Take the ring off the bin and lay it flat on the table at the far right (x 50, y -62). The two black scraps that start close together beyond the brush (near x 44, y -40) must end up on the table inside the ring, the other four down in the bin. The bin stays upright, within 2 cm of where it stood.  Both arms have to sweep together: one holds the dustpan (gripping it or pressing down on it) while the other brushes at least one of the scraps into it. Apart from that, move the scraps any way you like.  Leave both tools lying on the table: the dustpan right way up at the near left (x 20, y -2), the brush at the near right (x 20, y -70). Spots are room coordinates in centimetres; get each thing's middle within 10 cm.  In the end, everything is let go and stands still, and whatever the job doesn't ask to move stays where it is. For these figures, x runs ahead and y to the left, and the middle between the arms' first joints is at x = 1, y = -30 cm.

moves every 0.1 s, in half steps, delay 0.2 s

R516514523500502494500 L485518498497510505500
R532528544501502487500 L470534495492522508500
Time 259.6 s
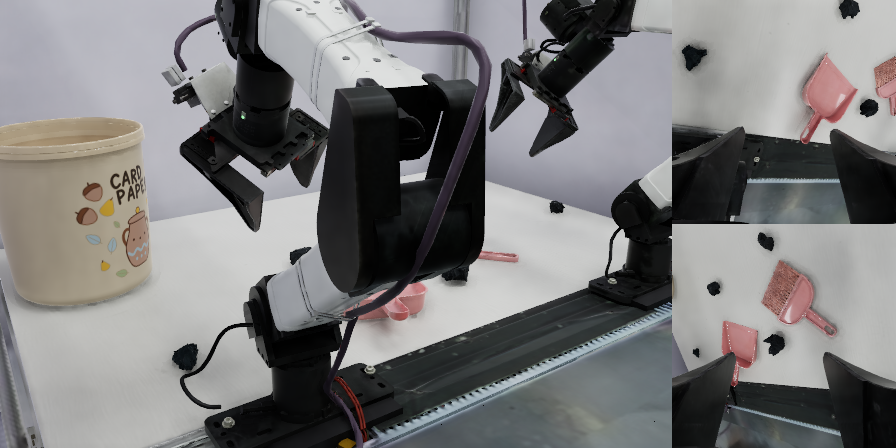C519 R574556505442574535582554521087 L484556422479578558559462571087

R539534554502502485500 L464542495490528511500
R542540561501500481500 L461544500491540515500
R542540559504494483500 L462544505494550516500
R538534559506494484500 L463540507496548516500
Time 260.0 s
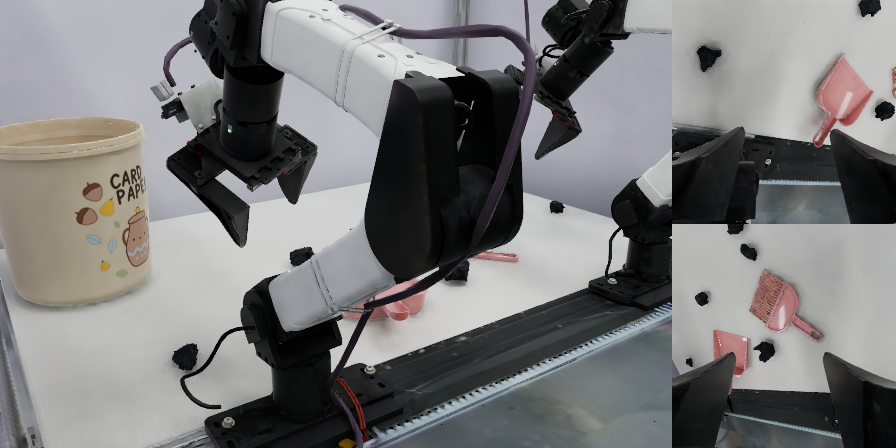C519 R578559510447577537585550517087 L480560420479581554559466573087

R539534564508494483500 L458542506496548517500
R538532569510494483500 L456542507497552519500
R536530569511494485500 L456540505497548519500
R540532576512496482500 L453540504497546519500
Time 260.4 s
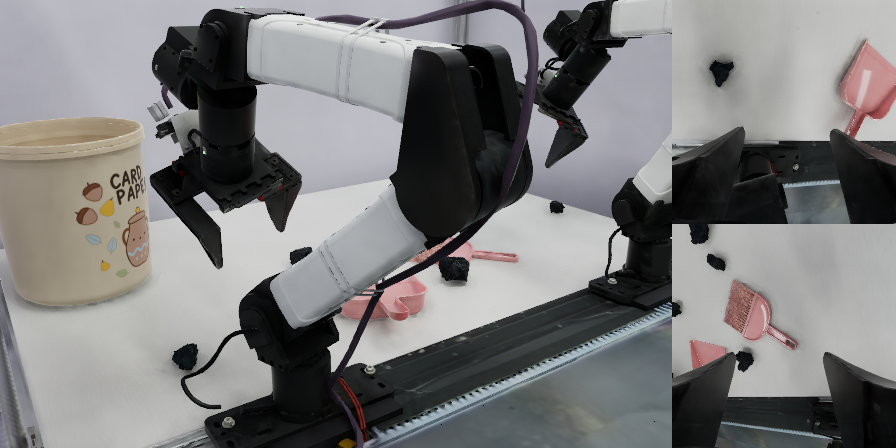C519 R586566519456583535590541514087 L474568419486584552574474562087

R543530582514496482500 L450542505497546519500
R543524578516496482500 L453540504497542519500
R548526583515498480500 L452542504497544519500
R549522589517498479500 L449544503497544519500
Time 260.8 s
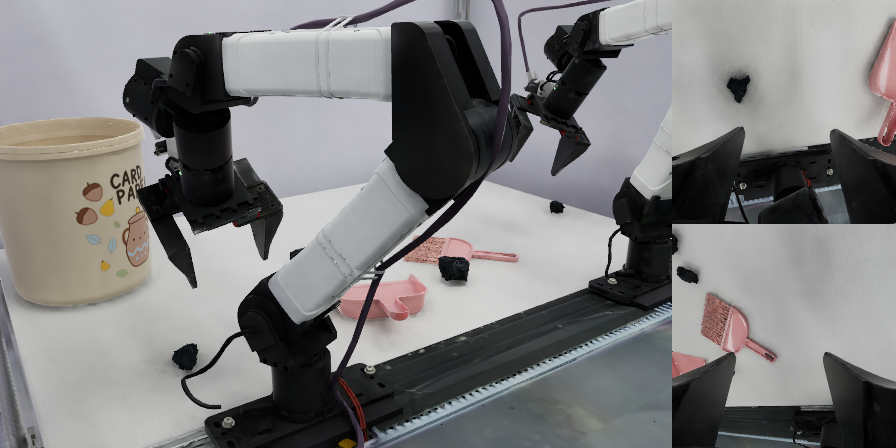C519 R591573527462586534593535514087 L468576418490587549586482548087

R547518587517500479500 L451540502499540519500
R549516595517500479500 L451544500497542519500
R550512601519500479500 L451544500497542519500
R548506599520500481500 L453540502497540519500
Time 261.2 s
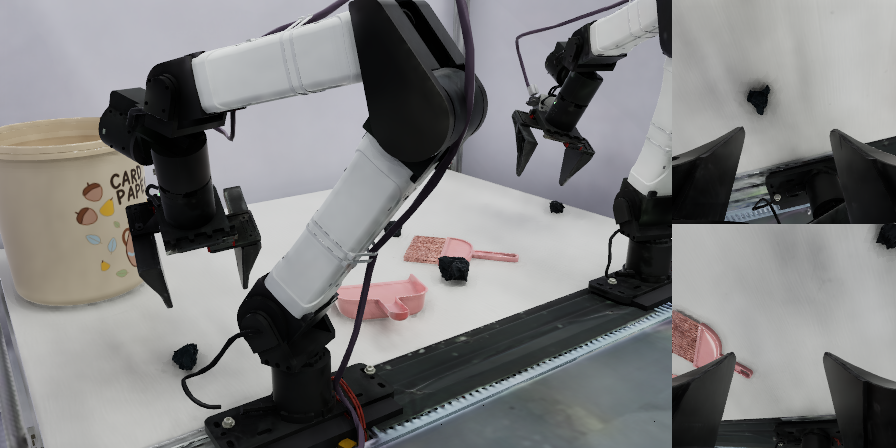C519 R598580535471590533596526514087 L461583416494589545594489533087

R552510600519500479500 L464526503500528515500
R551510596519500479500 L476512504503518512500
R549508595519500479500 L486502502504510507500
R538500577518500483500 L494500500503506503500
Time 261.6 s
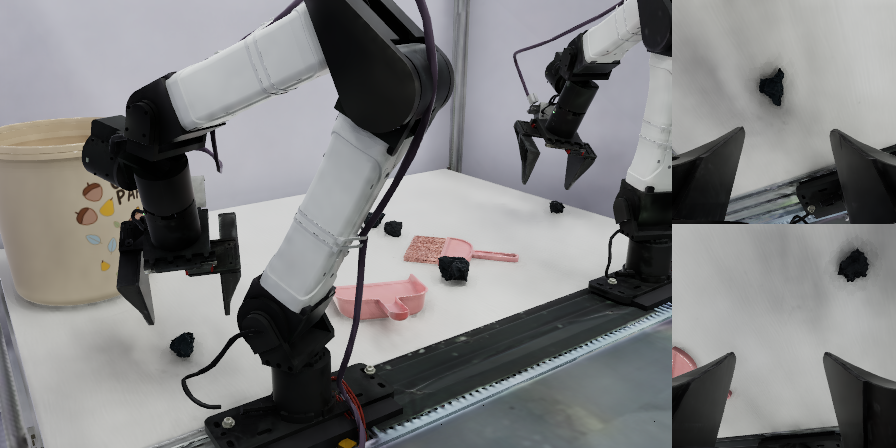C519 R603585543477591535597519513087 L456589416497590543598495519087

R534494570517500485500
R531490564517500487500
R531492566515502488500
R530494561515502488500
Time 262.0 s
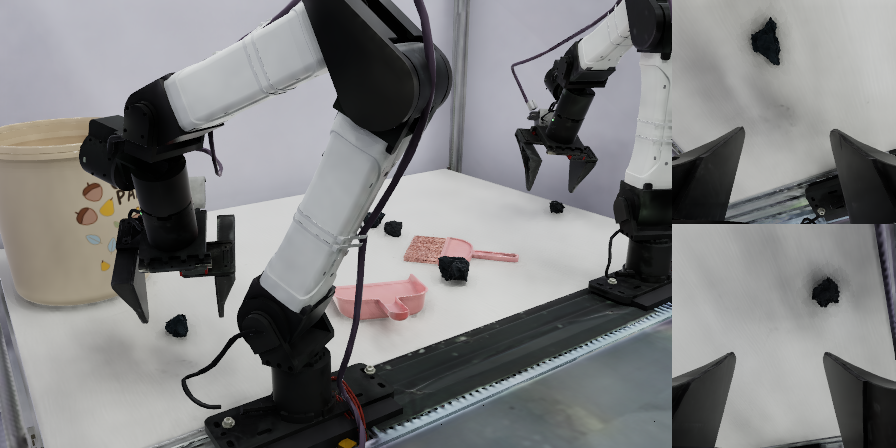C519 R609590551484592537598511514087 L454589416495590543599498514087

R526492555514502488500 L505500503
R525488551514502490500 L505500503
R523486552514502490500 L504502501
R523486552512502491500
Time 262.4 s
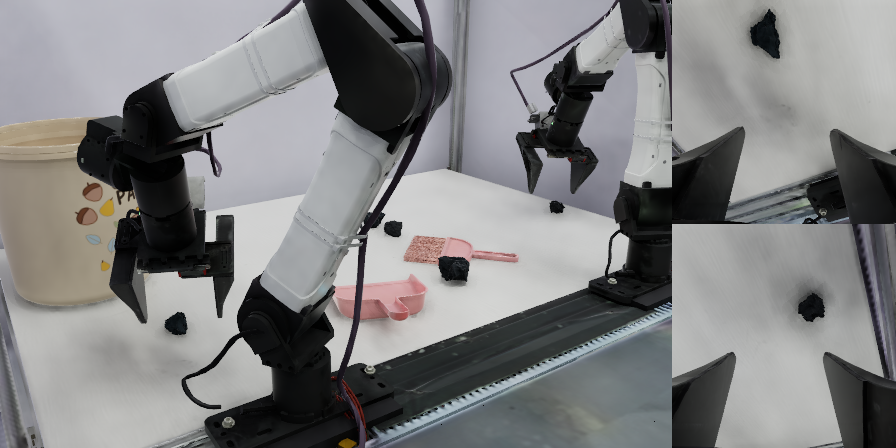C519 R611592555488592538599507513087 L454589416495590544599498514087

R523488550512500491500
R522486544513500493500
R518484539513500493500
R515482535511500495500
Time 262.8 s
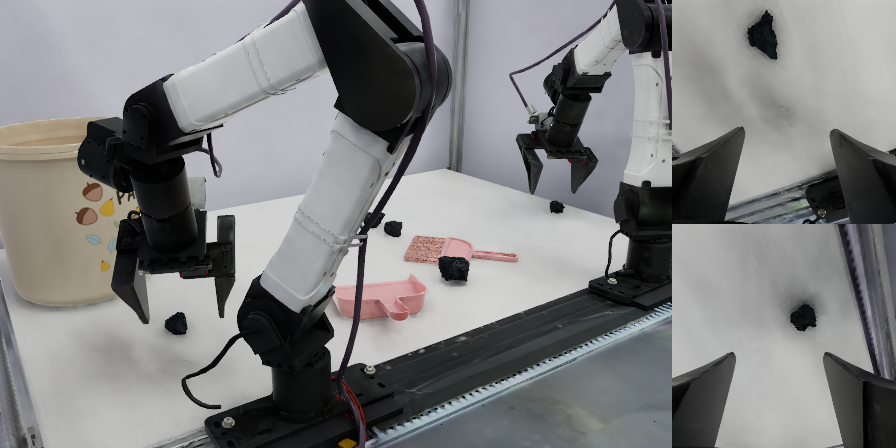C519 R613593558490592539599505513087 L455589416496589545599497514087

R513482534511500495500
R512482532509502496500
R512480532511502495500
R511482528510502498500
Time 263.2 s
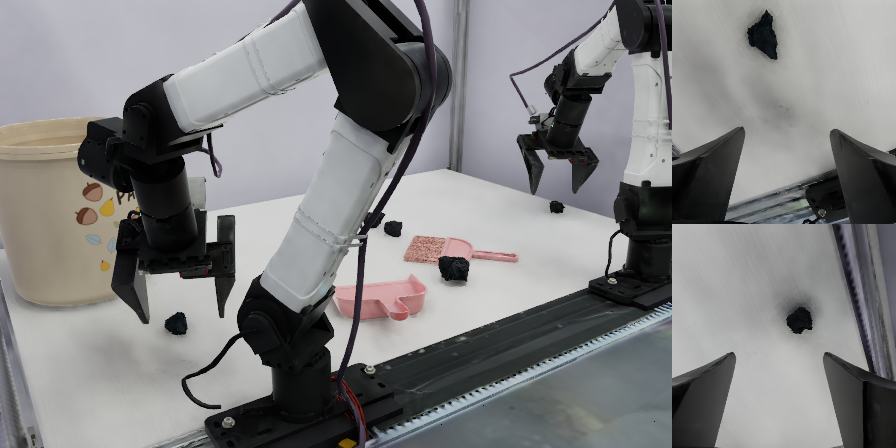C519 R613593559491592539599504513087 L455589416496589545599497514087

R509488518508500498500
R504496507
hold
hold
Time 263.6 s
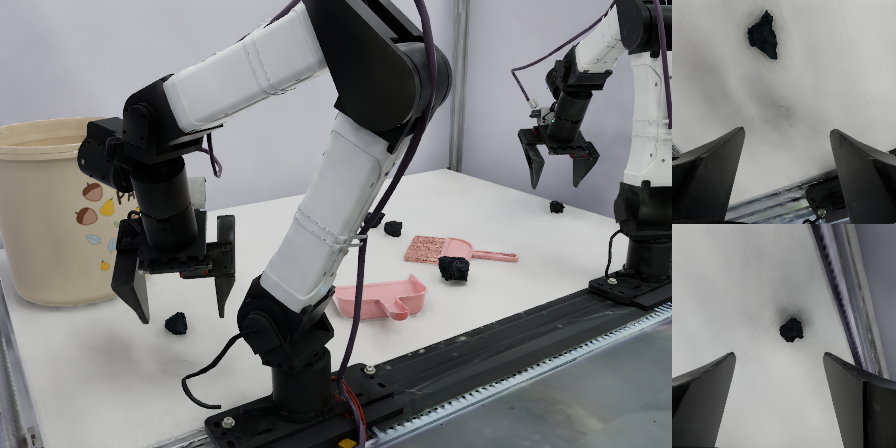C519 R615591562493590543599502513087 L455589416496589545599497514087

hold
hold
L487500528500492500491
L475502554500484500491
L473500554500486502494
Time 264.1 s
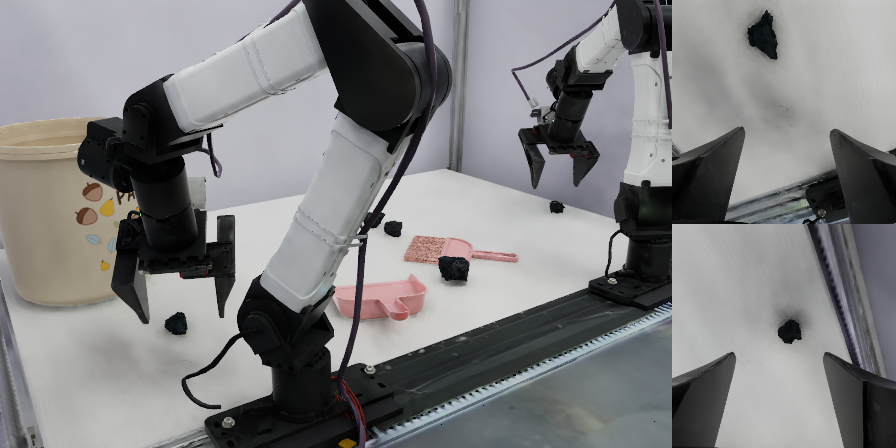C519 R615591563493590544599502513087 L455589416496589545599497514087

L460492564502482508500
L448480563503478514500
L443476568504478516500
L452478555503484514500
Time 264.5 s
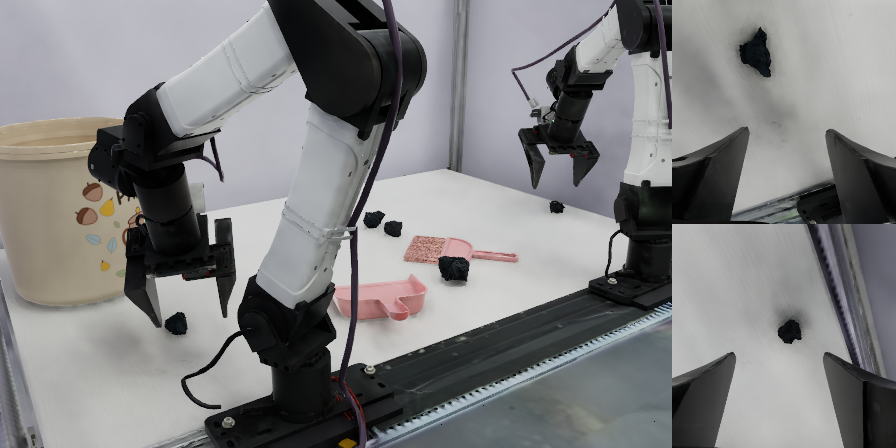C519 R615591563493590544599502513087 L455593422499590543598492519078

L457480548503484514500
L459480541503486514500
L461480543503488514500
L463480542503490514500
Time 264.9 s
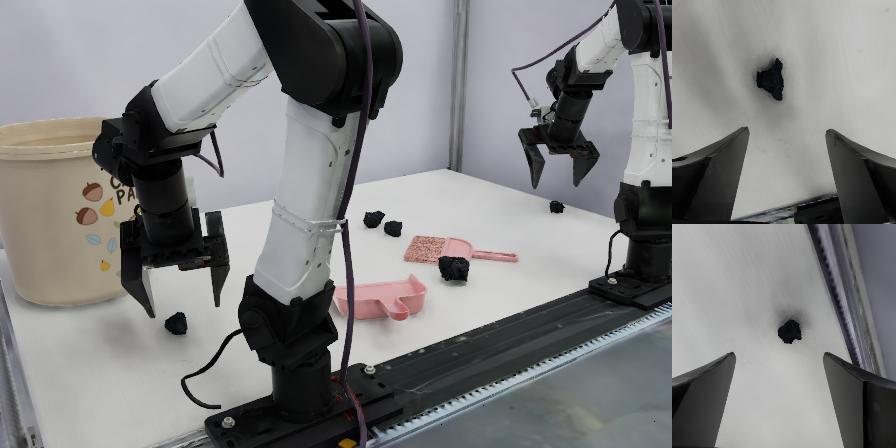C519 R615591563493590544599502513087 L451593428495591542596493526078

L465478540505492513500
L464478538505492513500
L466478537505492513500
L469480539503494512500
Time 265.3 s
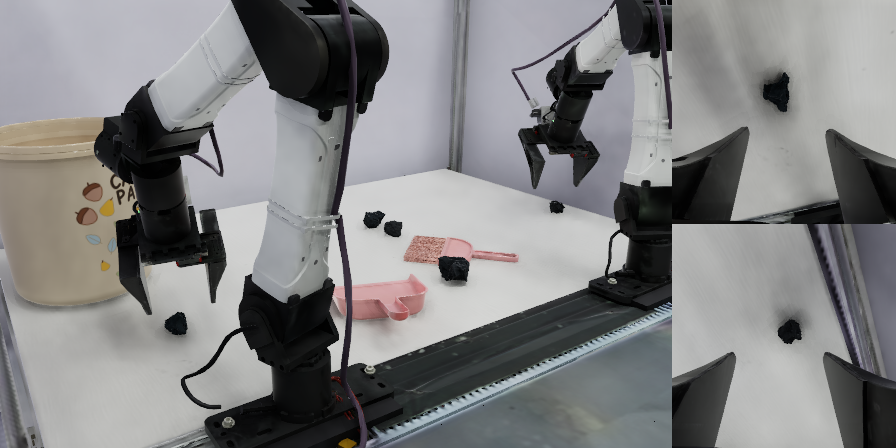C519 R615591563493590544599502513087 L449593432493591541595493530078

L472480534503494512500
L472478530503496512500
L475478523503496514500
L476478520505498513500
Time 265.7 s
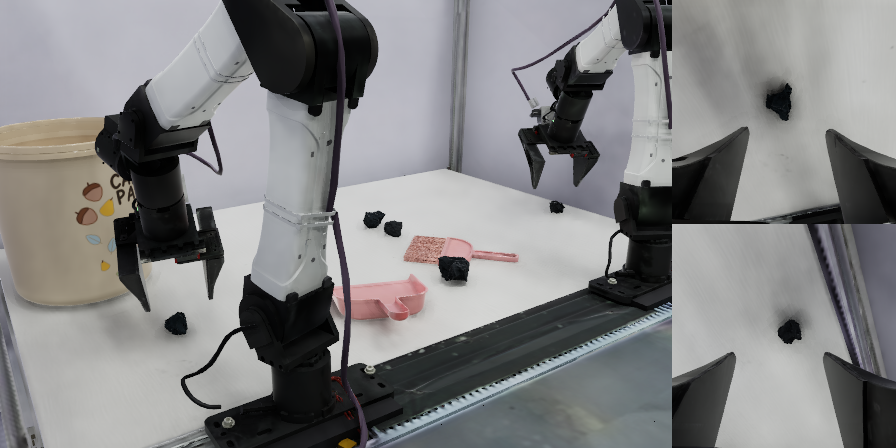C519 R615591563493590544599502513087 L448593434493591541594493532078

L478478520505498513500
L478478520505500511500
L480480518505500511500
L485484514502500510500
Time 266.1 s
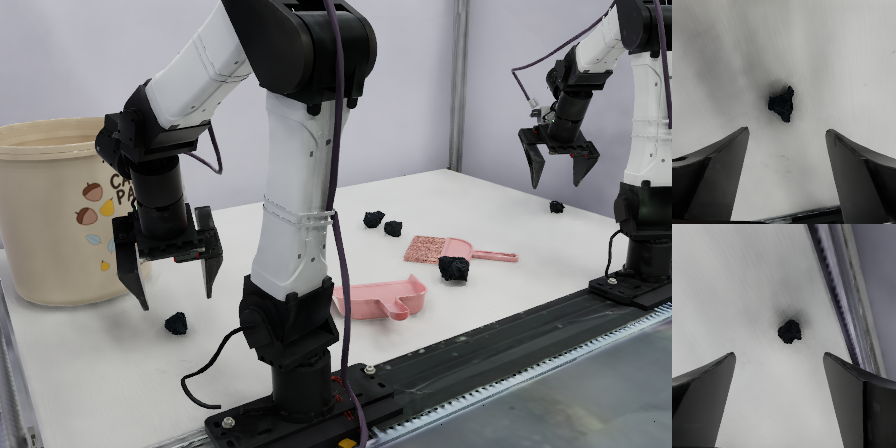C519 R615591563493590544599502513087 L447593435491591541594494533078

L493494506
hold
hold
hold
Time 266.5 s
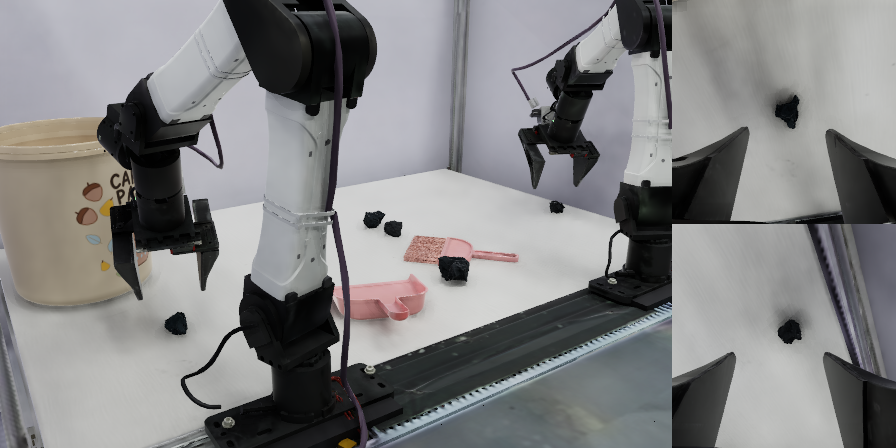C519 R615591563493590544599502513087 L445591437487590542594498533078

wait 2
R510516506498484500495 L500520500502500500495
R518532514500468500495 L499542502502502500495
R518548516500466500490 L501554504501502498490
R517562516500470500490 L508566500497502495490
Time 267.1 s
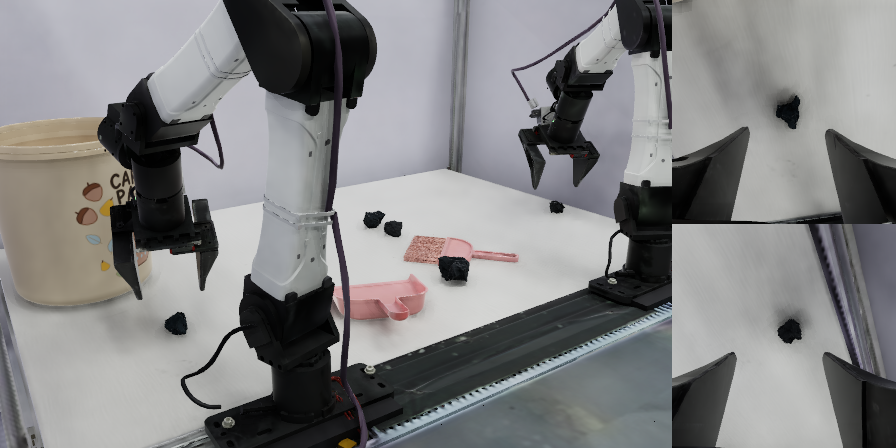C519 R615591563492590544599501515084 L444591438486589543594499533076

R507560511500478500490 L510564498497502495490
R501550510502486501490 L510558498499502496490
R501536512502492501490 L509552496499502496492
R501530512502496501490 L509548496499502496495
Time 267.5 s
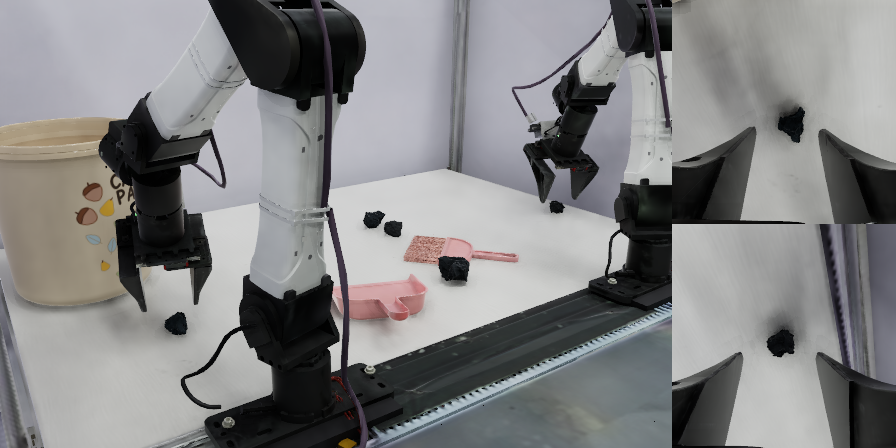C519 R618600563487590541596501527071 L444597438485589543594500533063

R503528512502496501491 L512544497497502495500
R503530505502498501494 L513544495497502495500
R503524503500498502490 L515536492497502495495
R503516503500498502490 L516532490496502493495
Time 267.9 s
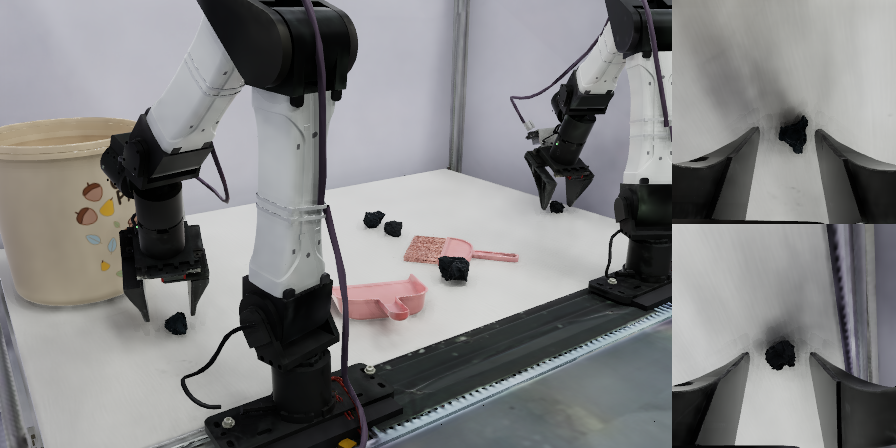C519 R618603564486590541596501529058 L443601439485589544594500533057

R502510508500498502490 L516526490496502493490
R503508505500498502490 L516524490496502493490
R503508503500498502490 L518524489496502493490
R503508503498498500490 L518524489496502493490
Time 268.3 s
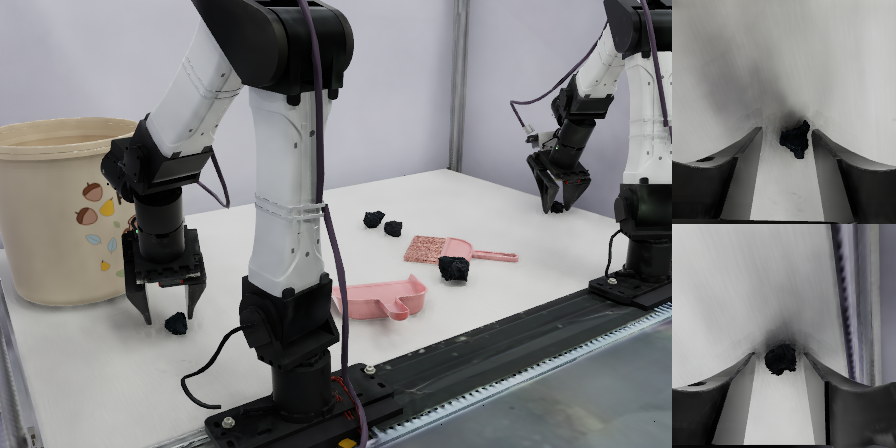C519 R617605564486590542596501529045 L442602439484588544594500533048

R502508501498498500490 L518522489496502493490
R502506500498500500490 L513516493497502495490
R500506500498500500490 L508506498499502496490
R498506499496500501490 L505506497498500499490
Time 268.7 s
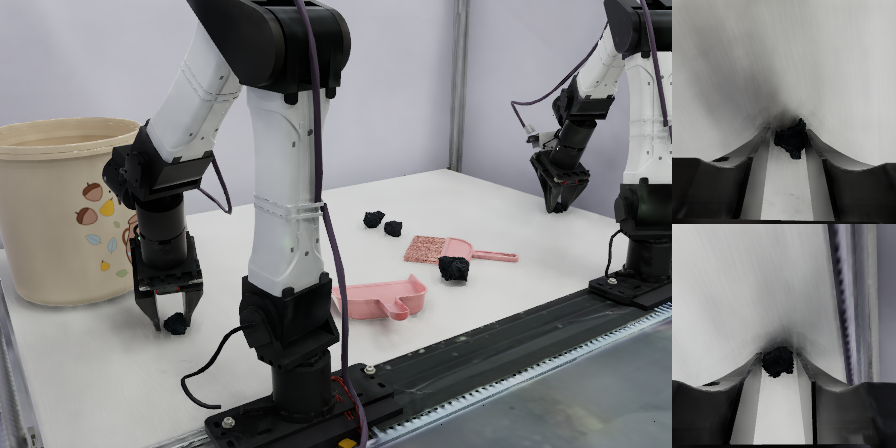C519 R618605565486589543596501530031 L444604438486589543594499533034

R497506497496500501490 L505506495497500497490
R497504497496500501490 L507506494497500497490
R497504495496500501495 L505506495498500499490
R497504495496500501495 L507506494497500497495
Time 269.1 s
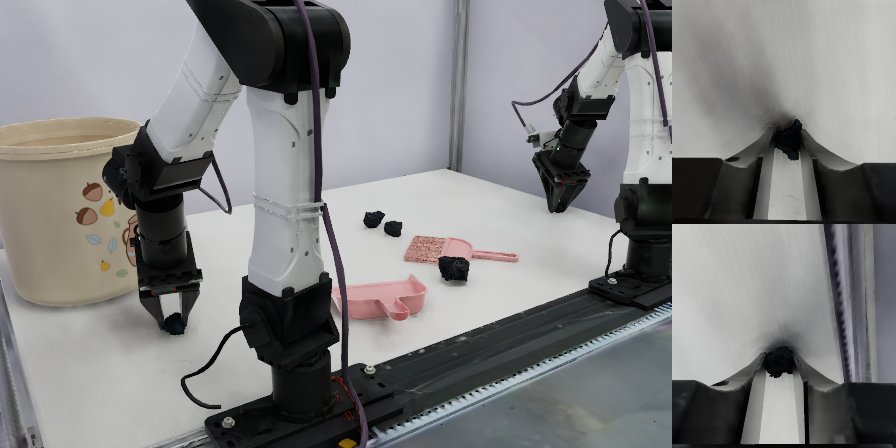C519 R618605566486589543595501530025 L444604439486589544595499533025

R497504495496500501495 L507506494497500497495
R497476495496500501505 L505478495497500497495
R497446495 L505448495498500499505
R497418495 L505420495
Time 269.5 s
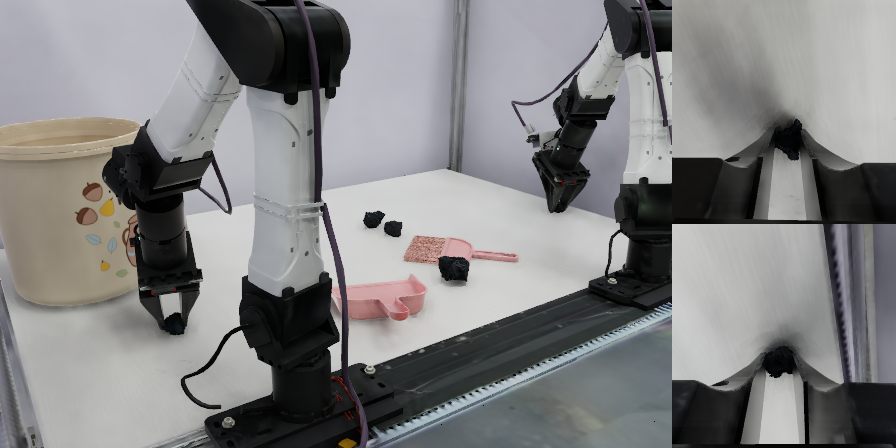C519 R618605566486589543595501530025 L444604439486589544595499533025

R498392500 L500392500
R500402506506500500500 L488398511506500507500
R500420502508500500500 L488424511506500509500
R500440500510500499500 L495456505
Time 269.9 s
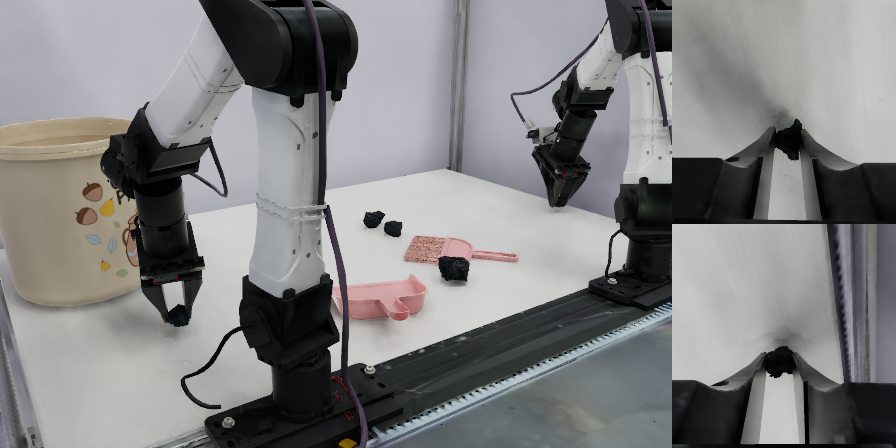C519 R618601565485592537595503530025 L446598437490591540594496533025

R500450502510502498500 L497470503
R502450508512502499500 L490468509506500507500
R502448510514502498500 L486466512506500509500
R501452512514500498500 L485466512506500509500
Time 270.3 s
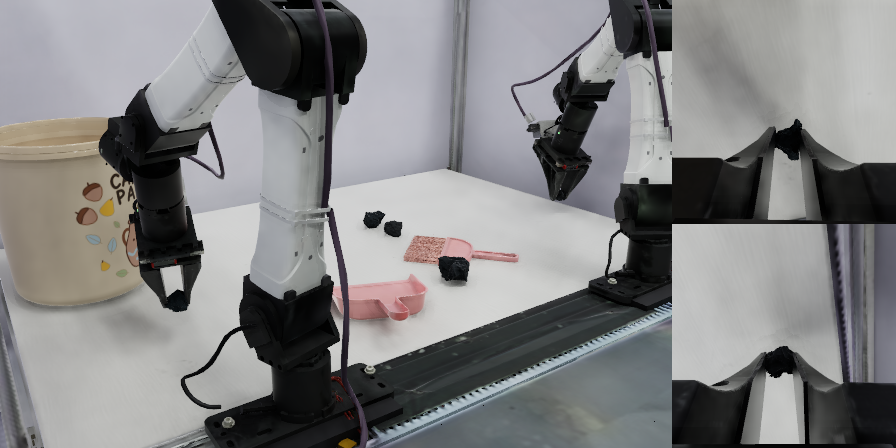C519 R618598563485592536595504530025 L446595436491591540594496532025

R502462514512500499500 L485470512506500509500
R502480510508500498500 L489482507505500505500
R501496504 L496496501
R502506500 L500504498
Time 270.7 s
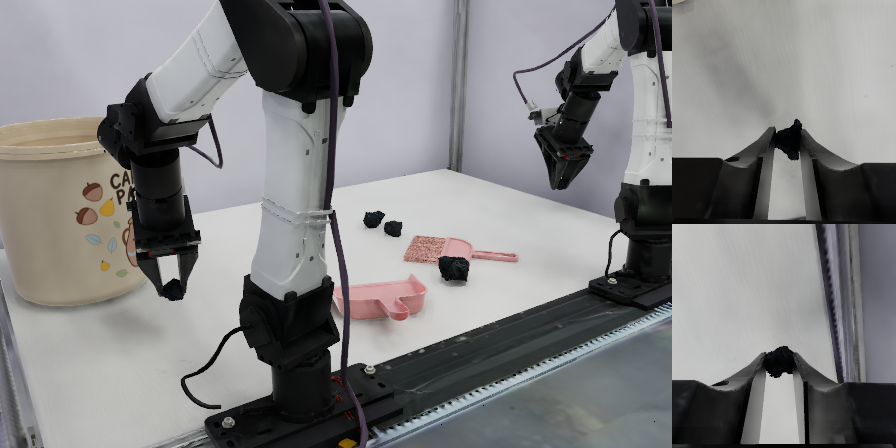C519 R618592565485590541595502530025 L445591438488590542595498532025

R502506500 L500504500
R502506500 L500504500
R500506500 L500504500
R500506500 L500504500
R502506500 L502504500
R502506500 L502504500
R502506500 L500504500
R500504500
R482500478 L499474502505494503500
R464494457 L495444505510486506500
R451488438 L494416508515480509500
R439480429 L488392511519476512500
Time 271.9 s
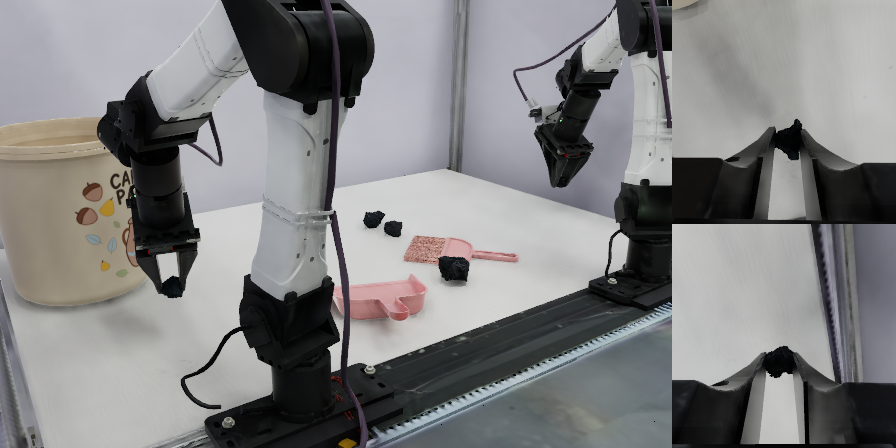C519 R617591564485590542595502530025 L445590438487589543595498532025

R441476428 L490386509520474514500
R446484427498504500500 L492396502515472511500
R447494423496504501500 L495404497515470509500
R448500418494502500500 L495404497514470507500
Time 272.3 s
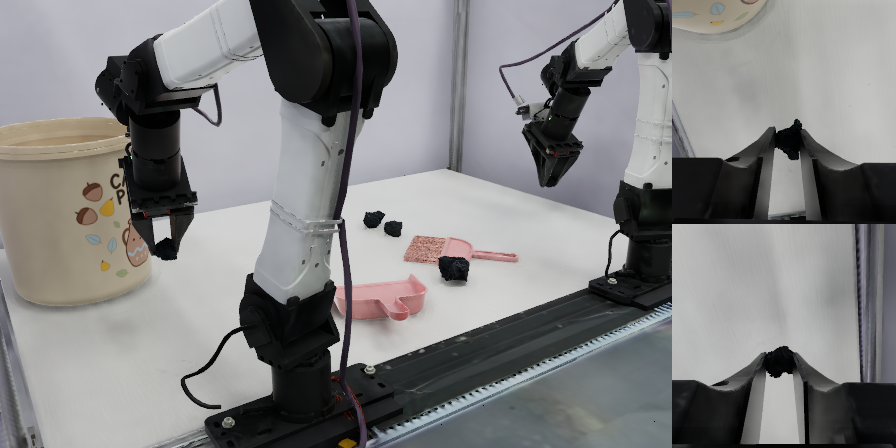C519 R608588556484589543594501533025 L443575441478584550592500540025

R452504415492502500500 L493402498515470509500
R452506415492500500500 L490398501515470511500
R452508417494498500500 L488400501515468511500
R454510417493498498500 L488402501515468511500
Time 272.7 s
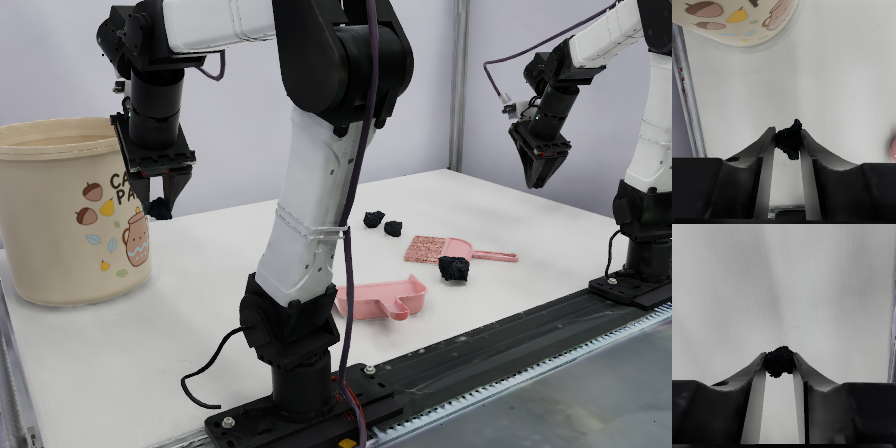C519 R598586546482588543593501537025 L441561442469578554587500550025

R454512415493498498500 L479406507517470510500
R455510419493498498500 L471408516517470510500
R459512420493498498500 L464412521517472510500
R459512420493498496500 L451428535513474509500
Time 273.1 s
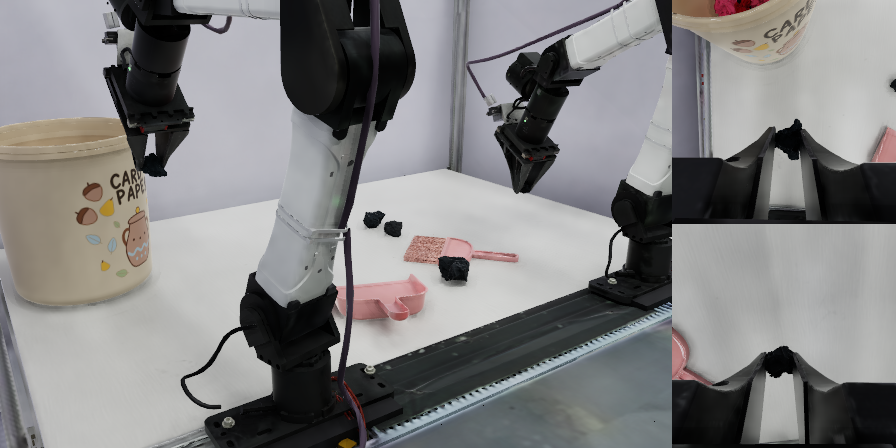C519 R588585535479588542591501542025 L440547444459572556581500558025

R461514419493500496500 L441446544510478508500
R461514421495500495500 L436456547510480506500
R464514423495500495500 L429466553510484506500
R466514424495500495500 L426466558510486508500
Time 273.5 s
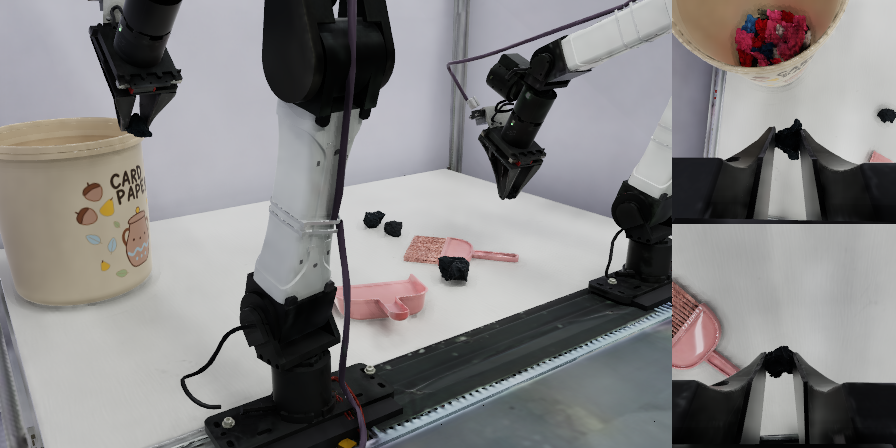C519 R579585524476588540587502549025 L433536450452567557576499565025

R467512426497502495500 L423468563511488510500
R467514426496502493500 L420470568511490512500
R467514428496502493500 L418470568511490512500
R468514432496502493500 L418470568512492514500
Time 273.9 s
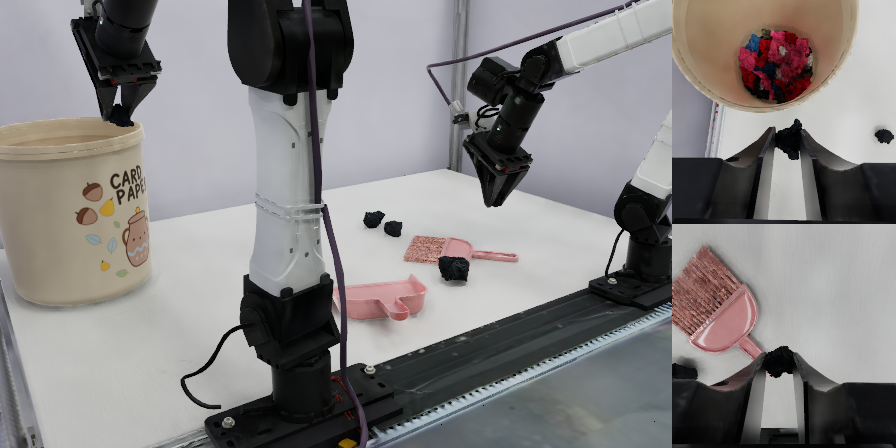C519 R569585513473588538584503555025 L424534459451566557575498567025

R465512437498502492500 L416468567512492514500
R459510438498502492500 L416470567512492514500
R454504441500502494500 L415468565511492512500
R448498443501500498500 L437472543511492510500
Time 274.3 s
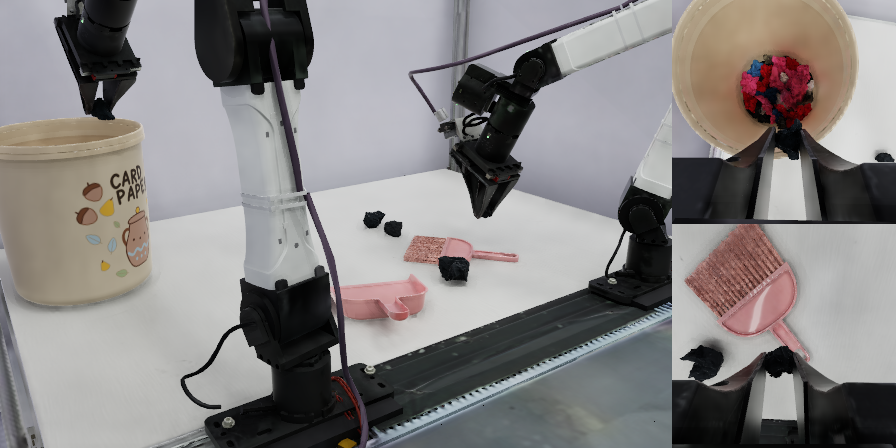C519 R562587501472589535580502559025 L414533470450564558575498567025

R446498443503500497500 L458478521508492508500
R451500444503500495500 L479484499506492507500
R449500445503500495500 L482478494506492507500
R448500443503500495500 L482478494506492507500
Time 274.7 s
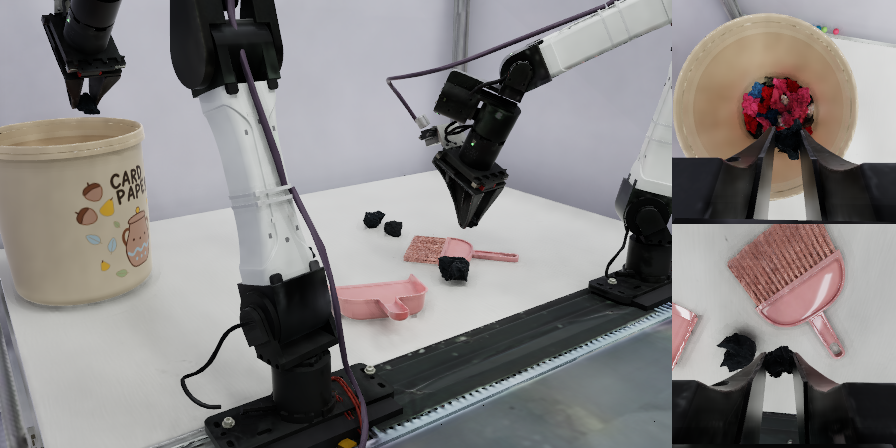C519 R553587490470590533577502564025 L407533478449562559575498567025

R451500446503500497500 L482478494506492507500
R451500444503500497500 L484478494506492507500
R451502444503498495500 L484480496506492507500
R451502446505498495500 L489484497505494505500
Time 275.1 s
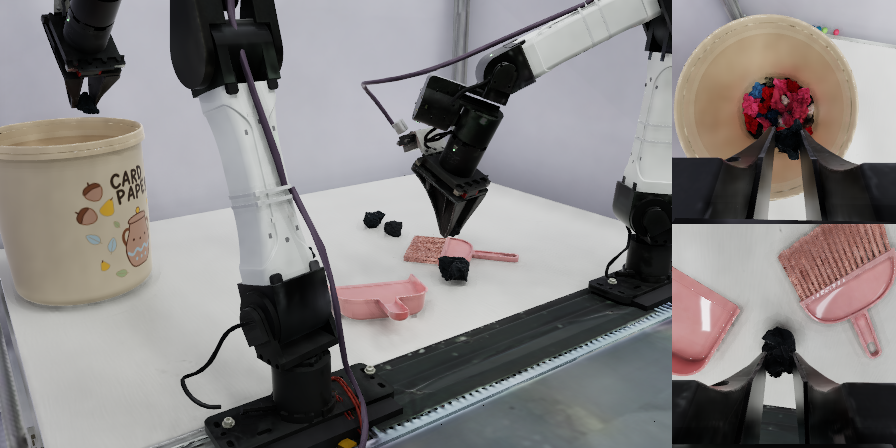C519 R544587479468590531573503568025 L406532477448562559574499567025

R449502445505498495500 L495486497505496503500
R453502446505498495500 L500490498
R456502449505498495500 L501492498
R471504468505500495500 L504494499
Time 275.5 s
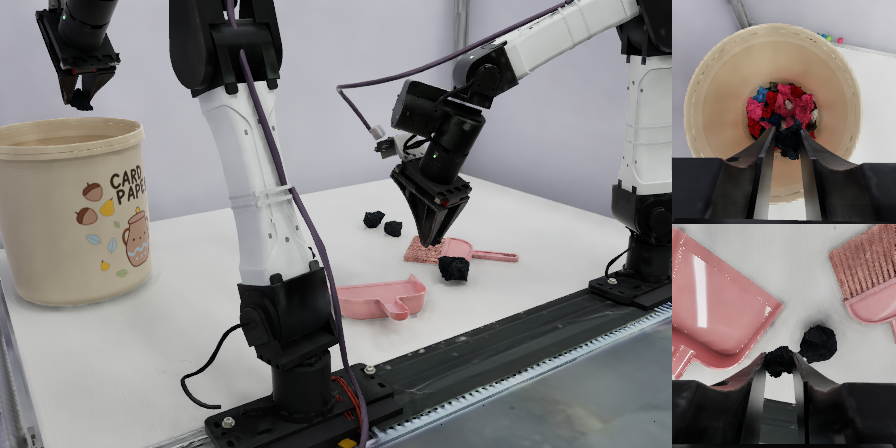C519 R535587469466590529570503572025 L404531477445560559572499569025

R480504476507500494500 L504494499
R485506481507502494500 L503494497
R482504480507500494500 L504494499
R482506480507500494500 L504494499
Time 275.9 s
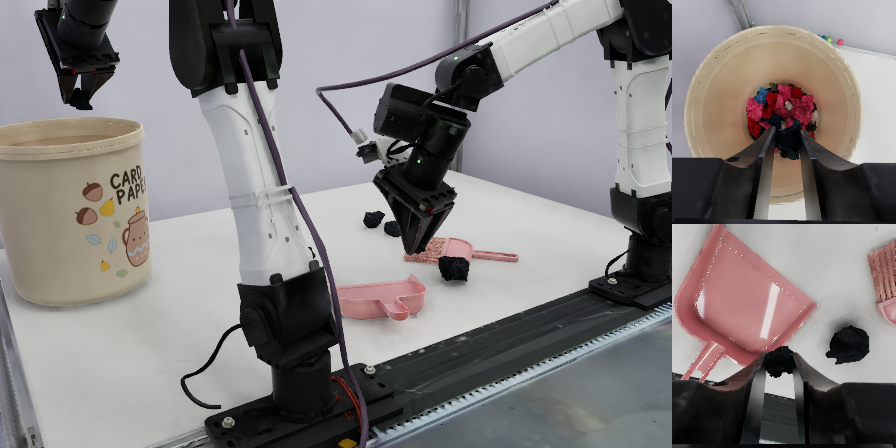C519 R529587462465590527567504574025 L404531477445559559572498570025

R488506486507500494500 L504496499
R492506492507502494500 L504496499
R494506493507502494500 L504498499
R494504493507502494500
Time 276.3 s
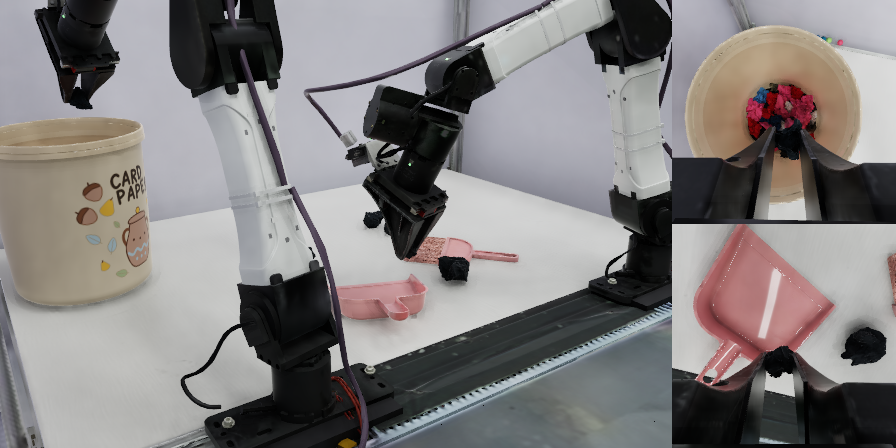C519 R525587458465590527565503576025 L404530477445559559572498570025

R494506493507502494500
R495506495507502494500 L500506502
R500506500507502494500 L500506502
R503506503505504495500 L500506502
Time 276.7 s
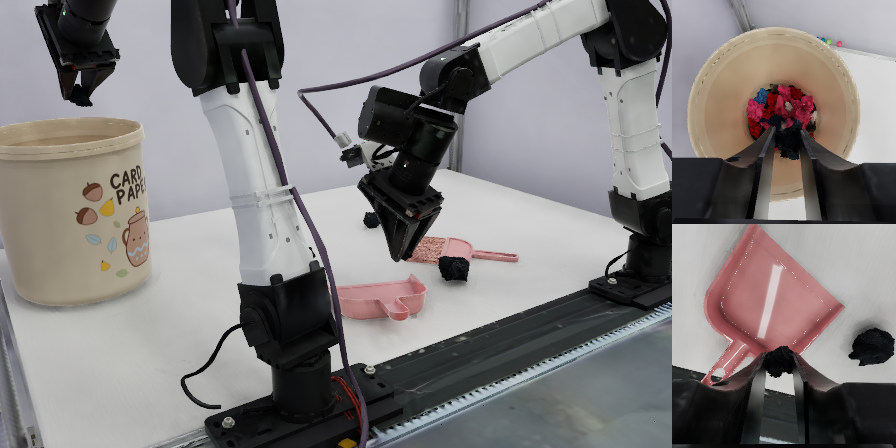C519 R523586456464590527565503576025 L405529477444558559572498570025

R506506507505504495500 L500506500
R504506507505504495500 L500506502
R504506507505504495500 L500506502
R504506507505504495500 L500506500
R504506507505502497500 L500506500
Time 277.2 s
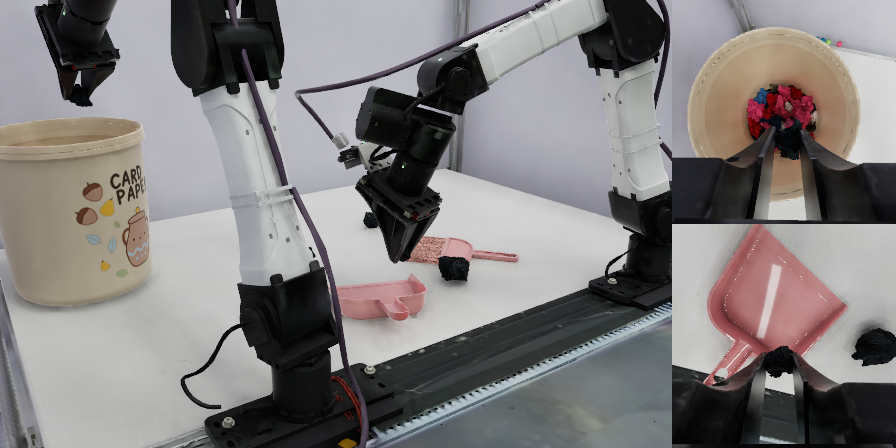C519 R523587455465590527565503576025 L405529477444558559572498570025

R504504507505502497500 L500506502
R503500503 L500506500
L500506500
L500506500
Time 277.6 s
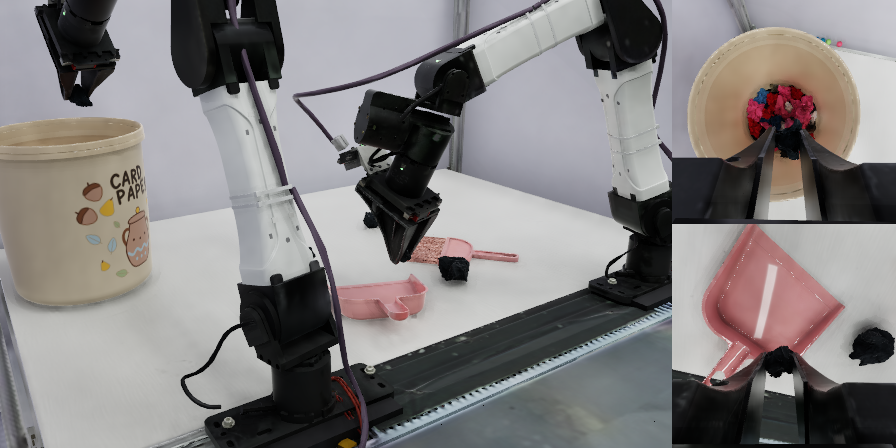C519 R523587456467590529565500576025 L405529477444558559572498570025

L500506500
L500506500
L500506500
L500504500
R498516500 L489532505495500497500
R496534501 L480560509495500495500
R496544501 L474578513492498494500
R497552503 L465596517492498492500
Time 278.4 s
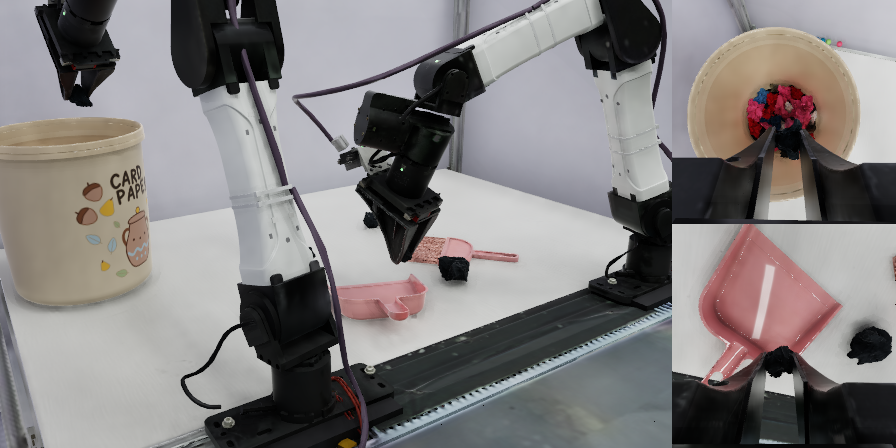C519 R523587456467590530566499575025 L405530477444559559572498570025

R503556505 L458596521492496494500
R503548505 L456592522495496495500
R501544506 L455596520495496495500
R501542506 L455596520495498495500
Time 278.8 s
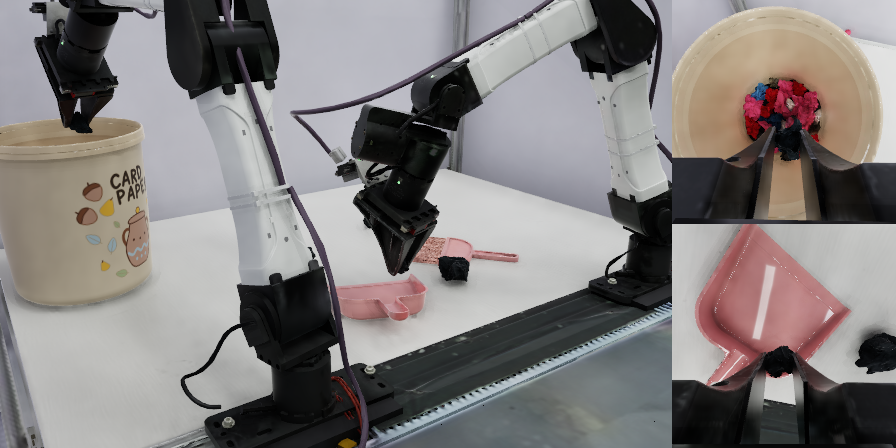C519 R522592456467590530566499575025 L402540478446562557571498570025

R501542506 L457588519495498495500
R504542507 L455594520495498495500
R504538507 L457600519492496494500
R506534507 L461596516492496494500
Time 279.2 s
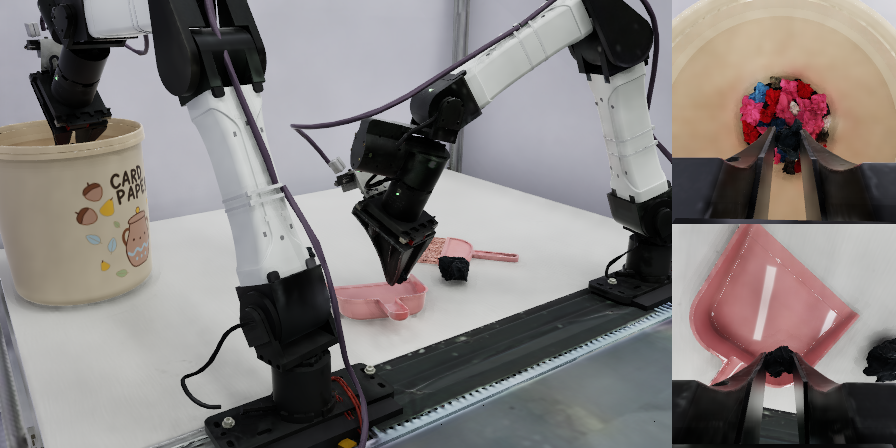C519 R522596455466589529566500575025 L397554481448566554570498571025

R506534509 L471572509495498495500
R508536508 L481544505
R508534508500498498517 L485518500500498500524
R510530508500498498517 L488510501500498502524
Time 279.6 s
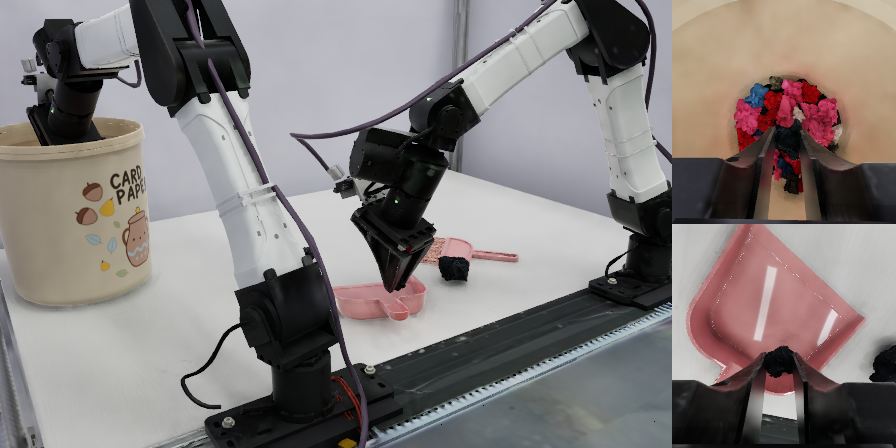C519 R521598455466589529566500575025 L394565483450570551570498571025

R510524508500498498514 L490512501500498500519
R508520508 L491512498
R510518508 L493514498
R510518508 L495514497
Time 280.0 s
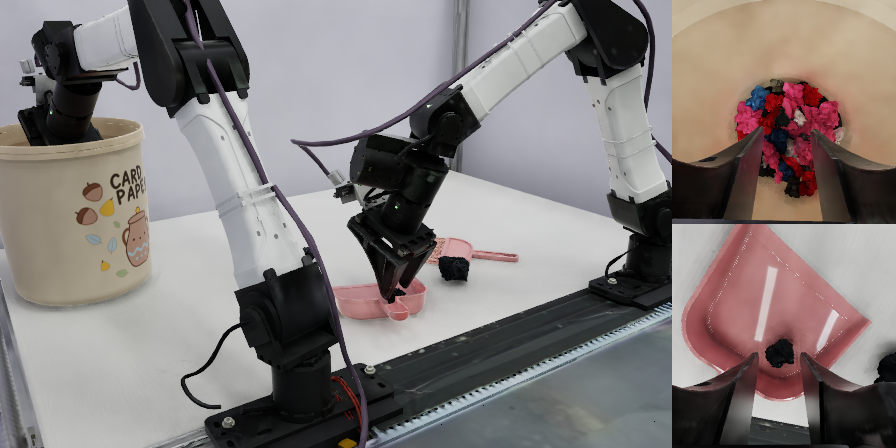C519 R521600455465589529566501575041 L393565484449569551570498572048

R510516508 L498516499
R505466505 L507472494500500500500
R500418502 L515426486501500504500
R507386521500500500500 L524382480503502505500
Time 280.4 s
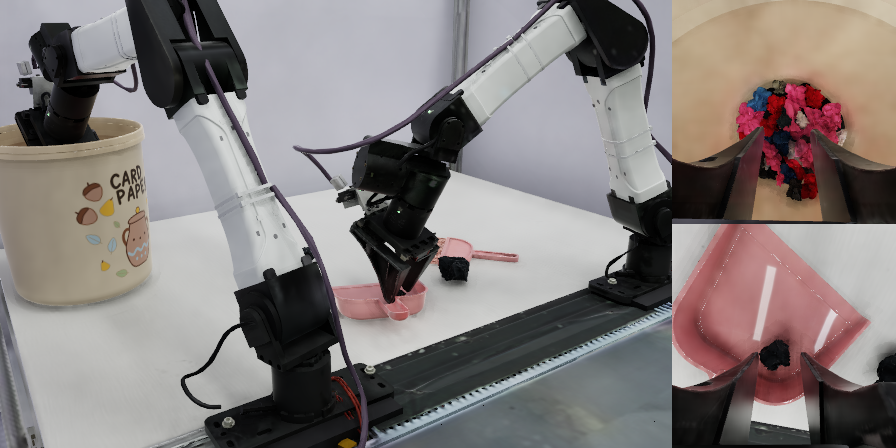C519 R522602456466589530565500576041 L392566483449569551569498572048

R510358539501502504500 L527342475508500508500
R514380538500502506500 L525356477509500510500
R528412555501504506500 L533362475509504510500
R535446563503502505500 L540372471506506507500
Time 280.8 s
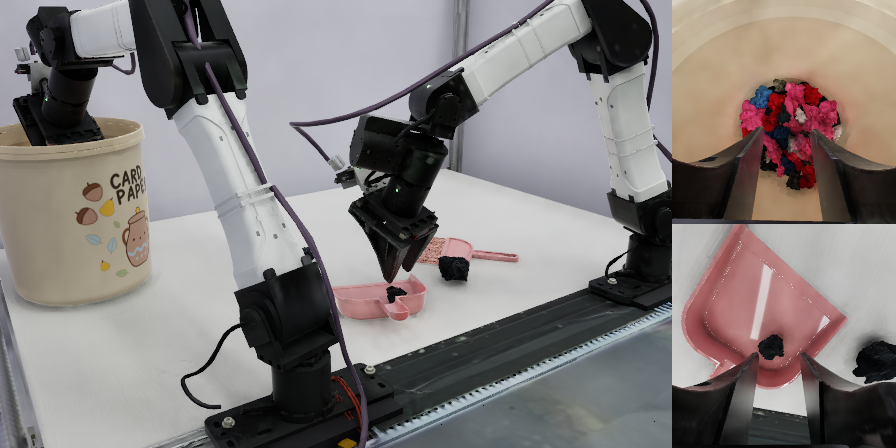C519 R522592459468590531566498575041 L392558483449569551569498572048

R540466575505502503500 L543374475506508507500
R544474584505504505500 L555382480506518507495
R534472584504502509500 L568400485505528505495
R526470578503502514500 L580412488503536503490
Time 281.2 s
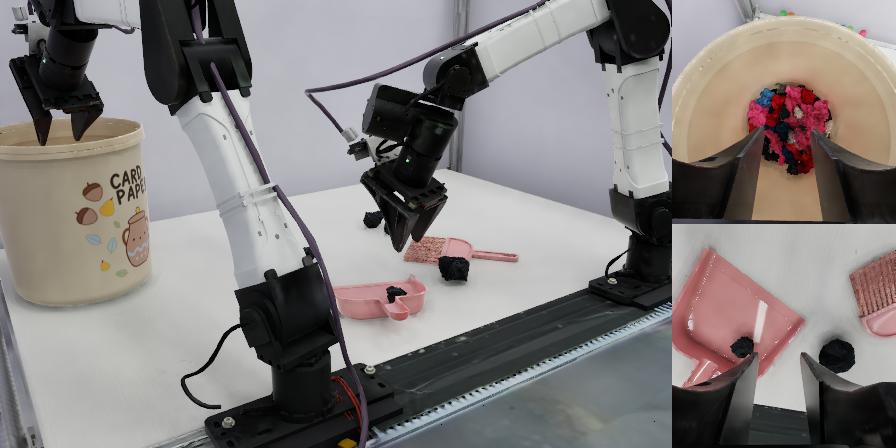C519 R528587470469589533569497573041 L394545481447566553570499571047

R524470578503500514500 L583422495503540503493
R522470577503500514500 L583428502505544505495
R521472573503498514500 L583436504505544505500
R521474573503498514500 L587442509505546505500
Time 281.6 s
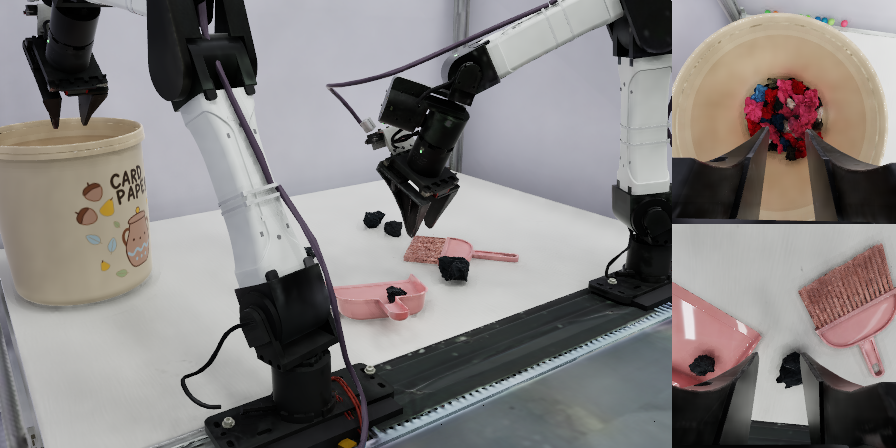C519 R534586484469587537572496569041 L400540480454567559578498562037

R521474573504498516500 L589452510505548503500
R519474574504498516500 L589460508502548501500
R517472574504498516500 L593466509502548501500
R515472577504496516500 L598470510502548500500
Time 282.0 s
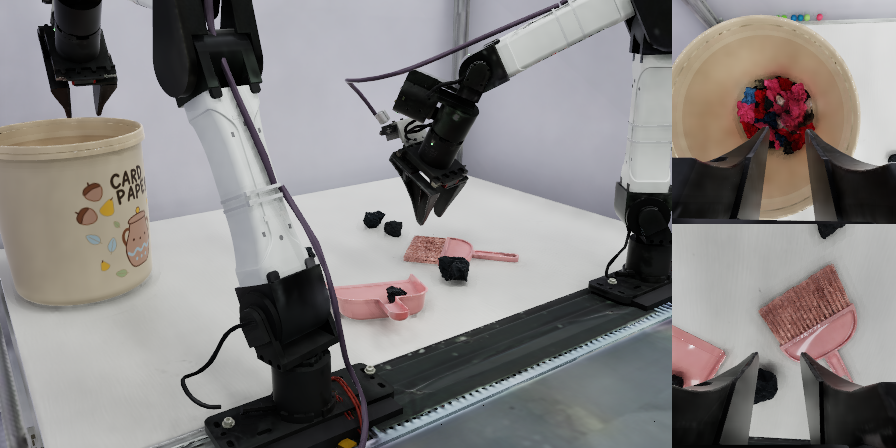C519 R540585497469586541575495566041 L406536480464566566587498549037

R514474573504496516500 L597468508502548500500
R517474574504496516500 L590474506504544501500
R517474574506494515500 L582484504504540501500
R514472573506494515500 L577490501504536501500
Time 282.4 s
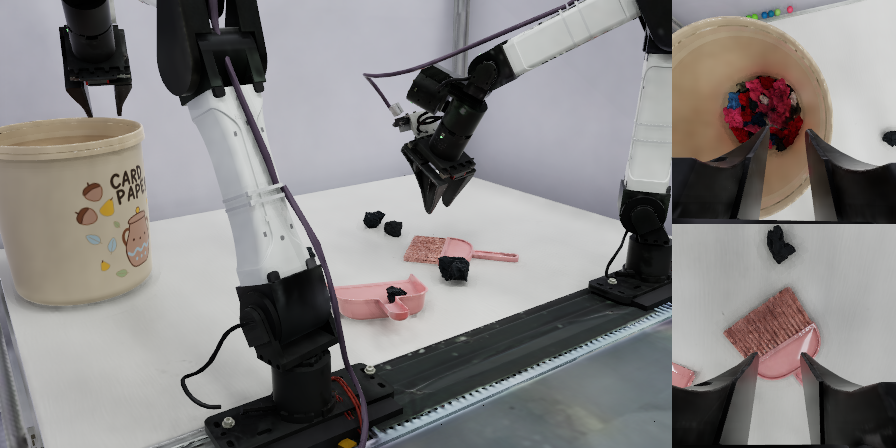C519 R545585511469584544577496563041 L414537482477567571595498532037

R513472575508494516500 L561480503507528502500
R511470576508494516500 L549468506507522504500
R511472576508494516500 L539460507510516506500
R511472578508496516500 L536456505510514506500
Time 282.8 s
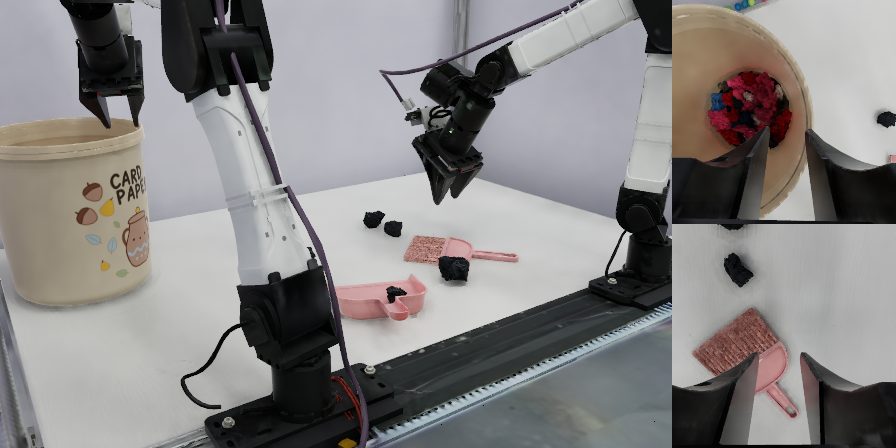C519 R551585524469583546579496561041 L419541482487569571598496521037

R510472580508496516500 L534456506510512506500
R508474580508494516500 L534456504509512504500
R505476583508494515500 L532460502509510504500
R502476588508494515500 L523468500507506502500
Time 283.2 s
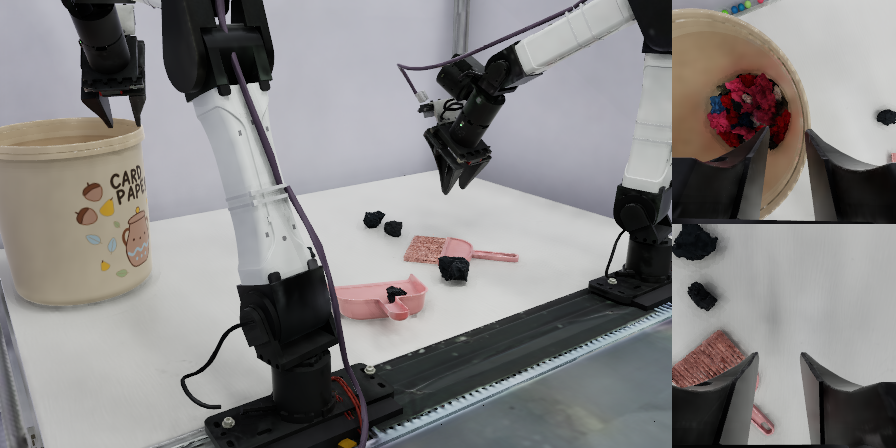C519 R557584536467581549581497558041 L421540482489568572598497518037

R496470590510494516500 L512484497
R494462597513494519500
R494458598515494519500 L498512500
R494458597515496519500 L496512501
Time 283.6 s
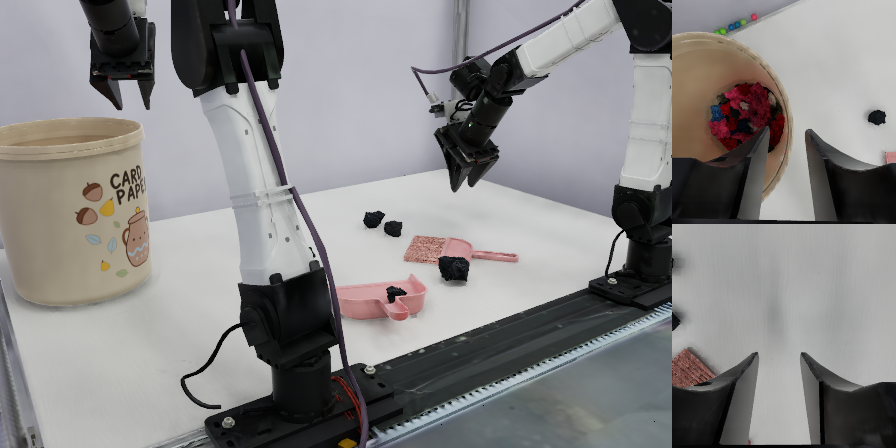C519 R563586547468581550583498556041 L424534483490564576599499514037

R486458574514494515500 L496512501
R483460564512494515500 L496512501
R481460556512492515500 L496510501
R484460558512494515500 L494510501
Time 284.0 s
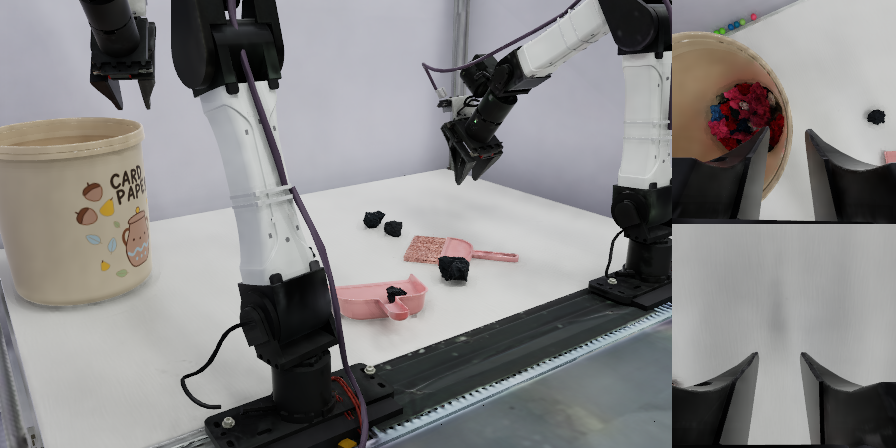C519 R567586559468578553584498554041 L425534482490564576599498514037

R485462555512494514500 L494510501
R483462548512494514500 L494508501
R478460543512494514500 L496508501
R479460540512494514500 L496504501
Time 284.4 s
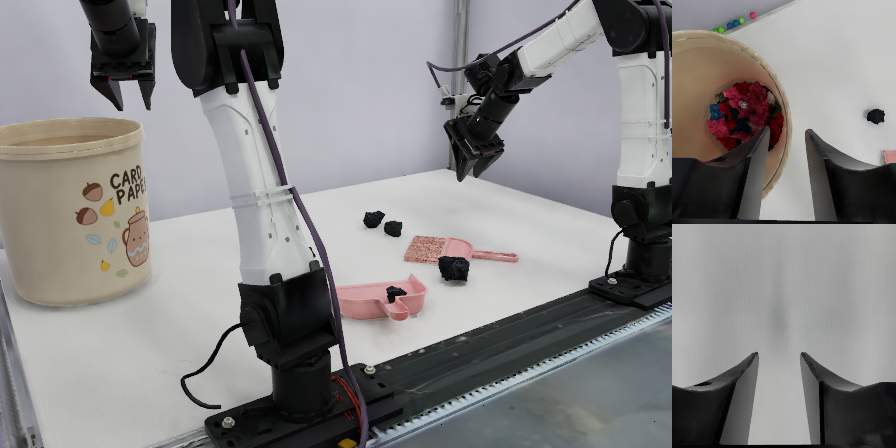C519 R568586564467577554584499553041 L425535482490565575599498514037

R479460540511494512500
R481460540511494512500
R481462538511496512500
R479462532509496512500
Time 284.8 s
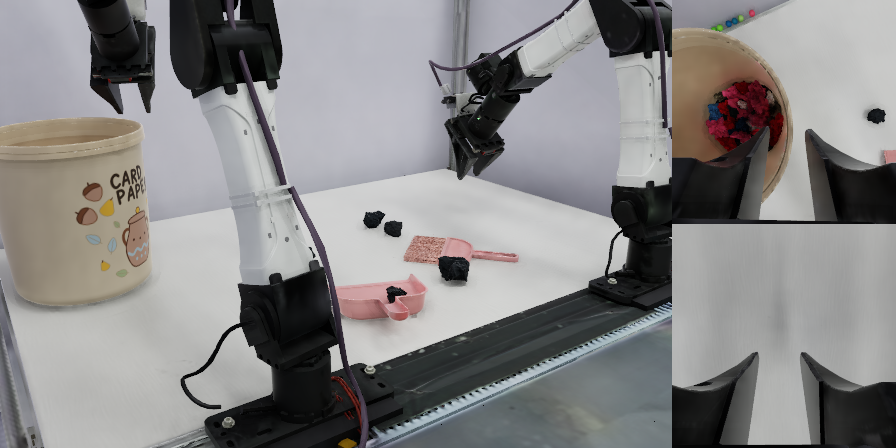C519 R569585567466577555584499553041 L424536483491565575599497514037

R476464527509494512500
R475462525509494512500
R475462523509494512500
R477464522509494510500
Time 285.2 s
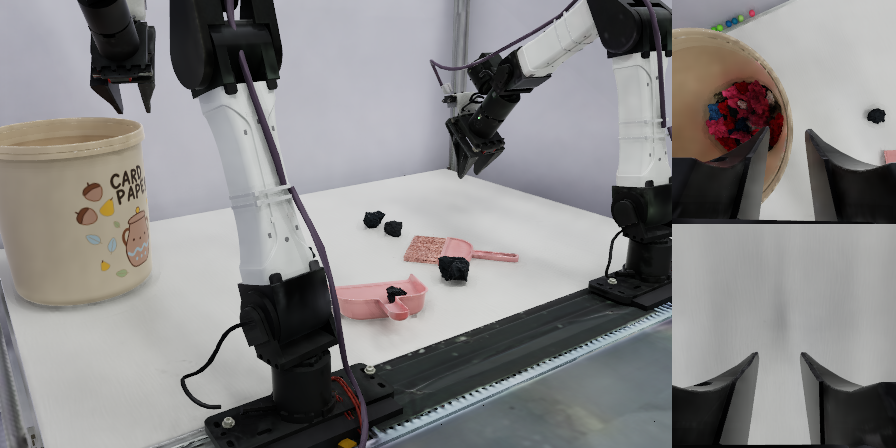C519 R570585569466576555585499553041 L424536483491565575599497514037

R477462522509494510500
R480466519509496510500
R486480510506498507500
R494494501
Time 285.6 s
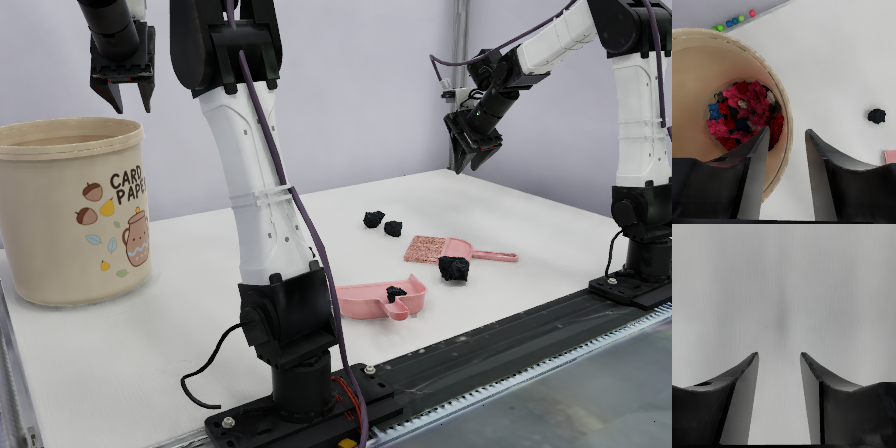C519 R568583571463574556584501554041 L424536483491565575599498514037

hold
hold
hold
hold
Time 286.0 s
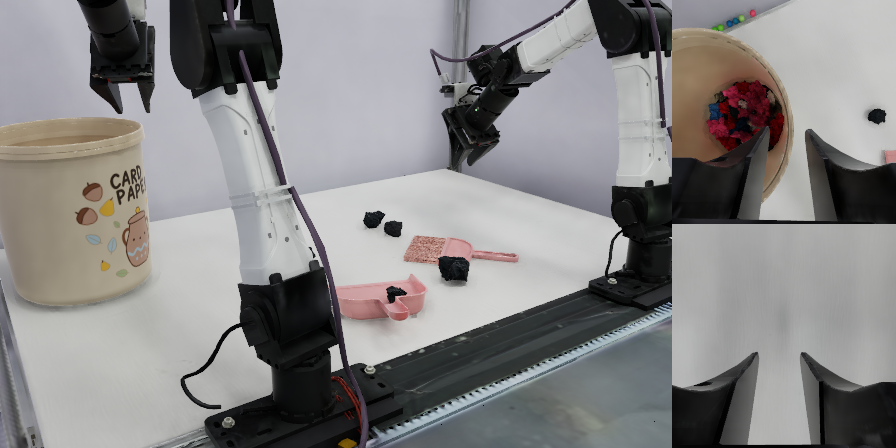C519 R566581572461572557583501555041 L424536483490565575599498515037

L500506502
L502512501
L502518501
L502524501
L504526501
L506520500
L506514500
L508510500
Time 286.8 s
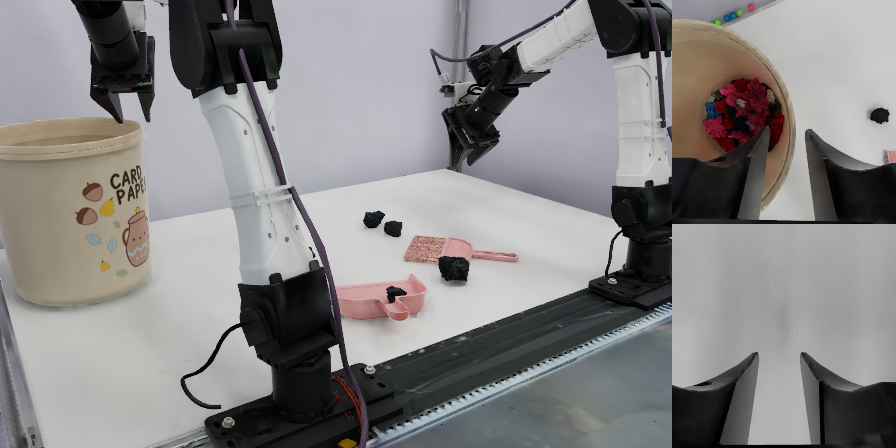C519 R566581572461572557583501555041 L424540483491567574599497515037

L508498498505500503500
L510488498507500504494
L509478496507500504494
L511480495507500504488
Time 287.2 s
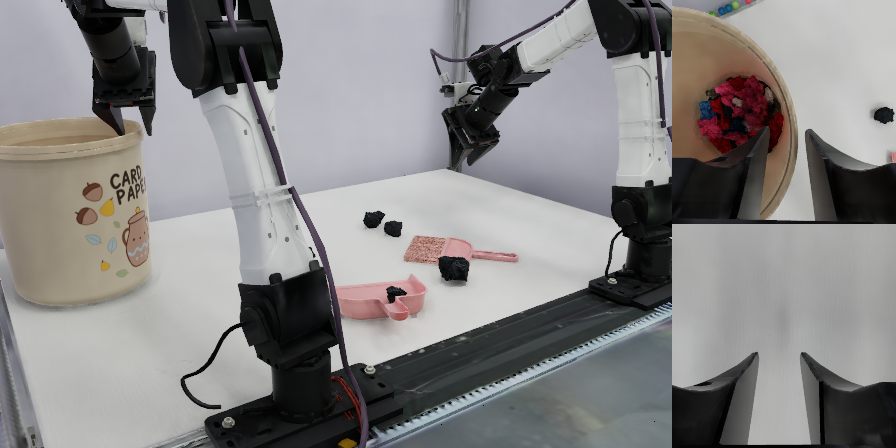C519 R566581572461572557583501555041 L424545484492568573599496515037

L511480493505500503488
L513480493505500503488
L511480493505500503488
L507488496502500501489
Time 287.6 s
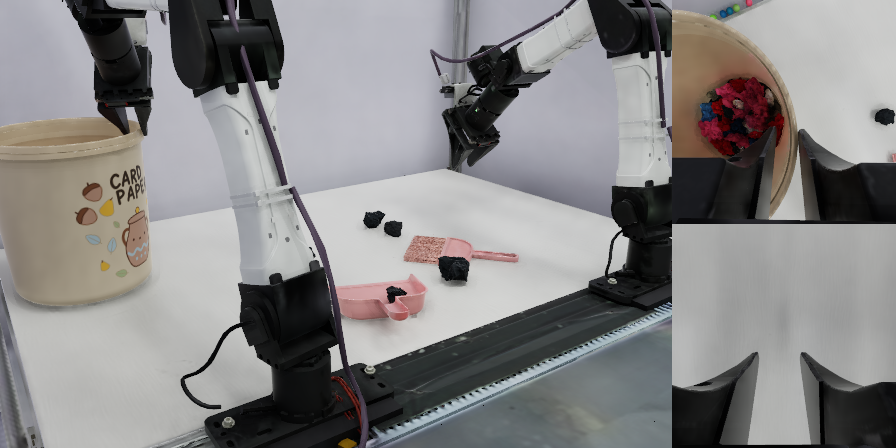C519 R567581572461572557583501555041 L424544484491567574599497514022

L502496500502500500491
L499506502500500498494
L497508503500500498495
L499508502500500498495
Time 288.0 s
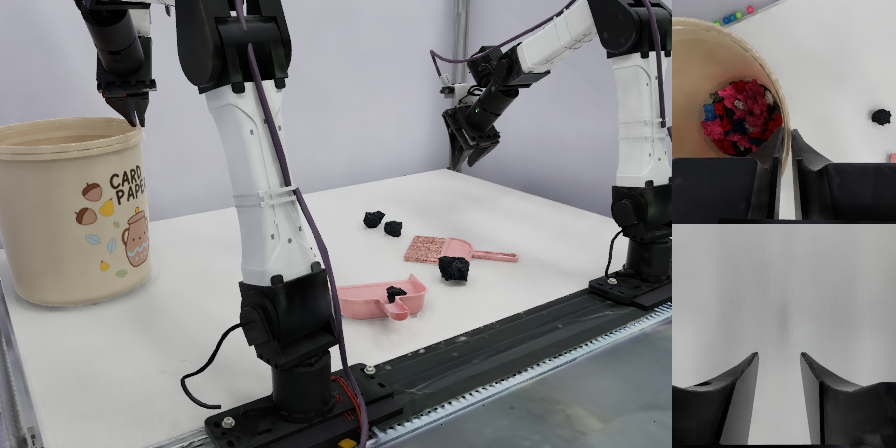C519 R567582572461572557583501555041 L425541483490565575599498514009

L499510502
L500510500
L500508500
L500502502
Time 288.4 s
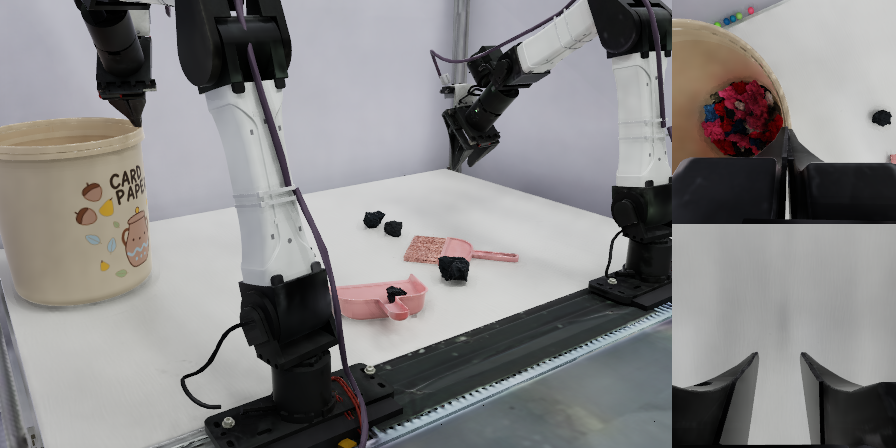C519 R567582572461572557583502555041 L425541483490565576599498515000

L502496501
L500488500
L500482500
L500484500
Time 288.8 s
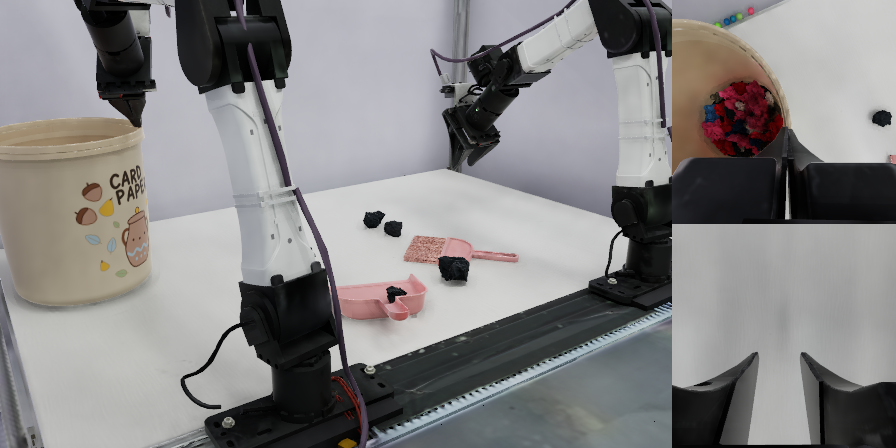C519 R567581572461572557583502555041 L425541483490565576599498515000

L502492501
hold
hold
hold
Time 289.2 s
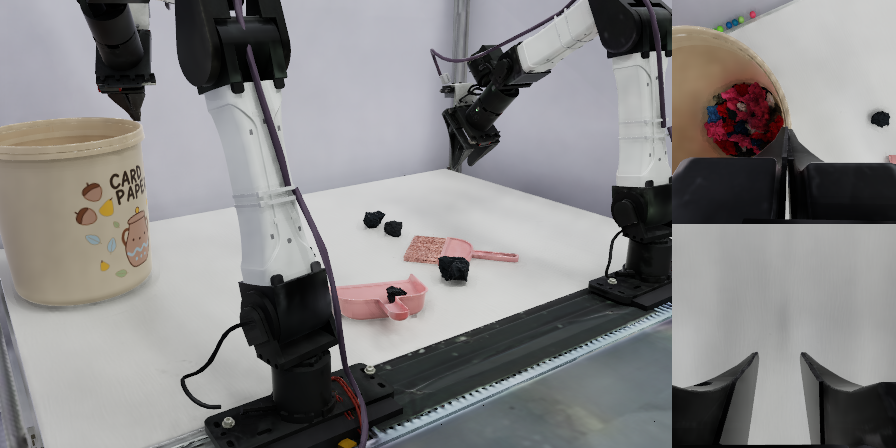C519 R567581572461572557583502555041 L425539483490564576599499515000

hold
hold
hold
hold
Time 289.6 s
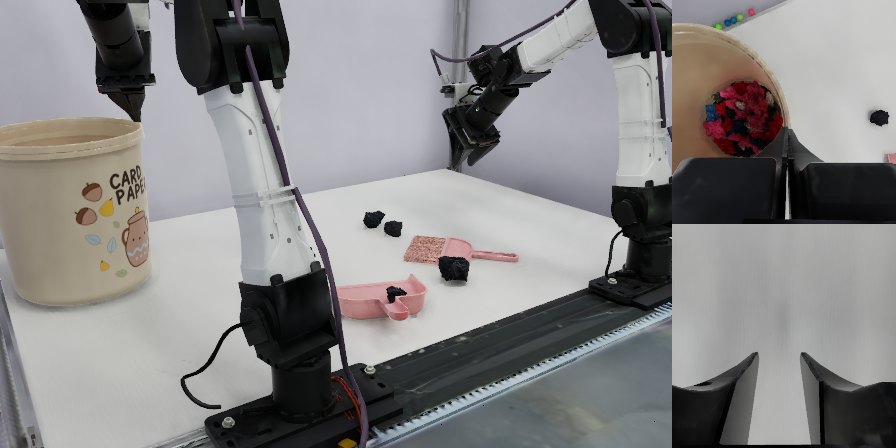C519 R567581572461572557583502555041 L425539483490565575599498515000

hold
hold
hold
hold
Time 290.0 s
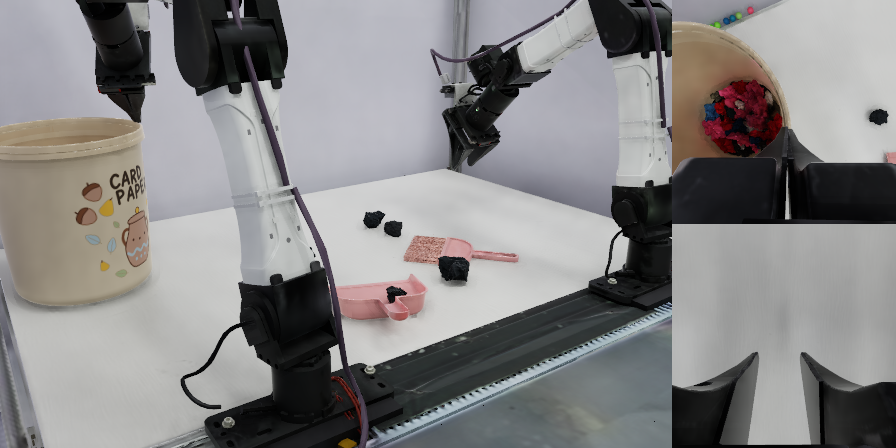C519 R567581572461572557583502555041 L425539483491565575599498515000

L500498502500500500531
L498498500500500502531
L498498500500500502525
hold
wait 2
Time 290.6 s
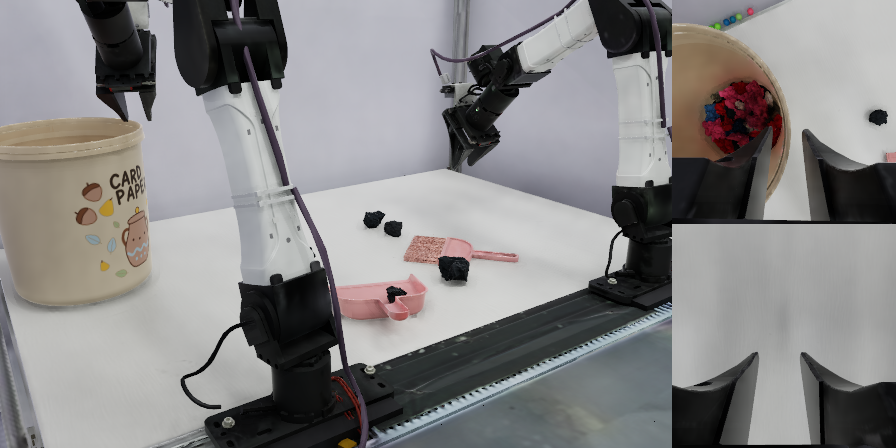C519 R567581572461572557583502555041 L425539483491565575599498514031

hold
L500506500
L500512500
L500518500
L498520499
L500516498
L498510499
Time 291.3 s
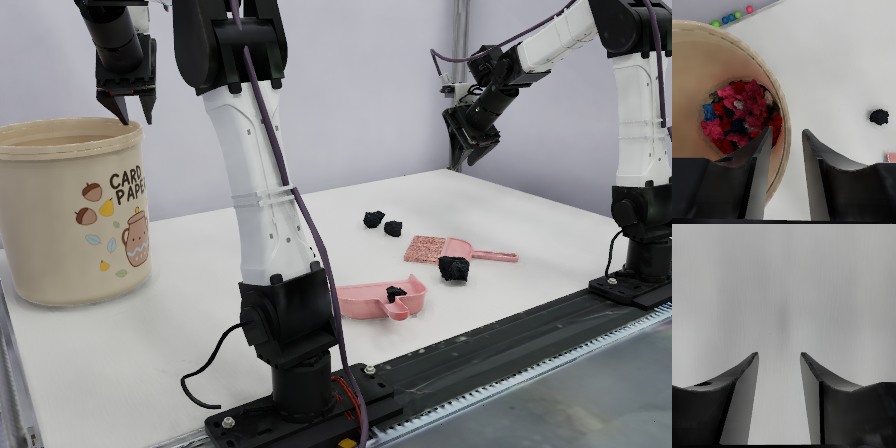C519 R567581572461572557583502555041 L425541483491566575599497514031

L500506498503500503494
L500496498503500503494
L501490498503500505488
L501488498503500503488
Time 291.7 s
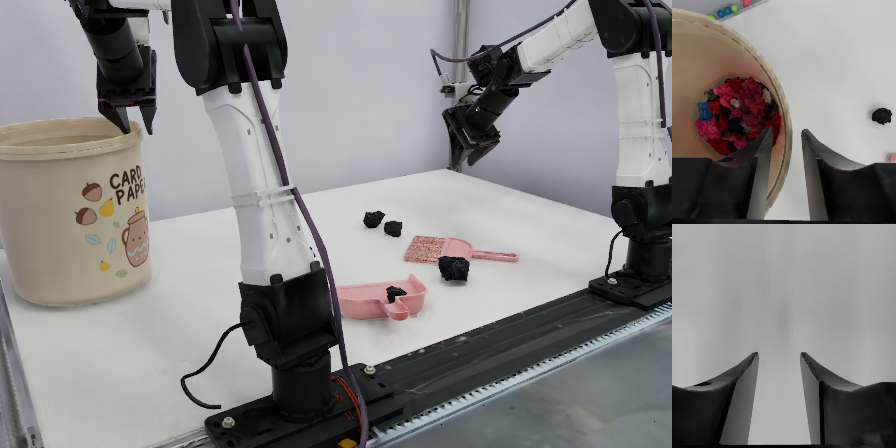C519 R567581572461572557583502555041 L425544483492567574599496515028

L501488498503500503488
L501488496503500503491
L501488496503500503492
L501490496503500503494
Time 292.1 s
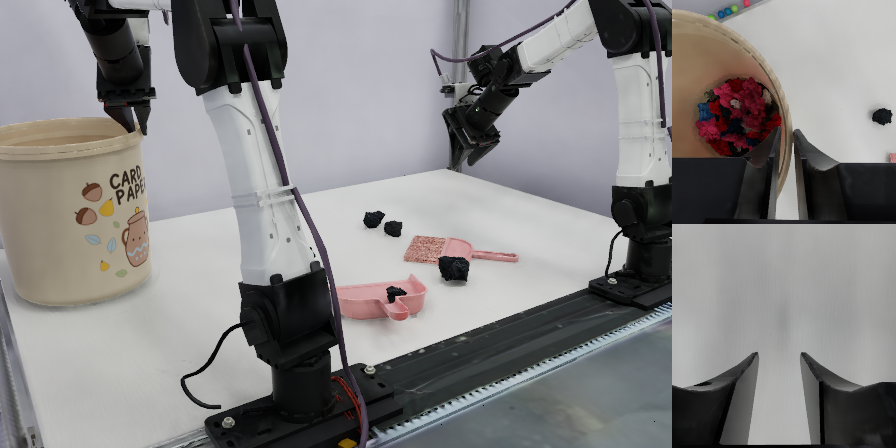C519 R567581572461572557583502555041 L425544484492566574599496514013

L501490498503500503495
L501490498503500503495
L500484500501500504504
L500478500
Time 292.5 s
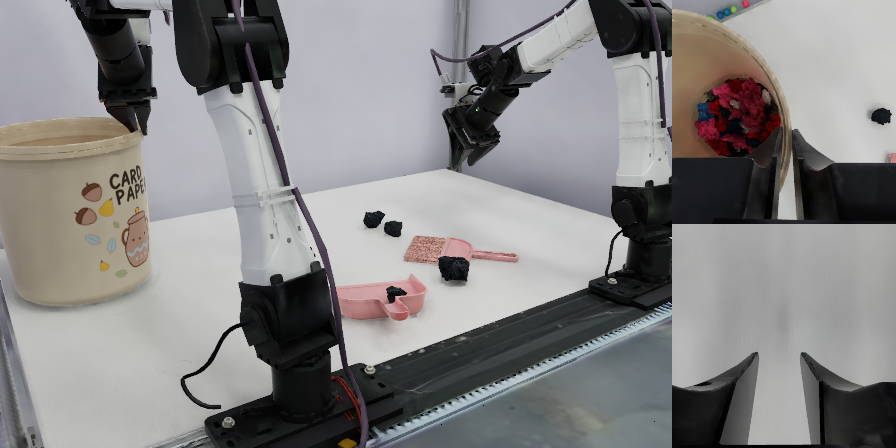C519 R567581572461572557583502555041 L425544483492566575599496514011

L498472500
L498466499
L496468499
L495474503
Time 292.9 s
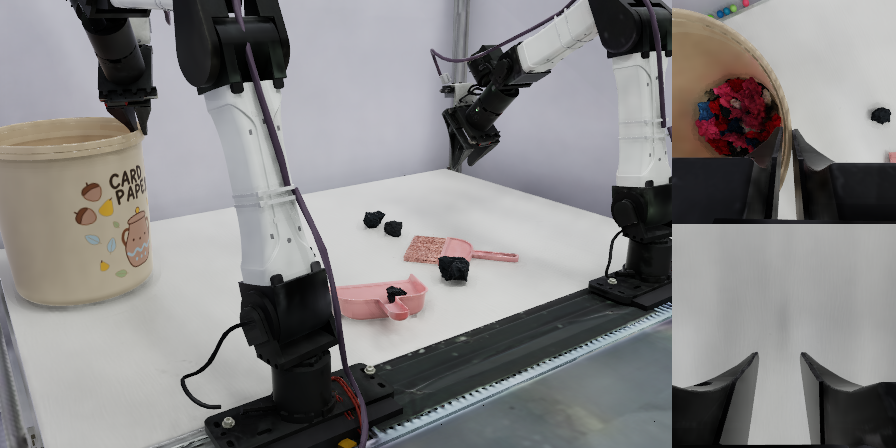C519 R567581572461572557583502555041 L426544483492567574599496514011

L493480504
L493482506
L491482506
L493482506
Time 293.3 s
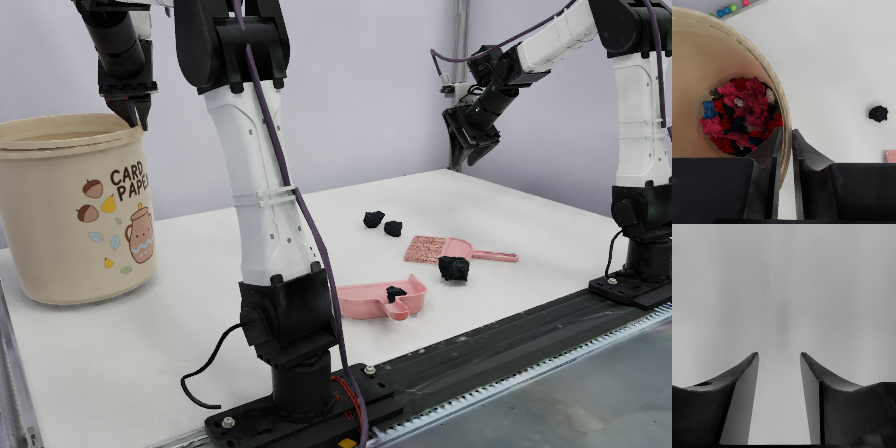C519 R567581572461572557583502555041 L426543482492567574599496514011

L493484506
L491492506
L493500506
L495506505
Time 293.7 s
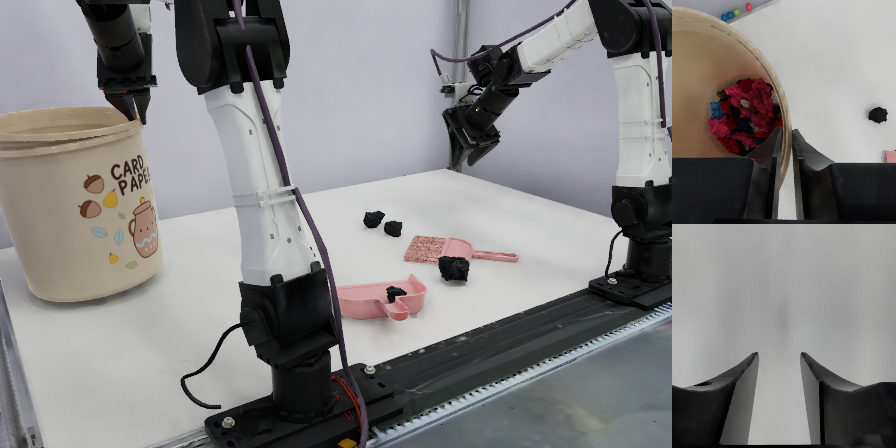C519 R567581572461572557583502555041 L426540482491566575599497515011

L497508505
L497510505
L497510503
L497508503
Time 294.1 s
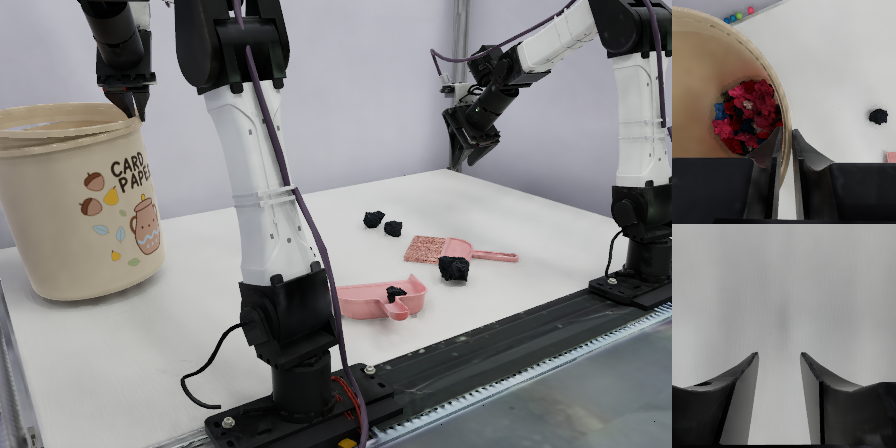C519 R567581572461572557583502555041 L425539483490565575599498515011

L499510502
L499508502
L500506502
L498506500
L498504500
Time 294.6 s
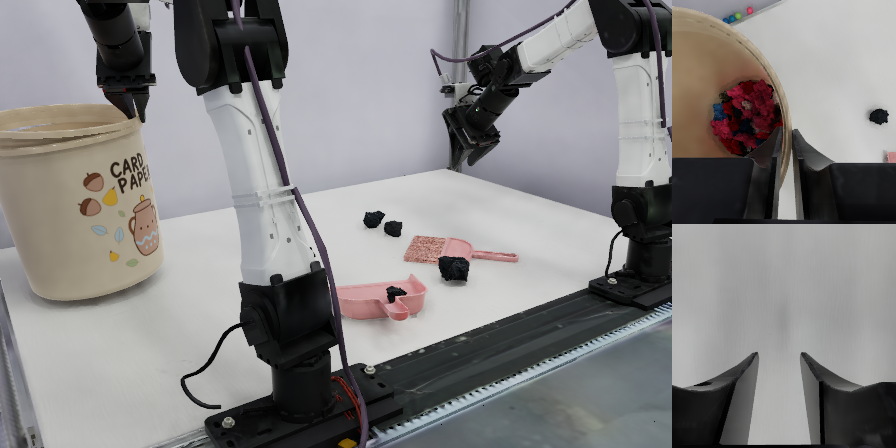C519 R567581572461572557583502555041 L425540483491565575599498514011

L498504499
L500504500
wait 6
L500508498
L500512498
L500516498
L503518497
L505516495
L504516493
L506508490
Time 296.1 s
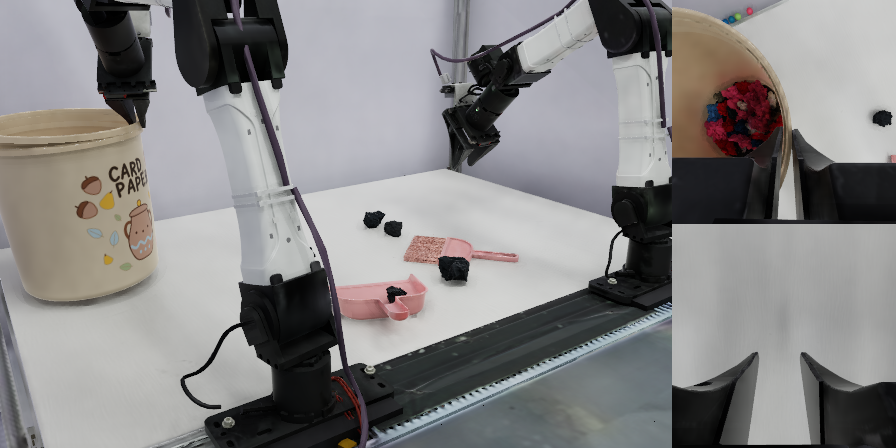C519 R567581572461572557583502555041 L425542484491565575599498514011

L506500490
L508496490
L508494490
L507494488
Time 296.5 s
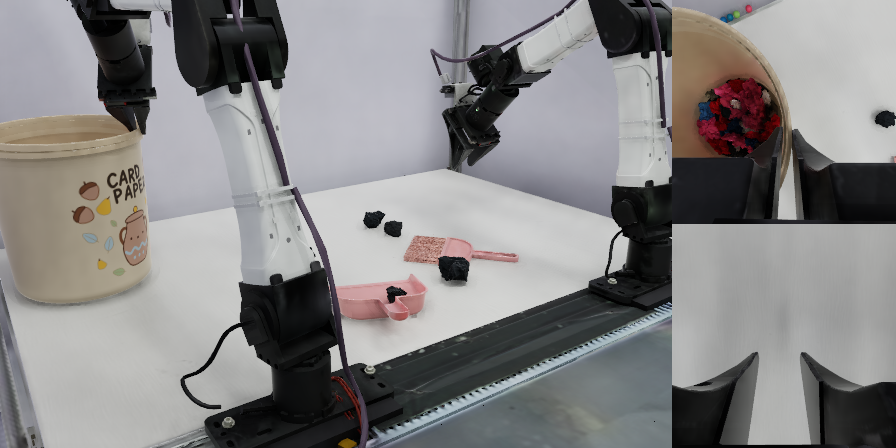C519 R567581572461572557583502555041 L424544485491565575599498513011

L507494488
L508494490
L508494490
L508494490
L508494490
L506496490
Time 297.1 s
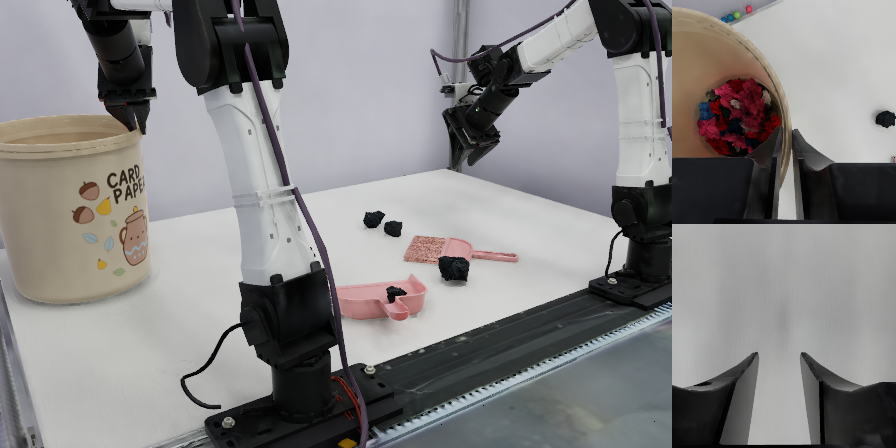C519 R567581572461572557583502555041 L425544485491565575599498513011

L504496493
L503494495
L501494498
L500494500
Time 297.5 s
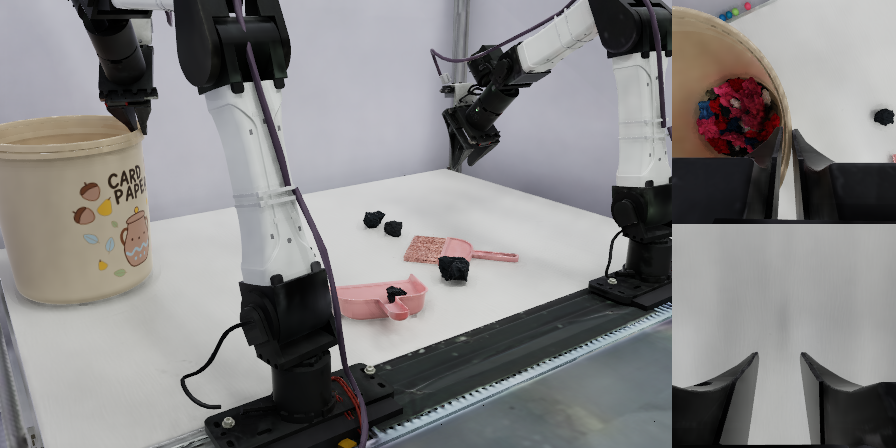C519 R567581572461572557583502555041 L425544484491566575599498514011

L500494500
L498494500
L498494500
L498494500
L499494502
L499494502
L499494502
L499494502
L499496502502500500514
L499496502502500501512
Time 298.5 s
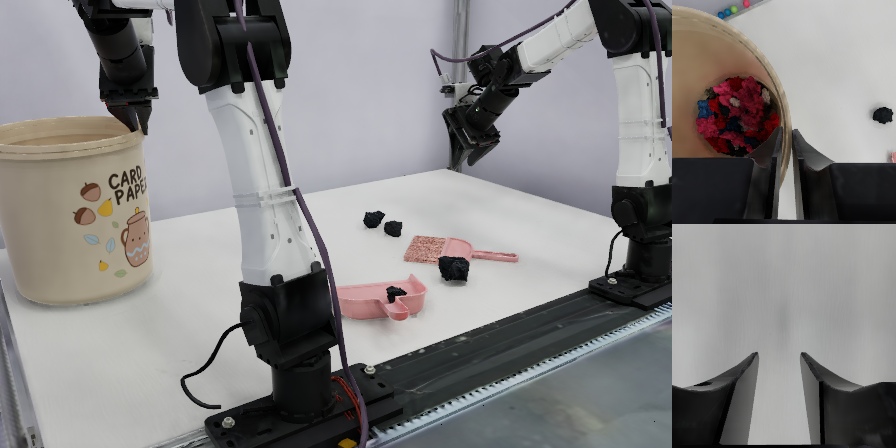C519 R567581572461572557583502555041 L426544483491566574599498514011

L499496502502500500510
hold
L497506503
L497512503
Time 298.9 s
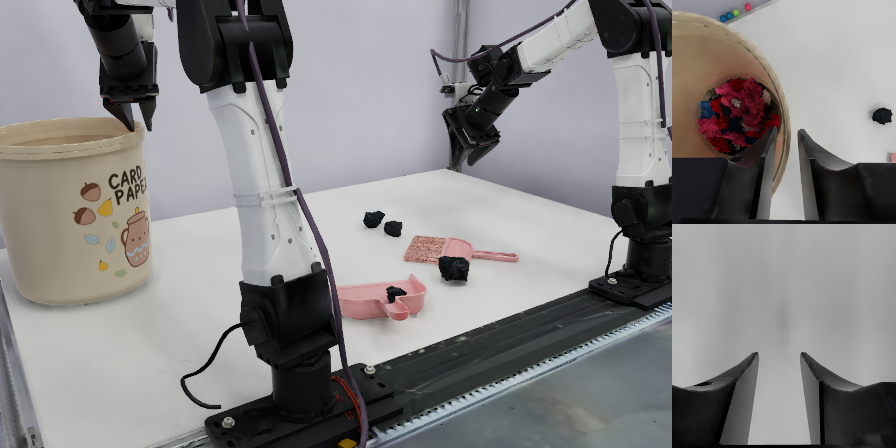C519 R567581572461572557583502555041 L426542483491565575599499514022

L499510502
L499508502
L499506502
L499508502
L498512500
L500516500
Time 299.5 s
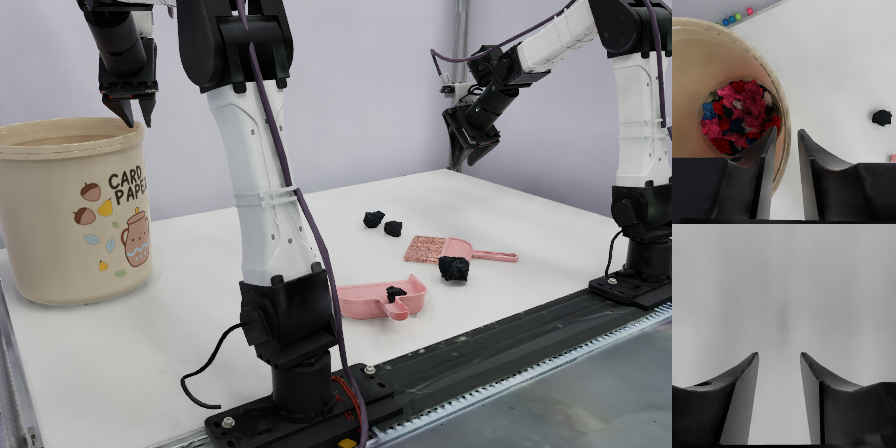C519 R567581572461572557583502555041 L426541483490565576599499514022

L500516500
L500516500
L500516500
L500514500
L499514502
L500508502
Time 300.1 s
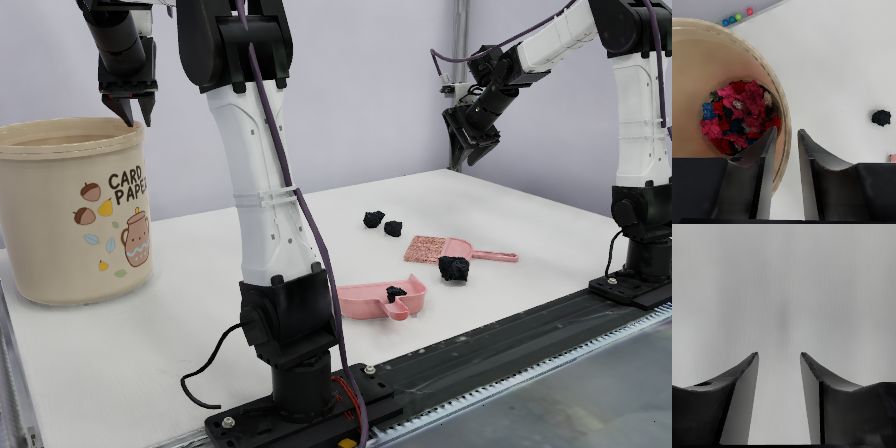C519 R567581572461572557583502555041 L425541483490565576599498514022

hold
hold
L500496500
L500496500
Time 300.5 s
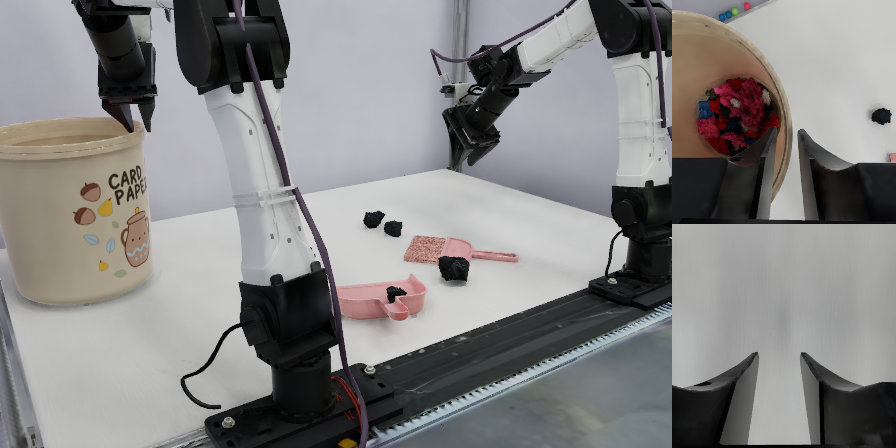C519 R567581572461572557583502555041 L425543483491566575599497514022

L500496500
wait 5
L500498500500500502494
L502498500500500502494
L500498500500500502489
L500498500500500502491
L500498500500500502492
L500498500500500502495
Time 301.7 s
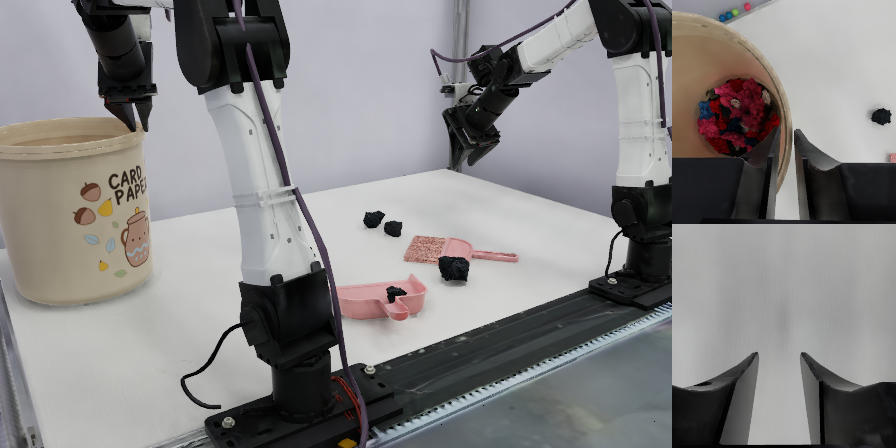C519 R567581572461572557583502555041 L425543483491566575599497514012

L500498500500500502495
L500498500500500502495
L502492500500500502504
L500486500
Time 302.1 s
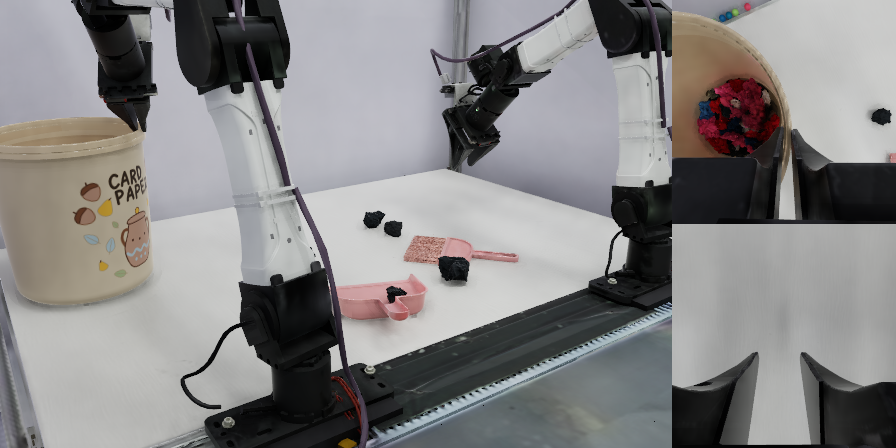C519 R567581572461572557583502555041 L425543483491566575599497514009

L500482500
L500474500
L500480500
L500490500
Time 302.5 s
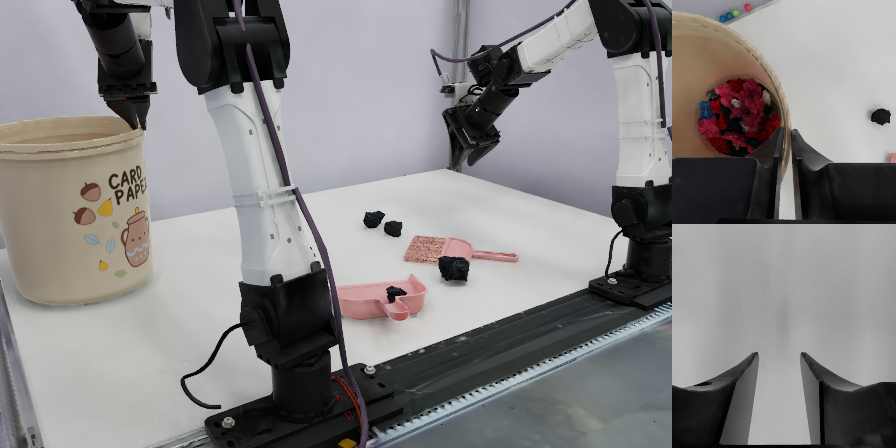C519 R567581572461572557583502555041 L425542483491565575599498514009

hold
L500504500
hold
hold
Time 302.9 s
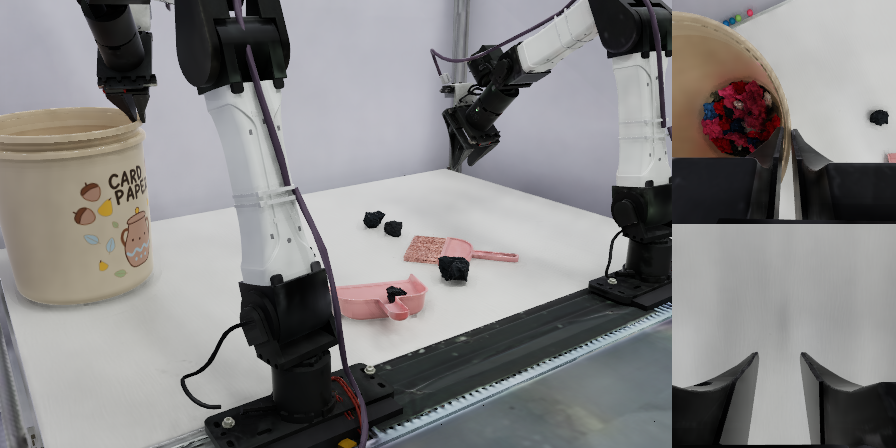C519 R567581572461572557583502555041 L425539483491565576599498514009

hold
L499504502
L499506502
L499508502
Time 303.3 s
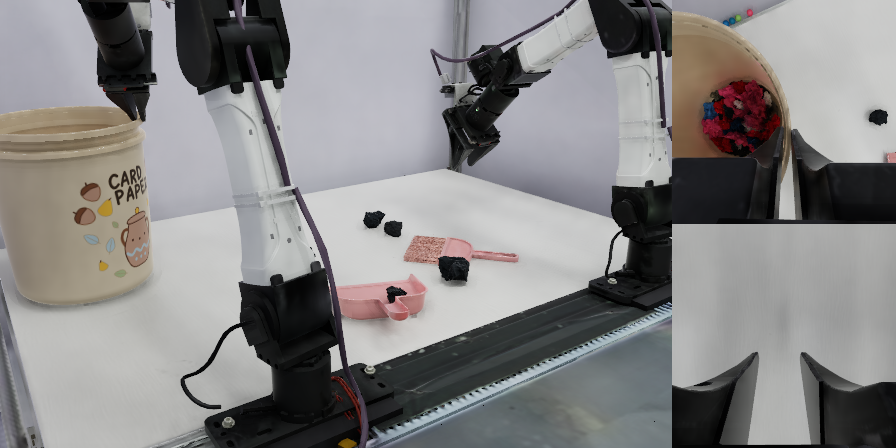C519 R567581572461572557583502555041 L426539483491565576599498514009

L499508502
hold
hold
hold
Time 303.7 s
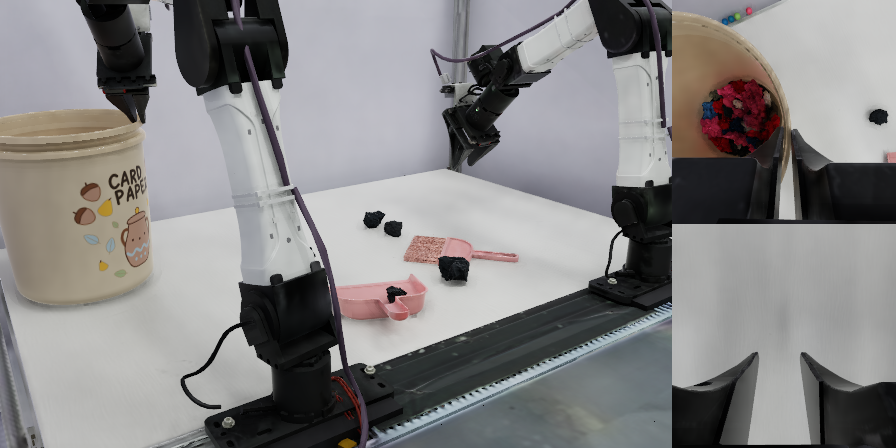C519 R567581572461572557583502555041 L425540483491565575599498514009

hold
L502482500
L502466500
L502450500
L504446499
L534466506497506497500
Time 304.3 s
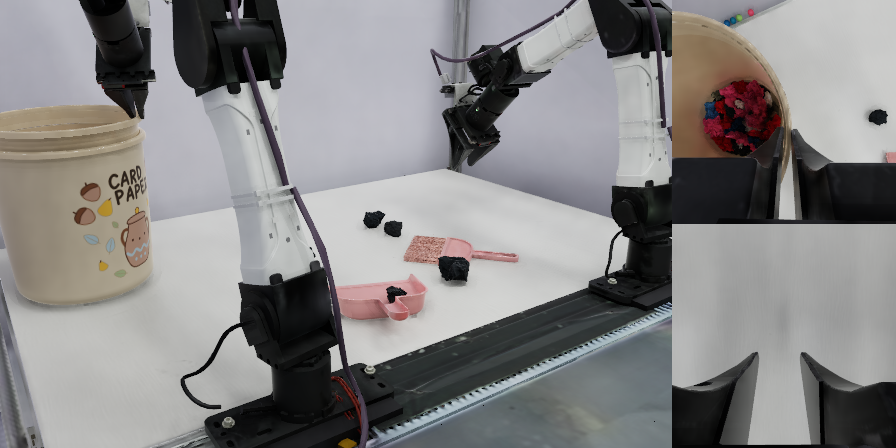C519 R567581572461572557583502555041 L425537484490565576599499514009

L566486514494512493500
L576502516492514492500
L588502523494516493500
L586496521499516496500
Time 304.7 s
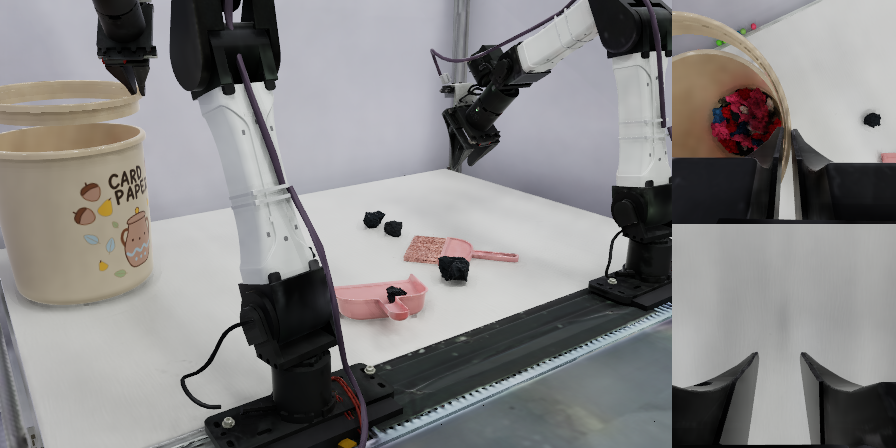C519 R567581572461572557583502555041 L428530486491564576599500511009

L584494520500514498500
L589494519501514498500
L594488520502516500500
L591482518504514501500
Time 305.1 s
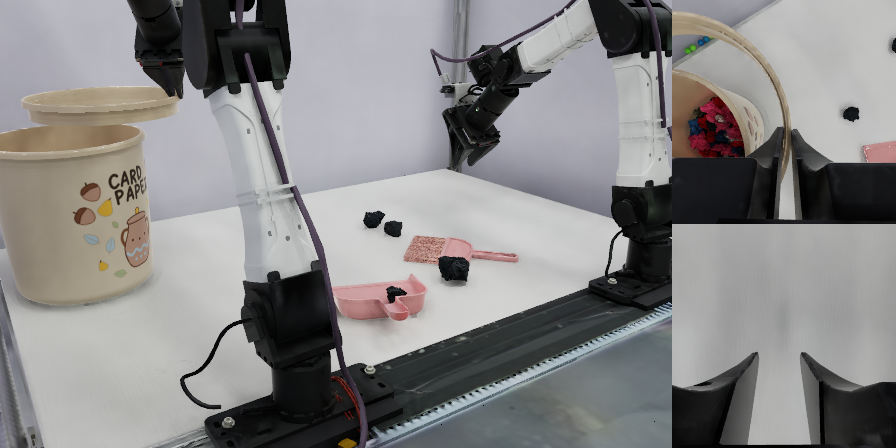C519 R567581572461572557583502555041 L441532491501567575600498501009

L590476520507514502500
L587478519506514500500
L584478520506514500500
L584482522506514500500
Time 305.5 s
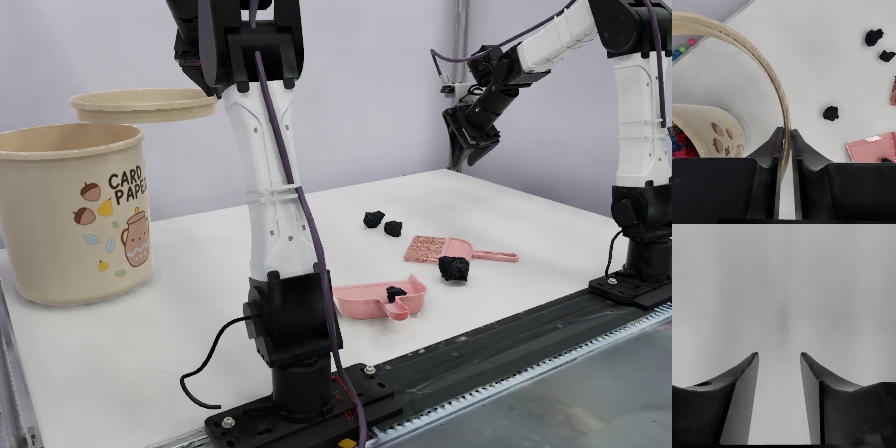C519 R567581572461572557583502555041 L455532495509568573599497490009

L584484524508514500500
L583484524508514500500
L583494526508514500500
L581506527506514499500
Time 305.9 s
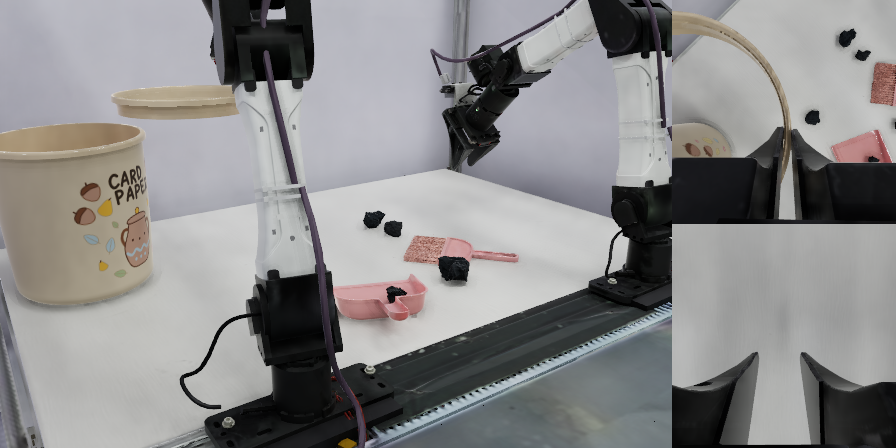C519 R567581572461572557583502555041 L469532499516568572598498480009

L577516528504514499500
L573526529504514499500
L570538532504514499500
L566550533504514499500
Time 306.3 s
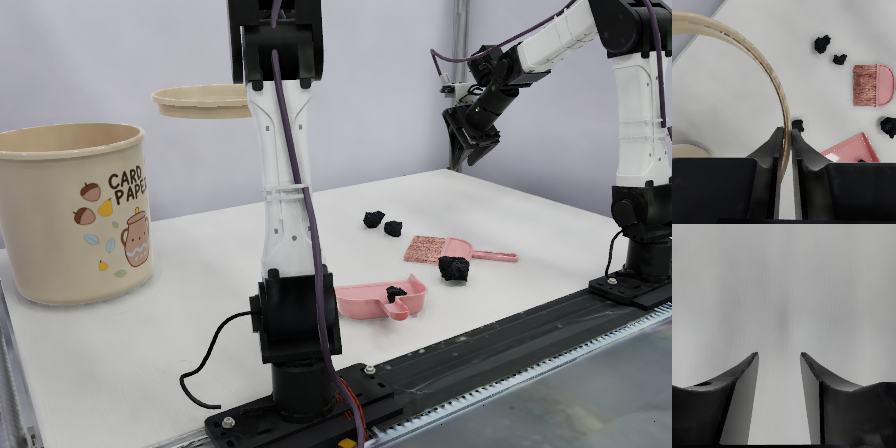C519 R567581572461572557583502555041 L482533503523567571596498470009

L564556531503514497500
L560558534506514499500
L558558535506514499500
L561562536506516499500
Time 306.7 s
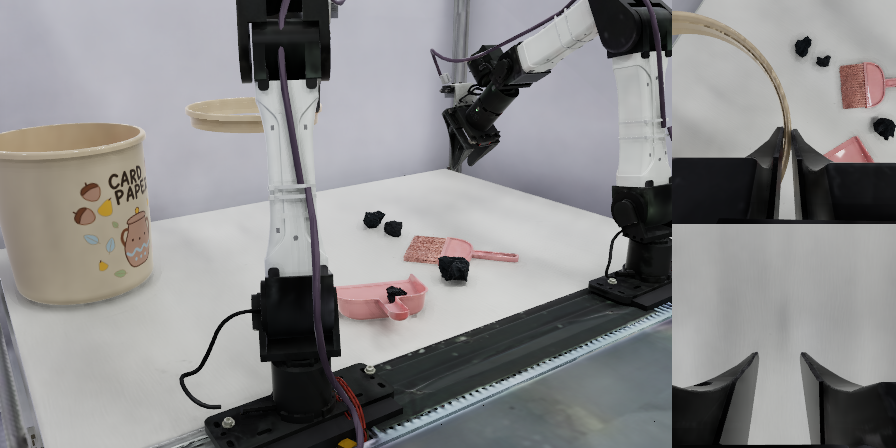C519 R567581572461572557583502555041 L493541506529567568592498462009

L563564538506518499500
L561568536505518497500
L563572536503518497500
L565572535505520497500
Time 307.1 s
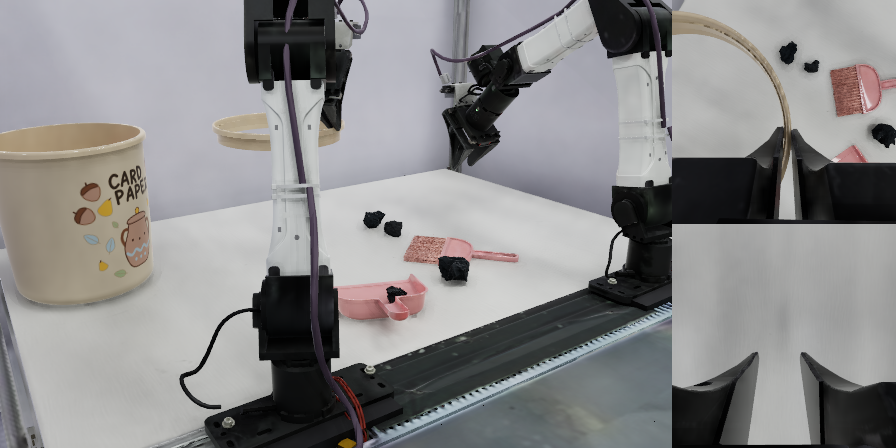C519 R567581572461572557583502555041 L502550510535567566589498455009

L566568533505522497500
L572570531505524497500
L571568529505524497500
L571568527505522497500
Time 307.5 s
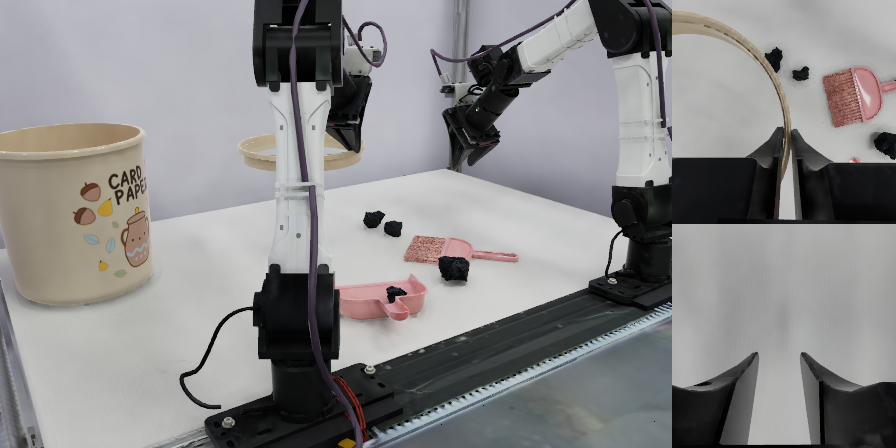C519 R567581572461572557583502555041 L510560514540567562586498448009

L571570527503524497500
L570570525503524497500
L566566524503522497500
L551542520505518497500
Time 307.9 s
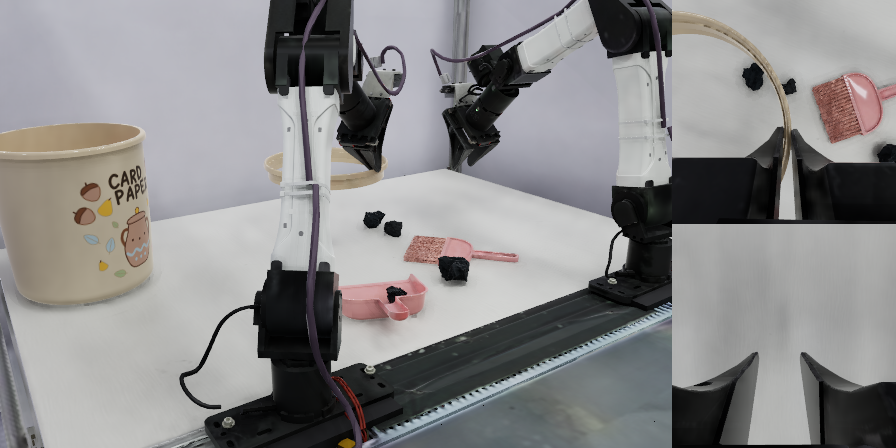C519 R567581572461572557583502555041 L520570518545568558580498440009

L544526520507516496500
L538514519509514494500
L538510521511514493500
L538512519509514494500
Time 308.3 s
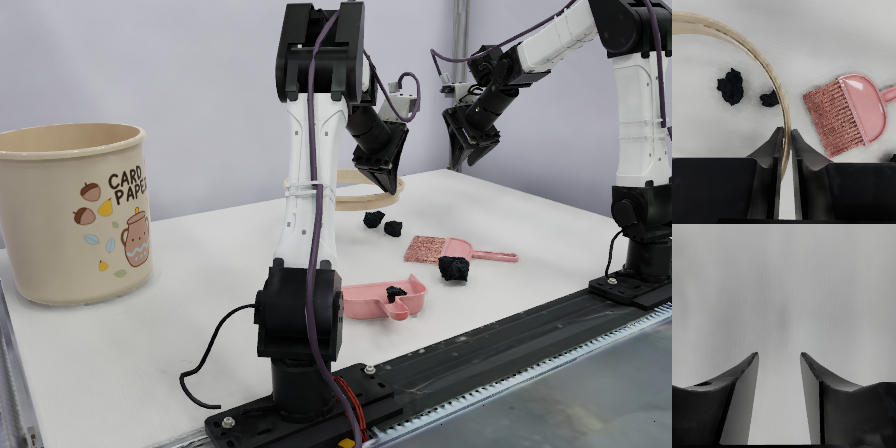C519 R567581572461572557583502555041 L526580520549569553576497435009

L537508517509512494500
L533502516507512496500
L529500515507510496500
L528498513507510496500
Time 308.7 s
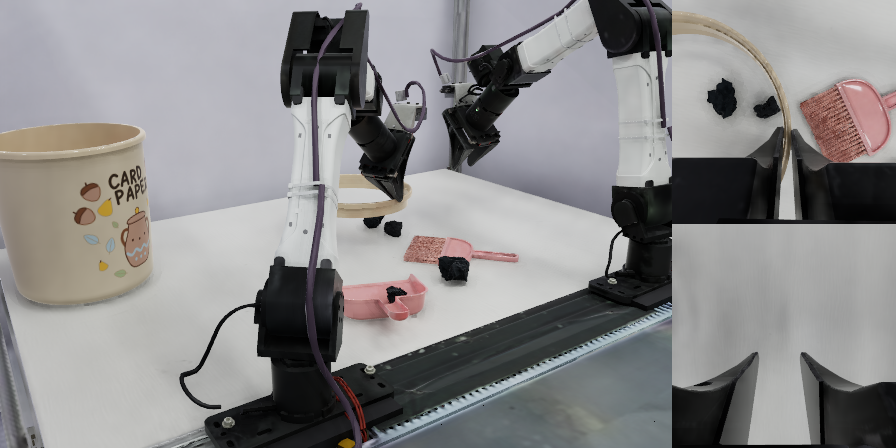C519 R567581572461572557583502555041 L529584522551568552574497432009

L525502510507510494500
L525504508505510495500
L521500509505508495500
L518496508505508495500
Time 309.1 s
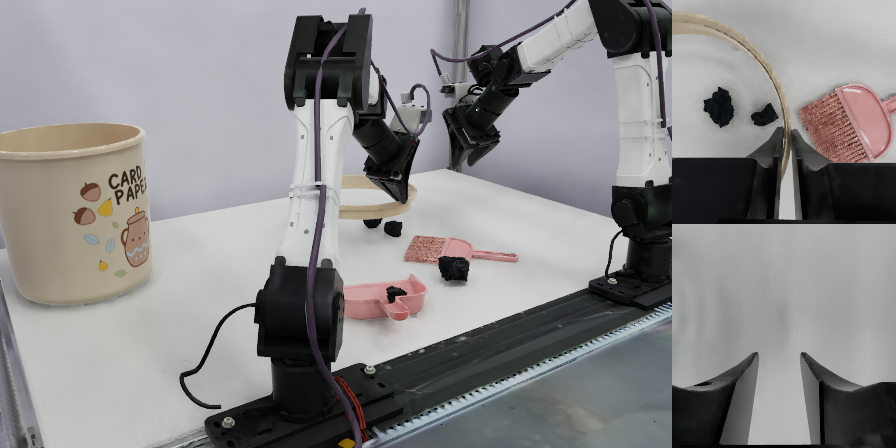C519 R567581572461572557583502555041 L531585523552568552572498431009

L518492506507506494500
L516488506507506494500
L516490506507506494500
L516490504505506495500
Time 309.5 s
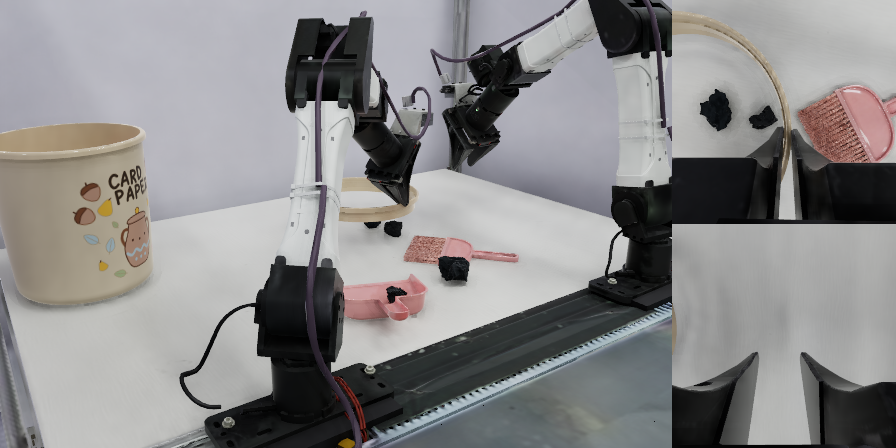C519 R567581572461572557583502555041 L532586523552568551572497430009

L513492503503506497500
L511496501
L504496501
hold
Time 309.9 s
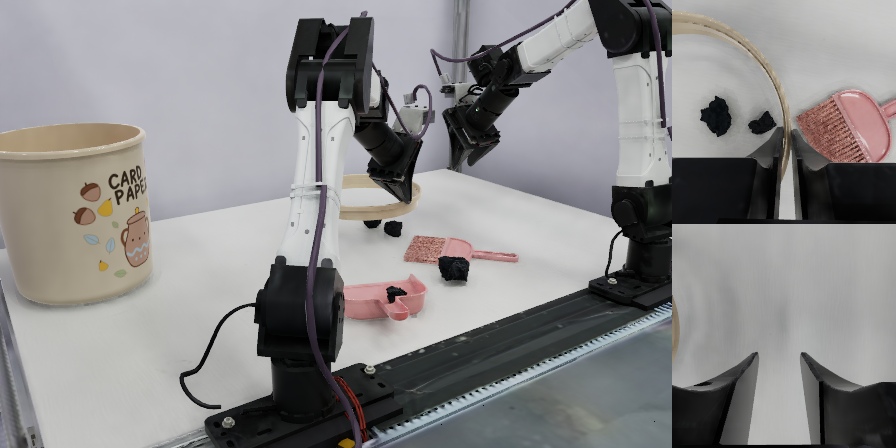C519 R567581572461572557583502555041 L533586524555566551570497429009

hold
hold
hold
L498504500
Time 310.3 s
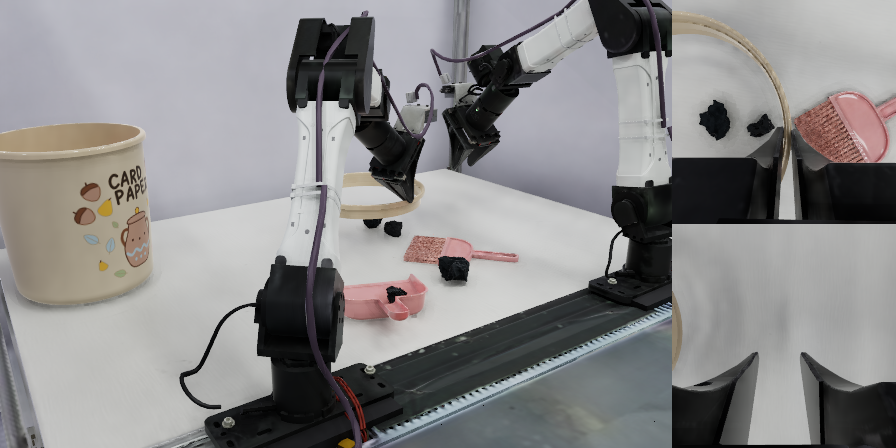C519 R567581572461572557583502555041 L534585524556565551569498428009

L498504499
L498504499
hold
hold
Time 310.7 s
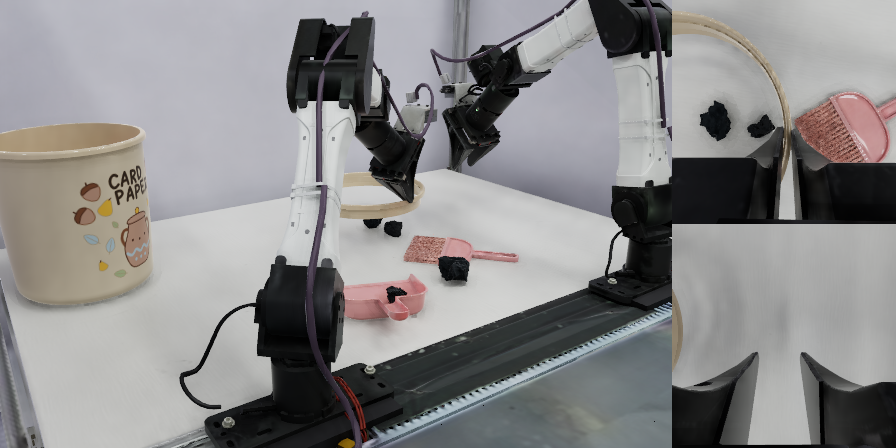C519 R567581572461572557583502555041 L534585524556565551569498428009

hold
L498518499
L498536499
L498546499
L499558496
L498560492
L498556492
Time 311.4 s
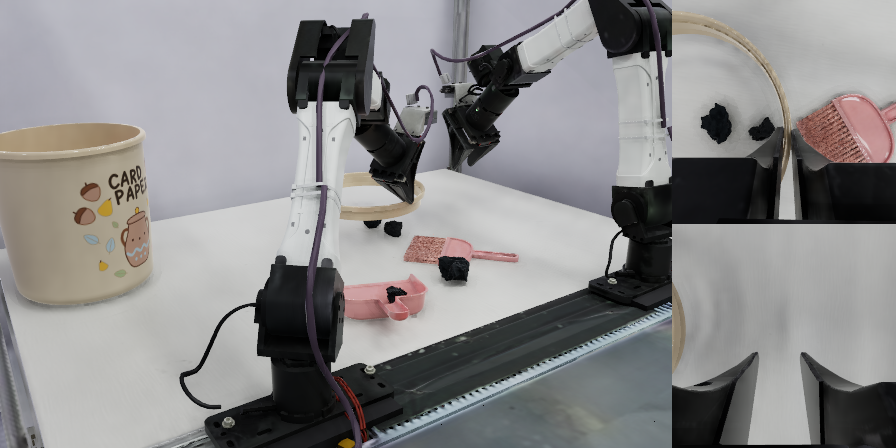C519 R567581572461572557583502555041 L534587525556565552569499428009

L499546494
L497538495
L499536494
L496536493
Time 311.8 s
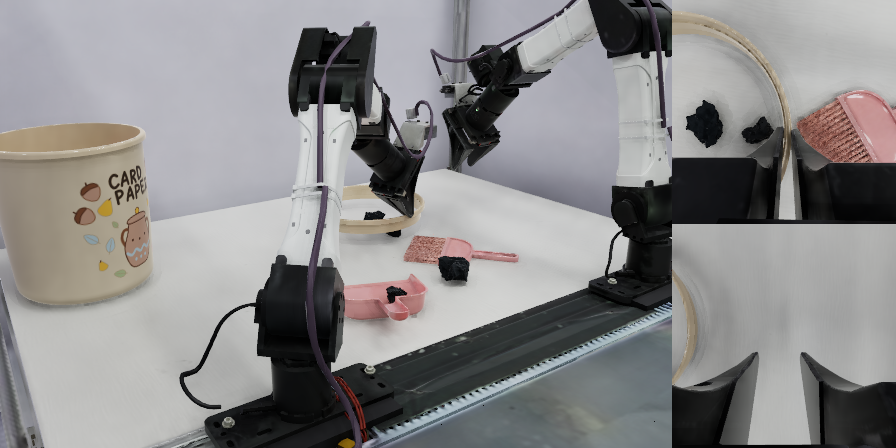C519 R567581572461572557583502555041 L534593524556565551569498428009

R473508492 L498532492498500500528
R444516483 L498528490498498500528
R444518483 L498524490496500501523
R429526481 L497504486
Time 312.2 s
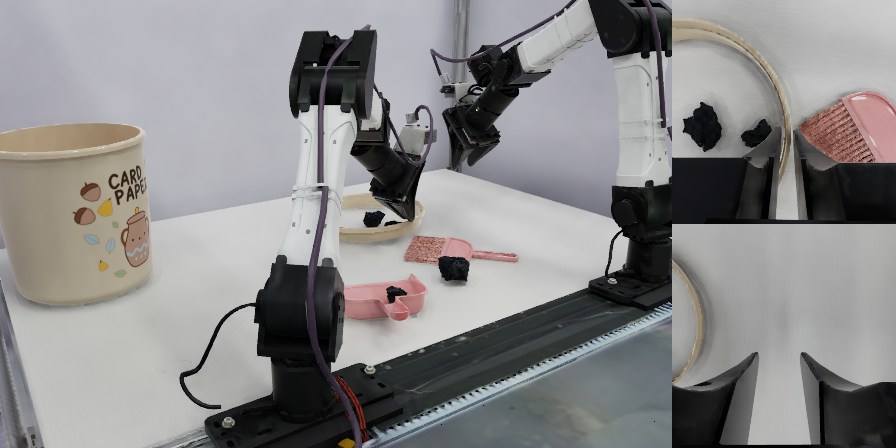C519 R567581572461572557583502555041 L535595525556565552569499428013

R430536485 L497480486
R445538493500508498500 L497476486
R440536492500508498500 L487448483494496501537
R434528494502508500500 L478422479494492501537
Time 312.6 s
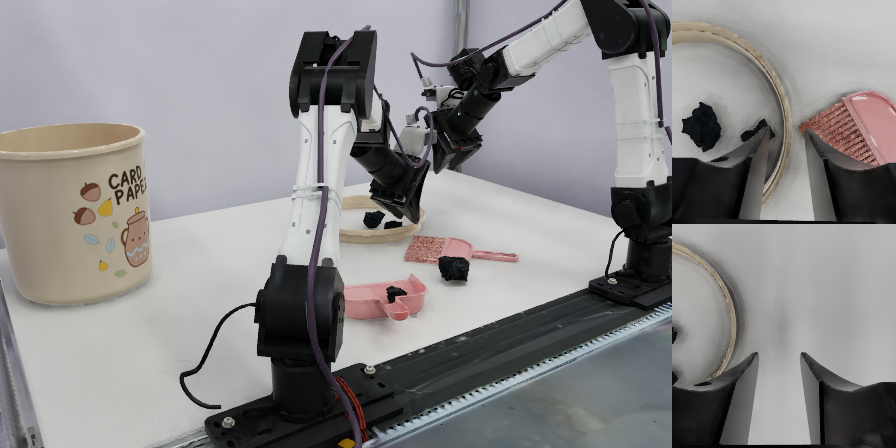C519 R555583567459572556582501558041 L535595525556565552569499428036

R438520499502508501500 L475414475494490501527
R432516501505508503500 L452420467493482504500
R430514501505508505500 L429434458491474506500
R433512503505508505500 L411458450486470510500
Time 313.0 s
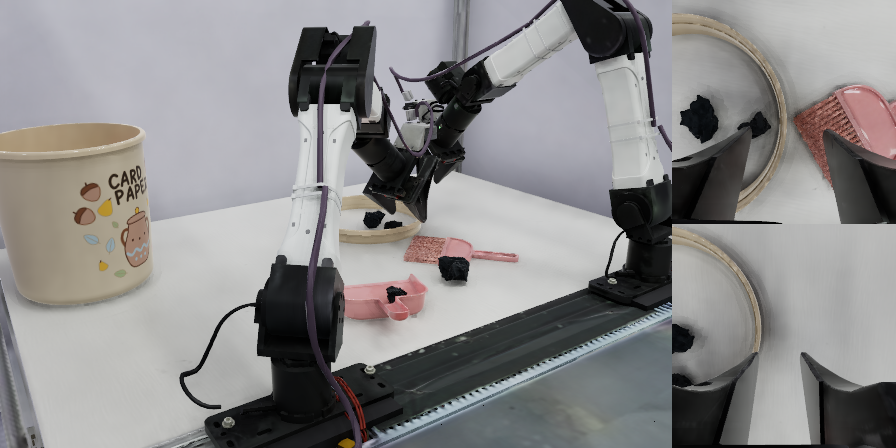C519 R546589562460574554581501558041 L534592523555568549569496428073

R448508507505508503500 L395486438480464511500
R470504512505508503500 L390506433474462513500
R488498519505508503500 L395514430474462513500
R493496520505508503500 L397510429476462512500
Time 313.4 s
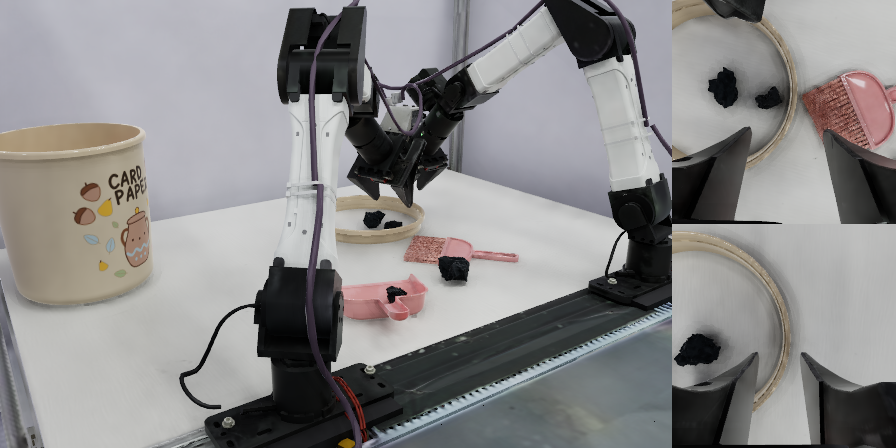C519 R538591560460574554581501558041 L527585520549569553575497434073

R492498518504506501500 L399504429478462512500
R492498517504506501500 L402500430478464512500
R494500516 L400498432478462512500
R497502511 L400502431478464512500
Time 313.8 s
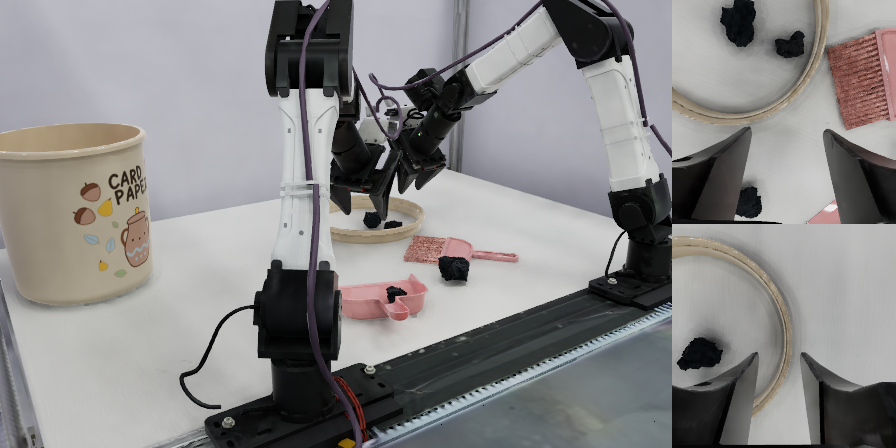C519 R537591560461573556582501557041 L512589511536578551585495447073

R500502506 L405506427478464512500
L426504436482472509500
L438500443484474508500
L447498447485478508500
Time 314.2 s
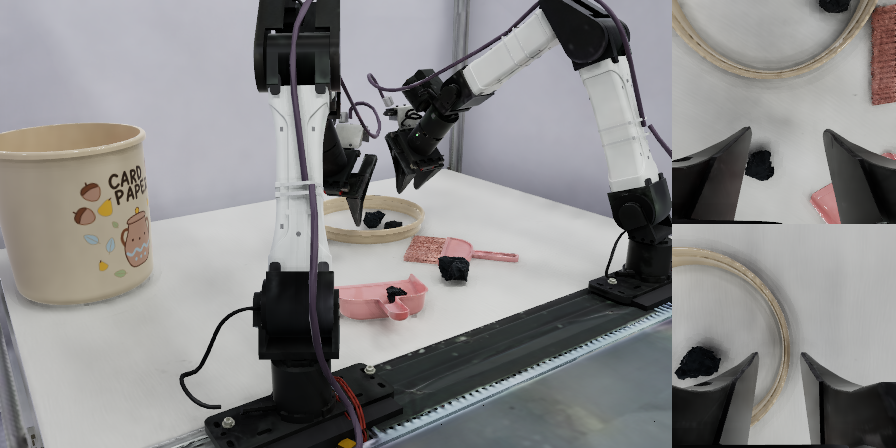C519 R537591562462572558583501555041 L500590505525584549591496460073

L449498447487478507500
L450498449487480505500
L453496452489480505500
L461494458491482504500
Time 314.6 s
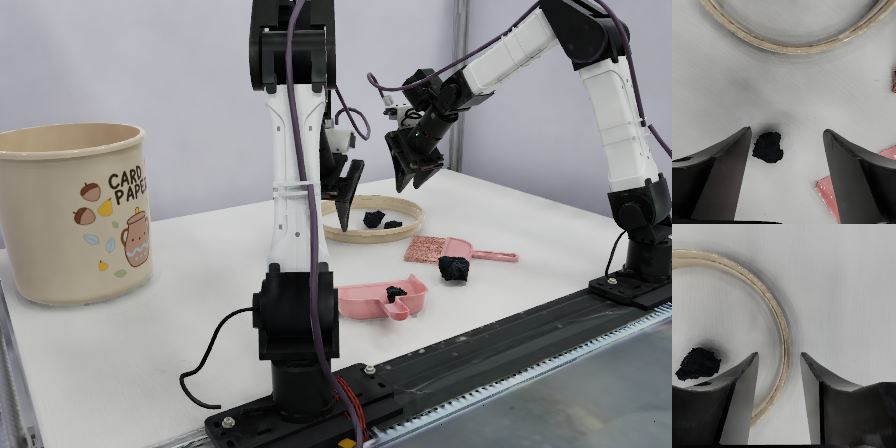C519 R536591562462572558584501555041 L495591502520586547594497466073

L464494457491484504500
L466494457491484504500
L467494459491484504500
L467494459491484504500
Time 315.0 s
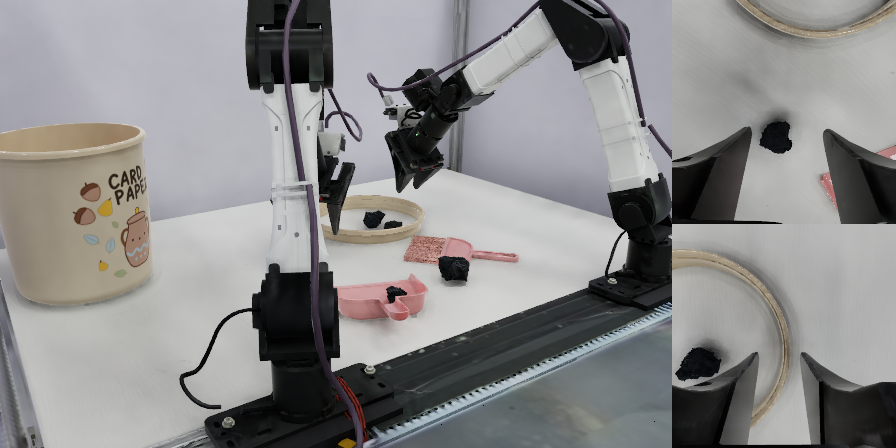C519 R536591562462572558584501555041 L491591499517588545595497470073

L474494461491486504500
L479492464492488502500
L481492466492490502500
L483490467494490501500
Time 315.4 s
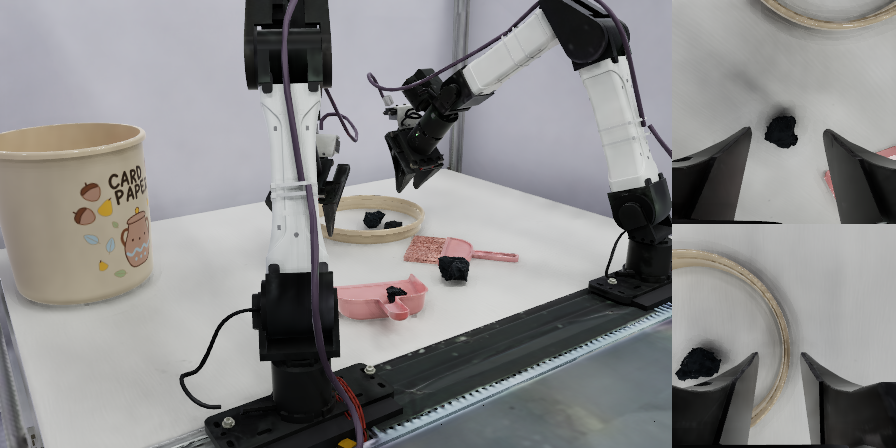C519 R536591562462572558584501555041 L489592498514589544596498473073

L483490467494490501500
L484490469494490501500
L485490473496492501500
L490494484496494501500
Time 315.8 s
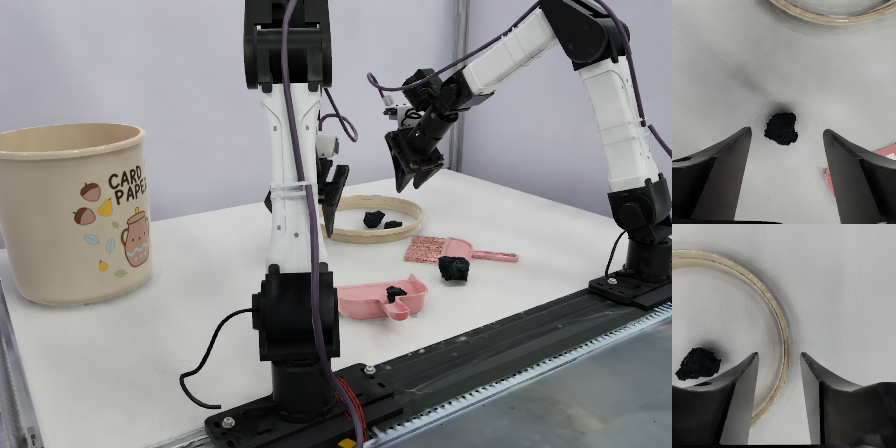C519 R536591562462572558584501555041 L488592496514589543597498474073

L496502491
L501506496
L502508500
L502506501
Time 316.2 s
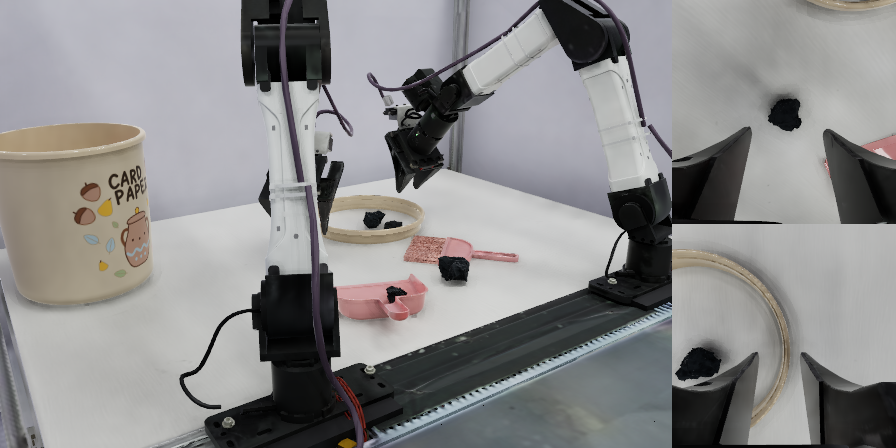C519 R536591562462572558584501555041 L486590494512590543597498478073

L503506503
L502506501
L502506501
L502506501
L502506501
L502506501
L502504501
L502504501
R502510500 L500526502500492500496
R502522501 L498548500500484500500
R504532501 L496558501500484500500
R506542500 L497556503500488502500
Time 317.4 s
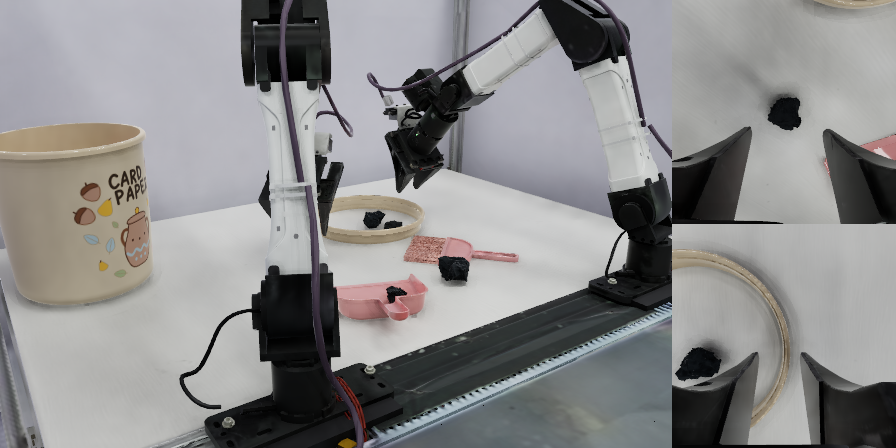C519 R536591562461572558584501555041 L486591493511590542598498479071

R510548498 L497544511504494501500
R514552497 L496534516507496502500
R514548497 L498528515506498500500
R516544498 L497526513
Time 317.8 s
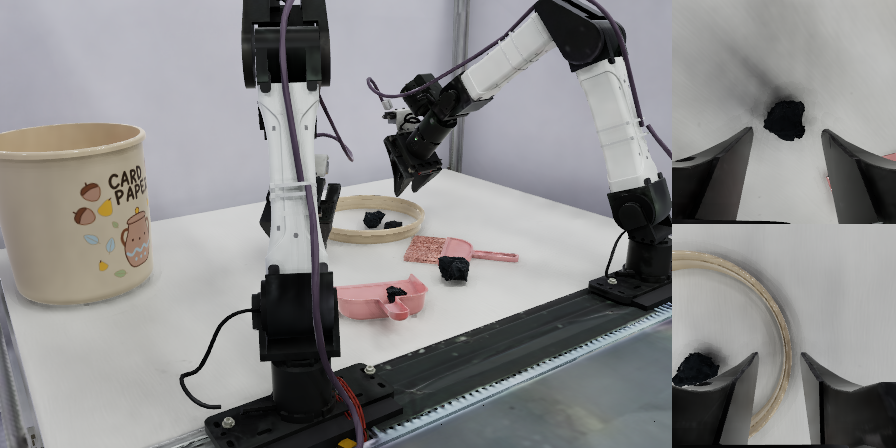C519 R536594563461571558583501555041 L486599492509591541599497484070

R516540500 L496524509
R516538500 L496522507
R516532498498498499495 L496516507502498501495
R516528496497498497495 L498510507502498501495
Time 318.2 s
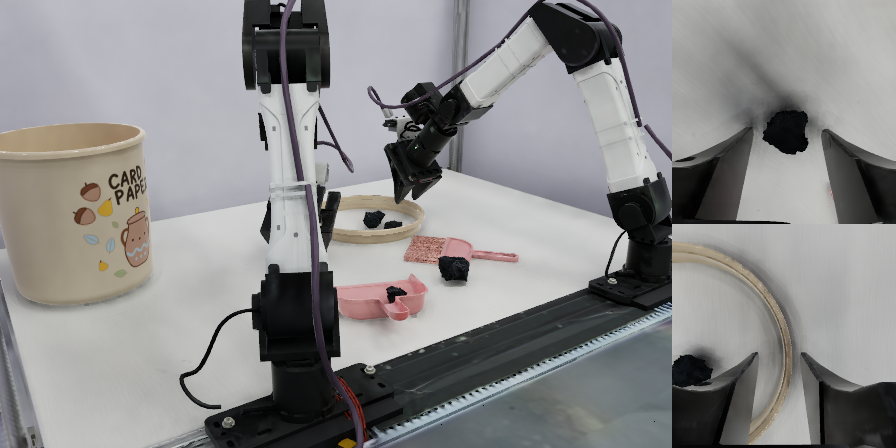C519 R536597563461571558584501555041 L486603492509590542599498484070

R515524494497498497490 L497506505502498501490
R515522494497498497490 L497506503502498500490
R515522494497500497490 L497506503502498500490
R515522494497500497490 L499504502500498500490
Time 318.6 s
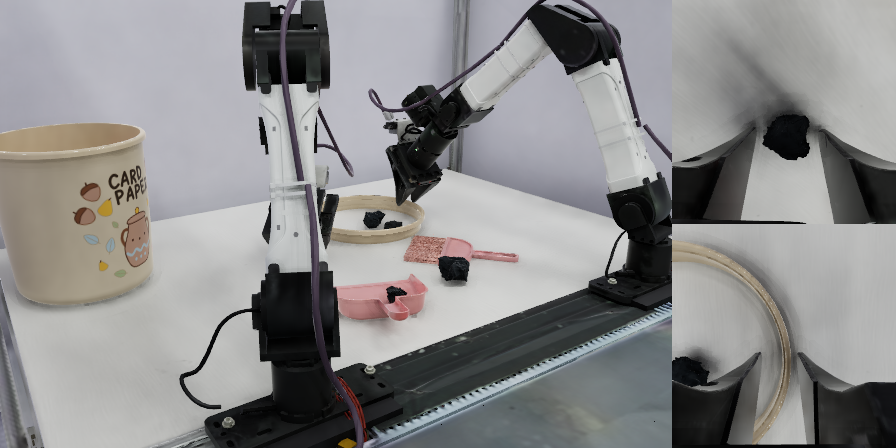C519 R536598563460571558583502555035 L486604493508590543599498484064

R515520494497500497490 L498506500500498500490
R510514498500500498490 L498504500500498500490
R504506499500500498490 L500504498500500500490
R498500500500500500492 L500504498498500499490
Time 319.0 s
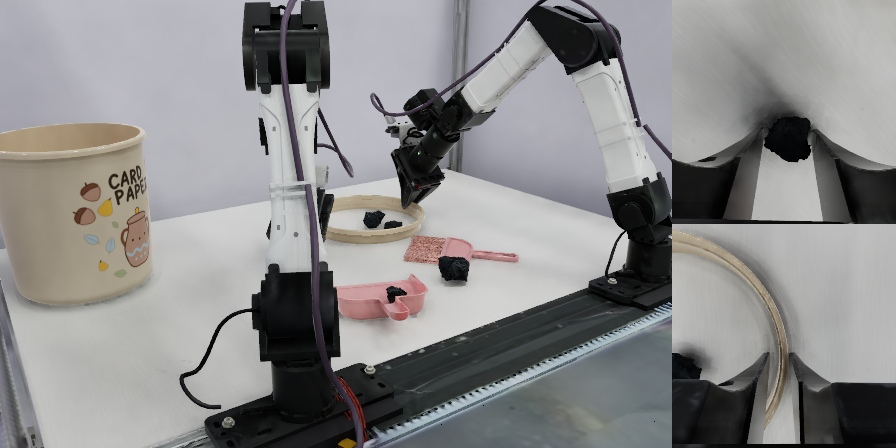C519 R538601563461572557583501555018 L486604493508590544599499485047

R498498500500500500494 L501504496498500499490
R498498500500500500495 L501504496498500499490
R498498500500500500495 L501504496498500499490
R498498500500500500495 L500504494498500499490
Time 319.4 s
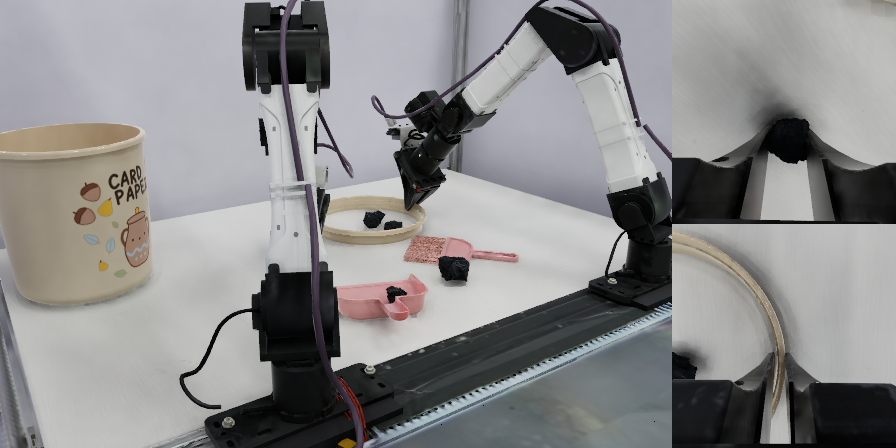C519 R538601562461572557583501555010 L485604494508589544599499485034

R498498500500500500505 L500504494498500499495
L500504494498500499495
L500482494498500499495
L500462494498500499505
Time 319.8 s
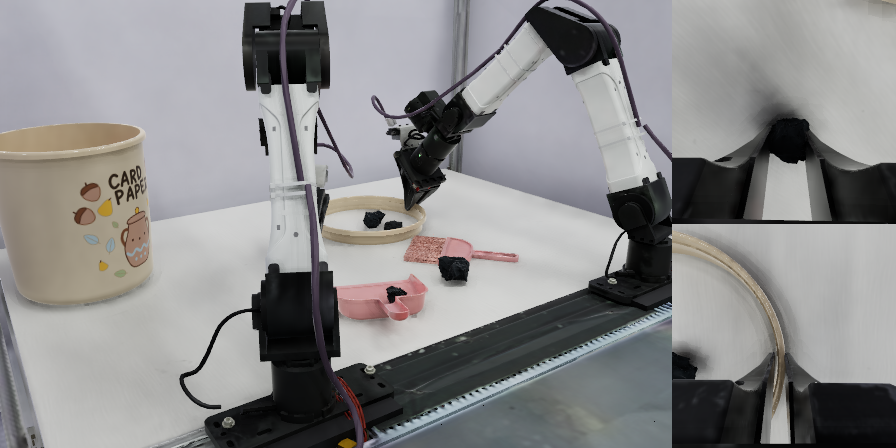C519 R538601562461572557583501555009 L485604494508589544599499485033

L501448496
L501448496
L500436506
L498428515508500500500
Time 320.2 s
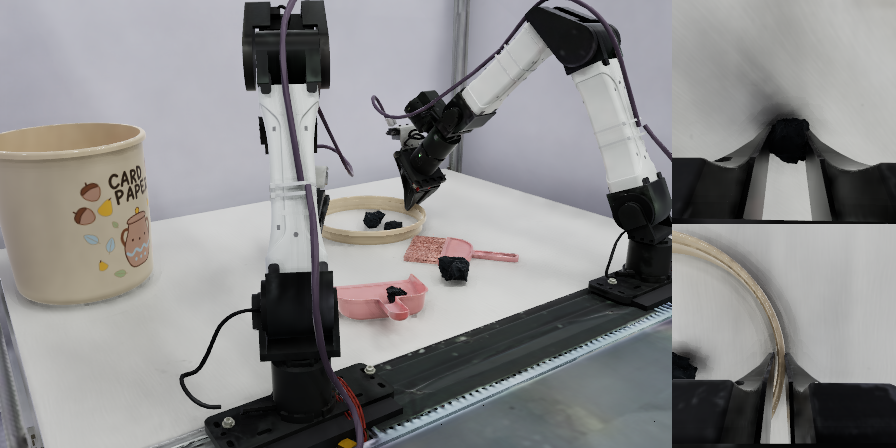C519 R538601562461572557583501555009 L486604492508591541599498485033

L498422523513500501500
L496420526515500502500
L498420523515500502500
L498418523517500502500
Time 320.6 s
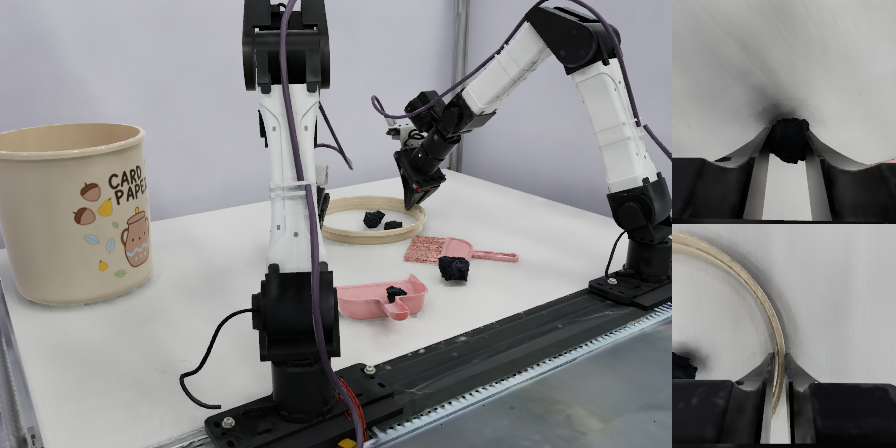C519 R538601562461572557583501555009 L486602490508593537599497485033

L496414526517500502500
L497412528519500501500
L497418528519500501500
L498426525519500501500
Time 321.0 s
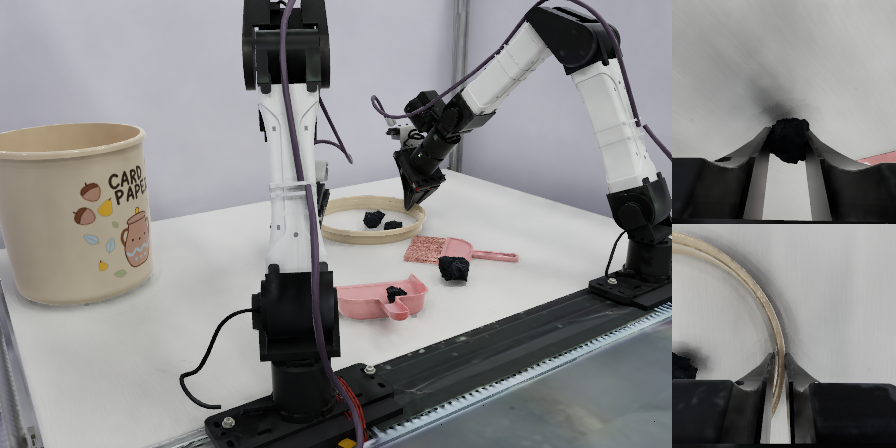C519 R538601563461572557583501555010 L486600490509593536599497485033

L498432523517500502500
L496434526519500501500
L497434528519500501500
L497434528519500501500
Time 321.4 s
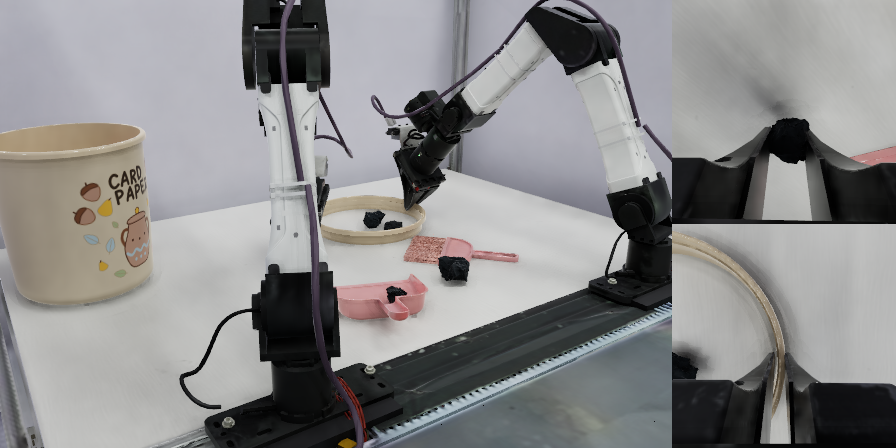C519 R538601563461572557583501555010 L486599490509593536599496485033

L496438526519500501500
L499456519513500501500
L500484506
L500506500
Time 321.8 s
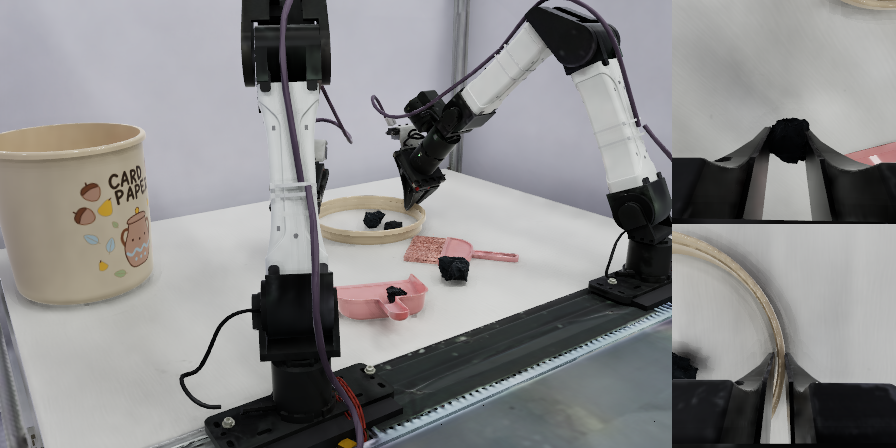C519 R538601563461572557583501555010 L485591493508590542599498485033

L500518494
L501518496
L501516496
L501516496
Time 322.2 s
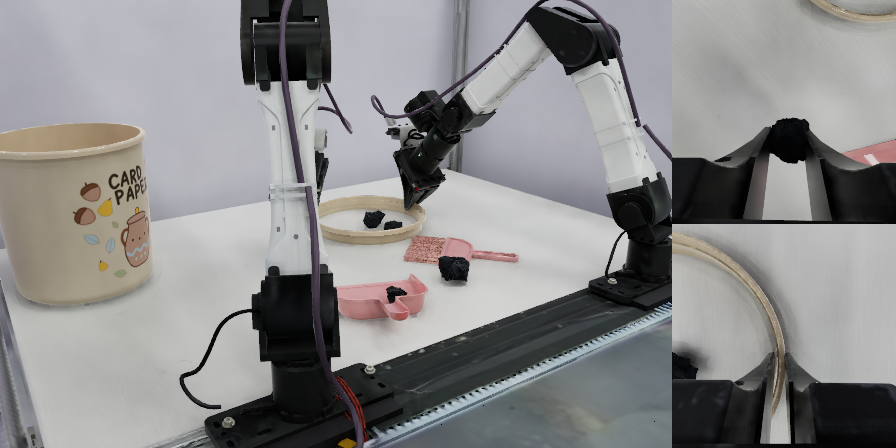C519 R538601563461572557583501555010 L485588494508589545599499485033

L500516498
L501516498
L501514498
L500506498
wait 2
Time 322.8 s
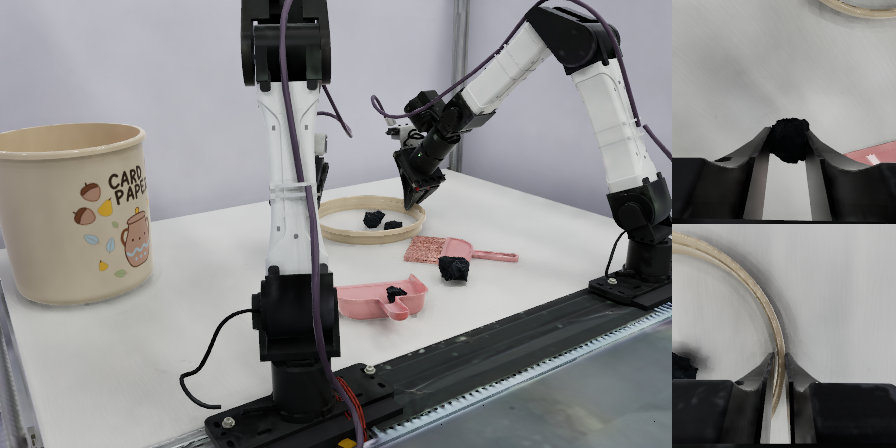C519 R538601563461572557583501555010 L485590494508590543599498485033

hold
R515500519 L516498473500498500500
R528500538 L532496448502496500500
R539500554 L546496429502494500500
R545502565 L554478427507494502500
R544502561 L559462442514494505500
R538502552500492500500 L557464446516492504500
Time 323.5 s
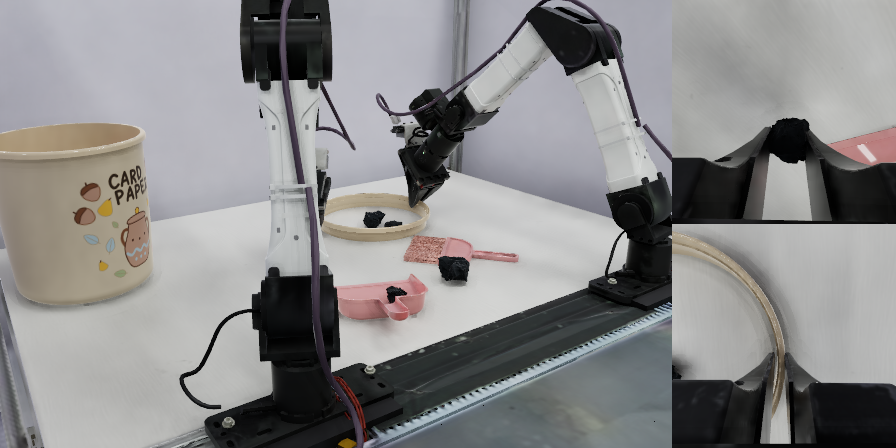C519 R542601568463572558585501553010 L488594484508592537599496488033

R537502548500492500500 L553474439512490505500
R539502548500492502500 L549482434509488504500
R541504547500492502500 L547484434509488504500
R545504546500492502500 L547484434509486504500
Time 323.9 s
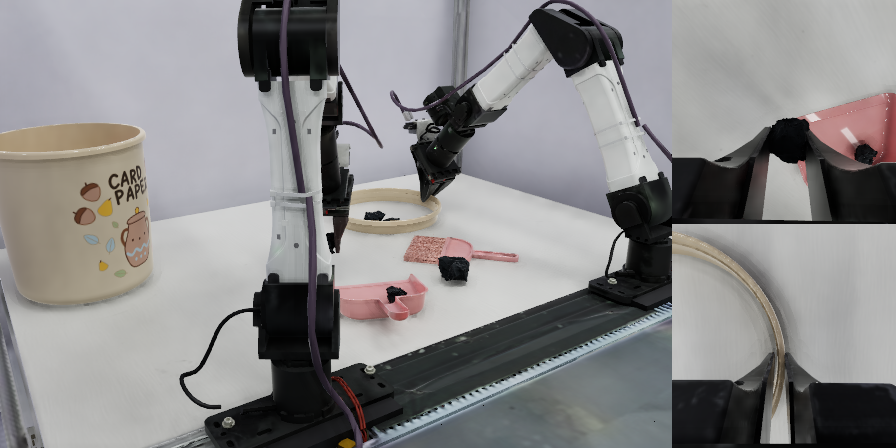C519 R549601577463572559585501553010 L498591473508591540599496489033

R547502546500492502500 L547484434509486504500
R546502544500492502500 L545486433507486504500
R555502546500492500500 L541500434505486505500
R564504548500492500500 L535514433503486505500
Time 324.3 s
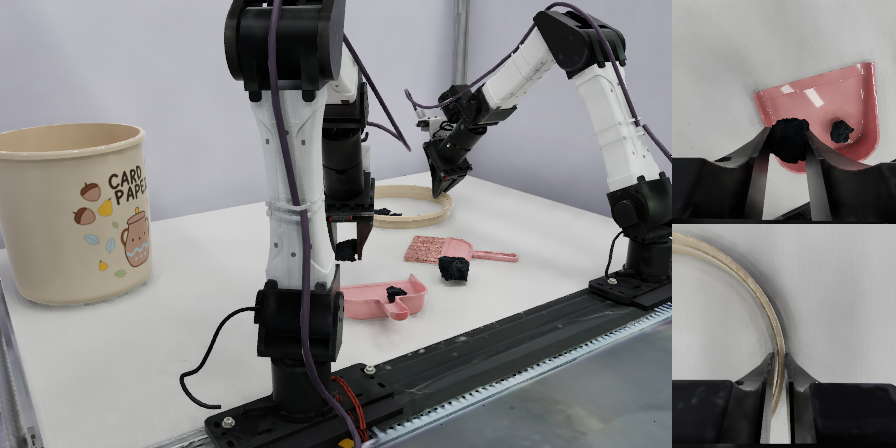C519 R556601583463572559585501552010 L505590464507591541600496492033

R548504535500492502500 L519518452503488505500
R552504534499490502500 L505526472503490505500
R556504533499490502500 L497528497505492505500
R542504527500490502500 L493522506507494504500
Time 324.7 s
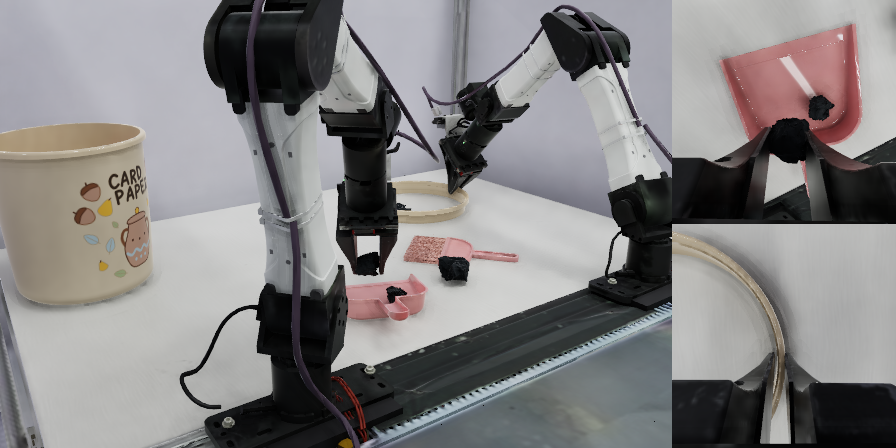C519 R567601591464572559586501551010 L513591453505591541600497495033

R555504531500492502500 L496526509509496504500
R560502532500492502500 L497530511507496504500
R544502526500490502500 L496528507506498507500
R517504504500492502500 L496528507506498507500
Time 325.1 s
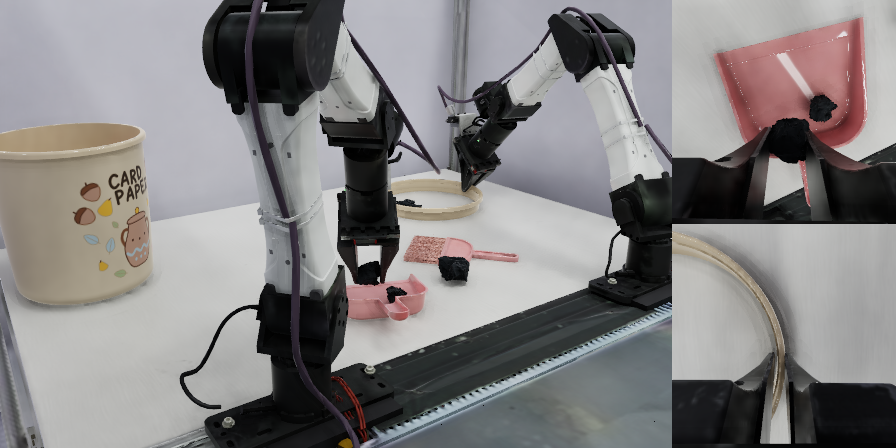C519 R574601595464572559586501552010 L513594452505591542600496497033

R483504475499490502500 L496524509507498504500
R461504458499490502500 L496524509507498504500
R451504444499490502500 L498526507505498505500
R461500452500492502530 L498518507505498505517
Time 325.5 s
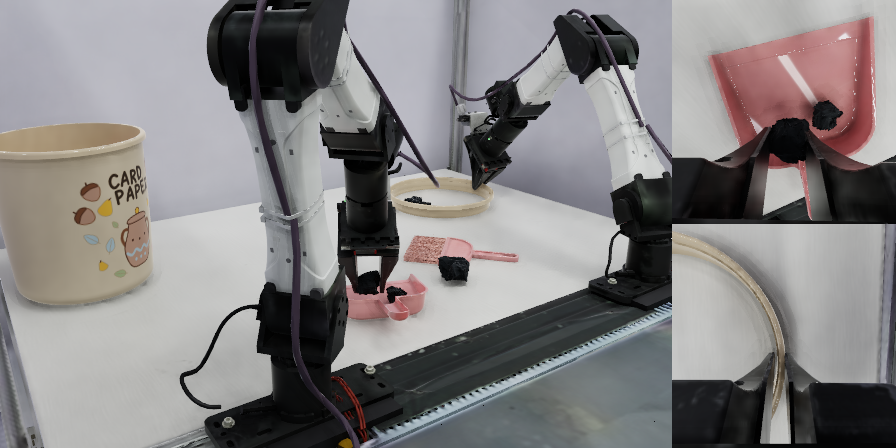C519 R581601599464572559586501551010 L513598452504591542600497498033

R476500461499494502530 L497512505505498505517
R488496476500498502524 L495506505505500505514
R498488490 L495506503505500505500
R500486492 L494506501503500505500
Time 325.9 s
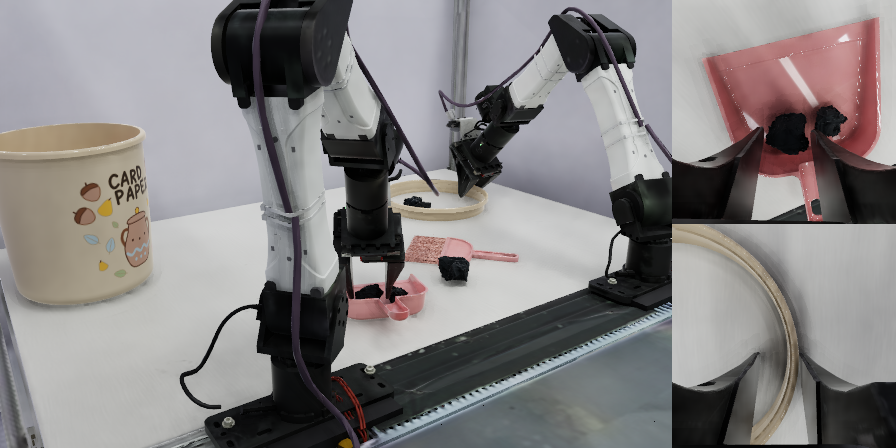C519 R575603593461573556583501556038 L513600453504591542600496498049

R500486492 L494506501503500505500
R499484494 L494504501503500505500
R496454501505500505500 L497502503
R495434505505500505500
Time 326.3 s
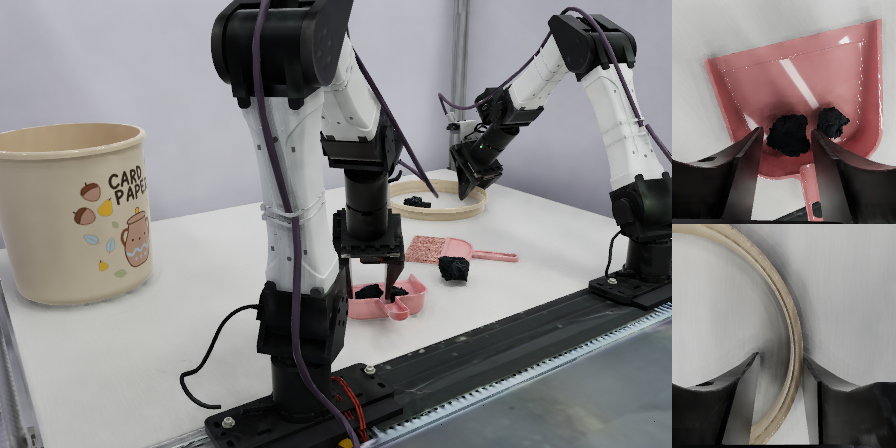C519 R575604591462574555583501556039 L512601453503590543600497498049

R494406493503496503515 L500462502
R492388477500494502515 L502424500
R490410451498488500511 L506410492508498500508
R486438429498482500500 L512404489518496499508
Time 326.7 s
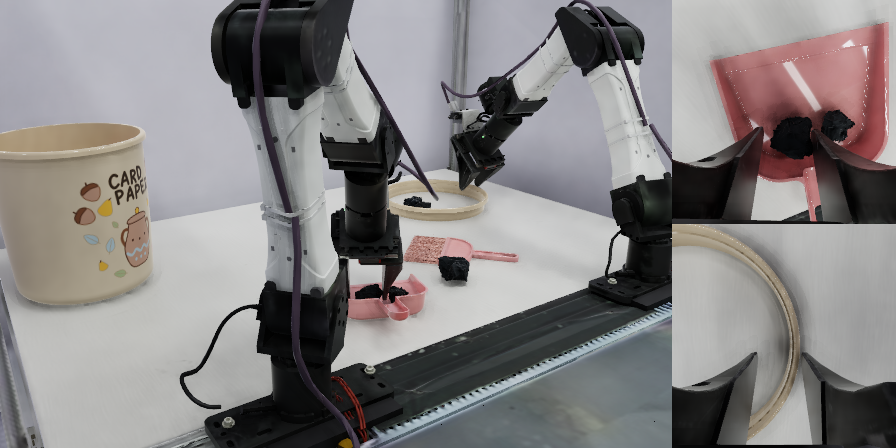C519 R575596591461572557583501555048 L511601453501590543600499499049

R483478409496476499500 L510422475523494500506
R480520389489470497500 L508452465521490503500
R480536388488468495500 L505478462524486504500
R482530395490468494500 L502496458522484505500
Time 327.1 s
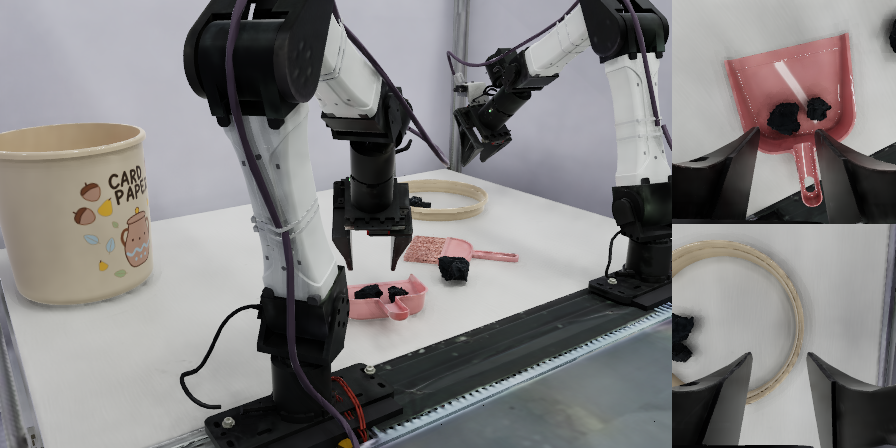C519 R575583583458569558581500558054 L514588453502585553600499498057

R481518400495468497500 L501500465526484504500
R479510402498468499500 L502494477533482500500
R479512402498468499500 L504492483537482499500
R477514403498468499500 L506490484537480499500
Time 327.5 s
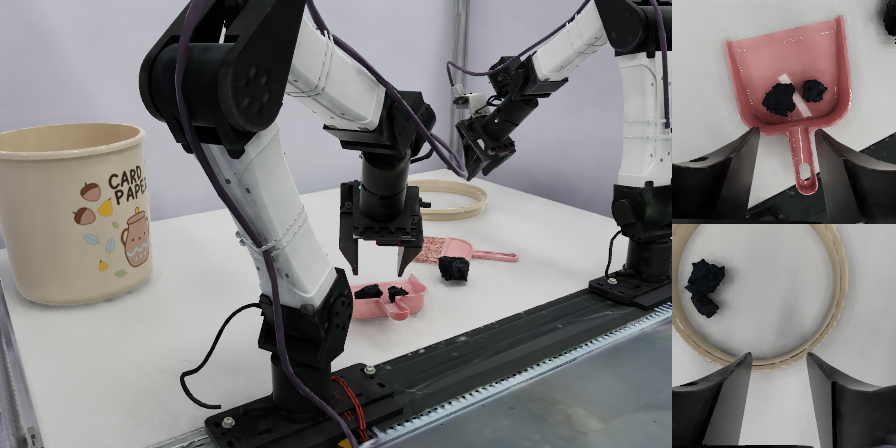C519 R573586567453573550574501567054 L516588445498579561600502501057

R478516405498468499500 L505488486539478498500
R478518405498468499500 L505488486538478496500
R480518404498470499500 L500490485538478496500
R479518402496470499500 L498488484538476496500
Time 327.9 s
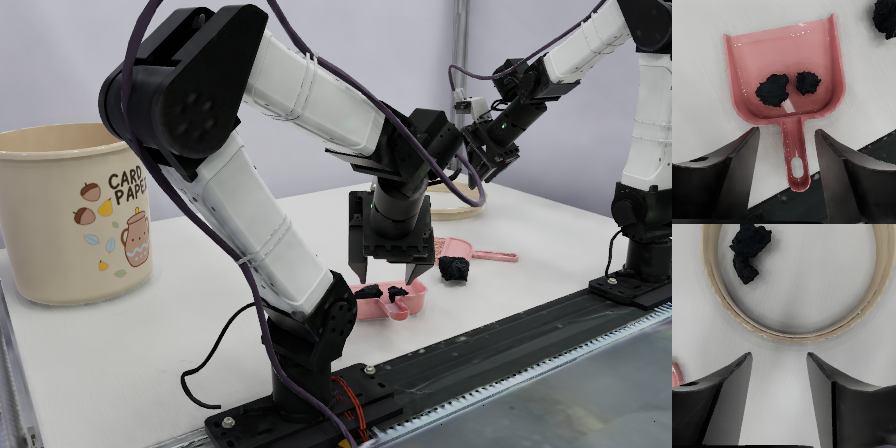C519 R572587552448573544565501576054 L518589441495569572600503504057

R482518404495470497500 L498488486538476496500
R483518401495470497500 L492488494531478498500
R486522398493470496500 L484492500521480501500
R487526394490470494500 L476492504513484501500
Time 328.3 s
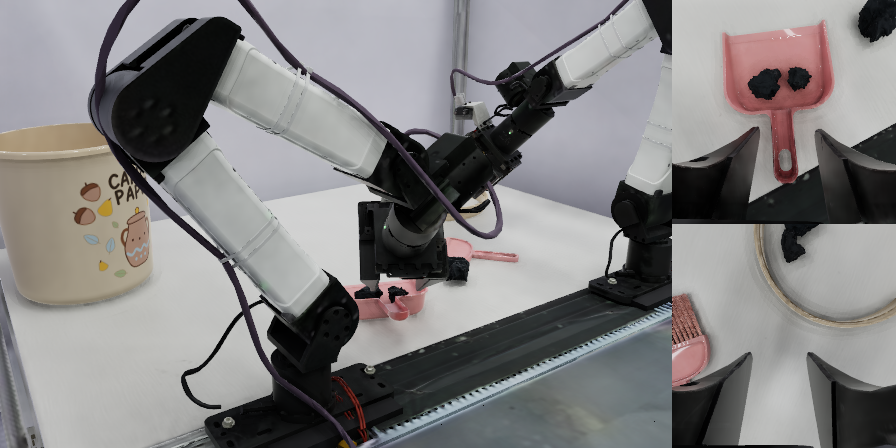C519 R569587539443572539556500583054 L522589437494557582600501507057

R489528393490470494500 L476494504507488502500
R491528393490470492500 L480498501503492505500
R495530398490472492500 L484496500503494505500
R499528424490480492500 L485498500501496506500
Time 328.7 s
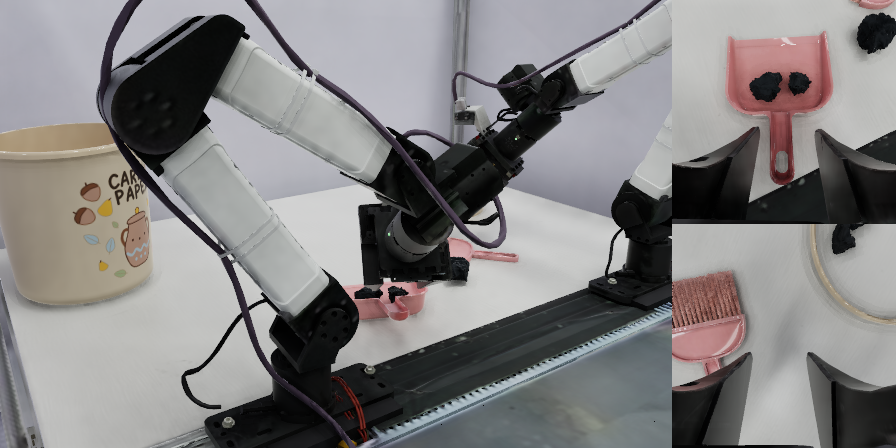C519 R566587525438571532545499589054 L521589437490552585599498513057

R502528435489484490500 L489498499
R505528445489488490500 L494498500
R505528445489488488500
R508528450489492490500
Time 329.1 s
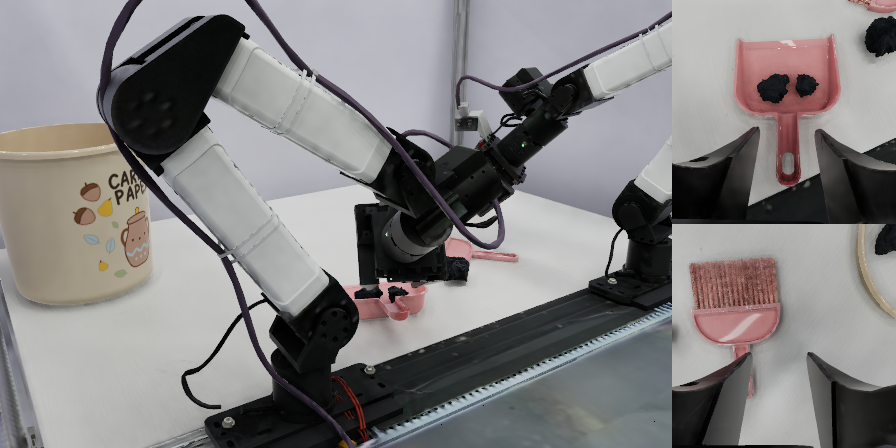C519 R564587514434571526535499594054 L519589437487551585599501515057

R508526459489494490500
R509528463489496488500
R508526467491496488500
R509526469491496488500
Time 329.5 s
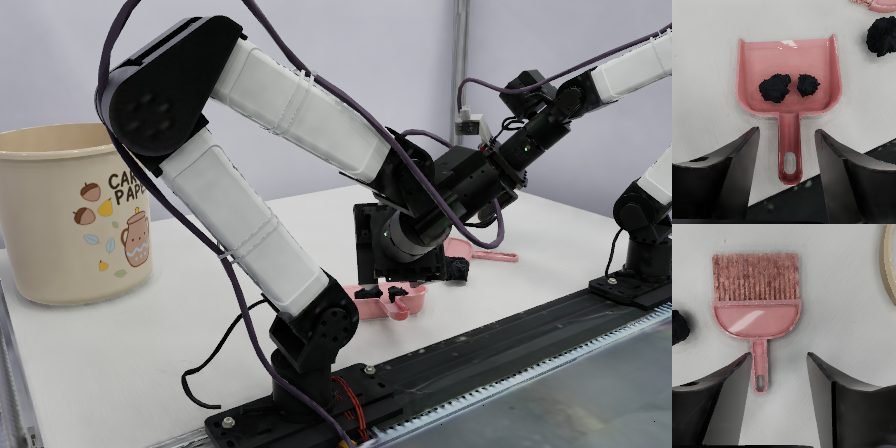C519 R564588508433571522530499595054 L519588437487551585599501515057

R511526470491496490500
R511526470491496490500
R511526477491498490500
R510524481491498490500
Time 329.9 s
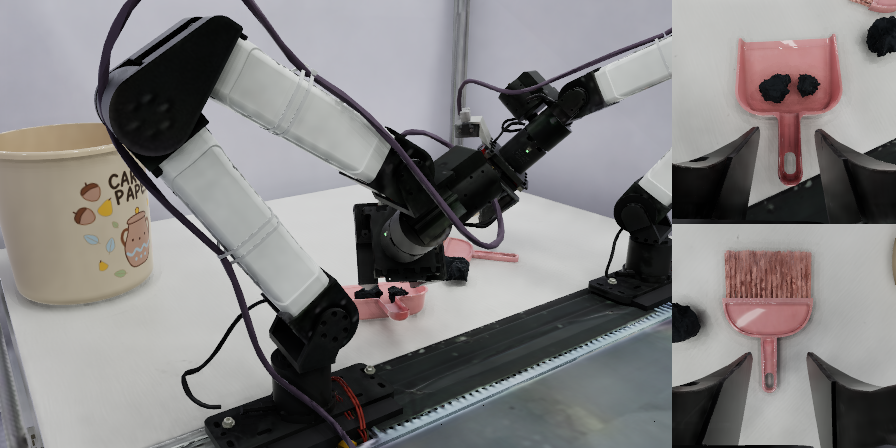C519 R563588505433571520528499596054 L519588437487551585599501515057

R511524487491500488500
R512524489491500488500
R512524489491498490500
R510522489491498490500
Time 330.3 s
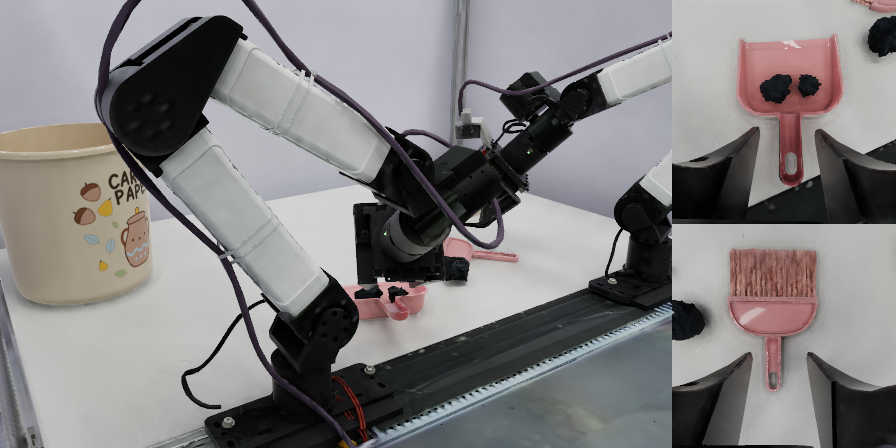C519 R563588504433571520527499596054 L519588437487551585599501515057

R508522490491498490500
R506518492494498491500
R503510495
hold
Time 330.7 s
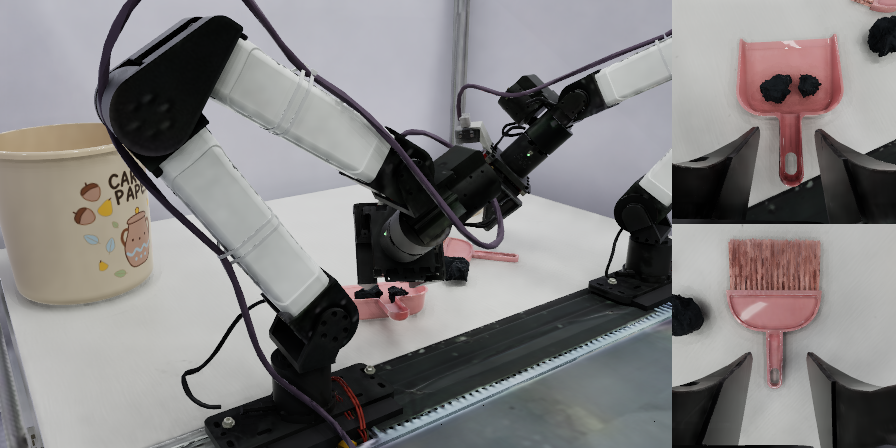C519 R564591503436574518528501596054 L519588437487551585599501515057

R498496500
R499496502
R499496502
R497496503
R496496501
R496496501
R496496501
R497496503
R496496501
R498516500 L502516500500498498500
R498538499500502502500 L502532501
R497550497 L502542500
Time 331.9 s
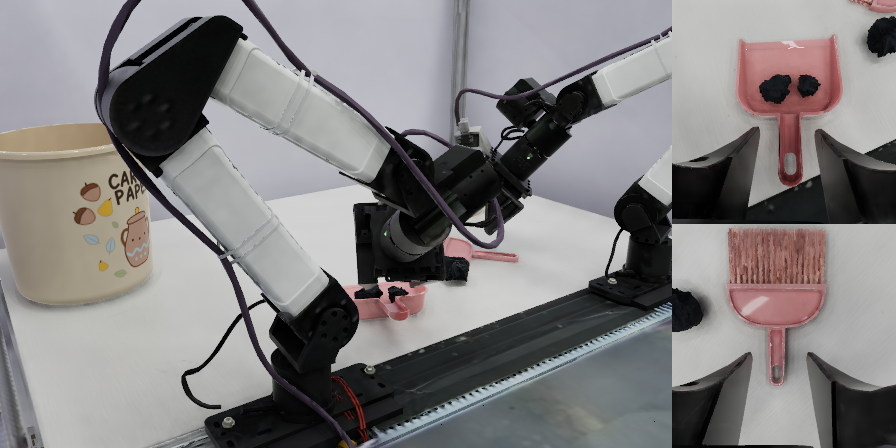C519 R565592502437576516527502596054 L519588437487551585599501515057

R499556496 L498552499
R496542499 L495552495
R491532504505504505500 L497544497
R491528504505504505500 L495540497
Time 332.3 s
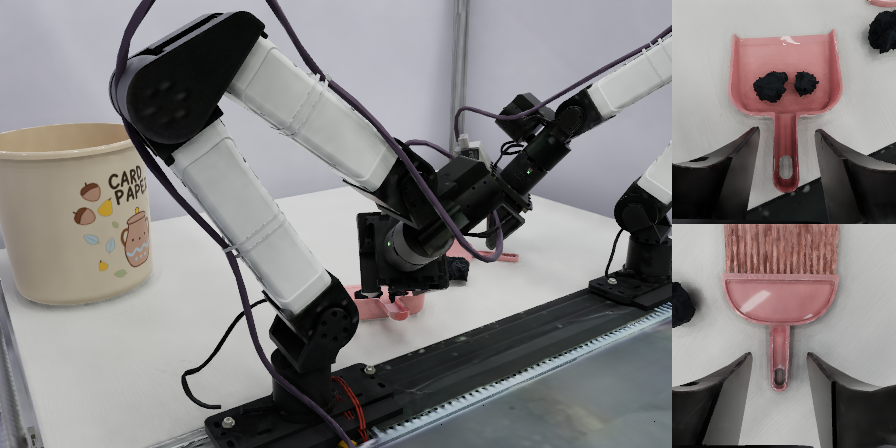C519 R566599501438577515527503596054 L520592438487551585599501515057

R495526505503504505500 L495536497
R498524507503506503500 L493534496
R498524507503506503500 L493534496
R497518505503506503460 L490528494499496502460
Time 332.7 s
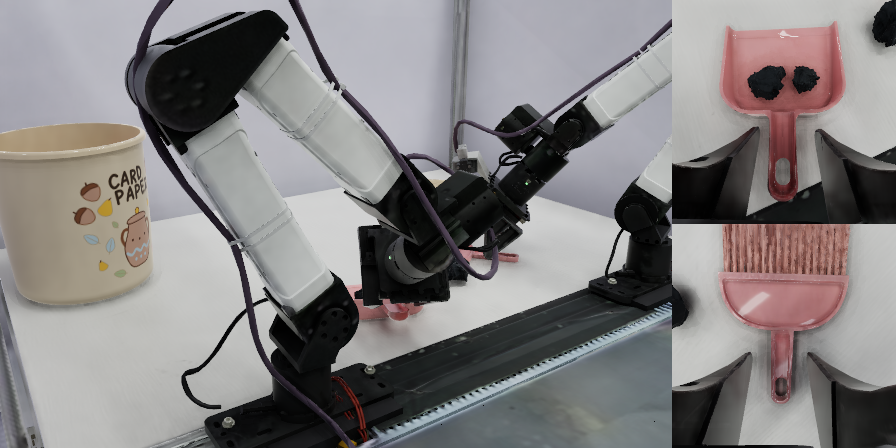C519 R565603500437576515525502597054 L521596438487550585599500515057

R501512506500506502460 L488524493499496502460
R501506504500506502460 L488520493499498502460
R502508501500506502479 L490516492498498500474
R502508501500504502479 L488516493499498502474
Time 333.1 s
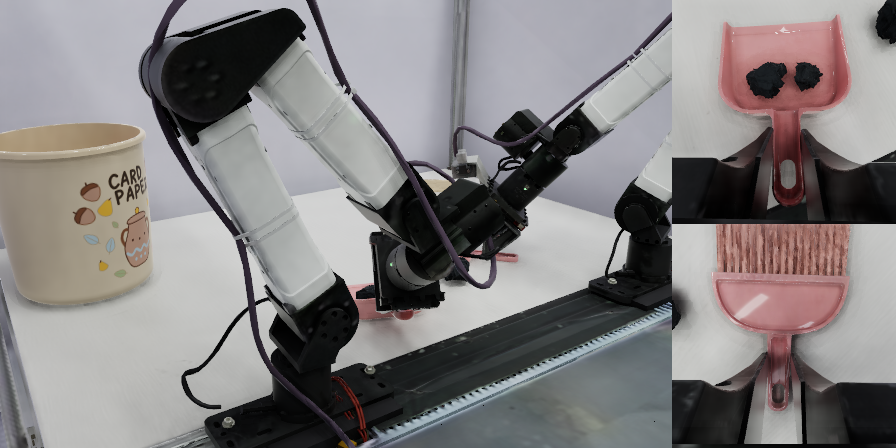C519 R564604501437576516526501597022 L521598438487550585599500516027

R502506501500506502479 L488516493499498502474
R504480501 L488490493
R506454500 L489464490
R506430499 L489438490
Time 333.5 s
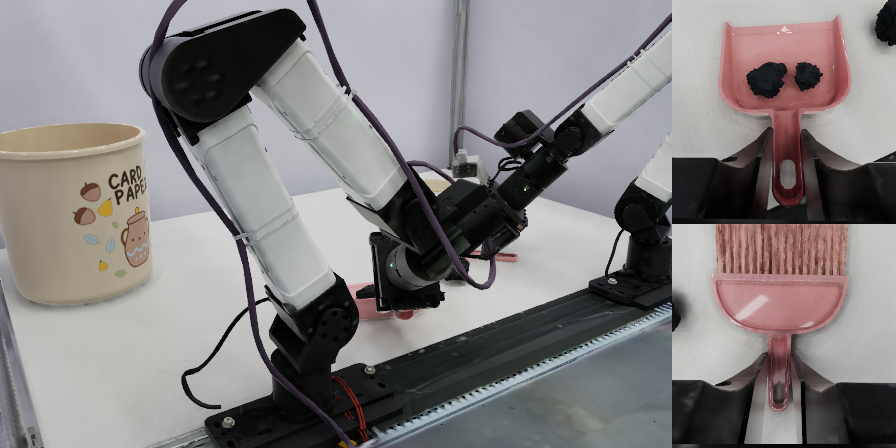C519 R564604501436575517527502596022 L521598439487550586599499516027

R499406502 L497414497
R493422506 L502428500
R498452500 L497458497499502504490
R507484494497500495490 L492484494496502509490
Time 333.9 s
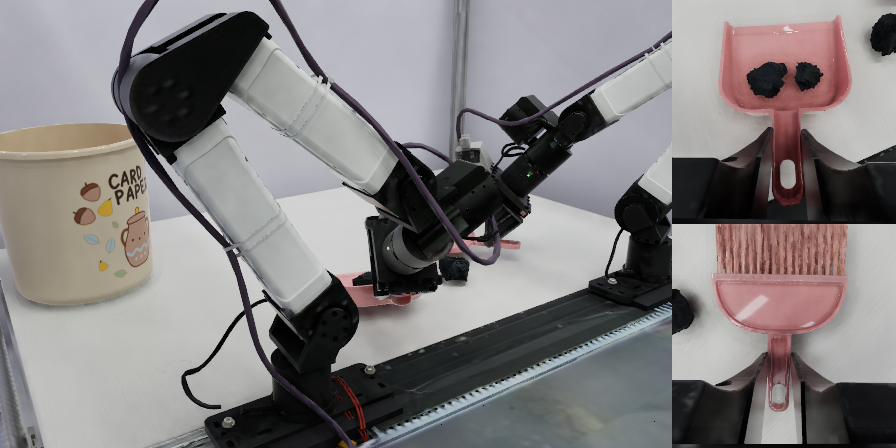C519 R564596501435574518528501596022 L520591438486550585598497517027

R507490494497500495490 L495490495498502507490
R500484500 L501486498
R497482503 L504484501
R493480504 L507484502
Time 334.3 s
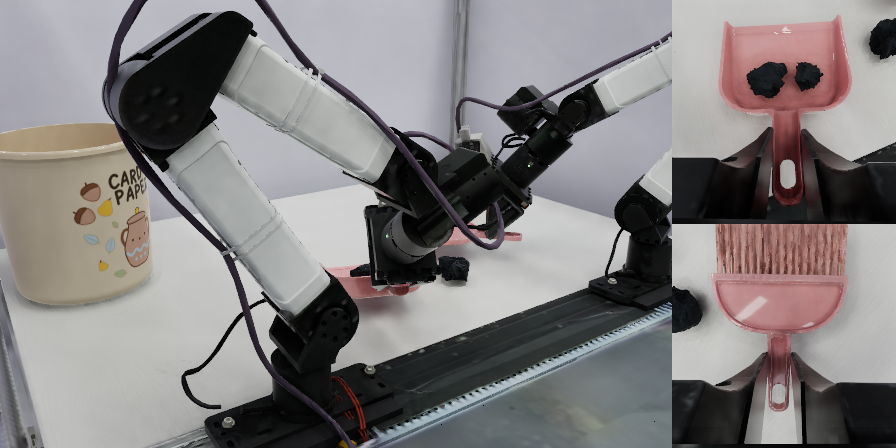C519 R565595501437576517528502596022 L519589437485551585598500517027

R493482504 L507484504
R495488503 L505490503
R499494502 L500494502
hold
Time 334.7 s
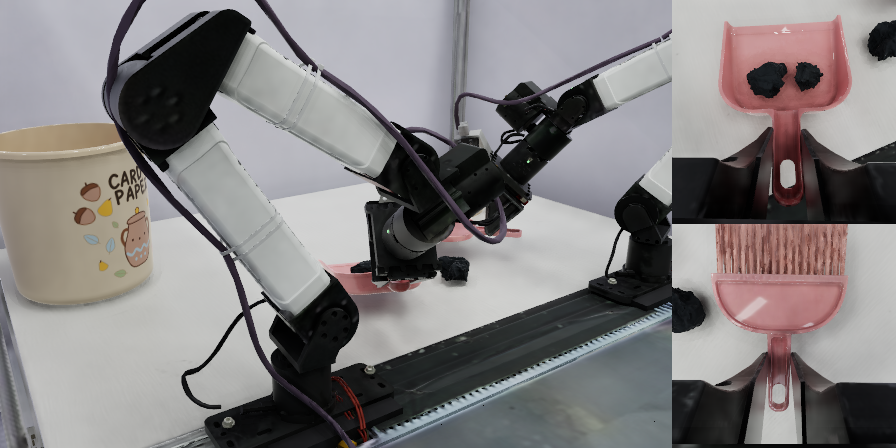C519 R565593501437576517528502596022 L519588438485551585598500518027

hold
hold
hold
hold
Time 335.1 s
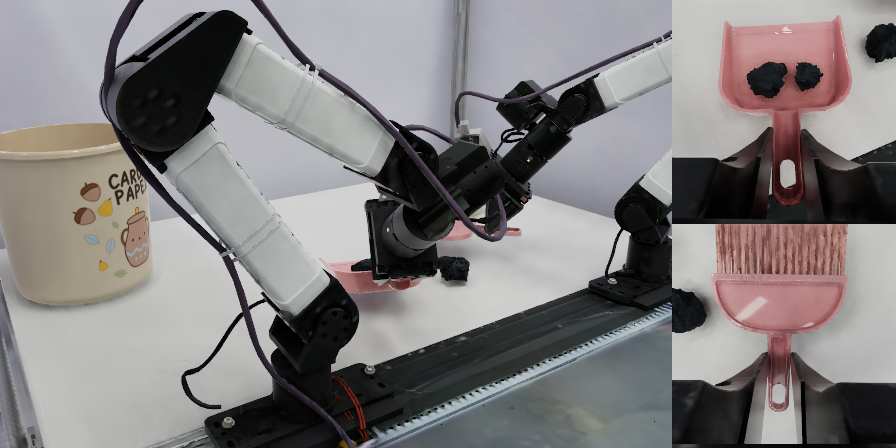C519 R565592501437576517528502596022 L519587438485551585598499517027

hold
R506482500502488491490 L496498507500516502490
R514464498503476481490 L493496514500532500490
R522448497505464472490 L490498519500546498490
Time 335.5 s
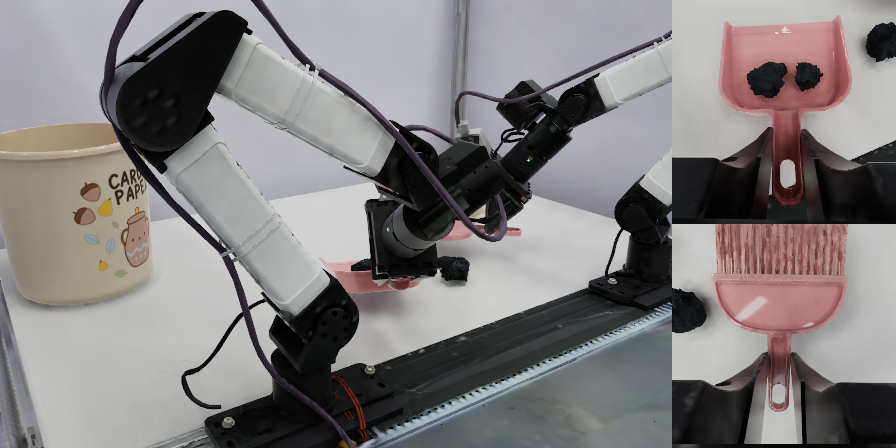C519 R565592501437576517528502596022 L519587438486551585599501516027

R531452490505456464490 L488506519499556502490
R545474480501454454490 L499514519496564507490
R551488475497452449490 L511516518496572507490
R555496472497452449490 L517516518496576507490
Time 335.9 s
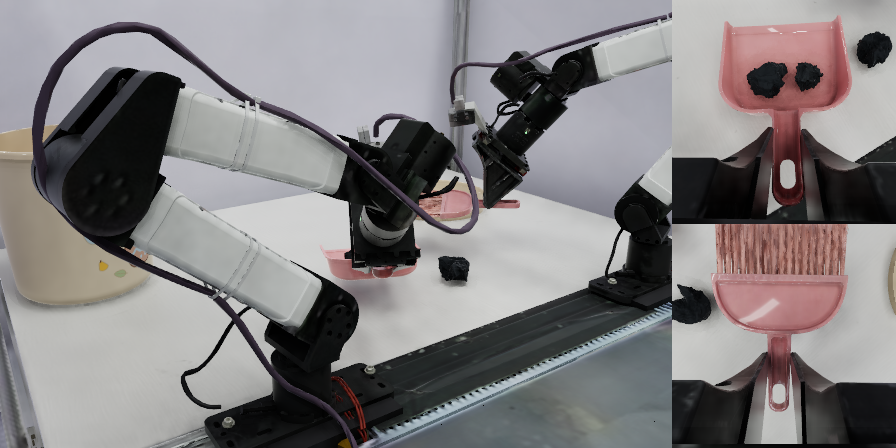C519 R564580503440579514516494599022 L515584441499549587600496503027

R554500476497452449490 L525512516497580503490
R554506476499450449490 L531506515500584500490
R552508478499450449490 L536502513501586496490
R553514480500450451490 L539498515505586495490
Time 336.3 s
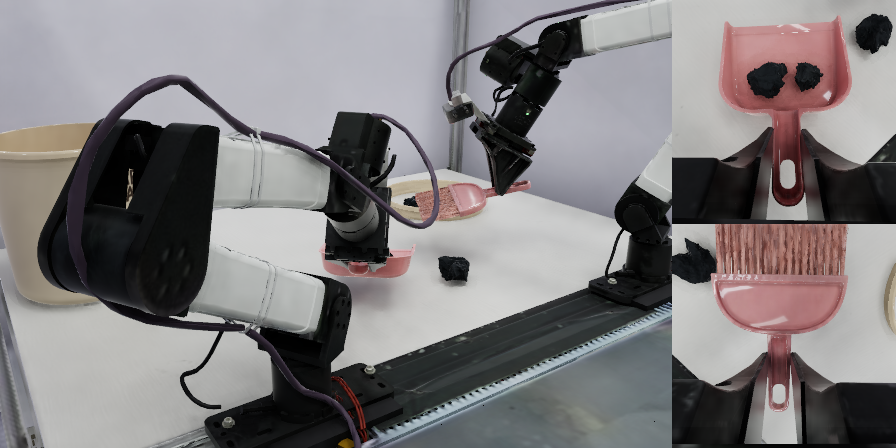C519 R568575502454589506495491600022 L510585444516553583598500481027

R553514482500452451490 L539488517506588492490
R553516482500452452490 L539472523512586489490
R552518485500452452490 L534458528517586487490
R552520485502452452490 L534464527516584490490
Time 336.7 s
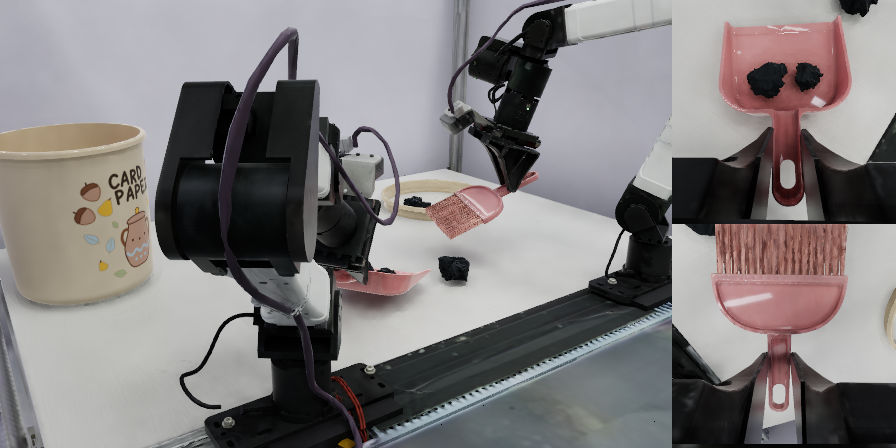C519 R572575501469595500476492597022 L508590444535560572590499457027

R550522487502452452490 L532476519512580491490
R543518489500462461490 L532486504508562490490
R535514493497476472490 L531490498506548492490
R530508495497486480490 L529496493502534493490
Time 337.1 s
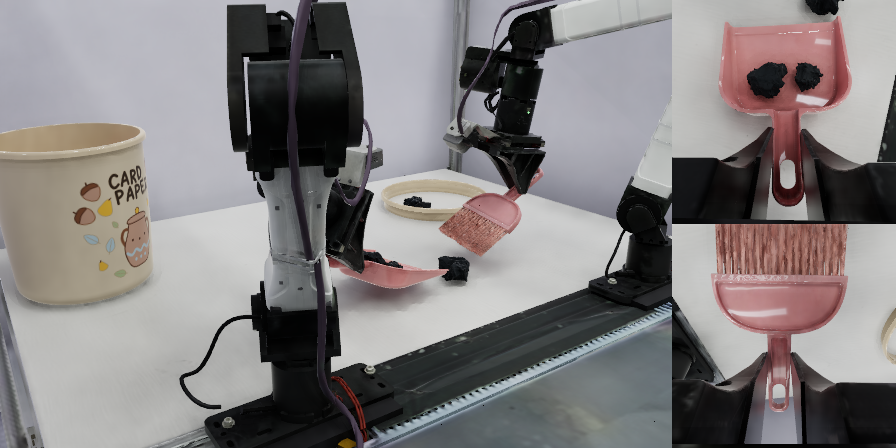C519 R576576500487599498453496588022 L507588451557560555570498429027

R523508494496490484490 L526502496497528495490
R521508493496492484490 L526506497493526498490
R521508493495494487490 L526508497491524498490
R519508493495494487490 L524504496495518495490
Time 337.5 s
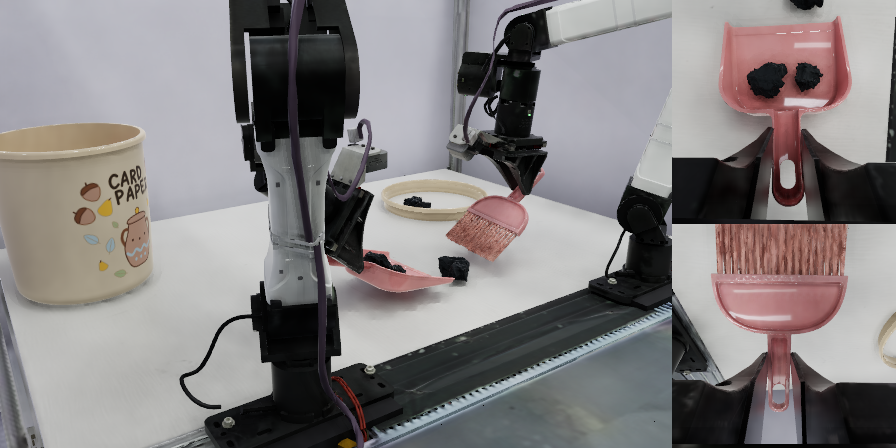C519 R577576500492600499448497585022 L507588451562563547560500420027

R513506495496496491490 L519502493496512493490
R507504496497498495490 L515500492498508492490
R503502497 L517498494498506490490
L517498494498506490490
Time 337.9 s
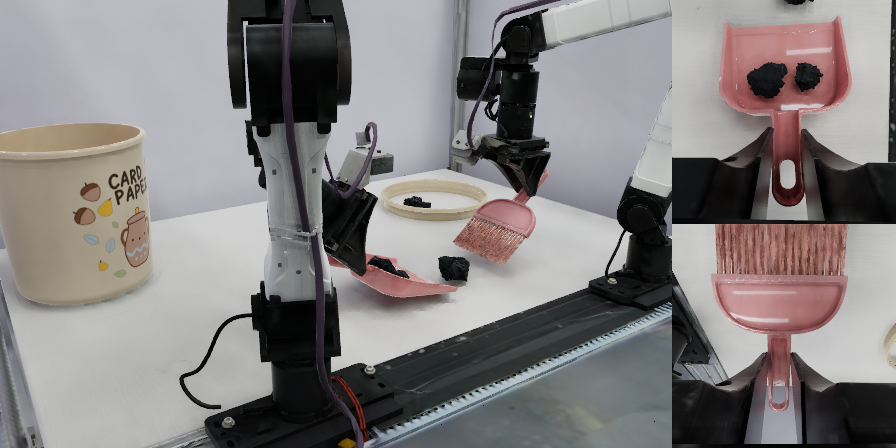C519 R579577500497600497446501584022 L508589452563565541555499417027

L516496496498506490490
L516496496498506490490
L516494496499506490490
L514492497500504492490
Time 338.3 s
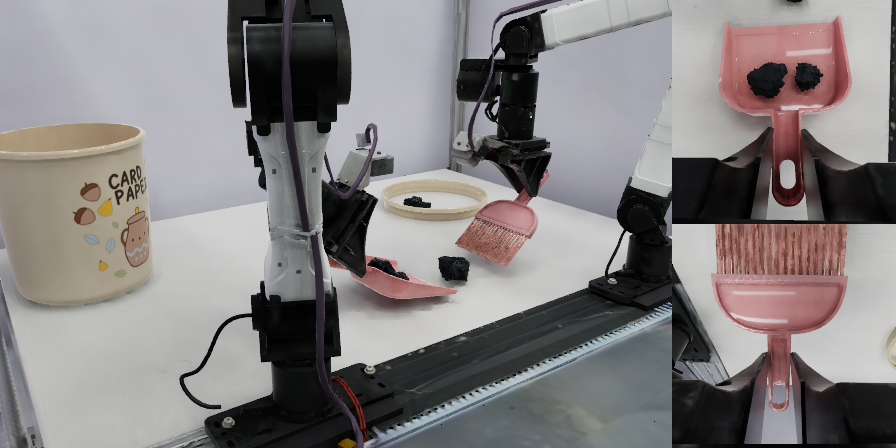C519 R580577499499600496445502584022 L508590452564566540555499416027

L510494498500504494490
L506496499
L504498499
hold
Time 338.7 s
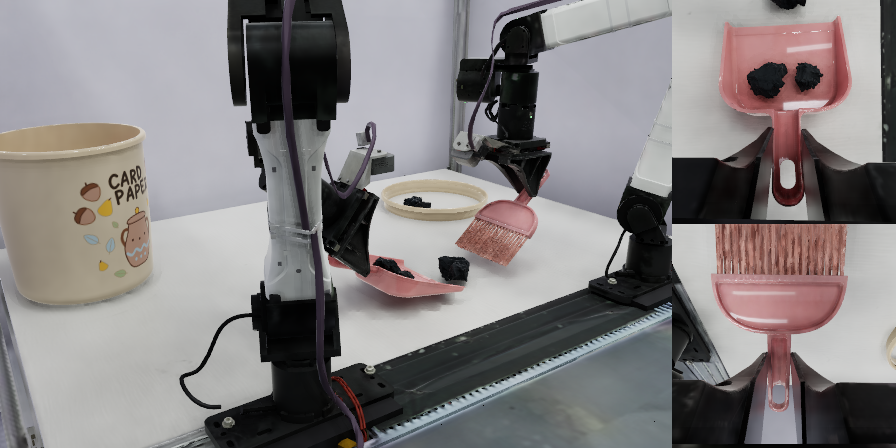C519 R580577499499600496445502584022 L510589451567564539553496415027

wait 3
R495506497 L498506500
R490512494 L498510500
R485520491 L498514500
R481526490 L498518500
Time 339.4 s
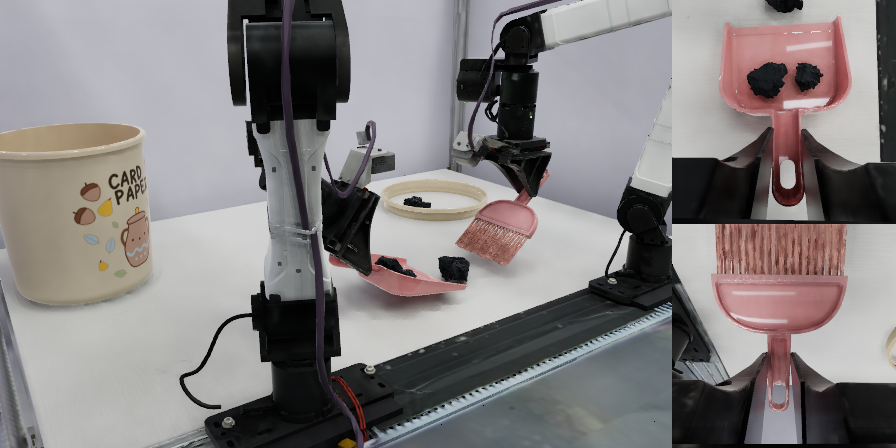C519 R580577499499600496445502584022 L510589451567563538552496415027

R475528484 L498520500
R470530479 L498522500
R463526470 L499526496
R457522468 L499530494
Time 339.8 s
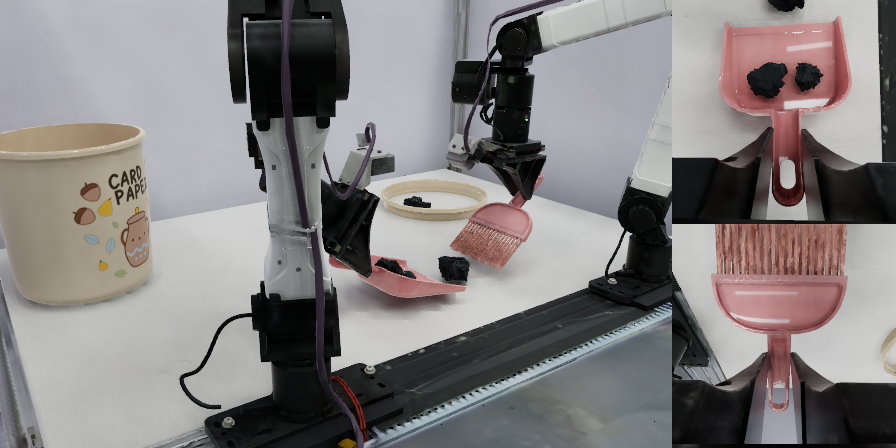C519 R576579498498600497444502583022 L510590452567563538552496415027

R450514467500506500490 L500528492
R445506469500508502490 L498524492
R439500470503508505490 L498520492
R437498471503508505490 L500518492
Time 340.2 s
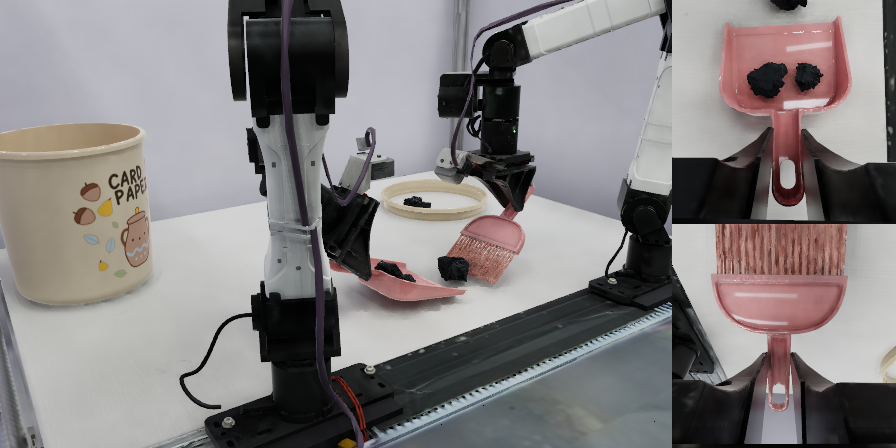C519 R571582492501600495443505582022 L510591452567563539552496415027

R441498472503508503490 L499520490
R444496475501508504490 L499520490
R461496483501508504490 L500516492
R465494484501508504490 L499512494
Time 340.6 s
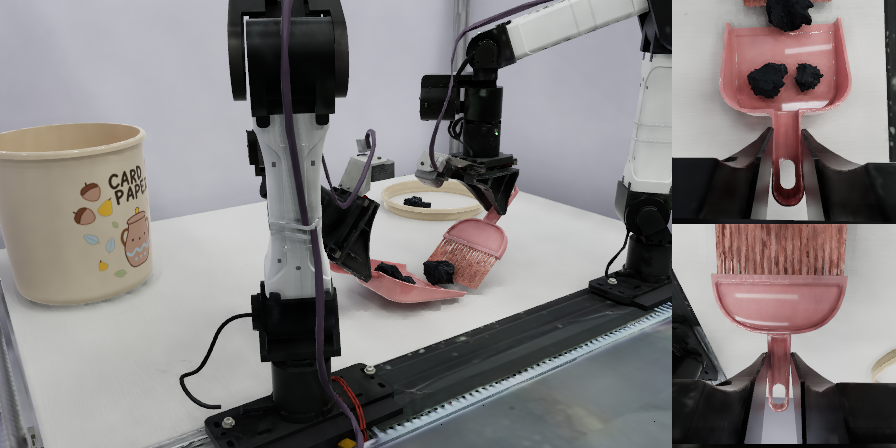C519 R563581487501600496443504582022 L510592452567563539552497415027

R469494485500506502490 L498510492
R467494484 L498510492
R478498487 L498508492
R485498489 L498508492
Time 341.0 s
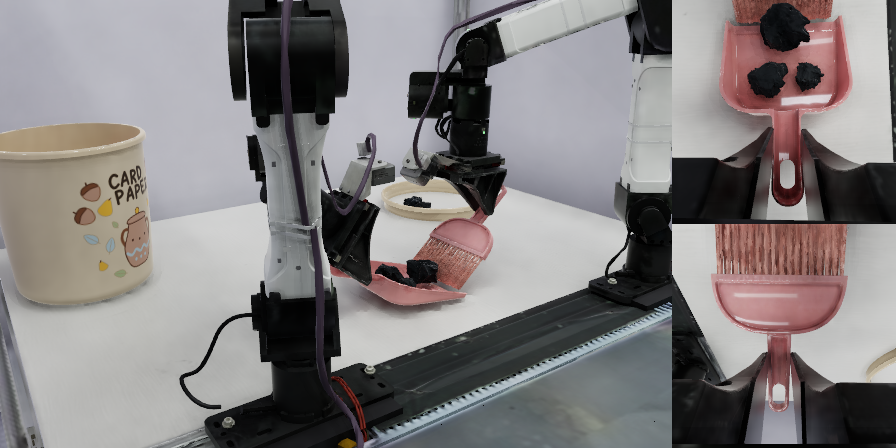C519 R557580485498600496444502583022 L511593452568562540552498415027

R489498490 L499506494
R485496489 L499506494
R484496487 L499506494
R484496487 L499504494
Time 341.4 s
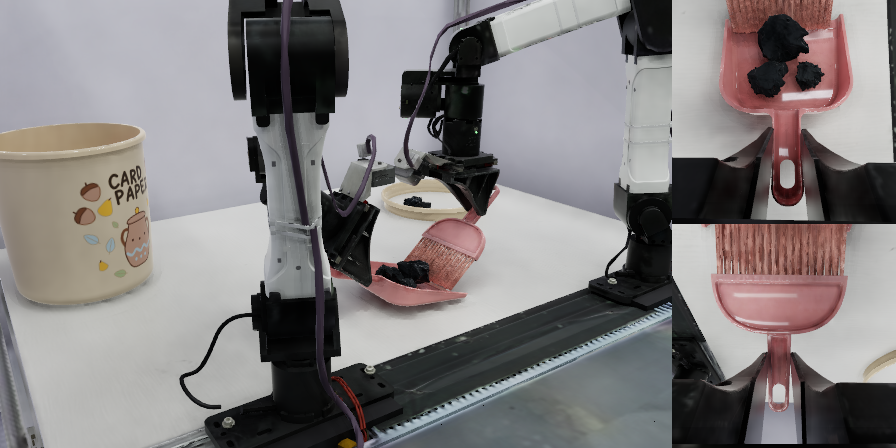C519 R554580483498600496444502583022 L511594452568562539552498415027

R489498488 L499504494
R494498493 L499504496
R499500496
hold
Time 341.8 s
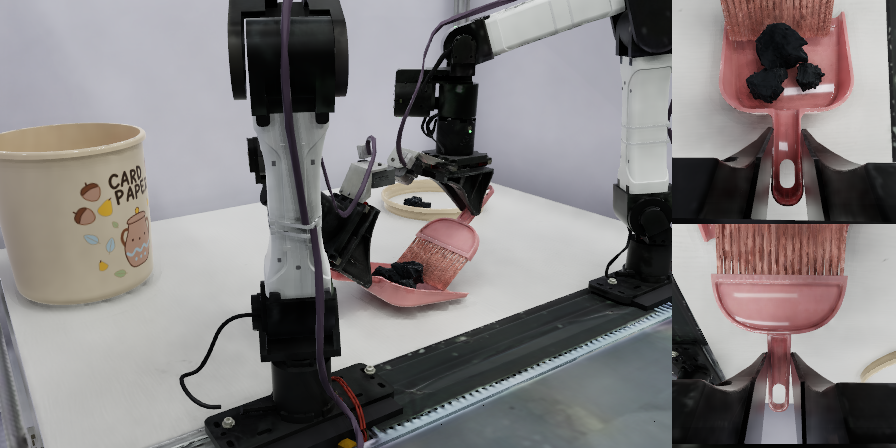C519 R552579482498600496444502583022 L511594451568563539552497415027

hold
hold
R522484513
R544468526
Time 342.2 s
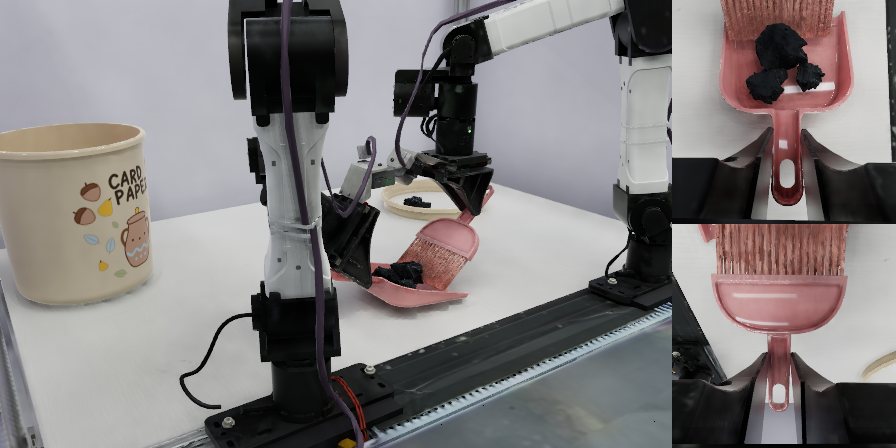C519 R552579481498600496445502583022 L511594451568563539552497415027

R559456537
R574452547501504506490 L493500496508498490490
R585456551501506510490 L486498493514498480490
R588472546501506510490 L485494491518498475490
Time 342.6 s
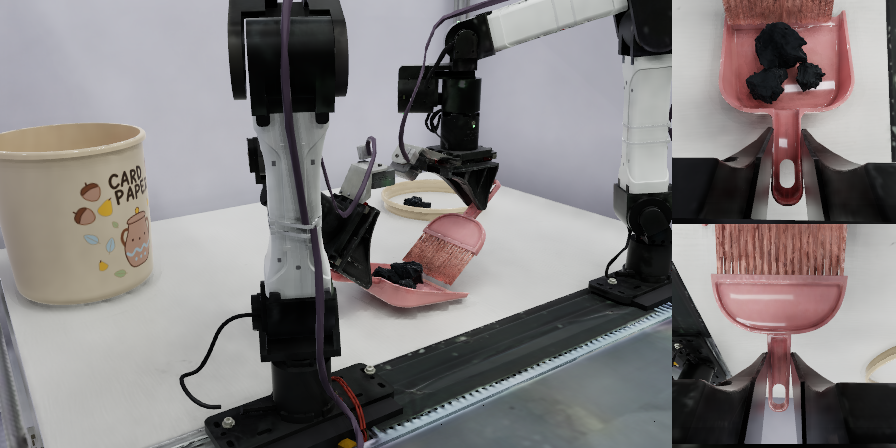C519 R556576484499600496447503585022 L511594451568563538552496415027

R593500542497512513490 L475468500528494470490
R590520539496518517490 L468444510535492468490
R569528528494514516490 L471438516537494474490
R552526524496514524490 L468416521534490481490
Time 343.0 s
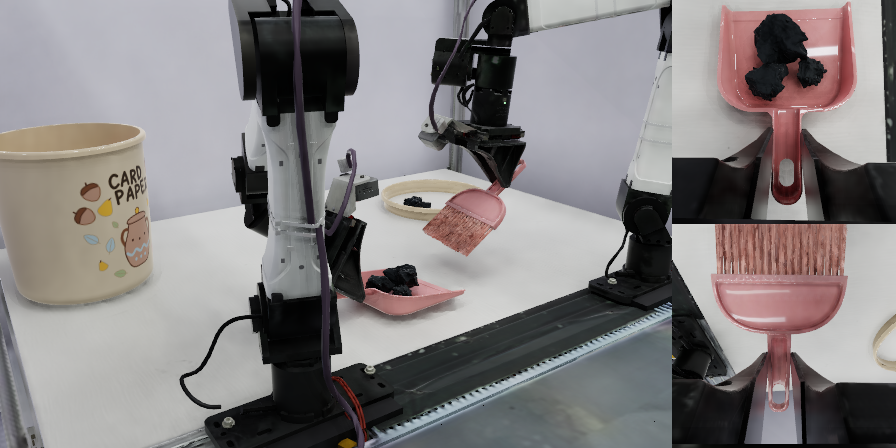C519 R568571492493600498455498589022 L507597447571557542556491418027

R535526524495512528490 L470402518530488486490
R541534525495516530490 L459392517527482491490
R544532528495518530490 L448382522525478494490
R540530527498516532490 L444378524523478494490
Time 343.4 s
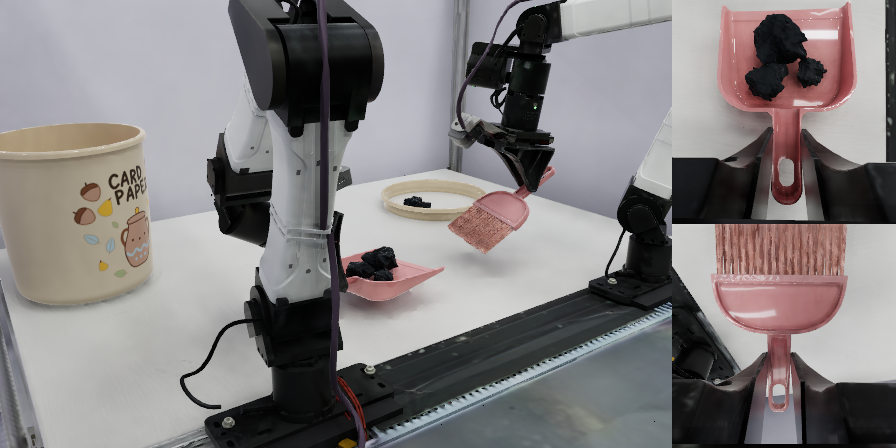C519 R580574497486599498467497594022 L501592446569549553564492424027

R538530527498514532490 L447382520519478493490
R538532529498512532490 L448384515517476494490
R538532529498512533490 L448384513517476496490
R536532528498510533490 L447384511517474496490
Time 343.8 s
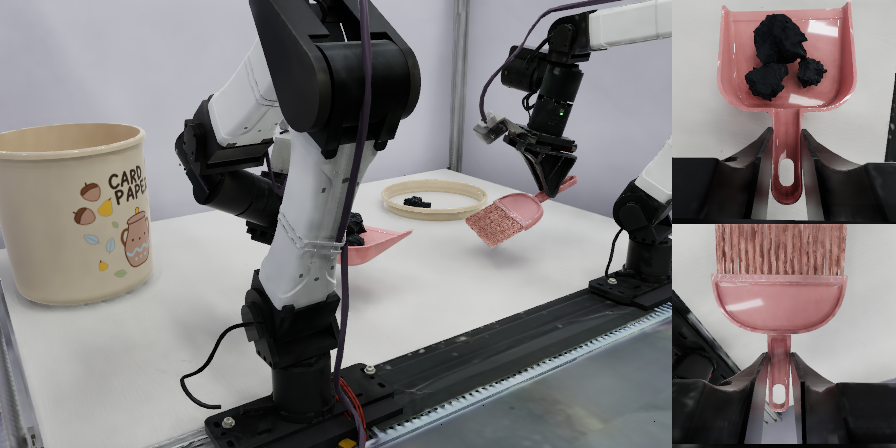C519 R590578501475597500483496598022 L491580448560547565575495434027

R534532528501510535490 L445384512517474496490
R532530529503508534490 L445384512517472496490
R532530529503508534490 L445386512518474498490
R532528529505508536490 L443382512518472499490
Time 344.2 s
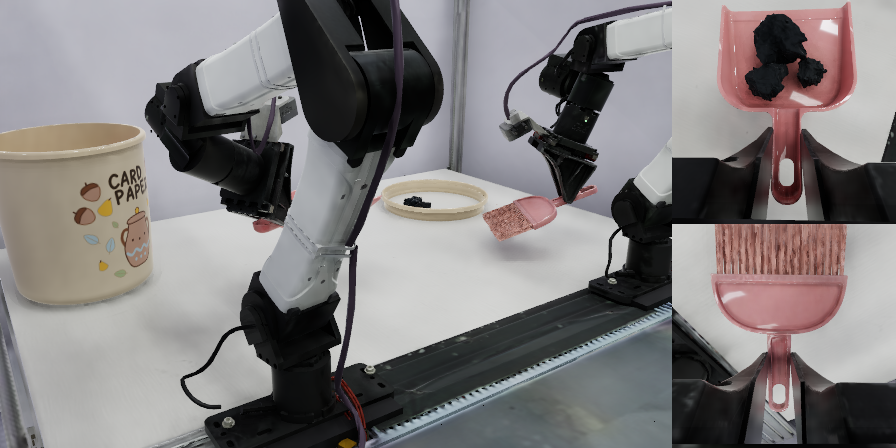C519 R599582506464593502499498600022 L483569448549547574584495447027

R532530529505506536490 L441382511517472502490
R530532529505506536490 L440382509517472502490
R530532529505508536490 L436386508515470502490
R531532531507510535490 L432392509513468503490
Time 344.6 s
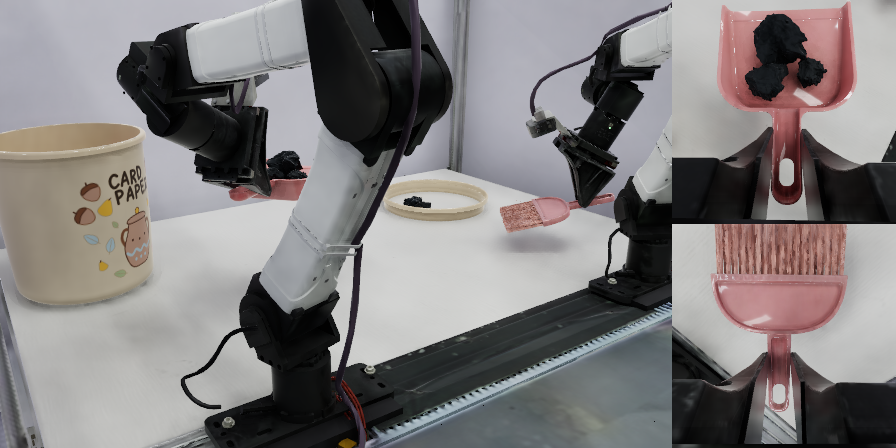C519 R608585511454589507513499599022 L474557449538545581592495460027

R531530531507510535490 L428400508511468503490
R526532529508510531490 L420408510509466504490
R520534528509508529490 L412412510510466506490
R518532530513508526490 L410416511510464508490
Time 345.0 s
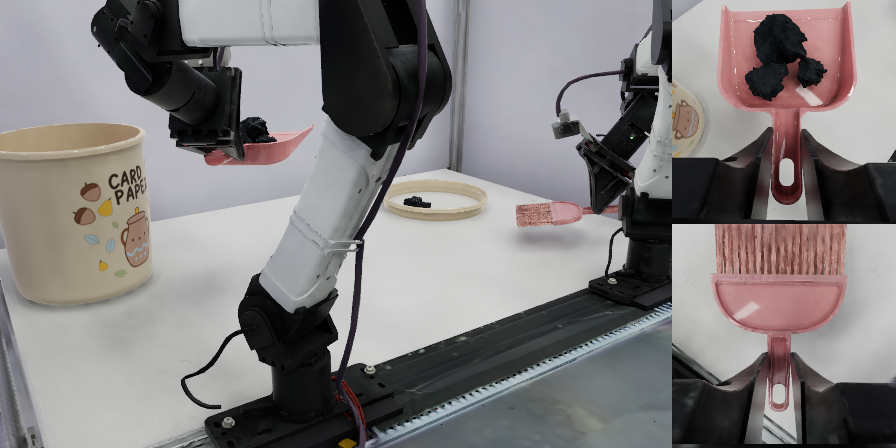C519 R617590515445583511524504597022 L465546449525543587597494475027

R506530523516504521490 L402422511509464510490
R496530517515500517490 L396426512509464512490
R486526510514498513490 L388426516510464514490
R482528502511498512490 L385434517510464516490
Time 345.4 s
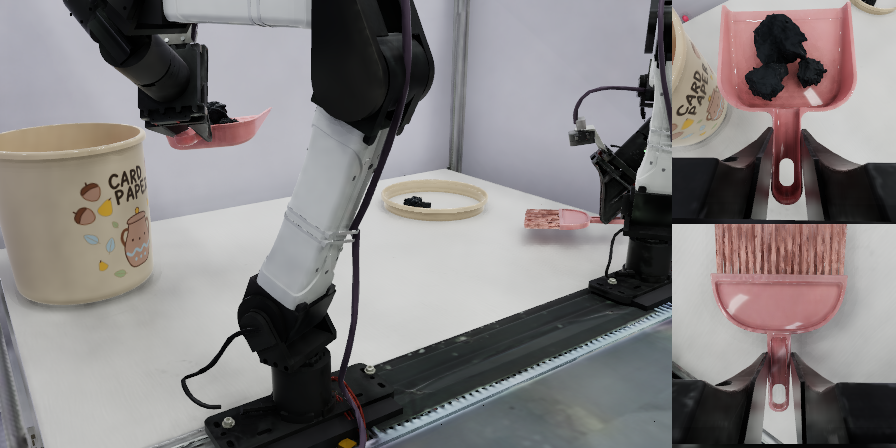C519 R622595519440579514529506595022 L454540450512545588599491492027

R483530498507500511490 L381438518511464518490
R483530498507500511490 L380440516511466520490
R485528500507500511490 L376438517512466522490
R483526498507500511490 L372436518512464524490
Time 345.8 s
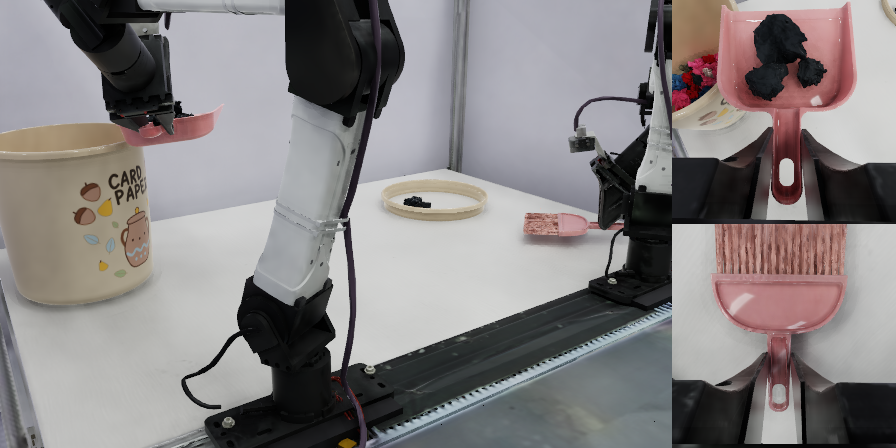C519 R622598520439578515529503596022 L441538451498548587599488509027

R483522496507500511490 L374438516510464524490
R483520496507500511490 L372440514510464524490
R483520496505500511490 L369438513510462522490
R482520494505500513490 L369436513510462522490
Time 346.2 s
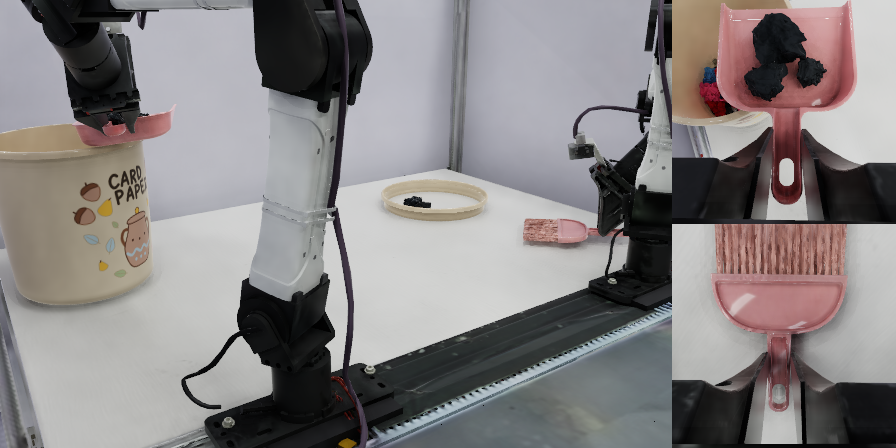C519 R622601520440578516529503596022 L427538453485550585597489523027

R482516494505500513531 L399434509510472524490
R482510492505500511531 L429432506513482526490
R482506494505500511529 L455428503515490525490
R482506492505500511500 L464424503517494527490
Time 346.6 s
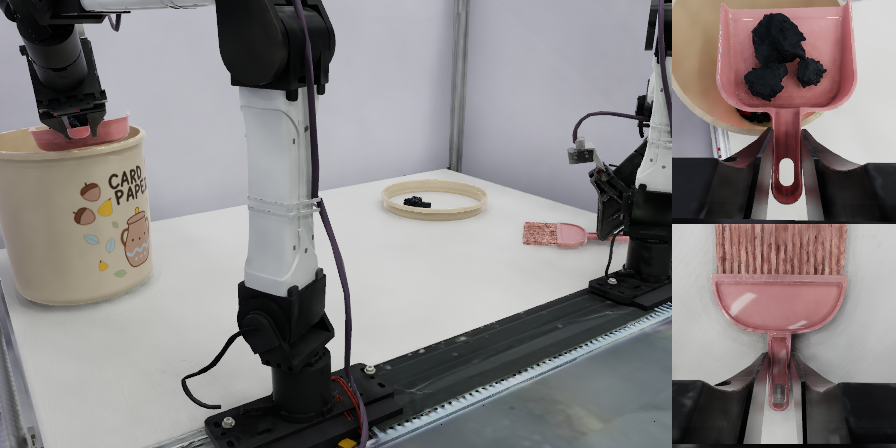C519 R622603520439578516529503596036 L414540455473554580592490537027

R482506492503500512500 L466424505517496527490
R485504491502500510500 L466424505517496527490
R491500498503500505500 L470428505515498525490
R496476499 L479442507512500522490
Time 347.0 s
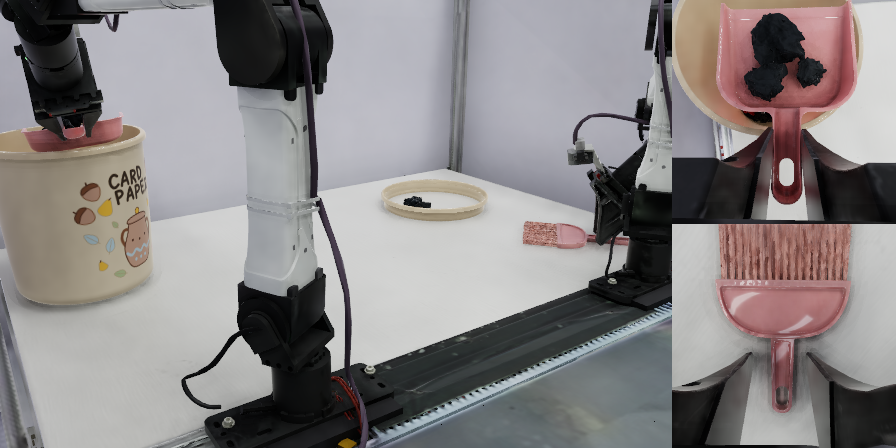C519 R620604519437576517529503596052 L412539454471553579591491540027

R498458500 L489462507508500515490
R500442500 L497480505504502509490
R502446501 L502488501
R503446505 L506494500
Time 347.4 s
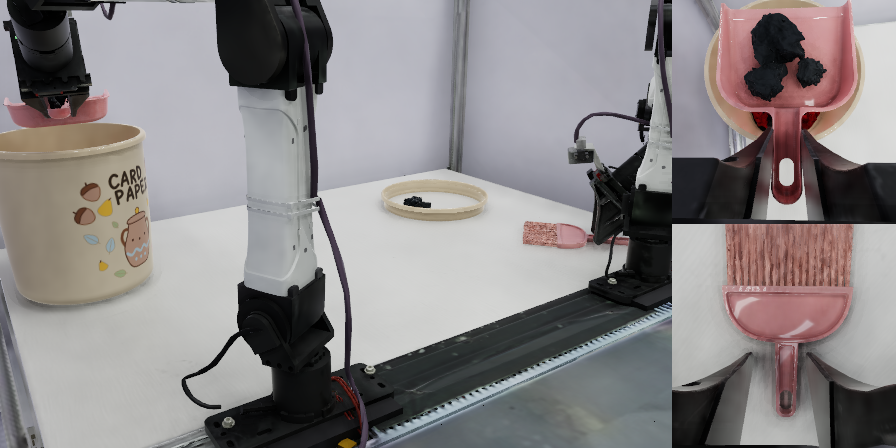C519 R619603519435574517529503596052 L408532455465546582591497541027

R502452500 L506498500
R502454500 L504500501
R505454503 L504504501
R504458501 L502506501
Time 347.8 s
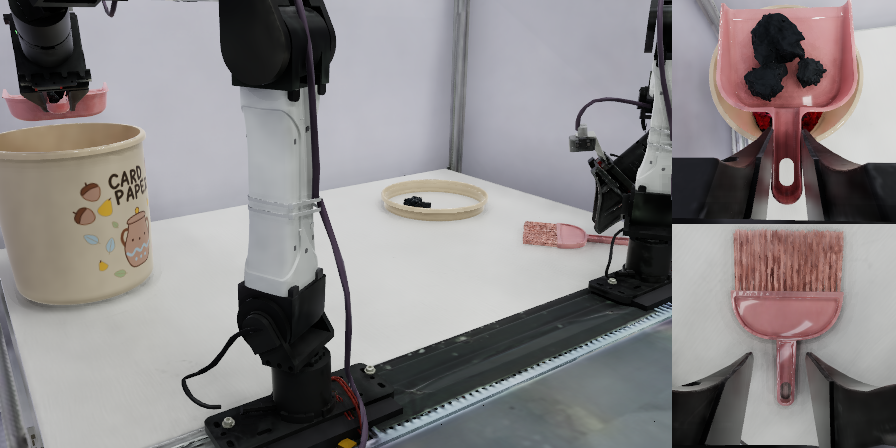C519 R619597519435574517528502596052 L408530455464545582591498541027

R504460501 L502506501
R504460501 L502506501
R505460503 L502506501
R505464503 L502506501
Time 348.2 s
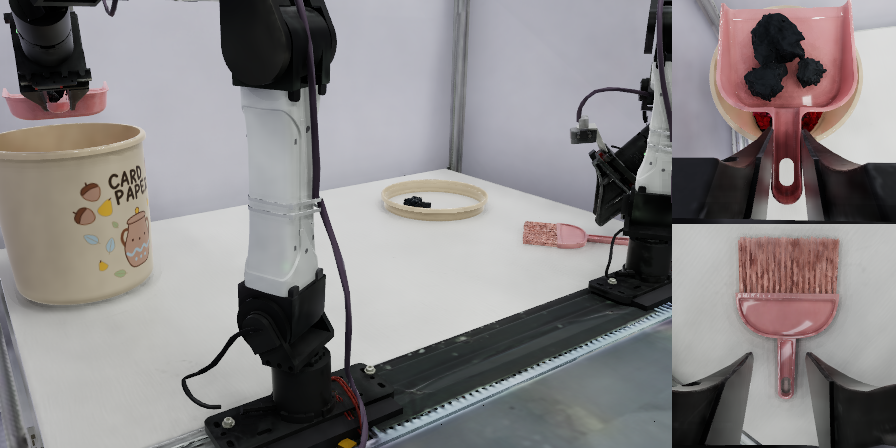C519 R619594519435574517528503596052 L408530455464545582591498541027

R505470503 L502506501
R503476503 L502506500
R505478503 L502506500
R505478505 L502506500
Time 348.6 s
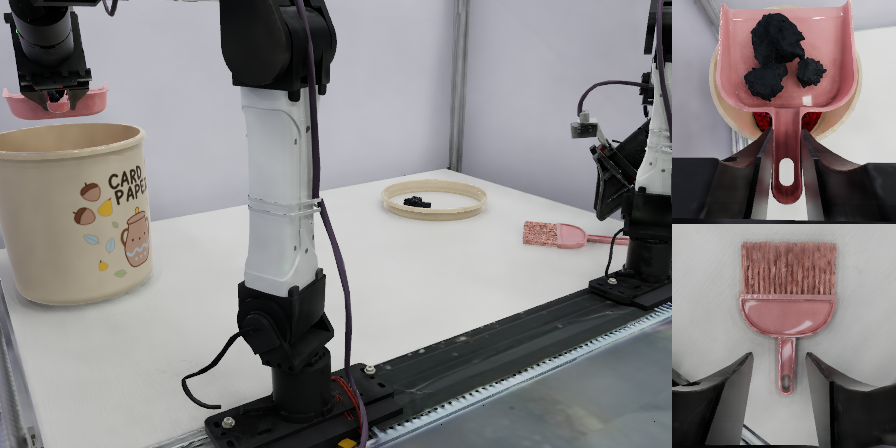C519 R619592519435574517528503596052 L409530455464544582591498541027

R505478505 L502506500
R505482505 L500506500
R502490501 L500506500
L500506500
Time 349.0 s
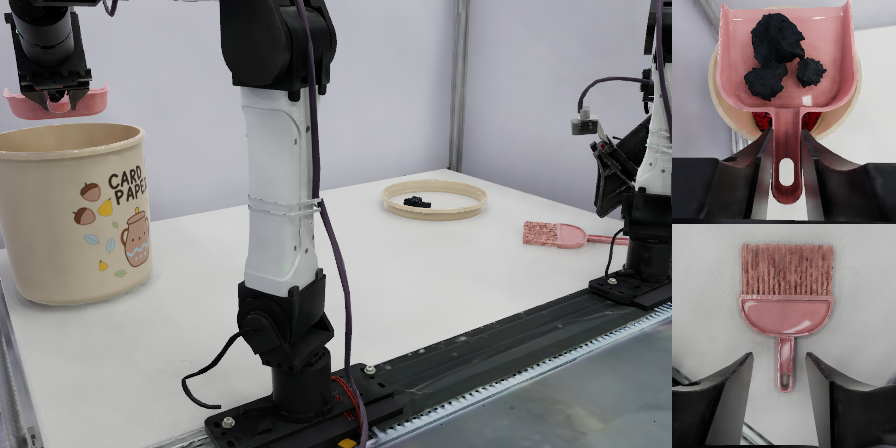C519 R619590519435574518528502596052 L409530455465545582592498540027

L500504500
L500504500
L500504500
L500504500
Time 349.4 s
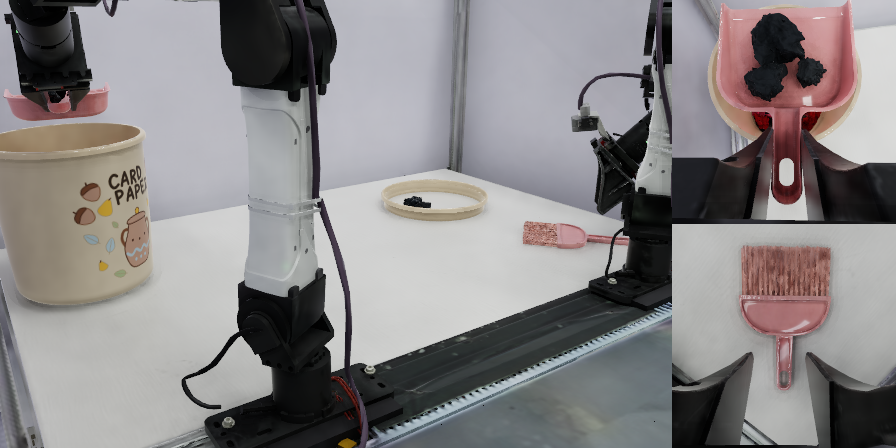C519 R619589519435574518528502596052 L409530455465545582592498540027

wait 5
L499508504485498498490
L498514507470496495490
L494518510457496492490
L493520512449494494490
L496528501443494494490
L498532492437492497490
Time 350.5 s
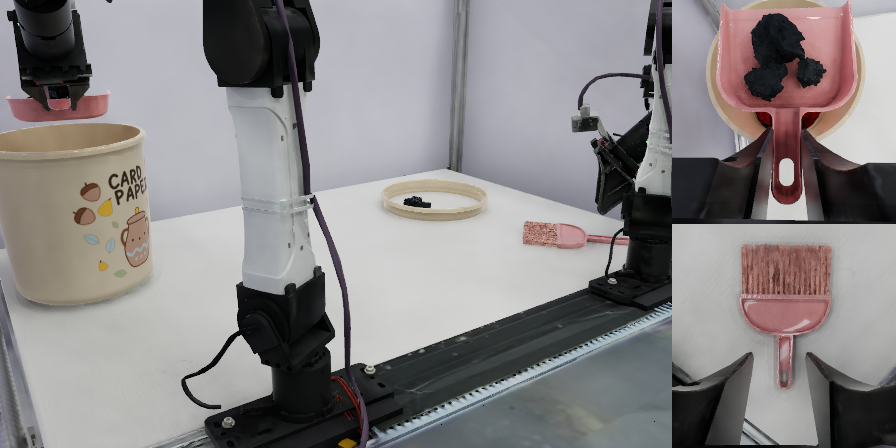C519 R619589519436574518528502596052 L408531457466554577592501540027

L500528485437494504490
L500526484436496510490
L501520481440498517490
L497512480442500525490
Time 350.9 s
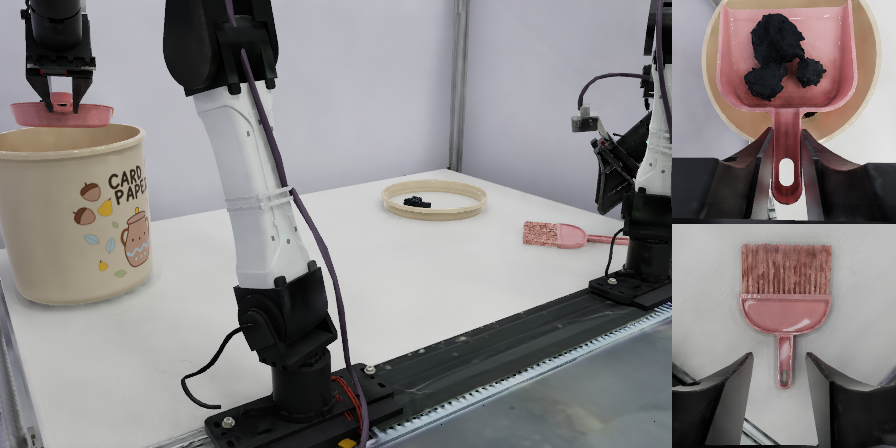C519 R620589519436575518529502596052 L407533461466571562592510538027

L495508479446504530490
L491500482449506534490
L488496485452508539490
L484492487455510540490
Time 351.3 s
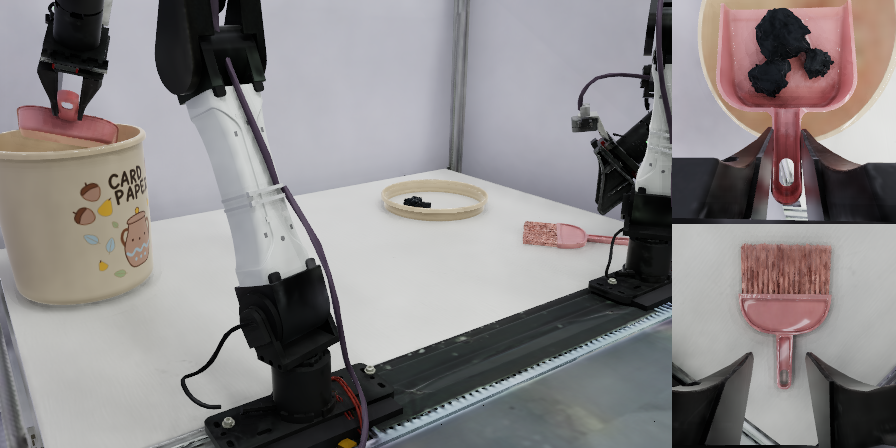C519 R620589519436575518529502596052 L408535461461580545592528529027

L483492490457512542490
L481492490457512544490
L480490493460514545490
L482474492463514551490
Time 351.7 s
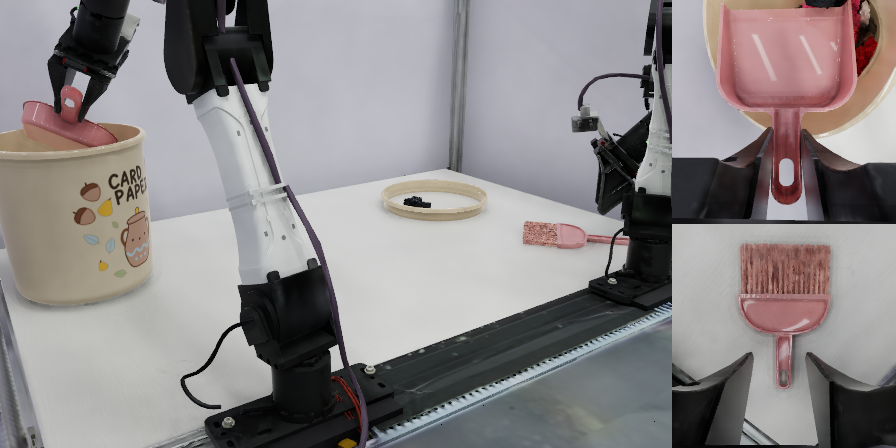C519 R620589519436575518529502596052 L409536462453582533588545514027

L483458490478510543490
L484448486490502535490
L484444486499496527490
L487454483501494520490
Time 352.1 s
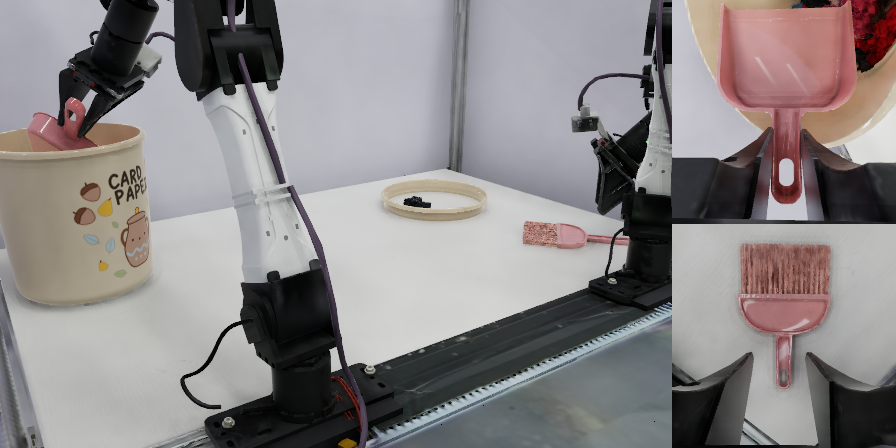C519 R620589519436575518529502596052 L408540463445580524582557495027

L492464484500494515490
L494468485501494512490
L495470487501494512490
L498476490502496510490
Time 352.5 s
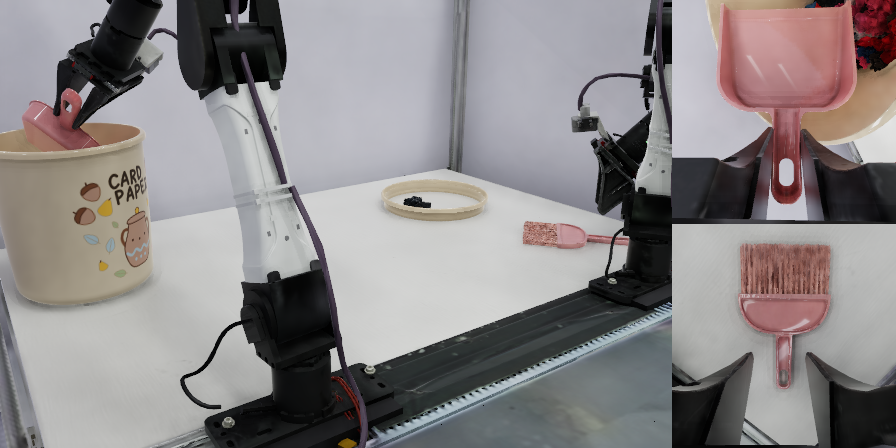C519 R620589519436575518529502596052 L407537463441577524578562494027

L499484494501498506490
hold
L499508502
L499512504
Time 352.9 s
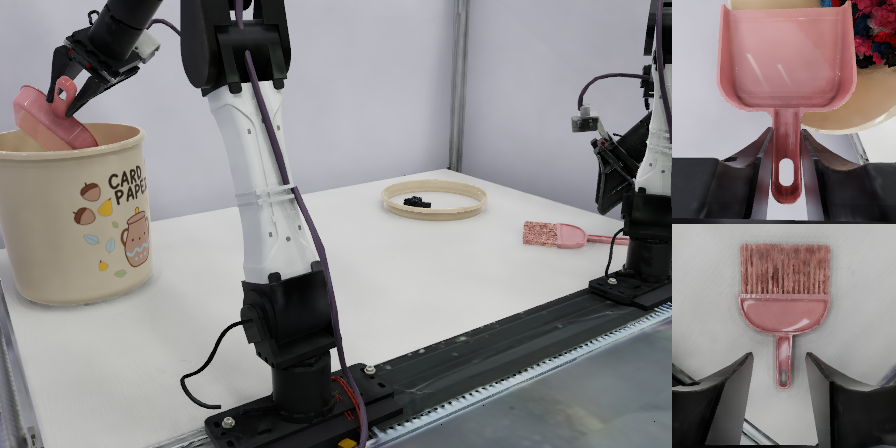C519 R620589519436575518529502596052 L406532461436573523575566497027

L499512504
L499512504
L499512504
L501512504
L499512504
L501512504
L499510504
L504502499515498492490
L507492494530494488490
L512480491544492485490
L514458480556488486490
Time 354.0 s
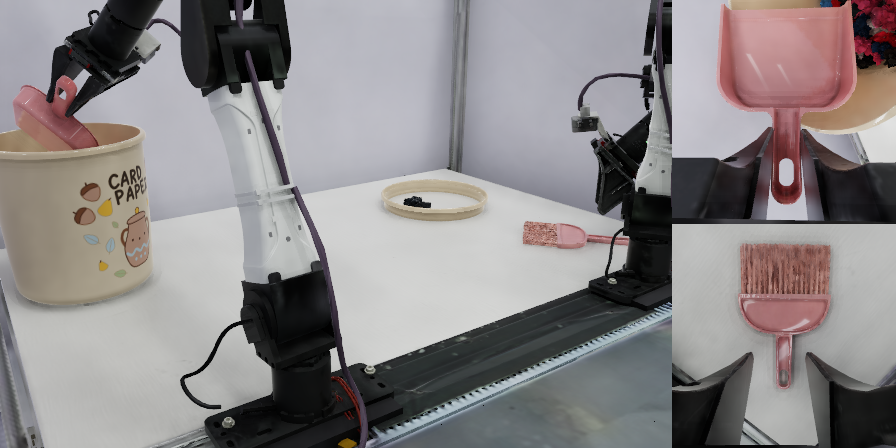C519 R620589519436575518529502596052 L406532461437574524575566497027

L516434473565486490490
L521422476572486490490
L528426479571490488490
L532436481570492484490
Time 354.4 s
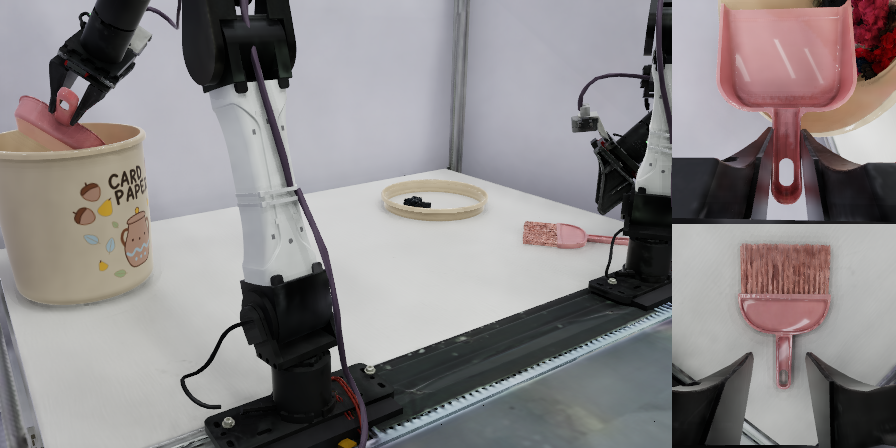C519 R620589519436575518529502596052 L408534458443575534581557511027

L551456475561500478490
L571464470556508476490
L566466475544512478490
L574468475540516479490
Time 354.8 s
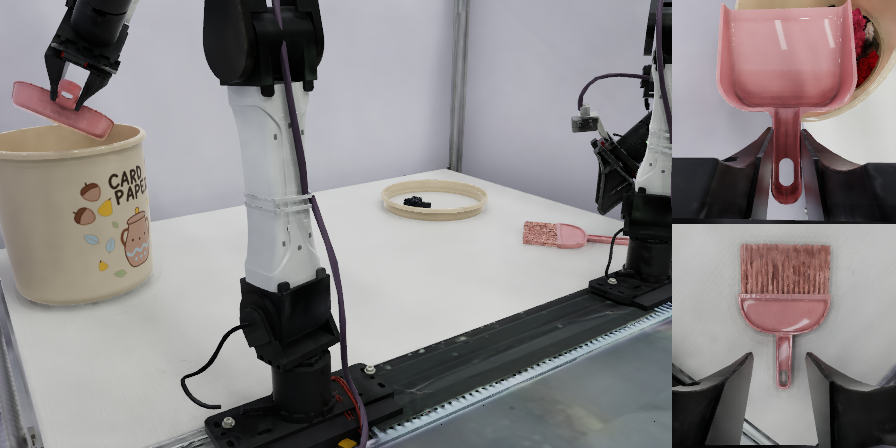C519 R620589519436575518529502596052 L413529453447568550585544529027

L578474474536520479490
L587492468530522474490
L593492462530522472490
L599492460530524472490
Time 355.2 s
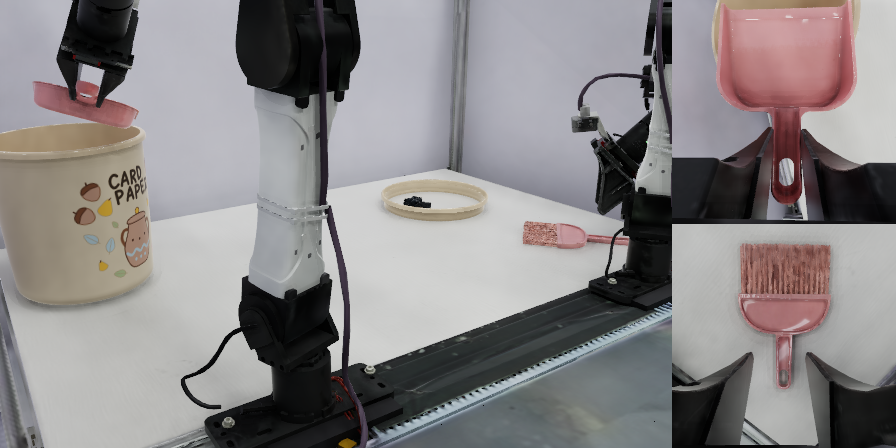C519 R620589519436575518529502596052 L422528448457565563590531530027

L602496462528526472490
L604504461526528471490
L604510463524532471490
L605518465522534472490
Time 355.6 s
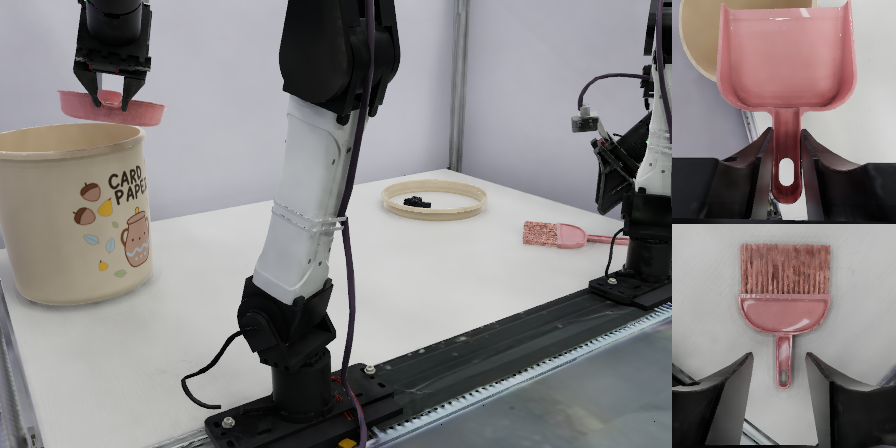C519 R620589519436575518529502596052 L433528441469561573595517527027

L601534468518534475490
L598544473515536480490
L595550476514536482490
L583556479511534487490
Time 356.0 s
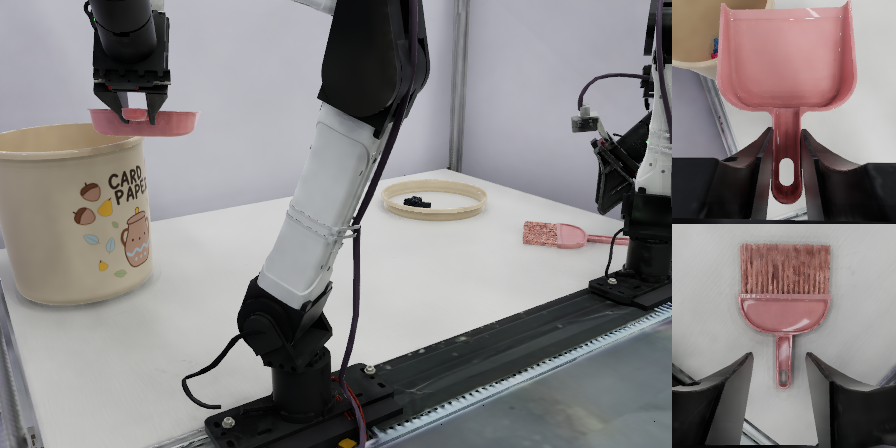C519 R620589519436575518529502596052 L444533434483559579598505518027

L574562483508532490490
L567566487506530492490
L561566489505528495490
L557568490505526497490
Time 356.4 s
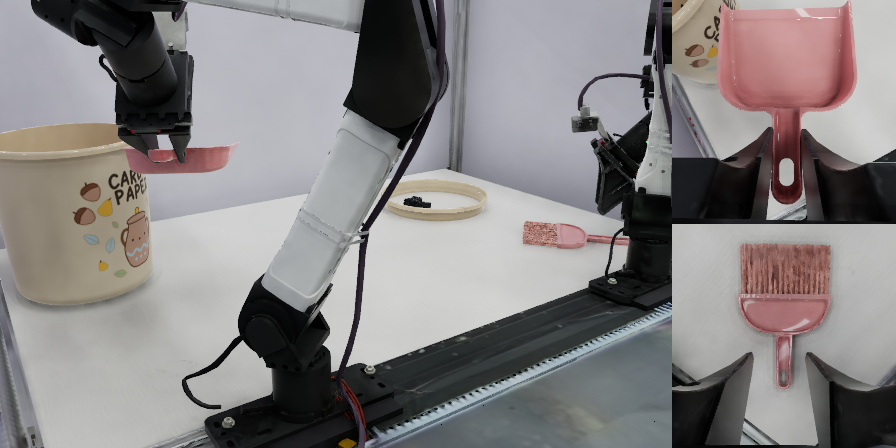C519 R620589519436575518529502596052 L452543429495560580600499507027

L553566489506526499490
L553566489505524497490
L551566489505524497490
L551566491505522497490
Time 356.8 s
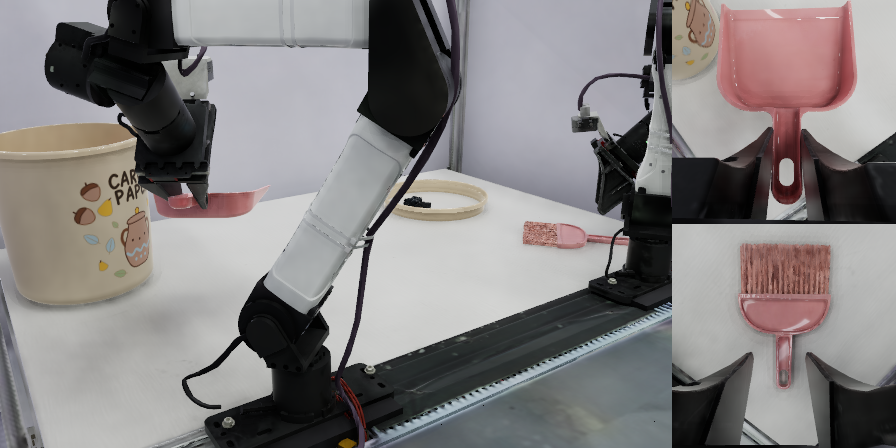C519 R620589519436575518529502596052 L459558426506563577600498494027

L549568490505522497490
L545568489506522499490
L541568490506520499490
L539570490504520499490
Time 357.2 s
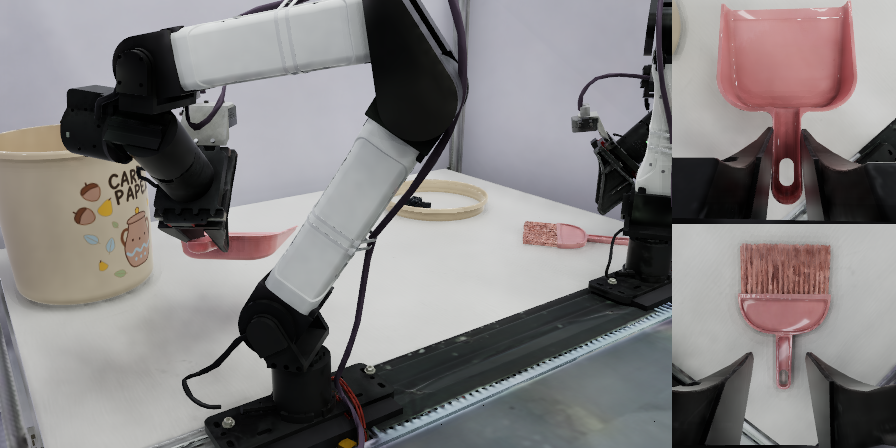C519 R620589519436575518529502596052 L465571423515565574598496483027

L536574489504518499490
L527558491502514501490
L517548496504508499490
L508540500504504499490
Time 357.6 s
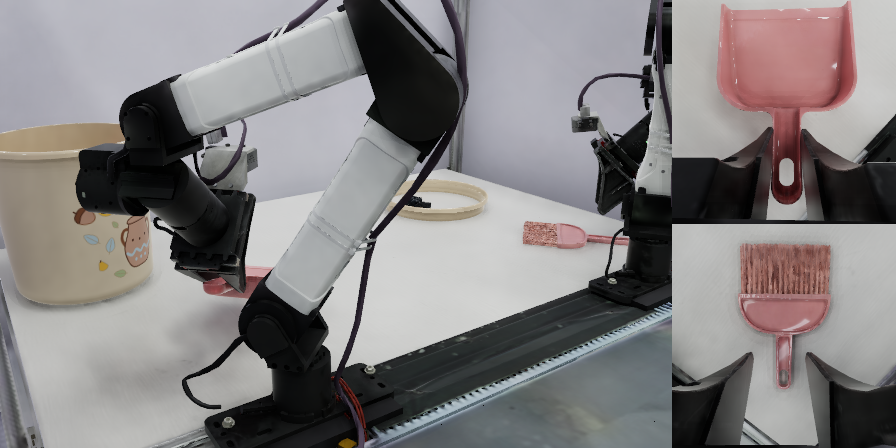C519 R620589519436575518529502596052 L469582421521566572597497474027

L507538502505500497490
L509538502505500495490
L507528502505498495490
L507522502505498495490
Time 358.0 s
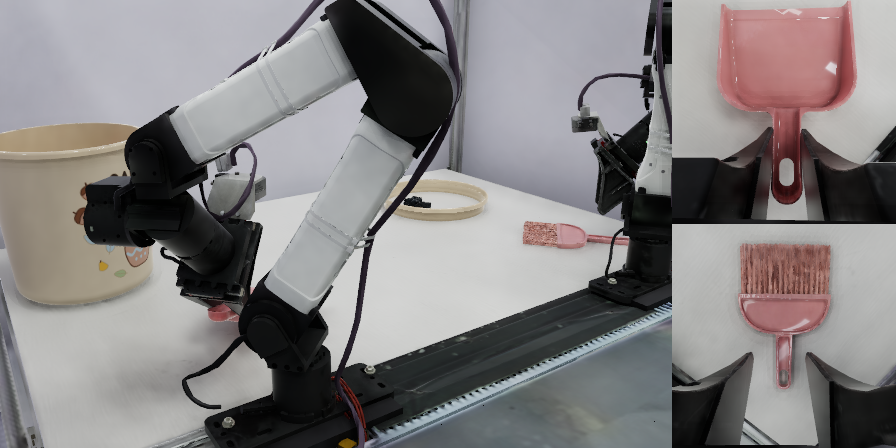C519 R620589519436575518529502596052 L470591420523567571595499470027

L507518502505498495490
L511518503504498493490
L511510503504496493528
L513504501504496493528
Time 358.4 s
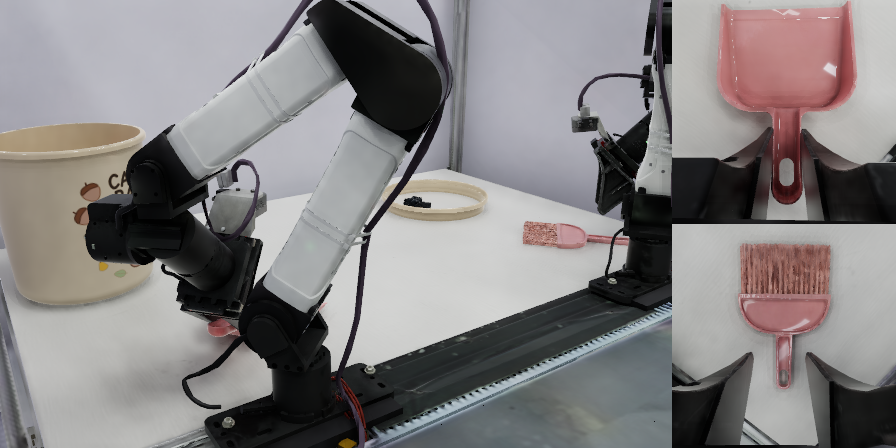C519 R620589519436575518529502596052 L470595420523567571595500469027

L513498501504496493526
L515496502504498491500
L516496500503496489500
L518496499503496489500
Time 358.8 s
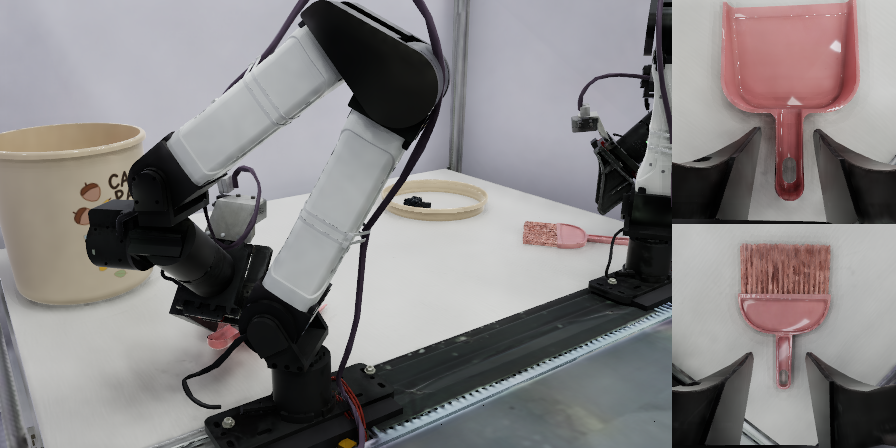C519 R620589519436575518529502596052 L469597420522567571595501469054

L518496499503496489500
L519468501503498489500
L516438504504500491500
L507412504505500495500
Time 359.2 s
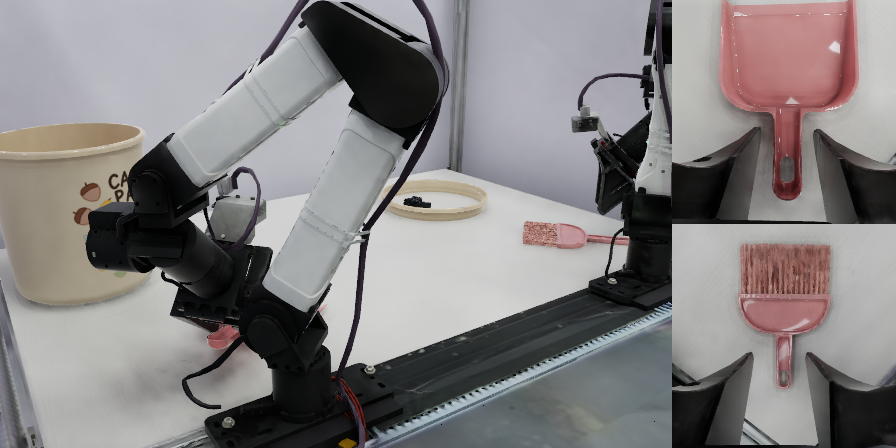C519 R620589519436575518529502596052 L469597420522567571595500470054

L498396507
L503422505
L509454504503500495500
L511478503502500493500
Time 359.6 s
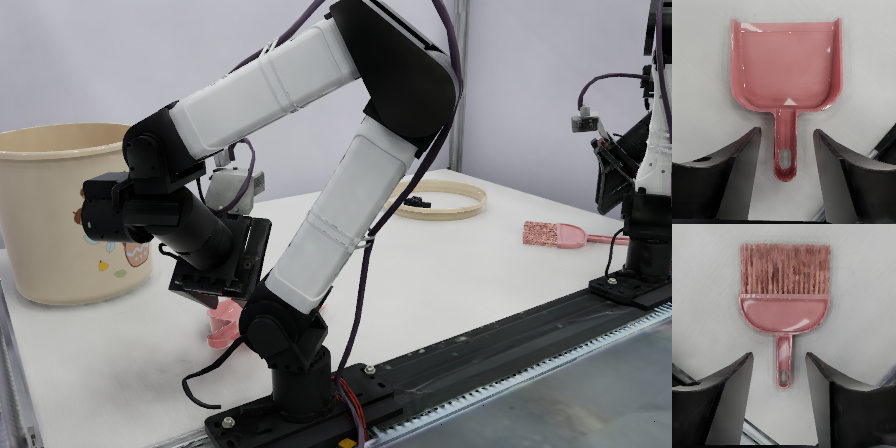C519 R620589519436575518529502596052 L470587420523566572596499471054

L505484503
L499484504
L497484505
L493486506
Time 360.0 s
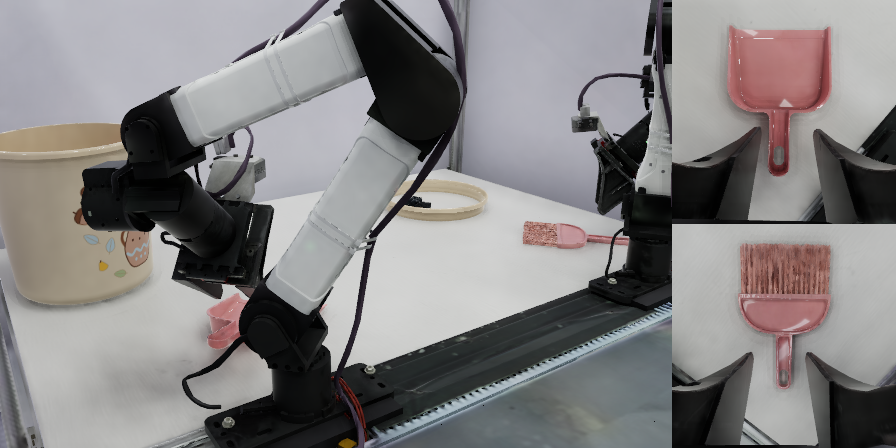C519 R620589519436575518529502596052 L472585420525566571596496471054

L493490506
L495494503
hold
hold
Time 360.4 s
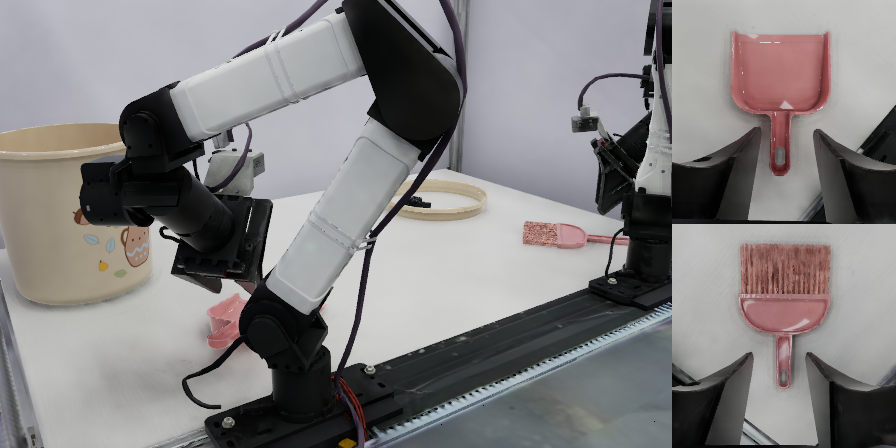C519 R620589519436575518529502596052 L471583420524565572596496471054

hold
hold
hold
hold
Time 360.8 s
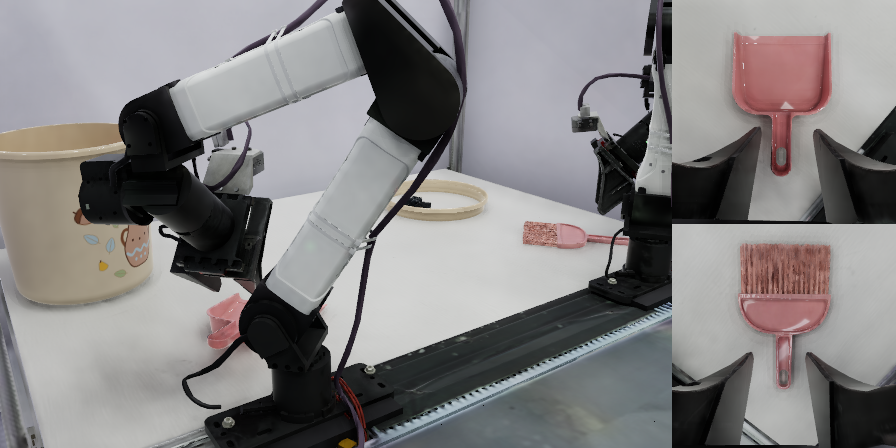C519 R620589519436575518529502596052 L471583421524564572596497471054

hold
hold
hold
hold
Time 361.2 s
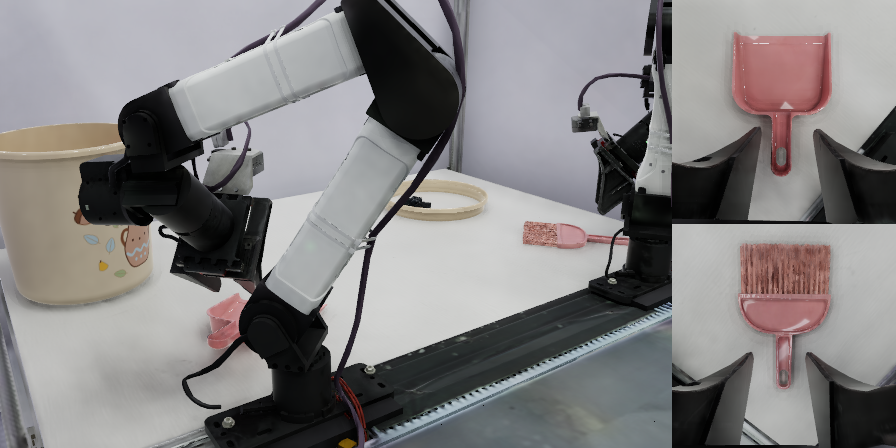C519 R620589519436575518529502596052 L471583421524564572596497471054

hold
hold
hold
hold
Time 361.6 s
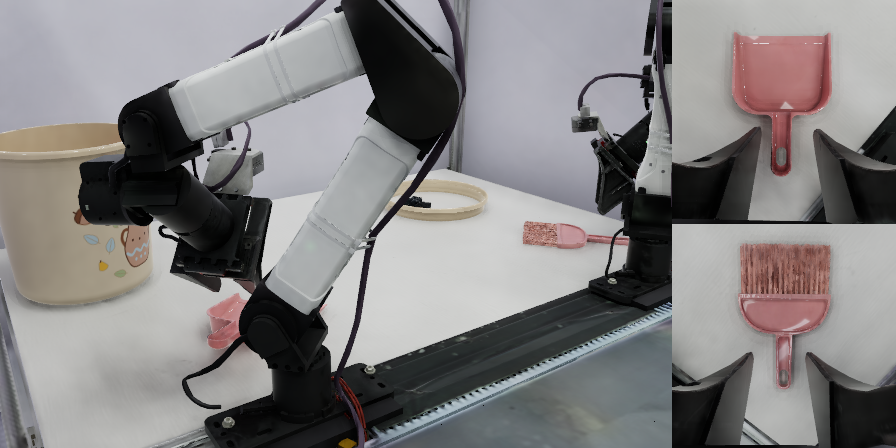C519 R620589519436575518529502596052 L471583421524564572596497471054

hold
hold
hold
hold
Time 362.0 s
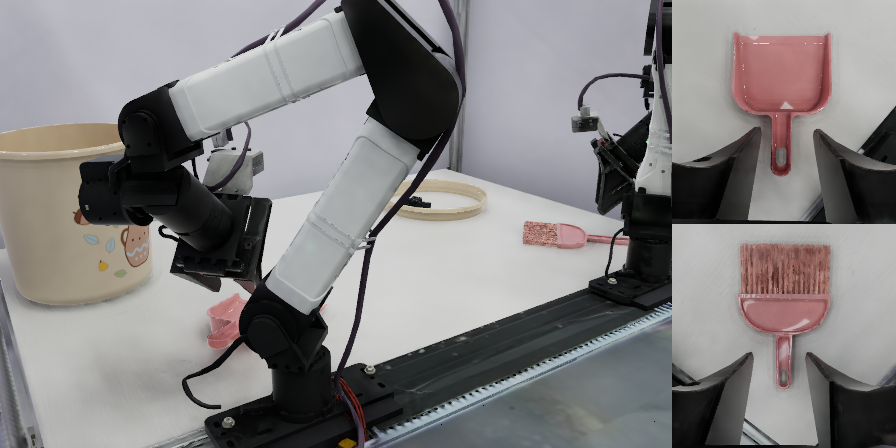C519 R620589519436575518529502596052 L471583421524564572596497471054

done
